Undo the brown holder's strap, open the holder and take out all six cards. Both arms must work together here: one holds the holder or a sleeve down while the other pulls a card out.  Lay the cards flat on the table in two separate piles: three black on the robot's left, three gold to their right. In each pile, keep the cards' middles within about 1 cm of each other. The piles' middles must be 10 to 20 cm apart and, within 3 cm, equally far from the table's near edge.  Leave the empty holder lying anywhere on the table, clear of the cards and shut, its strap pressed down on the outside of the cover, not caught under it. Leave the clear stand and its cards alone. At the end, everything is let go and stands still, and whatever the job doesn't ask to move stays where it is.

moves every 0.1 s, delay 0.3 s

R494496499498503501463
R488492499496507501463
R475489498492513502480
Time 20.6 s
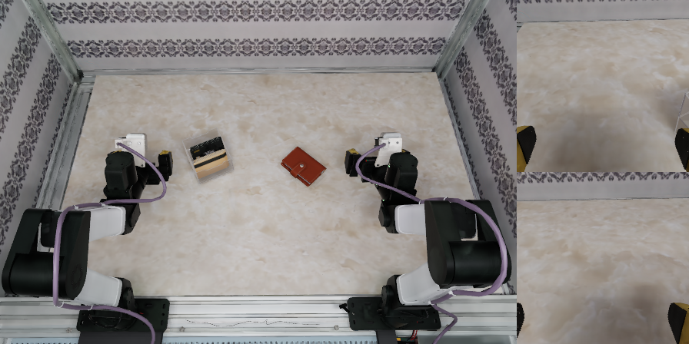C560 R569715391494536593600501506093 L423715388495541591600507503093

R470481501492519503500
R470481502491525503500
R476488499488529503500
R480495495486531503500
R481502492485532502500
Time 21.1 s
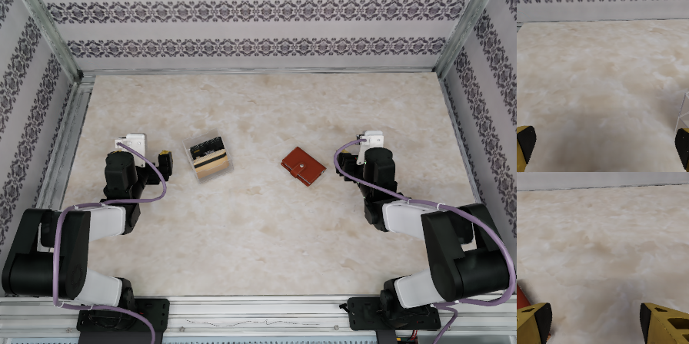C560 R556714390496544590600503503056 L423715388495541591600507503093

R481508489483532500500
R481510487483532499500
R482508486484531499500
R485508485485530498500
R496507484489524497500
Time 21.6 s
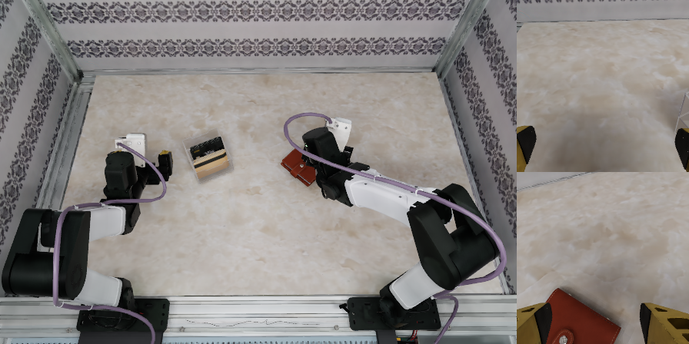C560 R538711392515558580597508476056 L423715388495541591600507503093

R500507484490521495500
R503506484491518495500
R498504489492516495500
R498503489493513495500
R501502489494511494500
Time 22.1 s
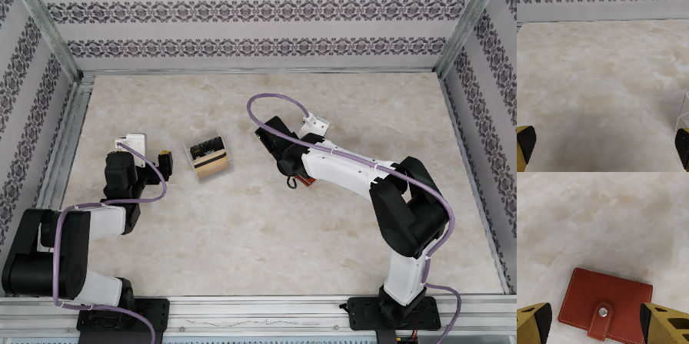C560 R527714391530571564587507451056 L423715388495541591600507503093

R503502490495509494500
R504503491495508494500
R503504492495507495500
R502505492495507495500
R501506492495506495500
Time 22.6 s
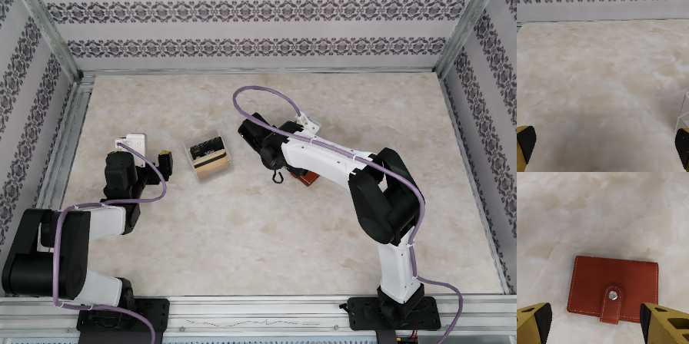C560 R522715390537575555580504440056 L423715388495541591600507503093

R502504491495504495500
R504502491496503495500
R506500492496502495500
R505499494497501495500
R505499494497501495500
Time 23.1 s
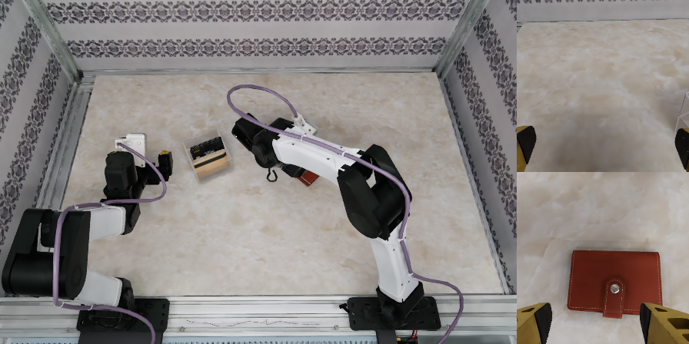C560 R521718390541576551576503435056 L423715388495541591600507503093

R505499495497501495500
R505499495497501496500
R505499496498500496500
R504499497499500497500
R502499499
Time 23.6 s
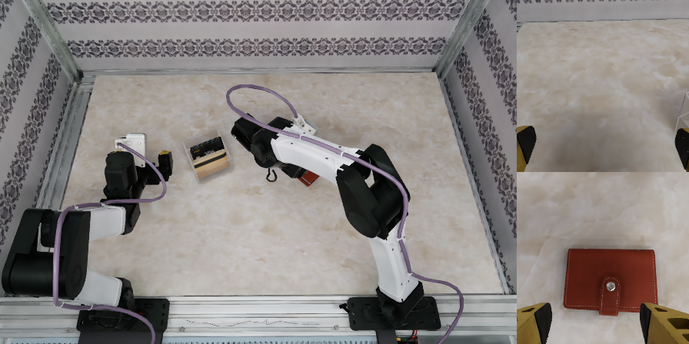C560 R521718389542577549575501434056 L423715388495541591600507503093

hold
R501499501
R501499502
R501499502
R501499502
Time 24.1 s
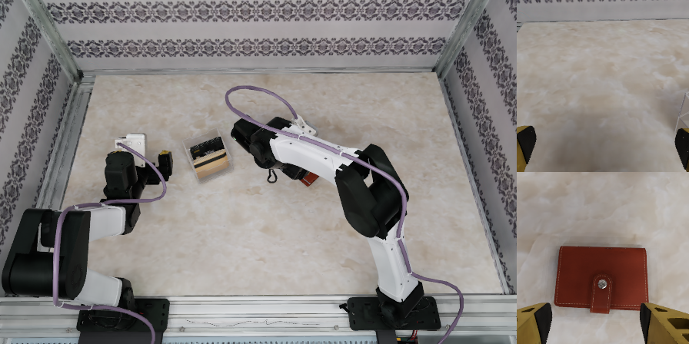C560 R522718387544577547575497434056 L423715388495541591600507503093

hold
hold
hold
R504507503
R509515505500501500500
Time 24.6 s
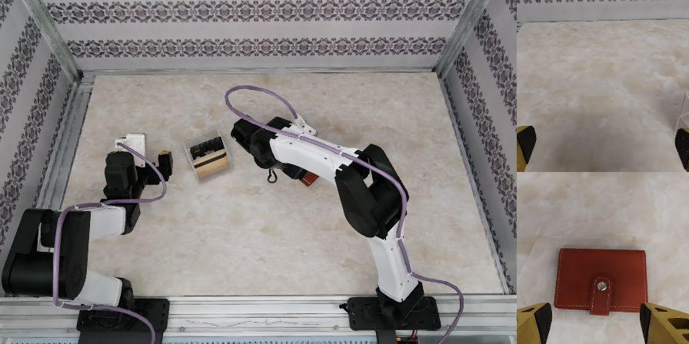C560 R523718388545576547575497434056 L423715388495541591600507503093

R511522506499501501500
R512527507
R512529509498501501500
R510531508498501502500
R507530506498501502500
R505528504498501503500
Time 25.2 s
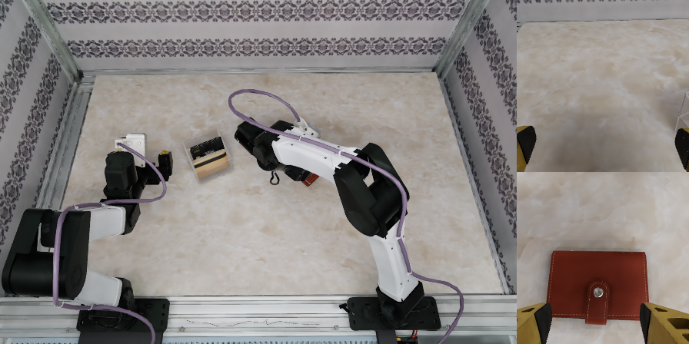C560 R525722389545576547574497433056 L423715388495541591600507503093

R503524504498500503500
R502522502498500503500
R502520501498500503500
R502519500497500503500
R498513499497500503500
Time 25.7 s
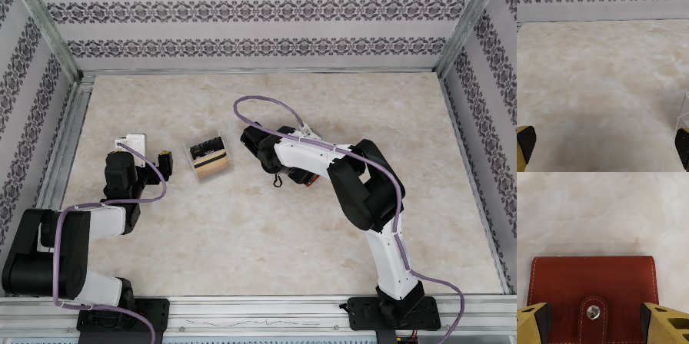C560 R527730391546576546573497431056 L423715388495541591600507503093

R495506498497499503500
R495505498497499503500
R495504498497499503500
R497504499497500503500
R497504499497500503500
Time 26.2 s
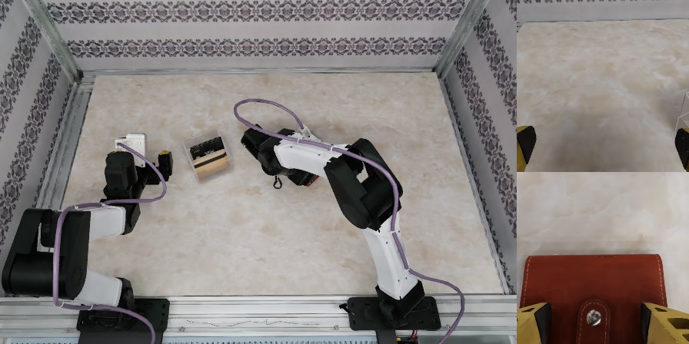C560 R527732391546576546573497431056 L423715388495541591600507503093

R497504499497500503500
R497504499497500503500
R498504499498500503500
R498503498
R499502499
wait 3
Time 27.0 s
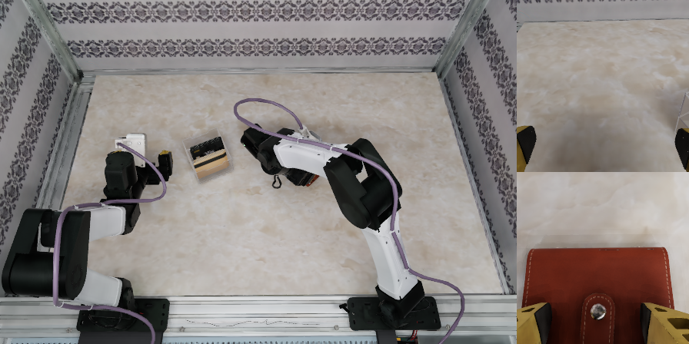C560 R526733391544578544573498431056 L423715388495541591600507503093

hold
R501500500500500500495
R501500500500500500495
R501500500500500500490
R501500500500500500490
R501500500500500500490
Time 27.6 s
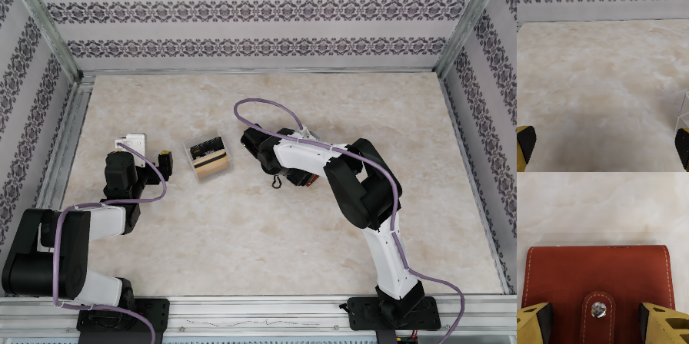C560 R526733391544578544573498432054 L423715388495541591600507503093

R501500500500500500490
R501500500500500500490
R501500500500500500490
R501500500500500500490
R501500500500500500490
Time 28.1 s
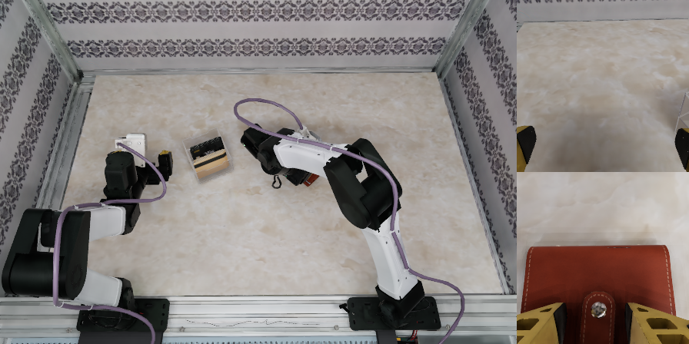C560 R526733391544578544573498432035 L423715388495541591600507503093

R501500500500500500490
R501500500500500499490
R500500500500500500491
R500499500500500500495
R500499500500500500495
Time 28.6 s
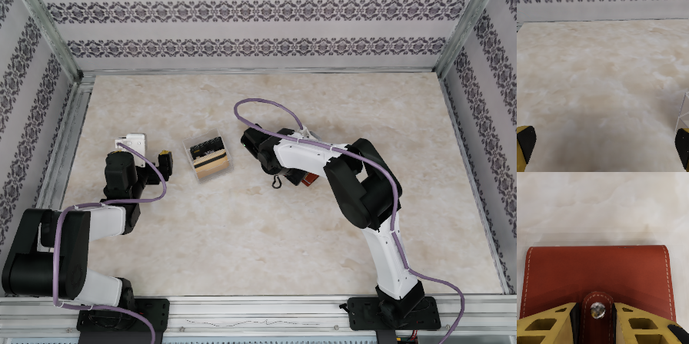C560 R526733391544578544573498431021 L423715388495541591600507503093

R500500500500500500495
R500500500500500500505
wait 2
R500493500501495500500 L501497496499503500460
R500487500503491501500 L502494491499505499460
R499484498503483501500 L506490484497509499460
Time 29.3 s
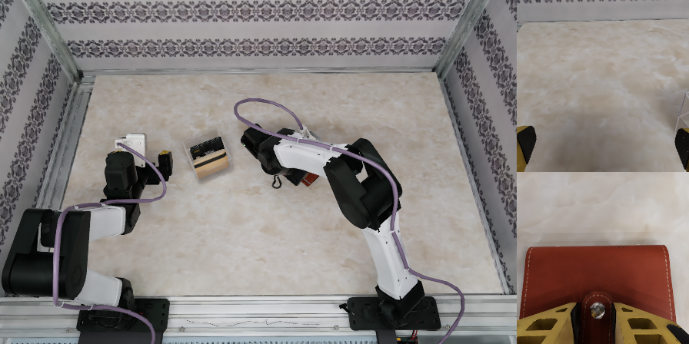C560 R526733391544578544573498431020 L423715388495541591600507503093

R497481496502478501500 L511487478497513499460
R492479496502475501500 L518490475496517499460
R487477499504473502500 L523498474493519500475
R485476500505472504500 L527504474491519500493
R483476502506472505500 L530506475491519500500
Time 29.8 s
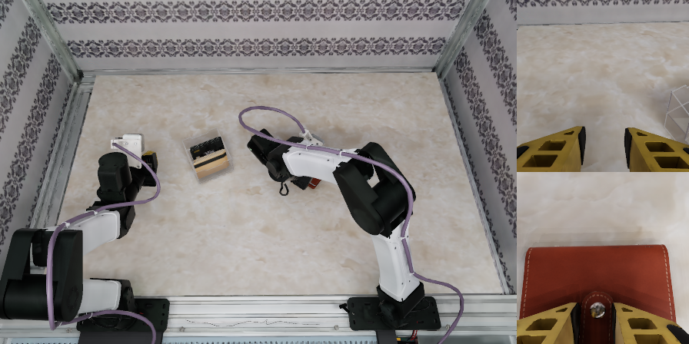C560 R528733387538579549582496443020 L424710385501541591600505497017

R483475503507473505500 L532505476492520499500
R484475505508473505500 L534503478493520499500
R484477504508473505500 L535502480494520499500
R483476504508473506500 L535500482495520499500
R480476503508472506500 L535498484496520498500
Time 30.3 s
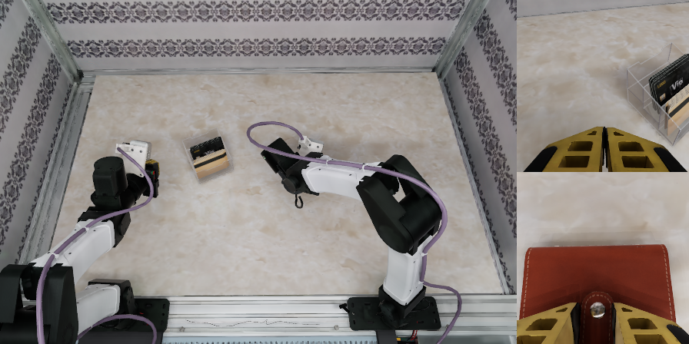C560 R529732381522580555596493472020 L431710377518548586598503478000

R478475503508472507500 L535495486497520498500
R478476502508472507500 L536492488498520498500
R478476502508472507500 L536491490499520498500
R478477501508471507500 L536492490499520498500
R478477500508471508500 L536496490498519498500
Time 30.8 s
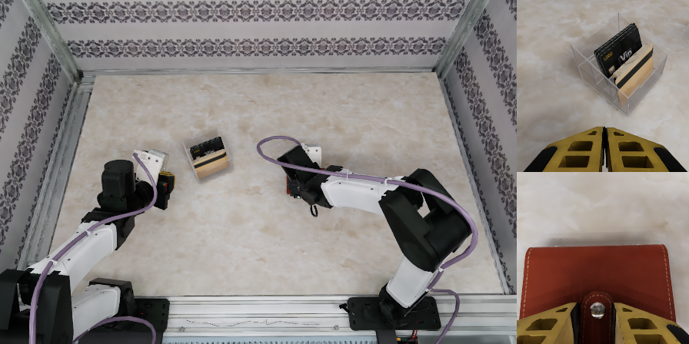C560 R528731376504582558600493503020 L442714371536555576591497459000

R477476500508471508500 L536499490497519498500
R477476499509470508500 L536499491496519498500
R476476499509470508500 L535498492497519497500
R476476498509470508500 L535498493497520497500
R477479496507470508500 L535499492497520497500
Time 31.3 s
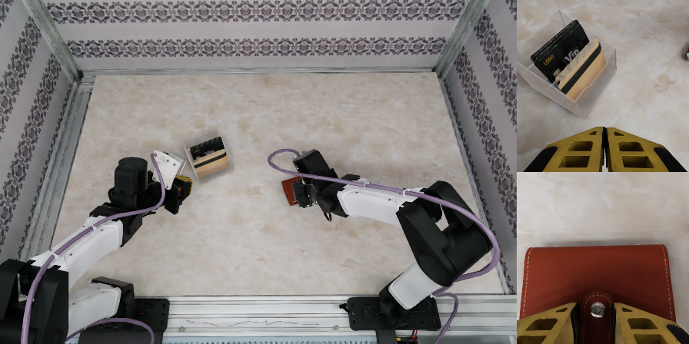C560 R527731371487583554595495531020 L453714368550556566582494443000

R479482492506470507500 L536498492497520497500
R480482492506469507500 L537498492497520497500
R479482491506469508500 L536499493497520496500
R478482494505469508500 L536501493497520496500
R477484495504469508500 L535502492497520496500
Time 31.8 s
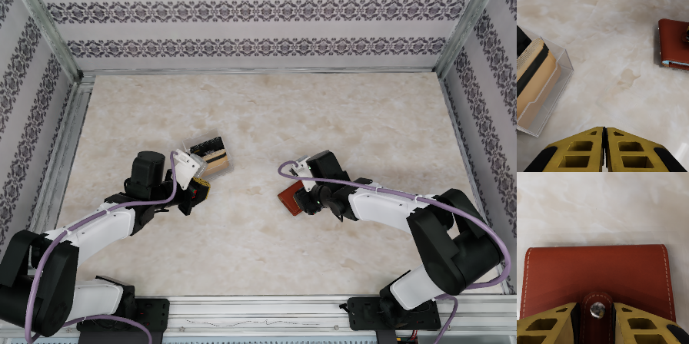C560 R526731366468584545579497562020 L466716366564559549568488427000

R478485493504469507500 L536500493497520496500
R478486493504468507500 L536499495498520496500
R478487493503468507500 L535500495497520496500
R479487493503468508500 L534503494496520496500
R480488492503469508500 L533505493495520496500
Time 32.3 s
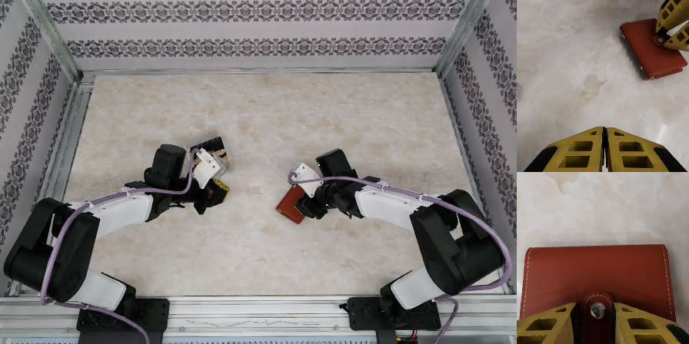C560 R524732361454583532555499583020 L478719365573560532552482416000

R481490491503469508500 L533506493495520496500
R481493490502468508500 L532507494494520496500
R482495490501469507500 L531507494494520496500
R485495490500476507500 L522504493495516497500
R488495489499481506500 L518504492495515497500
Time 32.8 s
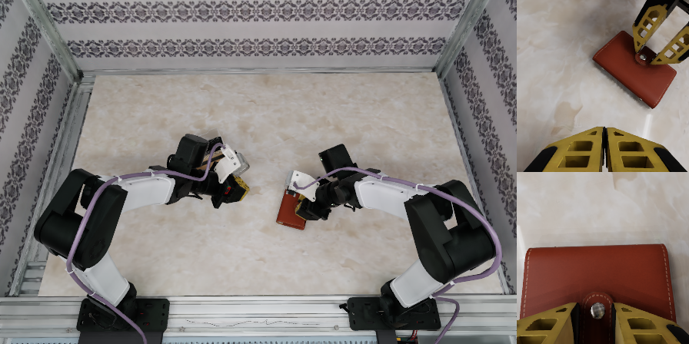C560 R522733358445582515525499597020 L490722366579559515534477409000

R490496489497484505500 L516504492495514497500
R490497492497486505500 L516506494495514497500
R491497493497489505500 L514506492494512498500
R492496493497492504500 L511504492494511498500
R493497494497494504500 L510503492494510498500
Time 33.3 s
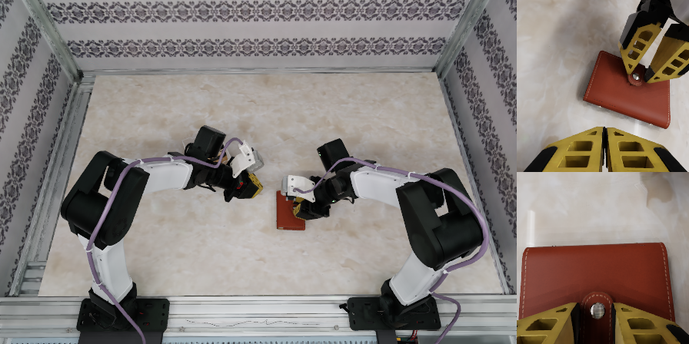C560 R520733357441580504503497600020 L498725369582558502520474405000

R494497495497496503500 L510504493495510497500
R494497495497496503500 L509504492495510498500
R493498493496497503500 L506503491495508498500
R492498492496497503500 L505501490495507498500
R493498493496498503500 L503500489495506498500
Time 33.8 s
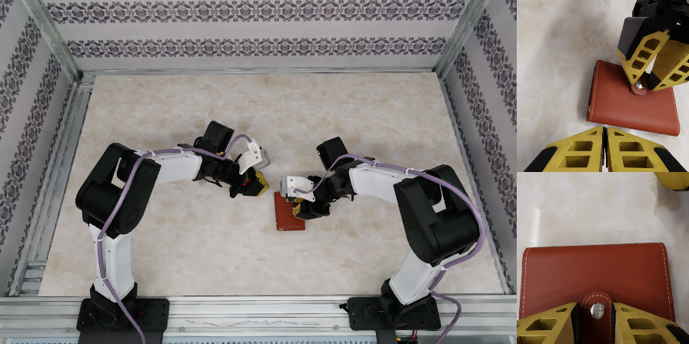C560 R520733357439580501497496600020 L502727370582557495513473405000

R494498494497499503500 L503500490495505498500
R494498494497499503500 L503500491496505498500
R494498494497499503500 L503500491496504498500
R494498494497499503500 L503500492496504498500
R494498494497499503500 L502500494497503499500
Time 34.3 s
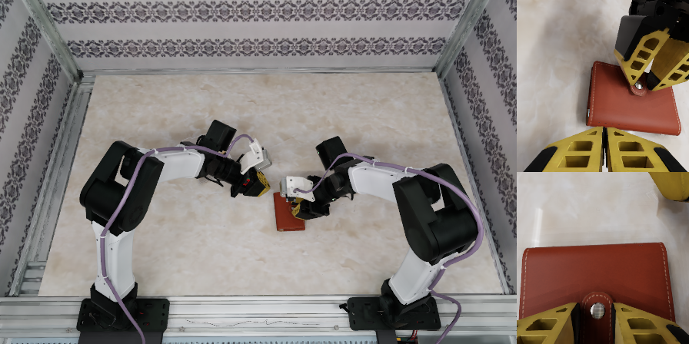C560 R520733356439580500495497600020 L503727370582557492510472405000

R495498495497499502500 L501500497
R496498497
R497498499
R499498501
R499498502
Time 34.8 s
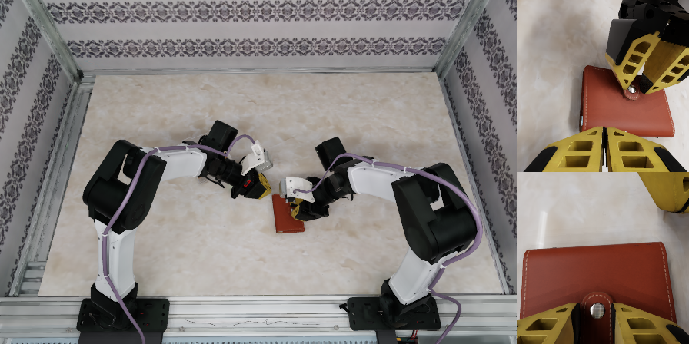C560 R519733355438578497494499600020 L504727368582555487506468405000

R499498503
R499498503
R500498503
R500498504
R500499504
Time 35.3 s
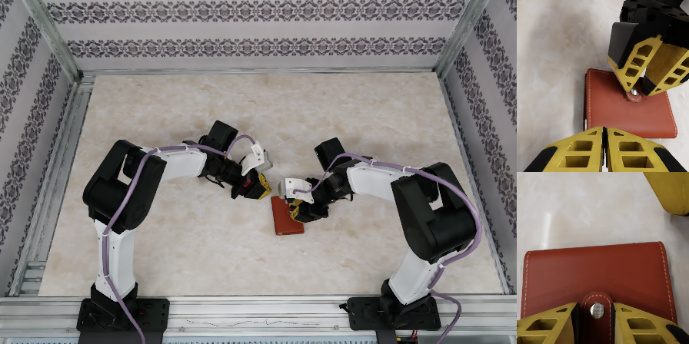C560 R518733354438578495494501600020 L504727368582555486506468405000

R500499504
R500499503
R500499503
R500499503
R500499503
R500499503
R500499502
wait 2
L504503501501499502500
L508506501502500504500
L515509500504501506500
L519512499504502508500
L516514498504501508500
L510515499503501508500
L501519499502499506500
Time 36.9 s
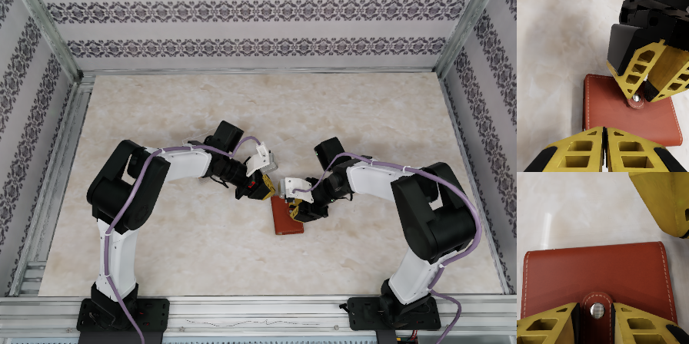C560 R518733354438578495494501600020 L507728367581558486504471404000

L497520500501499504500
L495520499501499503500
L496519499
L496518499
L496519498
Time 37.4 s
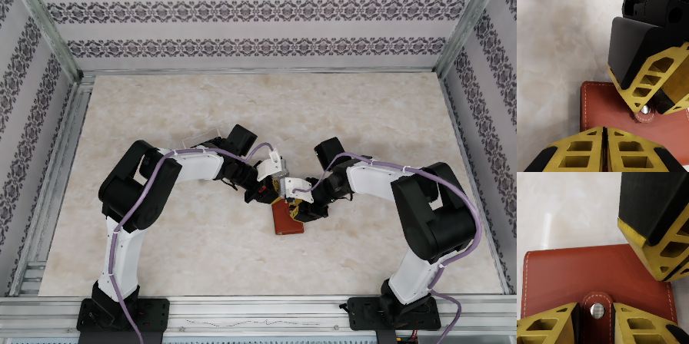C560 R518733354438578495494501600020 L511732366577562486504473404000

L497515498500499501500
L498511498499500501500
L498512498
L498512498
L498512498
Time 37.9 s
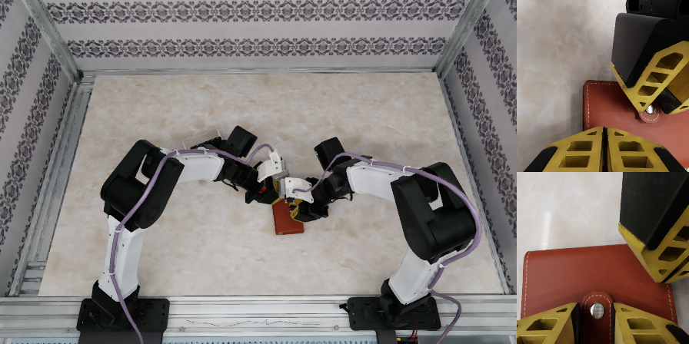C560 R519733354438578495494501600020 L512733367578562486503474403000

L498511498
L497512498
L498512498
L498511498
L497511498
L497511498
R500498500500500508500 L497514498
R500496499499500516500 L496517498
R499494498499500523500 L496517498
R499492499499499526500 L496517498
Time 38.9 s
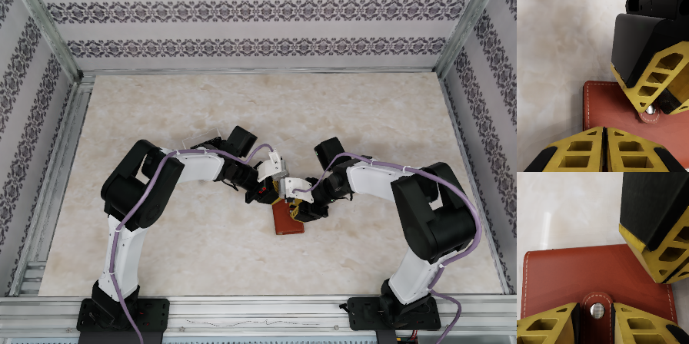C560 R519733354438578495494501600020 L512733367578561486503474403000

R499492499499499527500 L495517498499499504500
R498492499499498528500 L494517497499499504500
R498492499499497530500 L494518497499499505500
R498491499499497530500 L493518497499498505500
R498490499500497531500 L493517497499498505500
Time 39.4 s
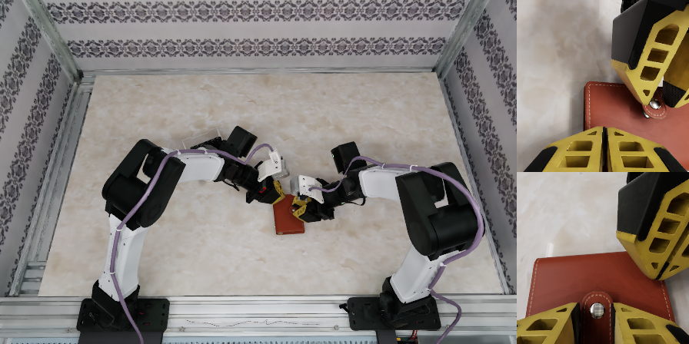C560 R520731354423563496497502600020 L512733367579559485501474403000

R498490499501497531500 L493517497499498505500
R498490499502497531500 L493518497498498505500
R499489500502497531500 L493518497498498505500
R498491500502497522500 L493517496498498505500
R496492500503496514500 L493517496498499506500
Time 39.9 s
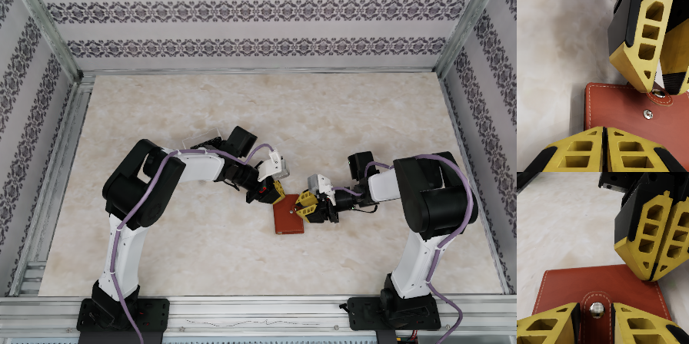C560 R522730355405532496498505600020 L513733367580559485501475403000

R495493500503496507500 L493517496498499506500
R495494499504496505500 L493517495498499506500
R495496499505496505500 L494518495498499506500
R495496499505496504500 L494518495498499506500
R496497498505496504500 L494518495498499506500
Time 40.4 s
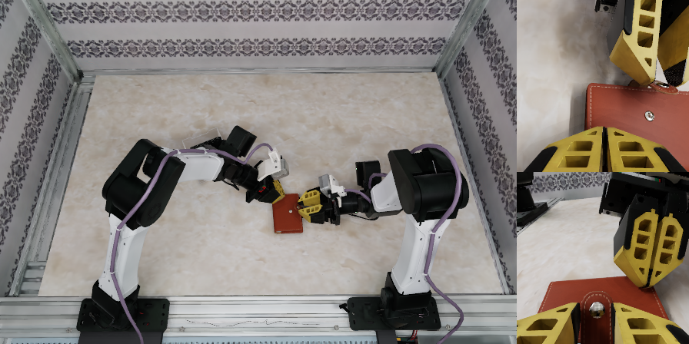C560 R522728355401513497498508600020 L512733368580559486501475403000

R496497498505496504500 L494518495498499506500
R496497498505496504500 L494518494498499506500
R496497498505496504526 L494518494498499506500
R496497498505496504526 L494518495498499506500
R496499498504497503516 L494517494498499506500
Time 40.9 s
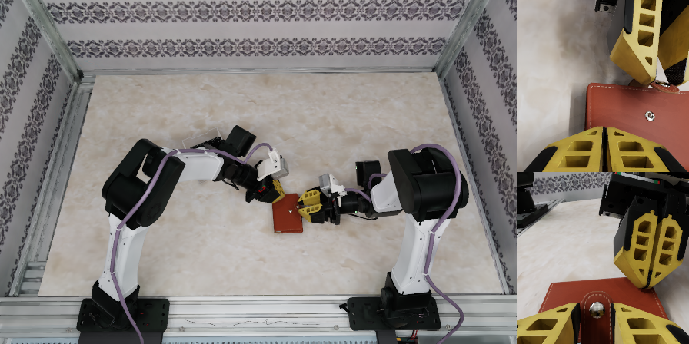C560 R522728355401512497498508600020 L512733368580558486501475403000

R498503498 L494517494498499506500
R499506498 L494517495498499506500
R500506498496501499500 L494517494498499506500
R500504498496501498500 L494517494498499506500
R501503497496501498500 L494517494498499506500
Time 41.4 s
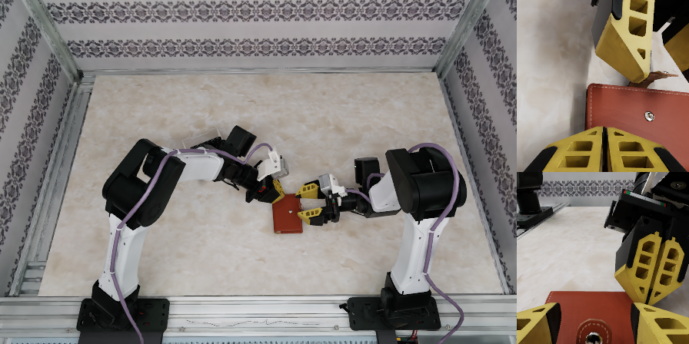C560 R521726355400508494494499600045 L512733368580559486501475403000

R501503497496501499500 L494517494498499506500
R501503498497501499500 L494517494498499506500
R501502498 L494517494498499506500
R501502499 L494517494498499506500
R500502500 L494517495498499506500
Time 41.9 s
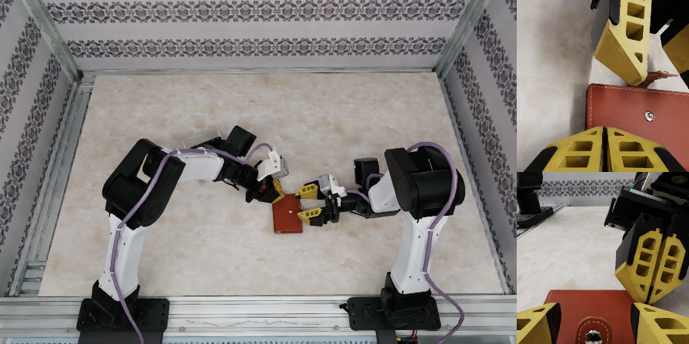C560 R521726355400508494494500600045 L512733368580559486501475403000

L494517494498499506500
L494517494498499506500
L494517494498499506500
L494517494498499506500
L494517494498499506500
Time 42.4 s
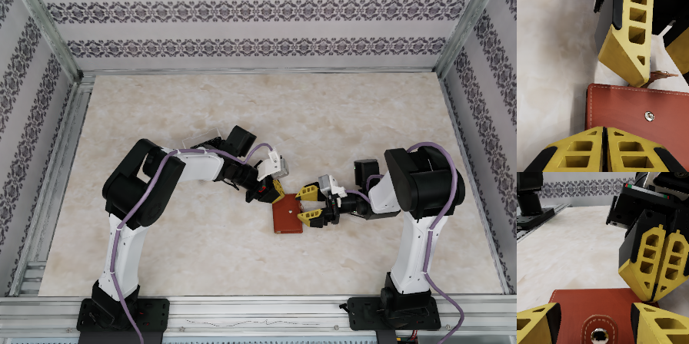C560 R521727355400508494494503600045 L512733368580559486501475403000

L494517494498499506500
L494517494498499506500
L494517494498499506500
L494517495498499506500
L494517494498499506500
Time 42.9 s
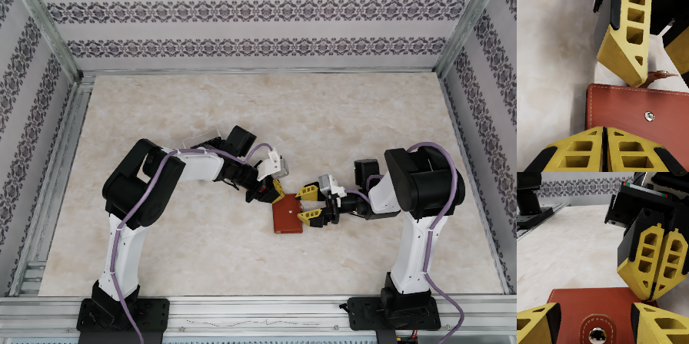C560 R521727355401508495495503600045 L512733368580559486501475403000

R502500501493502498500 L495502496498499506500
R503499502487504496500 L497487497498499506500
R503499502486504496500 L497485498499499506500
R504496505483506495500 L494480497501499505500
R505493507481507495500 L490474496503499504500
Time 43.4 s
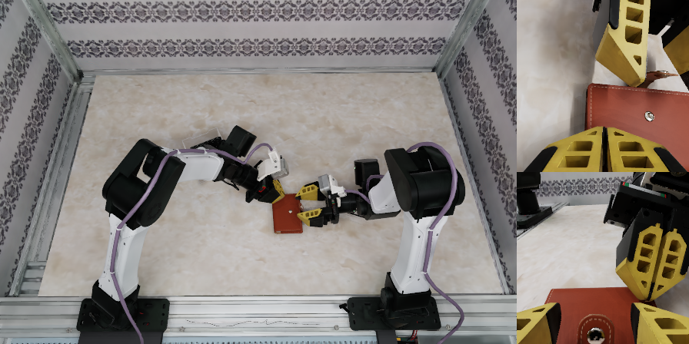C560 R521727355401509495495504600045 L512733368579559486502474403000

R506490509479508494500 L480469492505499504500
R506491509477508493500 L472464488507500503500
R507491510476509493500 L466464486509500503500
R508490513475509493500 L463467486510500503500
R508490513475510493500 L460473487511500503500
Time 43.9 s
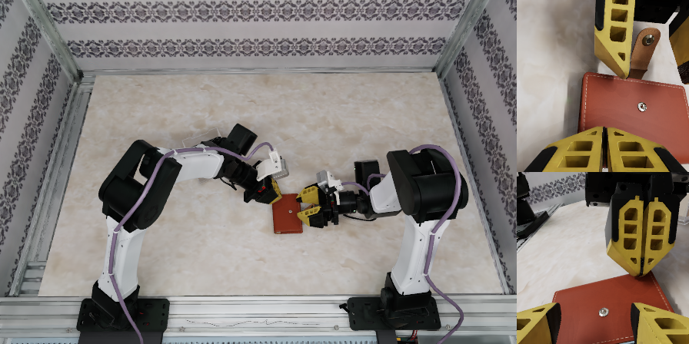C560 R522728355401515498502526597045 L509732366575565486505473404000

R508490513475510493500 L459477486510500503500
R508490511475510493500 L459479485510501503540
R509489511476510493500 L459480486511501503540
R509488511476510493500 L459482485511501503540
R509488511476509493500 L459484484511501504540
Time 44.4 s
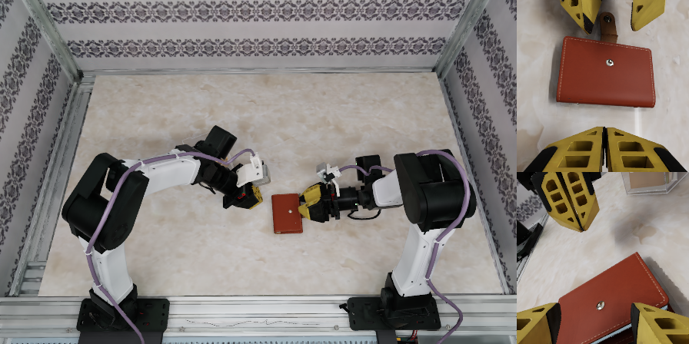C560 R523728358403524502514553584045 L496725360571570491506482402007

R508488511476509493500 L459486484510501504540
R508488510476509493500 L459487483510501504528
R509488508475510493500 L458489483510501504511
R509487508476510493500 L458491483510501504500
R509486508476510493500 L465494486509501503500
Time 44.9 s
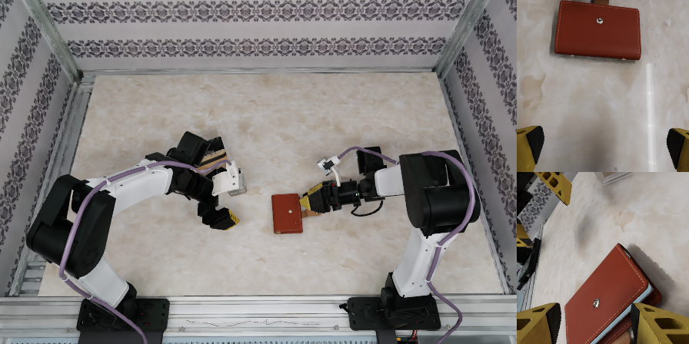C560 R525727361406533503528573563045 L482722355568574499506493400086

R509485509476510493500 L471496489507502503500
R509485508476510493500 L482496492505502502500
R509486507476510493500 L489495494504502501500
R509487506475509493500 L494493494503501500500
R510488505474509493500 L495492494
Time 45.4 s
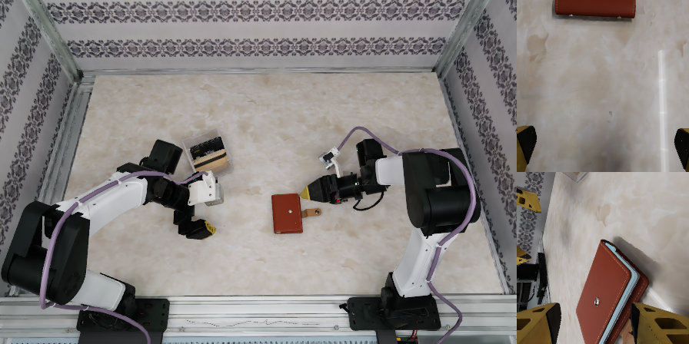C560 R526726364409542501540585535045 L469721352564576506507502400093

R505495505481508490500 L495492494
R499505502486506487500 L495492494
R495510500491504485500 L496493496
R493508502495502486500 L498496498
R494505506498502487500 L499499498
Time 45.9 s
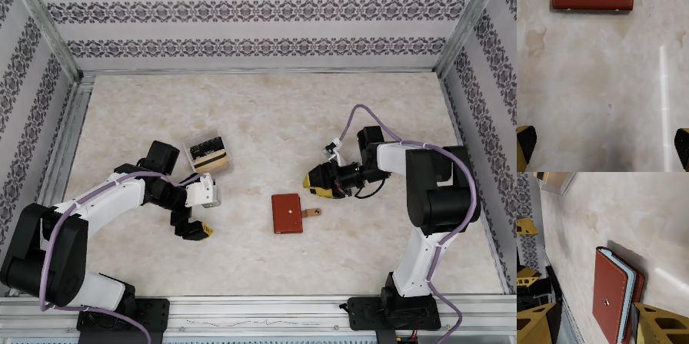C560 R528724367413549499549586513045 L467721351564577506505504400093

R498500510501502491500
R498498512503502492500
R497498512503501493500
R495498512504501492500
R494498513504500492500
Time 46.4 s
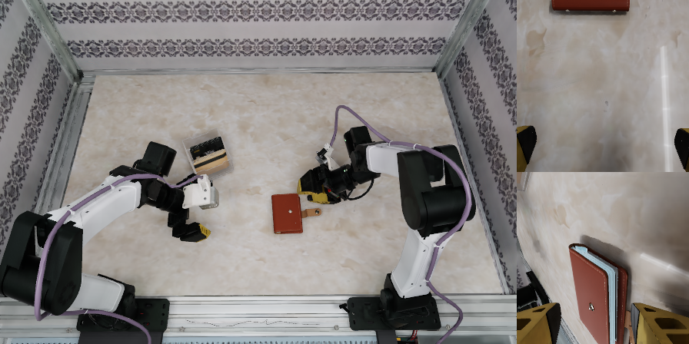C560 R525729365423563495563577502045 L466720350564577507505505400093

R497497512504501494500
R499495512504501496500
R500495510503501498500
R500494510503500499500
R499493509503500500500
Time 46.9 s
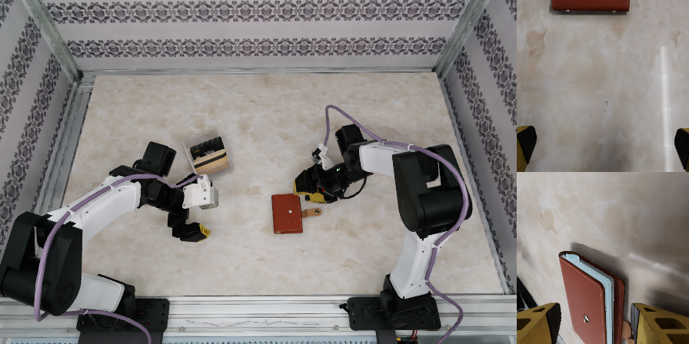C560 R524731366429570495570571503045 L466720350564577507505505400093

R499493509503500500500
R499494507
R500496503
R500498501
hold
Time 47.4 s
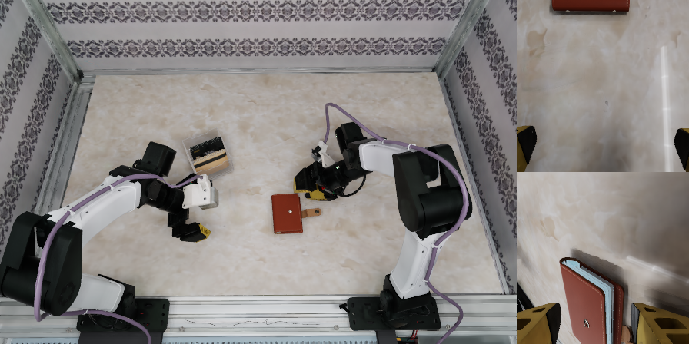C560 R524731368430571497571570503045 L466720350564577507505505400093

hold
R497500490501499500500
R494502479501498500500
R490502476500496500500
R489499479501495501500
R488495489503495501500
R489495489503496501500
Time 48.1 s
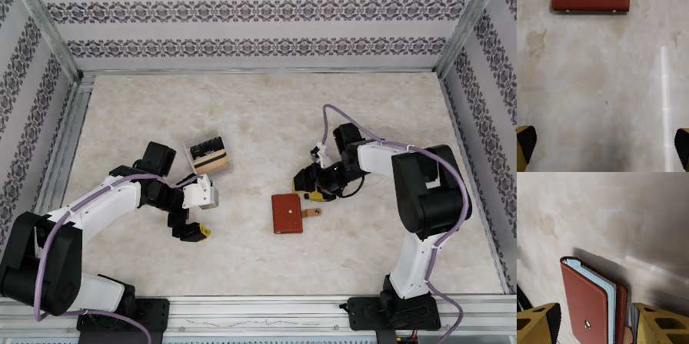C560 R523731367430571496571570504045 L466720350564577507505505400093

R492490485503500501500
R496485480502505501500
R498482476500506501500
R497482476498504500500
R487478489501503501500
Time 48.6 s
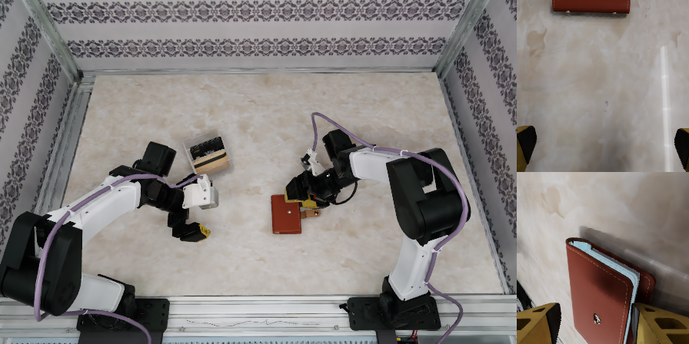C560 R518731360431572492571570508045 L466720350564577507505505400093

R478475497504502502500
R483480499504502502500
R480481502504502502500
R477481504504502502500
R468488503503501502500
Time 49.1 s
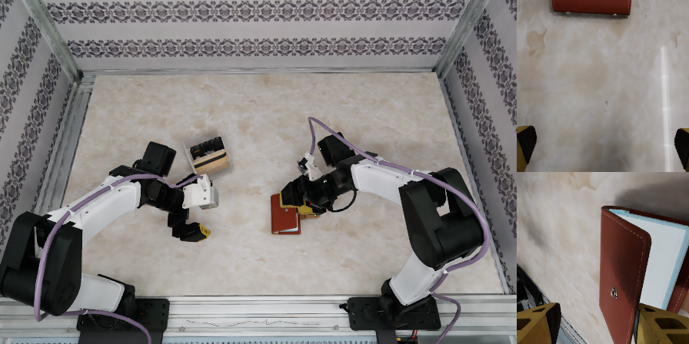C560 R514724354430572494571570506045 L466720350564577507505505400093

R463495503502502501500
R462504504501503501500
R462511506501503501500
R467519506501503501500
R471522506502503501500
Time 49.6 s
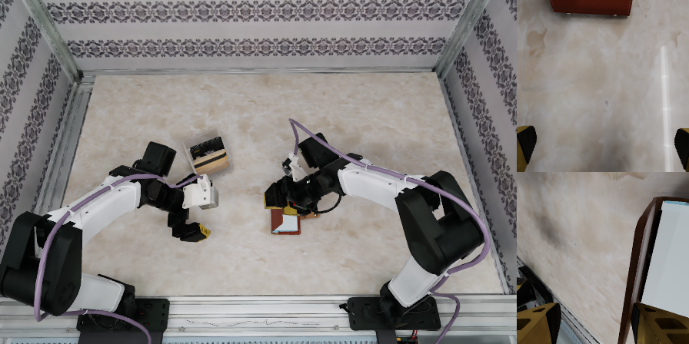C560 R503721352431572493571570507045 L466720350564577507505505400093

R479524505502503501500
R486525503502503501500
R496503507503502503500
R505484509504502504500
R509476508504501503500
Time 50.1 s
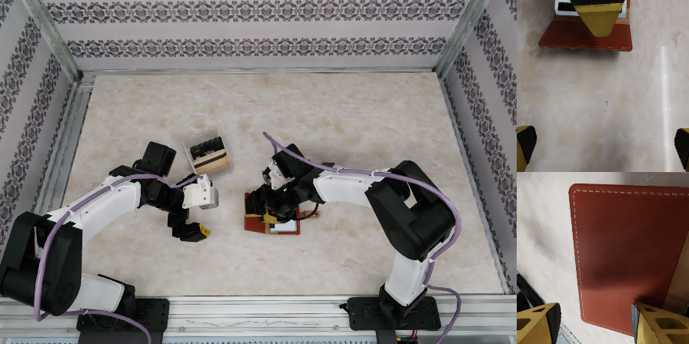C560 R493730350432573492573568504045 L466720350564577507505505400093

R522475504503501503495
R535479500501500502495
R541485495500499501490
R547493489498498500490
R548497485497496501490
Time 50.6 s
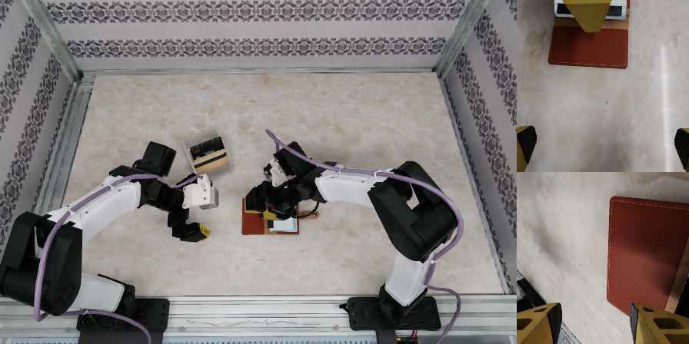C560 R494726353430572496572570504042 L466720350564577507505505400093

R542496486498495502491
R541497488499495502494 L508501502
R541497487499494503500 L516503504500500502500
R538498486499495503500 L519503505
R539503486498495503500 L529506510501499504500
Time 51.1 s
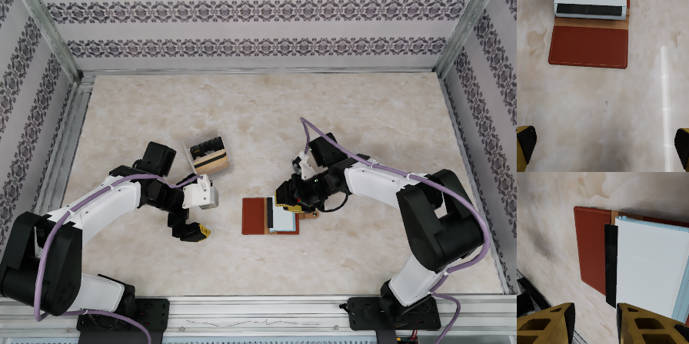C560 R511724355431572498572569501025 L466720350564577507505505400093

R538507485497495504500 L535509517501497505500
R535508486497495504500 L536508521502496505500
R527512489498495503500 L539508524503495505500
R518515491499494502500 L541509525504494506500
R511513493500494502500 L539509524504495505500
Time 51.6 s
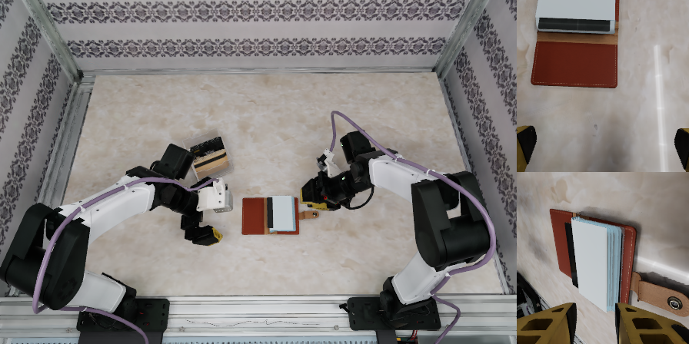C560 R527724357431572499572569502024 L475721348562578502502502400093

R500509492500496503500 L536510523504495505500
R491505491500497503500 L532510522503494505500
R486504491499498503500 L530511521503495504500
R484505491499499503500 L527510518504496504500
R487505492498500503500 L521509516504496503500
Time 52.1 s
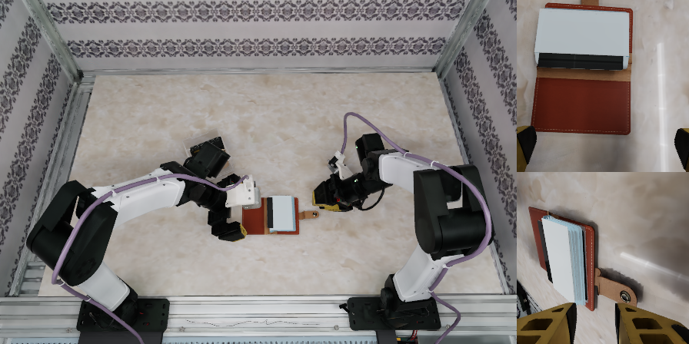C560 R533728358431573498572569505024 L489724351557582503503502400093

R492504494498500502500 L519508515504497503500
R496503495 L517509515504497502500
R498503494 L516509514504497502500
R498503494 L515510513504497502500
R498503494 L516509513504498502500
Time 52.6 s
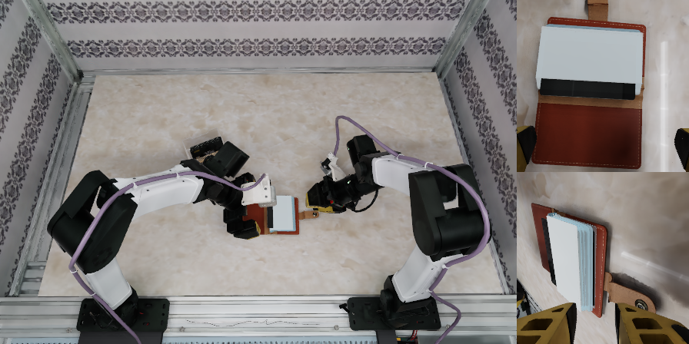C560 R529729357431572497572569507024 L496727354554584504504502400093

R499503494 L517509513504498502500
R499502494 L515508513504498501500
R498500497 L512506512504498501500
R498500498 L510505512504498501500
L509505512504498501500
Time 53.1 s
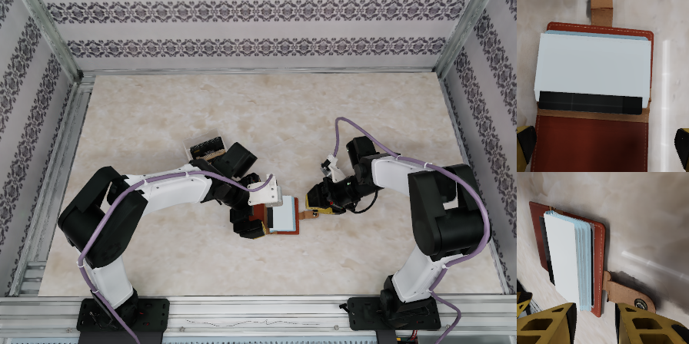C560 R529729356431572497572569506024 L499729354553585504505502400093

L509505511503498501500
L508506510503498501500
L507504508503499500500
L504502506
L503500504
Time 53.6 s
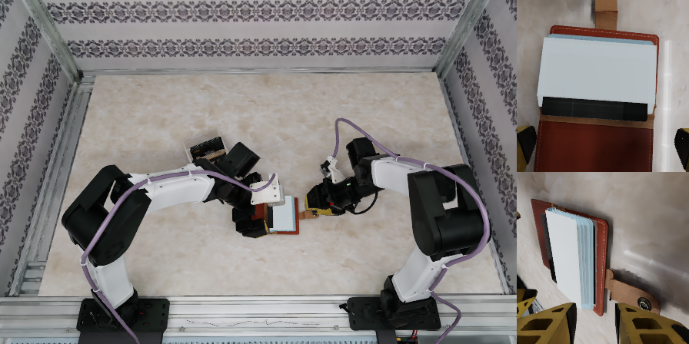C560 R529729356430571496571570506024 L500729355552585505506502400093

L502500502
hold
hold
hold
hold
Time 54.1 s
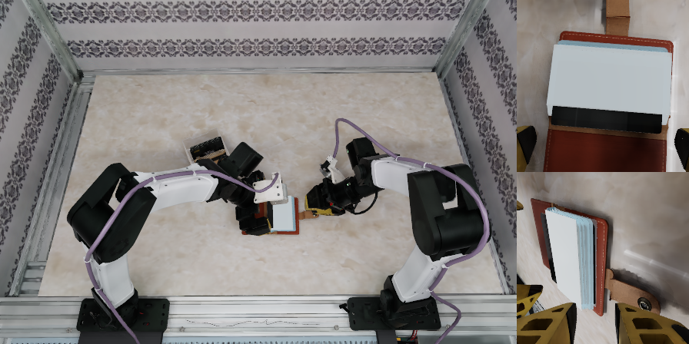C560 R529729355430571496571570506024 L502730357552585508507505400093

L500503499
L500505498499502500500
L500508498500503500500
L500509498500504500500
L500509498500505500500
L499507497500505500500
L499507497500505499500
L500506497500506499500
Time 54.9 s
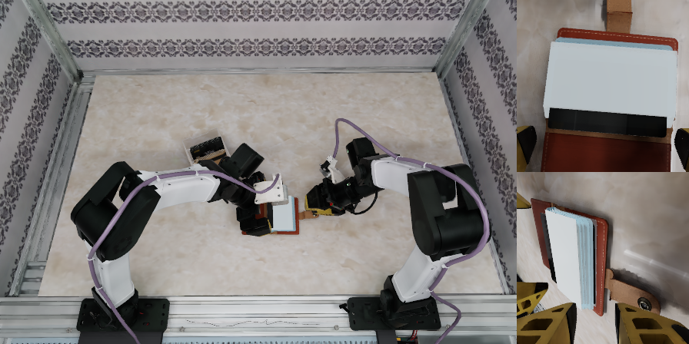C560 R529729355430571496571570506024 L502732358552585507506505400093

L499505497500505499500
L499504496500505499500
L499502496500504499500
L499502497499504499500
L499502497499503499500
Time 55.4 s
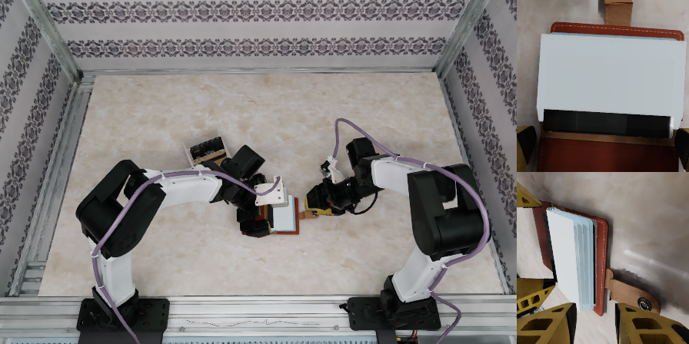C560 R529729355430571496571570506024 L502734358551586507504505400093

L499502497499503499500
L499501496499503499500
L499501496
L499501497
L498502497
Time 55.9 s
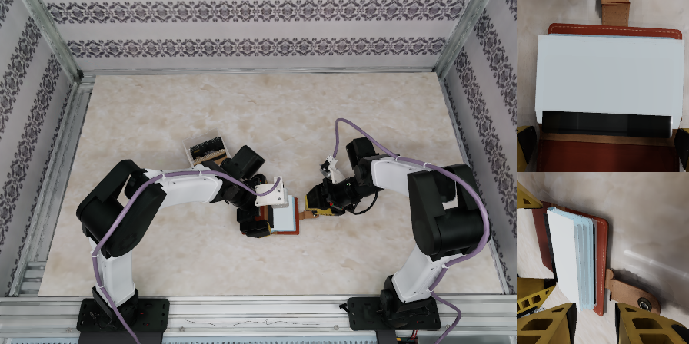C560 R529729355430571496571570506024 L502735357552585506502506400093

L498502498
L498502498
L498502499
L498502499
L498502499
L498502499
L498502499
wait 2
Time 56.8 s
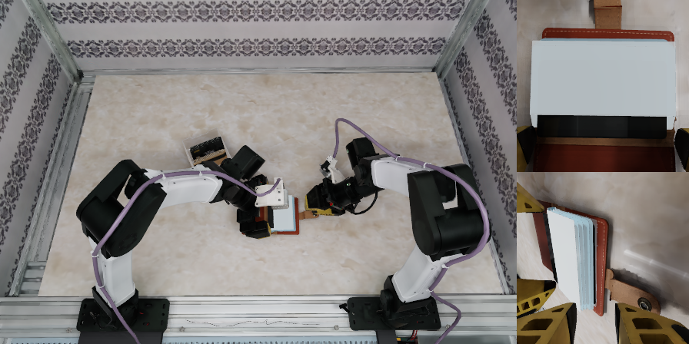C560 R529729355430571496571570506024 L503734357553585504500505400093

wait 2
L500500501500500500492
L500500500500500500492
L500499500500500500485
L500499500500500500489
L500499499500500500491
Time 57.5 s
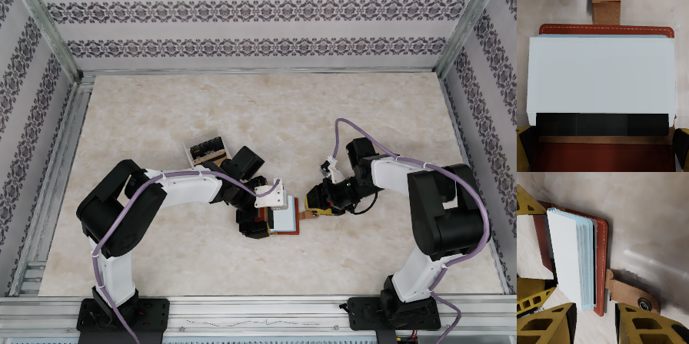C560 R529729355430571496571570506024 L502735356552585504500505400088

L500499499500500500492
L500499499500500500492
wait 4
L501493501501499492490
L502486502502498483490
L501485502502497481490
L502483503502497482490
L504483505503498482490
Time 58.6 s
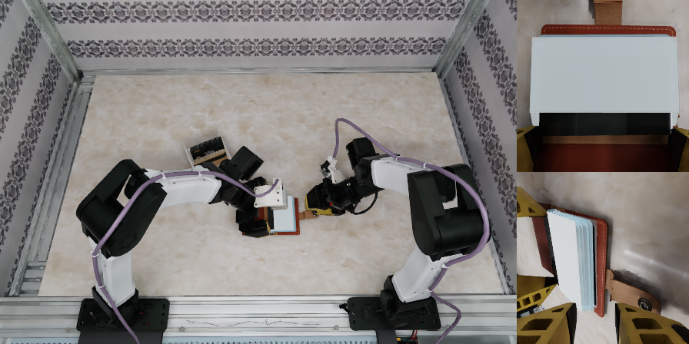C560 R529729355430571496571570506024 L502735357555583504501505400084

L505483506503498481490
L504485505503498483490
L505487505502498486490
L505489505502498489490
L504492505501498491490
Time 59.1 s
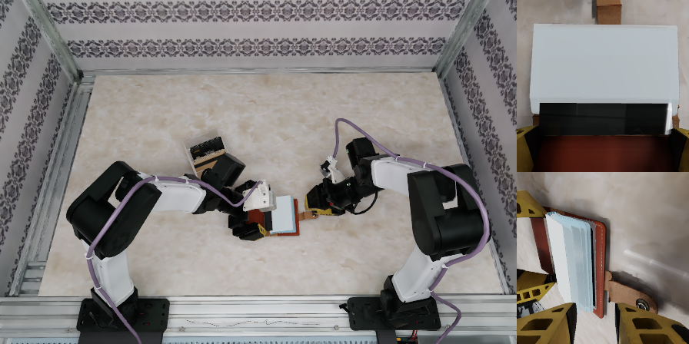C560 R529729355430571496571570506024 L499737356568573506504504400084

L504495505501499491490
L503496505500499492490
L504496505501499494490
L504496505502500495490
L504496505502500496490
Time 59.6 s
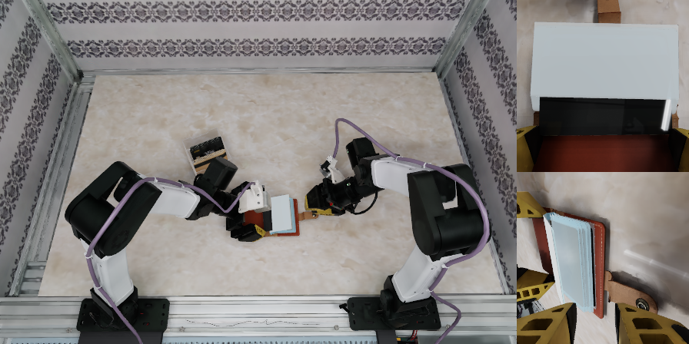C560 R529729355430571496571570506024 L499737355574566507506504400084

L504496505501500497490
L504496505501500497490
L504496505501500497490
L504496505501500497490
L503496504
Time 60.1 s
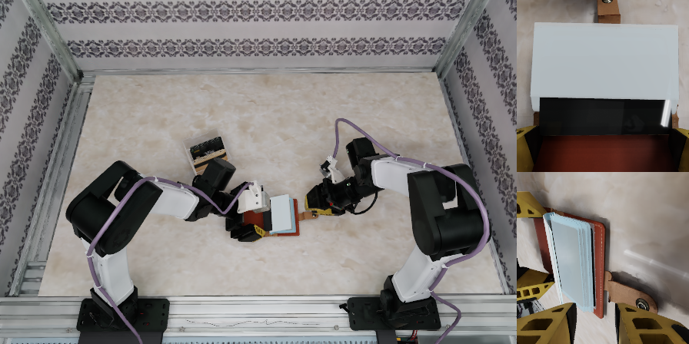C560 R529729355430571496571570506024 L499737355576565507506504400084

L503496504
L502496504
L502497503
L502497503
L502497502
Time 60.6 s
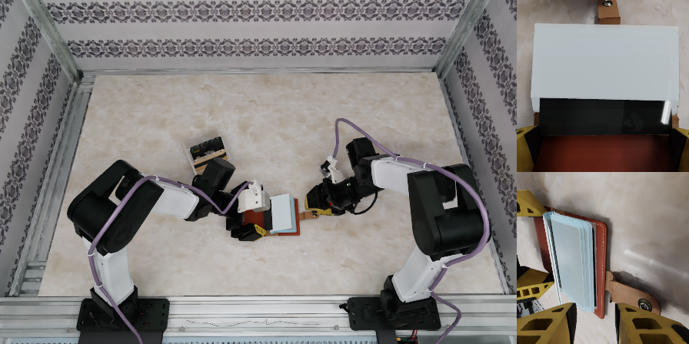C560 R529729355430571496571570506024 L500737356577563507505504400084

L501498502
L501498502
L501498502
L501498502
hold
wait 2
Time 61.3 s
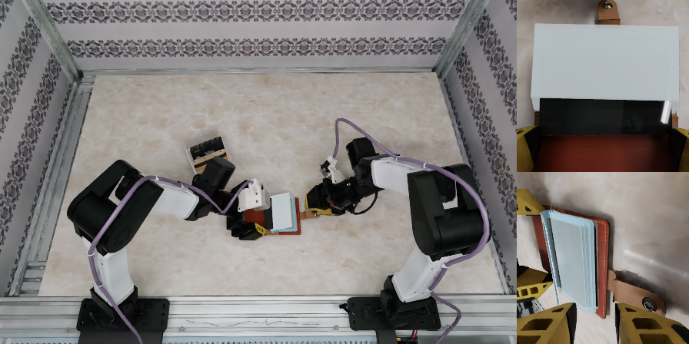C560 R529729355430571496571570506024 L500736356578563507506504400084

hold
R489500500500501500500 L503493501502501503490
R477500500 L506485503504502505490
R467500500500502500500 L505486502504503507490
R465499504501504500500 L500491498503504510490
R466499508502506500500 L496495493502503509490
R463497509502506501500 L497495493503503506490
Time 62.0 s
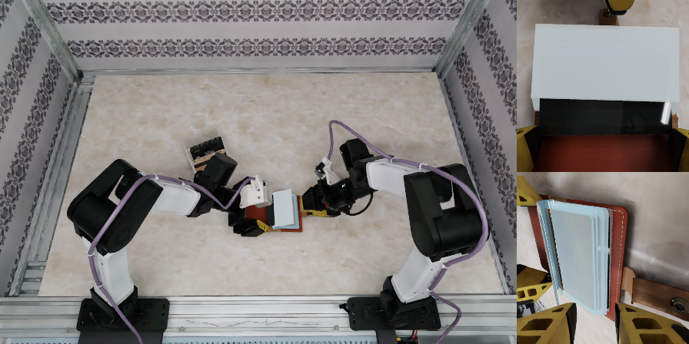C560 R524730354430571494571571506024 L501734359577563508506505400084

R468502509503504504500 L501491494504503502490
R475507508503502506500 L506486496505504499490
R484515500500500504500 L509485496504504498490
R489521494499498502500 L510485495504504497490
R491524491498497501500 L510485495504504497490
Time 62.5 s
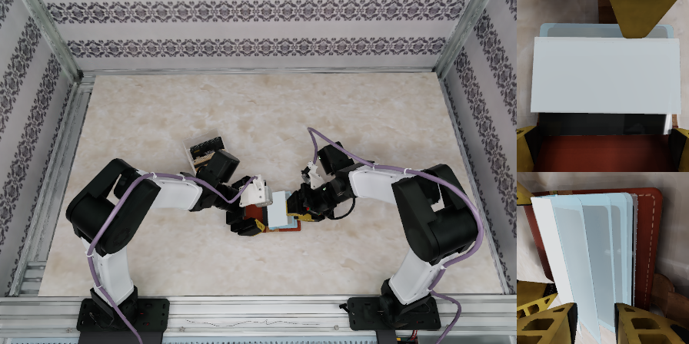C560 R517733353435576495576565497023 L498736359570571507505504400084

R491524490498497501500 L505490494503504498490
R492524489497497501500 L501493493502503500490
R493526488497497500500 L498497492501503500490
R493527487497497499500 L496500492500503501490
R494527487497497499500 L494502491499503501490
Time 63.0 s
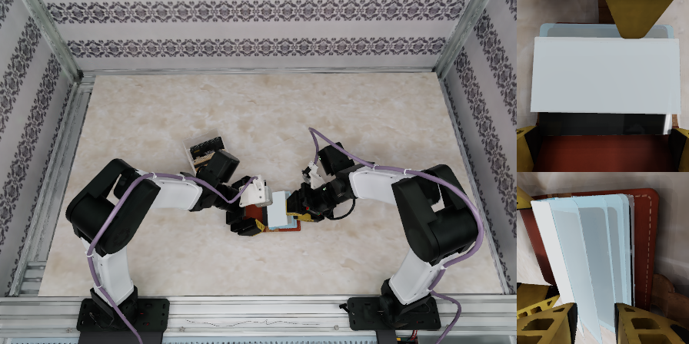C560 R517733353434575496575566495023 L498736359570571507505505400084

R494528487496497498500 L494502491499503502490
R494528487497496498500 L491503490499503503490
R494527486497496498500 L488503490499503504490
R494527486497496498500 L485504490499503505490
R494527487497496498500 L485504489499503506490
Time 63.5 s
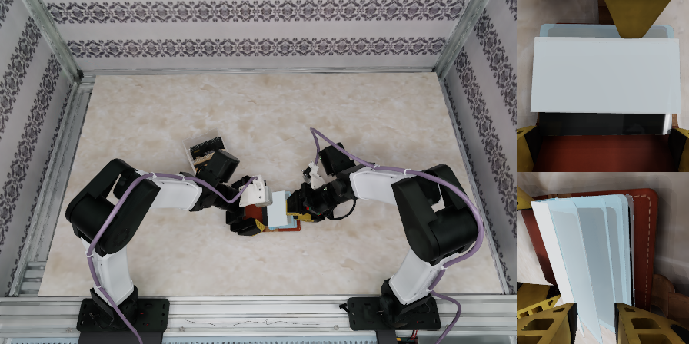C560 R517733353433574496574567494023 L498736359570571507505505400084

R500500500500500500500 L500500500500500500490
R500500500
R501500499
R501500499
R502499499
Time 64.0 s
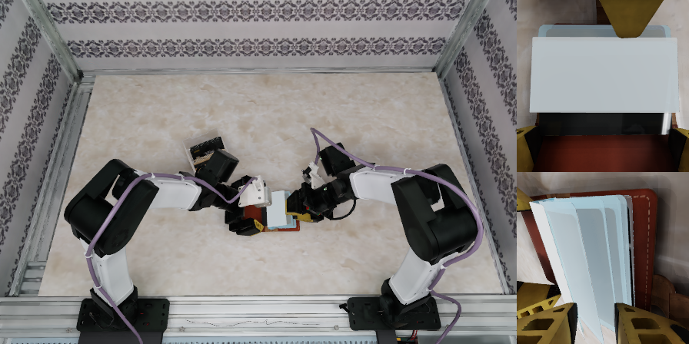C560 R516732353432573496574567494023 L498735359570571507503507400084

R502498499
R502497499
R502497499
R502497500
R502497500
R502497500
R502497500
R504486501505497502500
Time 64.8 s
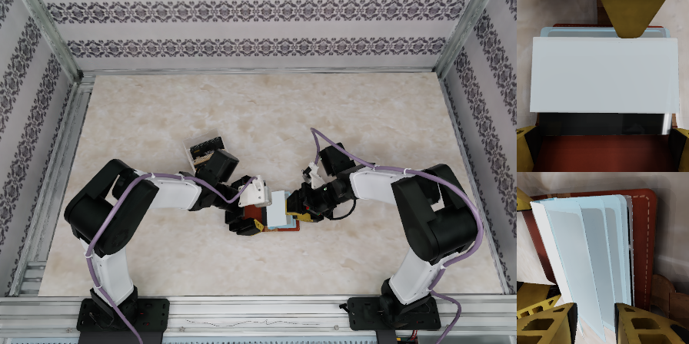C560 R516732353432573496574568494023 L498735359570571507504506400084

R507476501510494504500
R504472504510494504500
R501474507507496504500 L498502499
R498483506503497503500 L498502498
R497487507503498503500 L498502498
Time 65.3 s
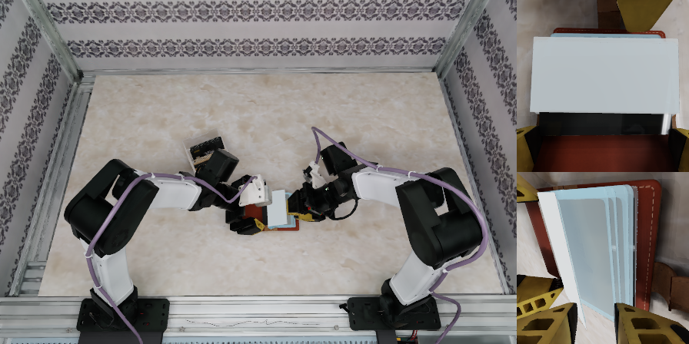C560 R517729353432573497573568499023 L498735359571570508504507400084

R497489507503499503500 L498502498
R497490507503499503500 L498502498
R497489508503499504500 L498502498
R496489508503499504500 L498502498
R496490507503499504500 L498502498
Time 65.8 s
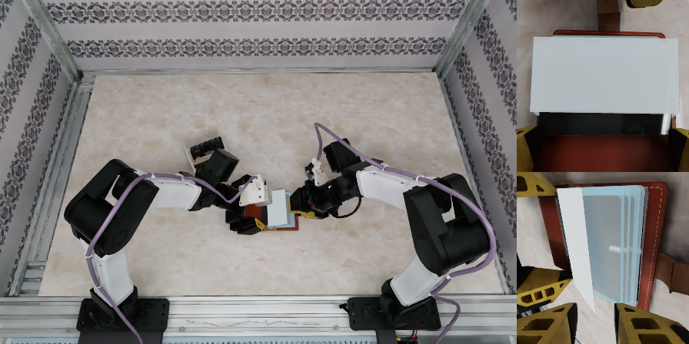C560 R518727352432573497573568502023 L498735359571570508504507400084

R497493504502499503500 L498502498
R498496502 L498502498
R499497502 L498502498
R499498502 L498502498
L499501499
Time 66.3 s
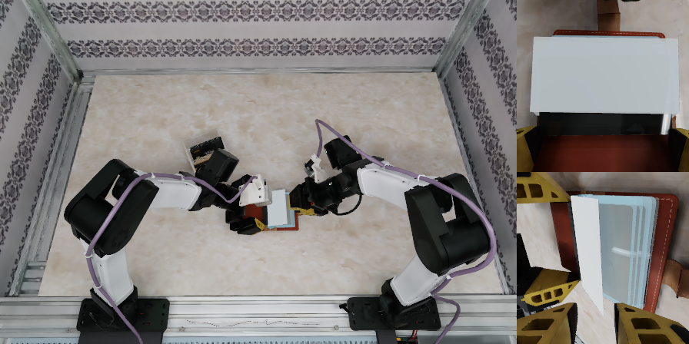C560 R518725354430572498572570503023 L498735359571570508504507400084

L499501499
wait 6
R494512505500502498500
R487525510500503497500
R487527510499503497500
R484528511499503497500
R482522512500503497500
R479517512502502498500
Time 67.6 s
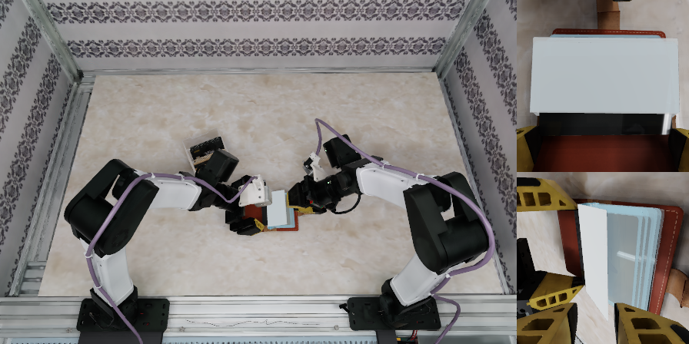C560 R516726355429571498571571503023 L498735359571571507504506400084

R478515511502502498500
R488522502499503496500
R497530495496503495500
R503532492494503494500
R508537488492503492500
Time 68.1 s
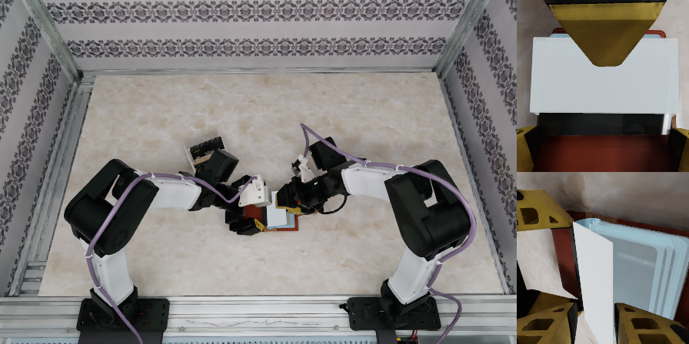C560 R510731357430571498571570503023 L498735359570571507504506400084

R510539486492503491500
R511541484491503490500
R512541484491503490500 L501499501
R512540484491502490500 L501499501
R511540483491502490500 L498499503500502499490
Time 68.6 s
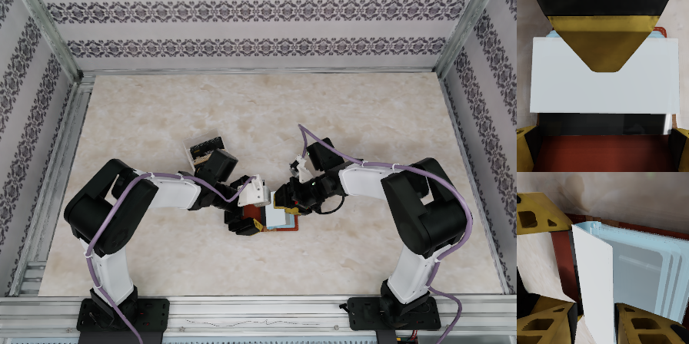C560 R509731357429571498571571501023 L497736359570571507505505400084

R511540483492502489500 L494499504498504499490
R511540483492502489500 L491500502499504500490
R512540483492503488500 L491501501499503501490
R513540483492503488500 L492500500
R513540482491503488500 L494499499
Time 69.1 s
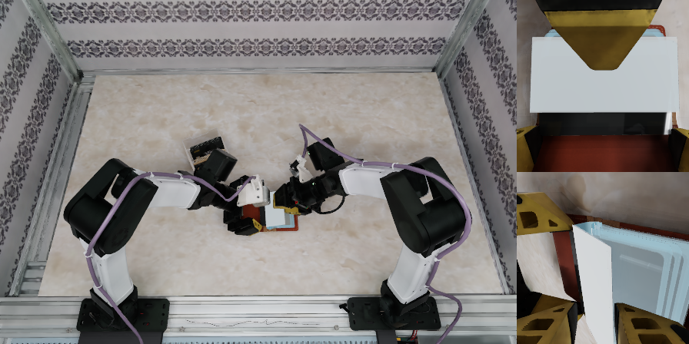C560 R509731357428570497570572501023 L496736359570572506503505400084

R514540482491503488500 L492499499499501501490
R514540482491503488500 L490499499499501502490
R514540482491503488500 L487500499499501503490
R515540482491503487500 L488499499
R515540482491503487500 L490499500
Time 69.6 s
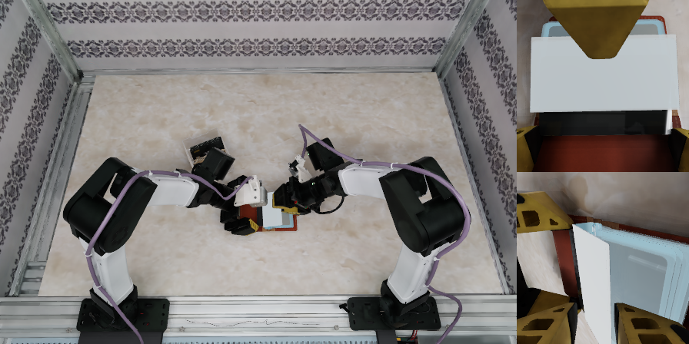C560 R508731358428569497569572501023 L495736359569572505501506400084

R515540482491503487500 L492498500
R515540482491503487500 L492498500
R515540482491503487500 L492498500
R515540482491503487500 L492498499
R516540482491503487500 L493498499
R516540482491503487500 L495497499
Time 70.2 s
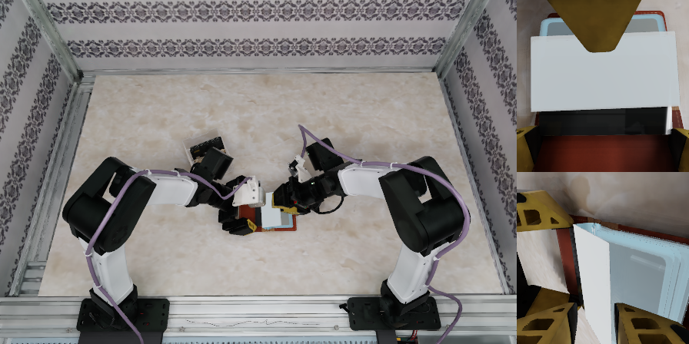C560 R508731358427569497569573502023 L494737359568573504500506400084

R516540482491503487500 L498497500
R516539482491503487500 L501497500
R516539483491503487500 L502497500
R516539483491503487500 L502497500
R516539483491503487500 L502497500
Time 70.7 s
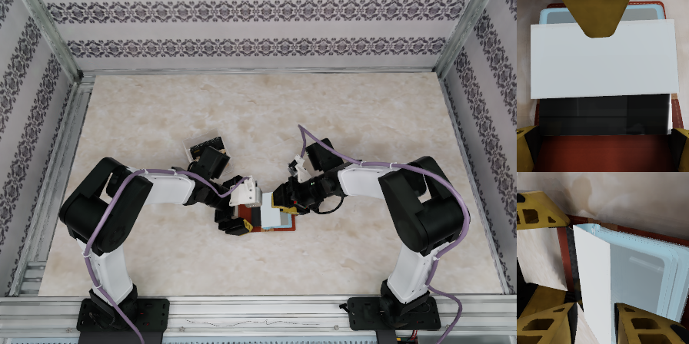C560 R507731358427568497568573502023 L491737359567574504500505400084

R511526488495502489500 L502498501500499496490
R506513494499500491500 L502498501500499492490
R502503498502500492500 L501499500499499490490
R492497504504500495500 L501499500499499486490
R484492508505500498500 L502499500500498484490
R485491510505500500500 L504499500500499486490
R493502505502501498500 L504500501499499490490
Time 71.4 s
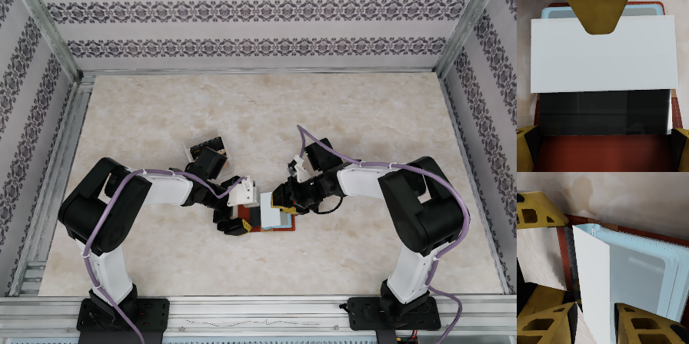C560 R507731358428569498569572503023 L490737359569572504501505400084

R499510502500502497500 L505501501499499494490
R502516499498502496500 L505501501500499495490
R501515499498502497500 L504502501500499496490
R503517497498502496500 L504502501500500496490
R505520496497502495500 L505501501500500496490
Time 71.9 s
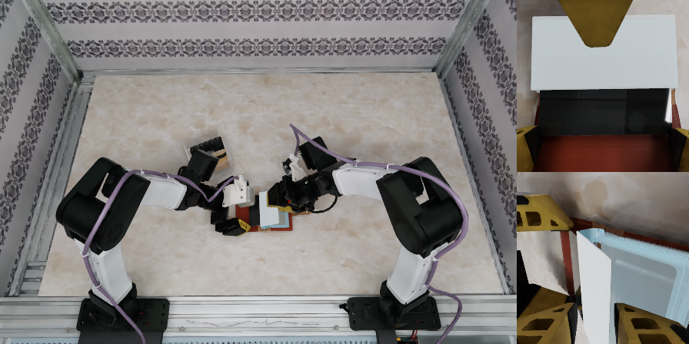C560 R505730358430571499571570505023 L490736359575566505502505400084

R507522495497502494500 L505501502501501497490
R509524494496502493500 L504501502
R509523494496502493500 L504500502
R510525493495502493500 L504500502
R511528492495502492500 L503500502
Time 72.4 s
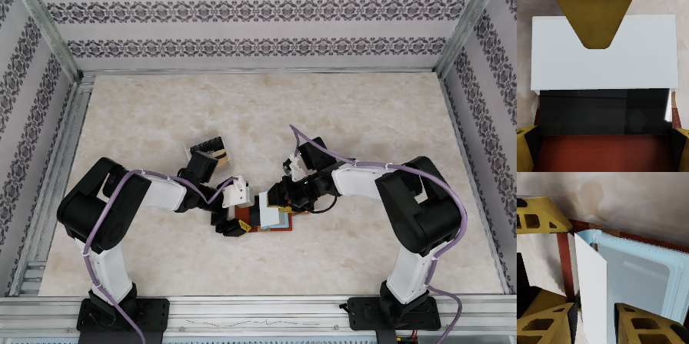C560 R505731358430571498571570504023 L490737359576564505503504400084

R512529491494503491500 L503500502
R512529491494502491500 L503500502
R512529491495502491500 L503500502
R512529491495502491500 L503499502
R512528491495502491500 L503499502
R512528491494503491500 L503499502
R512528491495503491500 L503499502
R512528491495502491500 L503499502
R512528491495502491500 L503499502
R515532489493503490500 L498494502502500504490
R518535488492503488500 L493490503503500509490
R518535488492503488500 L487490503503499513490
R517535488492503489500 L480490504502498516490
R517534488493503489500 L475490504502498517490
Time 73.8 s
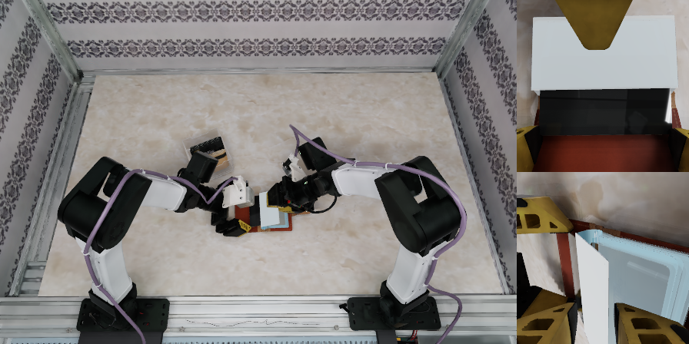C560 R505731358430571498571570504023 L490737359577564505503504400084

R517534487493503488500 L472490504502498516490
R518534487493503488500 L466494498501499515490
R519534487493503487500 L461497493500499514490
R519534487493503487500 L461495493500500510490
R520533487493503486500 L461493491500500507490
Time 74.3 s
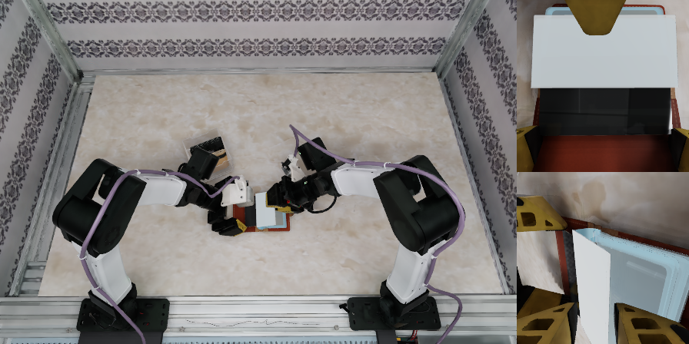C560 R504731358429570498570571504023 L486737358568573504503503400084

R520533487493503486500 L464487486500501506490
R520533487493503486500 L470481481500502505490
R520530488494503487500 L470481469499503505490
R520526490494503489500 L465485459497504505490
R520525490494503489500 L467493460495503506490
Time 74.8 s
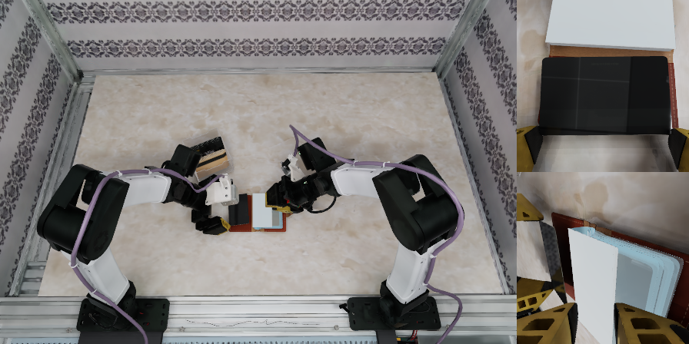C560 R504731359428569498569572504023 L476734359565576507505505400084

R522523490495503489500 L467496459495504506490
R525521490495503490500 L466499456495504506490
R525521490495503490500 L469500460495504506490
R528521490495503490500 L468500457496504506490
R529521489495503489500 L467502455496505505490
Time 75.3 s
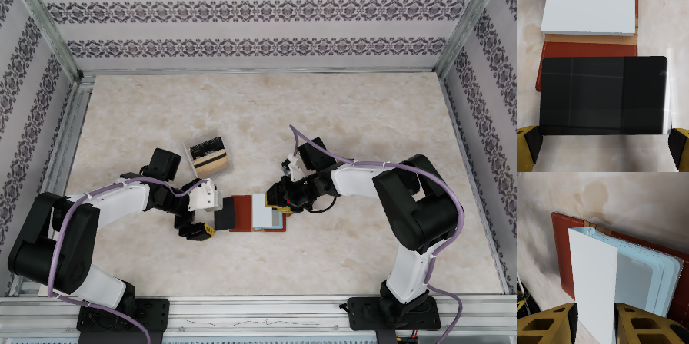C560 R504731359428569498569572505023 L467728352566575509505507400084

R528521489495503489500 L470503457495504505490
R523520489495503490500 L470505455495505505490
R518518489495502491500 L471507454494506504490
R516518489495502491500 L473507456494505504490
R516518489495502491500 L477510459494506504490
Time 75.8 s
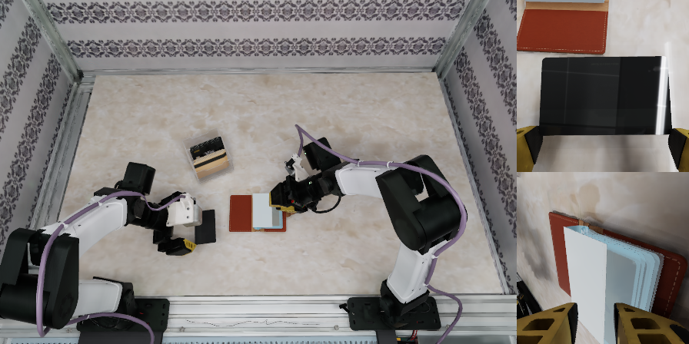C560 R506731359427568498568573505023 L457727343565575511506509401084

R516518489495502491500 L481511462495507504490
R516518489495502491500 L481512464495507504490
R516518489495502491500 L484510466495507504490
R516518489495502491500 L489507470495507503490
R516518489495502491500 L492508471494506503490
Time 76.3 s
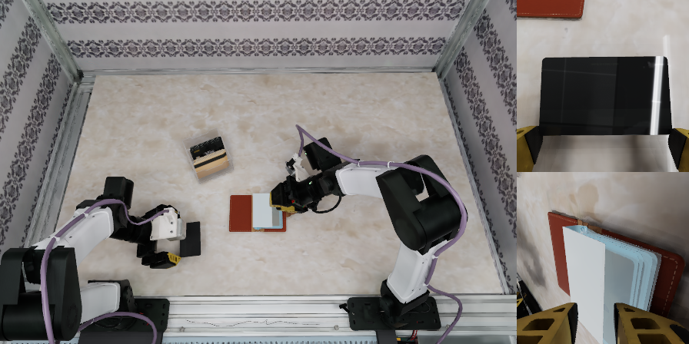C560 R506731359427568498568573505023 L447730336564576511506510401084

R516518489495502491500 L494509471493506503490
R516518489495502491500 L495510471491505503490
R516518489495502491500 L495511472491505503490
R516518489495502491500 L495512473491504503490
R516518489495502491500 L495512475492504503490
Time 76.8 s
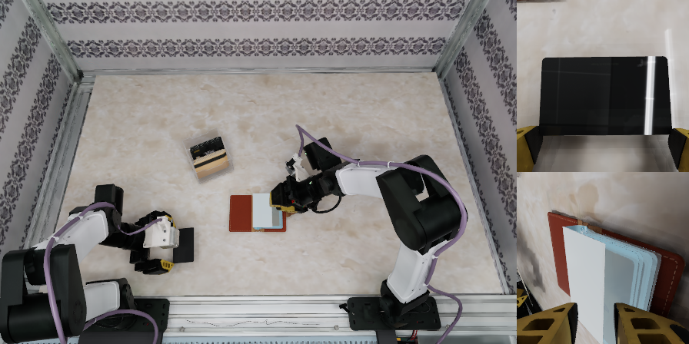C560 R506731359427568498568573505023 L444733334564576512504513401084

R516518489495502491500 L496508478493504503490
R516518489495502491500 L496506481494504503490
R516518489495502491500 L497504481494503503490
R516518489495502491500 L497504481494503503490
R516518489495502491500 L498504480493503503490
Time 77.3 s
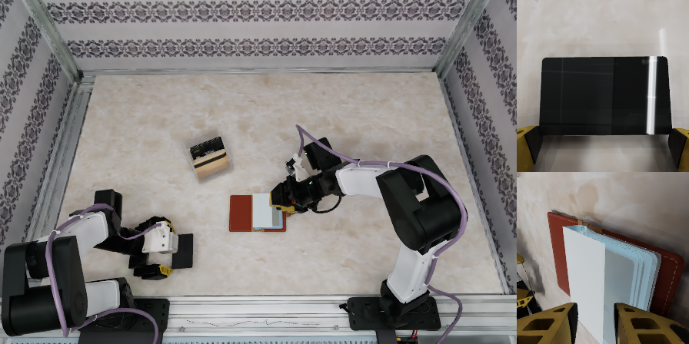C560 R506731359427568498568573505023 L443735331564576510503510401084

R516518489495502491500 L497504481493503503490
R516518489495502491500 L497503482493503503490
R516518489495502491500 L498502483493502503490
R516517489495502491500 L499501484493501502490
R516518489495502491500 L500500487494501501490
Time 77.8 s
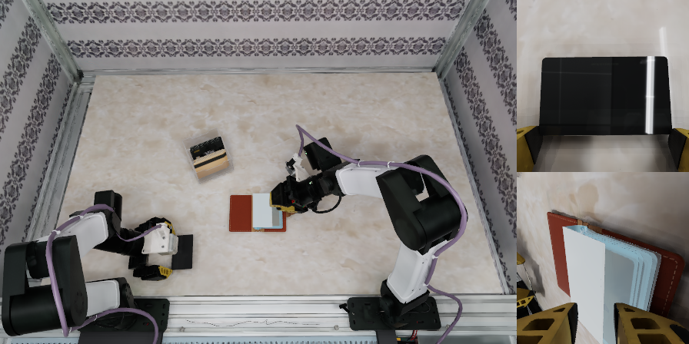C560 R506731359427568498568573505023 L443736331564577510501511401084

R516518489495502491500 L500499492496500500490
R516518489495502491500 L500499496
R516518489495502491500
R516518489495502491500
R516518489495502491500
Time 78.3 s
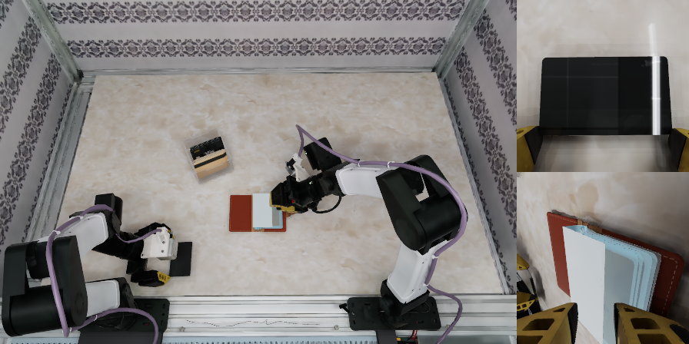C560 R506731359427568498568573505023 L442737327562578504500505400084

R516518489495502491500
R516518489495502491500
R516518489495502491500
R516518489495502491500
R516518489495502491500
R516518489495502491500
R520517489495502491500 L501500501501500500514
R524517490495502491500 L501500501501500500510
R527516489495502491500 L501500501501500500508
R529516489495502490500
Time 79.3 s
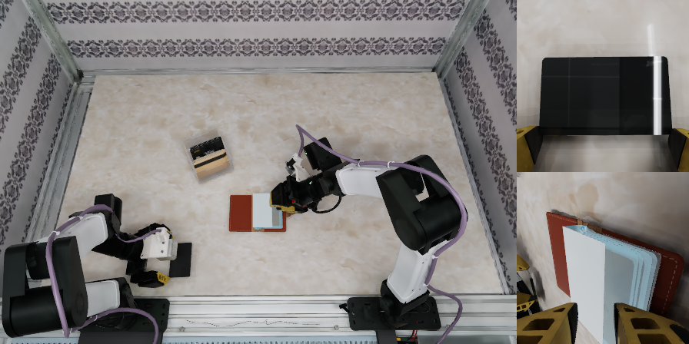C560 R506731359427568498568573505023 L442736326562578503500504400085

R529516489495502490500 L506487505501500499500
R529515489495502490500 L511473510502500497500
R521510491497501493500 L512471511502500497500
R520509491497501493500 L520471517501499495500
R521509491497501493500 L527474517499498494500
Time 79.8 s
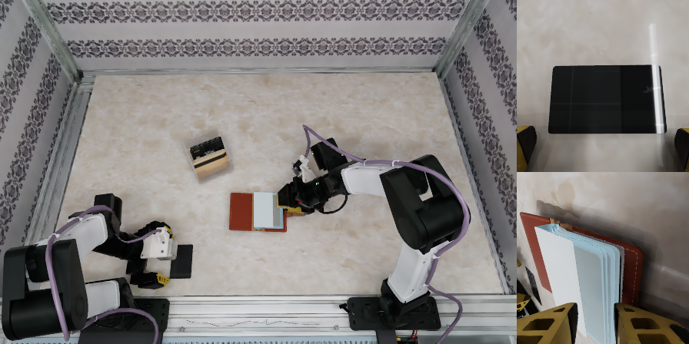C560 R511733358428570498570572503023 L443735327562578505499507400093

R522508491497501493500 L532474521499498494500
R520508491497501493500 L536477528499496494500
R517509491497501493500 L540480533499495494500
R515509491497502493500 L536485531498495494500
R515509491497502493500 L537487535499494494492
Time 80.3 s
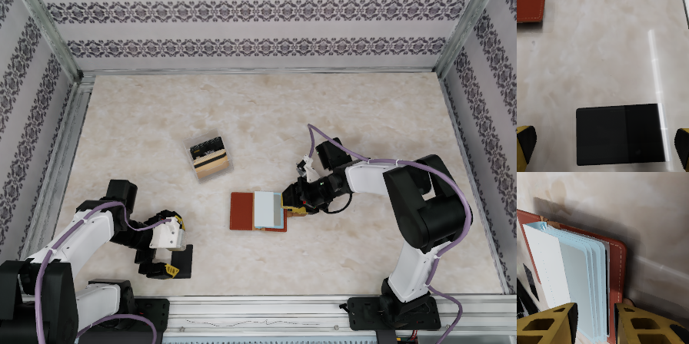C560 R514733358428569497569572503023 L451727331564577503495508400093

R514508492497502493500 L539487538501494495492
R514509492497502493500 L537488537502496495487
R514509492497502493500 L539488539503496495491
R514508492497502493500 L540489539504496495495
R514508492497502493500 L540490536504497495500
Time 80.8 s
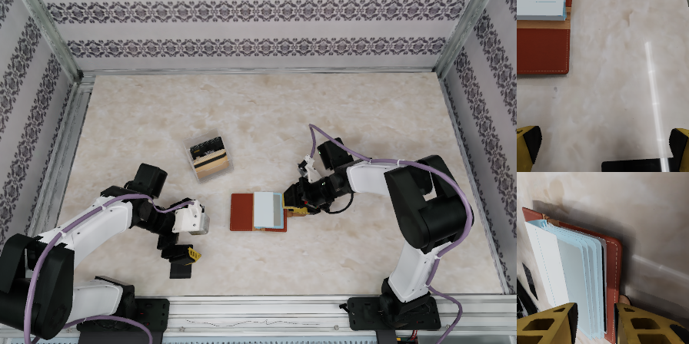C560 R514733358428570497569572504023 L464724337566575499495503400084

R514508492497502493500 L542491538504496495500
R514508492497502493500 L543492540504496495500
R514509492497502493500 L541493538505496495500
R514508492497502493500 L537498536505496496500
R514509492497502493500 L533501532504496496500
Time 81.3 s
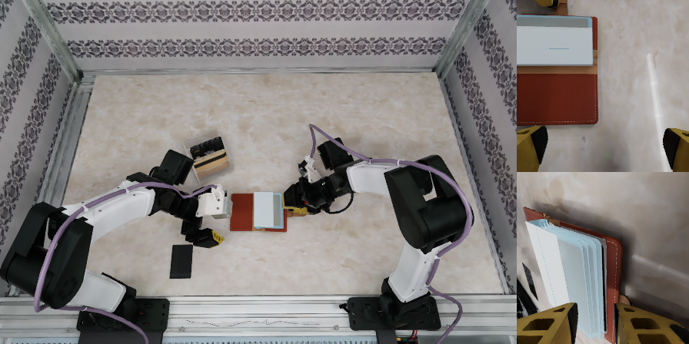C560 R514733358428570497570572504023 L477723345569573498496502400077

R514509492497502493500 L530504530504496497500
R514508492497502493500 L527503527504497497500
R514508492497502493500 L521500524505497497500
R514509492497502493500 L519499523506497497500
R514508492497502493500 L518499521506498497500
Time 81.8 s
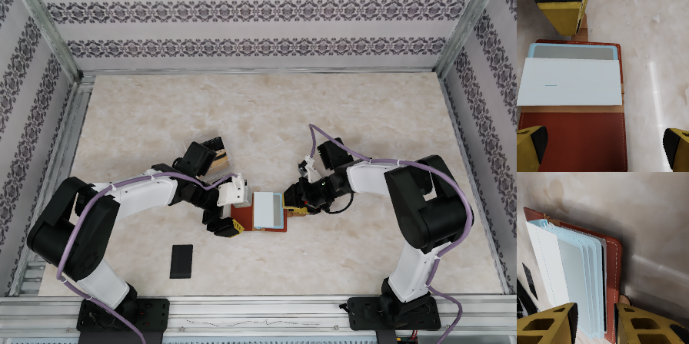C560 R514733358428570497570572504023 L488725352570571498497500400077

R514509492497502493500 L519501520505498497500
R514509492497502493500 L519501520505498497500
R514508492497502493500 L518500520505498497500
R514508492497502493500 L518500520506498497500
R514508492497502493500 L517499520506498496500
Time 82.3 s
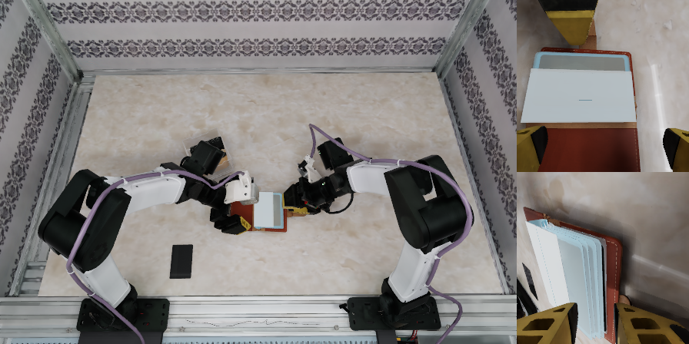C560 R514733358428570497570572504023 L491727354571571498498500400077

R514508492497502493500 L515498518506498497500
R514509492497502493500 L513497517505498497500
R514509492497502493500 L512496516505499497500
R514509492497502493500 L512497516505499497500
R514508492497502493500 L511497515505499498500
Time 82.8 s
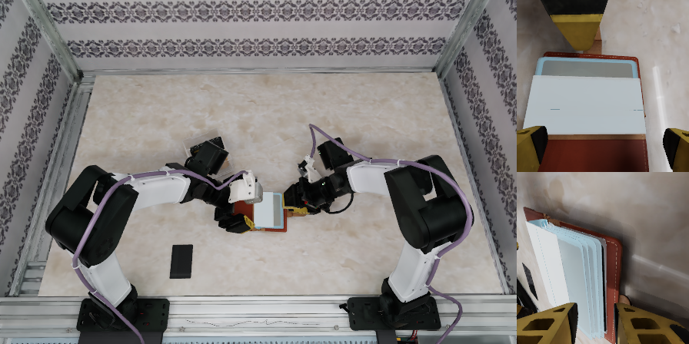C560 R514733358428570497570572504023 L493728356571570499498500400077

R514509492497502493500 L509497512504499498500
R514508492497502493500 L506497508503499498500
R514508492497502493500 L503498505
R514508492497502493500 L501500503
R514509492497502493500
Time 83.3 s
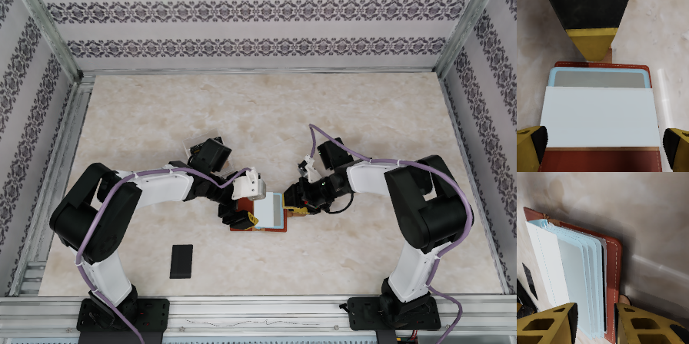C560 R514733358428570497570572504023 L496727358572569501499503400077

R514508492497502493500
R514509492497502493500
R514509492497502493500
R507496495499503495505
R501486497500505497505
R497479499501506498500
R489481500502505499500 L498507500
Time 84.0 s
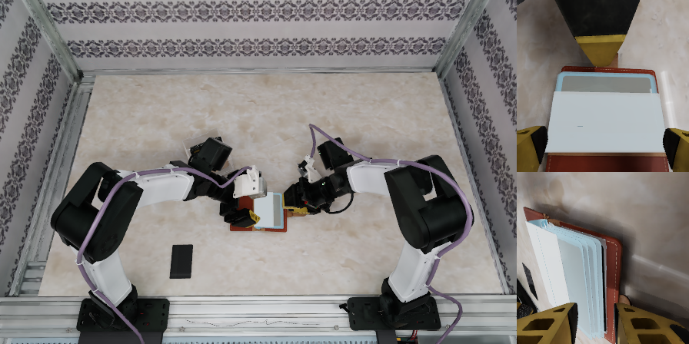C560 R514733358428570497570572504024 L496727360573568503500505400077

R481484501502502501500 L496512500
R480488502502501502500 L495515500
R482491505503501502500 L496513498
R484493509504502503500 L496512496
R484494511505501504500 L495511495
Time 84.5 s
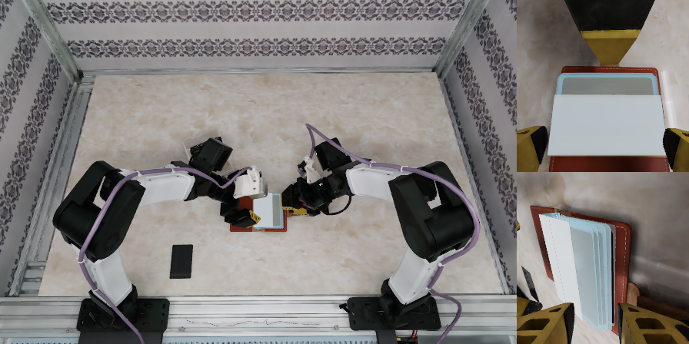C560 R513731356432573498573568499027 L497728360573568503500504400077

R484496511506501504500 L495512494
R486496511505501504500 L494511494
R488495510505501504500 L494512494
R491494509505500503500 L495514494
R492493508505500503500 L495514494
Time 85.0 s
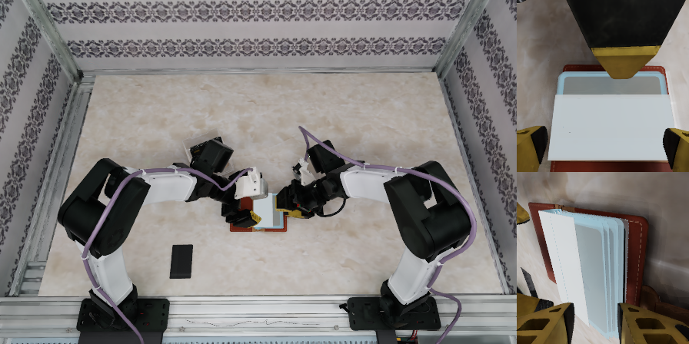C560 R510732356432574498574568498027 L497730361574568503500505400077

R492493508505500503500 L494512493
R492493507504500503500 L494508493
R493494507504500503500 L494507493
R495495505503500502500 L494507493
R496496504502500502500 L494507493
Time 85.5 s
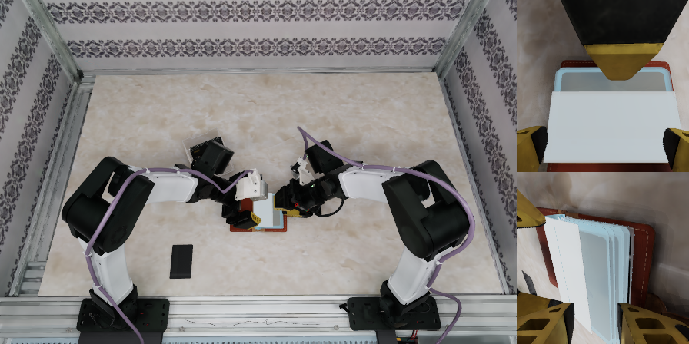C560 R509732356432573499573568498027 L497732361574568503500505400077

R497496503 L495505495
R497496503 L495505495
R497496503 L496504495
R497496502 L496504495
R497496502 L497504495
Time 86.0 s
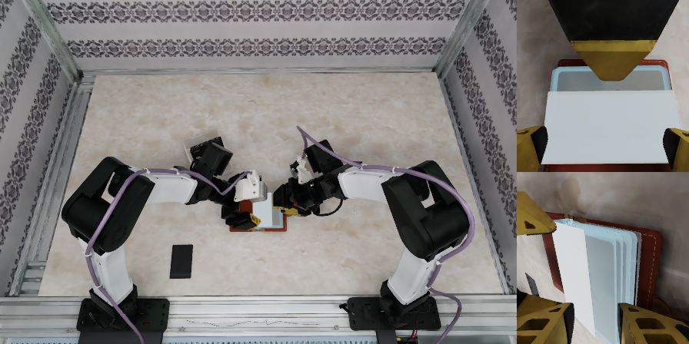C560 R508731357431573501573569499027 L497733360574567504500506400077

R497497502 L498503495
R497497502 L498502496
R497497502 L498502496
R498497502 L498502496
R498497502 L499502497
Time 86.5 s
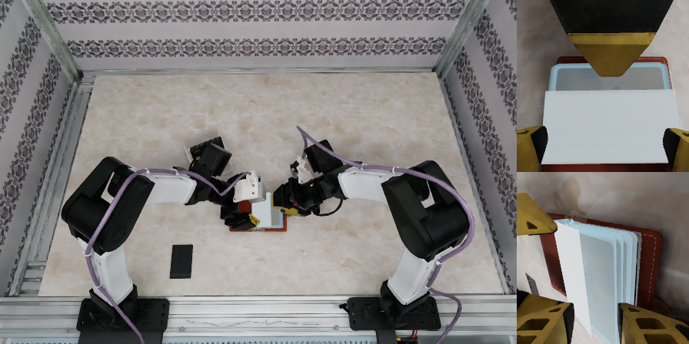C560 R508731357431573501573569499027 L496733360574567504500506400077

R498497502 L499502497
R498497502 L498502498
R498497502 L498502498
R498497502 L498502498
R498497502 L499502497
R498497502 L499501498
R498497502 L498501498
R499494501 L494502498
R500492501501499501500 L491502498
R501489500 L492502497
R502487500501498501500 L494502498
R498489500 L497501498
R495491500 L499500498
R492493500
R493494500
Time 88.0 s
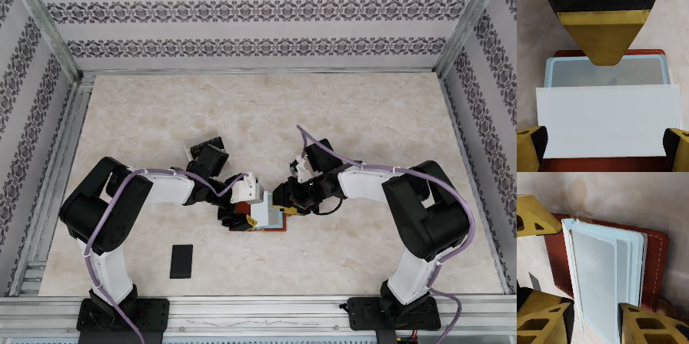C560 R508730358430572501572570499028 L495734360574568503499507400077

R492497500
R492500501
R492500500
R491503501
R489505501
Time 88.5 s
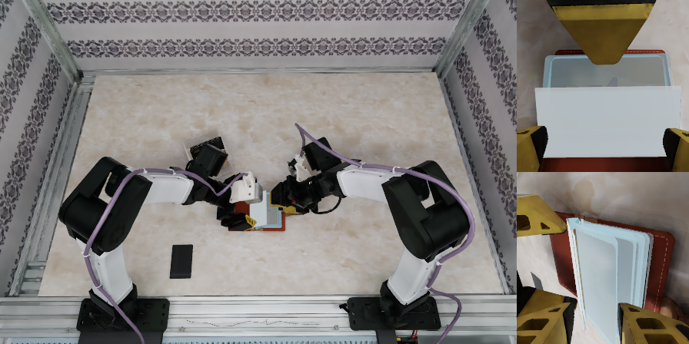C560 R507730358431572500572569499028 L494734360574568503499506400077

R489505501
R489504501
R490502501502498501500
R490500501502498502500
R490500501502497502500
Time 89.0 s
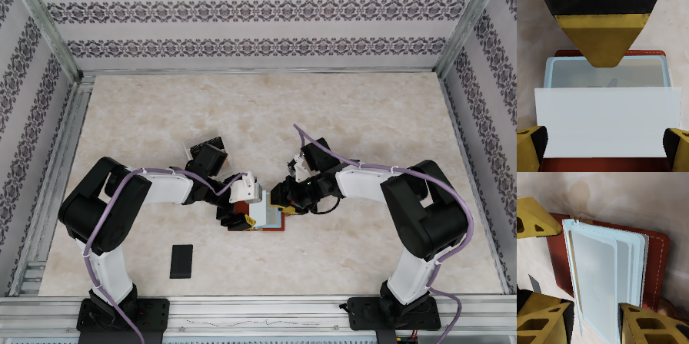C560 R507731358432573501573568498028 L494734360573568503499506400077

R490500501502497502500
R490500501502497502500
R490500501502497502500
R490499501502497502500
R502500500502498504495
R513501498502498506495
R516499498502498506500
R515497496501498505500
R513494492
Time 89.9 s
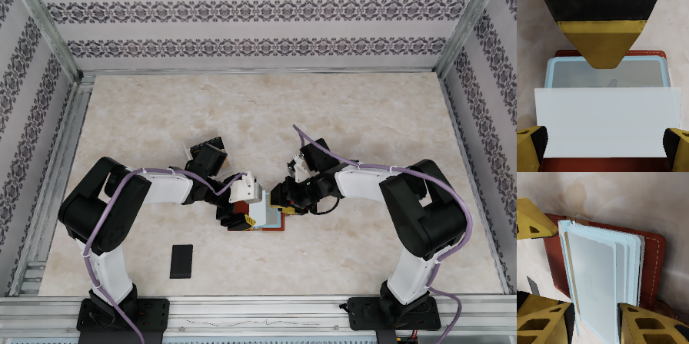C560 R507731358431573501573569498025 L494734360573568503499506400077

R512494486496499498500
R505498485495500496500
R499503485494500495500
R496510486493501494500
R495512488493502494500
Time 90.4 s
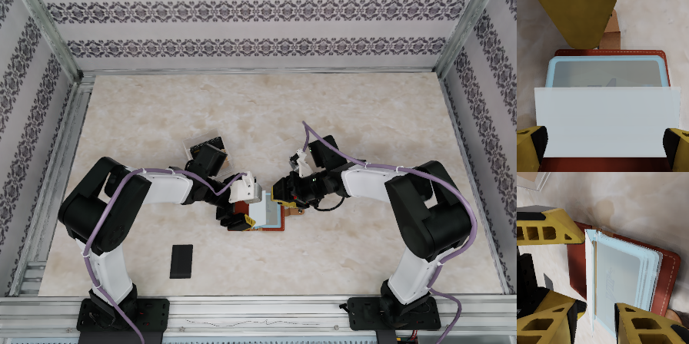C560 R507727361425566504566575505024 L494734360573568503499506400077

R498515492494503494500
R503518494494504493500
R505521495493505492500
R506523495493505491500
R506524496493505491500
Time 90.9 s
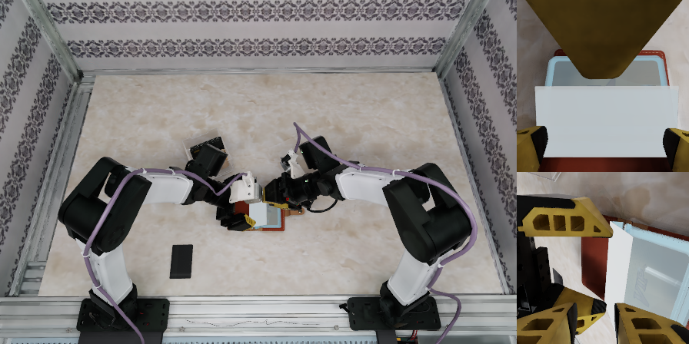C560 R501724358423564502564577508024 L494734360573568503499505400077

R508523496494504491500
R509522497494504491500
R509522496494504491500
R510521496494504491500
R511521495494504491500
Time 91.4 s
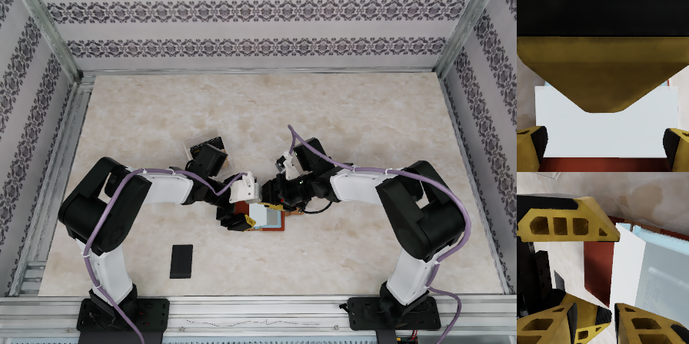C560 R498726358422563501563577507024 L494734360573568503500505400077

R513520496494505490500
R514520496494504490500
R514521495494504490500
R514521494494504491500
R514520493494504491500
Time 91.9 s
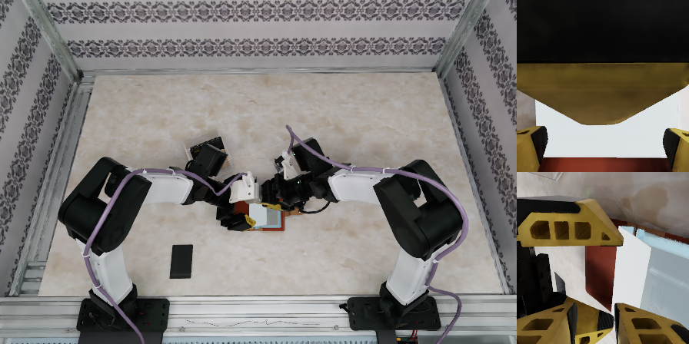C560 R497726359422563502563577507024 L494734360573568503500505400077

R512516492494503493500
R511514491494502494500
R510512491494501495500
R508511491495501496500
R506508492496500497500
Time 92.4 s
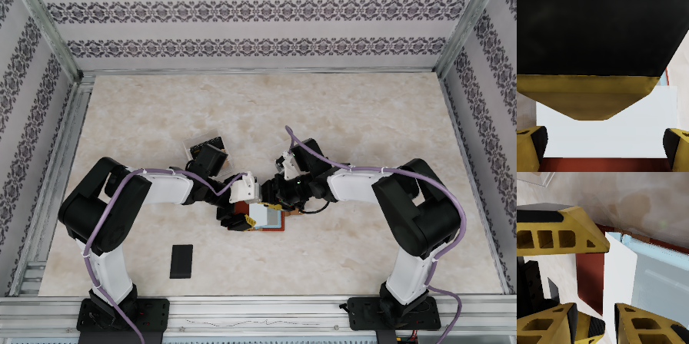C560 R498728360425566504566575505023 L494734360573568503500505400077

R504506494497500498500
R502503497 L498502501
R501502498 L498502501
R500501498 L498502501
L498501501
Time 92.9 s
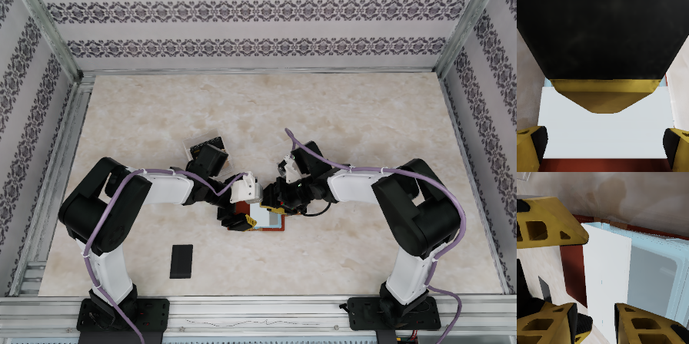C560 R500730358428569502569572501023 L494733360574567503499505400077

L498502501
L498502501
L498502501
L498501501
R504503503500501500500 L498501501
R507505506500502500500 L498501501
R508506507500503500500
R508506508500503500500
R509505509500503499500
R510506510500504499500
R511506511501505498500
R511504512501505498500
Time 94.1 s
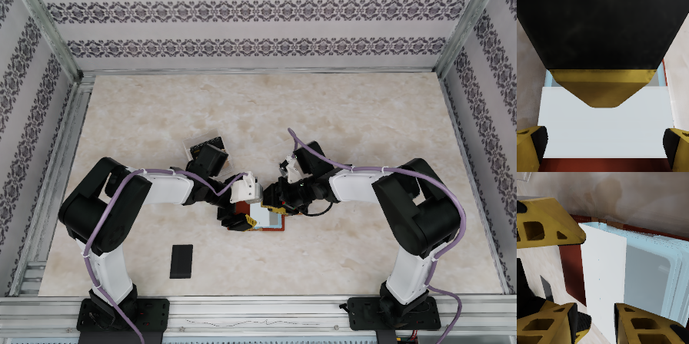C560 R501730358426568501568574500023 L494733360574567503499505400077

R510504511501504498500
R509504510501504498500
R507504509502503498500
R505504507502502498500
R505504507502502498500
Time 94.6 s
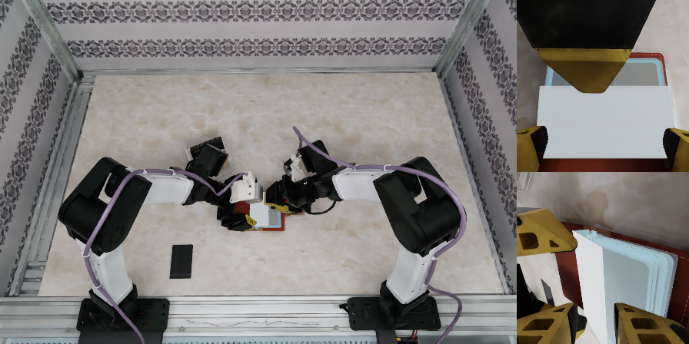C560 R503731359426567502567574497023 L494734360574568503499505400077

R505504507502502498500
R505504506502502498500
R504504506502502498500
R504504506502502498500
R504506506502502498500 L498502500
R504508506502502498500 L496504500
R500507502502500498500 L497504499
R496507498502499498500 L497504499
R497507498502499497500 L498503499
R495507497502498497500 L499503499
R493507495501498497500 L498503499
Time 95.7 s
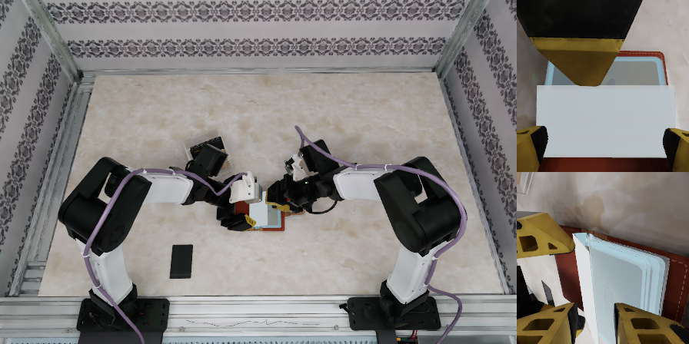C560 R504731360426567503567574497023 L494734360573568503500505400077

R492507493501497497500 L499503499
R490507491501496497500 L499503499
R489507489501496498500 L499503499
R488507488500495498500 L499503499
R490506488500495498500 L499503499
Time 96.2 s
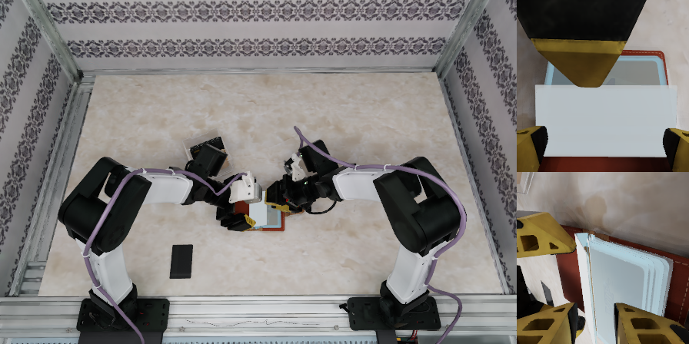C560 R503731360426567504567574498023 L494734360573568503500505400077

R492506489499496498500 L499503499
R493506491499497498500 L499502499
R494506491499497499500 L499503499
R494506491499497499500 L499503499
R494506491499497499500 L499503499
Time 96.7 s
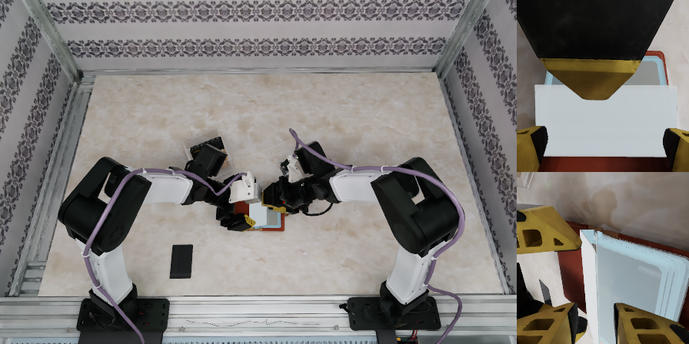C560 R501731359426568503568574501023 L493734360573568503500505400077

R495506490498497498500 L499503499
R495507490498497498500 L499502499
R495506490498497498500 L499502499
R494506491499497499500 L499503499
R492505488499496499500 L499503499
R490505486499495499500 L499503499
R488505483498494498500 L499503499
R488505482498494498500 L499503499
R488506482498494498500 L493490499500501496500
R489506482498494498500 L486478500500501492500
R490506483498494498500 L474472496500501493500
R490506483498495498500 L470463494503502494500
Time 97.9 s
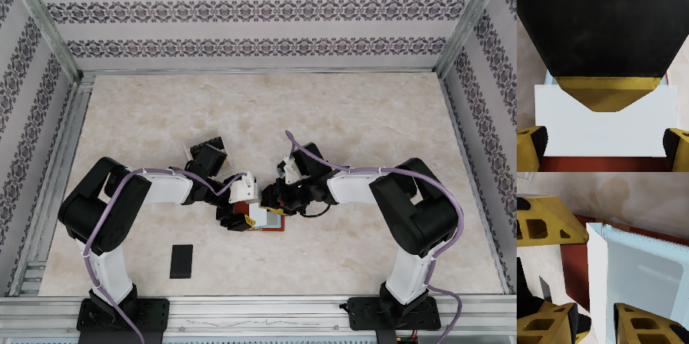C560 R499731357426567502567574503023 L493734360573568503500505400077

R492506484498495498500 L481458498507504492500
R492498489498499497507 L480462495509506494500
R491490494497502495507 L477469491508506497500
R491484497497505494505 L472472489508506499500
R488481499498504495507 L468473490509505500500
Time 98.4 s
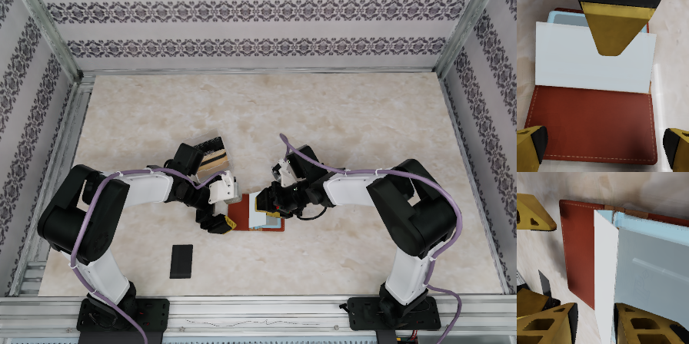C560 R497731355426567500567574506023 L481732357571570501504497400077

R484476501499502498507 L466476492509505500500
R483474502 L468480493509505500500
R475473504 L475483497509506500517
R467472508503499504500 L482484499510506500517
R456474511504499505505 L492485503510505499510
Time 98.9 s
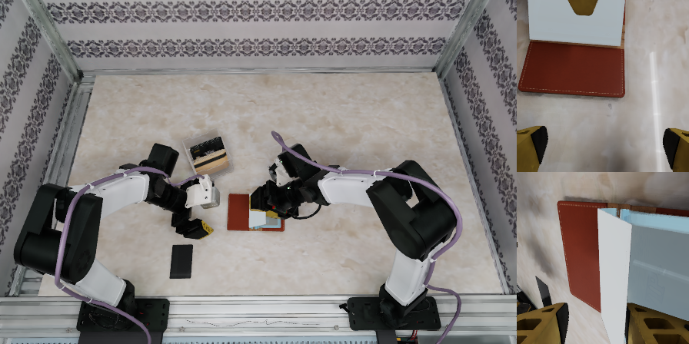C560 R495731355432573500573568500035 L466727351567574500503497400077

R451479512504499506505 L498484507511504497500
R450485510504499506500 L502484510511503496500
R449488508504499507500 L503484512511503496500
R464477507505499508500 L504484512511502496500
R480467506505499508500 L504484513511502496500
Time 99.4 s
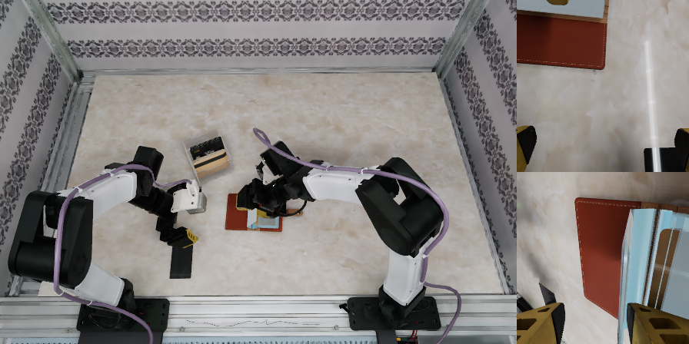C560 R487730355435576499576565498039 L459727348564577497500496400093

R501465504504498508495 L504485513510501496500
R515462504504498508495 L504489511507501496500
R524460503504498509490 L504493510505500497500
R530460503505497510490 L504494509504500497500
R529464501506495510492 L504494508503500497500
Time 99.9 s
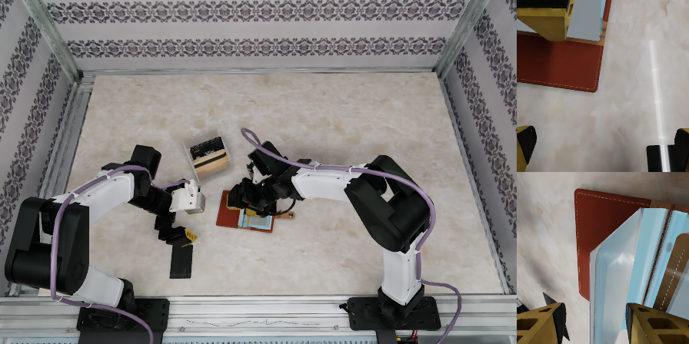C560 R484731356437577499577563497037 L459725348565576500498501400093

R527468499506493510500 L503495506502500498500
R527471498506492510500 L509497505
R528473499506492510500 L515500502501500501500
R527474498506492510500 L519501501500499503500
R527477499507492510500 L527502503499498505500
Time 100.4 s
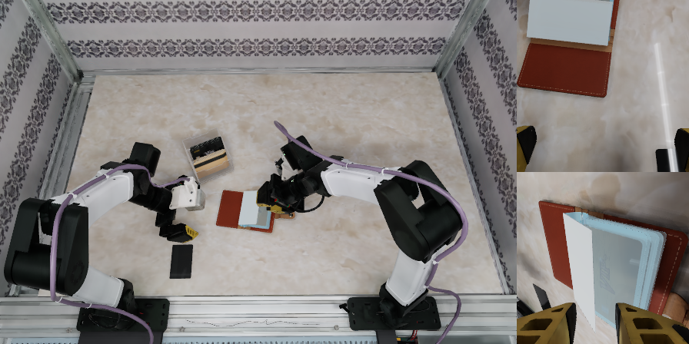C560 R501728357437578501578563493025 L460723351567575502498505400093

R527480498507492510500 L530504508498496507500
R526481499507492510500 L531505512499495508500
R519485500508493510500 L533510516498494509500
R512487500508493510500 L534516516497493511500
R504487501508493509500 L528518515496492511500
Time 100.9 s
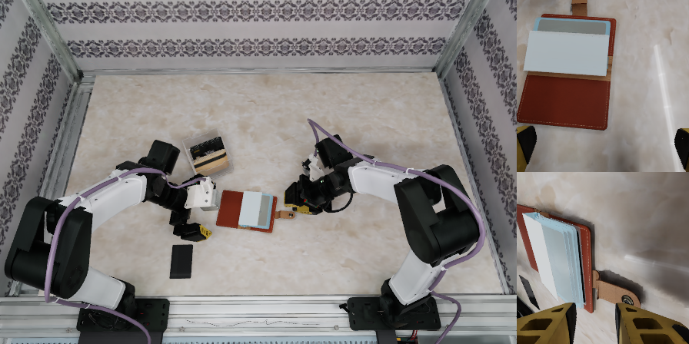C560 R518730357436577500577563492025 L470721351567575501493507400093

R489483503508493509500 L525518515498492510500
R479482505508494509500 L521518515498492510500
R474483505507495509500 L520519513498493510500
R473484505506496509500 L517518512499494509500
R474483507506497509500 L511517510499494508500
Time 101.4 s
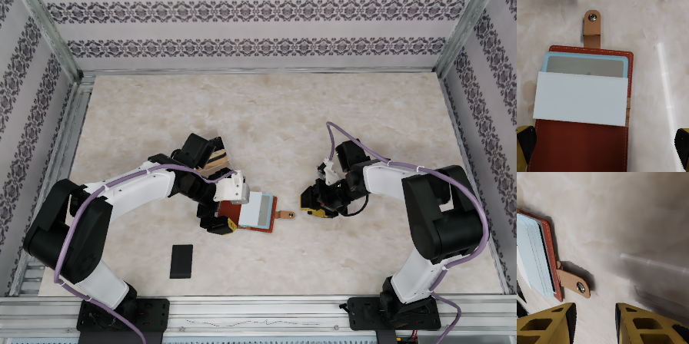C560 R526733356436577500577564494025 L484722355562579501494506400093

R479483509506498508500 L508518508499494507500
R482484509506498508500 L506519507499494507500
R485484509505498508500 L506519506499495507500
R485484508505498508500 L506519506499496507500
R486484508505497508500 L506518506500496506500
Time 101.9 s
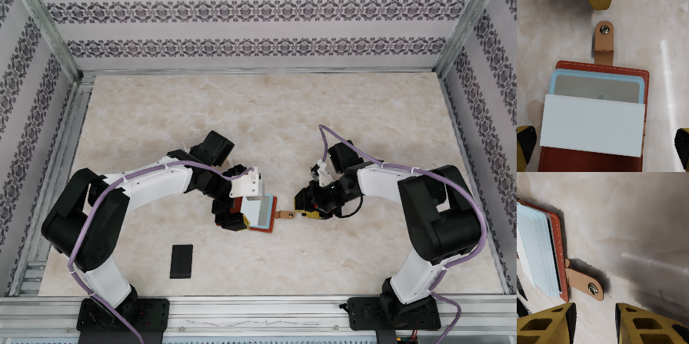C560 R522733355435576499576565496025 L491724357558581502496505400093

R486483508506497508500 L506518506500496506500
R487484508505497507500 L504517505500496506500
R489486507505498506500 L502516505500496506500
R492487507504499504500 L500514504500496505500
R495489507504500503500 L499514504500496505500
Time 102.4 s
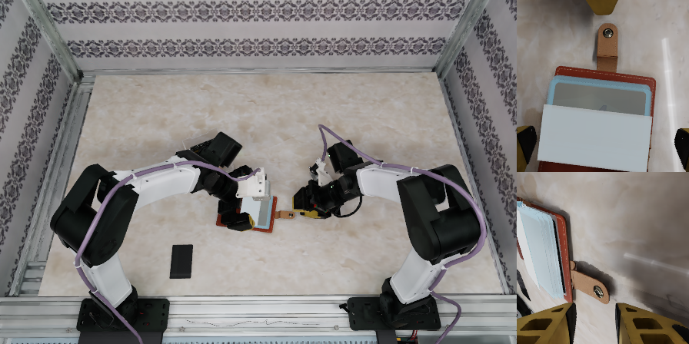C560 R521732356433575499574567497025 L494726358557582502496505400093

R497491506503500502500 L499514503500496505500
R499494504 L499514503499497505500
R500495502 L499512502499497504500
R501497501 L499508502500498503500
L500502502
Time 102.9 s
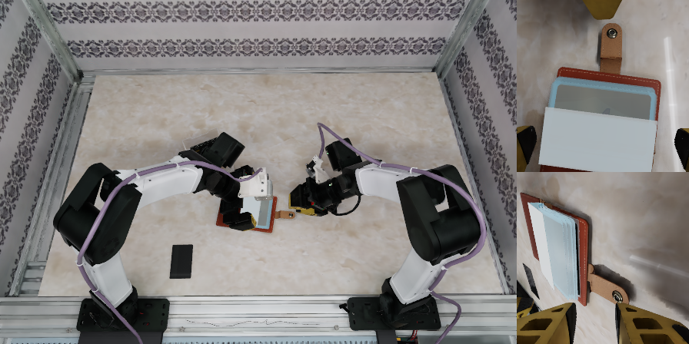C560 R518730357430571500571570500025 L494727359555583503497505400093

hold
hold
hold
L492498500500499496492
L485496500500499493492
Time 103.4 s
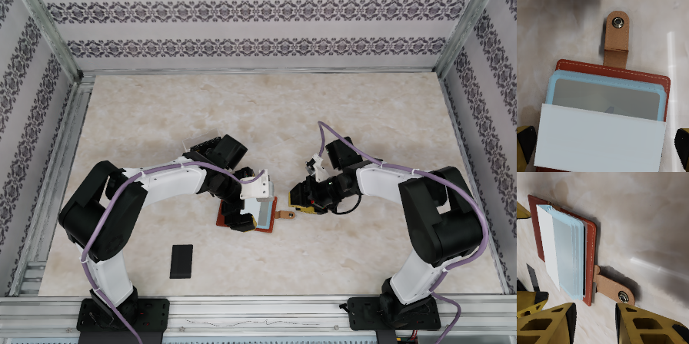C560 R518729357430571501571570501025 L494730359552585504500505400093

R495498501499502497507 L471496499500498488484
R488494502499503495507 L460493498500497483484
R490494502500503494505 L472487498502500484484
R482497503499505491500 L477487498505502481484
R476503505498508487500 L478492498506503479484
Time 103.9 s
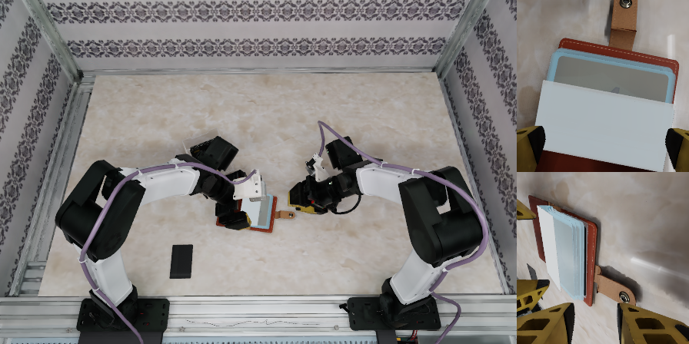C560 R517728357430571501571570501029 L487732360555584505505502400077

R480506504498507488500 L481495493504503483489
R481511505497509487500 L487496497505503485500
R487520505495511485500 L498495497507505486500
R486522507496511485500 L499499494505504487500
R490521503496508487500 L497501493503503490500
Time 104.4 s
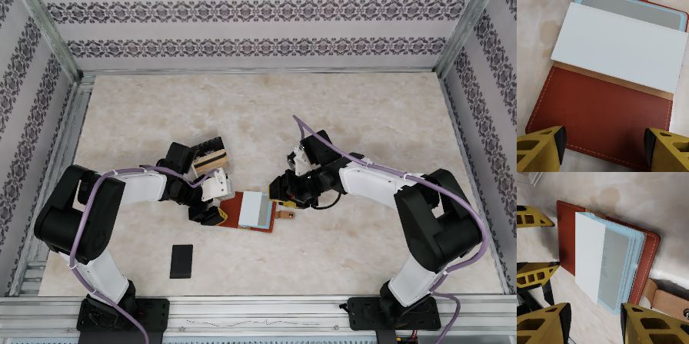C560 R506722359433574504574567502031 L474735361566574509513501401051

R496522503496508488500 L499502494502503492500
R499523503496507488500 L500503493501504494500
R498524502497506488500 L500504491500504496500
R498523500497505489500 L499505490499504496500
R501523500497505490500 L498507489499503497500
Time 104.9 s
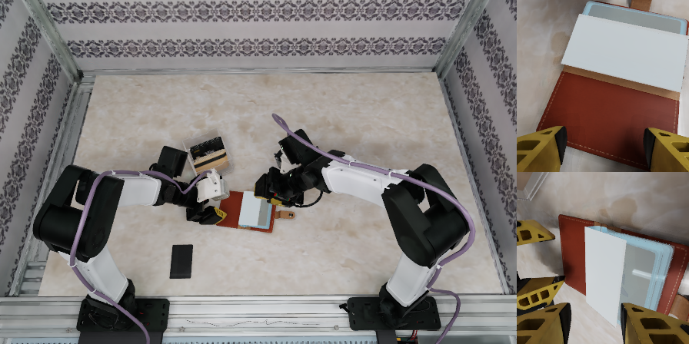C560 R499724361440580508580560495031 L474734362573567513513505401051

R504524500497504491500 L498509489499503497500
R505525500498503492500 L498507489499503497500
R505525500498502493500 L498505490499503497500
R505522500499502494500 L498502490499503497500
R504520500499502494500 L498502489499503497500
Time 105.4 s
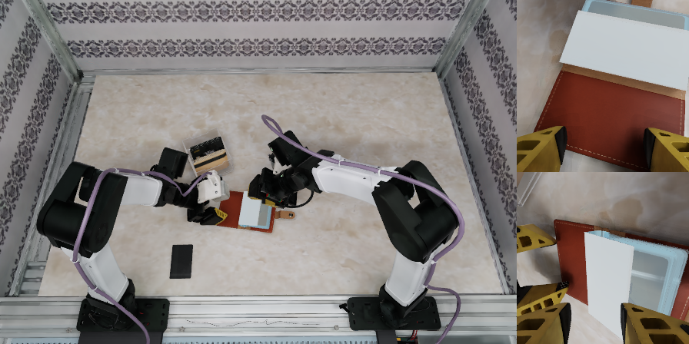C560 R496726361444582508582557492031 L474736362574567513512505401051

R504518501500502494500 L498502489499503497500
R504518501500502494500 L498502489499503497500
R504518501500502494500 L498502490498503498500
R504518501500501495500 L499501493
R504515501500501496500 L499501494
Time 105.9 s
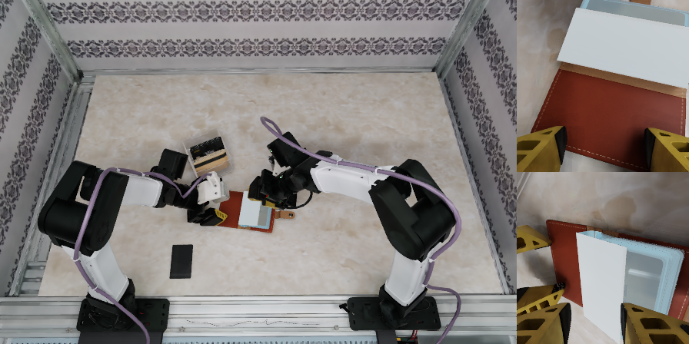C560 R496727361445583507583556491031 L474737362574566513512506401051

R503509501 L499502495
R502505500 L498502496
R502503499 L499502497
R502504497 L499501498
R502504497
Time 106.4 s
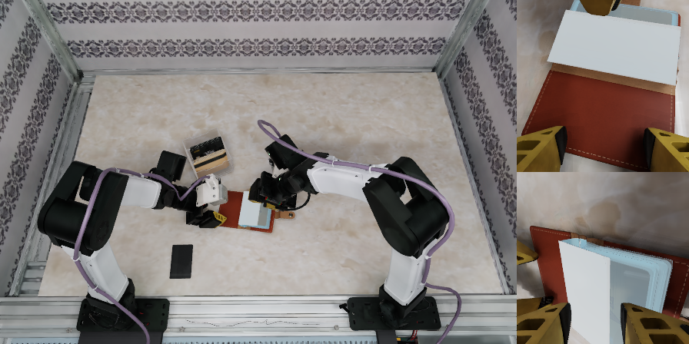C560 R496731361448585508585552490031 L474737361576564511509506401051

R502503497
R501502498
R501501498
R501501498
R501501498
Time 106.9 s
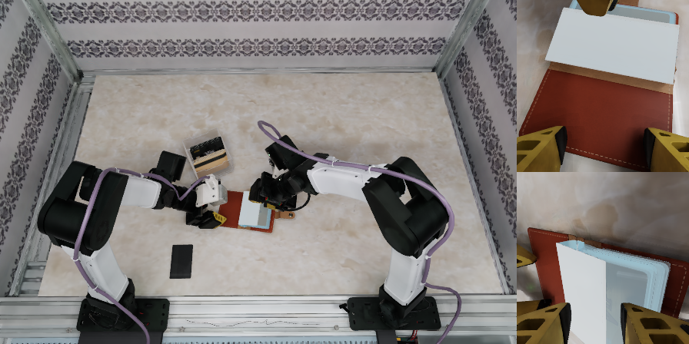C560 R497732361448585509585552490031 L474737360576564510509505401051

R501501498
R501501498
R501501499
R501501499
R501501499
R501501499
R501501499
hold
R497502494499499499500 L500502500
R493502490499497499500 L500504500
R489502485499495499500 L500504500
R488502482499494499500 L500504500
R489502483499494499500 L500504500
R490502484499495499500 L500504500
R491495491499500502500 L500504500
R492489496499505504500 L499504501
R494485502499508506500 L499504501
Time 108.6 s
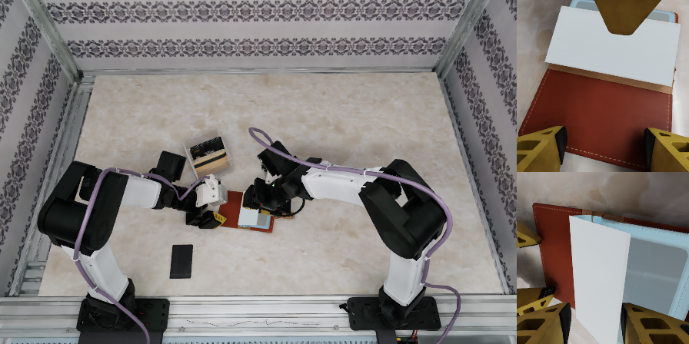C560 R492732357448585506585553496031 L474737360576564510509505401051

R494483503500507506500 L500504500
R492481504502505510495 L500504500
R491479505503503514495 L499504500
R489477506504502515500 L499504501
R488479507504501515500 L499504501
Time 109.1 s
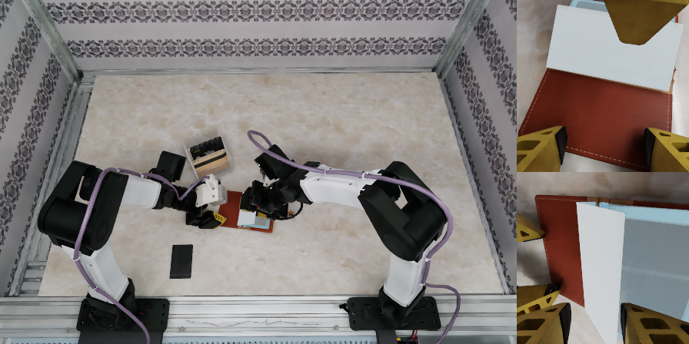C560 R491732355446584506584554491031 L474737360576564510509505401051

R487482508504500515500 L500504500
R488485509504500514500 L500504500
R490486509503500512500 L500504501
R491486508503500509500 L499504501
R492486508502500507500 L499504501
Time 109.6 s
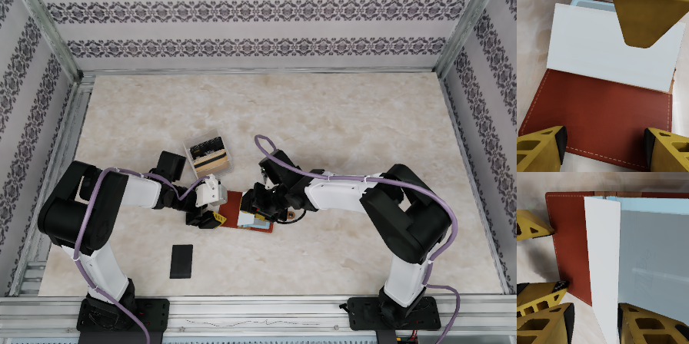C560 R490731354439578509578562490027 L474737360576564510509505401051

R493487508502500507500 L499504501
R493486508502499506500 L499504500
R493486508502499506500 L499504500
R494487507502499505500 L500504501
R494489506502500505500 L500504500
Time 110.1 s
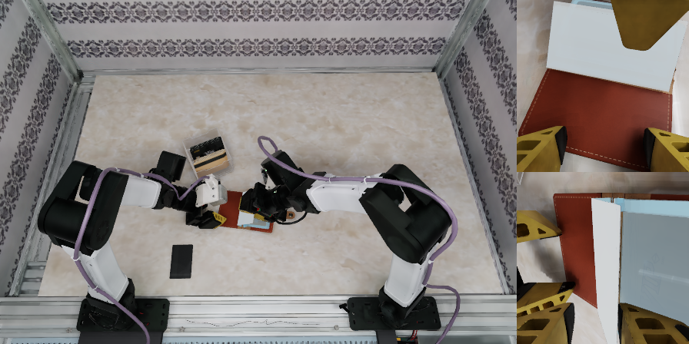C560 R489731355435576509575565490027 L474737360576564510509505401051

R494490505503500504500 L499504501
R495491505502500503500 L499504501
R497493503 L499504501
R498495503 L500504500
R499495502 L499504500
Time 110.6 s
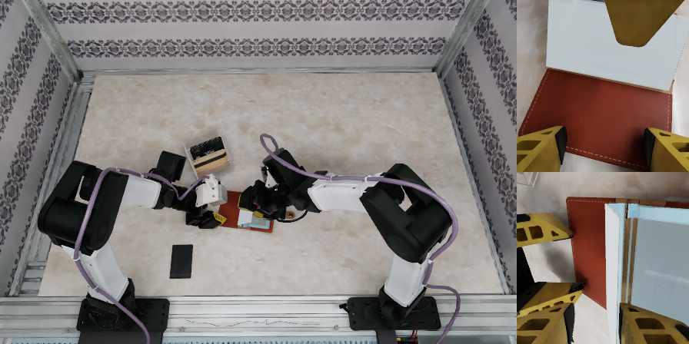C560 R488729356432573509572568491027 L474737360576564510509505401051

R499496502 L499504501
R500497501 L499504501
R500497501 L499504501
R500498500 L500504500
L500504500
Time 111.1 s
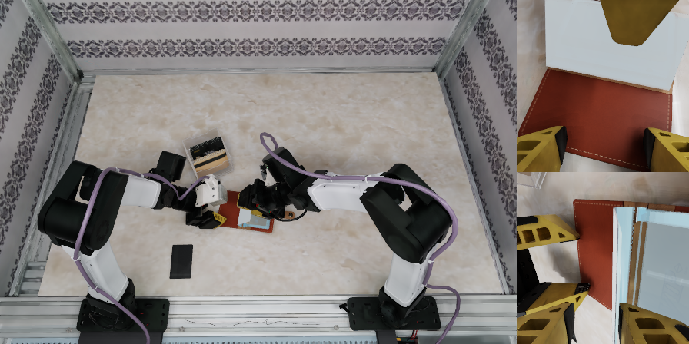C560 R487729356431572510572569491027 L474737360576564510509505401051

L499504500
L499504501
L499504501
L499504501
L499504501
L499504501
L500504500
L500493500
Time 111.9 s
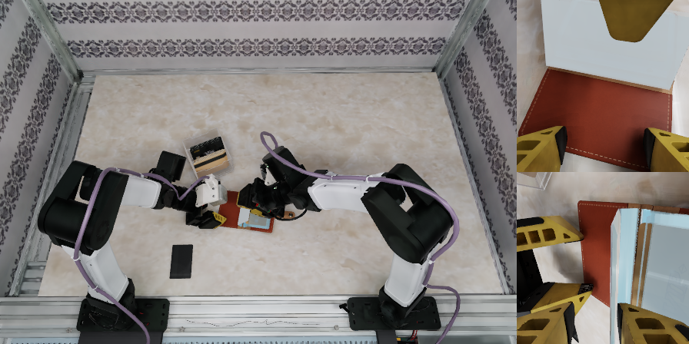C560 R487728357431572510571570491027 L474737360576564510509505401051

L499482501
L495471501
L491462501
R495496501500500499507 L480460500505500501510
R489491502500500499507 L469465498507502503510
R485489503 L466473493507503504506
R481493502500500499511 L465480488506505505533
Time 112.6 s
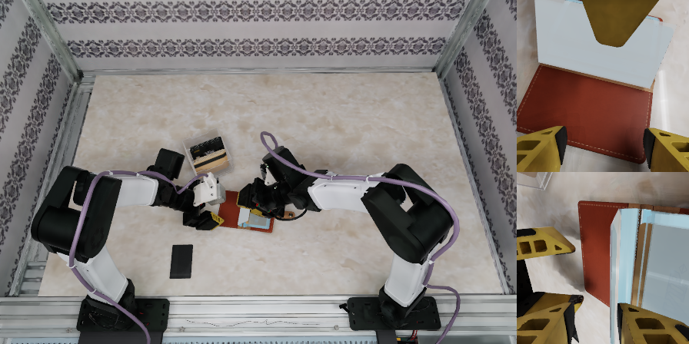C560 R487728357431572510571570491028 L472733358575566506510499400053

R479500499499500497511 L464484487507507506533
R481507498498501496506 L465486489507507506518
R480517498497501495500 L478487494508507504500
R482527498496502493500 L490487499509506502500
R484531498496502493500 L498487503509505501500
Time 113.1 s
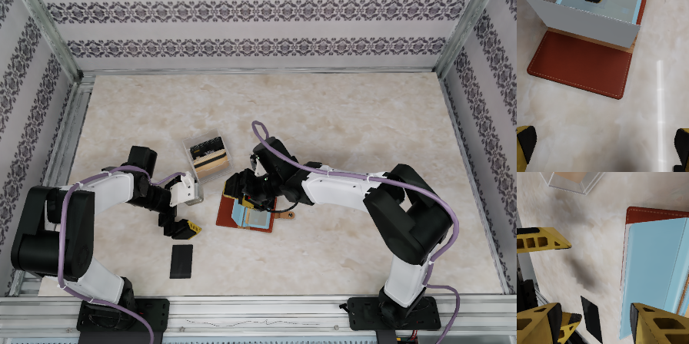C560 R479719359428568512568573494044 L458728354571571506511497401092

R488528497497502493500 L499487506509504500500
R491526498497502494500 L499487508509503500500
R492525499498501495500 L499487509509502500500
R493526499498501495500 L499489509508502500500
R493527498498501495500 L499493506505501500500
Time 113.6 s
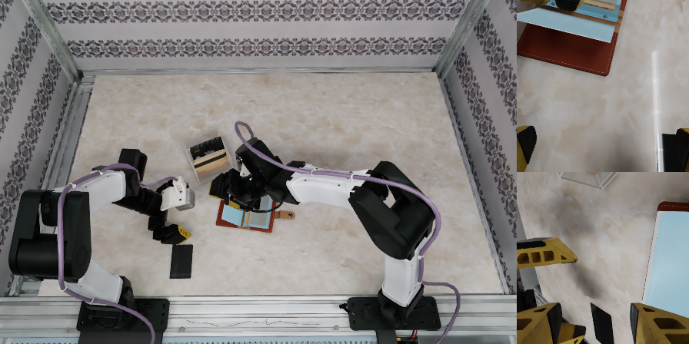C560 R472720359428569511569572493044 L454728351569572503507497400093

R492525498499501496500 L499498503
R491523499500501496500
R492522500500501497500
R493519501
R495518502
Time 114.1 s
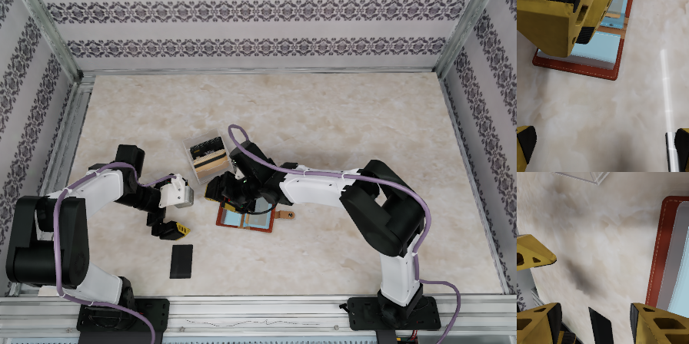C560 R469723358430570510570571492044 L454725353569572507505505400093

R496517502
R496516502
R497517502
R497517502
R498515501
R498508500
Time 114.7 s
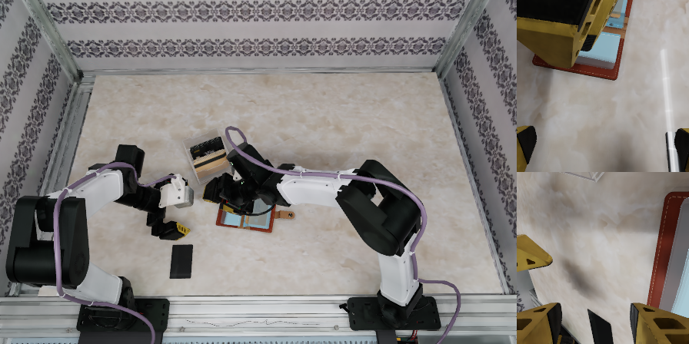C560 R468725358430571510570571491044 L454725353569572507505505400093

R498501501
R499499501
hold
hold
hold
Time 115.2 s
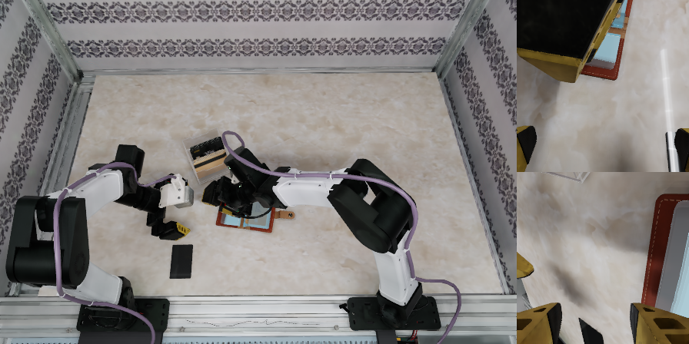C560 R467728358432572510572569491044 L454725353569572507505505400093

hold
R508493499
R515485499500498500500
R529482499
R542479497500496499500
R548480495499495499500
R550486491498494499495 L506500501500500501500
R551494486497492499495 L512500501500501502500
R549498483496491499490 L515500502501502502500
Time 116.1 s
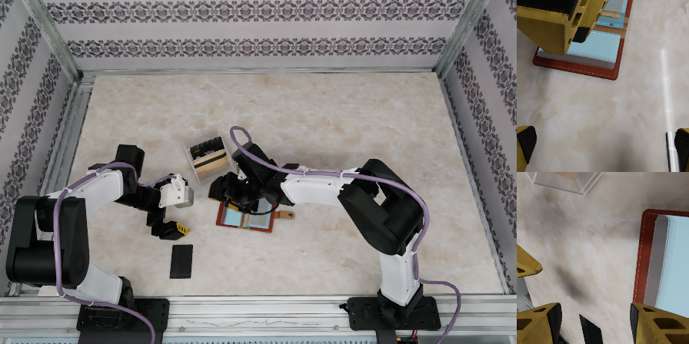C560 R473725360431572513571570492044 L454725353569572507505505400093

R549498483497491499490 L523499506502503503500
R549496483497491500490 L528499510503503504500
R546496481497491500492 L530499512503503504500
R547497481497491501495 L530501513502502505500
R548499480497490501500 L530505514501502506500
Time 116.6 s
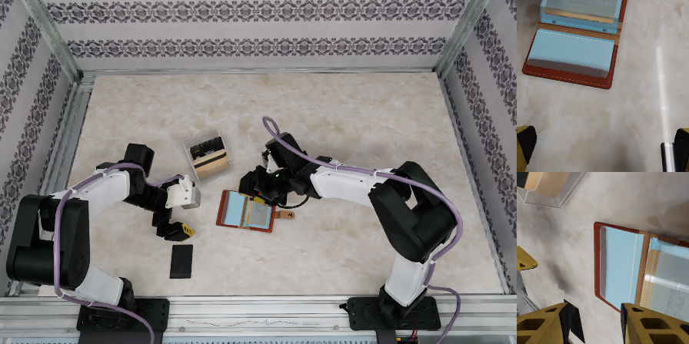C560 R490722362432572511572569494030 L458725352567574503502503400093

R546501479496491501500 L528507513501501506500
R546501478496490501500 L530508514501502506500
R545502476496490502500 L530508514501502506500
R542502475496490502500 L530508514501502505500
R543503474496490502500 L530510513501502505500
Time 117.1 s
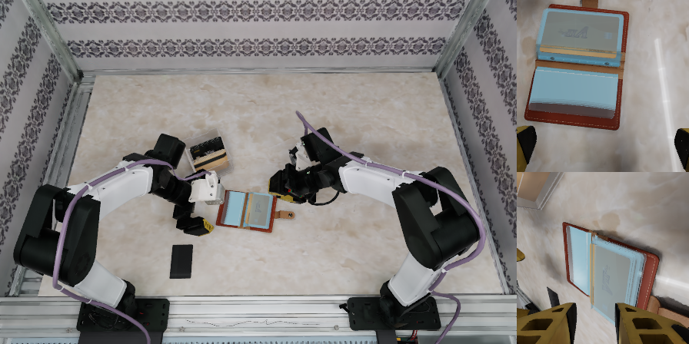C560 R507722363432573509573568497024 L470723354562578500494504400093

R541504474496490503500 L529513512501502505500
R540504474496490503500 L529514512501502505500
R526502473495491503500 L520512509502501504500
R518506472494492504500 L516513508502501503500
R514508473493492504500 L514515507502501503500
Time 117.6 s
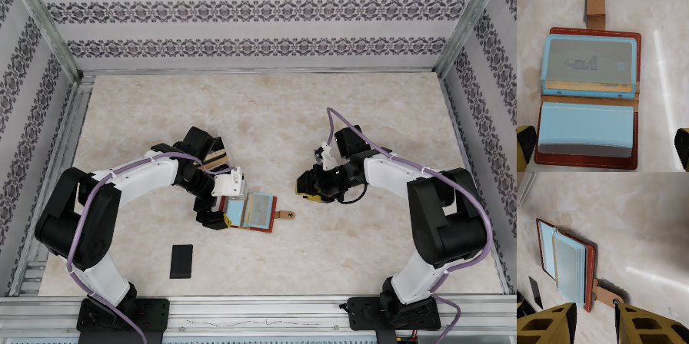C560 R525724364432573508574568501024 L481725358557582496489503401093

R514511474493494504500 L516516507502501503500
R506510475492495504500 L513514506
R496507475492496504500 L509510505
R490504475492497505500 L507507506
R489504476492497505500 L507507506
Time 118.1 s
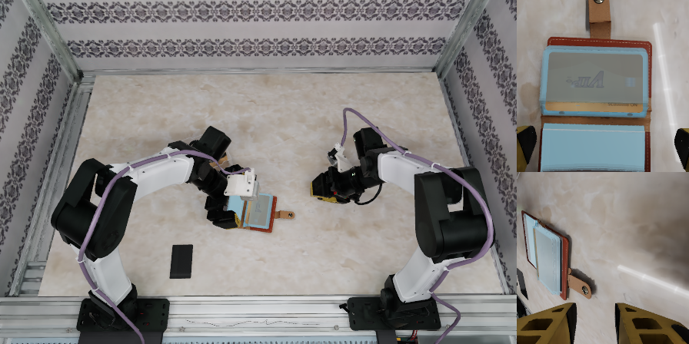C560 R533727363433574506574567507024 L486728359553585495486503401093

R488504477491498505500 L507507505
R487503481492499505500 L507506505
R488503482492500504500 L506506504
R491503482493500504500 L504503503
R495503482493500504500 L502501502
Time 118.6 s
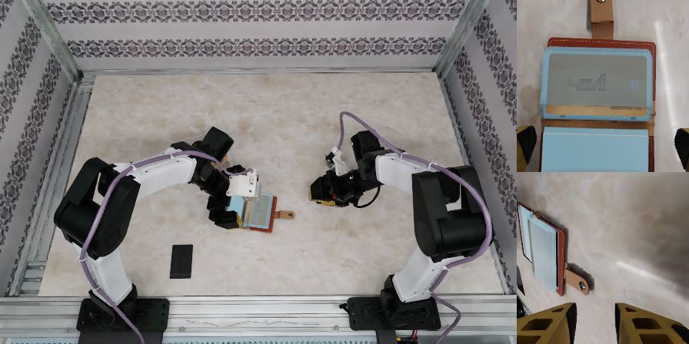C560 R531728361433574503574567508024 L487729360552585496487503401093

R497503483493500504500
R498502483493499504500
R498502483493499504500
R498502482493499504500
R498502484493499503500
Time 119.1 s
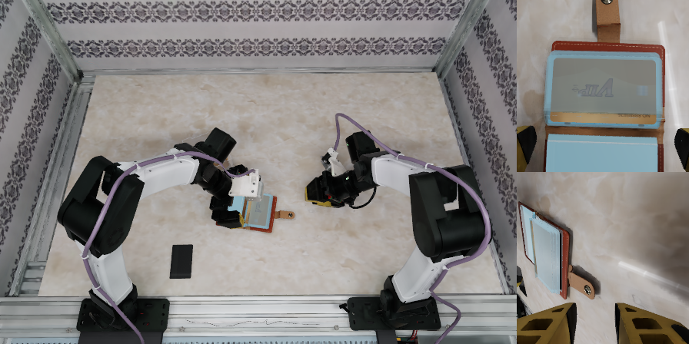C560 R529728361432573503574567507024 L488730361552585497487505401093

R499500488495500502500
R499499494497500501500
R500499494
R500499496
R501499497
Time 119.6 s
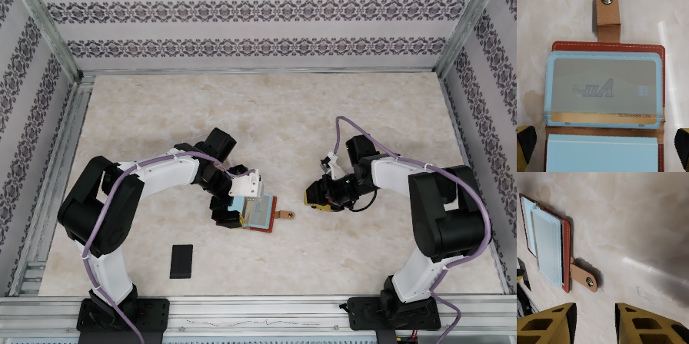C560 R528729358430571500571570505024 L488730361552585497487505401093

hold
hold
hold
hold
hold
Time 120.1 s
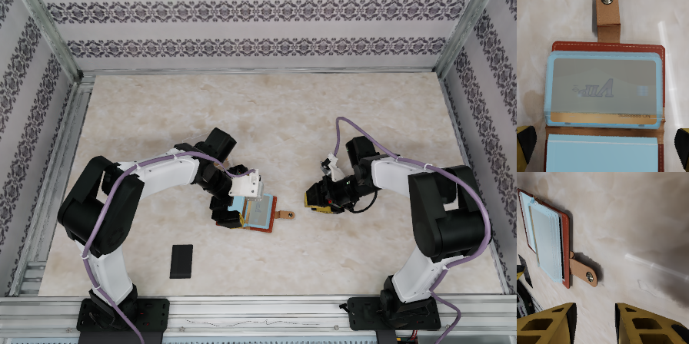C560 R528729357430571499571570503024 L488730361552585497487505401093

L501503499
L503505499
L504508499
L504510501
L504510502500500499500
L503509503
L502509502
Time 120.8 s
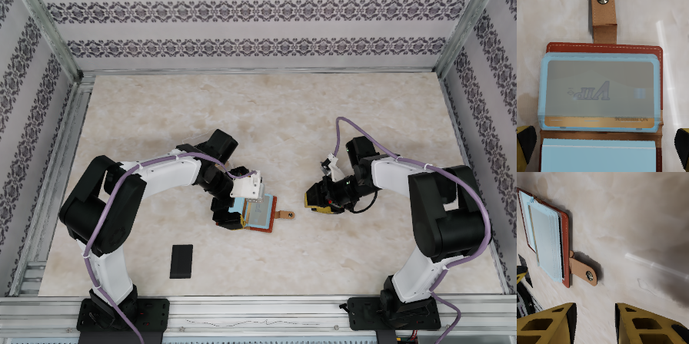C560 R528729357430571498571570503024 L489731360552585496486504401093

L502509501
L502507501
L501506499
L500505498
L500505498
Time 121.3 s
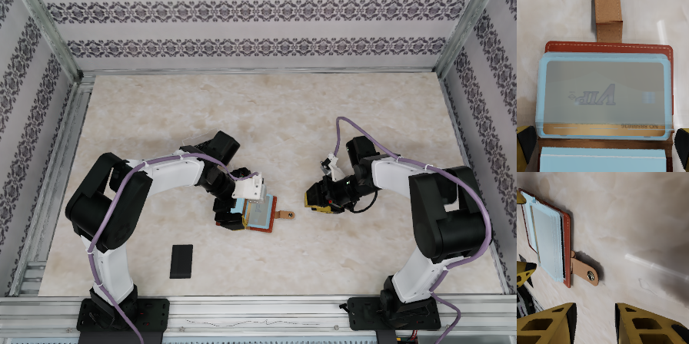C560 R528728357430571499571570504024 L490733361552585496486504401093

L499505498
L499505498
L499505497
L498504496
L498503497
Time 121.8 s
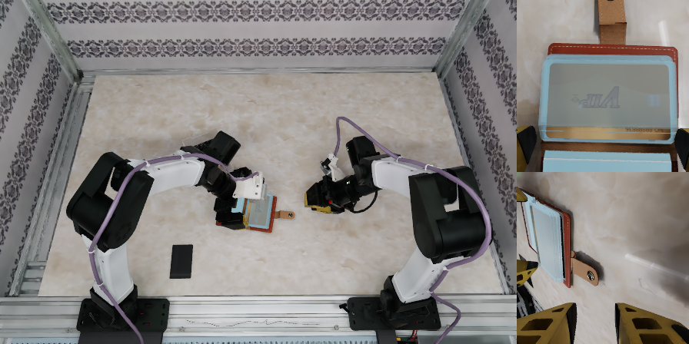C560 R528728357430571499571570504024 L490734361553585497486505401093

L499501498
hold
hold
L500500499500501500492
L500500499500501500492
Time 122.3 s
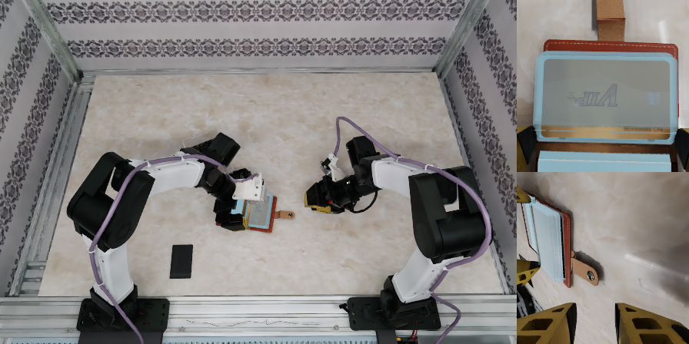C560 R528728357430571499571570504024 L490735361553585497486505401093

L500500499500500500485
L500500499500500500489
L500500499500500500491
L500500499500500500492
L500500499500500500492
hold
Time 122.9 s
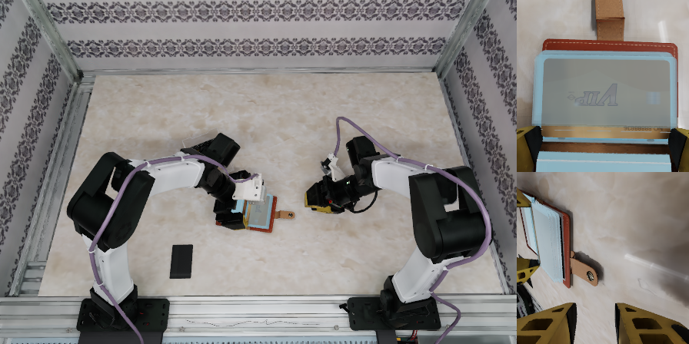C560 R528729357430571499571570504024 L490735361553585497486505401084

hold
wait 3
L501488502501501500490
L503476505503501500490
L508478503503499498490
L512481502503497496490
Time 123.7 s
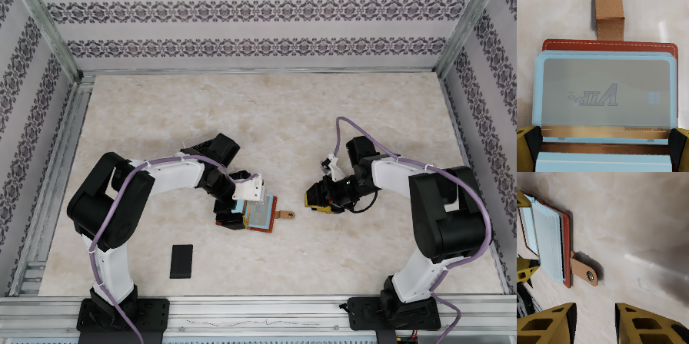C560 R528729357430571499571570504024 L490735361553585497486505401084

L522488501502493497490
L528495501501490499490
L538491506503487498490
L544487513505485496490
L538487517505486496490
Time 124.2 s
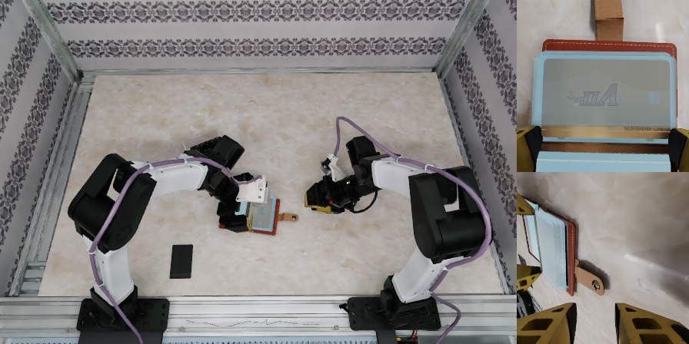C560 R528729357430571499571570504024 L493735358552585496488503401084

L532487520505487496490
L516485520505490491490
L503483518505493487490
L495484516506496482490
L491482514506497479490
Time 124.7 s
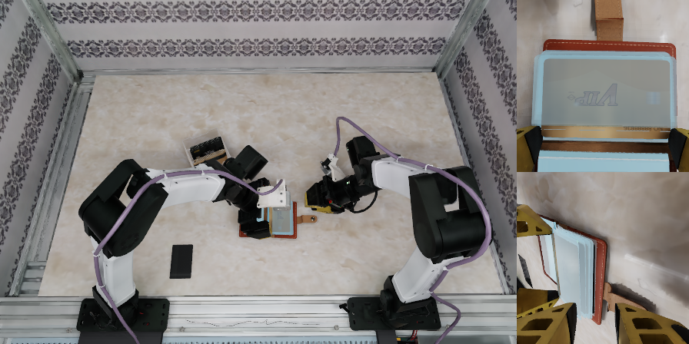C560 R528729357430571499571570504024 L504734355552585500497502400084

L490482514506497477490
L495482513506499477490
L499481514507500480490
L502483513506499486490
L504487512505499492490
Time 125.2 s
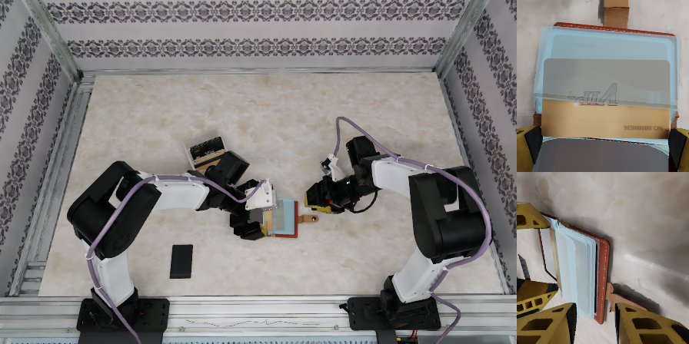C560 R528729357430571499571570504024 L500736355566575504503502400084

L505490511504499495490
L505493510503499497490
L505494509503499497490
L505494509503499497490
L505494510503498497490
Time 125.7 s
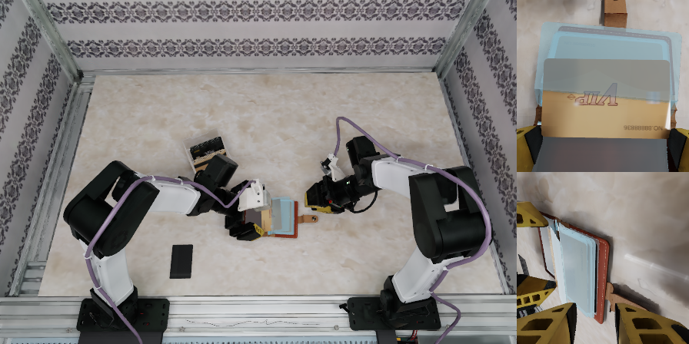C560 R528729357430571499571570504024 L498736355573569504504502400084

L504494510503498497490
L504494511503498497490
L504494511503498497490
L504494511503498497490
L504495509503499497490
L504495508503500498490
L503496506
L502496505
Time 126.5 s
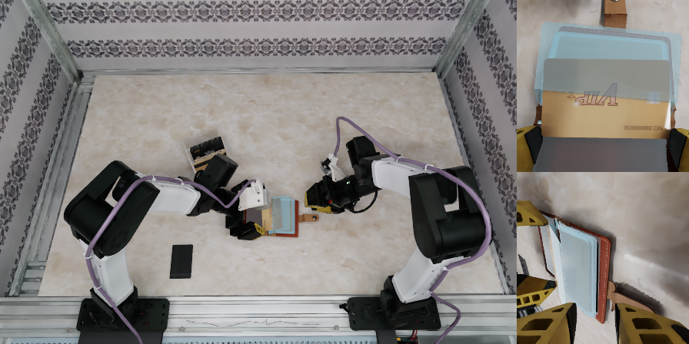C560 R528729357430571499571570504024 L499736356573568505505503400084

L502496505
L502496504
L501497504
L501498503
hold
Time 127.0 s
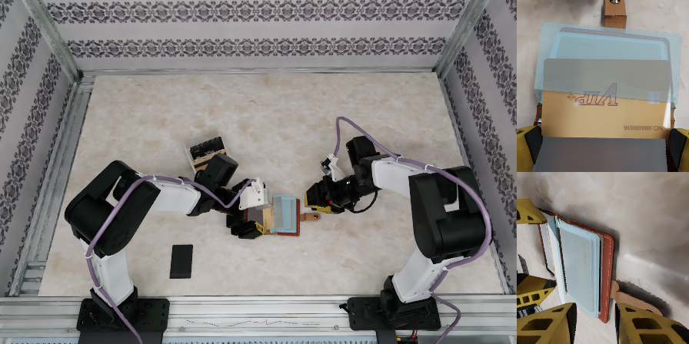C560 R528729357430571499571570504024 L499735357574567506505504400084

hold
hold
hold
R491500500500502500506 L495500503499503503490
R482501500500503500506 L491499506499506505490
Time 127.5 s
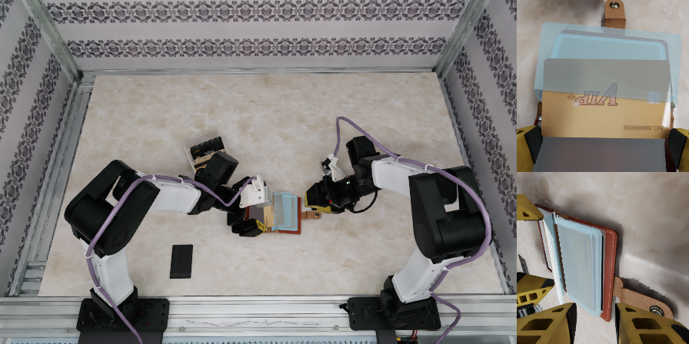C560 R528729357430571499571570504024 L500735358574567507505505400084

R484500500 L491500504498506505490
R484499505502504501500 L488500497498505506490
R486499508502506501500 L487502489498504507490
R485499507502506500500 L487500489499503506490
R488499506502504500500 L490497493500502505490
R494498508503503501500 L492497493500501504490
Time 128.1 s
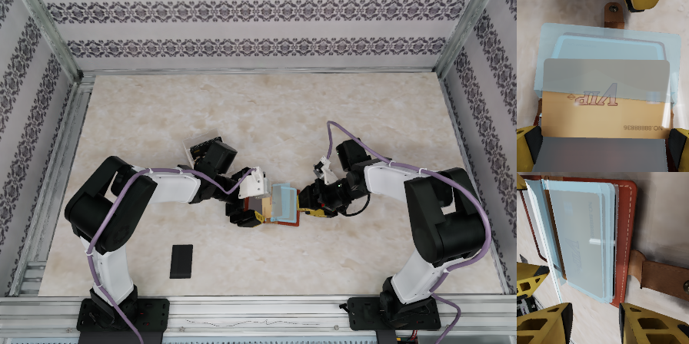C560 R523729355430572498572570501029 L499733363573568507503508400084

R498499508503503501500 L494499492499501503490
R499499507503502500500 L495500491499501503490
R500499506503501500500 L494503489498501503490
R499498506503501500500 L494505488497501503490
R499498505 L494506487497501503490
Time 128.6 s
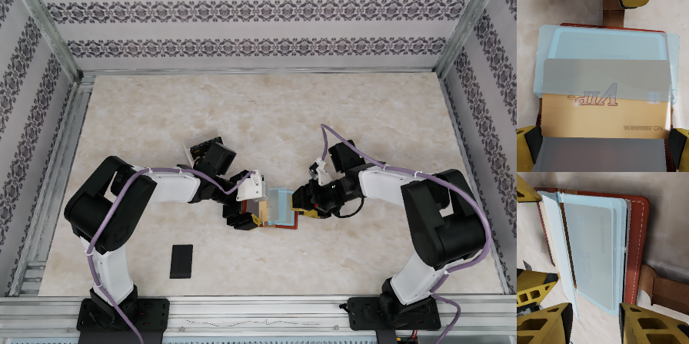C560 R520729355430572500572570498029 L497734362570571505501507400084

R499498504 L494506487497501503490
R500499502 L494506487497501503490
L494506487497501503490
L494506487497501503490
L494505489498501503490
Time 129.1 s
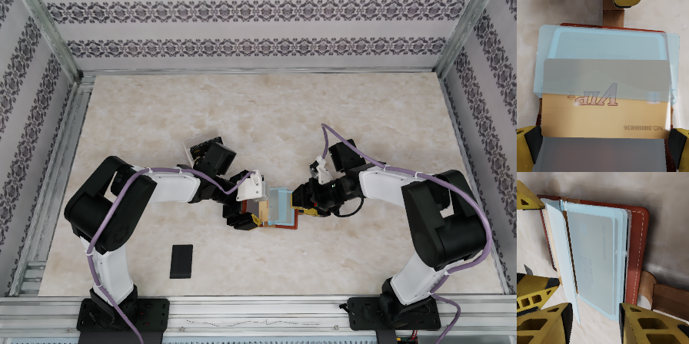C560 R520729356430572502572570499029 L497734362570571505501507400084

L495503492498501503490
L496502493
L497501494
L498501495
L499500496
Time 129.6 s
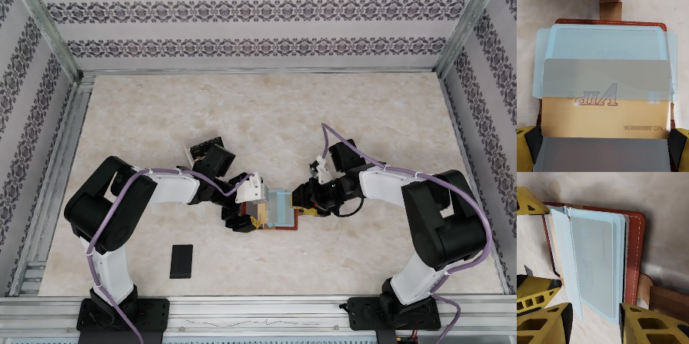C560 R520729356430572503572570499029 L496735360570572504501506400084

L501499498
L502498499
L502498500
L502497501
L502497501
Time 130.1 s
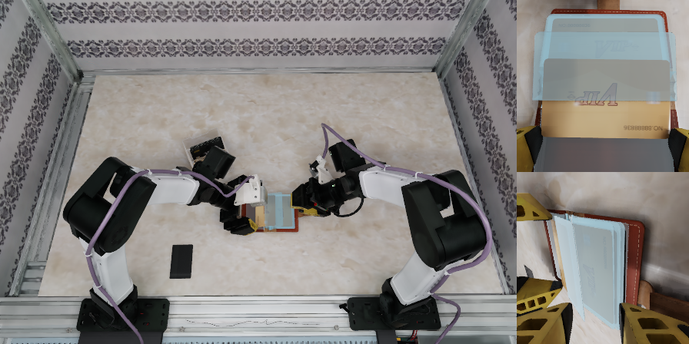C560 R520729356430572503572570499029 L495736359568574503500504400084

L501498501
L501498501
L501498501
L501498501
L501498501
L501498501
L501499501
hold
L501499501
hold
R488500501500499500500
R477500502500498500500
R476510503
R481520507 L501499501
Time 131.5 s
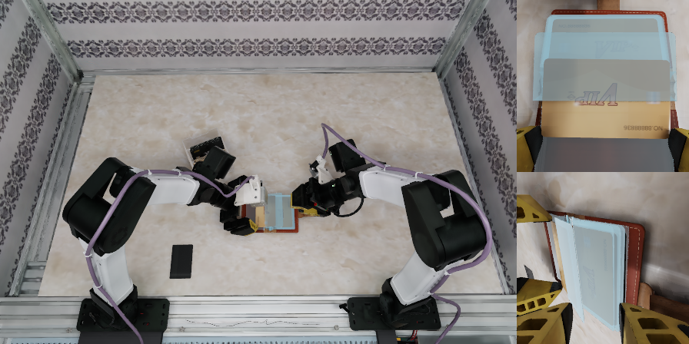C560 R520729356430572503572570499029 L495736358568574503500504400084

R489522508
R492517506
R488511503
R486511500
R483511500
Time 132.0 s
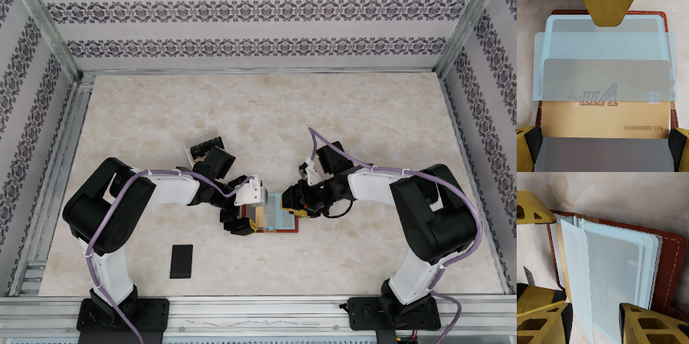C560 R513731357430571502571570501029 L495736358568574503500504400084

R482511501
R493520499496502496500
R504527496494503493500
R509528496494503492500
R512533491493503491500
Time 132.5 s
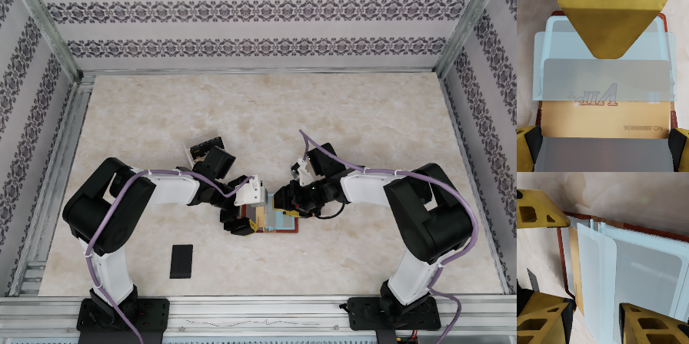C560 R508731356429571502571571502029 L495736358568573503499504400084

R514536488492503489500
R517540486491503488500
R518542485490503487500
R520544483489503486500
R520545483489503486500
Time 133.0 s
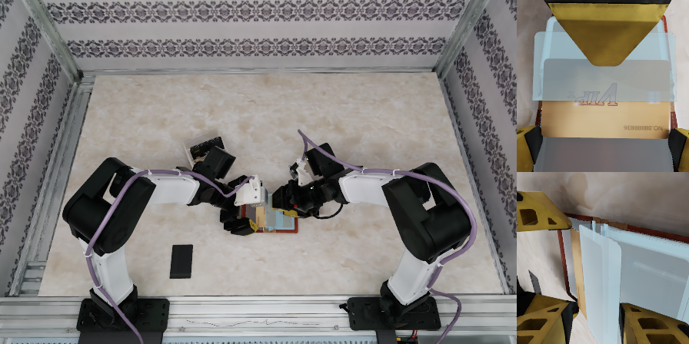C560 R508731356429570502570571501029 L495736358568573503499504400084

R520544483489503486500 L497500501500500502490
R520544483489503486500 L494500500500499504490
R520544483490503486500 L491501500500499506490
R520544483490503486500 L490501499500499507490
R521544483489503486500 L491501499501499507490
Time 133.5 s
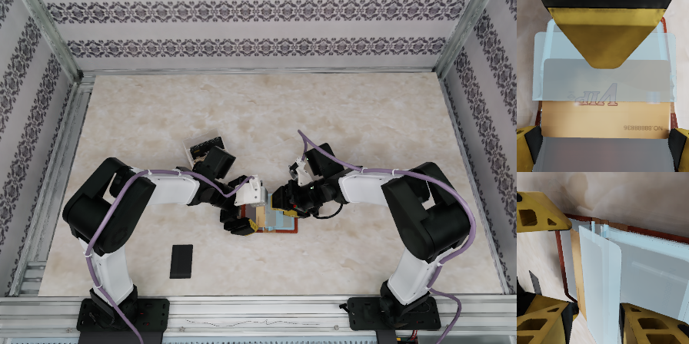C560 R508731356429570502570571501029 L495736358568573503499504400084

R521544482489503486500 L492501499501500506490
R521544482489503486500 L492501499501500505490
R520544482489503486500 L493501499500500505490
R521544482489503486500 L493501499500500505490
R521544482489503486500 L493501499500500504490
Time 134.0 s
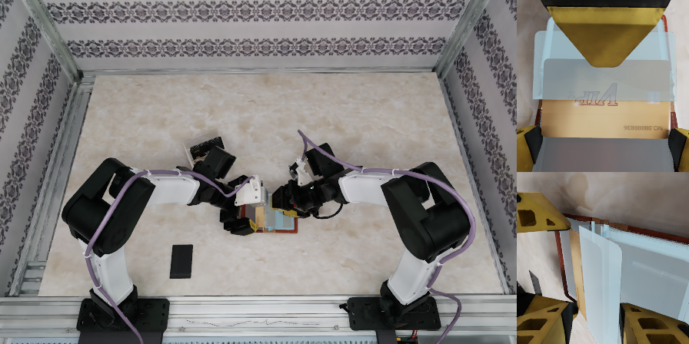C560 R507731356429570502570571501029 L495736358567574503500504400084

R521544482489503486500 L494501499500500503490
R521544482490503485500 L494501499
R521544483490503485500 L495501499
R521544483490503485500 L495501499
R522544483490503485500 L496501499
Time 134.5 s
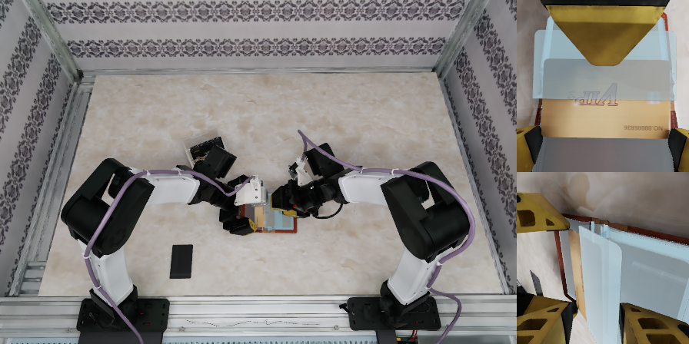C560 R507731356428570502570572501029 L494735358565576503500505400084

R527551478488504482500 L496501499
R533558475486505479500 L496501499
R533558475486505479500 L490501499500500504490
R532558475486505479500 L486501499500500505490
R532558474486505479500 L481502499500500506490
R532558474486505479500 L477502499500500507490
R533558474486505479500 L473502499500500506490
R534558474486505479500 L478502499500500505490
R534558474486505478500 L484502499
R500500500500500500500 L500500500500500500490
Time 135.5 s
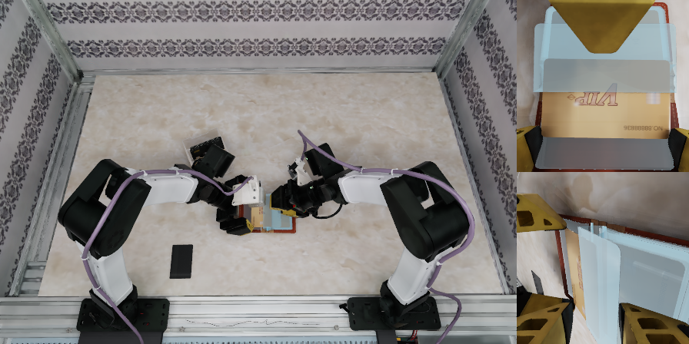C560 R507731357428569502569572502029 L491735358562578504499505400084

R500500500 L500500500500500500490
hold
R501503499
R501503499
R501503499 L501500502
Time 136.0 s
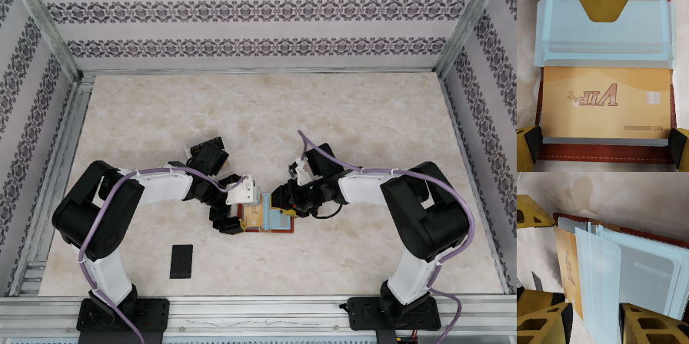C560 R507731357428569503569572502029 L487735359559581504500505400084

R501503499
R496506499498500497500 L500500501
R492509499497499495500 L498501501
R488510500497500495500 L496502501
R485511500497500496500 L495502501
R496518497495502494500 L496502500
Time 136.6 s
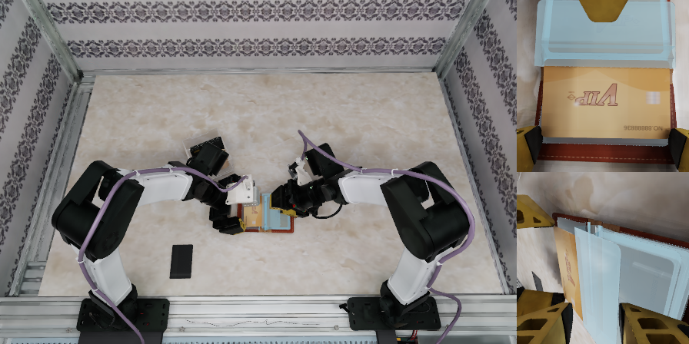C560 R507731357428569503569572502029 L487735359559581504500505400084

R505525495493503492500 L498502499
R510532490492502490500
R514538485490502488500
R514538485490502488500 L495502499
R514537485490502489500 L491502499
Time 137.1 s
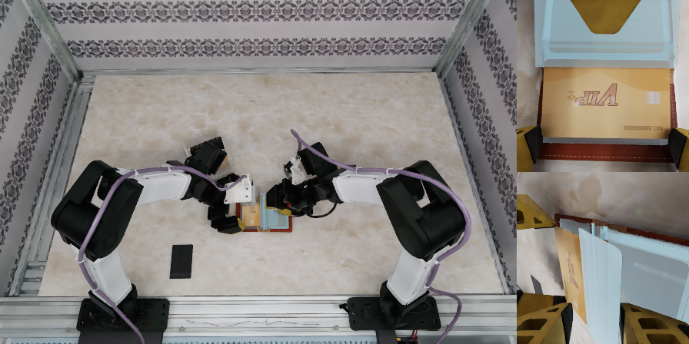C560 R504731357429571503571571501029 L486735359559581504500505400084

R514537486490502489500 L486501499
R514536486491502488500 L482501499
R515536486491502488500 L480498498
R515536486491502488500 L479498494
R507523490493501492500 L484497487497502500490
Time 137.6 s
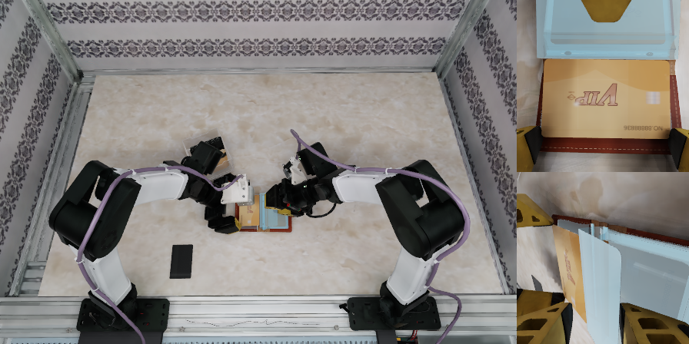C560 R504732357429570502570571501029 L483735360559581505500506400084

R500511495496500495500 L488495481496502500490
R495502499498499498500 L492495479495502500490
R492498498 L492493468495502501490
R490494497498500498500 L491493459495501502490
R487491498 L491497448495501502490
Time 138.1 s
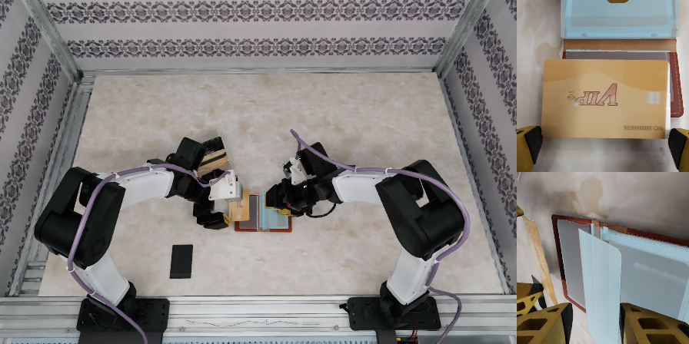C560 R504731357429571502571571501029 L478731361560579508501509400084

R485488499 L493500446495500503490
R489489501 L494509447494499504490
R493491503 L493513453494497505490
R497493503 L493514467494496505490
R497494503 L495516475495495505490
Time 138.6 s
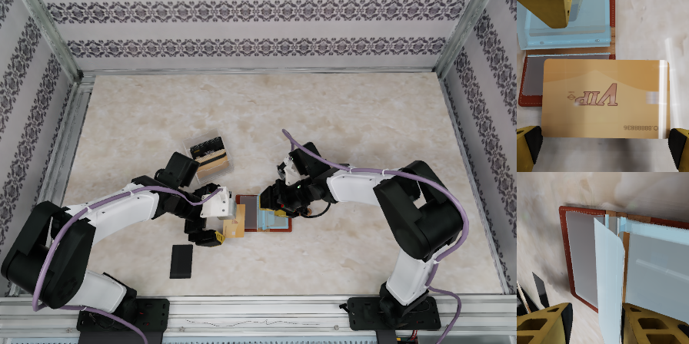C560 R500730356430572500572570501029 L475726346562578507497511401084

R497494504 L496517480496495505490
R497494504 L496518480497496504490
R497494503 L498515486499496503490
R498496501 L499511493500495502490
L500511497501496502490
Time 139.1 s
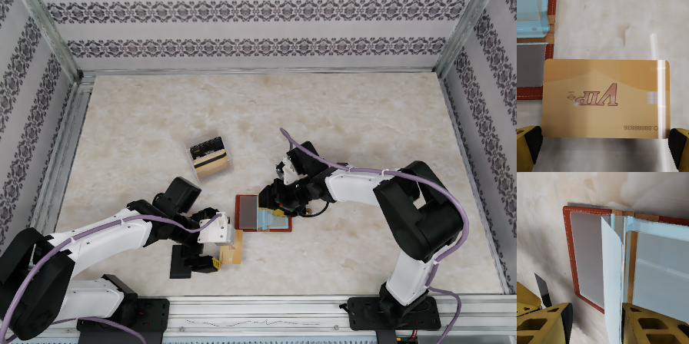C560 R499729356431572500572569500029 L474729332559581502496505400084

L500512499501496501490
L500513499501496501490
L500514499500497502490
L501513500500497502490
L501512501500497502490
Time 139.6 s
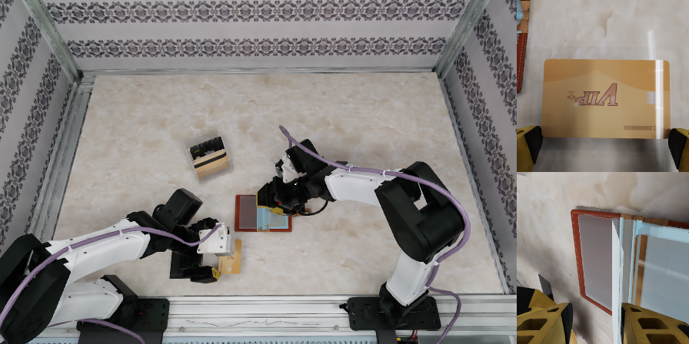C560 R499728356431572501572569500029 L473732328558581502497505400084

L500512500500497502490
L498512499499497503490
L498511500499497503490
L498510500499497503490
L498510500498497503490
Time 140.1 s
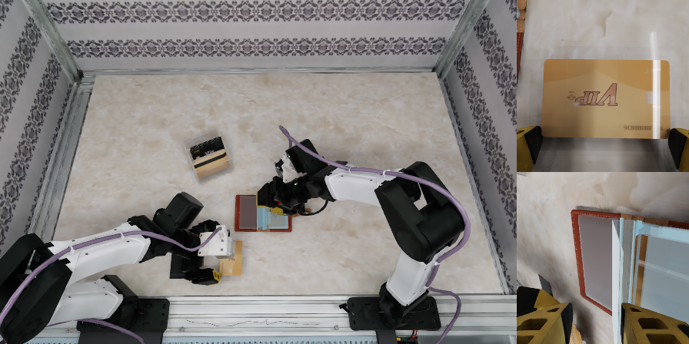C560 R499728356431572501572569500029 L474733327559581504498506400084

L498510499498498503490
L498509499499498502490
L499506500
L500502501
hold
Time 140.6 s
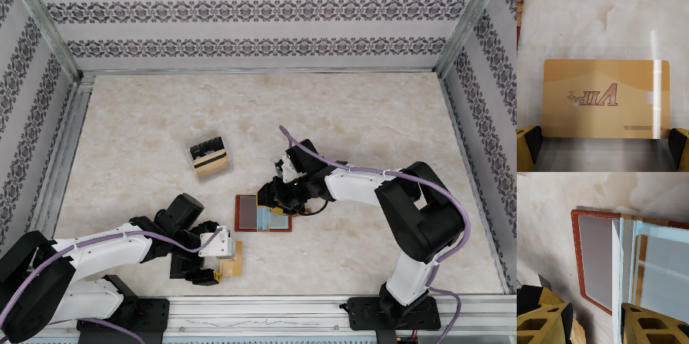C560 R499728356431572501572569500029 L473735327558582504499506400084

hold
hold
hold
R490495502500499500500 L500500500500500500514
R480489503500498501500 L500500500500500500510
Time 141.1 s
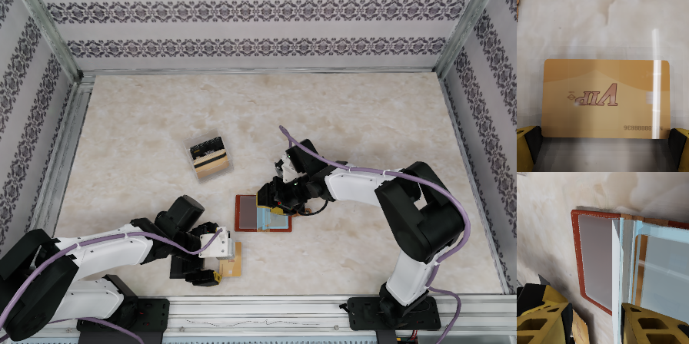C560 R499728356431572501572569500029 L473736327557582505501506400084

R470488504500498500514 L500500500500500500508
R468495502498499499514
R470510501496501497510
R472523501494502495500
R477528502495503495500
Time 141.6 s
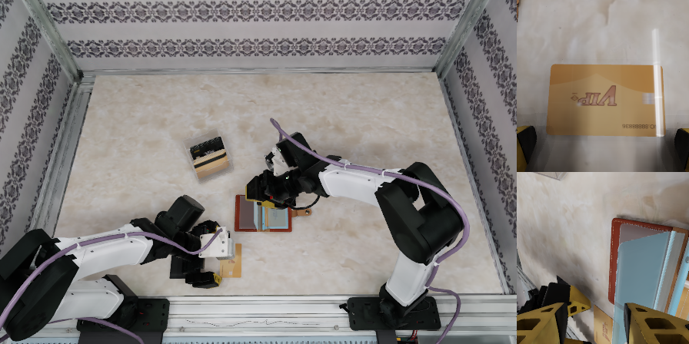C560 R491721358428569502569572506039 L473736327557582505501506400093

R480527504496503496500
R496513505498503498500 L502485502501500499500
R508498506 L504471504502500499500
R525492506501502500495 L506465508501500500500
R538489503501501500495 L508465510500500501500
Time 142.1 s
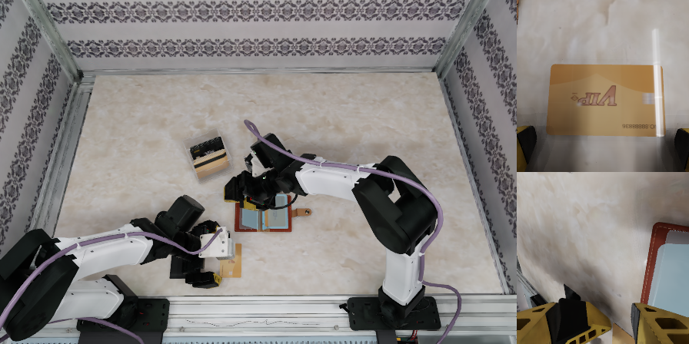C560 R480725358430572498572570503045 L473736327557582505501506400093

R547490500500500500490 L504476507496500504500
R551499494498498499490 L504484508495500505500
R550506488497496499490 L507489511495500505500
R549510485496496499491 L509490514496500505500
R549510484497495499494 L512490517497500504500
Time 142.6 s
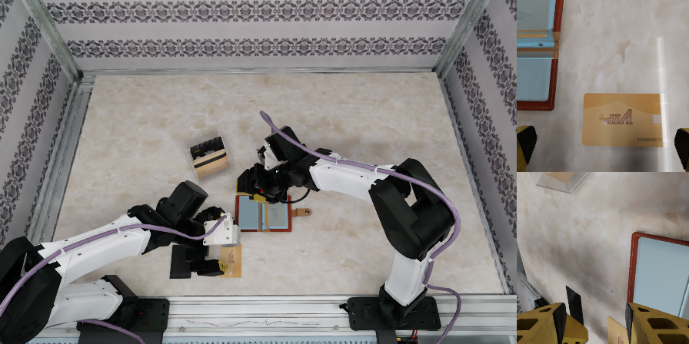C560 R489719362430571504571570501036 L477725332559580507501509400093

R548509485497495500500 L513491519498500503500
R546510485497495501500 L513494519499500503500
R546513484497495501500 L515496521
R546515482497494501500 L518496525501500501500
R544515481497494502500 L519496527
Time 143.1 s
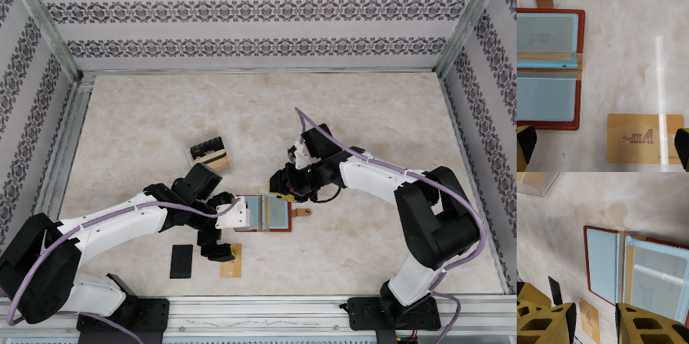C560 R508720362431573505573569500025 L484721339556582505500506400093

R538518481497494502500 L522499529
R529519481497494503500 L524501530
R518517481497494503500 L519501525
R502515482496495503500 L514505520501500501500
R491514482495496503500 L511507516
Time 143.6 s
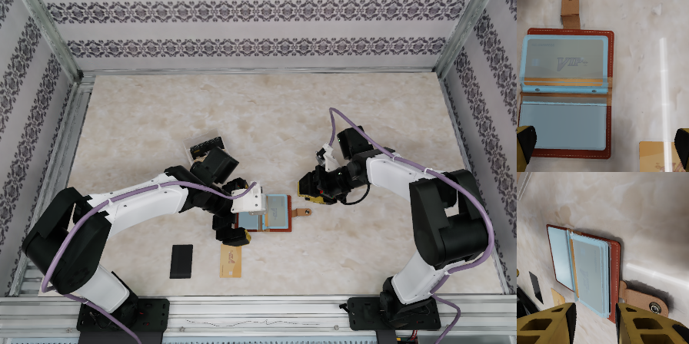C560 R525724362432573505573568501025 L491722349555583504501505400093

R486513483494497503500 L511510515501499502500
R485513485494498503500 L510510513
R489512489494499503500 L509505511501500501500
R494513490494500502500 L509502510
R497513490494500502500 L509501510
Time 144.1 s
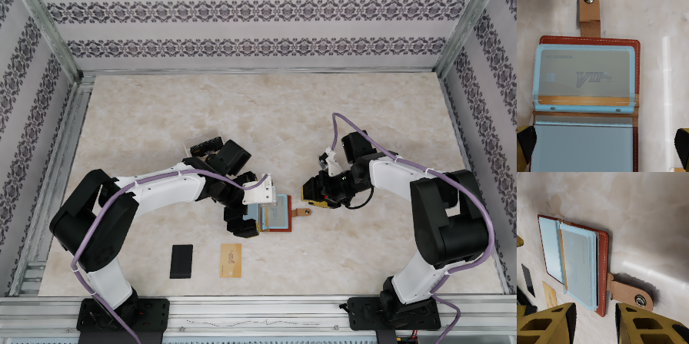C560 R526726360432573504573568505025 L496727354553585504501504400093

R498513490494500502500 L509502509
R499513490494500502500 L509503509
R499513489494499502500 L509503509
R500513489494499502500 L508501509
R500510490495499501500 L506499507
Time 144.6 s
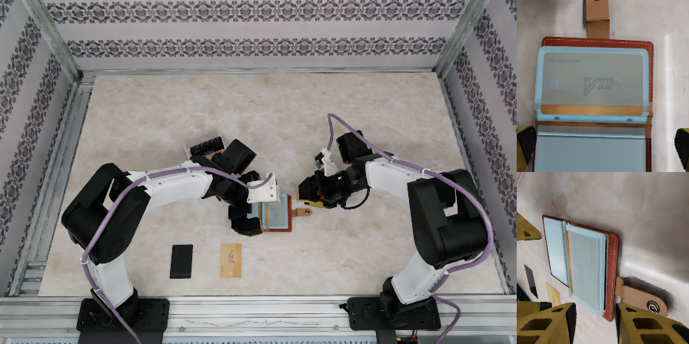C560 R524726360431572504572569504025 L498730356552585503501503400093

R499505494497500501500 L505498506
R499500498 L505497505
L504497505
L504497505
L503498504
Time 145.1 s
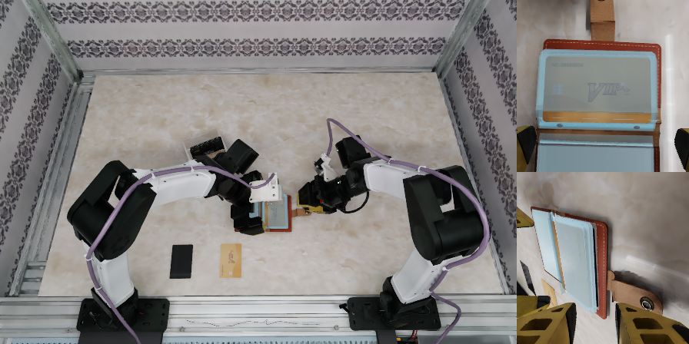C560 R524729358431572500572569501025 L499731357552585503501504400093

L502499502
hold
hold
hold
L501503500
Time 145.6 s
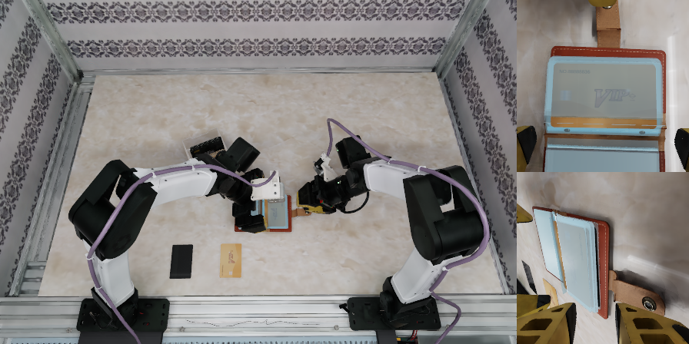C560 R523729357430572500572570501025 L500730359553585504501505400093

L501506500
L502508500
L502508500
L502509500
L501508500
L500509499
L499510498
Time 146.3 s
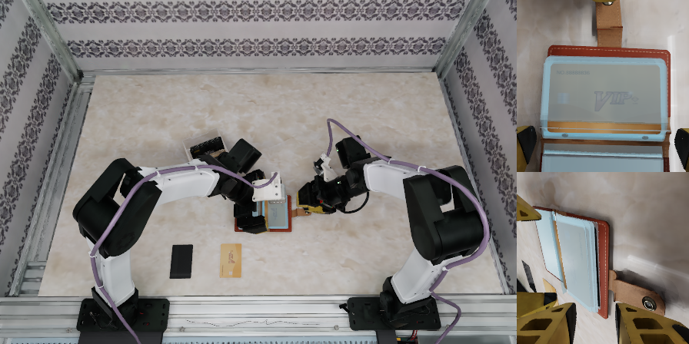C560 R523729357430572500572570501025 L501732359552585504501505400093

L498509497
L497508496
L496507496
L496506495
L495507495
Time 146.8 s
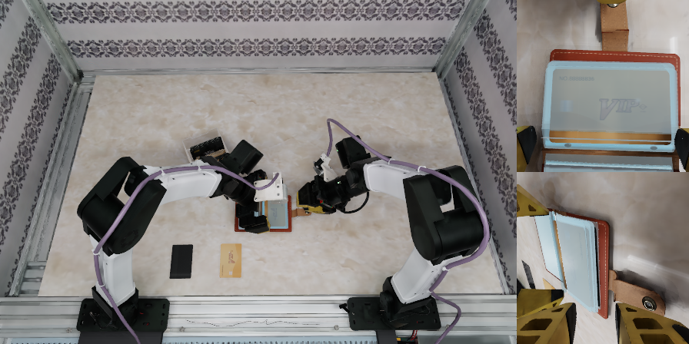C560 R523729357430572500572570501025 L502734360553585505501506400093

L495506495
L496505496
L498502498
hold
hold
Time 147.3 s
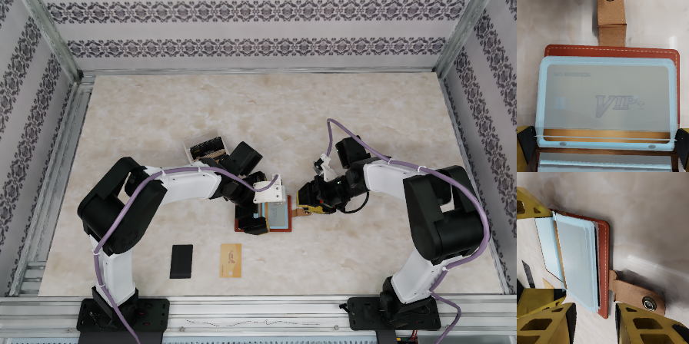C560 R523729357430572500572570501025 L501735359553585505501505400093

hold
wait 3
L500500500500501500492
L500500500500501500492
L500500500500501500485
L500500500499501500489
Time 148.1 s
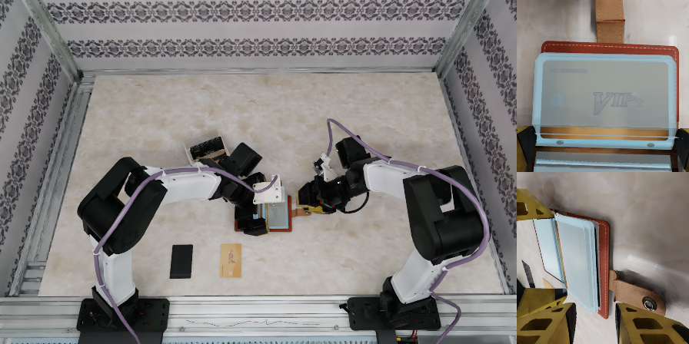C560 R523729357430572500572570501025 L501735359553585504501505400091

L500500500500501500491
L500500500500501500492
L500500499500501500492
L500500500
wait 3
L503486502501501499490
L504472505502501498490
L500473505502500493490
L495476505502500488490
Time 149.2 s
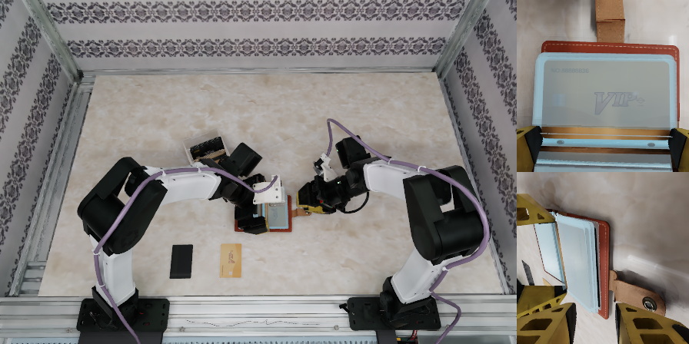C560 R523729357430572500572570501025 L501735359553585505501505400084

R491501500501500500505 L491478503503500484490
R483502501501500500505 L490480503503500482490
R483501501 L495482504504500486490
R484501506 L498485504504500486490
R486501508502503501500 L499487504504500486490
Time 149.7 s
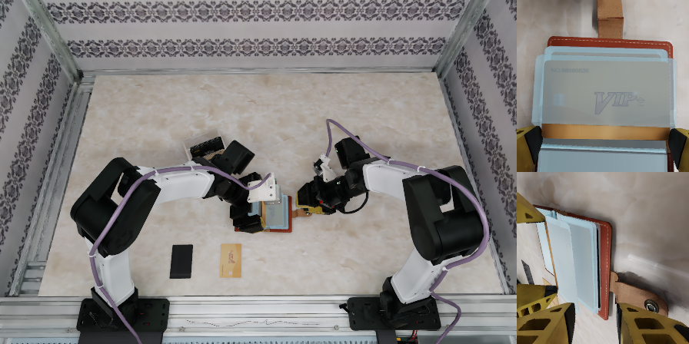C560 R522729356430572499572570501028 L498733359557582503500504400084

R486502508502503501500 L498488504504500486490
R486503508501503501500 L498488504504500487490
R492503508 L502489503503500490490
R496504508 L503491502502500494490
R498504507 L503493501501500496490
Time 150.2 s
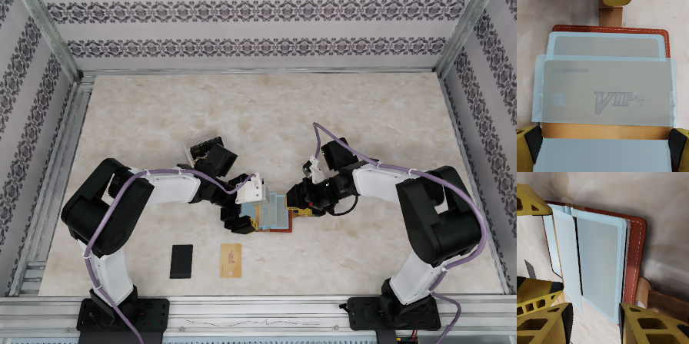C560 R516729356430572499572570501029 L495735359566575503501503400084

R498505506 L504496500
R498505506 L504497499501500497490
R498505506 L504497500
R499504504 L503496500
R499501503 L502496501
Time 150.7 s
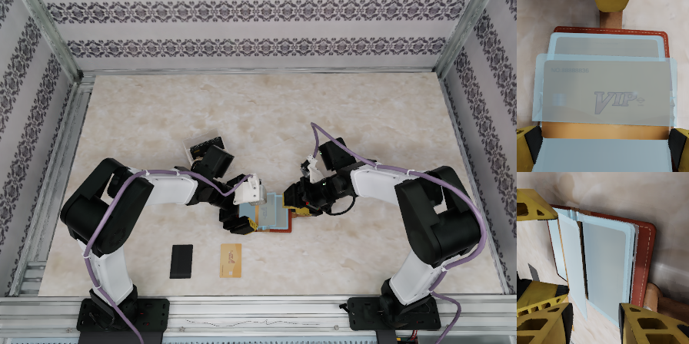C560 R515729356430571500571570500029 L495735359569573503501504400084

R499499503 L503496501
L503496500
L503496500
L502497501
L501497501
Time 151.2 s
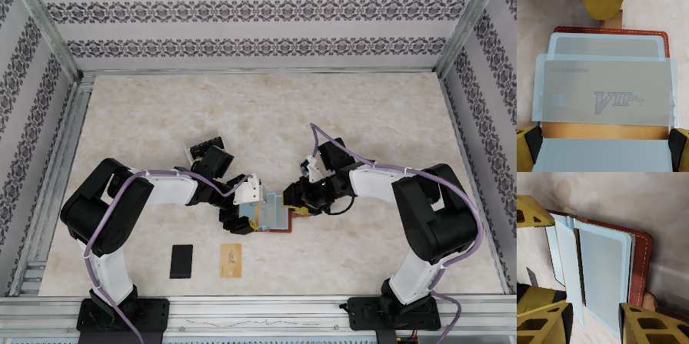C560 R515730357430571501571570500029 L495735359569572504501504400084

L501497501
L501497501
L501497501
L500498500
L500498501
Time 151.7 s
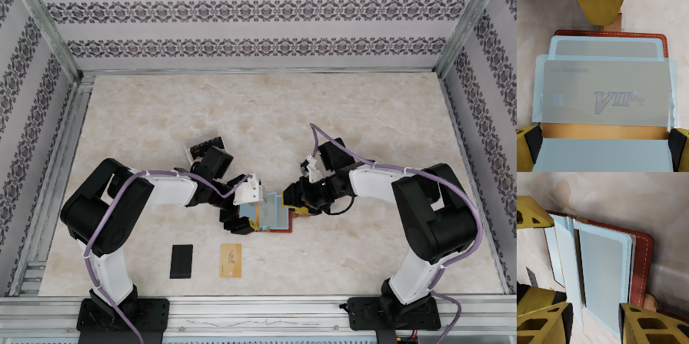C560 R515730357430571501571570500029 L495735359570571504501505400084

L500498501
L500498500
L501498500
L500498500
L500498501
L500498501
L500498500
hold
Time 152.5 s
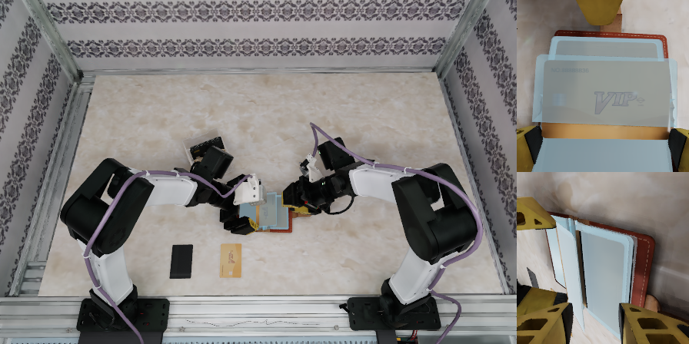C560 R514730358430571501571570500029 L495735359570571504501504400084

L500498501
hold
L500498500
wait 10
R492502498 L499501500500501501490
R485504498500501500500 L498501500500501502490
R481507498 L498502500499502503490
R482509502 L497502500499502503490
R484507506503502501500 L498501501500502503490
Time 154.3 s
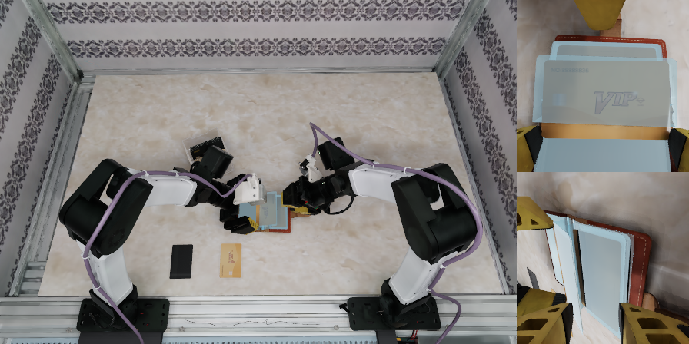C560 R514730357430572500572570499029 L495734359571571504501505400084

R485505506503502502500 L499501501500502502490
R484505505503502502495
R484506504502501501495
R494512501500502498500
R503518498499503495500 L500502501
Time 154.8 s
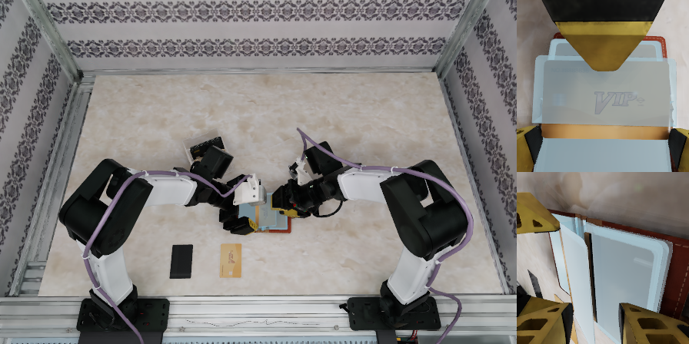C560 R507732356429571500571571499028 L495734358570572503500504400084

R511523493497503493500 L500502501
R514527490496503492500 L500502501
R516530487495503491500 L500502501
R517531486494503490500
R517531486494503490500 L497502501500500502490
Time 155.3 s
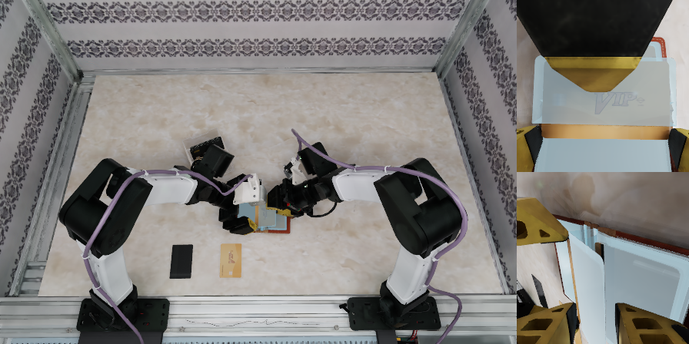C560 R504732357429570500570571498024 L495734358569572502499504400084

R517531486494503490500 L494503501500500504490
R517531486494503490500 L493503501500500504490
R517531486494503490500 L491502501500500504490
R517531486494503490500 L489502501500500504490
R518531486494503490500 L487502501500500505490
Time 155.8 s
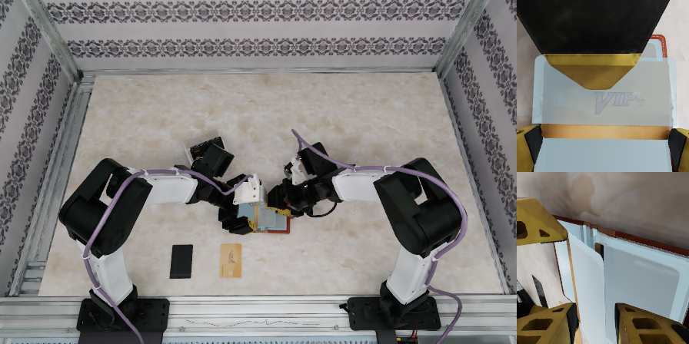C560 R504732357428570500570572498024 L494734358568573502499504400084

R518531485494503490500 L488501501500500504490
R519531485494503489500 L489501501500499504490
R519531485494503489500 L491502501500499503490
R519531485494503489500 L491502501500498503490
R519531485494503489500 L492501500500498503490
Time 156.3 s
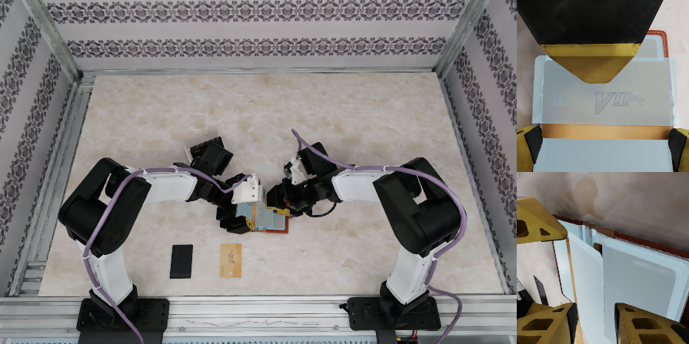C560 R504732358428569501569572499024 L493734359566575502497505400084

R519531485494503489500 L492501500500498503490
R519531485494503489500 L492501500500498503490
R519531485494503489500 L493501500500498503490
R519530485494503489500 L494501500
R519530485494503489500
R520531485494503489500 L503500498
R519530485494503489500 L503500498
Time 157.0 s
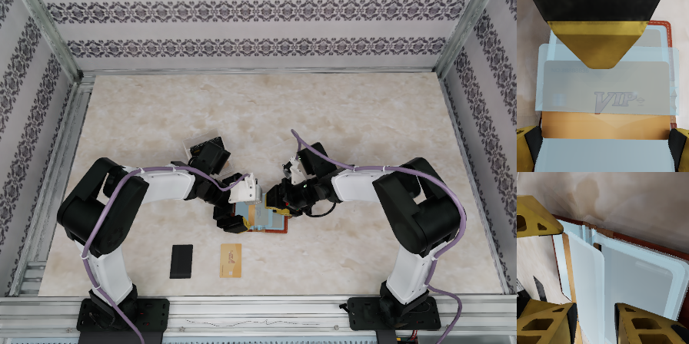C560 R503732358428569501569572499024 L490735359564577502499504400084

R519530485494503489500 L503500498
R519530485494503489500 L502500499
R519530485494503489500 L502500499
R519530485494503489500 L502500500
R519530485493503489500 L503499500
R519530485494503489500 L503499500
R519530485494503489500 L503499500
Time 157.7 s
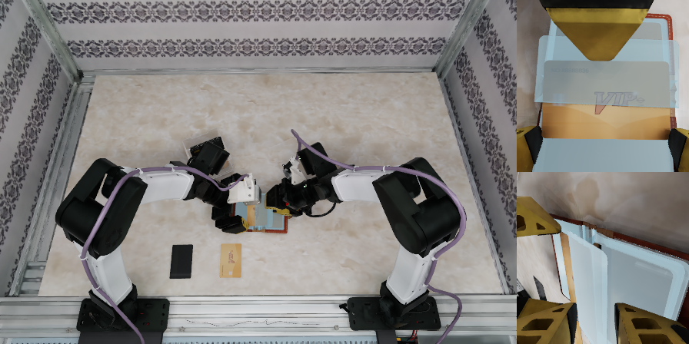C560 R503732358428569501569572499024 L489735359562578502499504400084

R519530485494503489500 L502499500
R519530485494503489500 L502499500
R520530485494503489500 L502499500
R519530485494503489500
R519530485493503489500
R519530485494503489500
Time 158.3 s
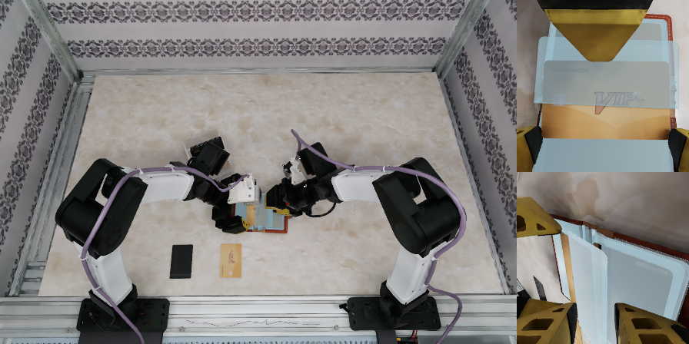C560 R503732358428569501569572499024 L489735359563578503499504400084

R519530485494503489500
R512527487495503490500
R505524490496503491500
R509530486494503490500
R514535482492503488500
R518538480491502487500
R520541478490502486500
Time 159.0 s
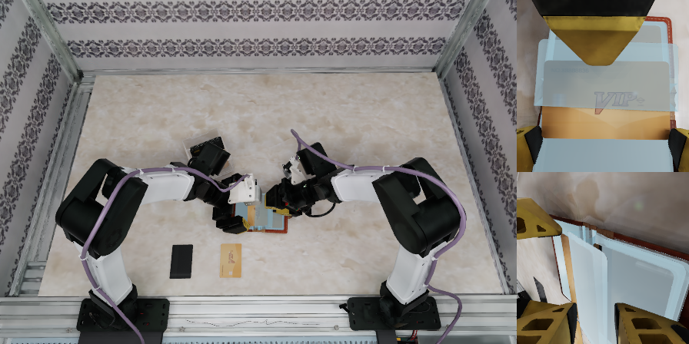C560 R503732358428569502569572499024 L490735359563578503499504400084

R519540479491502486500 L495500500500501500490
R519540479491502486500 L489500500500502502490
R519540479491502486500 L485501499500502503490
R519540479491502486500 L480501499500502504490
R520540479491502486500 L477501498500502505490
R520540479491502486500 L475500498500502505490
R520540479491502486500 L473500498500502504490
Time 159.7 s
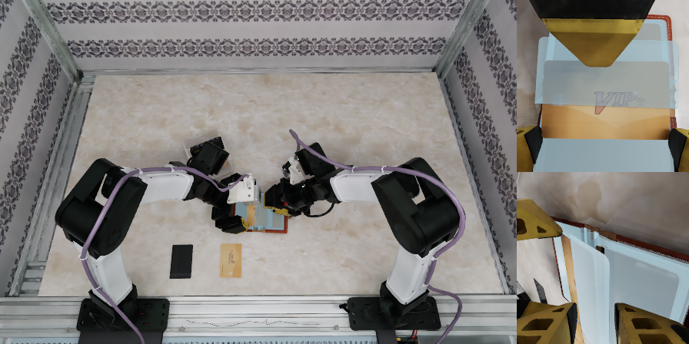C560 R503732358428569502569572498024 L489735359563578503499504400084

R521540479491503486500 L471499498500501504490
R521540479491503486500 L468496499500501503490
R522540478491503486500 L468494499
R515528483493502488500 L474488493
R508516487495501491500 L482485483499503502490
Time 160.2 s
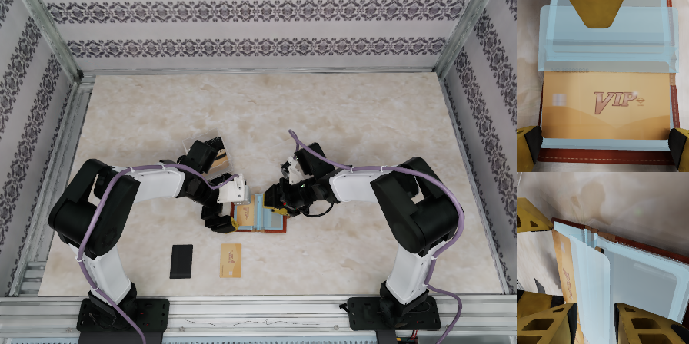C560 R502732358428569502569572499023 L482735359561579502498504400084

R501504492498500494500 L488486465497503503490
R495493496500499497500 L489487455496502503490
R491489496500499498506 L491493447495502504490
R489485496500500499506 L493498447495500504490
R488485498 L494506448495498505490
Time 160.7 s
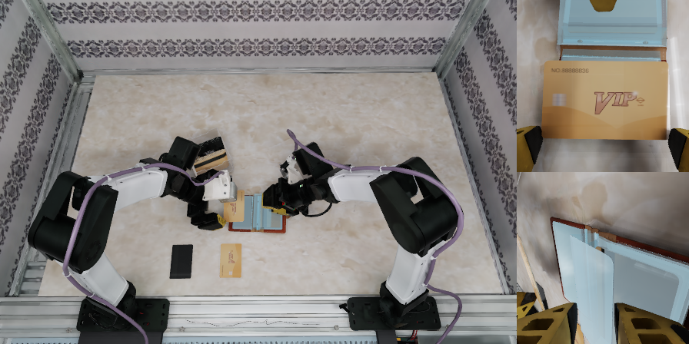C560 R501732358429570502570571499023 L475729358561579507500509400084

R489486499 L494510453495497506490
R492488500 L494510468496496506490
R495489501503501500500 L495511480498495505490
R497490502503501500500 L496513485499495505490
R498490503504501501500 L497514485500496504490
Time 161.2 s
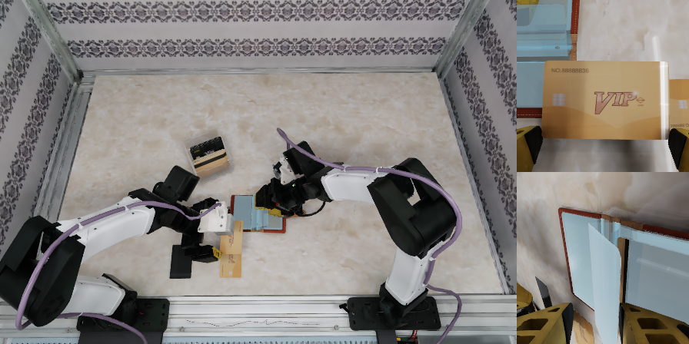C560 R497731356431572499572569498029 L474727337561579502495506400084

R498489503504500501500 L498511489501496504490
R498489503504500501500 L498508495502496503490
R498490502503500502500 L498507499502497502490
R498491502503500502500 L498509501502497502490
R499495501 L498510501502497503490
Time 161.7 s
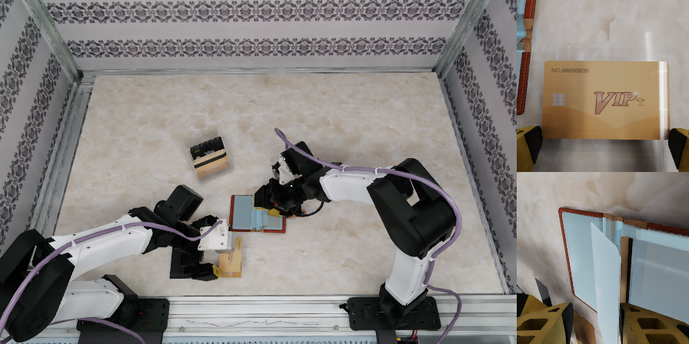C560 R497731356432573500573568497029 L474731328558581501497503400084

L498511501502498503490
L498512501502498503490
L497511502501498503490
L497509502501498503490
L497508503501498503490
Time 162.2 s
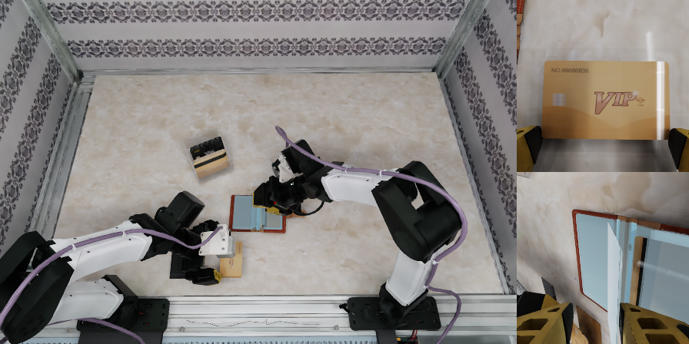C560 R497728357431572502572569499029 L474733327559581502498504400084

L497508502500498504490
L496508502500499504490
L496507502500499504490
L497506502500499503490
L498503502
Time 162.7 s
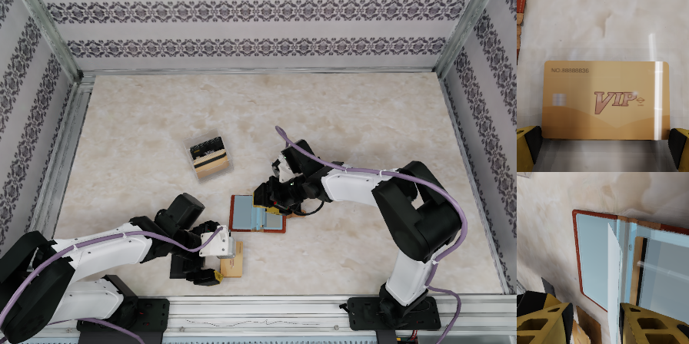C560 R497728357431572502572569499029 L474734327559581503499505400084

L499502501
R501502499
R501502499
R501502499
hold
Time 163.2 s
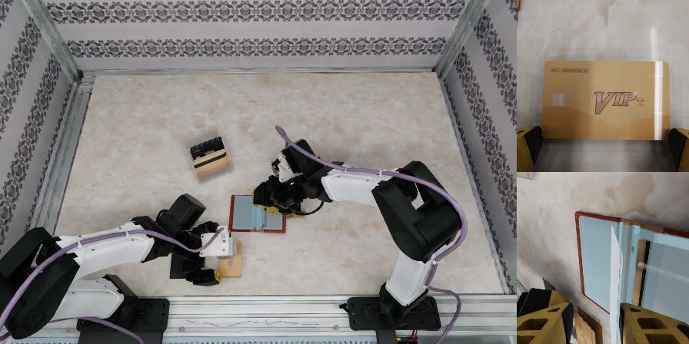C560 R496728357430572502572570500029 L473736327556582504500505400084

R487495500499501499505 L500500500500500500514
R473489502499501500505 L500500500500500500510
R463486505500501500513 L500500500500500500508
R460486510500502500511
R464501512498503498508
R468515511496503496500
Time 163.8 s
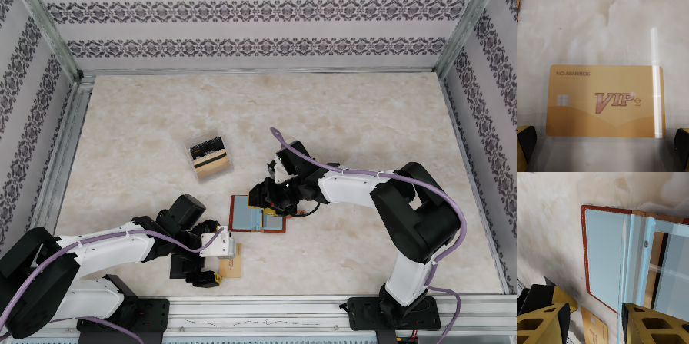C560 R494727356430572502572570499033 L473736327556583504500505400092

R474521510496503496500
R477520510497503497500
R492505508499502498500 L501485502502501499500
R503490508 L503471505503501498500
R520485507501502499495 L504466509502501499500
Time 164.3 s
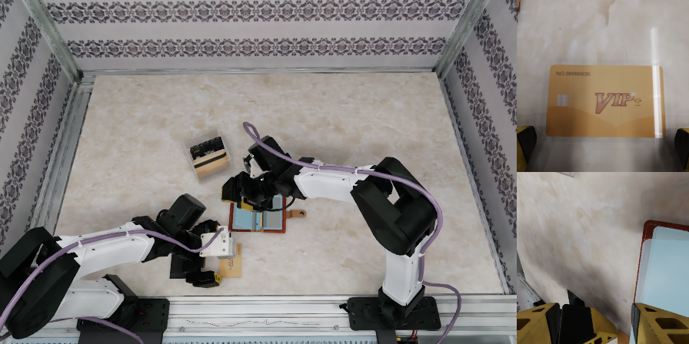C560 R479725358430571502571570500045 L473736327556583504500505400093

R534483505500501499495 L505466512501501501500
R544484503501501500490 L502475509498501503500
R549493497499499499490 L502482510497501504500
R549501491497497498490 L504487513497501505500
R545503489497496499491 L507488516497502504500
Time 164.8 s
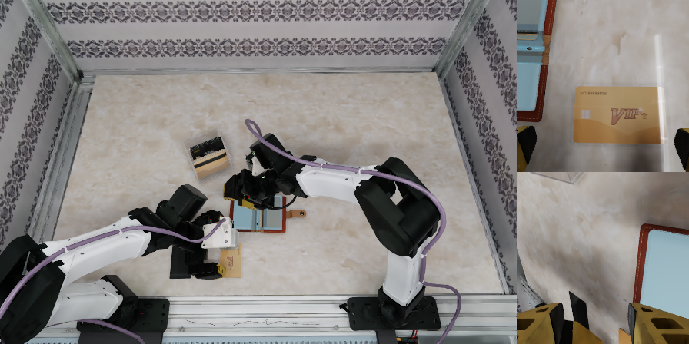C560 R482722360430571505571570499040 L476727331558581507500508400093

R545504489497496499494 L509490519498502503500
R545504488498495500500 L510492521499502503500
R544504488498495501500 L511494520499502503500
R544506487497495501500 L513494523500502501500
R544508487497494501500 L515494526502502500500
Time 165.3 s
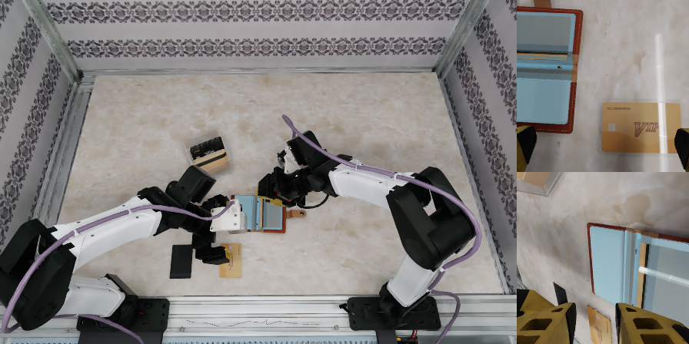C560 R501722360431572507572569497025 L480722338556583505500506400093

R542509486497494501500 L516495527503502500500
R536513485497494501500 L520498530503503500500
R528515484497494502500 L522501531503503500500
R517512486497494502500 L517501526503502500500
R502508488497495503500 L514505519502502500500
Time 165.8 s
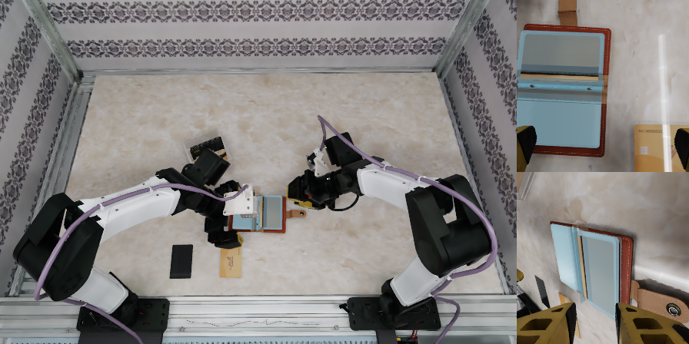C560 R519725360432573508573568497025 L487722347555584504500505400093

R490505490496496503500 L511507514501502501500
R485506491496496503500 L512509513
R484505493496497502500 L511508512501502501500
R487506495496499502500 L509504510
R493507496495500502500 L509502510
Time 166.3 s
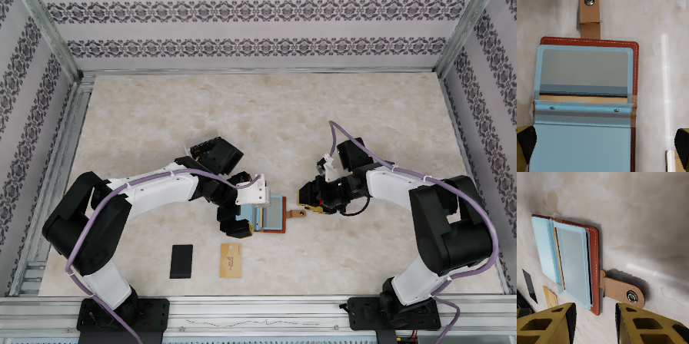C560 R523728358432573507573568500025 L492726354553585502499504400093

R497508497495500501500 L509501509502502499500
R499508496495500501500 L510502509
R499508495494500500500 L510502509502502499500
R499508495495500501500 L510502509502502499500
R499508495495500500500 L509500508502502499500
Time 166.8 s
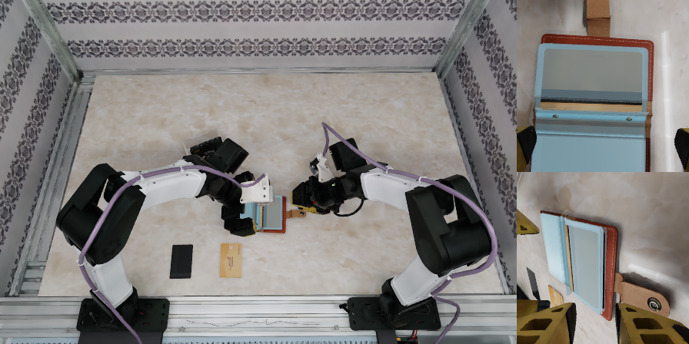C560 R520727357431572506572570502025 L494730356552585502499502400093

R499506496496499501500 L507498506502502499500
R499503497497499501500 L506496505502502499500
R499500498 L505496504502502499500
R499499499 L505496504502502499500
L505496504502502499500
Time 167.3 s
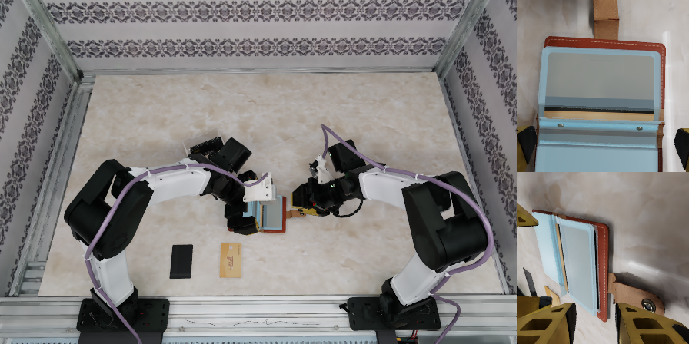C560 R520729357431572504572569499025 L495732358552586501499502400093

L504497503
L502499501
hold
hold
hold
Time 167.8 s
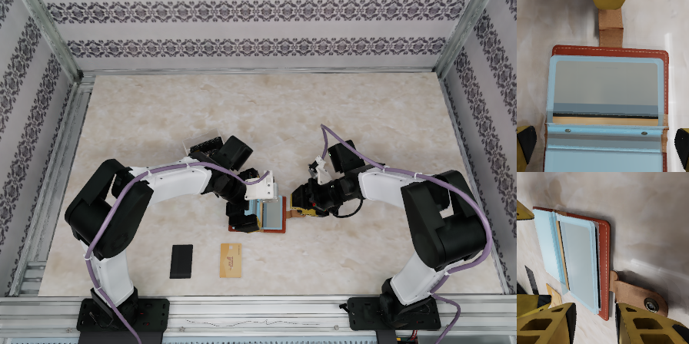C560 R519729356430571503571570499025 L497730359553585502498504400093

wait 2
L501503499
L503505499
L503508499
L504509500
R500498501 L503509501
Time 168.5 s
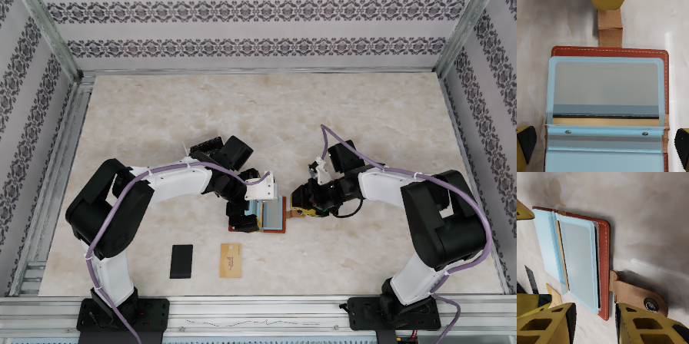C560 R519729356430571503571570498025 L497731359553585502497504400093

L502507501
L501508500
L500509499
L499509499
L497508498
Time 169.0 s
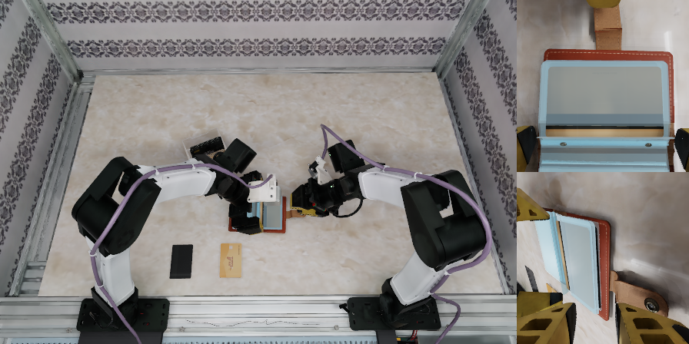C560 R519729356430571503571570498025 L498733359553585502496505400093

L496506498
L496506497
L496506497
L496506497
L495506496
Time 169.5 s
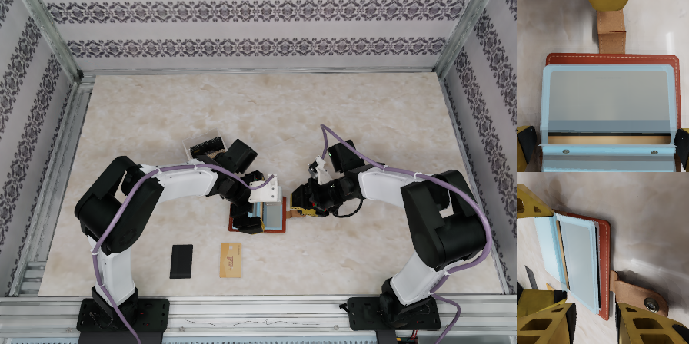C560 R519729356430571503571570498025 L499734359554584502495506400093

L496505497
L498502498
L498502498
L498502498
L498501498
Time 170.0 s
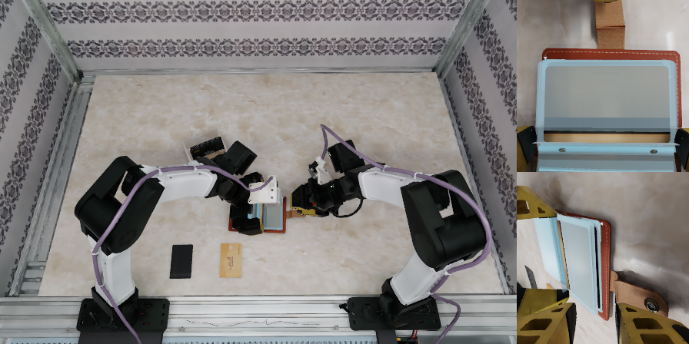C560 R519729356430571503571570499025 L499735359553585503496506400093

L498501499
hold
hold
L499500499500500501492
L499500499500500501492
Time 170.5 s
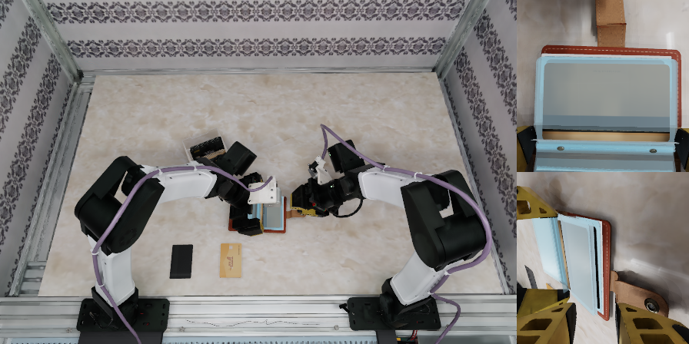C560 R519729356430571503571570499025 L499736359553585503497505400093

L499500499500500500485
L500500499500501500489
L500500499500501500491
L500500499500501500492
L500500499500500500492
hold
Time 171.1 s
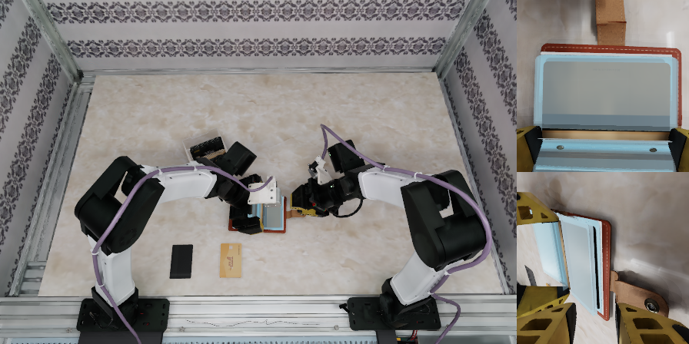C560 R519729356430571503571570499025 L498736359553585503497505400084

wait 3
L501489502500500496490
L502478505501500491490
L509482501500500488490
L518487497499500486490
L523488499499500485490
L525488501499499485490
L518479505501500485490
L512472509504500486490
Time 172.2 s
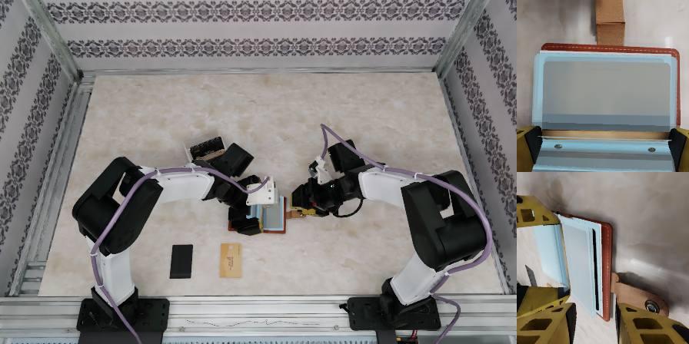C560 R519729356430571503571570499025 L498736358556583503498504400084

L509472510504501488490
R497502501500500500505 L505472509504501488490
R494503502500499500505 L500473509504501488490
R492504503 L497477509505501488490
R491505503 L495482509505501489490
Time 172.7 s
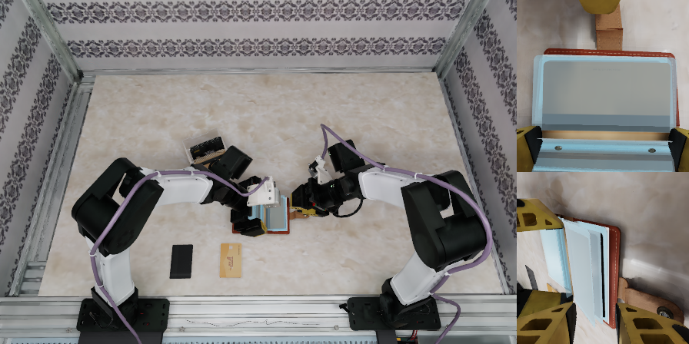C560 R519729356430571503571570499026 L500735357561579502500503400084

R492508502498499499500 L497485509505502490490
R495510502 L500487508505502492490
R497511501497500499500 L505487508505502493490
R498511500497501499500 L506489507504502495490
R499510499497501499500 L506492506503501496490
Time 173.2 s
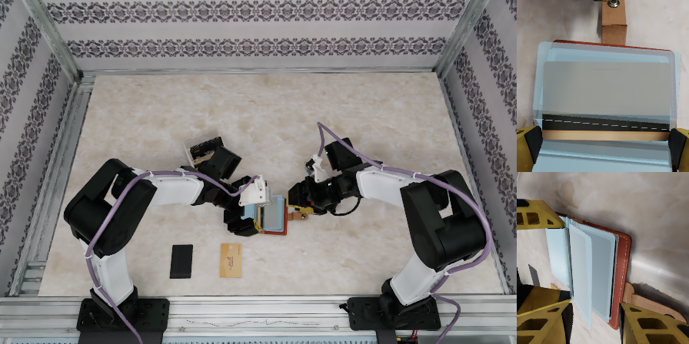C560 R517728357429571503571571502029 L497735357566576502501502400084

R499510499497501499500 L506494505503501496490
R499510499497501499500 L506493506503501496490
R499509500 L506493506503501496490
R498505501 L505493506503501496490
R499502502 L505493507503501496490
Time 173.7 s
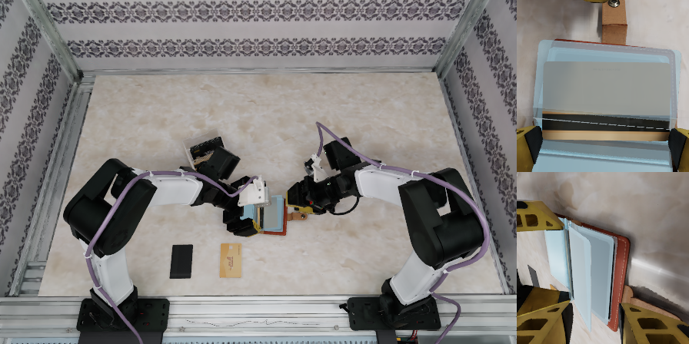C560 R517729357430571502571570501029 L496735357566575502501502400084

L505493507503501496490
L505493506503501496490
L506493506503501496490
L506494505503501497490
L505494504502501497490
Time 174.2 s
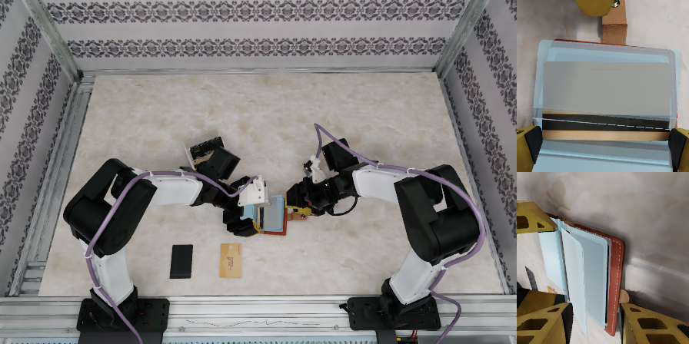C560 R516730357430571501571570500029 L496735357566575502501502400084

L504495503
L503496503
L503497502
L502497502
L501498502
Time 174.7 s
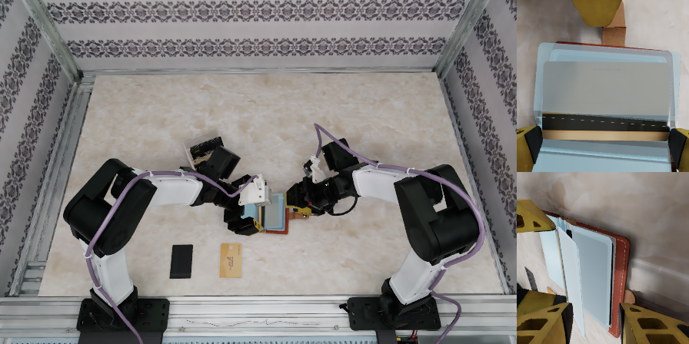C560 R516730357430571501571570500029 L497735358568574503501504400084

L501498502
L501498502
L501498502
hold
hold
hold
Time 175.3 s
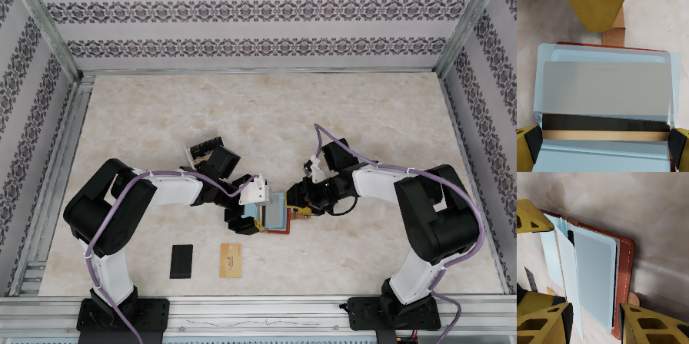C560 R516730357430571501571570500029 L498734358568573503500504400084

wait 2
R498500498500501500500 L495498502499503499490
R495501497500503500500 L492495505499507497490
R493501497500504500500 L488493506500506499490
R493501495500504500500 L487495502501504502490
R495499497501504500500 L488499494500503504490
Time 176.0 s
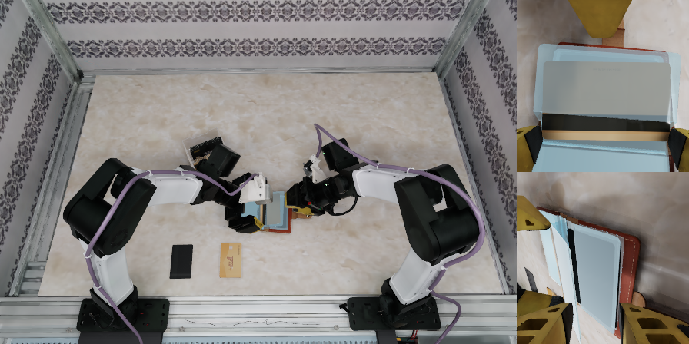C560 R516730357430572502572570499029 L498733360570572503499506400084

R497498499502503501500 L492502490498502504490
R498496500502502501500 L494503491498501503490
R499495500503501501500 L495504491498501503490
R499495499 L495507490497500503490
R499495499 L495509488497500503490
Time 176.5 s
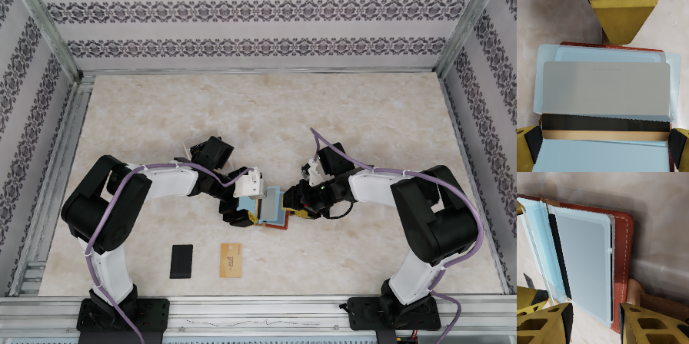C560 R515732356431572503572569494029 L495732362570572502495507400084

R499494499 L495509488496500503490
R499494500 L495510488496500503490
R499496500 L494509489496500503490
L494509489496500503490
L494509489496500503490
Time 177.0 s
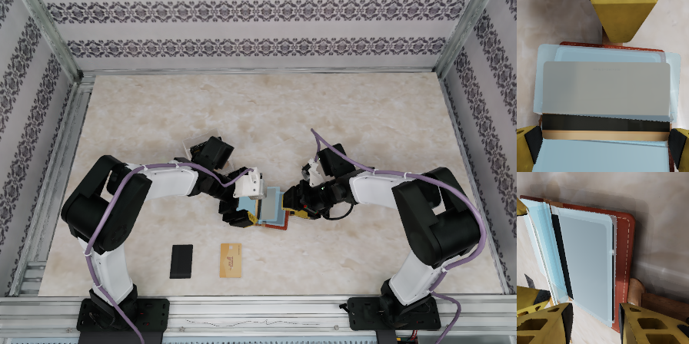C560 R514731356431572505572569495029 L495732362570572502495508400084

L495509489496500503490
L495509490497500503490
L496507492497500502490
L497505494
L498503496
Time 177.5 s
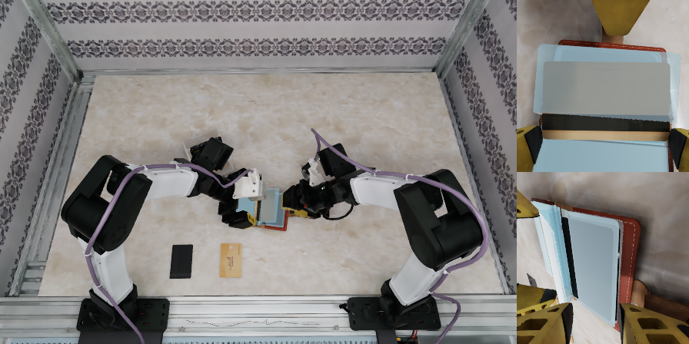C560 R514731356430572505572570496029 L495733361569572501495507400084

L499502497
L499502497
L499502497
L499502498
L499501498
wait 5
R488500502500501500506
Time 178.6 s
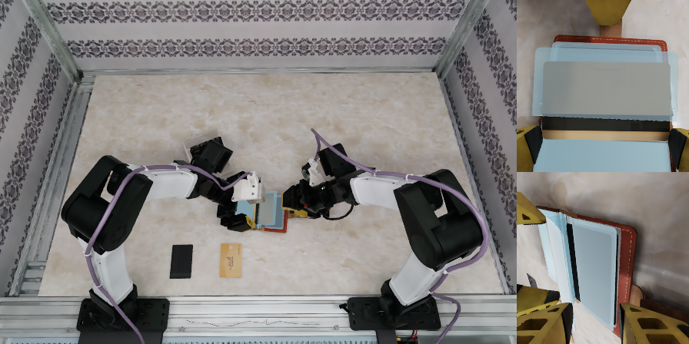C560 R514731356430572505572570496029 L494734360568573500495505400084

R476500504500503500506
R473503505
R477508509500503500500
R483510513500504501500
R484510514500503502500
R484507513501502502495
R485507511501502501495
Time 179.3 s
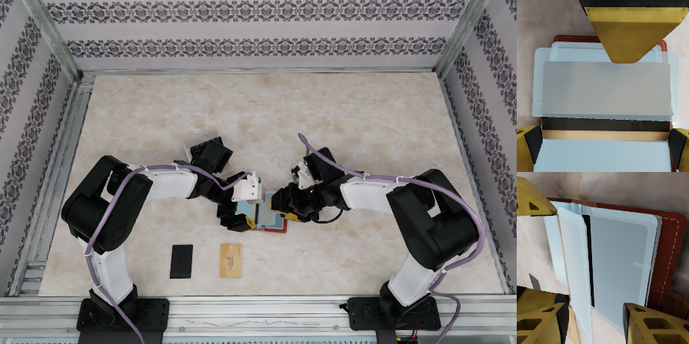C560 R507731354431572505572570495034 L494734360568573500495505400084

R494513506498502498494
R503519503497503495500
R511527497494503492500
R515532493492503490500
R517537489491504489500
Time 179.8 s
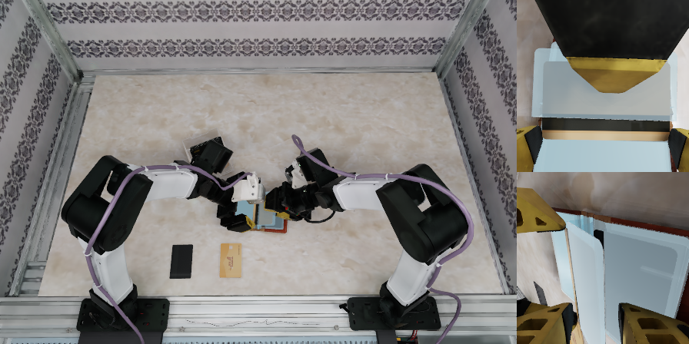C560 R503732356429570507570571495028 L494734360568573499494504400084

R518538488490504488500
R519537488490504488500 L496500502501501501490
R519537488490503488500 L492500504501502503490
R519537488490503488500 L490501504501502503490
R519537488490503488500 L489501503501502504490
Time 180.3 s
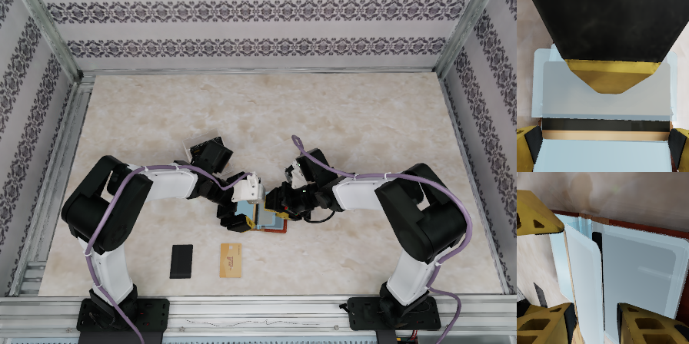C560 R503733356429570507570571495027 L494734359568573499494504400084

R519537488490503488500 L488500503501502504490
R519537488490503488500 L489499503501502504490
R519537488490503488500 L488498503501502504490
R519537488490503488500 L488498503501501504490
R519537488490503488500 L490498502500501504490
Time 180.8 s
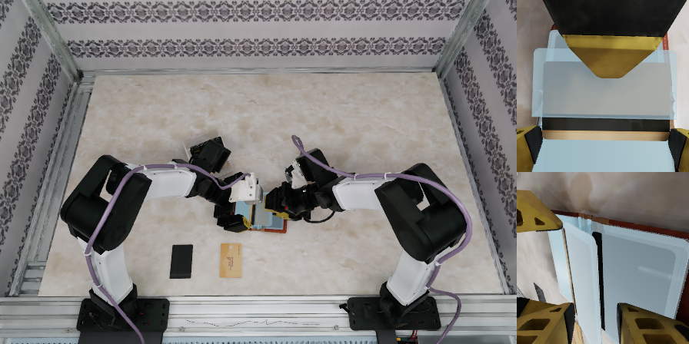C560 R503733356429570507570571495027 L491735360566575499493505400084

R519537488490503488500 L490498502500501503490
R519537488490503488500 L491497502500500503490
R519537488490503488500 L491497502
R519537488490503488500 L492497502
R519537487490503488500 L492497502
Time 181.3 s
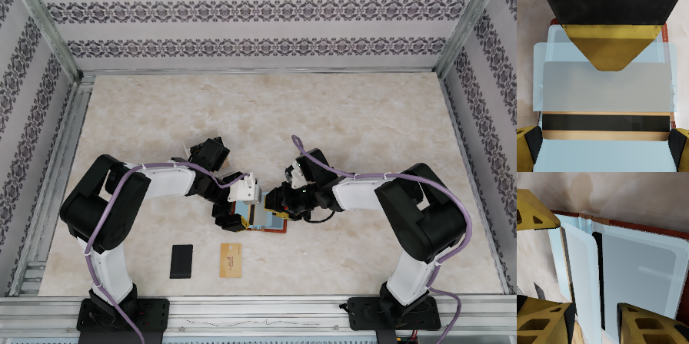C560 R503733356429570507570572495027 L490735360565576499492505400084

R519537487490503488500 L493497502
R519537488490504488500 L496497502
R519537488490504488500 L497497501
R520537487490504488500 L498497501
R520537487490503487500 L499497501
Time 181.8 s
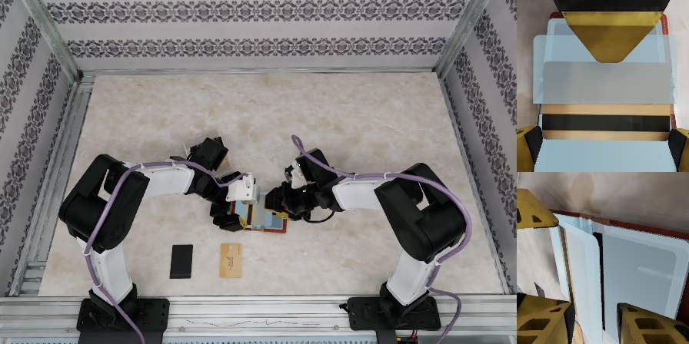C560 R503733356428570507569572495027 L489735360563577498491505400084

R520537487490503487500 L501497501
R520537488490504487500 L502497501
R520536488490504488500 L502497501
R520536488490504488500 L502497501
R520537488490504487500 L502497501
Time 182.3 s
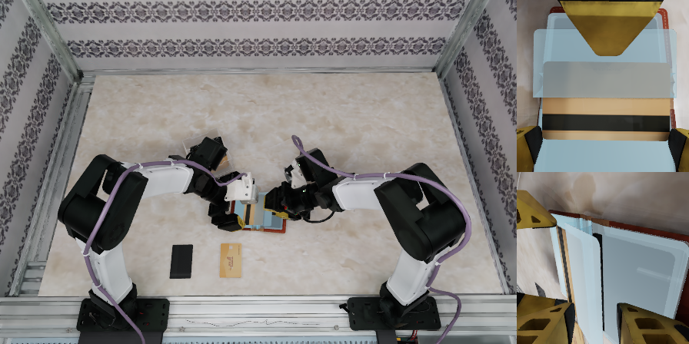C560 R503733357428569507569572495027 L488735360562578498492504400084

R511526494494502491500 L502498501
R503515501497501495500 L502498501
R503514501497501495500 L502498501
R495510503498501496500 L502498501
R488504505499500498500 L504498502
R495512502497501496500 L504499502
R504521499495502493500 L504500502
R515533493491504490500 L504500502
R522543486488504486500 L503500501
R522543486488504487500 L503500501
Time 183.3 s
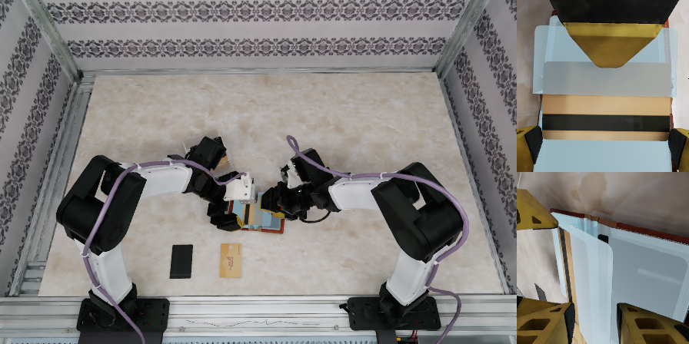C560 R501733356429570507570572496027 L487734360562579498492504400084

R522542486489503487500 L497501500500500501490
R522541486489503487500 L490502500500500503490
R522541485489503487500 L484502500500500504490
R521541485489503487500 L479502500500500505490
R521541485489503487500 L475504498500500505490
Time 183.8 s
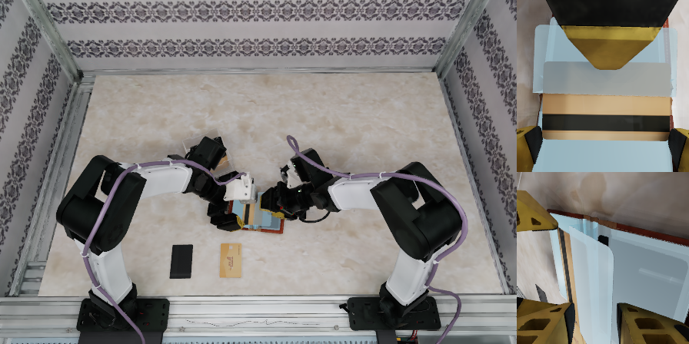C560 R500733357428570507569572496026 L487734360562579498492504400084

R522541484489503486500 L472506494499501506490
R523542484489503486500 L472503491499501504490
R523541484489503486500 L473500489498501503490
R517530489491502488500 L476496482497501504490
R511517493493502490500 L482491477497501505490
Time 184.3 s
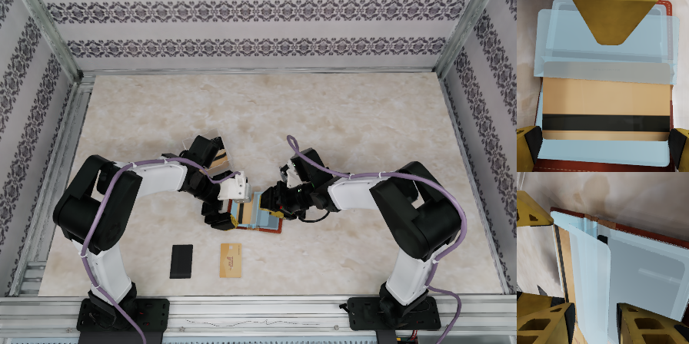C560 R500733357428569507569573496026 L483735361561580499493504400084

R505506498496501493500 L486487464498501505490
R498494504499500495500 L487486455498500505490
R498494504499500496500 L489495462497500505490
R495491503 L492503464498499506490
R492487502 L492507465499497506490
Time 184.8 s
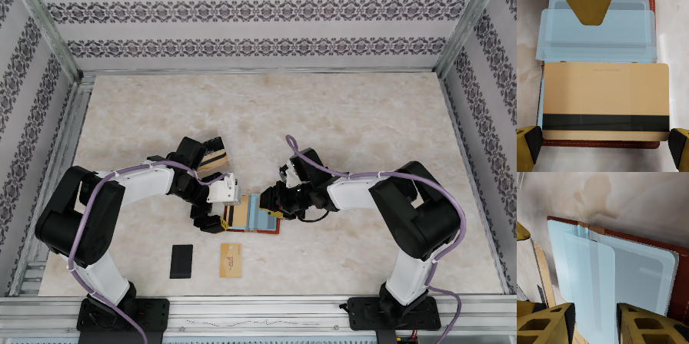C560 R500733357428570507569572495026 L477730356560580501495505400084

R489485503 L491510458500496506490
R488485504 L493509463501496505490
R490487505 L494510476502495505490
R493491506 L495512484502495505490
R496492506 L495513488503494505490
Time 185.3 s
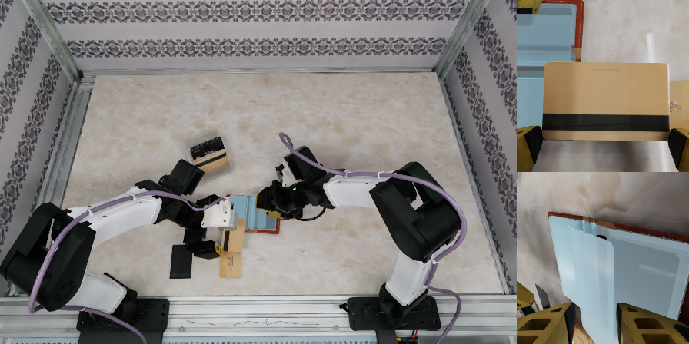C560 R498732356431572505572569495026 L475728340559581498493502400084

R497492506 L495513489504495505490
R497492506 L495512492504495504490
R497492506 L496512498504496504490
R496492507 L497513502504496504490
R497493506 L497514503504497504490
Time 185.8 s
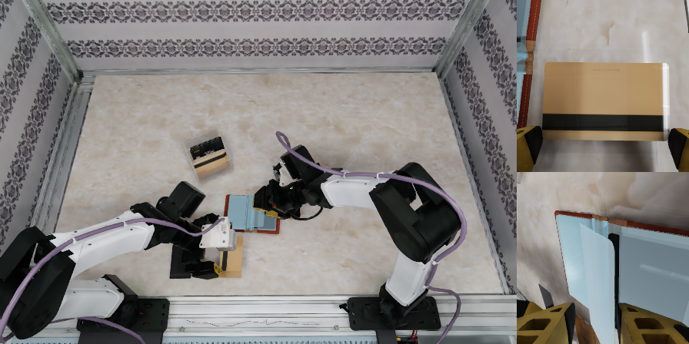C560 R496731356431572505572569494026 L474730328558582499496501400084

R498496503 L497515503504497504490
L496516502504497504490
L496515502503498504490
L496513503503498504490
L497511505503498504490
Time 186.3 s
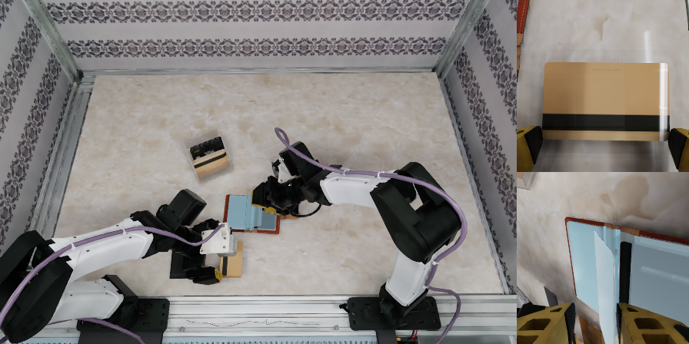C560 R496729358431572506572569495026 L474732327557582501498502400084

L496511504503499504490
L495511503502499504490
L495512502502499505490
L495512502502499505490
L495510502502499504490
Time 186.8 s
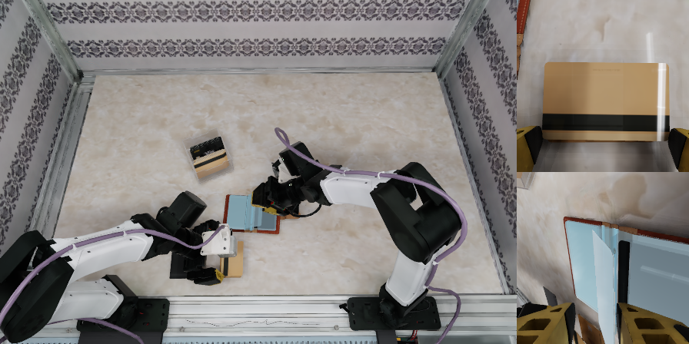C560 R496729357431572506572569495026 L475733327558581502499503400084

L497505502502499503490
L499502502
hold
hold
hold
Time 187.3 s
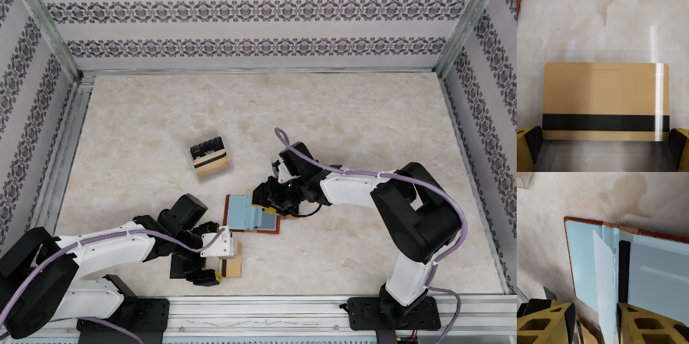C560 R496729357431572506572569495026 L474736327555583503500504400084

hold
hold
R488493499500499501508 L500500499499500499514
R477487497500498501508 L500500500499500500510
R467486500500499500514 L500500500499500500508
R466491503499500499510
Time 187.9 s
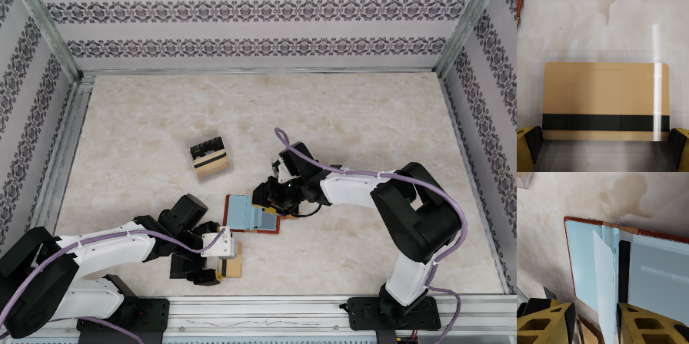C560 R495729357431572506572569495028 L473736327554584505500505400085

R469505506497502497508
R473521507495502496500
R479533504494502494500 L501498500
R484533503495502494500 L501498499
R498517502497502496500 L502484502502502498500
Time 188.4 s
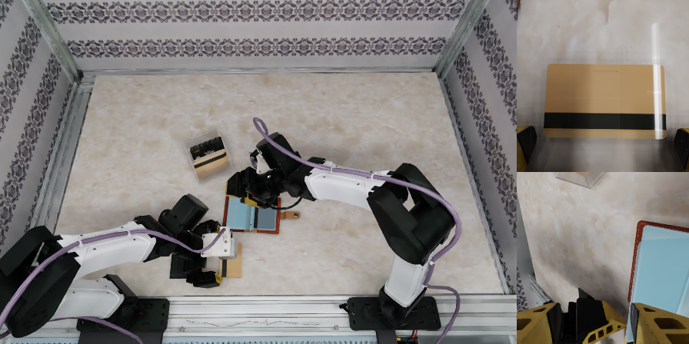C560 R480719359427568507568573501045 L473736327554584504500505400093

R510501502498502497500 L504470505503502497500
R527498500498502498495 L506464508502502498500
R540495497498501498495 L507465510501503499500
R549495496499501498490 L502476507497503502500
R552503492498499498490 L503484507496503503500
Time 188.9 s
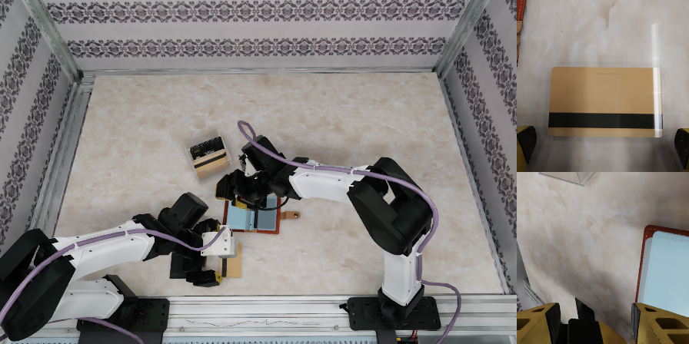C560 R476723359430571505571570498045 L474732328555583505500506400093

R551510486497497498490 L506488510496504503500
R549514484496496498491 L509489512497504502500
R549514484496495498494 L511490516498504501500
R548513484496495499500 L513493518499504501500
R546514483496495500500 L513495519499504501500
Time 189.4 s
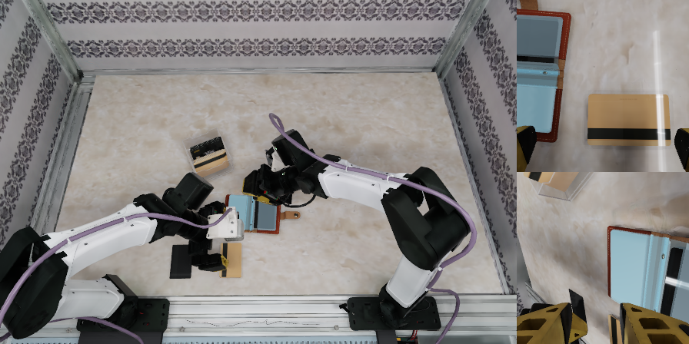C560 R493718360430571510571570495029 L478723334555583504499505400093

R546517481496495500500 L515497521500504501500
R546519480496494500500 L516497523501503500500
R544519480496494501500 L517498524502503500500
R538522480496494501500 L519501527502503500500
R529524480496494502500 L521503530503504499500
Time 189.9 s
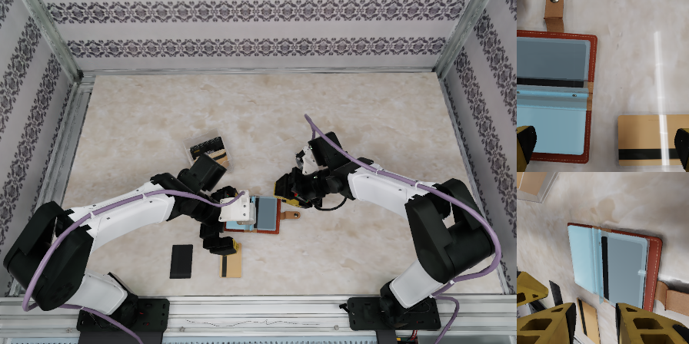C560 R511720359432572511572569494025 L485721343554584502497504400093

R519521480496494502500 L517503526503503499500
R503516483496494502500 L513508519502503500500
R492514485496495502500 L512510514502503501500
R487513486495496502500 L512512513501503501500
R486514488495497502500 L511511511502503501500
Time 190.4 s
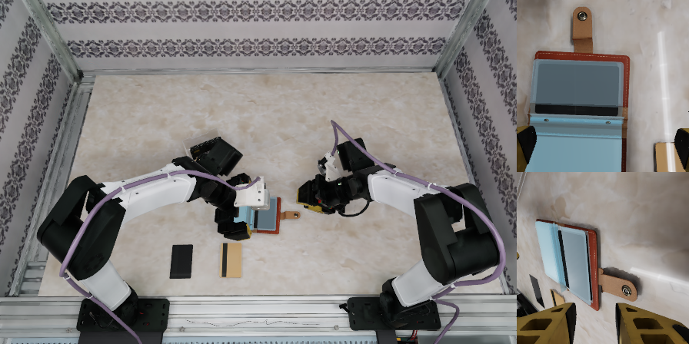C560 R523725358432573510573569496025 L492724352553585501496504400093

R490515491495499501500 L508507510503503500500
R495516492494500501500 L508505510503503500500
R499515492494500501500 L508504510504503500500
R501516492494500500500 L509504511504503500500
R502515492495500500500 L508505510504503500500
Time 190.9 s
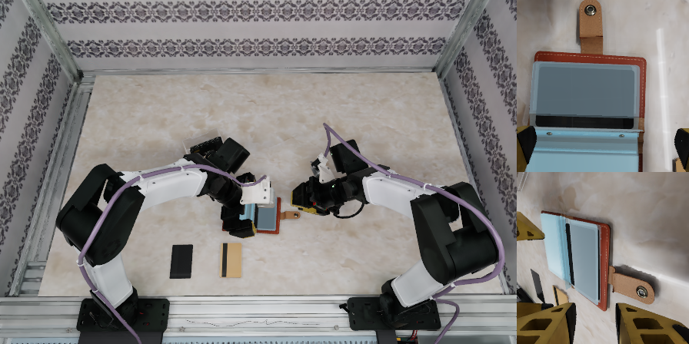C560 R519725356431572509572570499025 L494729354551586499496501400093

R502515492495500500500 L509505510504503500500
R502515491495500500500 L508504508504503500500
R501513492495499500500 L506502506504503500500
R500507494497499501500 L505500505504503500500
R499502498 L504500505504502500500
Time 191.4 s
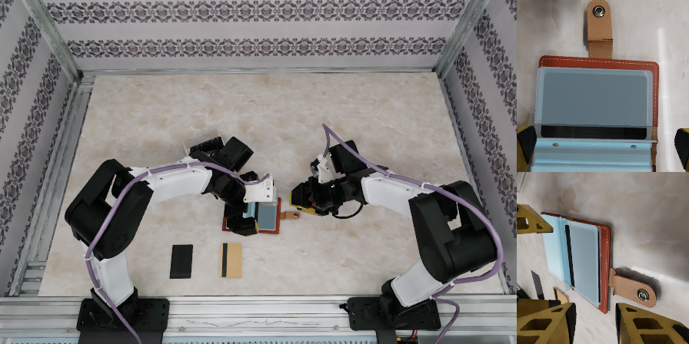C560 R519727356431572508572570498025 L496731356551586498495501400093

L504500505504502500500
L504500505504502500500
L503500505503502500500
L501500504
L500500503
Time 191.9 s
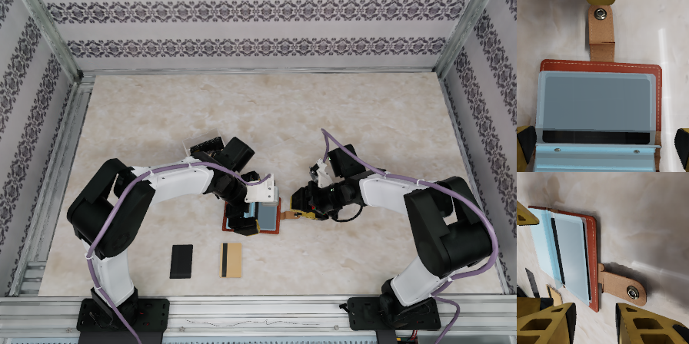C560 R519729355430572506572570496025 L497731357551586499494502400093

hold
hold
hold
L494502500
L489504501
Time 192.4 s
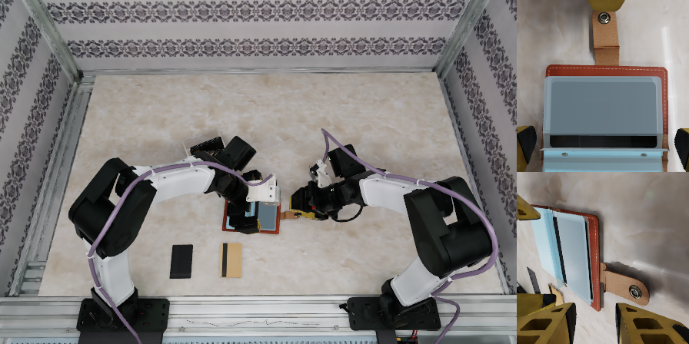C560 R519729354430571505571570496025 L497731358551586500492505400093

L489504500
L488507498
L489510496
L490511494
L493511494
L495513494
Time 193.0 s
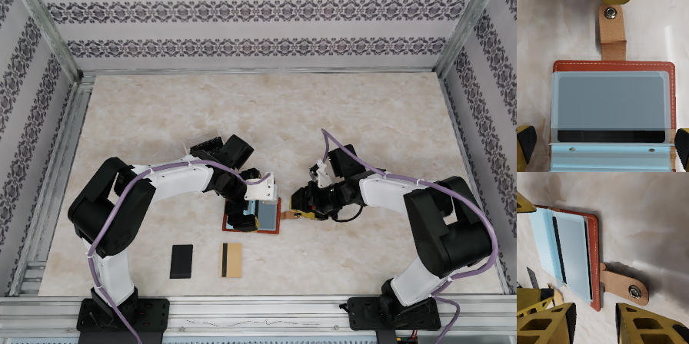C560 R519729354430571505571570496025 L496731359551586501492506401093

L495512494497499500500
L496512493497499501500
L496511493497499501500
L496510493497499501500
L495509493497499501500
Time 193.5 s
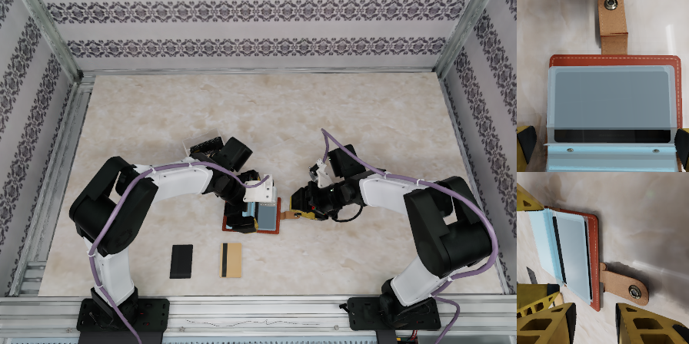C560 R519729354430571505571570496025 L496734359552586502492507401093

L495508492497498501500
L494508492497498501500
L494508492496498501500
L494507493496498501500
L495505494497499501500
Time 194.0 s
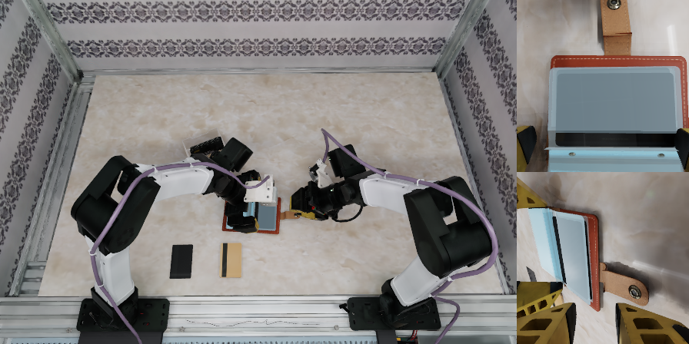C560 R519729354430571505571570496025 L496734360552585502492508401093

L496504494497499501500
L497503494497499501500
L498502495
L498501497
L499500498
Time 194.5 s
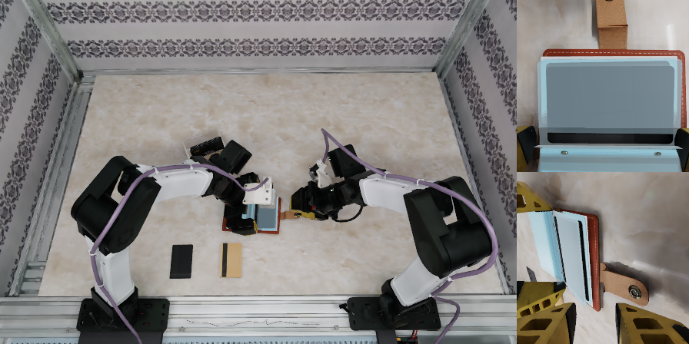C560 R519729354430571505571570496025 L495736359552586502492507401093

L499500498
L499500497
L499500498
hold
L500499499499500500492
L500499499499500500492
L501499499500500500485
L501499499500501499489
L501499500500500499490
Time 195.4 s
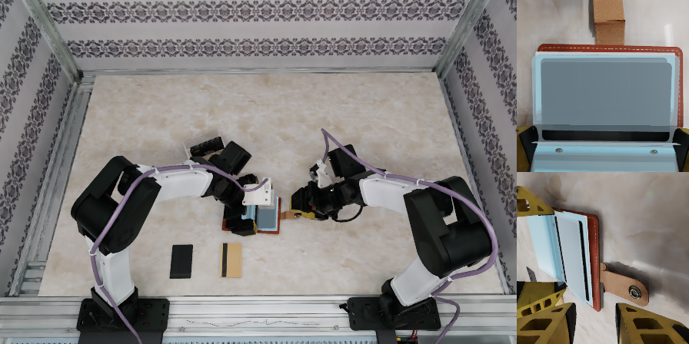C560 R519729354430571505571570496025 L495736358551586501493505400088

L500499500500500500492
L501499499500501500492
hold
hold
hold
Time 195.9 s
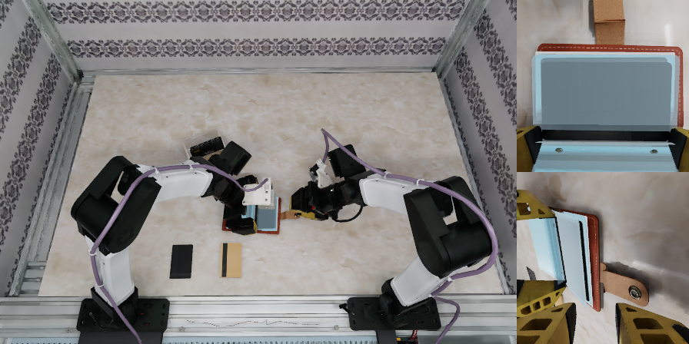C560 R519729354430571505571570496025 L495736358551586501493505400084

hold
L503487502501500498490
L506475505502501496490
L512483502500501493490
L518492500500501490490
L527489506502500488490
L532485512504500488490
L523480514506500490490
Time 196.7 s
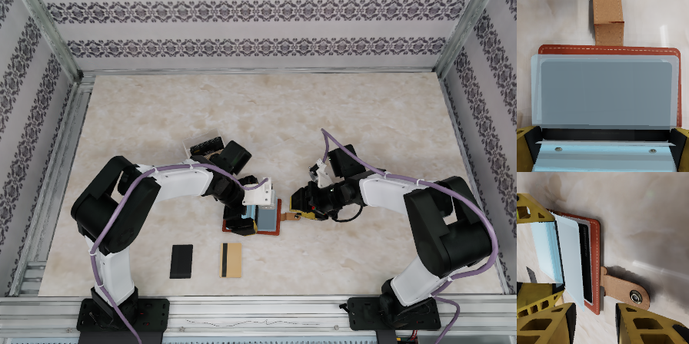C560 R519729354430571505571570496025 L495736357552586498493502400084

L513476515507499492490
L504478515507499492490
L500480514508499491490
R495501501500500499505 L497482513508500490490
R490503503500500499505 L494484513508500490490
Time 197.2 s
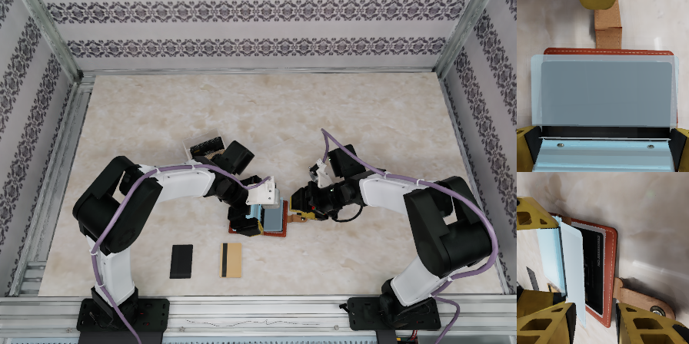C560 R519729354430571505571570496025 L499734356556583496493500400084

R486504506 L494488513508500491490
R484502509 L494490513508500492490
R485497515503502501500 L495492513509500493490
R488493517505502502500 L497495512508500496490
R490492517505502502500 L499498510507500498490
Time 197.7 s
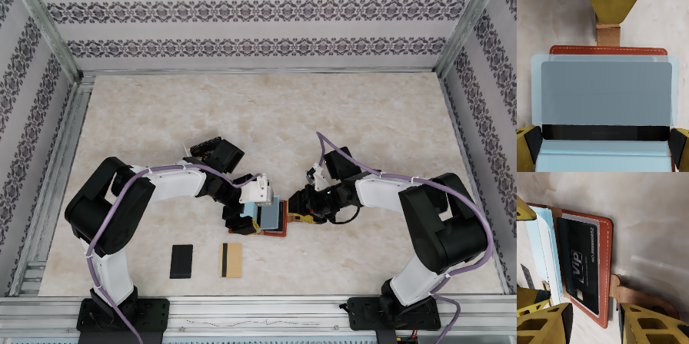C560 R517732352431573501572569495029 L496733357563578496494500400084

R491492517506501502500 L500500509506500500490
R491492517506501502500 L500503507505500500490
R491492516506501502500 L500504507505500501490
R491492517506501502500 L500504507505499501490
R491492516506501502500 L500504507505499501490
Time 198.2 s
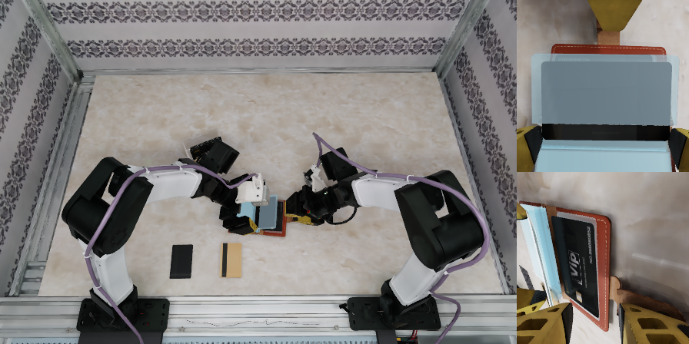C560 R516732352431573500573568493029 L495733357565576496493500400084

R491492516506501502500 L500504507505499501490
R491492516506501502500 L500504507505499501490
R491492516506501502500 L500504508505499501490
R492493515506501501500 L499504508504499501490
R495494511505501501500 L500503507503499501490
R499497505 L500502505
L501501504
L500501503
R501500498
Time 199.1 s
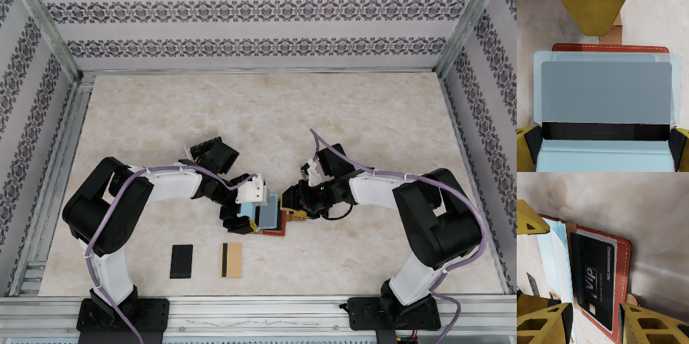C560 R514731356430571505571570497029 L495733358565576498494503400084

R501500498
R501500498
R501500498
R501500498
R501500498
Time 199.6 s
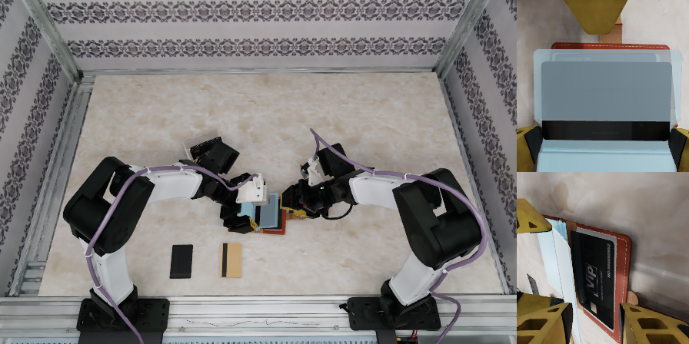C560 R514731357430572505571570496029 L495734358564576499494504400084

R501500498
R501500498
R501500498
R501500498
R501500498
R501500498
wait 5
R494497500500499500508
R488495499500498500508
R481498500
R476501503
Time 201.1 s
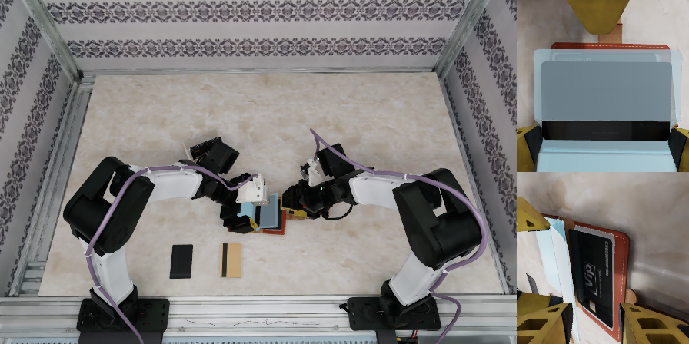C560 R514731356431572505572570496031 L495734358564576499494504400084

R476506507502500501495
R477511511502501501495
R478512513502501502492
R478510513503501503495
R487515509502501500500
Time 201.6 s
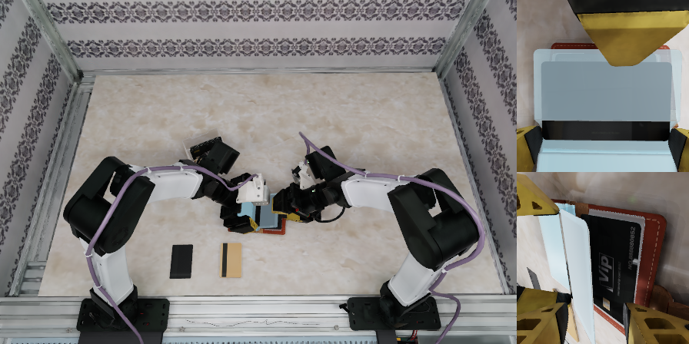C560 R508731353431572501572569496034 L495734359564576499494504400084

R497518506500503497500
R508527499497503493500
R513534493495503491500
R515537490493503490500
R515537490493503490500 L495498499
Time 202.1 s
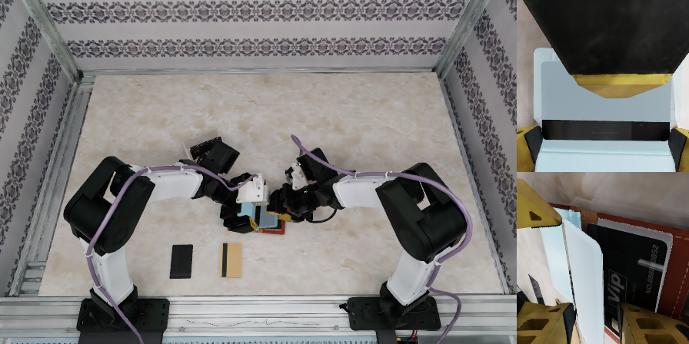C560 R504733354430571502571570496028 L495734359564577500494505400084

R515536490493503490500 L490498499500499501490
R516536489493502489500 L486498499500499503490
R516536489493502489500 L483498500501499503490
R516536489494502489500 L481498500501499504490
R516536489494502489500 L482498500501499504490
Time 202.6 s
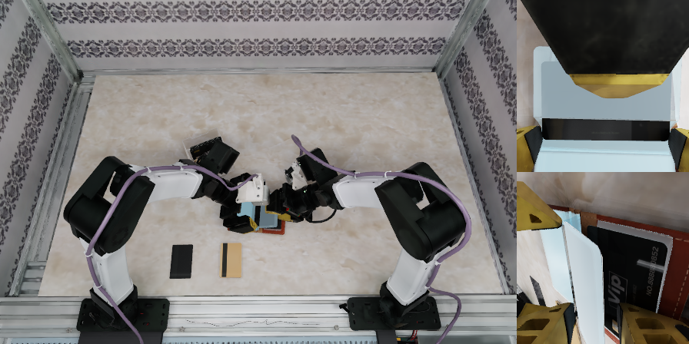C560 R504733355429571502571571495027 L495734359564577499494504400084

R516536489493502489500 L482499499501499505490
R516536489493502489500 L481499499501499506490
R516536489493502489500 L480500499501499507490
R516536489493502489500 L480500500501498507490
R516536489493502489500 L482499499500498506490
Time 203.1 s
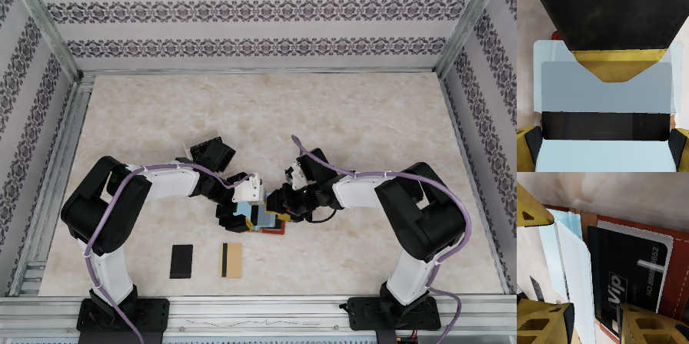C560 R504733355429571503570571495027 L492734359563578499493505400084

R516536489493502489500 L486499499501498505490
R516536489493502489500 L489498499501499504490
R516536489493502489500 L489498499501499504490
R516536489493502489500 L490498499501499504490
R516536489493502489500 L490498499500498503490
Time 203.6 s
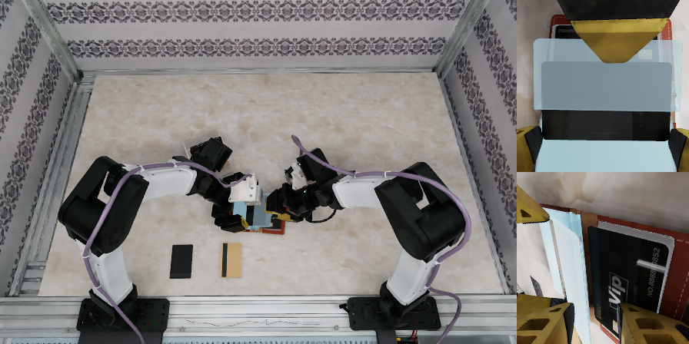C560 R504733355429570503570571495027 L489734359560580499493505400084

R516536489493502489500 L492498499
R516536489493502489500 L494498499
R516536489493502489500 L495497499
R517536489493502489500 L496498499
R517536489493503489500 L498498499
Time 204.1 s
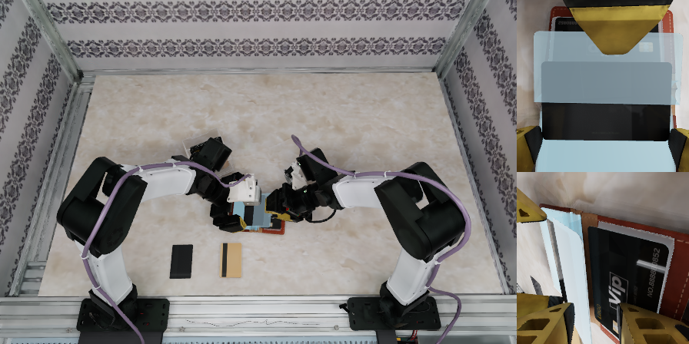C560 R504733355429570503570571495027 L488734359558582500493505400084

R517536489493503488500 L501498499
R517536488493502488500 L502498499
R517536488493503488500 L502498499
R517536489493503488500 L503498499
R517536489493503488500 L503498499
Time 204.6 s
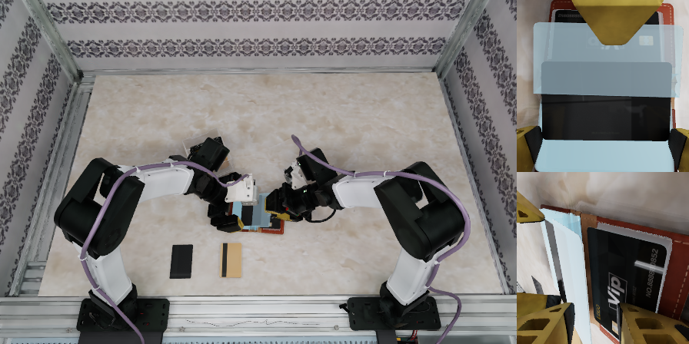C560 R503733355428570503570572496027 L486734359556583501495504400084

R508526496496504492500 L503498499
R499516503500505495500 L503498500
R499515503500504495500 L503498500
R490510504501503497500 L504498500
R481504506502501500500 L504498500
R489513503500501497500 L504498500
R499521501498502495500 L504499500
R512532496495504491500 L503499500
R519543488492504488500 L503499500
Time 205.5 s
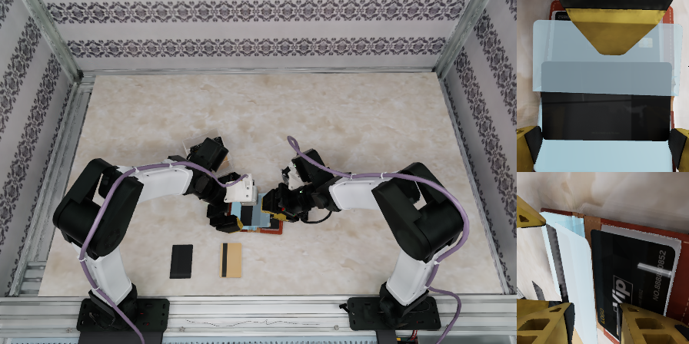C560 R501733355429571505571571494027 L486734359556583501495504400084

R519543488492504487500 L503499499
R519542488492503487500 L497500501500502502490
R519542488492503487500 L491500502500502504490
R519542487492503487500 L485501502500502505490
R519542488492503487500 L480502501500502505490
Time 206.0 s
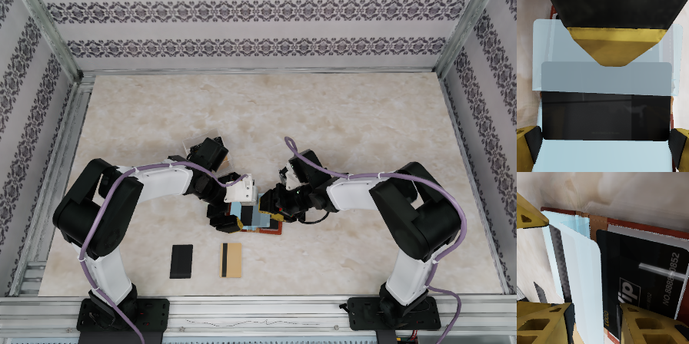C560 R500733355429570505570571494027 L486734359557582501495504400084

R520542488492503487500 L476503498499502506490
R520542488492503487500 L472505495498501506490
R521542487492504486500 L470503493497500505490
R521542486491504486500 L471501491497500504490
R516530491493503488500 L471495485497500505490
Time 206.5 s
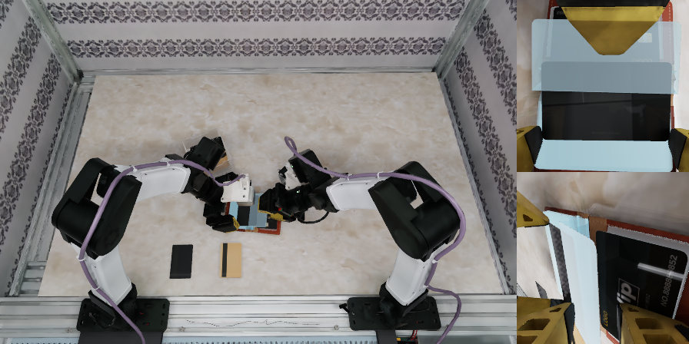C560 R499733355428569505569572495027 L483734359556583500492505400084

R510517495496502491500 L471490479498500505490
R505508499498502492500 L466488470498500505490
R502501503500502493500 L463488463498500505490
R502497506501502494500 L466491464497500504490
R503495510501504495500 L467495464498501503490
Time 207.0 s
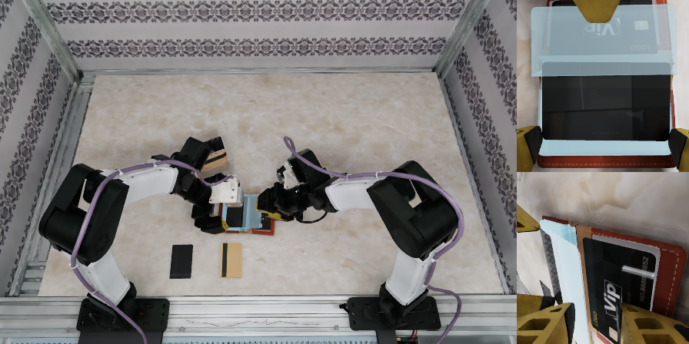C560 R498732355426568504568574496027 L476732357555584500494504400084

R499489510502503497500 L467500463497501503490
R495486510503502499500 L469503465497501503490
R487479511504501502500 L469505465497502503490
R482476513505501504500 L469507465498502502490
R481475512506500505500 L471509466498502502490
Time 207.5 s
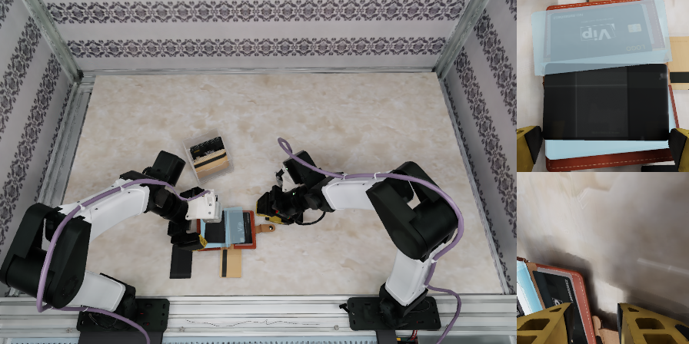C560 R499734353432573502573568494027 L464728346553585502498504400084

R483477510506499505500 L472510470499502503490
R486478510505499505500 L474510476499502503490
R487479511505499505500 L476510479499502503490
R486478511506499506500 L479509481499503503490
R487479511506499506500 L486508484499504503490
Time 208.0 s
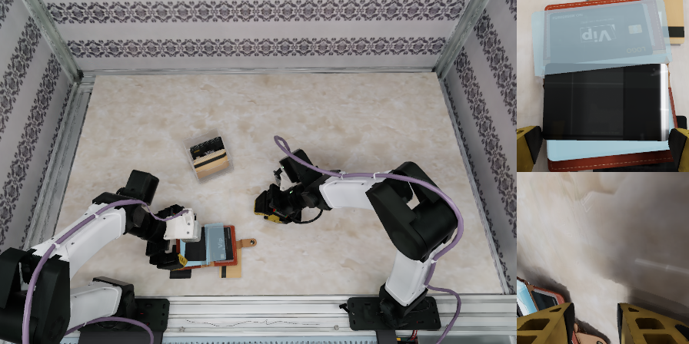C560 R498734354434576503575565492027 L452729334552585505501505400084

R487479511506499506500 L490510486498504503490
R488481510506499506500 L492512486497503503490
R490486507504499505500 L491513487497502503490
R494492503502499503500 L491513489497502503490
R496496502 L492513491498502503490
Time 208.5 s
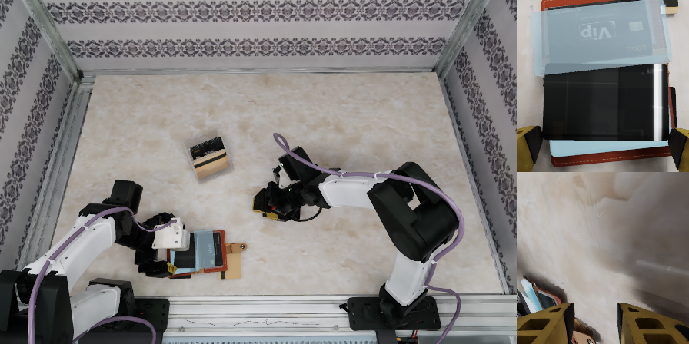C560 R497732355434575504575566492027 L447730331551586507501508400084

R497497502 L492513491498502503490
R497498501 L493514491498502503490
R498499500 L493512491498502503490
L493512491498503504490
L493511491497503505490
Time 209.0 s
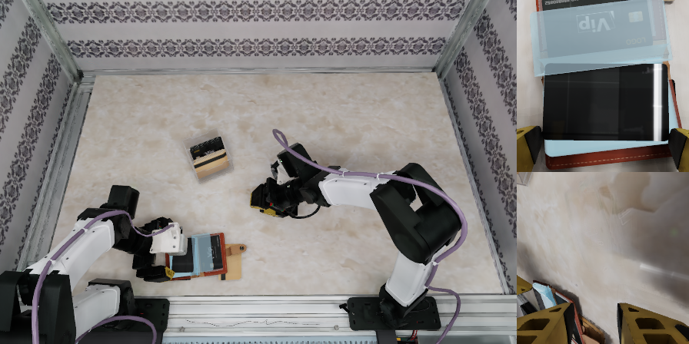C560 R495729357432573506573568495027 L445733329552585507502507400084

L493511491497503505490
L492511491497503505490
L492511491497503505490
L493511491497502505490
L493510492497502506490
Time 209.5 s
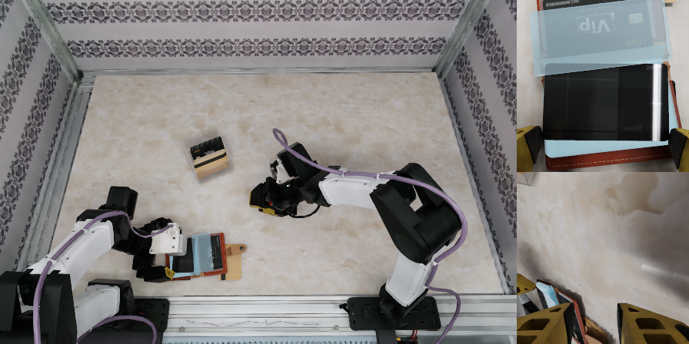C560 R494728357431572506572569495027 L445733329553584507502507400084

L493510492497502506490
L493511492496501506490
R496500492500499500500 L493511492496501506490
R492498485500497500500 L493511492496501506490
R485498473500495500500 L493510492497501506490
R482498465500493499500 L493510492497501506490
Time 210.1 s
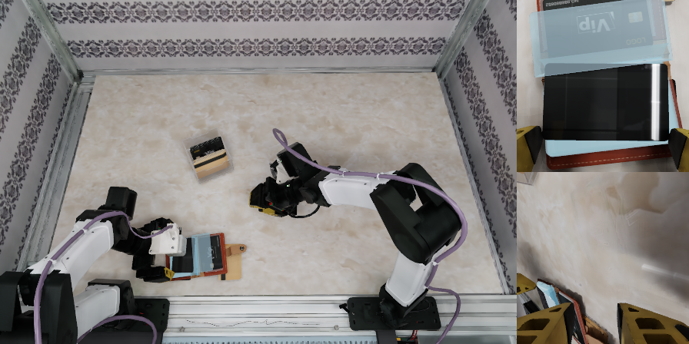C560 R494728357431572506572569495027 L445733329553584507501508400084

R488499472501495499500 L493511492496501506490
R490502472501496498500 L492511492496501506490
R490505472501497498500 L492511492496501506490
R493506477501498497500 L493510492497501506490
R488506474501497497500 L493510492497501506490
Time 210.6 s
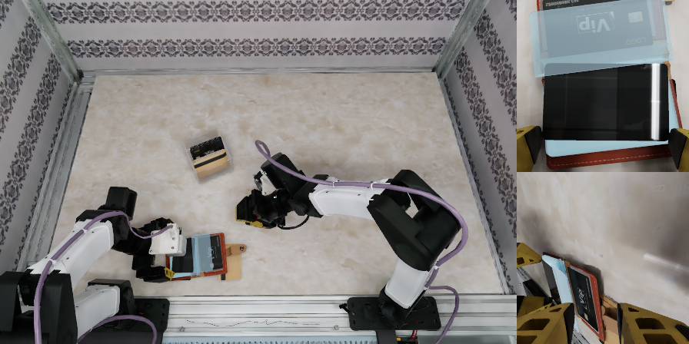C560 R486726346429570498570571503027 L445733329553584507501508400084

R486506476502497497500 L493510492496501506490
R489506481502498498500 L493510492496501506490
R487508486502499498500 L493510492496501506490
R487510493502500498500 L492510492496501506490
R481515497502501497500 L493510492496501506490
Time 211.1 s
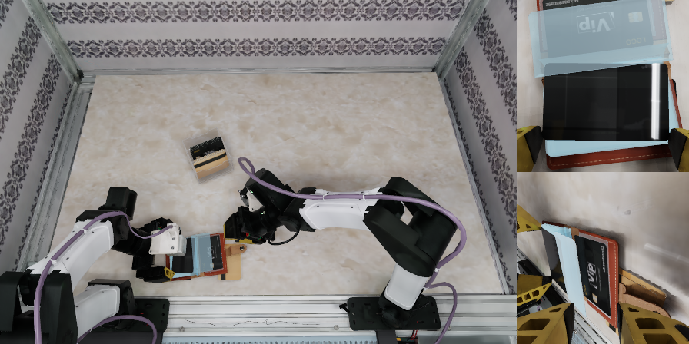C560 R480726335430571492570571508027 L445733329553584507501508400084

R475519498502501497500 L493510492496501506490
R477521503502503497500 L493510492496501506490
R483522505502504497500 L492510492496501506490
R485519507502504497500 L492510492496501506490
R484517506502504497500 L493510492496501506490
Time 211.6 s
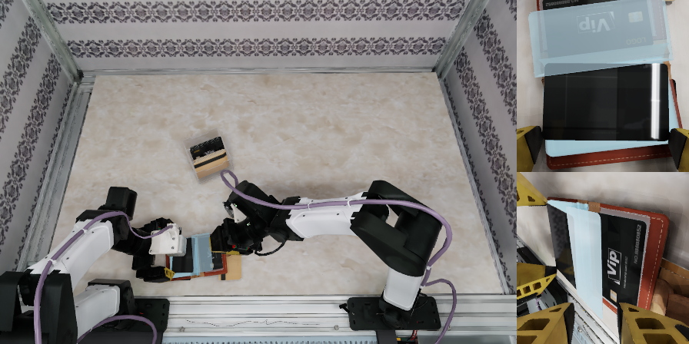C560 R472727328430570487569571513027 L445733329553584507501508400084

R482515505502504499500 L493510492497501506490
R482514504502504500500 L493510492497501506490
R495522505501504496500 L493510492496501506490
R506527506501505493500 L493510492496501506490
R517538503499505489500 L493510492496501505490
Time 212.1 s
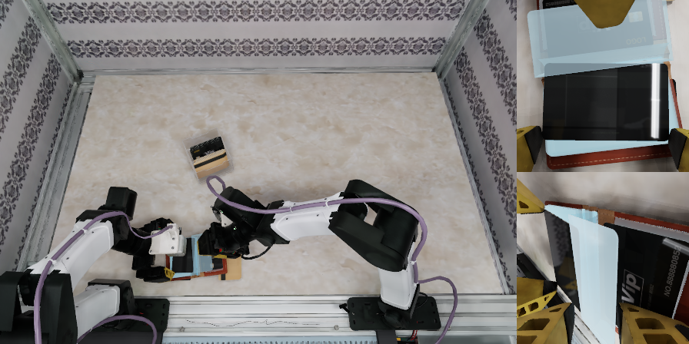C560 R464732327430570487569571512027 L445733329553584507501508400084

R524548500498504485500 L493510492496501505490
R527552499498504484500 L493510492496501505490
R527551499498504484500 L498503496497500502490
R528551499497504484500 L502497500497498500490
R528550498497504484500 L502496500497498500490
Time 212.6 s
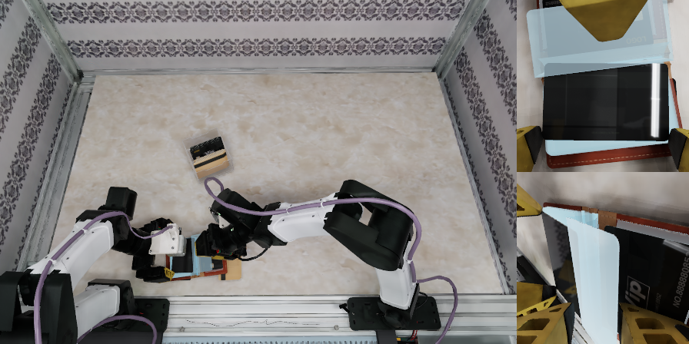C560 R463732327430570487569571511027 L445733329553584508501508400084

R528551498497504483500 L498497499496497500490
R528550498497504483500 L495497499497498500490
R528551498497504483500 L491497498497498500490
R529551498497504483500 L488497497497499500490
R530551498497505482500 L489497498
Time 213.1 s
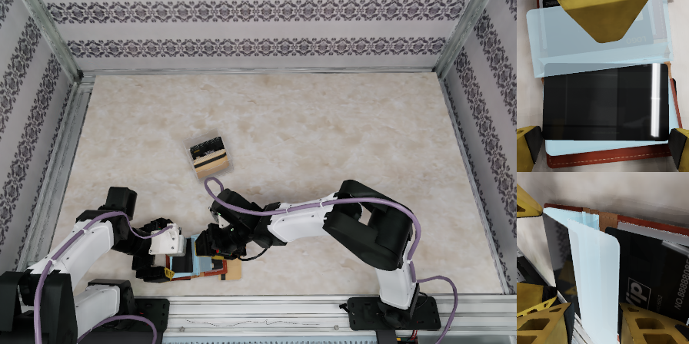C560 R463732327430570487569572511027 L445733329553584507501508400084

R531551497497505482500 L490496498
R532551497497505481500 L491495498
R532551497497504481500 L491494498
R532551497497504481500 L491494499
R532551497497504481500 L493494499
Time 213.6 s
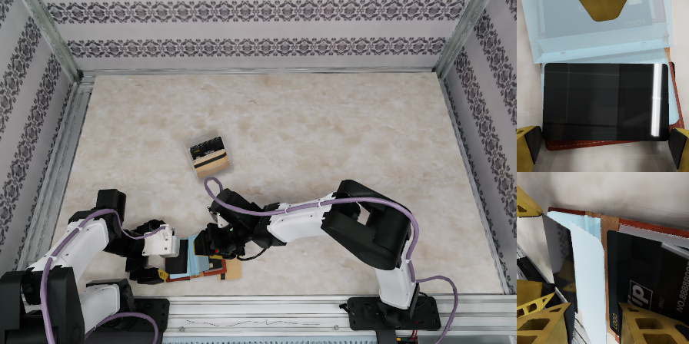C560 R462732327428569488568573511027 L441734328553585508504507400084

R532551497497505481500 L496494499
R532551497497505481500 L498495499
R532551497497505481500 L499495500
R532551497497504481500 L499495501
R532551497497504481500 L499495501497499500490
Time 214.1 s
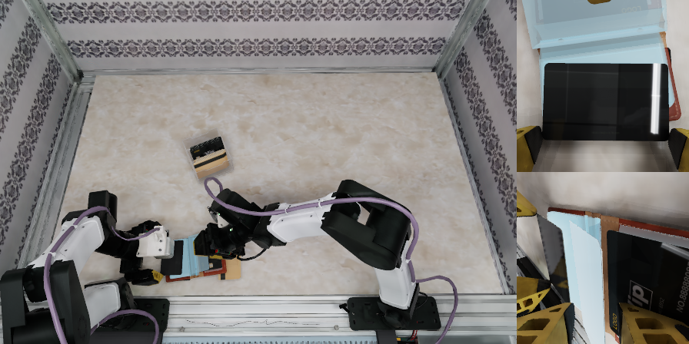C560 R462732327428569488568573511027 L438734327553584508503507400084

R532551497497504481500 L499496501
R532551497497505481500 L499497499
R532551497497505481500 L499499498
R532551497497505481500
R532551497497504481500
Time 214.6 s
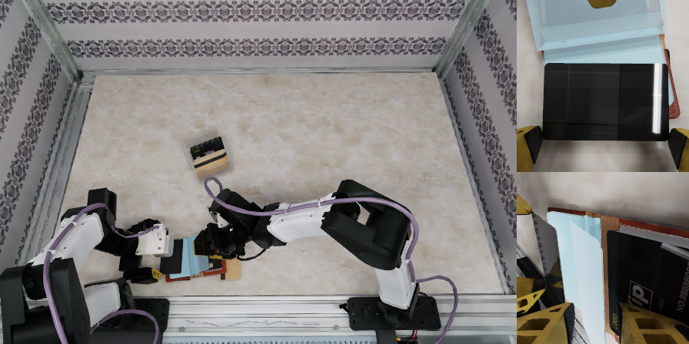C560 R462732327428569488568573511027 L438733328553584506502506400084

R532551497497504481500
R532551497497504481500
R532551497497505481500
R524538498498503485500 L496497502500498500490
R517525500499502488500 L493493502500497500490
R516523500499502488500 L493493502
R509513501500501491500 L490491500500497499490
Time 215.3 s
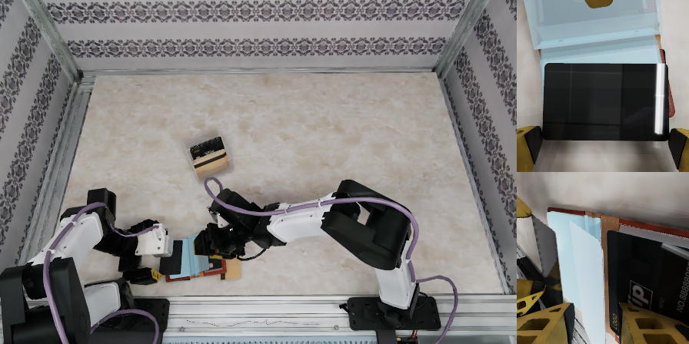C560 R462732327428569488568573511027 L438732327553584506503505400084

R504504502501500494500 L488491499500497499490
R500497503503500496500 L487490499500496499490
R500498503503500497500 L493493498
R501499503503500496495 L493494496500499499490
R503501503503500496495 L491494497500499499490
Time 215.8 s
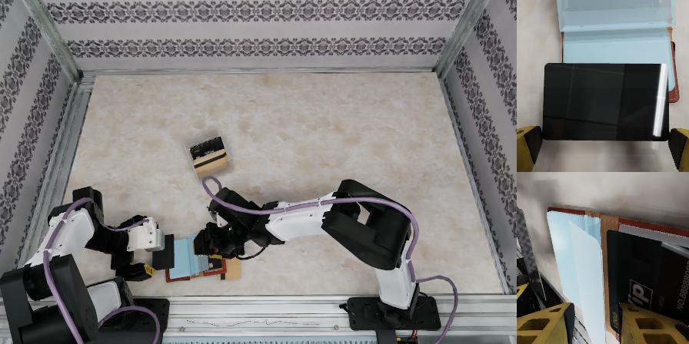C560 R461732327430570487569572511027 L433729329553584511512505401084

R503500503503500496493 L489494498500498499490
R504501502503500496495 L491494499500499499490
R504501502503500496500 L495496497
R503501502503501496495 L496497497499500500490
R502500502503501497500 L495498497
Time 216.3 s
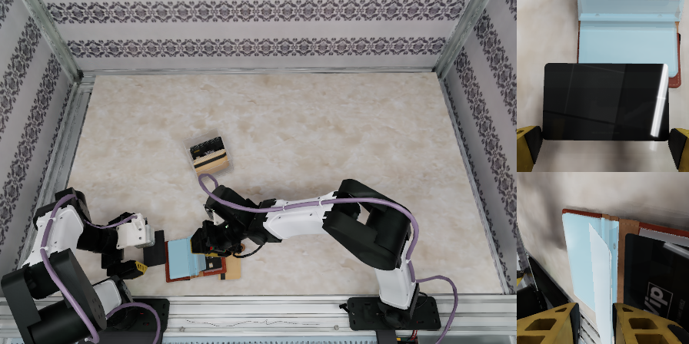C560 R460730327429570487569572511020 L428726330552584514518506402084

R501500501503501497500 L494498498499499499490
R501500502503501497500 L494498498
R502500503503501497500 L497499497
R503501504503502496500 L500499497
R505503504503502496500 L502499497
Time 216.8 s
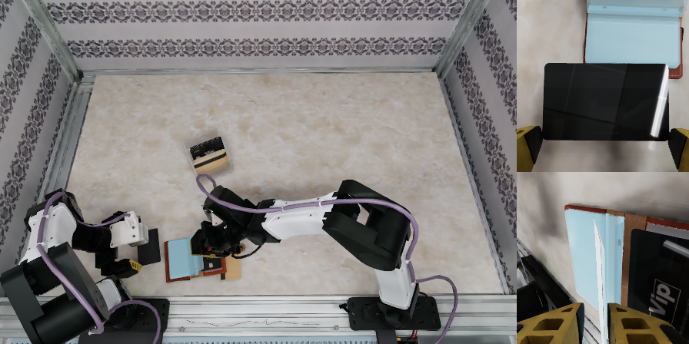C560 R459729327430570486569572512014 L425725330552584516521505402084

R505503503503502496500 L502500497
R505503504502502496500 L502500497
R504502503502501497500 L502500497
R503500503 L501500497
R501499502 L501500498
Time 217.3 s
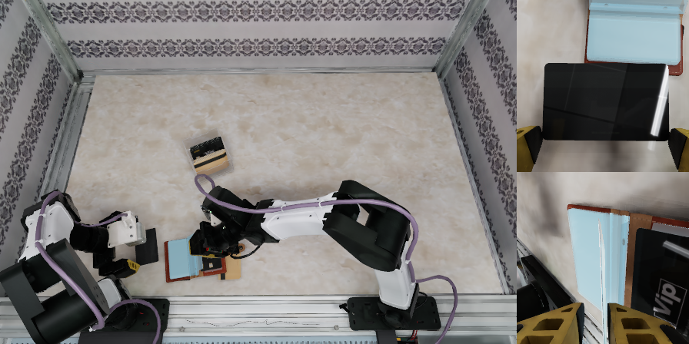C560 R459729326430571487569571512014 L424725330552584516521505402084

R500498501
R499497501
R499497501
R499497501
hold
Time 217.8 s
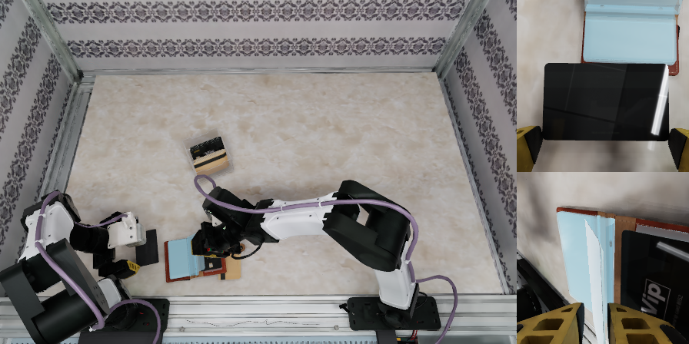C560 R460730327432573488572569512014 L424725329553584515520505402084

hold
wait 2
R500500500500500500495
R500500500500500500495
R500500500500500500494
R500500501500500500495
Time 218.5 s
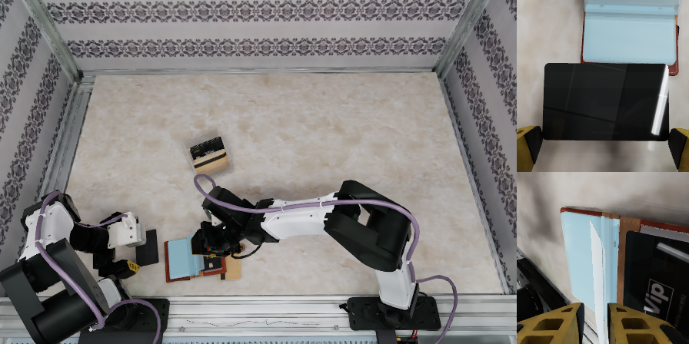C560 R460730327432572489571569513013 L424725329553584515520505402084

R500500501500500500495
R501502500
R501503499
R501503499
R501503500500501499505
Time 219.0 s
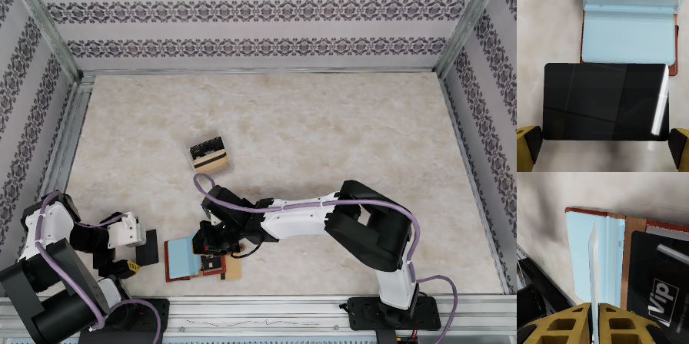C560 R459729327431572489571569514003 L424725329553584515520505402084

R501503500
R501503500
R502503499
R501502499
R501502499
R501502499
R501502499
R501502500
R502502499
R501502499
R501502499
R501502499
R501502499
R501502499
R501502499
R501502499
R501502499
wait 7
R506496501499499500500
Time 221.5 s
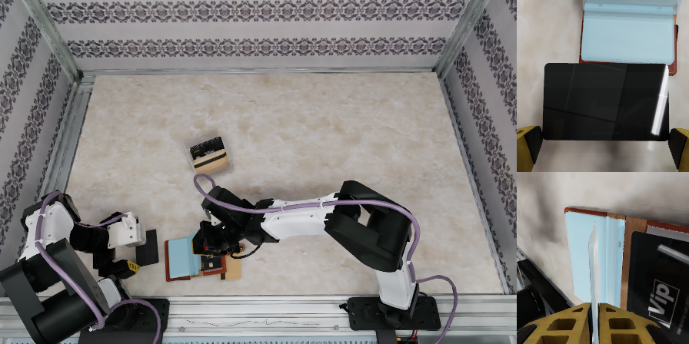C560 R459729327432572489571569513003 L424725329553584515520505402084

R510491503499498501500
R516490502498499500500
R519489500
R511477503499498501500
R503466505501498503500
R498461504501497504500
R494456504501497505500
R491462504502497505500
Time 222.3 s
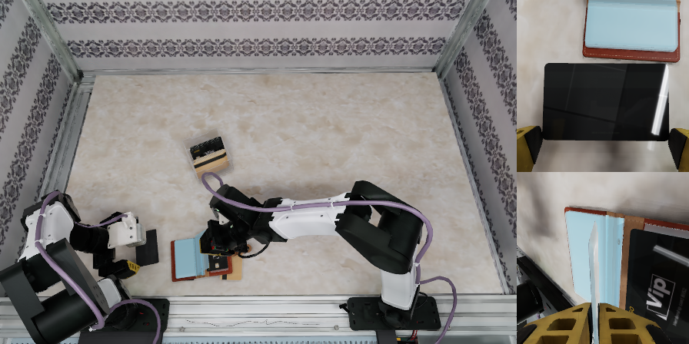C560 R464728327433573489572568512003 L424725329553584515520505402084

R490471503502498504500
R491479502502498504500
R491482503502498504500
R490480505502498505500
R489480505502498505500
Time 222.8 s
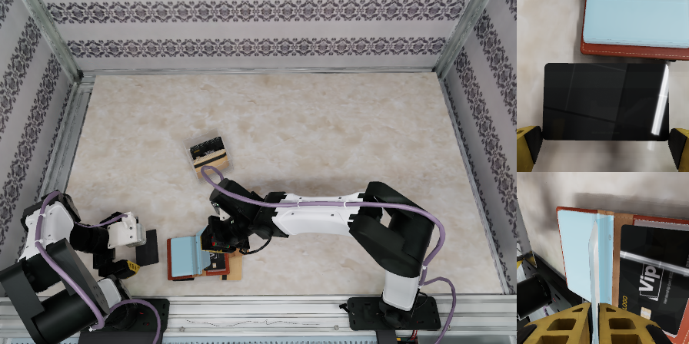C560 R466723327435575489574566511003 L424725329553584515520505402084

R489480506502498505500
R489479506503498506500
R490482505502498506500
R494488501501498504500
R496491500501499503500
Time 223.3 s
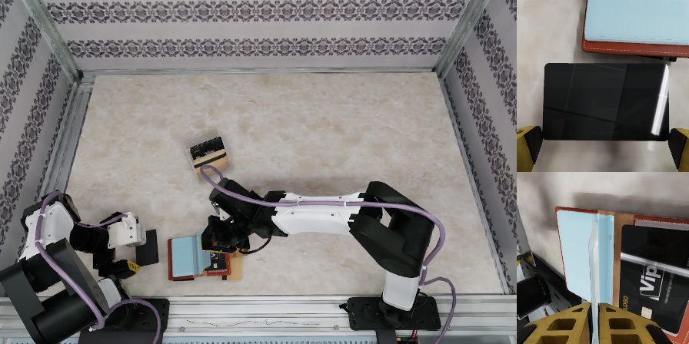C560 R465722327435575489574566511003 L424725329553584515520505402084

R497493499
R498494499
R499496500
R499498501
hold
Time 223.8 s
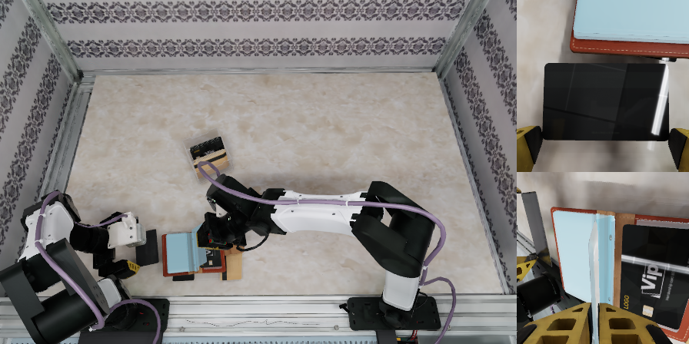C560 R463719328433573489572568513003 L424725329553584515520505402084

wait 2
R499493500
R499486500
R504479503
R510476505
R524481509499502498500
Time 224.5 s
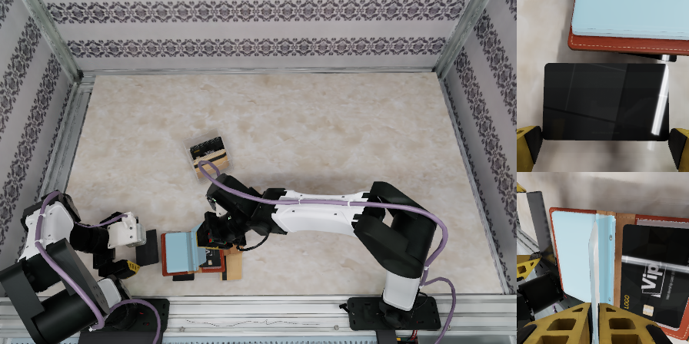C560 R463717328432572489571569513003 L424725329553584515520505402084

R536488515498503497500
R534497513498503496500
R539506511497502495500 L507501500502501500490
R544515508496502493500 L513501500504502499490
R540519504495501492500 L513501501504502499490
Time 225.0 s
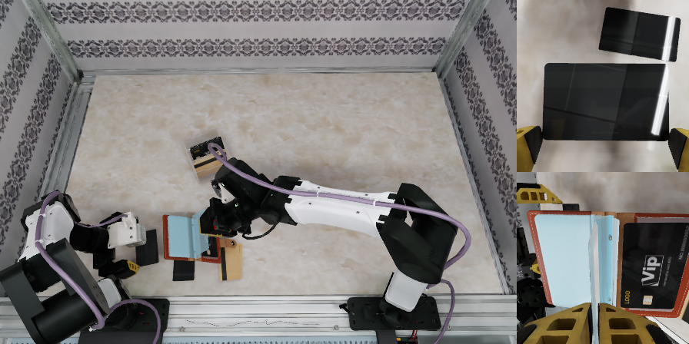C560 R467705333428569493568573513003 L424725329553584515520505402084

R543519509495502492500 L516500504506503499490
R543518509495501493500 L519501507506503498490
R539518505495501494500 L518500507506503498490
R540518505496501495500 L519501508506502497490
R541518504496500495500 L520503508506502496490
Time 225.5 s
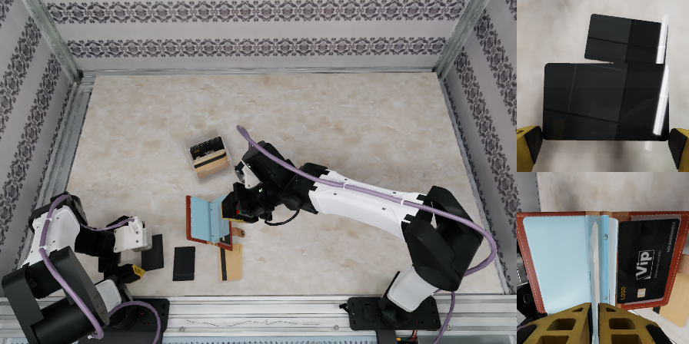C560 R479703340428569496568572511003 L429726327554584511515503401084

R536518502495499495500 L518503507506502496490
R539520505494501495500 L519504508506502496490
R541522504494500495500 L520506509506503496490
R536521500494500495500 L518505509506503496490
R537522502494500496500 L514506511505502496490
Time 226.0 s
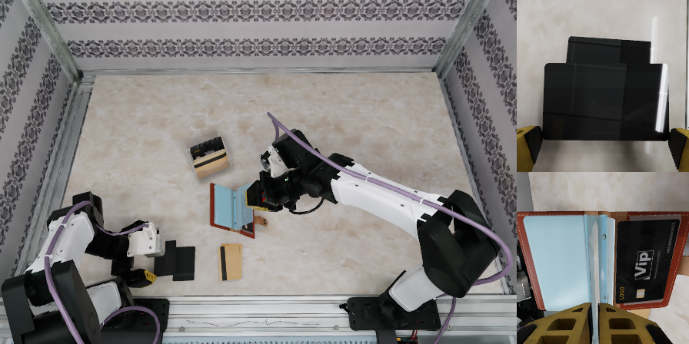C560 R491704347428569500569572509003 L436729325556583507509502400084

R538524502494500496500 L512508512504502496490
R533523498493499497500 L511508510504503496490
R534529501493500496500 L510509509504503496490
R532534500492499497500 L508509511505502496490
R527534496491499497500 L507506511506502496490
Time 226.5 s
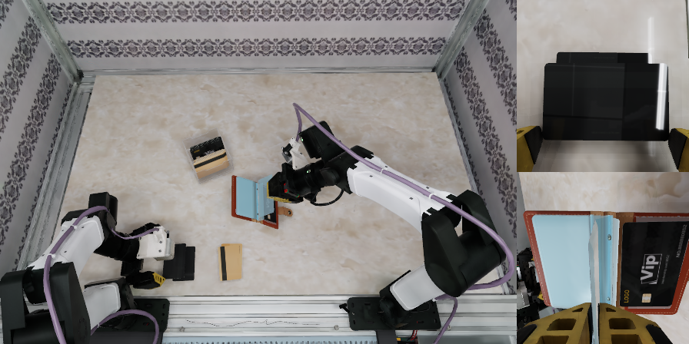C560 R504706355428570503570571507003 L441733324557582503503501400084

R519540494490500497500 L506503511506501496490
R509544489490499497500 L506499511506501497490
R502545488490499497500 L506498510506501497490
R497542490492499498500 L506498508505501497490
R497534491494499499500 L505497508504500496490
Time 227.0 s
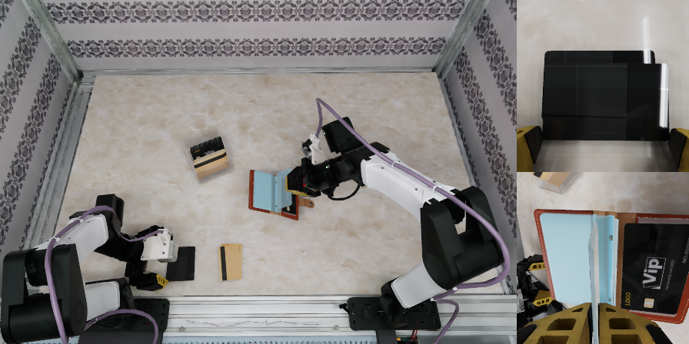C560 R514711360429570506570571506003 L442736325558581501501501400084

R495530491494499499500 L504498506504500497490
R494528490493500498500 L503498504502500498490
R493528490492500498500 L502499502
R496527488492501498500
R498527489491501497500
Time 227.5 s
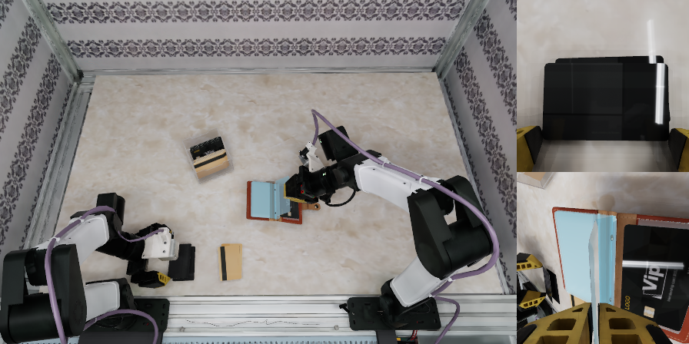C560 R513719360429570505570571506003 L443736326560580503500504400084

R498527488491502497500
R496527489491501497500
R496527489492501497500
R499526489492502496500
R502524489492502496500
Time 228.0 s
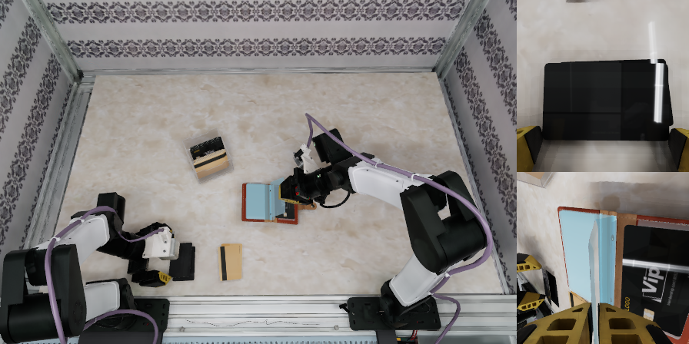C560 R510721360428569504569572507003 L443736327561579504500505400084

R504524489491502496500
R505524489491502495500
R505524489491502495500
R505523489492502495500
R505521489493501496500
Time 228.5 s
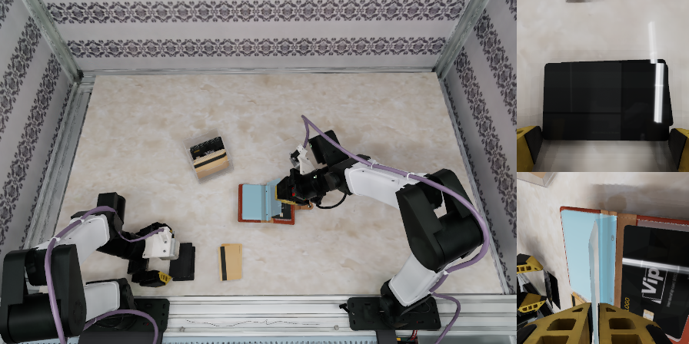C560 R508722360427569504569572507003 L443736327561579504500505400084

R504513493495501497500
R502506498
R501502499
hold
hold
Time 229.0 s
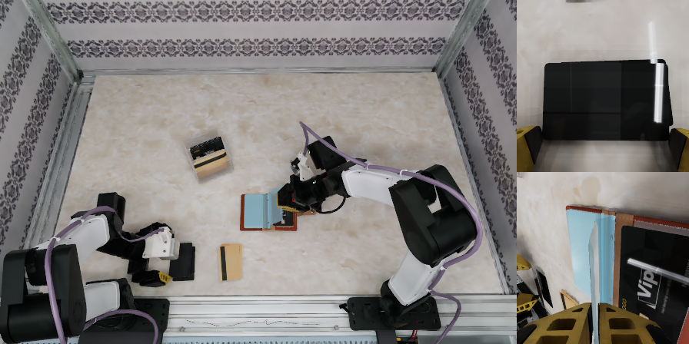C560 R509727357430571500571570502003 L443736327561579504500505400084

hold
R498500501500501499514 L502500498500499502490
R496500502500501499512 L504501496500498505490
R494499503500502499507 L504501495500497507490
R495498504 L501503496500496506490
R496497505 L497504499499495505490
R497496506 L496505501499496503490
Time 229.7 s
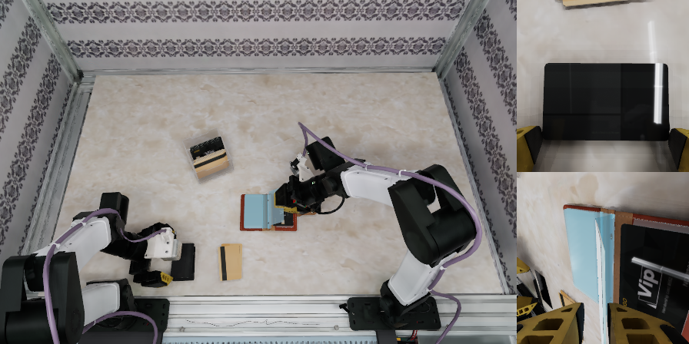C560 R508728356430572500572570500015 L445735326560580504499506400084

R498496506 L496504501500498503490
R498496505 L496504501
R498496505 L496504502
R498496505 L497503502
R498496505 L498502502
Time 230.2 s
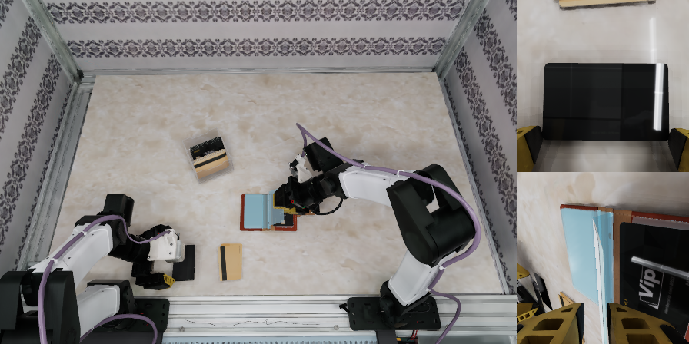C560 R508728356431572500572569498014 L445735325558582505502504400084

R498496504 L499501502
R498497504
R499498502
hold
hold
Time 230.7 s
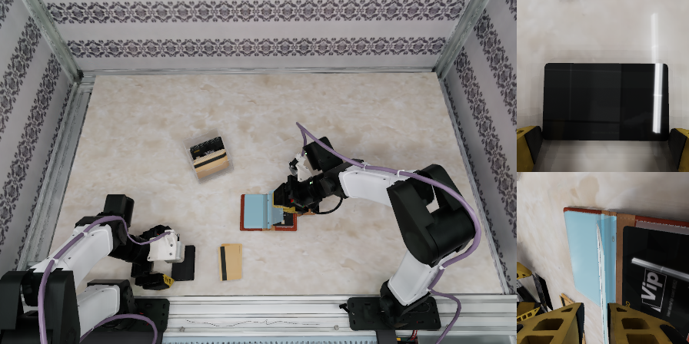C560 R507728357431572501572569499014 L445736325556583505502505400084

hold
R491498500500499500514 L500500500500500500514
R482497500500499500514 L500500500500500500510
R472494501500499500516 L500500500500500500508
R469493501499500500508
R468493503499502500512
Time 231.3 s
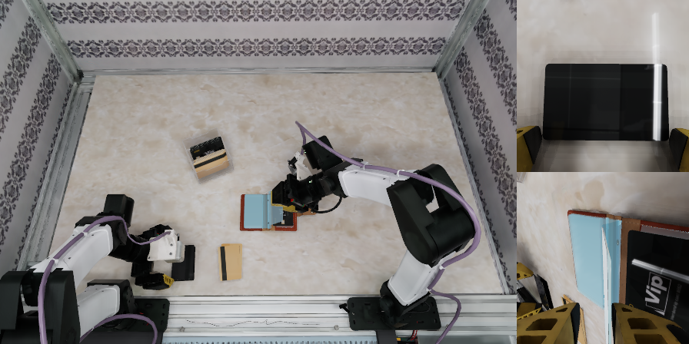C560 R506727358431572501572569500024 L445736325555583506502505400089

R468493505499503500509
R468500506499503500507
R467505508
R472509507 L503488502
R477509507 L505476505
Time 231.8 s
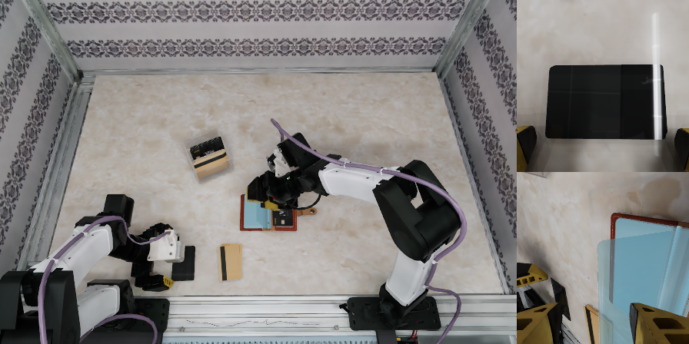C560 R493724358430572500572570502044 L445736325555583506502505400093

R492499505 L514468513
R504489504 L523466518501500500500
R511484503 L524474515
R525482500501501500495 L525483513497497501500
R538479499501501500495 L526489516496496502500
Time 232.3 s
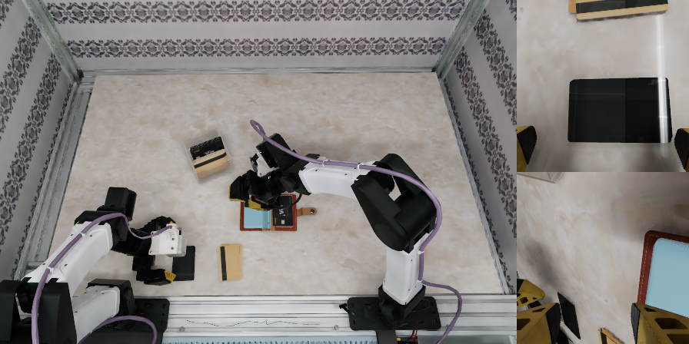C560 R484727360431572500572569500045 L447730329556583508500509400093

R547480496501500500490 L529492519496496502500
R552489489499498500490 L530492525499496501500
R552498483497496500490 L532491529501495500500
R550501480496495500491 L533490529503496500500
R549502480497495500494 L535491530503497500500
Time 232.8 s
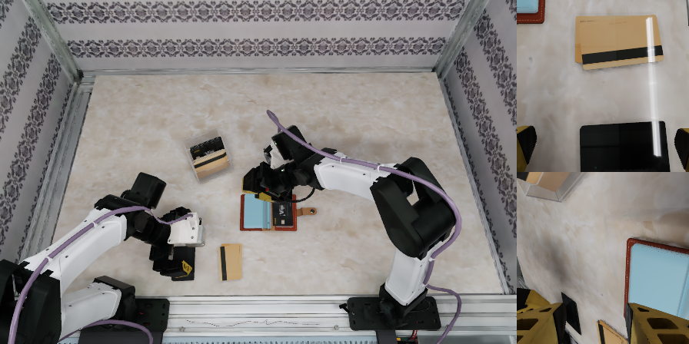C560 R493721363430572505572570500035 L458726331554584501497502400093

R548501480498494501500 L536492530504497500500
R546501479498494501500 L535494530504497500500
R546504478497494502500 L536495530504497499500
R545506477497494502500 L536496530504498499500
R543508476497494502500 L537496530504498499500
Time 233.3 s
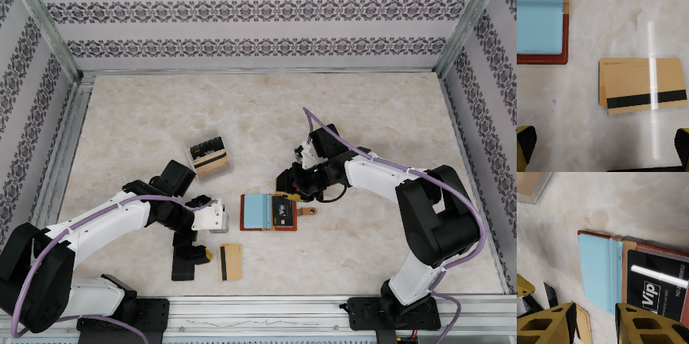C560 R512722363432573506573568498025 L470724338552585500498501400093

R535510476497494503500 L540498530504499499500
R527512476497494503500 L543499531504499499500
R518510477497494504500 L536499528504499499500
R500509478496495504500 L537501528504498499500
R485508479494496504500 L537503528504499499500
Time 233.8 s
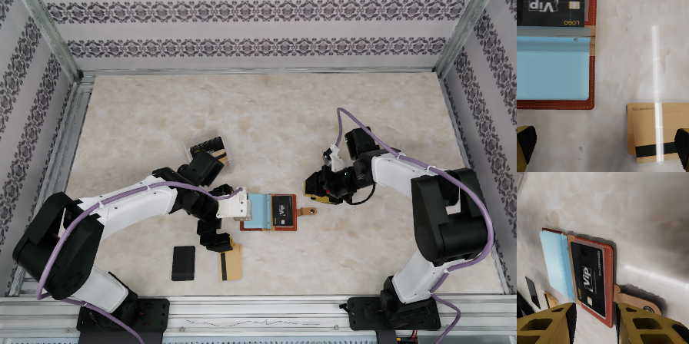C560 R529726363432573507574568500025 L483725345551586500498501400093

R481508480494497503500 L536504526504499499500
R484506483494498503500 L533505523504499499500
R493505487495500503500 L528504521504499498500
R498505488495501503500 L527503519504500498500
R499505487494500502500 L524503518504500498500
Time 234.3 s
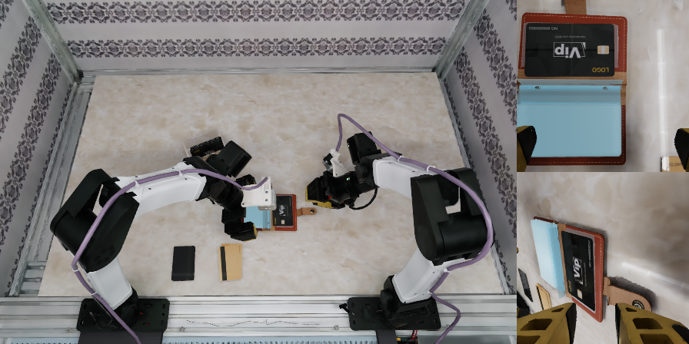C560 R528728361432573504573568504025 L495727352550587500498501400093

R500505486494500502500 L519501514504500498500
R500505486494499502500 L516502513503500499500
R499504487495499502500 L514503513503500499500
R499502491496500502500 L515505514503500499500
R500500494497500501500 L514506512503500499500
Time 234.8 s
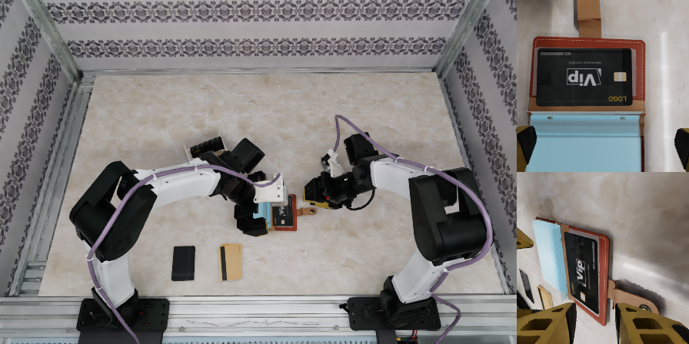C560 R528728360431573504573569503025 L501729356550586501498502400093

R500500496 L515506512503500499500
L515505513503500498500
L514503513504500498500
L512501511504500498500
L511500510504500498500
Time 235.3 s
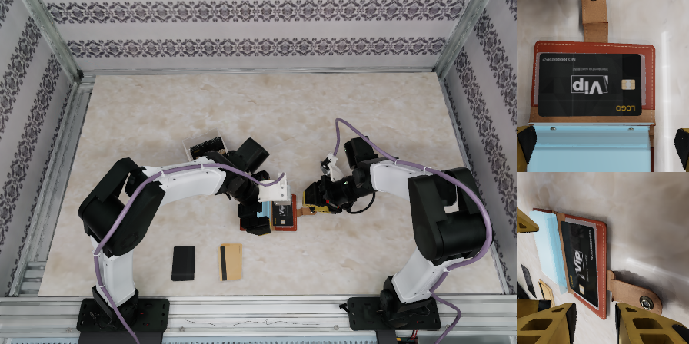C560 R527729358430571502571570501025 L503731357549587500499501400093

L510499509503500498500
L510499509503500498500
L510499509503500498500
L508500508503500499500
L505500505
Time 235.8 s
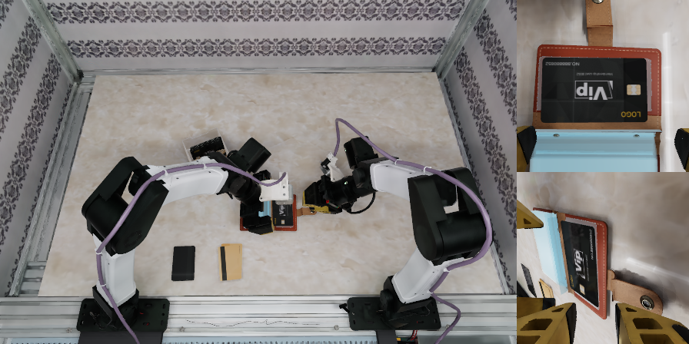C560 R527729358430571502571570501025 L504732358550587501499502400093

L502500502
hold
hold
hold
L500503499
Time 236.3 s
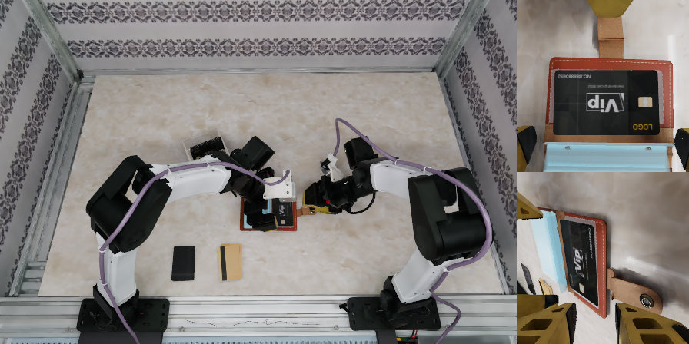C560 R527729358430571501571570500025 L507732360551586503499505400093

L499505499
L499508498
L498511497
L497514496499499500500
L495514495
L494515493
L494515493
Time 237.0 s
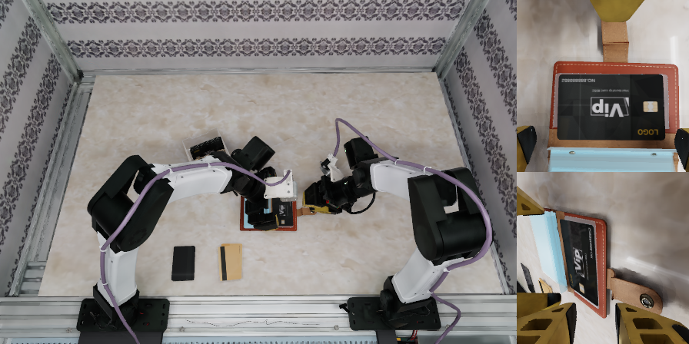C560 R527729358430571501571570500025 L508732361552585505499506400093

L494513494
L494511494498499502500
L494509494498499502500
L494509493498499502500
L493509493498500502500
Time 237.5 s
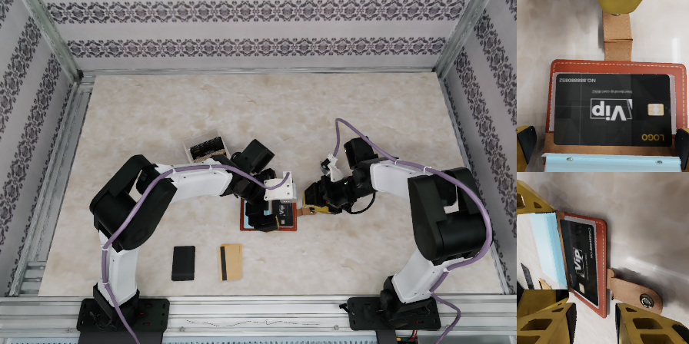C560 R527729358430571501571570500025 L508734361552585506500506400093

L493509493498500502500
L494507494
L497504497
L497503498
L498502498
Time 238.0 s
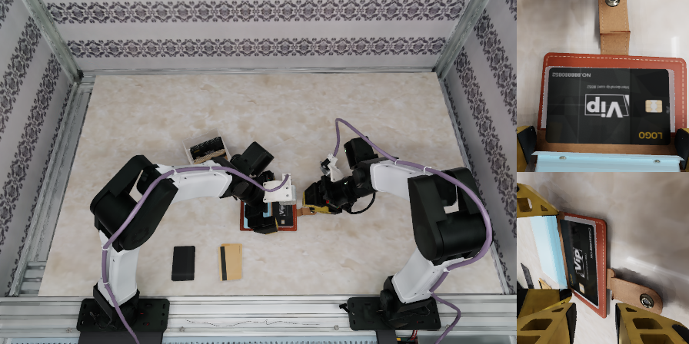C560 R527729358430571501571570500025 L507736360552585505501506400093

L498501498
L498501498
L499501499
L499501499
hold
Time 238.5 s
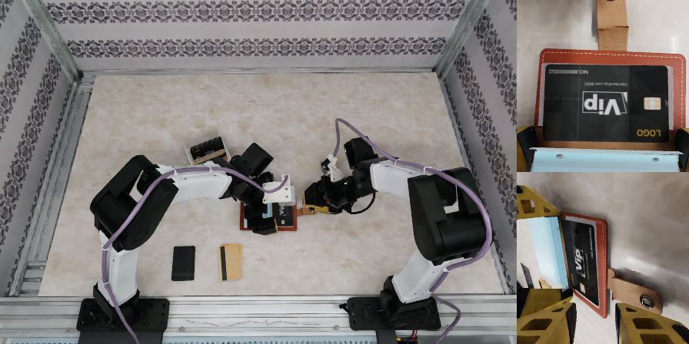C560 R527729358430571501571570500025 L507736360551586505501505400093

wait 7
L499500499499500501492
L499501499499500501492
L499500500500500501485
L499500499499500500489
L500500499499500500491
L500500499499500500492
L500500499499500500492
hold
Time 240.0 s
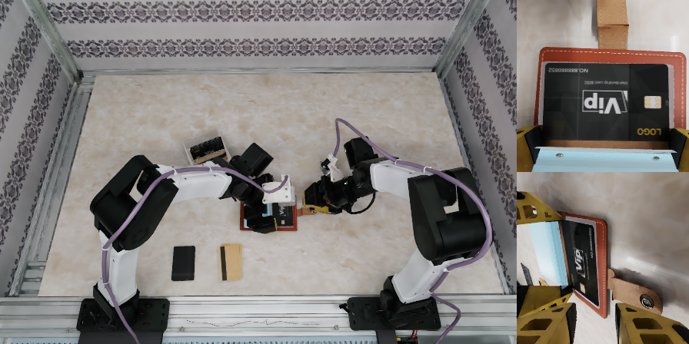C560 R527729358430571501571570500025 L506737360551586505501505400084

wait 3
L503487502501502500490
L505475504503503499490
L501476502501502498490
L497478501501502496490
L498475504503502491490
L500471506505502486490
R491501501500500501505 L498470507506502483490
R482503501500500501505 L498470509507502482490
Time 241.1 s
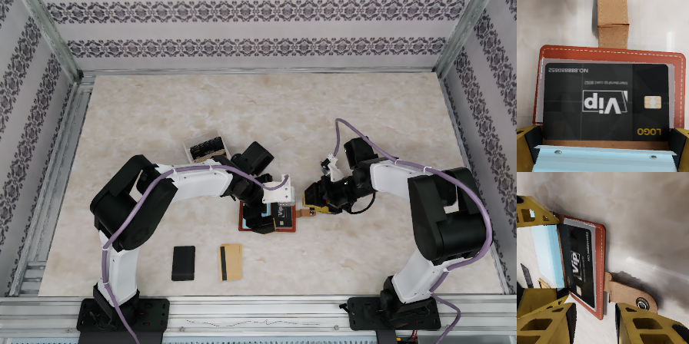C560 R527729358430572501572570500025 L505736359549587502500502400084

R482503501 L504471511508503483490
R481505503 L505473511508503484490
R484506507 L505474511509503484490
R483507507 L504475511509502484490
R485508506 L503475511509502486490
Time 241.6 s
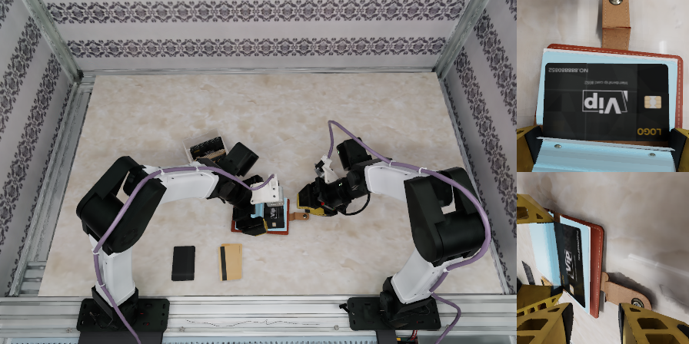C560 R523729356430571499571570500029 L500735357556583500501499400084

R490508506 L505479511508502489490
R494508505 L506482510507501492490
R497508505 L506485509506501494490
R497508504 L506488508506501495490
R497508503 L506490507505501495490
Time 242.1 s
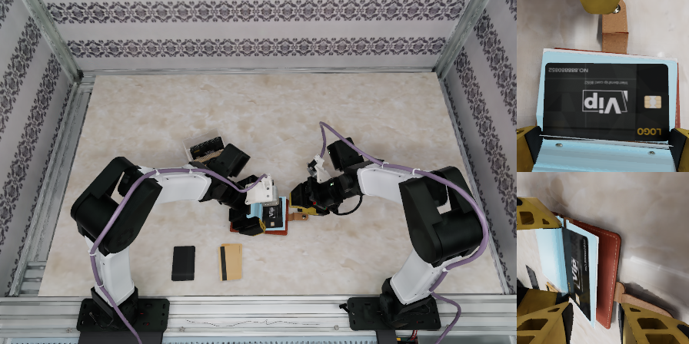C560 R519729357430571501571570500029 L500735357562578500500500400084

R497508503 L506490507505501495490
R497506503 L506490507505501495490
R498503502 L506490507505501495490
R499501502 L506490507505501495490
L506490507505501495490
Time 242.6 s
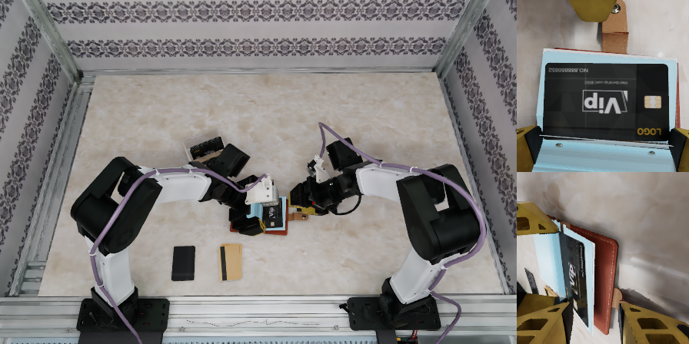C560 R519731357430571501571570499029 L500735357562578500500500400084

L505490506505501496490
L504491505504500496490
L503492503503500497490
L502493502
L501493502
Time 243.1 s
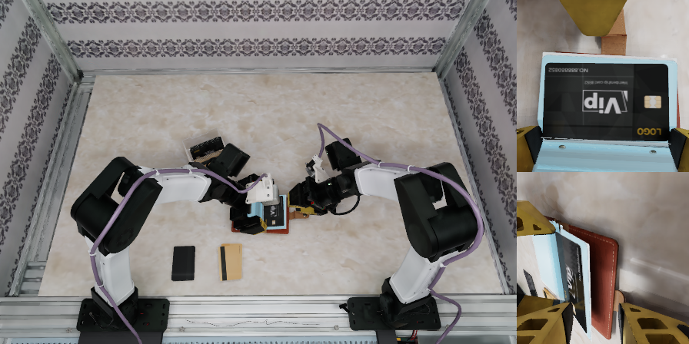C560 R518731358430571501571570500029 L500735358564577502500502400084

L501493502
L500496501
hold
hold
hold
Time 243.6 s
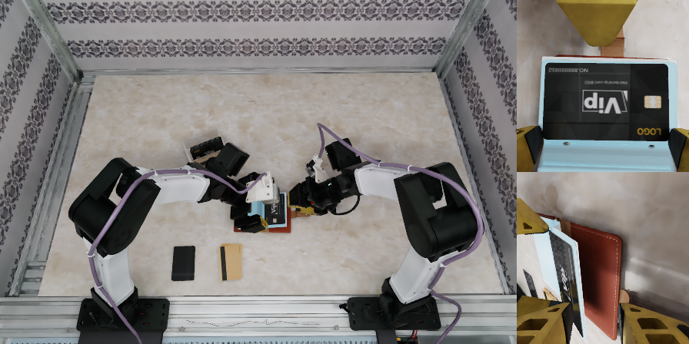C560 R518731358430571501571570500029 L501733359565575504500505400084

hold
R497496498500500499511
R494493497500501500511
R487496497500501500506
R481500498
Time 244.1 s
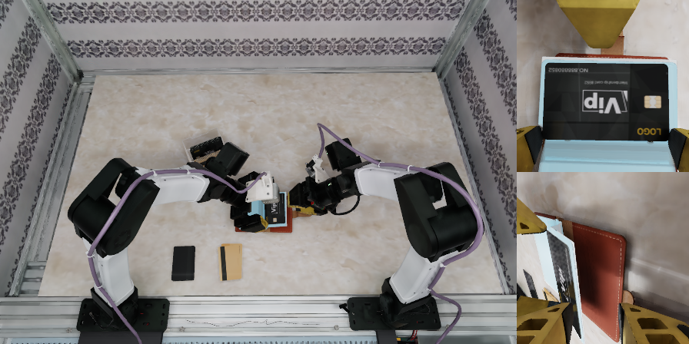C560 R518731358430571501571570500031 L501733359566575504500505400084

R476504498
R477508502
R483510504
R485511504501502501500
R493518500500501498500
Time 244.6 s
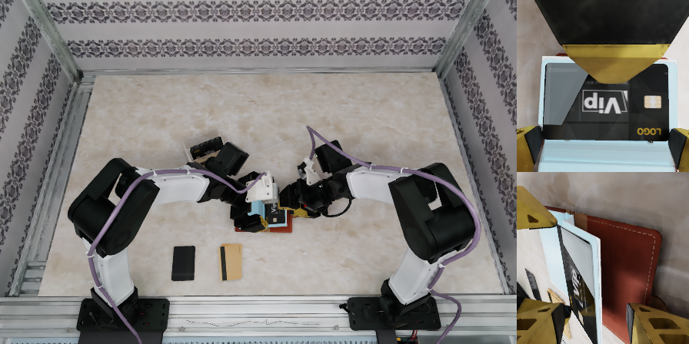C560 R512731356430571500571570500039 L501733359566575504500505400084

R501524496499501495500 L499501499
R514531488494503491500 L499502499
R523540480491504487500 L499501499
R523539480491503487500
R523539480491503487500
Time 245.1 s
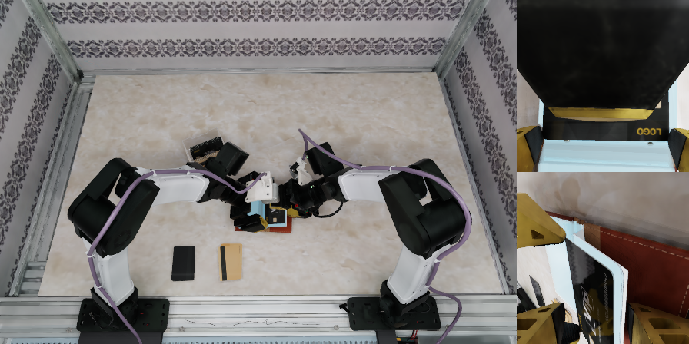C560 R508733357428570501570572499039 L501732359566575504499506400084

R523539480491503487500 L494500498499501502490
R523539480491503487500 L489499498499502503490
R523539480491503487500 L482500498499502506490
R523539480491502487500 L477501498500502509490
R523539479491502486500 L473502499500502511490
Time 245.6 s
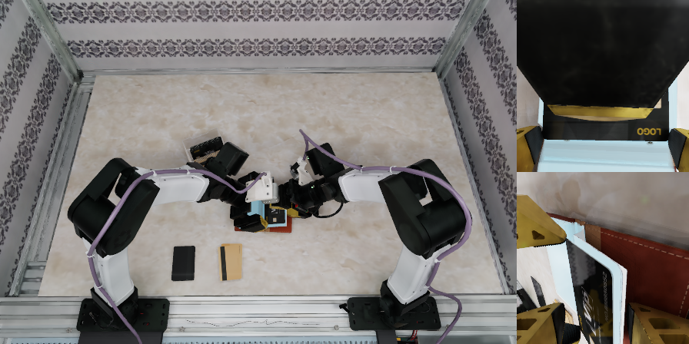C560 R508733357428569502569572498039 L501732359566575504500505400084

R523539479491502486500 L471503499500502513490
R523539480491502486500 L469503500501502513490
R523538480491502486500 L467502501502503513490
R523538480491502486500 L467502502502503510490
R523538480491502486500 L470501502502503508490
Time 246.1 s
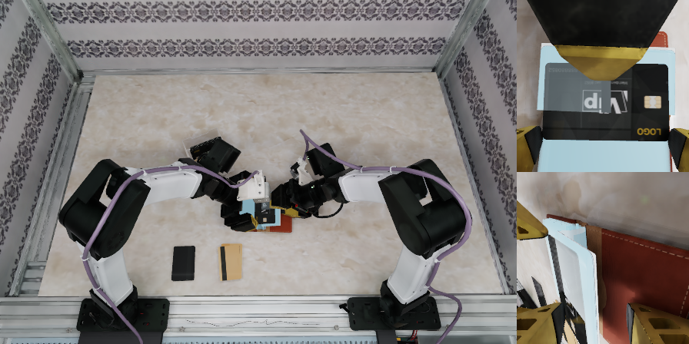C560 R508733358428569502569573498039 L494732359561580503500503400084

R524539480491502486500 L470502501502503507490
R524539480491502486500 L471503500502502508490
R525540479491502485500 L470504498501501508490
R526538480491502484500 L470505498500501509490
R527539480491503483500 L468506497499500509490
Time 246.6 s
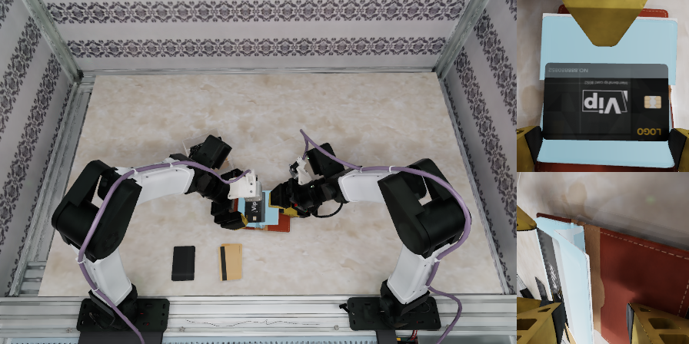C560 R507732358426567502567574499039 L488731360558581503498505400084

R528539480491503483500 L467507497499500509490
R528539480491503482500 L465507497498499509490
R529540479491503482500 L464507496498499510490
R529540479490503482500 L475505496499500507490
R529539479490504482500 L487503495501503505490
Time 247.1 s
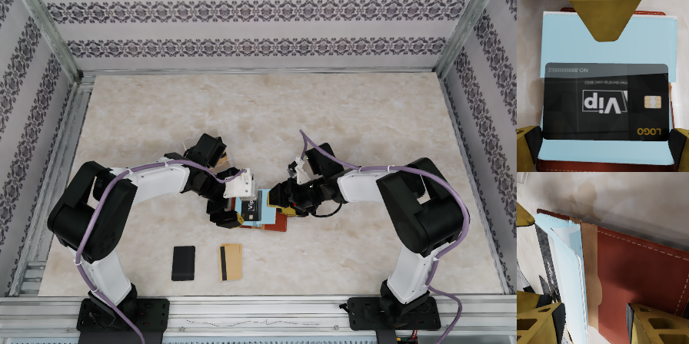C560 R506732358424565502565576500039 L485731361558581504497506400084

R529539479491503482500 L493504494500504504490
R529539479490503482500 L494505495500504504490
R529539479490503482500 L494505495500504504490
R529539479490503482500 L494504496501504504490
R529539479490503482500 L495504497501503503490
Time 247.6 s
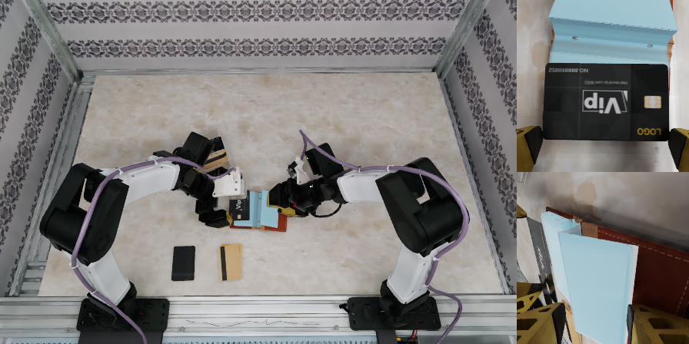C560 R506732358424565502565576500039 L478731361555584504501504400084

R529539479490503482500 L497503498
R528539479490503482500 L498502499
R529539479490503482500 L499501499
R529539479490503482500
R529539479490503482500
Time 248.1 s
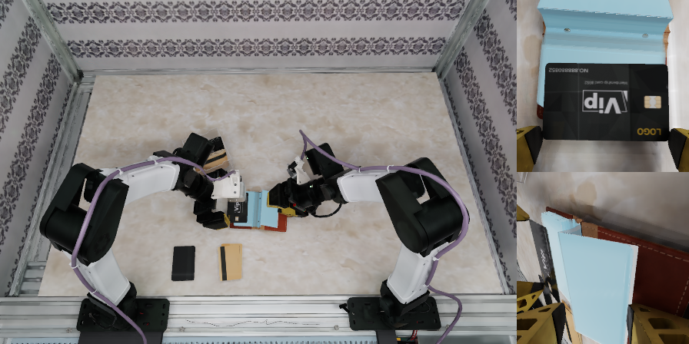C560 R506732358424565502565576500039 L477732360552585503497505400084

R529539479490503482500
R520532483492502485500 L494498491
R512524488494501488500 L489495483499499499490
R510521490495501489500 L480492474500499498490
R509517493497502490500 L476490472501498497490
R508514495497502491500 L477492473501499496490
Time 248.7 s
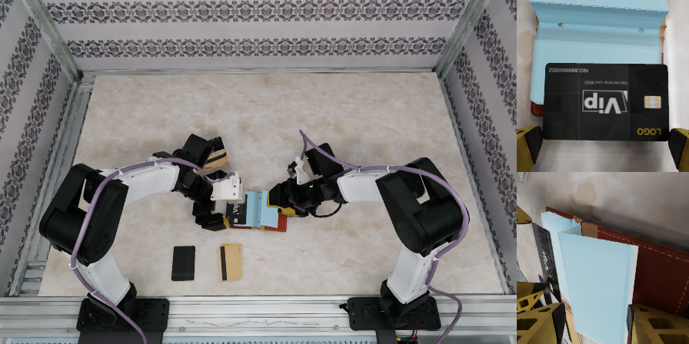C560 R506732358424565501565576500039 L476732358551586502497504400084

R508514495497502491500 L478495472500500496490
R508514495497502491500 L478497471499500495490
R508514495497502491500 L480497471499501495490
R509514495497502492500 L479497470499501494490
R509514495497502492500 L479498469499502494490
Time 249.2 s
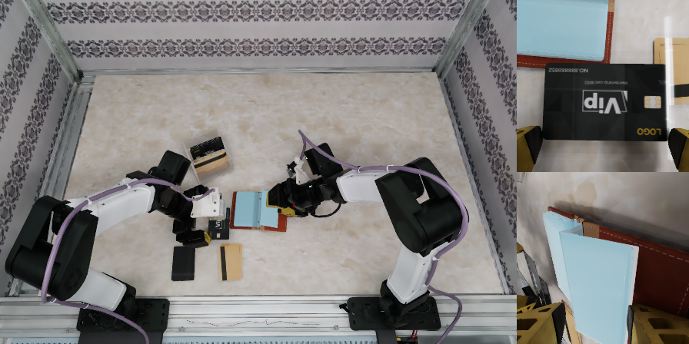C560 R505732358425566501566575501039 L465730347552585506500506400084

R508514495497502492500 L480499469498502494490
R509514495497502492500 L482501470498502494490
R508514495497502492500 L485502472498503494490
R509514495497502492500 L487503474498503495490
R509514495497502492500 L491502477498503495490
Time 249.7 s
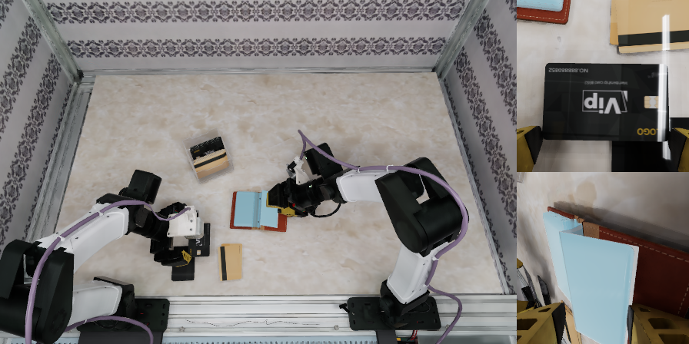C560 R505732358425566501566575501039 L453731337554584508503507400084

R508514495497502492500 L494500481498503495490
R509514495497502492500 L497501484498503495490
R509514495497502492500 L499502487498503495490
R509514495497502492500 L501503488498502495490
R509514495497502492500 L501503490498502495490
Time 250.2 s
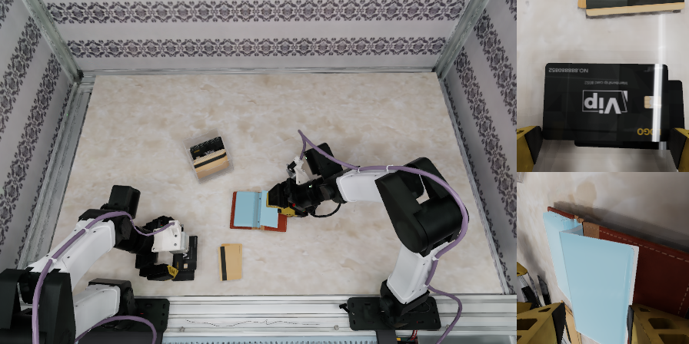C560 R505732358425566501566575501039 L446733330555583508504507400084

R509514495497502492500 L501503491498501495490
R508514495497502492500 L501503492498501495490
R509514495497502492500 L502502492498501495490
R509514495497502492500 L504500493498501495490
R508514495497502492500 L505499495497501495490
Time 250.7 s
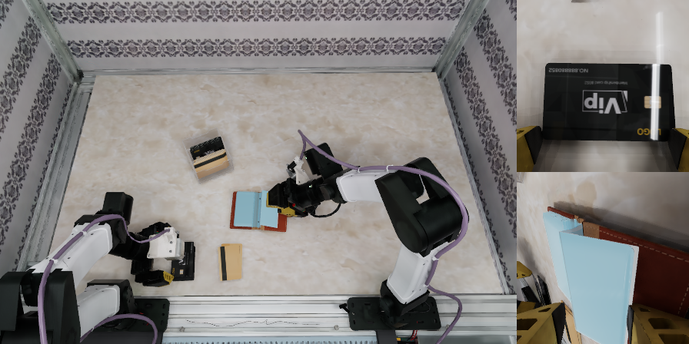C560 R505732358425566501566575501039 L444735327555583507503507400084

R509514495497502492500 L506498496497500495490
R508514495497502492500 L506498496497500495490
R509514495497502492500 L506498496497500495490
R509514495497502492500 L505498496497500496490
R508514495497502492500 L503499497498500497490
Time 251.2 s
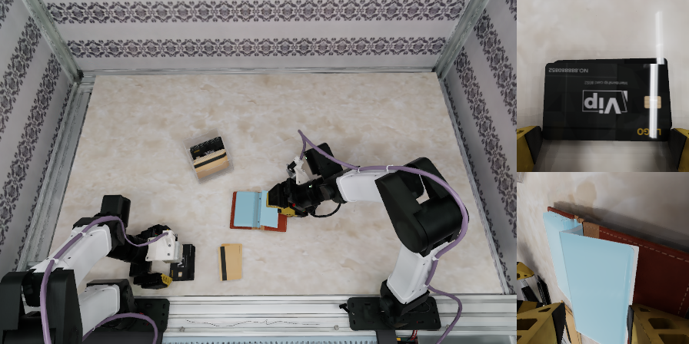C560 R505732358425566501566575501039 L444736326556583507502508400084

R509514495497502492500 L502499498
R509514495497502492500 L501500498
R509514495497502492500
R509514495497502492500
R509514495497502492500
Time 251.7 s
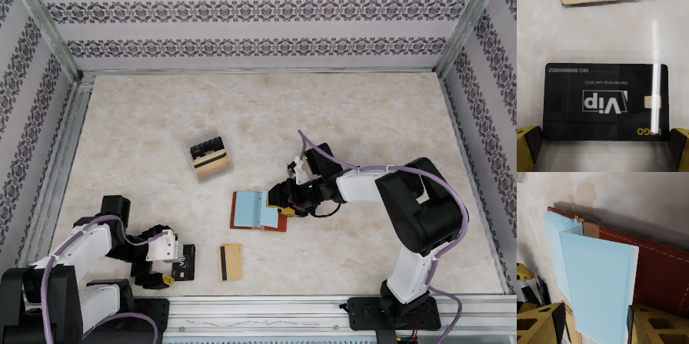C560 R505732358425566501566575501039 L445736325559580506502506400084

R509514495497502492500
R509514495497502492500
R509514495497502492500
R508514495497502492500 L499500500500500501514
R508514495497502492500 L499500500500500501510
R509514495497502492500 L499500500500500501508
R509514495497502492500
R509514495497502492500
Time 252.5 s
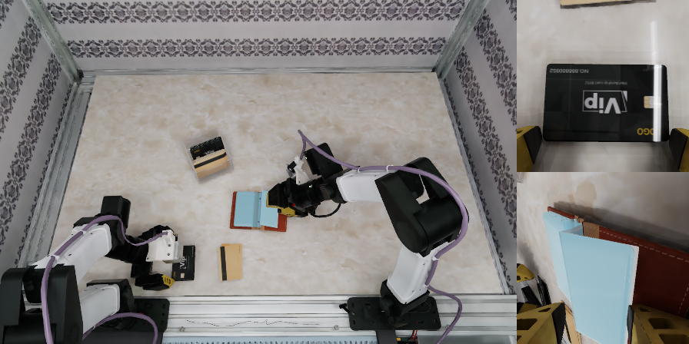C560 R505732358425566501566575501039 L445736325559580505502505400089

R509514495497502492500
R508514495497502492500
R509514495497502492500
R509514495497502492500 L500490504500496502500
R508514495497502492500 L500480507500492503500
R509514495497502492500 L505471512497485503500
R509514495497502492500 L509467517494479502500
R509514495497502492500 L515470522492474501500
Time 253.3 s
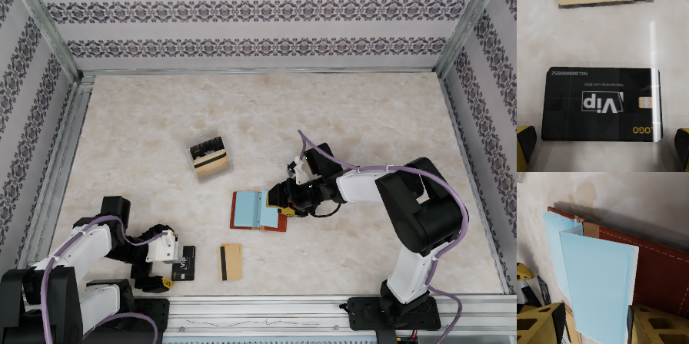C560 R505732358425566501566575501039 L445735324559581506503505400093

R509514495497502492500 L518473527492471500500
R509514495497502492500 L521479531491469500500
R509514495497502492500 L523482537491467500500
R509514495497502492500 L525484542493466500492
R508514495497502492500 L527486545494466499492
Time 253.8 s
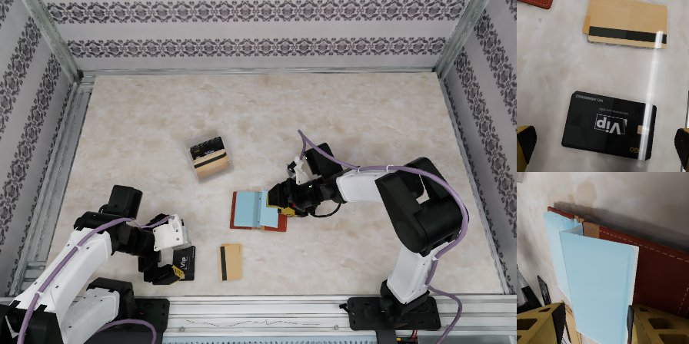C560 R505732358425566501566575501039 L450726327555583510521497402093

R509514494497502492500 L528486547496466499484
R509514495497502492500 L530485549498466498484
R509514495497502492500 L532484551500467498484
R509514495497502492500 L533486551500467497492
R509514495497502492500 L534488550500467497500
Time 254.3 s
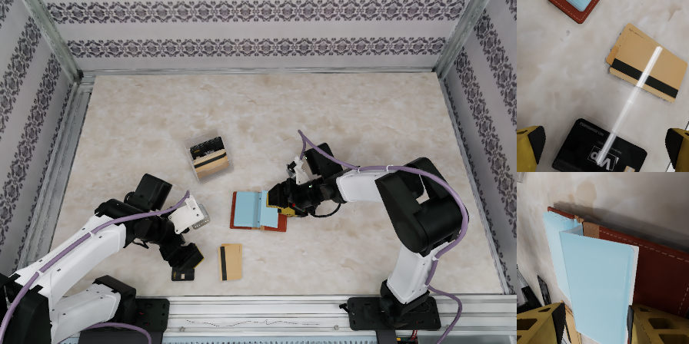C560 R505732358425566501566575501039 L458724332548587510548483414080

R509514495497502492500 L534489550501467497500
R509514495497502492500 L535491549501468497500
R509514495497502492500 L535492549501468496500
R509514495497502492500 L535496548501468496500
R509514495497502492500 L534498545501470496500
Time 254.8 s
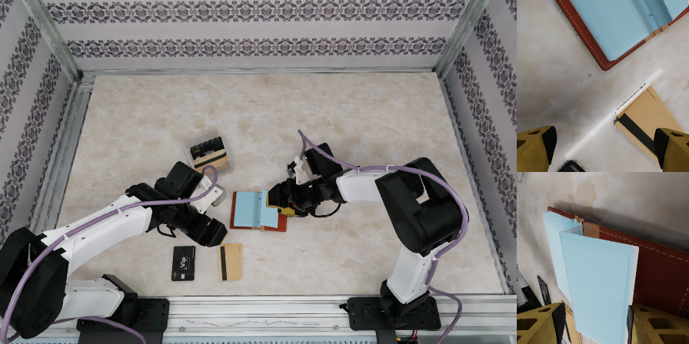C560 R505732358425566501566575501039 L468724342538591515576478439065

R509514495497502492500 L527496538503476496500
R509514495497502492500 L521499533503479496500
R509514495497502492500 L517502528503482496500
R508514495497502492500 L516505526503484497500
R509514495497502492500 L516504525504486497500
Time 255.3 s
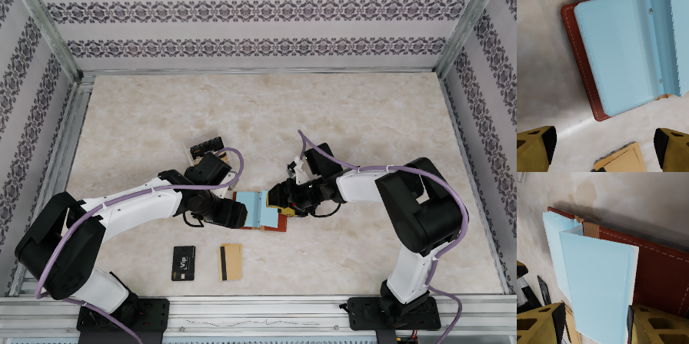C560 R505732358425566501566575501039 L477727349531594517591476466065

R509514495497502492500 L517500525505488496500
R509514495497502492500 L517498526506489496500
R509514495497502492500 L517499525506490496500
R509514495497502492500 L517500524506490496500
R509514495497502492500 L516500524506490496500
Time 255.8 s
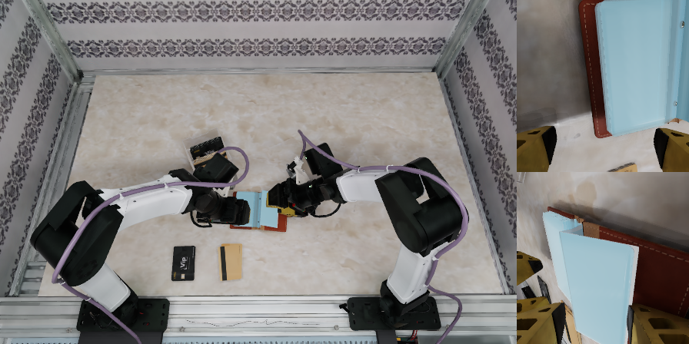C560 R505732358425566501566575501039 L478732351526595515595476482065

R509514495497502492500 L515497523507492496500
R508514495497502492500 L515494523508494496500
R509514495497502492500 L515493522509495496500
R509514495497502492500 L514493522509496496500
R509514495497502492500 L513493522509497496500
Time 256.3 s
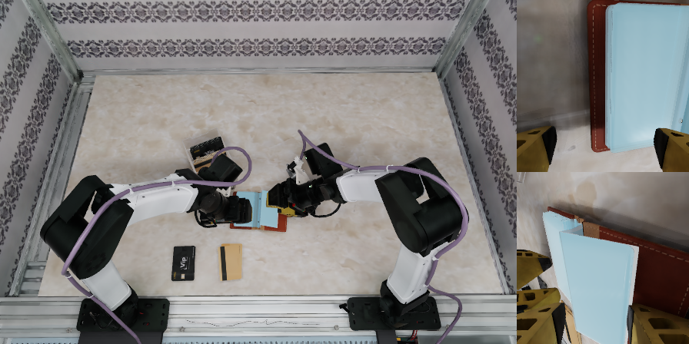C560 R505732358425566501566575501039 L479735351525596514597477490065

R509514495497502492500 L513493521508497497500
R509514495497502492500 L511494519507497497500
R509514494497502492500 L509495514506498497500
R509514495497502492500 L505497508504499498500
R509514495497502492500 L502499503
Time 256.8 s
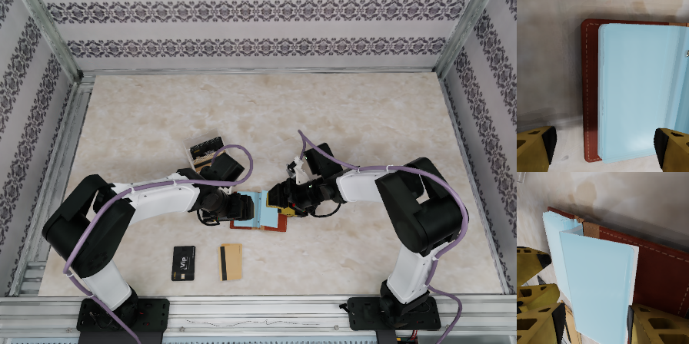C560 R505732358425566501566575501039 L481734354526595518597476492065

R509514495497502492500
R509514495497502492500
R509514495497502492500 L499501498
R509514495497502492500 L499501498
R509514495497502492500 L499501498
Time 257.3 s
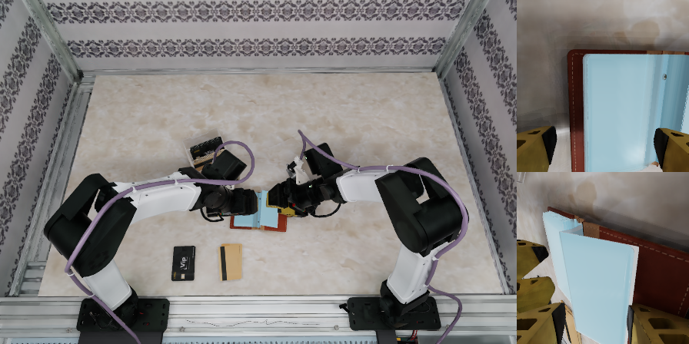C560 R505732358425566501566575501039 L483733357527593523596474492065

R509514495497502492500 L499501498
R509514495497502492500 L499501498
R509514495497502492500 L499501498
R509514495497502492500 L499501498
R509514495497502492500 L499501498
R509514495497502492500 L499501498
R509514495497502492500 L499501498
R509514495497502492500 L499501498
R509514495497502492500 L499501498
R509514495497502492500 L499501498
R509514495497502492500 L499501498
R510516495497502492495 L499503500
R512517495497502492495 L499506501
R513518494497502492490 L499508502
R513518494498501493490 L499510504
R513517494498501494490 L502507501500501500500
R511515494497501495494 L507504498501503499500
R509513493497500495500 L509502495501504499500
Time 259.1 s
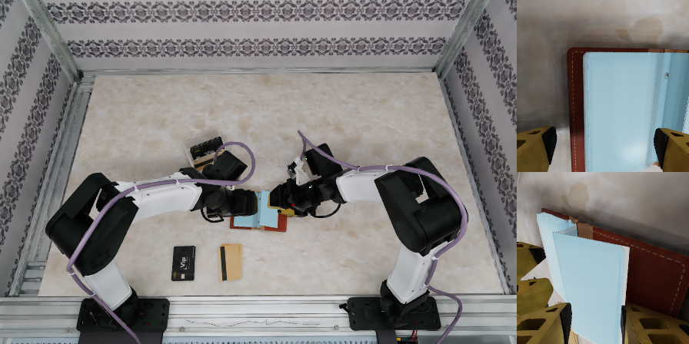C560 R506733358426568502568574500028 L483734357527594522596474492065

R508512493497500495500 L510501494501505499500
R509512493497500495500 L509502495501504499500
R509512494497500495500 L508502496501504499500
R509512494497500495500 L508502495501504499500
R509512493497500495500 L510502493500505499500
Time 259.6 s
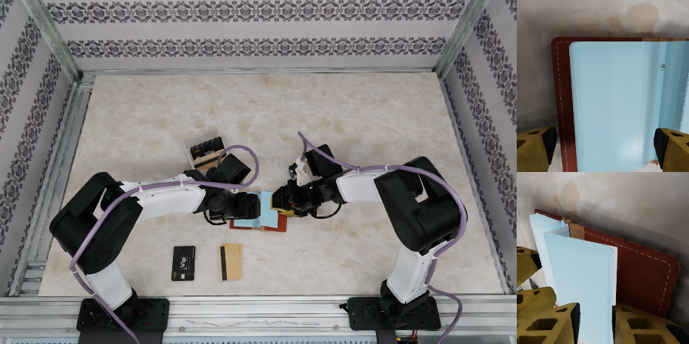C560 R507734358427568502568573500020 L485735355527594521596475489065

R508512493497500495500 L510501493500505498500
R508512493497500495500 L510501494499504498500
R509512493497501495500 L510501494499504497500
R509512494497501495500 L510501494499504497500
R509512494497501495500 L510501494499504497500
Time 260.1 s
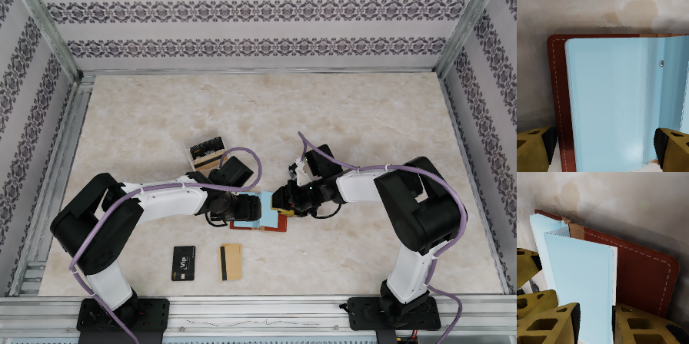C560 R507734358427568502568573500020 L485736355525594522597477488065

R509512494497501495500 L510501494499504497500
R509512494497501495500 L510500494498504497500
R509512494497501495500 L510500495498504496500
R509512494497501495500 L510500495498504496500
R509512494497501495500 L511489496499498496500
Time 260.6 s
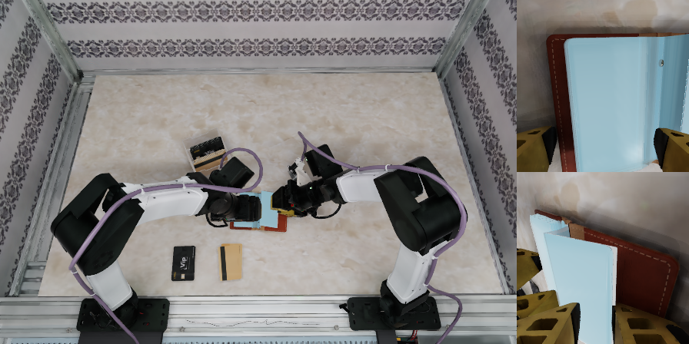C560 R507734358427568502568573500020 L485736355524594523597478488065

R509512494497501495500 L512477497500493495500
R509512494497501495500 L508477494498493494500
R509512494497501495500 L504477493497494491500
R509512494497501495500 L505470502500496485500
R509511494497501495500 L508466507502498480500
R509512494497501495500 L510465508502498476492
R509512494497501495500 L507468510502496476492
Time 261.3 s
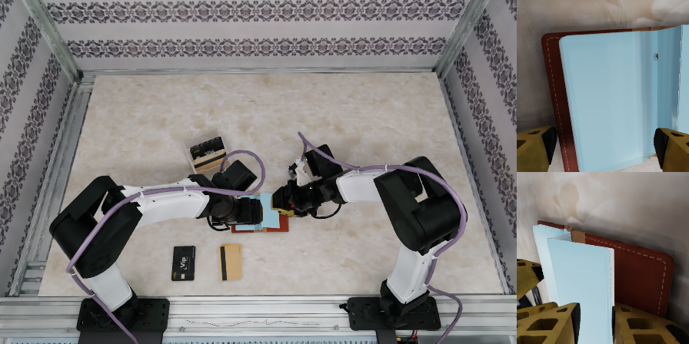C560 R507734358427568502568573500019 L486734351524595521597477492065

R509512494497501495500 L508470509502497476489
R509512494497501495500 L511470508502497476493
R509512494497501495500 L512476509503498482500
R509511494497501495500 L511482509503499488500
R509512494497501495500 L508487510504500493500
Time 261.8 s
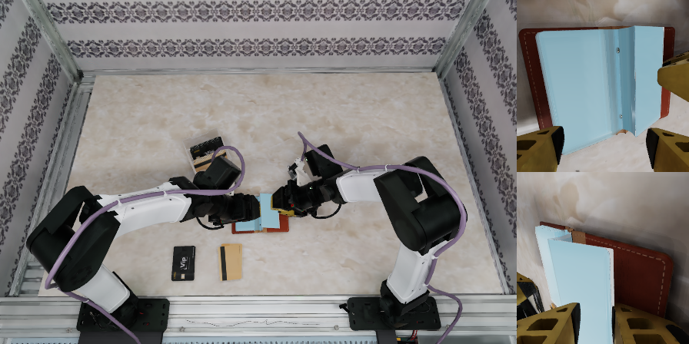C560 R507734358427568502568573500019 L488729350546587518589455493053

R509511494497501495500 L504489509503499495500
R509512494497501495500 L502491509503498497500
R509512494497501495500 L501492509503498497500
R509512494497501495500 L500492509503498497500
R509512494497501495500 L500492510503497498500
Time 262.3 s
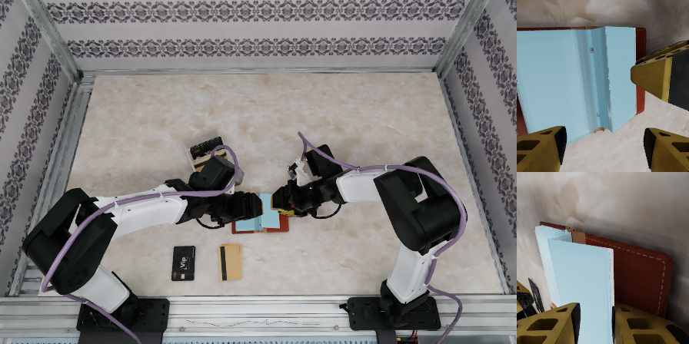C560 R507734358427568502568573500019 L491726350554582518584446492051

R509511494497501495500 L500492509503498498500
R509511494497501495500 L500493508502498498500
R509512494497501495500 L499493507502498498500
R509511494497501495500 L500494506502498498500
R509511494497501495500 L500494504
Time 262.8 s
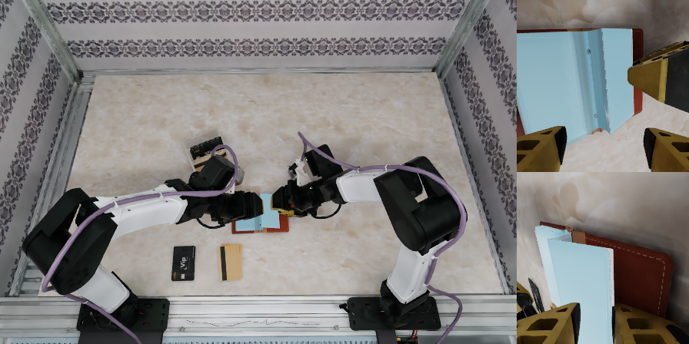C560 R507734358427568502568573500019 L491726351555582518583445492051

R509511494497501495500 L501495503
R509512494497501495500 L500496502
R509512494497501495500 L500496501
R509511494497501495500 L500496501
R509511494497501495500 L500498501
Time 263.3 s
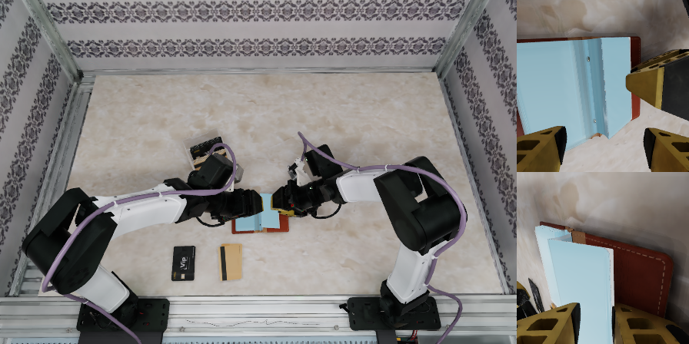C560 R507734358427568502568573500019 L491725352556581520583445493051

R509512494497501495500
R509512494497501495500
R509511494497501495500
R509511494497501495500 L492501499500497504509
R509512494497501495500 L485501497501494508509
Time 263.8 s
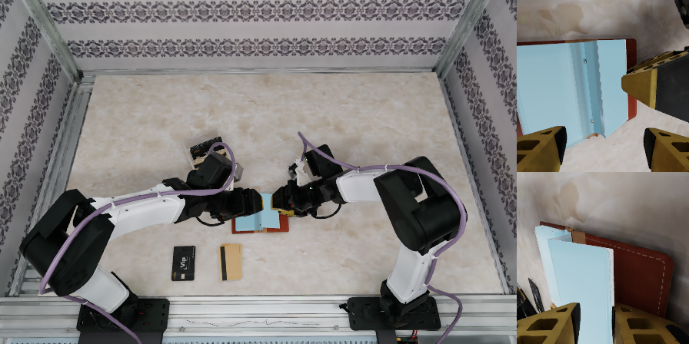C560 R507734358427568502568573500019 L491724352556580521582444493051

R509512494497501495500 L480504504502491512506
R509511494497501495500 L478509509502488516500
R509511494497501495500 L476520512501487520500
R509511494497501495500 L478523512501487520500
R509511494497501495500 L482524508500490518500
R509512494497501495500 L485528503499491517500
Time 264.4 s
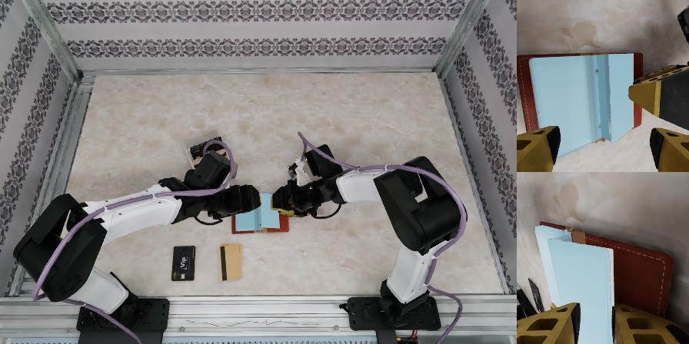C560 R507734358427568502568573500019 L488723355550582528586449497060

R509512494497501495500 L488526502500492515500
R509511494497501495500 L491524502500493513500
R509511494497501495500 L492522503501494512500
R509512494497501495500 L493518503501495510500
R509512494497501495500 L496516503501495509500
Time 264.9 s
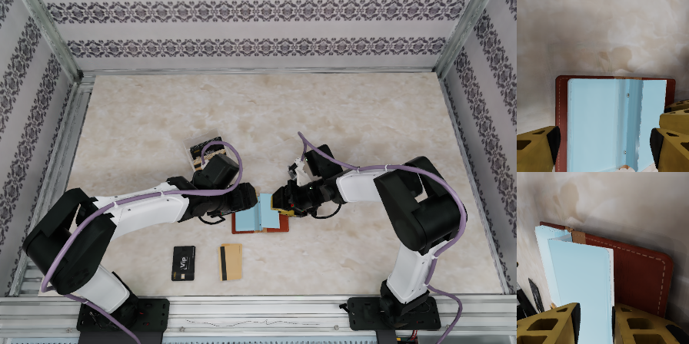C560 R507734358427568502568573500019 L484727358535586536592460505060

R509511494497501495500 L498516503501495509500
R509511494497501495500 L500517503501495510500
R509511494497501495500 L499515503501496509500
R509511494497501495500 L498512502501497507500
R509511494497501495500 L496510501500497506500
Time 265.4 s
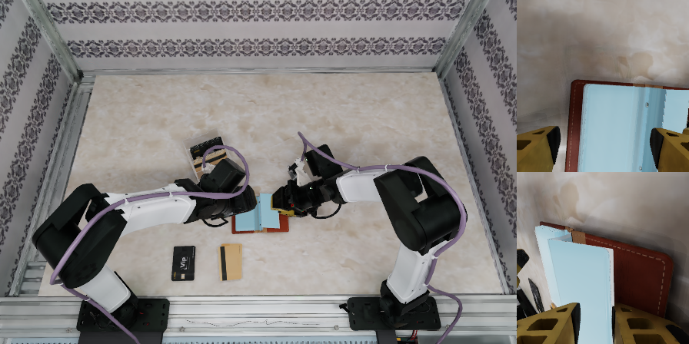C560 R507734358427568502568573500019 L483731359526588539594468510060

R509511494497501495500 L497510500500498505500
R509511494497501495500 L497510499500499505500
R509512493497501495500 L498510499499499505500
R509511494497501495500 L498508499499499504500
R509512494497501495500 L498505500500500503500
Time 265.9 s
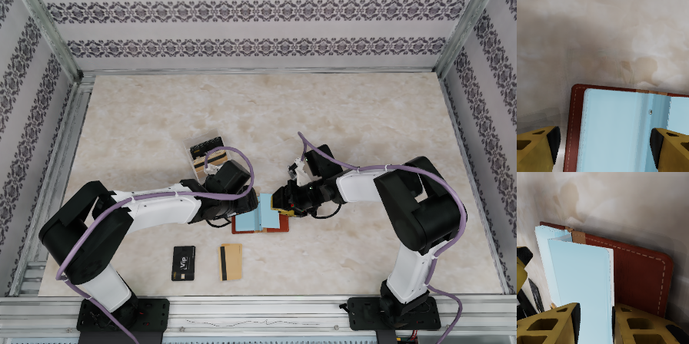C560 R507734358427568502568573500019 L483732360522589541595471512060

R509511494497501495500 L498502499
R509511494497501495500 L498502499
R509511494497501495500 L499502498
R509511494497501495500 L499502498
R509512494497501495500 L499502498
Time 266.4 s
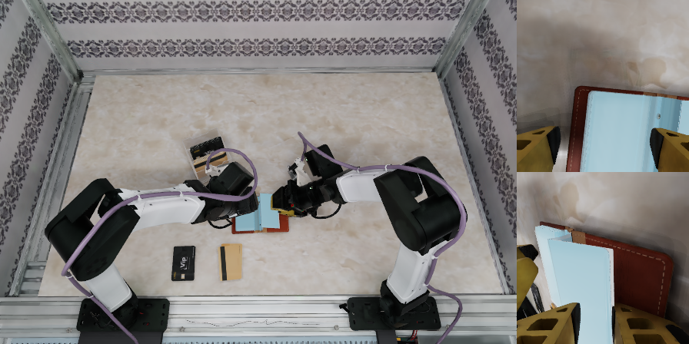C560 R507734358427568502568573500019 L483734360519589541596474513060

R509511494497501495500 L499501499
R509512494497501495500 L499501499
R509512493497501495500 L499501499
R509511494497501495500
R509512494497501495500 L499501499
R509511494497501495500
R509511494497501495500
R509511494497501495500
R509512494497501495500 L499504499
R509511494497501495500 L499508499
R509511494497501495500 L503507496499502500500
R509512494497501495500 L507505493500503500500
R509512494497501495500 L508502494501503499500
R509511494497501495500 L509501493501504499500
R509511494497501495500 L508501494500503499500
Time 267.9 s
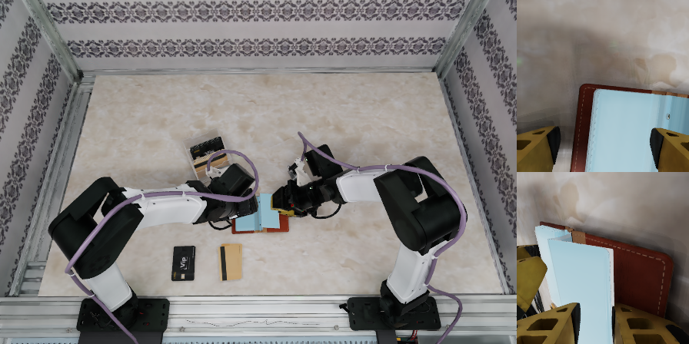C560 R507734358427568502568573500019 L483736359517590540596476513060

R509511494497501495500 L508501493500503499500
R509511494497501495500 L509501493500503498500
R509512494497501495500 L510501491500504498500
R509511494497501495500 L512501489500505498500
R509511494497501495500 L512501490499505497500
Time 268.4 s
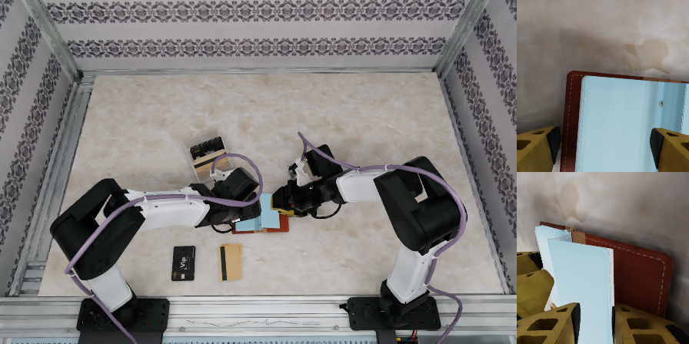C560 R507734358427568502568573500019 L485736357518590540597476510060

R509512494497501495500 L512501492499504497500
R509512494497501495500 L511500493499504496500
R509512494497501495500 L511500493499504496500
R509511494497501495500 L511500493498504495500
R509511494497501495500 L511500493498503495500
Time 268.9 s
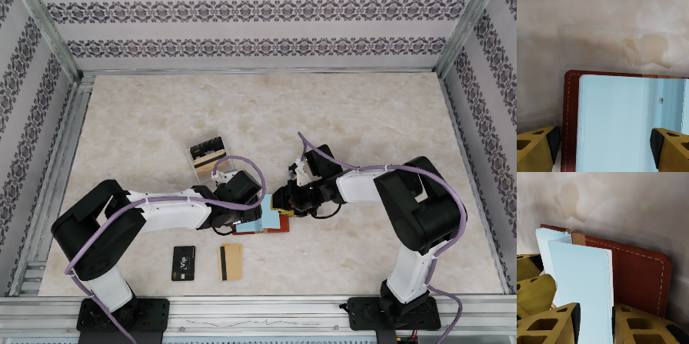C560 R507734358427568502568573501019 L485736356516590541597479509060

R509512494497501495500 L511500494498503495500
R509512494497501495500 L510500494498503495500
R509512494497501495500 L510501494498503496500
R509511494497501495500 L512494500498501496500
R509511494497501495500 L514487507498500496500
R509512494497501495500 L518477509499500493500
R509512494497501495500 L520466510501501489500
R509512494497501495500 L520464511503500484500
R509512494497501495500 L520462512505500480500
R509512494497501495500 L521457514507499474500
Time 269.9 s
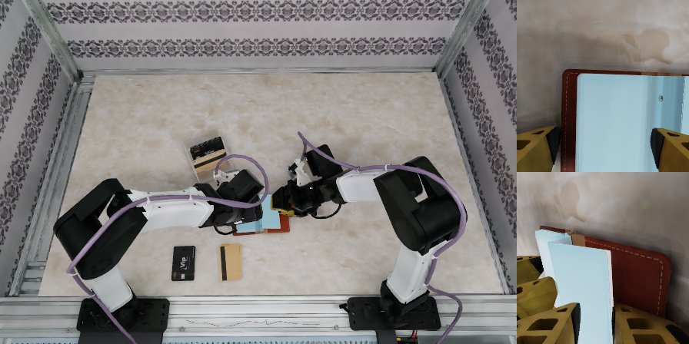C560 R507734358427568502568573501019 L485735356515591538598481508061

R509512494497501495500 L523454514508499470500
R509512494496501495500 L525455515509499468492
R509511494497501495500 L518459515508498471492
R509511494497501495500 L510472512506497480495
R509512494497501495500 L511478512505497485500
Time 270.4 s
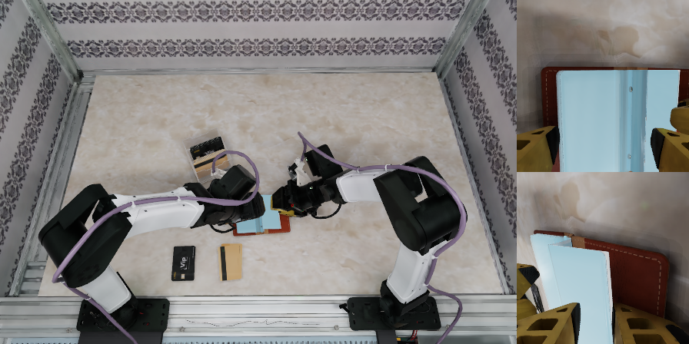C560 R507734358427568502568573501019 L489730355531588537593465506059

R509512494496501495500 L510482513505497490500
R509511494497501495500 L510484512505497492500
R508511494497501495500 L510484512505497492500
R508512493497501495500 L510484512505497492500
R509511494497501495500 L510484512505497492500
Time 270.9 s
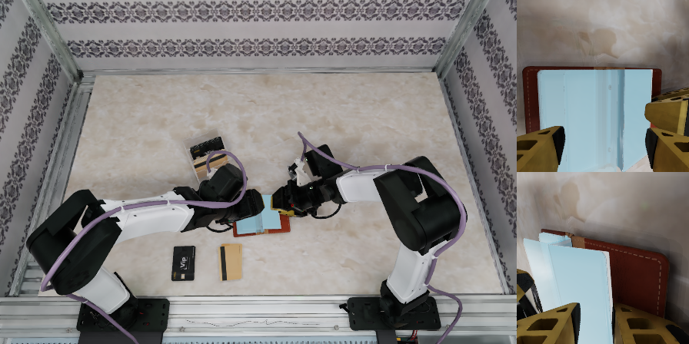C560 R507734358427568502568573501019 L490728355540584537589455507054

R509511494497502495500 L510484512505497492500
R509511494497502495500 L510484512505497492500
R509511494497501495500 L510485512505497492500
R509512494497502495500 L510485512505498492500
R509511494497502495500 L510485512506498492500
R509512494496502495500 L510485512506498492500
R509511494497502495500 L502492506506498491500
R509511494497502495500 L494498500506499490500
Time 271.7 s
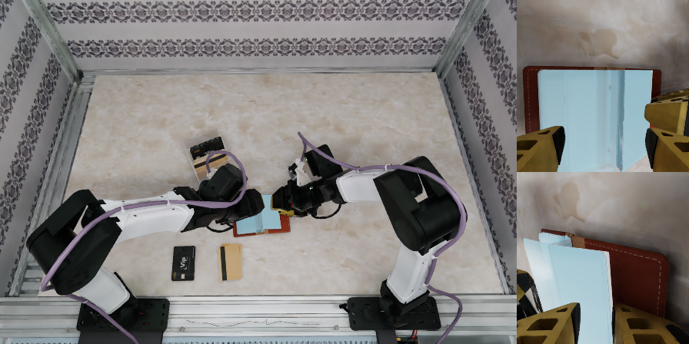C560 R507734358427568502568573501019 L490728355540584537589454508054

R509511494497502495500 L490498499505499489500
R509512494497502495500 L486494501505498489500
R504503496498494495500 L482490505506496489505
R499496497499488496500 L478492506505495490505
R498494498499487496500 L481493507504496493500
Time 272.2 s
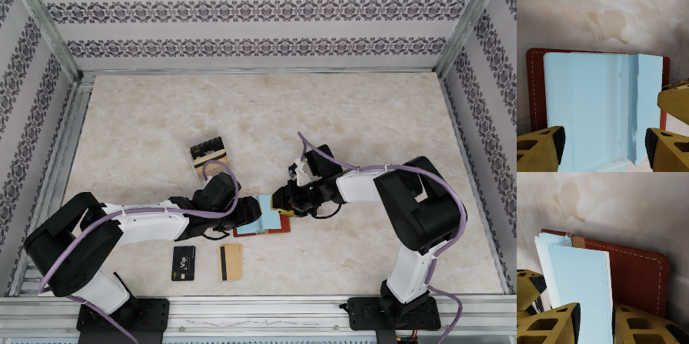C560 R507734358427568502568573501019 L489732351546581537585448505053

R498490496500496498500 L482494507504496493500
R499486495501505499500 L482494507505497492500
R498485497501507500500 L484494507505496494500
R497482496501504501500 L490494507505497495500
R495479499502499502500 L497493508506497496500
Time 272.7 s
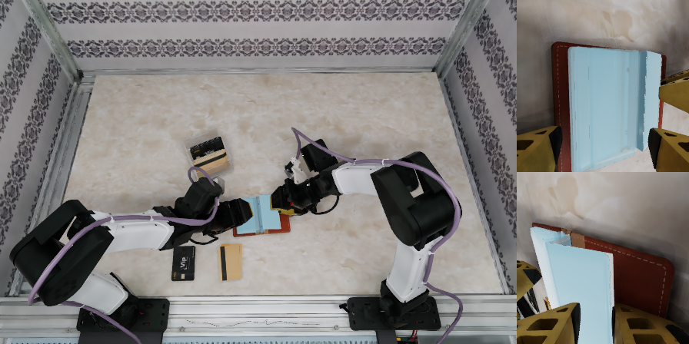C560 R507735358430571496571570505019 L484732350555574538579439506057

R494477498502497502500 L496496508505497497500
R493476499502497503500 L494498508504496499500
R491474499503495503495 L493500508503496500500
R489472500504494504495 L491502507502495501500
R487470500504492504495 L490504506501495502500
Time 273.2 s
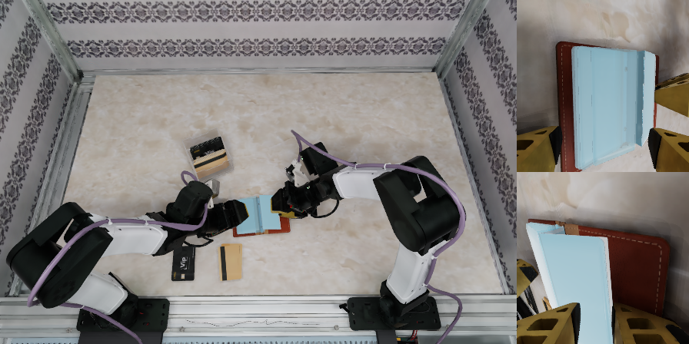C560 R507735356432573497573568501019 L483732350560569539574433504057

R488472501504493505500 L489505505500495503500
R489474502504494505500 L489505505500495503500
R491476502504496505500 L490505504500495503500
R490476504505497506500 L491504505500496503500
R490476506505497506500 L493502504500496502500
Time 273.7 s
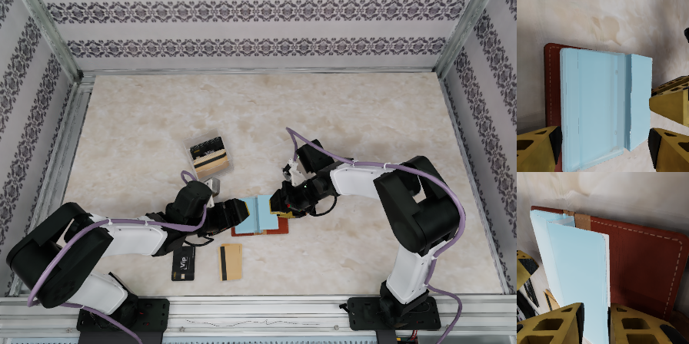C560 R506733354434575493575567503014 L484731350562567540573432502057

R490476506505497506500 L495501503500497502500
R490477506505497506500 L497501501
R492481504504498506500
R495487502503499505500
R498494500
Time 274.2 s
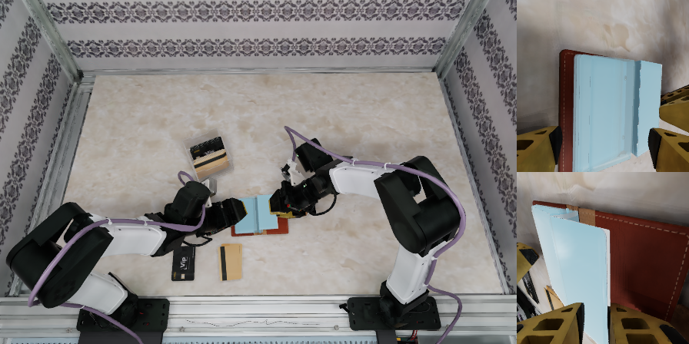C560 R505731354434575492574567505014 L482732351559568543574433505057

hold
hold
L501498500
L502497500
L502497501
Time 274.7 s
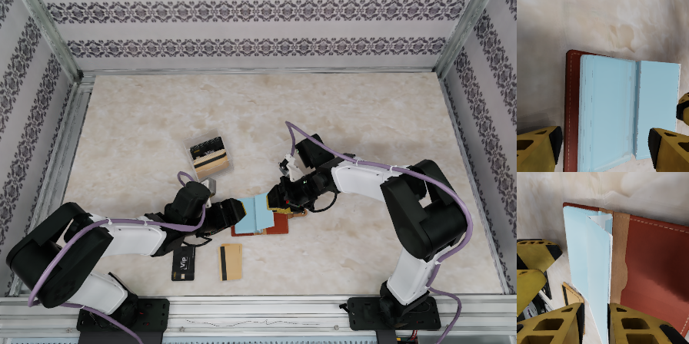C560 R504727355431572493571570508014 L481732351558569543575434506057

L502497501
R501502500 L502497501
R501502499 L502497501
R501502499 L502497501
L502497501
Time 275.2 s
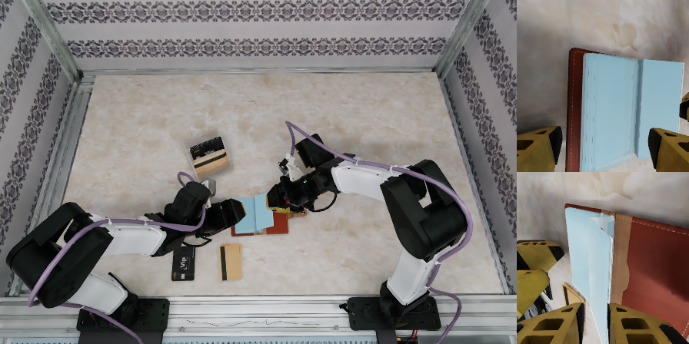C560 R504727355430571493571570509014 L481733351558570542575434506057

L502497501
L501498501
L501498502
L501498501
L501499501
L501499501
R501506500499502499500 L501499501
R502509500500504498500 L501499501
R502512500500505498500
R501511501500505498500 L501499501
R498509504501506498500 L501499501
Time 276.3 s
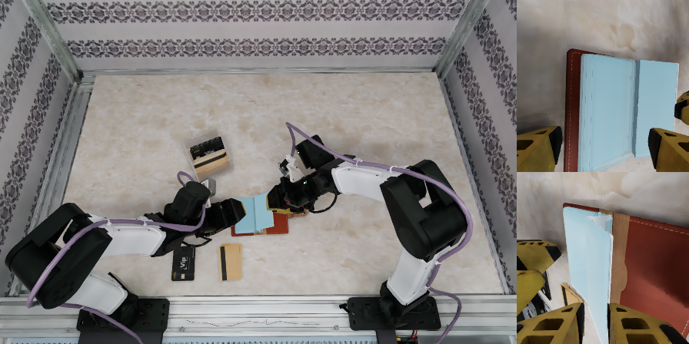C560 R504728355430571493571570508014 L481732351558570542575434506057

R496503506502504499500
R495498506502502500500
R496497506
R497498505
R497498505
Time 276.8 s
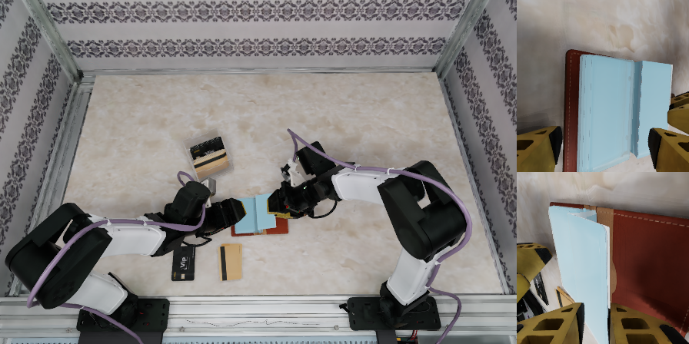C560 R504730354430571495571570504014 L481732351558569543575434506057

R497498505
R497498505
R497498505
R498498505
R498498506
R499498506
R499498504
R500499502
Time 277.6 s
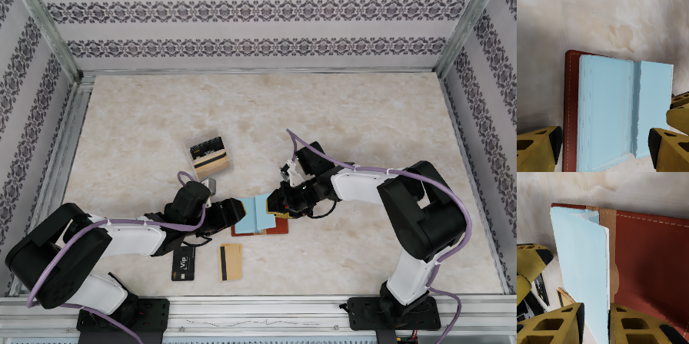C560 R503730354430571496571570504014 L481732351558569543575434506057

hold
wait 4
R495499503501500500500
R491498506502501500500
R491498506
R490500503
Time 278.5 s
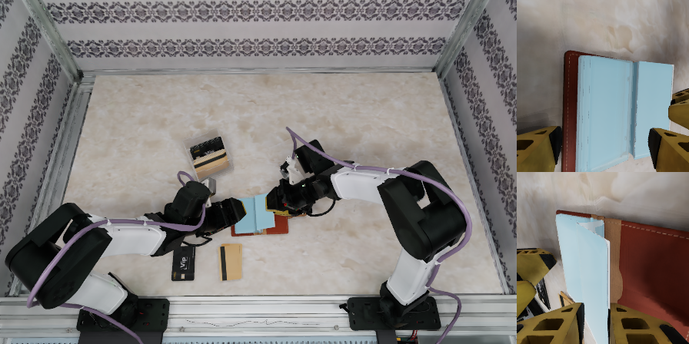C560 R503729355430571497571570505014 L481732351558569543575434506057

R491502501
R491502500
R493503500
R497506498498500499500
R500508495497499499500
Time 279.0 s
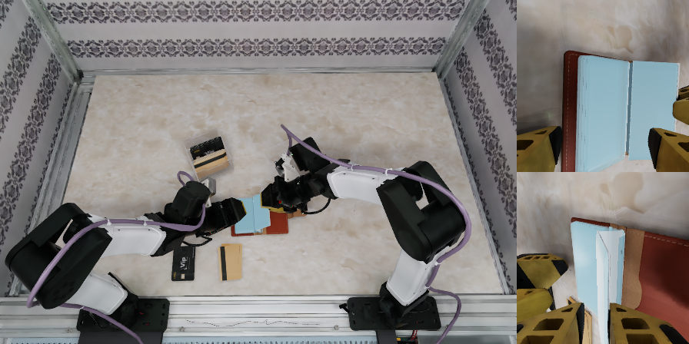C560 R500727356430571499571570506014 L481732351558569543575434506057

R501509494496499499500
R501509494497499499500
R501509494496499499500
R501509494496499499500
R501509494496499499500
R501509494496499499500
R501509494496499499500
R501509494496499499500
R501507494497499499500
R501504495
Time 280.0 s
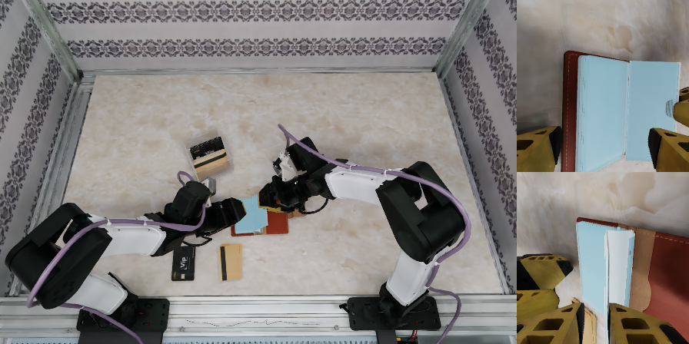C560 R498727356430571499571570506014 L481732351558569543575434506057

R501502496
R501502496
R501502497
R502502497
R502502497
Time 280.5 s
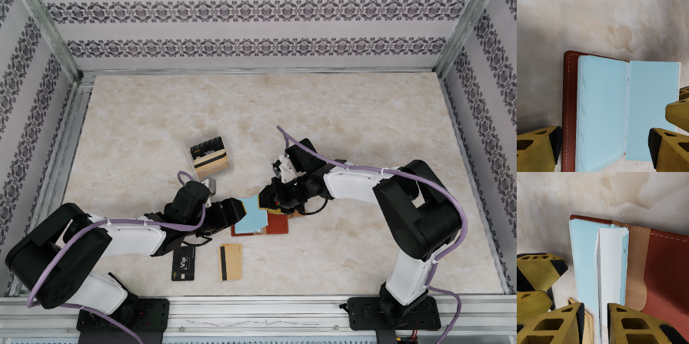C560 R498728356430571498571570505014 L481732351558569543575434506057

R502502498
R501502498
R501502498
R501502499
R501502499
R501502499
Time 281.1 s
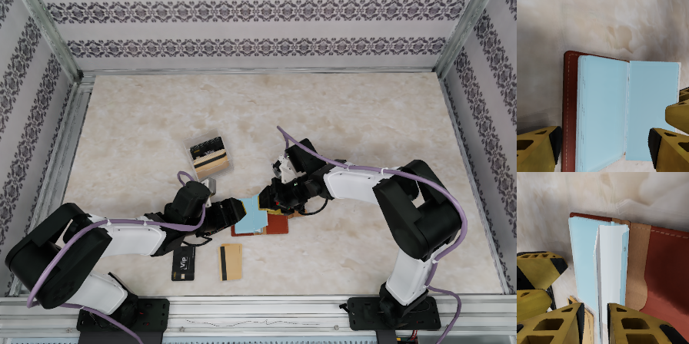C560 R498728355430571497571570505014 L481732351558569543575434506057

R501501499
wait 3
R500500500500500500495
R500500500500500500495
R500500500500500500493
R500500500500500500494
R500500500500500500495
hold
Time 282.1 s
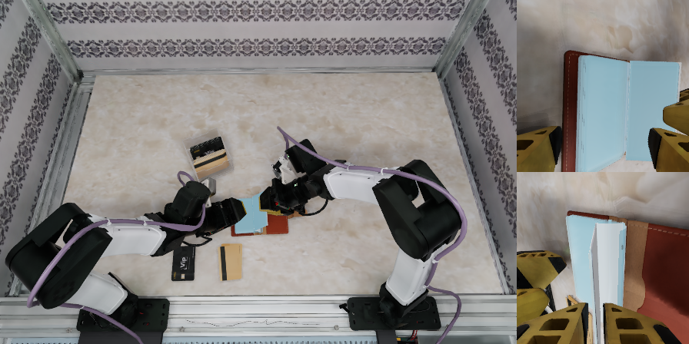C560 R499729355430572496571570505007 L481732351558569543575434506057

hold
hold
R501501500500501500504
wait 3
R504492502501501500500
R508485504502501501500
R511481504
R512477504503501502500
R513473505503501502500
R512471504503500502500
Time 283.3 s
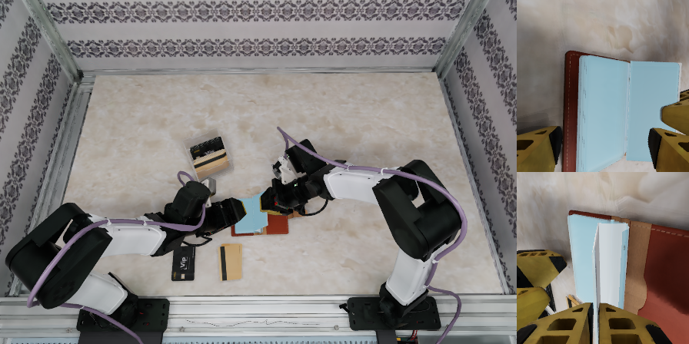C560 R499728355430571496571570505003 L481732351558569543575434506057

R508469504504499503500
R504465504504499504500
R499471505504498504500
R496476507504498504500
R494481509505498504500
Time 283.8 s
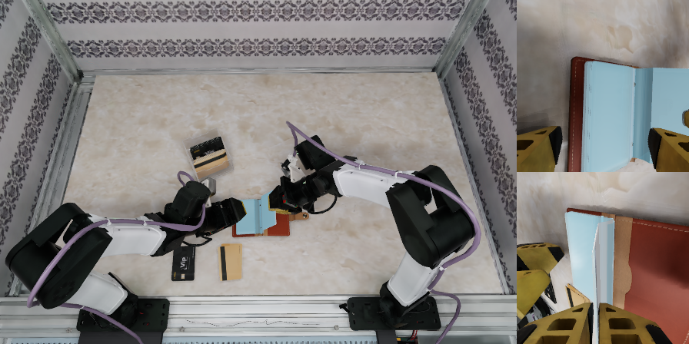C560 R504725354432573496573568502003 L481732351558569543575434506057

R493484508505498504500
R492484509505498504500
R493484510505498504500
R494484511505499504500
R494484511505499504500
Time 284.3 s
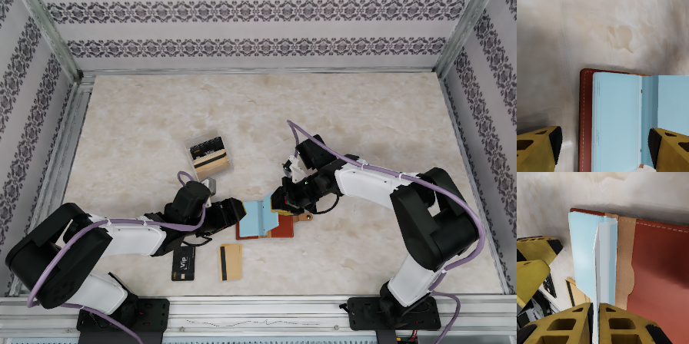C560 R505724352433574494574567501003 L481732351558569543575434506057

R493484511505499504500
R493484511505499504500
R494486509504499504500
R496490505503499503500
R498494502502499502500
R498495501
R499496501
R499496501
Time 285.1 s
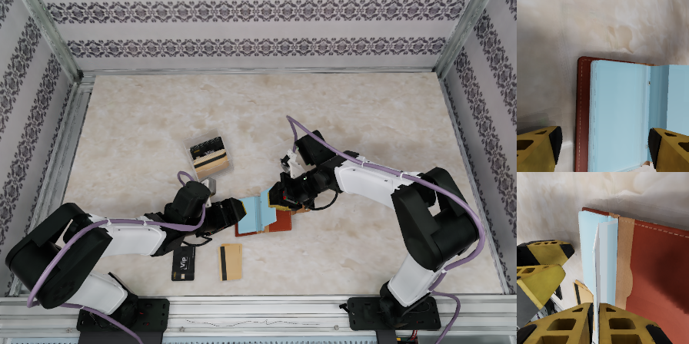C560 R504721355432573496573569504003 L481732351558569543575434506057

R499496501
R499497501
R499497501
R500497501
R500498501
hold
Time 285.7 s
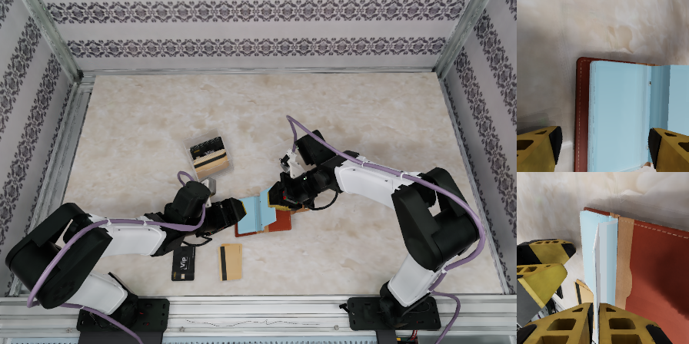C560 R503721354431572495572569504003 L481732351558569543575434506057

hold
hold
hold
R500496500 L503495506502501499507
R500493501 L505490511503502498507
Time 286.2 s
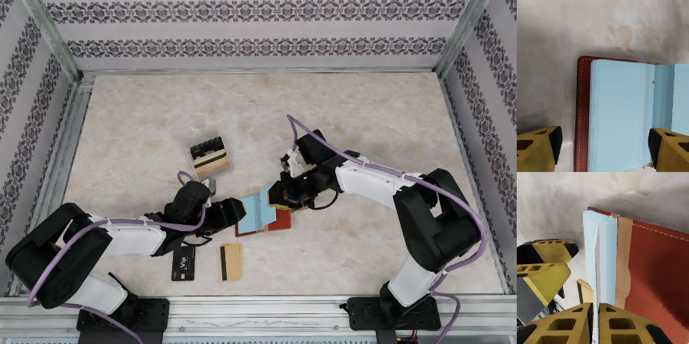C560 R503720355431572496572569505003 L481732351558569543575434506057

R500492500 L506489514504502497500
R500489499 L507490512503503497500
R501490497 L507494506501504497500
R502493497 L507496502500504497500
R503497497497500499500 L505498499500503498500
R503501496497500499500 L503500496499503498500
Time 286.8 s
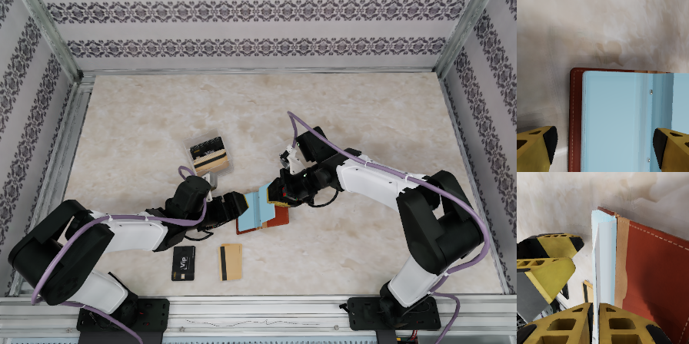C560 R503717356430571498571570507003 L482730355559567545574433503064

R503502495497500498500 L502501494498502499500
R503502496 L501504492498502499500
R503502496 L500505490497502499500
R502501498 L500505491497502499500
L499506491497502499500
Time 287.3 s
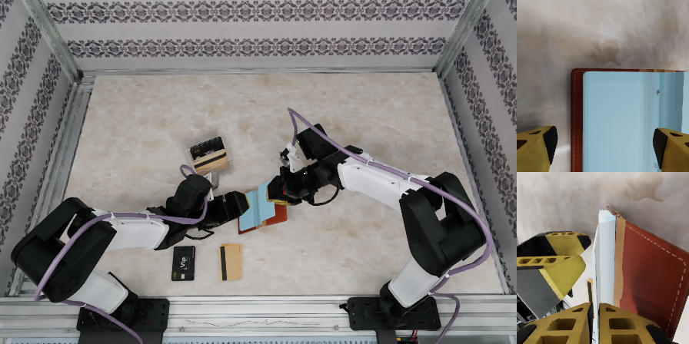C560 R503716355430571497571570506003 L483730355560567544574433502064

L499506492497502499500
L499506492497502499500
L499506492497502500500
L499505491497502500500
L499505493
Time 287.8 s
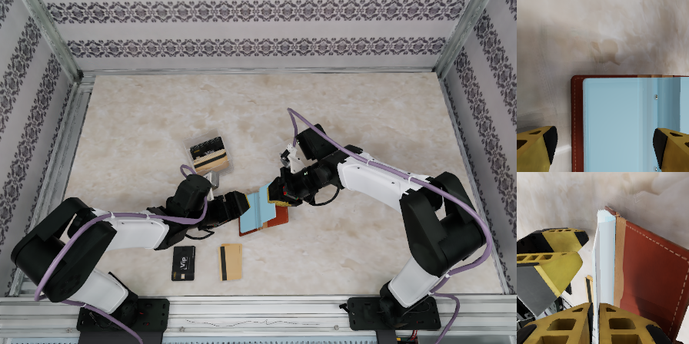C560 R503716355431572496572570505003 L483730355560567543574432502064

L499504495
L499501497
hold
hold
hold
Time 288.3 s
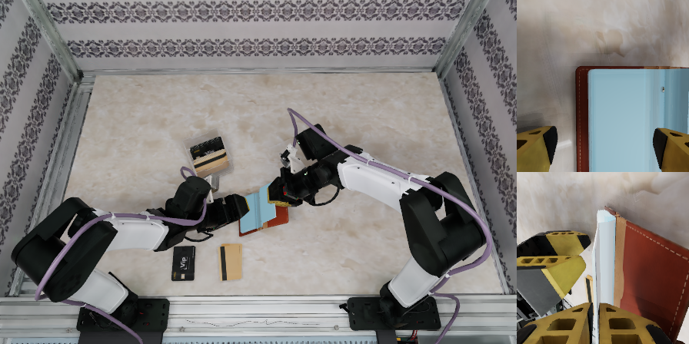C560 R503716355431572496572570505003 L483731353561568541574432502064

hold
R503505500500500508500
R507509500500501515500
R508516499497501520500
R505517496496500521500
R498511497497499519500
R495510497497498521500
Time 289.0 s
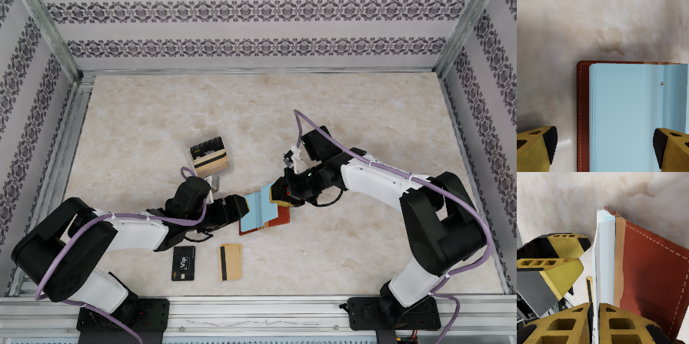C560 R505718355427568496568574503003 L483731353561568541574432502064

R497511496496499523500
R496503497498498518500
R493491499501497513500
R491487500503497509500
R494491498501498506500
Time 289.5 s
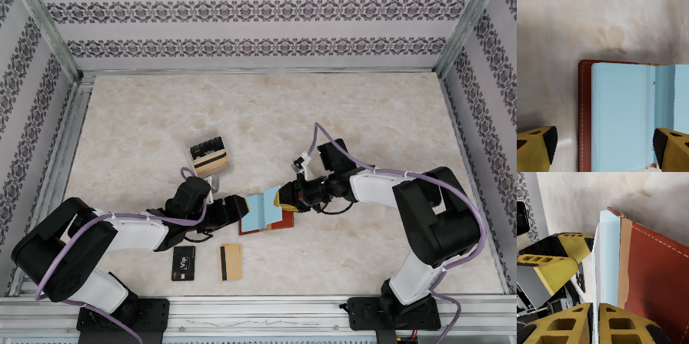C560 R507721355414550496550586500003 L483732353561568540574433502064

R496494498500499505500
R497495498500499504500
R497496498500499504500
R497496497500499504500
R498497497500499503500
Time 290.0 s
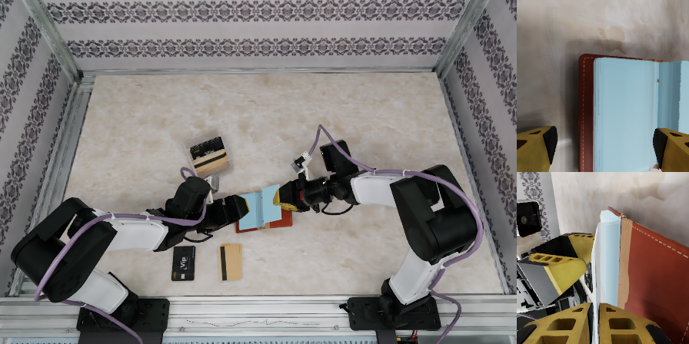C560 R506720356411545496545589502003 L483731353561568540574433502064

R499500496
R500502496
R501503496
R501502497
R500502498
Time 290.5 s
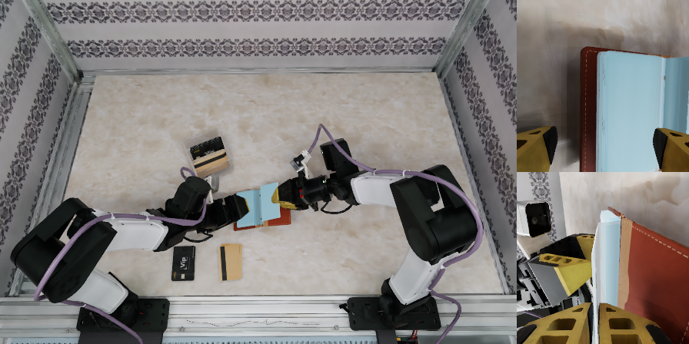C560 R506718356409542496542591503003 L483731353561568540574433502064

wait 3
L505498504501499500500
L510495507501498501500
L513494507501498501495
L515493507500498501495
R502512498499500498500 L511496507500498501494
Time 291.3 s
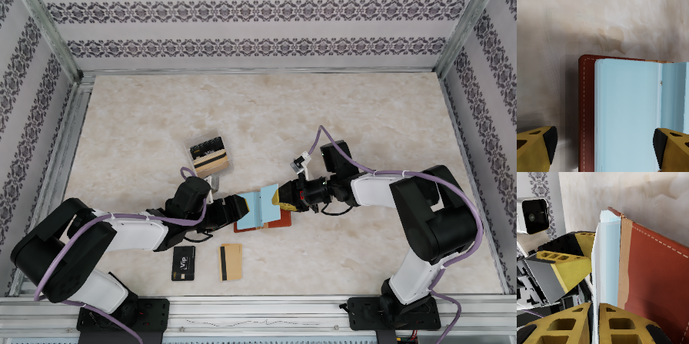C560 R506719355409542496542591503003 L483731353561568540574433502064

R503523496498500496500 L507499506
R503524497498500496500 L504500506
R503527498498500493500 L504500506
R503529498498500491500 L506499507
R503525499499500492500 L506499507
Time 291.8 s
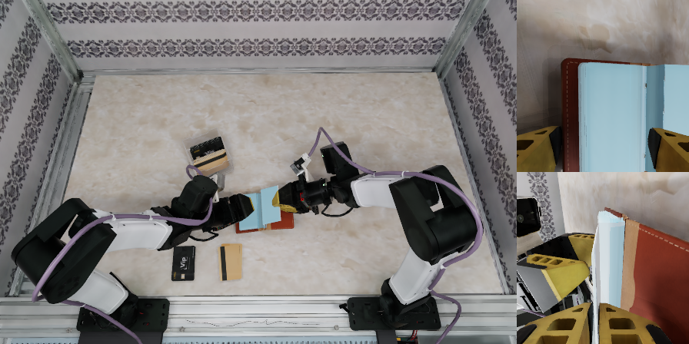C560 R506720354409542495542591502003 L486729353561568540574433502057

R503524502499500492500 L506499506500499500495
R503523506500500491500 L504502503500499500495
R503523506500501491500 L505498504
R504521506499501491500 L506495504501499499500
R504518505499501492500 L506494505
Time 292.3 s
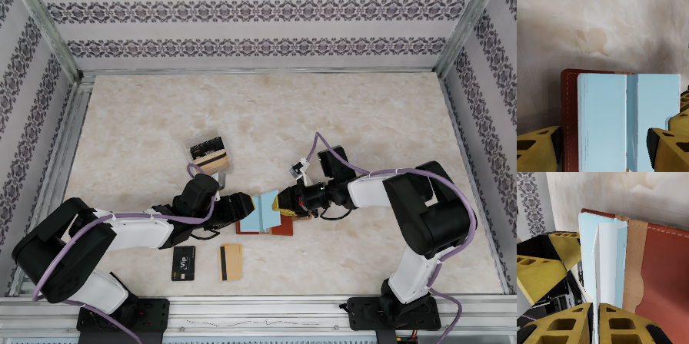C560 R506724354411545495545589502003 L487729354561568541574433503054

R504513505499501494500 L505497503
R503509505500501496500 L504500502500501499500
R502506505500501497500 L503503500
R502505505500501497500 L503504500
R502505505500501497500 L502504500
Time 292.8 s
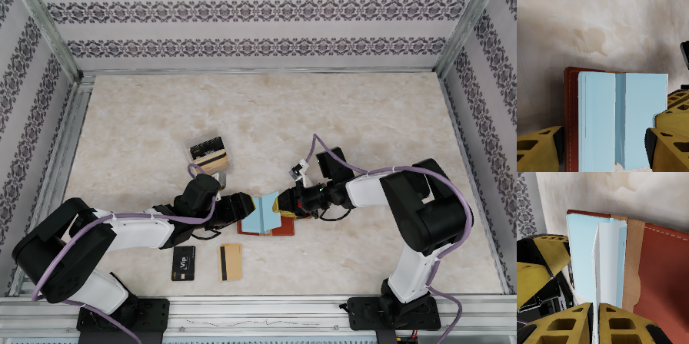C560 R506727354413549495549587503003 L487728354560568541574433503053

R502505505500501497500 L502503501
R502505505500501497500 L502503500
R502505505500501497500 L502504501
R502505505500501497500 L502504500
R502505505 L502503500
R502505503
R501505501
R501504499
R501503499
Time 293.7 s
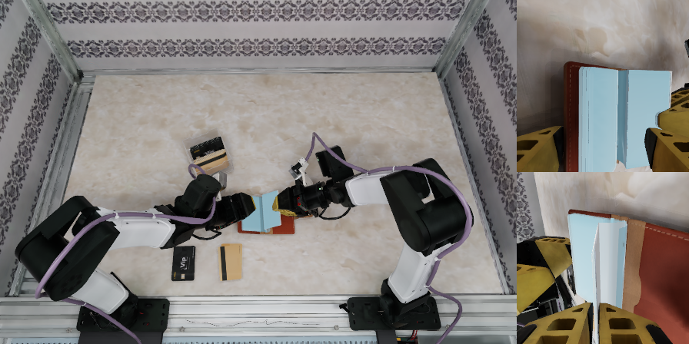C560 R506727355414550496550587504003 L488729354560568541574433503053

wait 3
L505491500500503500500
L510482502500505501500
L510481502501505501500
L513481502499506502500
R501501499 L513485500497506504500
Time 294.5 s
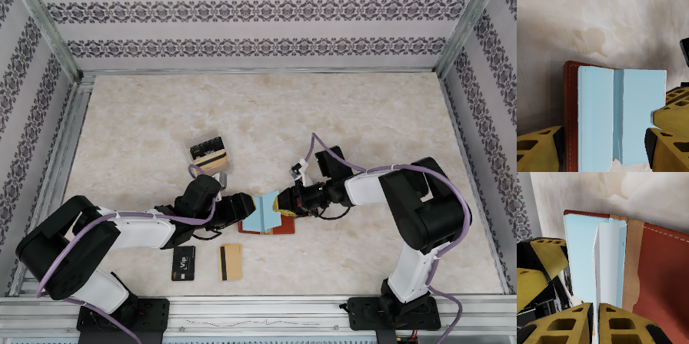C560 R506728355414551496551586504003 L488729354561568541574432503053

R502501499 L514487500496506506500
R502501499 L515490501495505508500
R502502499 L511494500496504507500
R502502499 L509496499497504506500
R502502498 L507495498497504504500
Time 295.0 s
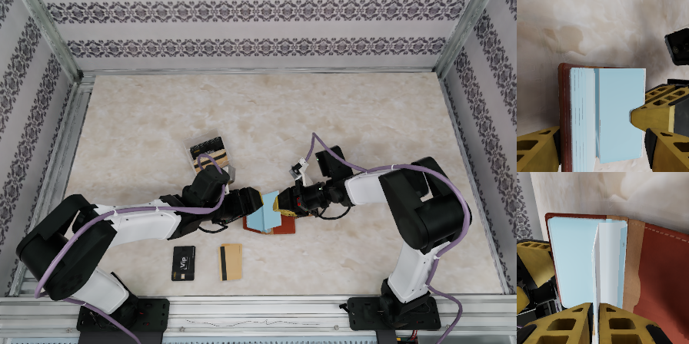C560 R507728355414551496551586504003 L493725355561571536575434502053

R502502498 L508494498497504504500
R502502499 L510493498497505503500
R502502499 L512492498498505502500
R501502499 L509493498499504500500
R501502498 L507493499500503499500
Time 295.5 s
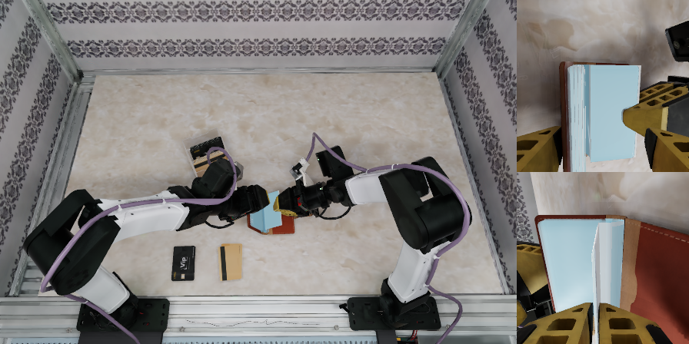C560 R507728355414551496551586504003 L495724355558576531579439503053

R501502498 L506493499
R501502498 L506493499
R501502498 L506493499
R501502499 L506493499
R501502498 L506493499
R501502499 L506493499
R501502499 L505494499
R500502499 L504495500
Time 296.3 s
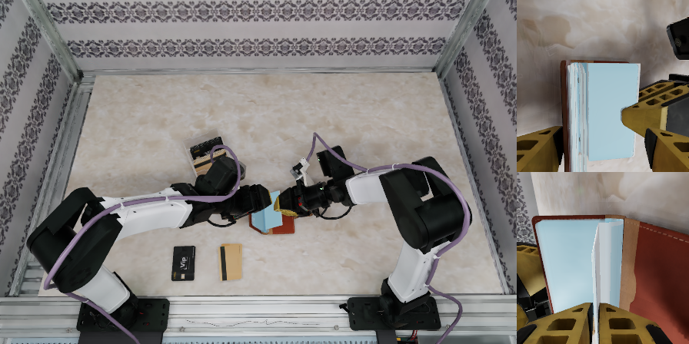C560 R507728355414551495550586504003 L496724355557577529580440503053

R500502499 L503496500
R501502499 L502497500
R501502499 L501498500
R501502499
R501502499
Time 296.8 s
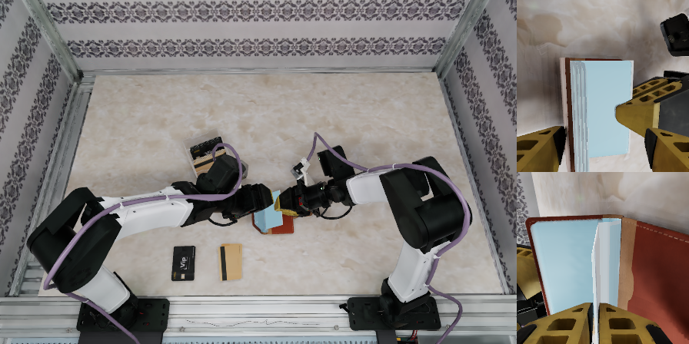C560 R507728355414550496550586504003 L497723354558577528580439502053

R501502499
R501502499500500499514
R501502499500500499514
R500501500500500500509 L499500502
R499498501 L495501505
R499497501 L495502505501497501500
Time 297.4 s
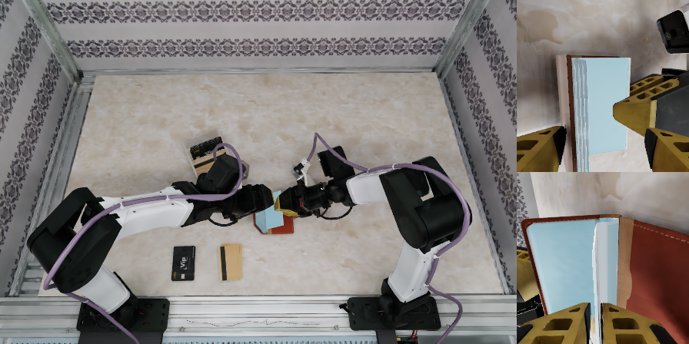C560 R508729355414551496551586503011 L498722354559576527579438501053

R499497501 L495502505501497501500
R507490502501500500500 L496502504501498501500
R516484503501500499500 L496502503
R529481503502499495510 L501501501499499502500
R538477507504499493510 L506500499498499502500
R528478507505498495506 L506500499498500502500
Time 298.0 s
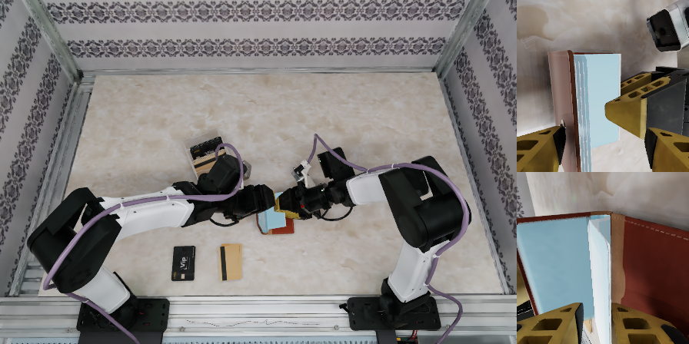C560 R509730354415552495552585501016 L499722353560575526578438500053

R531486503505497492507 L510500499498499500500
R536492500503496490507 L513502497498498499500
R535492502503497490500 L513504497498498498500
R540493506504498490500 L517502499499498497500
R541497503504497490500 L520501500499497496500
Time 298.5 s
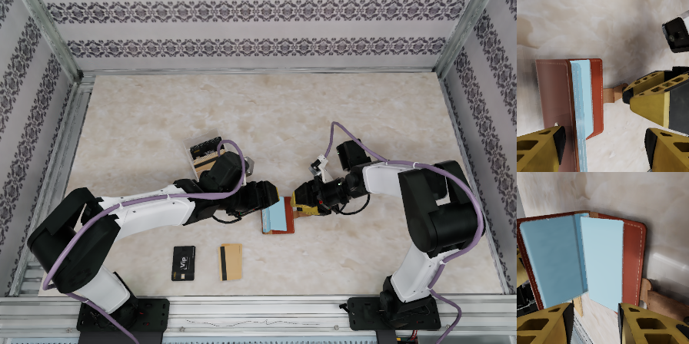C560 R521727356419559496559581501030 L502719354562574528577436498053

R538498502503497491500 L520501500499497496500
R535499502503496492500 L524504498499497497500
R529501501501496494500 L525507498499497498500
R521501500500496496500 L521507499
R513500499500497498500 L515511497498498500500
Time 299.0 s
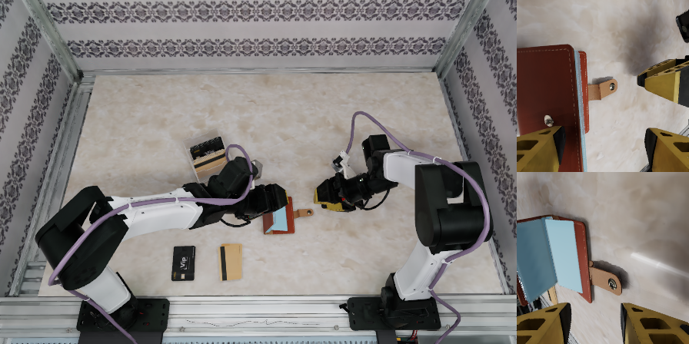C560 R536728359427568498568573503031 L507719353565571528574433498053

R505497499 L510513497497498501500
R503495500 L508515496497498502500
R502495501 L508515495497498502500
R502495501 L506512497497498501500
R502496502 L505512498
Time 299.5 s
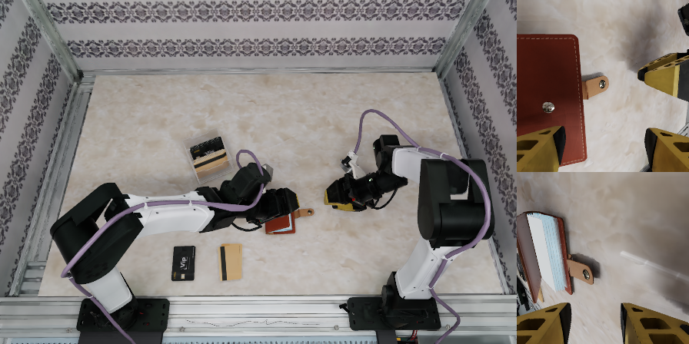C560 R541729359429571497571571506031 L514721351565571527574432498053

R502497501 L504513499
L504515498
L503517497
L501515497
L500513497498498502500
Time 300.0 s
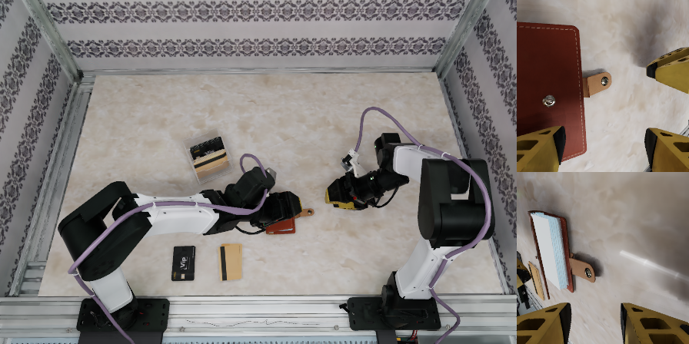C560 R542728359429571497571571506031 L515724350565571527574432499053

L498512497498498502500
L498513496498499503500
L497514496497499503500
L497514496497499503500
L497513496497499503500
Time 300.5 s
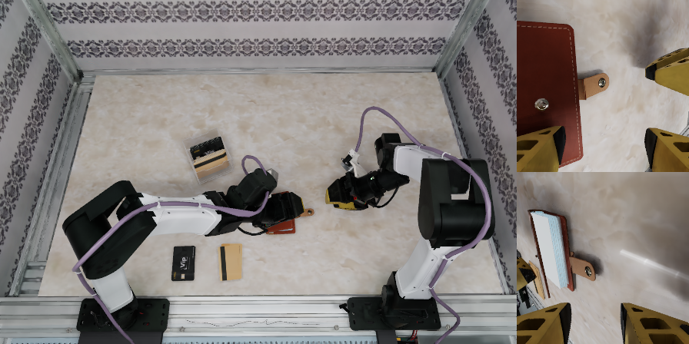C560 R542728359429571496571571506031 L517724350566570527573432498053

L497509497
L497506498
L497504498
L498504499
L498503499
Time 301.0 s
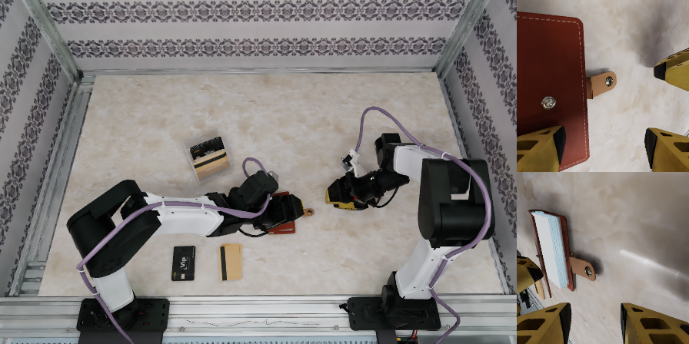C560 R542728359429571496571571506031 L517727349565571527574433500053

L498502499
hold
hold
hold
hold
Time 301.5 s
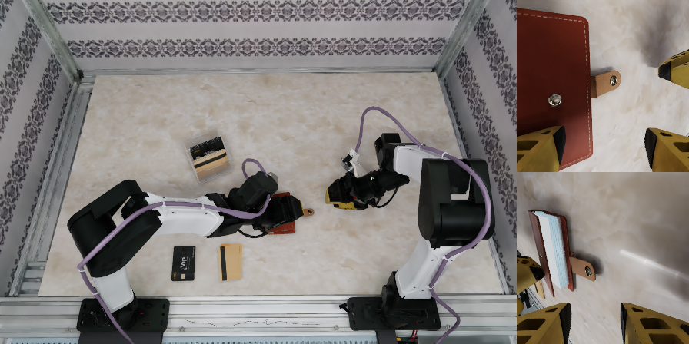C560 R542728359429571496571571506031 L516728349564572526574433500053

R495502501 L494493499502497499492
R491504501 L489487499505495497492
R488506502 L479489497506493497484
R486508502 L477485498508493495484
R488508500 L484484502508495494484
R490509499499500500500 L495488504508496494484
R491510498 L501492505507497495484
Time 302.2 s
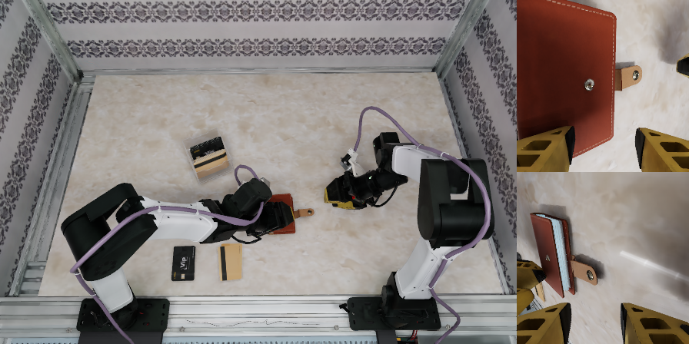C560 R541728360430571497571570506031 L510731346561574529577436503036

R490510497 L503496504506497495487
R491509496 L504498503505498496490
R493508496 L505497504504498496493
R492510495 L506498504503498497500
R491512495 L506499504503499497500
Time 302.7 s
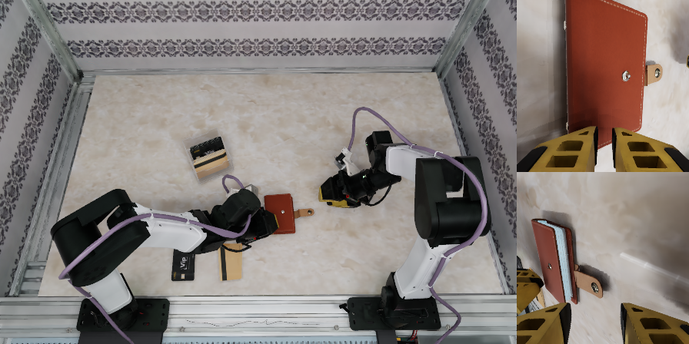C560 R538729361430571497571570507031 L505733345559573534577436503006

R490513494 L506500504503499497500
R490513494 L506502504502499497500
R490513495 L505504503
R491512495 L504506502
R493511495 L503506501
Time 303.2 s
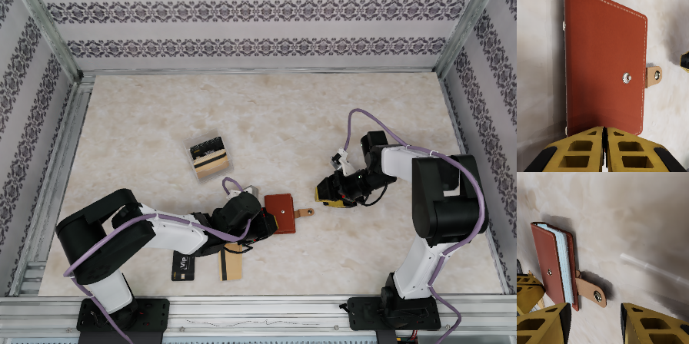C560 R536730361430571497571570507031 L506734345560571537576435503000

R495509494 L501507500
R496508494 L500507499
R497507494 L500507499
R497507493 L499507499
R497507493 L499507499
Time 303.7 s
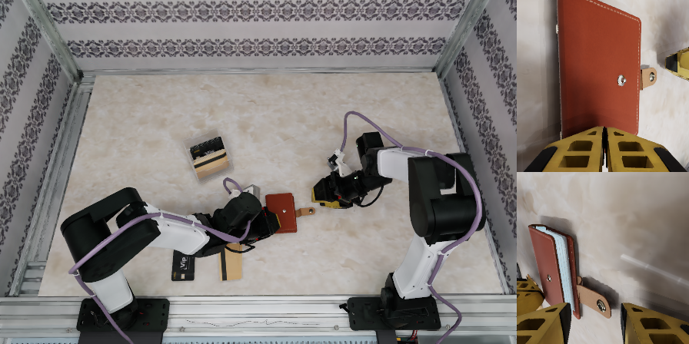C560 R534732362430571498571570507031 L507734346562569538574432502000

R497506494 L499507499
R498504497 L499507499
L499507499
L499507499
L499507498
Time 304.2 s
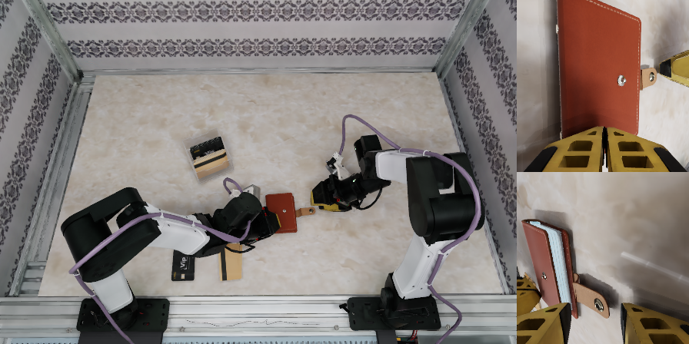C560 R533733360430571496571570506031 L507734346562569538574432502000

L499507498
L499507498
R500501499 L499507499
R500502499 L499507499
R495502496500497500500 L499507499
R490501494500495500500 L499507498
R486500492500493500500 L499507498
R485499492500493500500 L499507499
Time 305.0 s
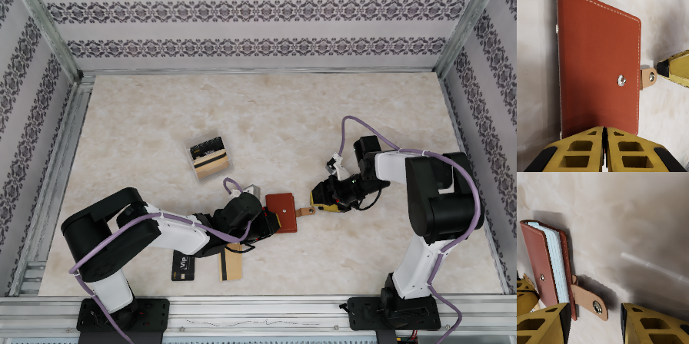C560 R533734360430571496571570506031 L507734346562569538574432502000

R486495494501500500500 L499507499
R487491496501506500500 L499507498
R487487499501507500500 L499507498
R488482503501505500500 L499507498
R487478509503503500500 L499507498
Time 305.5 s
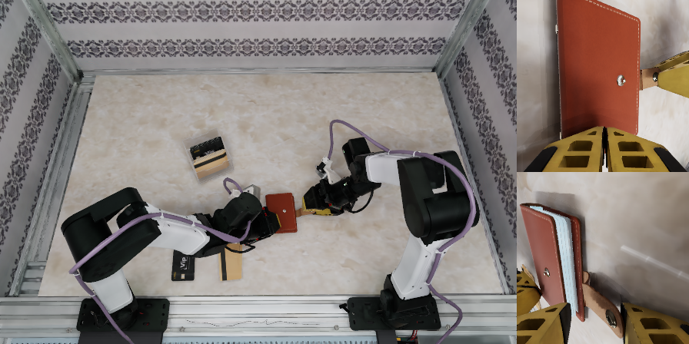C560 R528735357430571491570571510031 L507734346562569538574432502000

R486476510504502500500 L499507498
R489477512506502501500 L498507498
R493479514506502501500 L498507498
R497482514506502501500 L498507498
R497483513506501501500 L498507498
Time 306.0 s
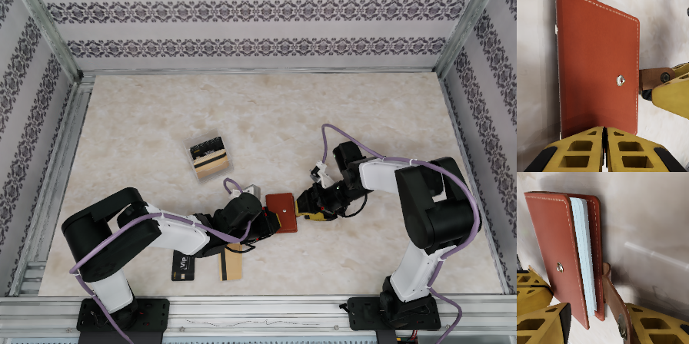C560 R523733353431572490572570504031 L508734346562568538573432502000

R497483513507501502500 L498507498
R497483513507501502500 L498507498
R498486511506500502500 L498507498
R498490508504500501500 L498507498
R499496504 L498507498
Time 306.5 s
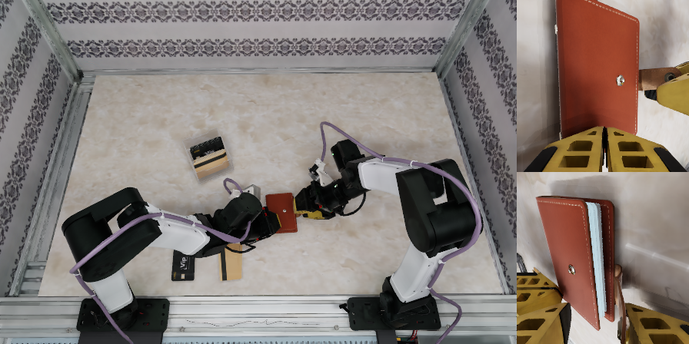C560 R522731354431572492572569503031 L508734346562568538573432502000

L498507498
L498507498
L498507498
L498507498
R494497502501500501500 L498507498
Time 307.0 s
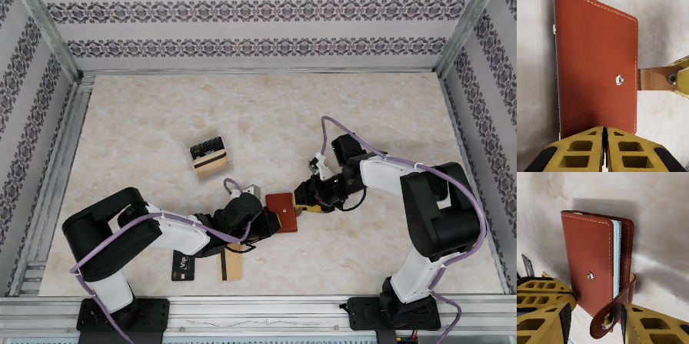C560 R522728357430571496571570506031 L508734346562568538573432502000

R487493505503499501500 L498507498
R482492505503499501500 L498507498
R479492505503499501500 L498507498
R482501503501501499500 L498507498
R483509502499501498500 L497507498
R487515499499500497494 L497507498
R490521497498500496494 L497507498
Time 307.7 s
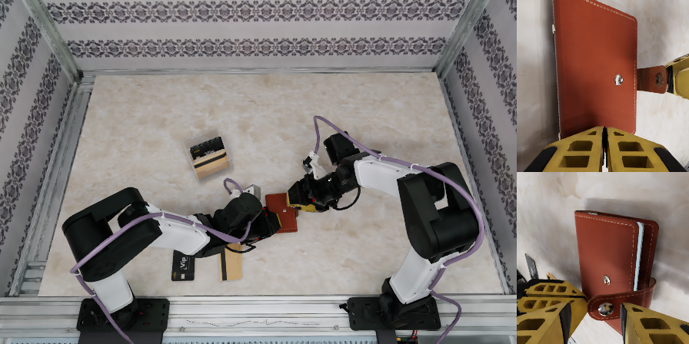C560 R518727357431572495571570507031 L508734347562568539573432502000

R492521499499500495488 L497507498
R492521501499499494488 L497507498
R497525497498500494488 L497507498
R501527495498501495491 L497507498
R503525494498501497492 L497507498
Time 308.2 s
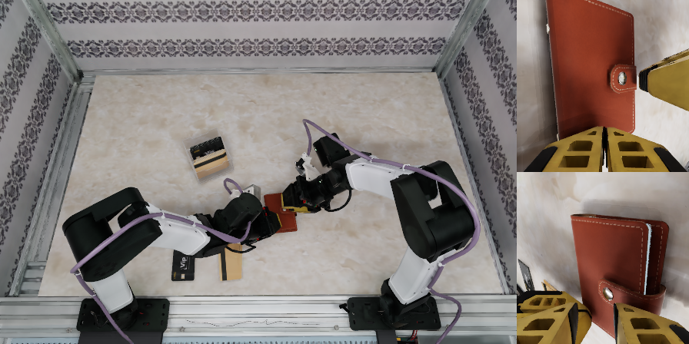C560 R514729356434575495575566507020 L508734347562568539573432502000

R502527492497500497495 L497507498
R502530491496500497500 L497507498
R500520495498500497500 L497507498
R499513498499499498500 L497507498
R499513498 L497507498
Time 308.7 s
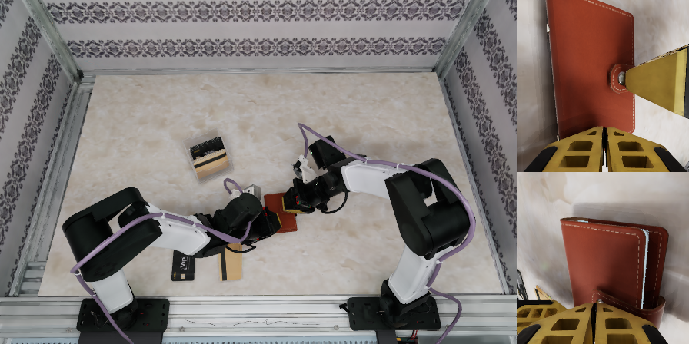C560 R513732357435576496576565507000 L508734347562568539573432502000

R500513498 L497507498
R500513498 L497507498
R500513498 L497507498
R500513498 L497507498
R500513498 L497507498
R500513498 L497507498
R500512498 L497507498
R501504499 L499500499
R501496500 L500493500
R504491500 L499489500
R508487499 L498484500
R509490496 L498484500
R508492496 L499484500
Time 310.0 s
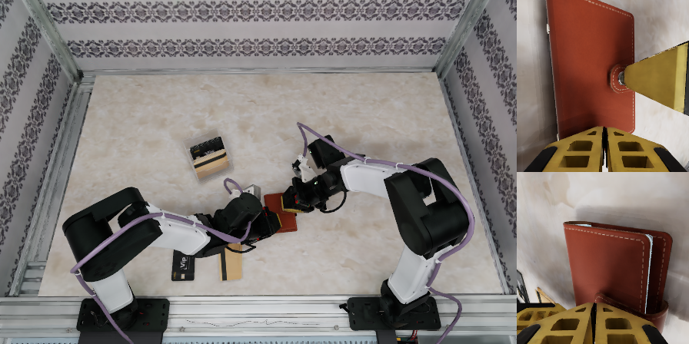C560 R512731357435576497576565508000 L508734347562568538573432502000

R506492498 L502483502
R505491500 L503483503
R504491501 L503483503
R504491502 L503483503
R503491502 L505483504502501497500
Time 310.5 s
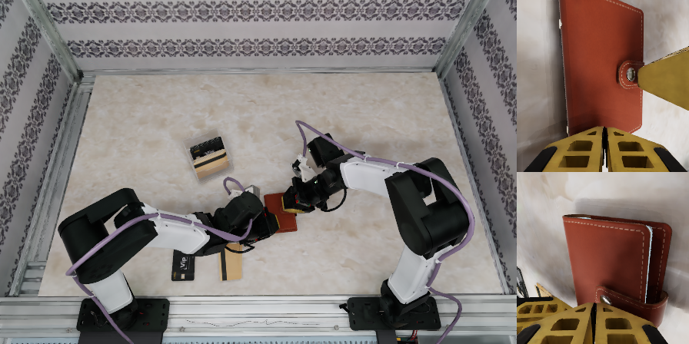C560 R513731356437577494577563507000 L506734346559571537576435504000

R502494501 L507484505503501496500
R501497500 L506488504502501497500
L504494501
L502497500
L501499500
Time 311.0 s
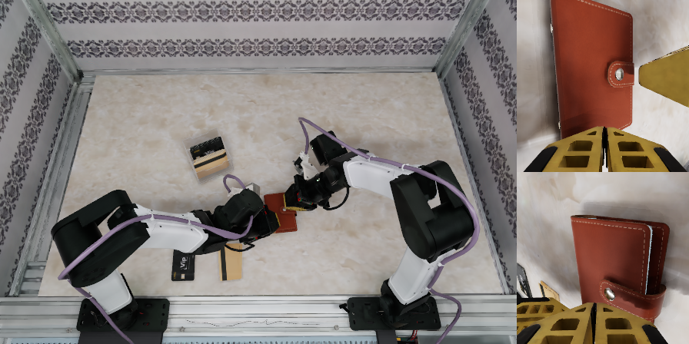C560 R514728357437577495577564508000 L507731346560571537576435504000

L501499500
hold
hold
hold
hold
R501496500 L494492498500502503500
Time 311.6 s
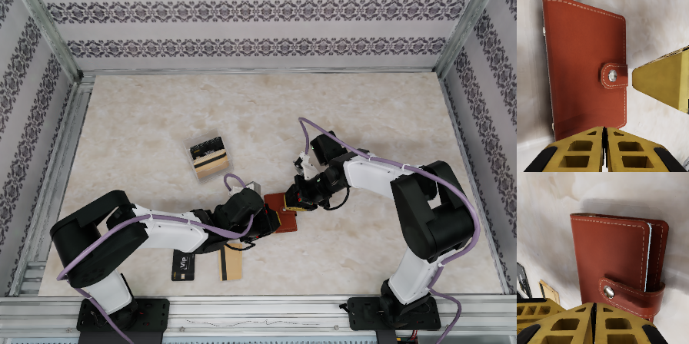C560 R514728356437577495577564508000 L507730346560571537575434503000

R502491500500501499500 L488485496499503506500
R504485500 L475480491498505511500
R507480499500500498500 L465483487497506516500
R508482499 L462495485495506518500
R510484497500500497540 L456505480493507521540
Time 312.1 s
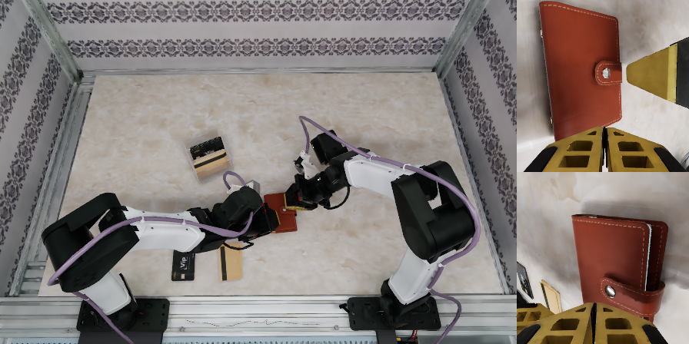C560 R514727357437577495577564508000 L506726346560571537576435501000

R512486495499500496540 L452509478492507523540
R512488495499500496540 L455508479492507521540
R513486497499499496540 L455504478493507521540
R514486496499499496540 L453503477493507521540
R513488496499499496526 L455505478493506520527
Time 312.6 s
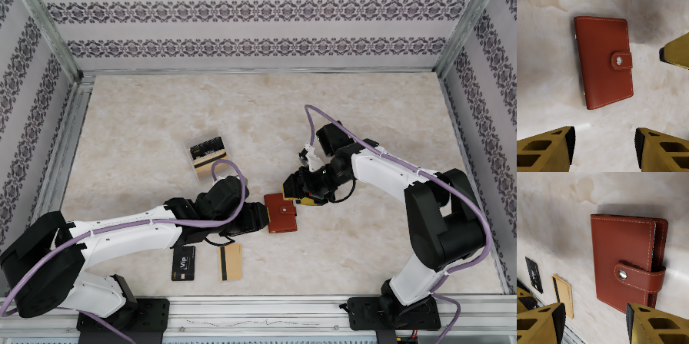C560 R517719358437578497577563508043 L494718342551580533585448495043

R513489495499499497511 L456505479493506520511
R512490495499499497500 L459506481493505519500
R512491495498499497500 L461506482494505518500
R510492495499499497500 L465505484495504515500
R508494495 L470505487496502513500
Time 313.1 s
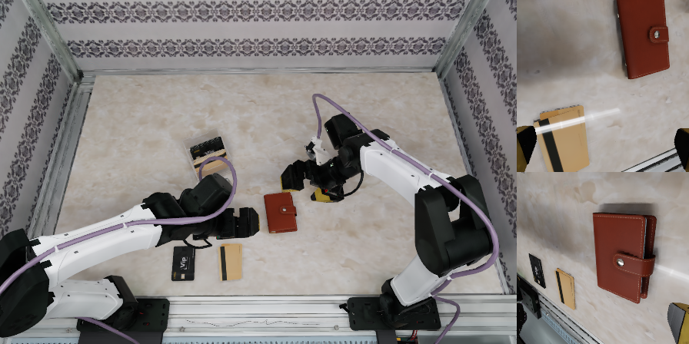C560 R521714359439579497579561508092 L481715336538589526593464489093

R507496495 L474505490496501512500
R506497496 L477504493497501511500
R506497498 L478504494497500510500
R506496498 L479503495498500510500
R505496498 L479503495498500510500
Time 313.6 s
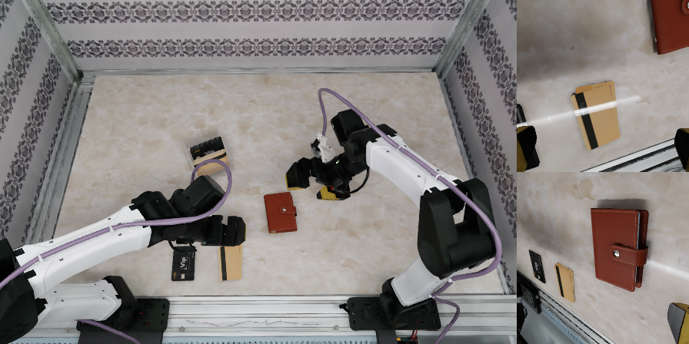C560 R523711358440580496580560508092 L473714332529593521595473485093

R505496497 L480503495498500510500
R504497497 L482503496498499509500
R503498497 L484504497498499507500
R502499497 L487504498498498506500
R502499497 L488504498499498506500
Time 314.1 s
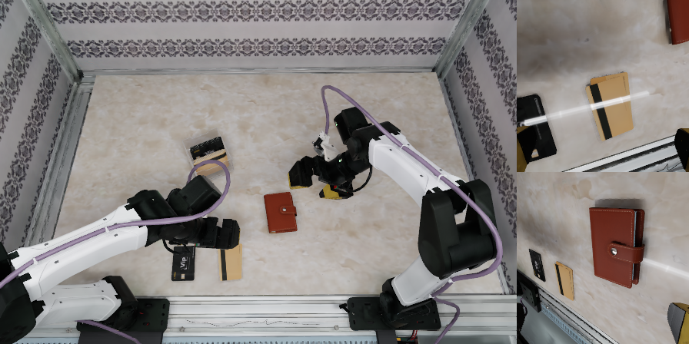C560 R525710358440580496580560508092 L469713330525595519596478482093

R502499498 L489505498498498506500
R502499498 L489504498498498506500
R501500498 L491504498499498505500
L494503499499499504500
L496502500
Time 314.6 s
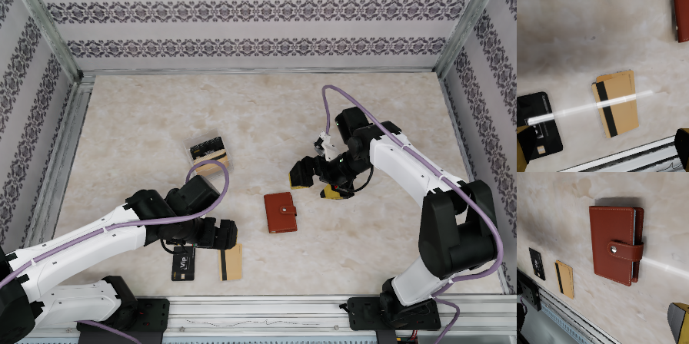C560 R525709358441580496580559508092 L468713330523596519597481483093

L499502500
hold
hold
hold
hold
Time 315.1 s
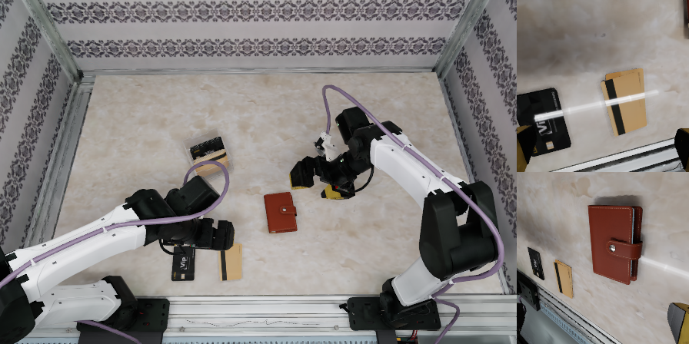C560 R526709358441581496580559508092 L466714330519596519597484483093

hold
hold
hold
hold
hold
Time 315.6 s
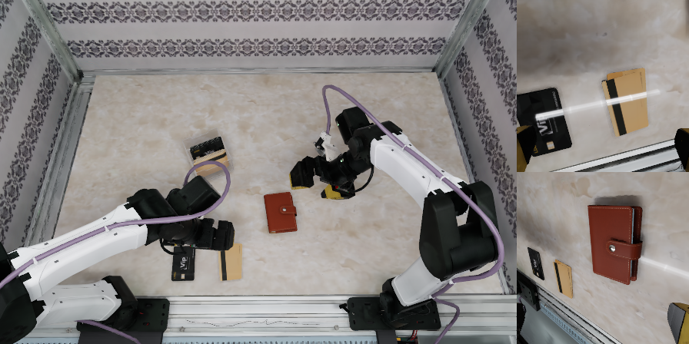C560 R526709358441581496580559508092 L466714330519597518597484483093

hold
hold
hold
hold
hold
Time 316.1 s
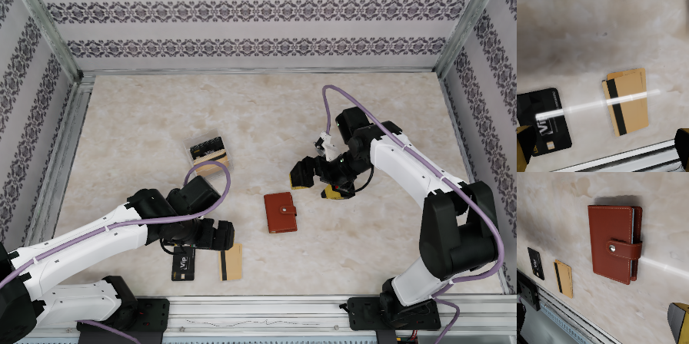C560 R526709358441581496580559508092 L466714330519597518597484483093

hold
hold
hold
hold
hold
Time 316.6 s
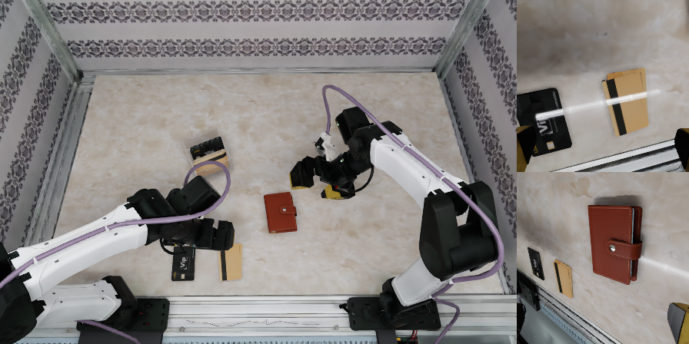C560 R526709358441581496580559508092 L466714330519597518597484483093

done
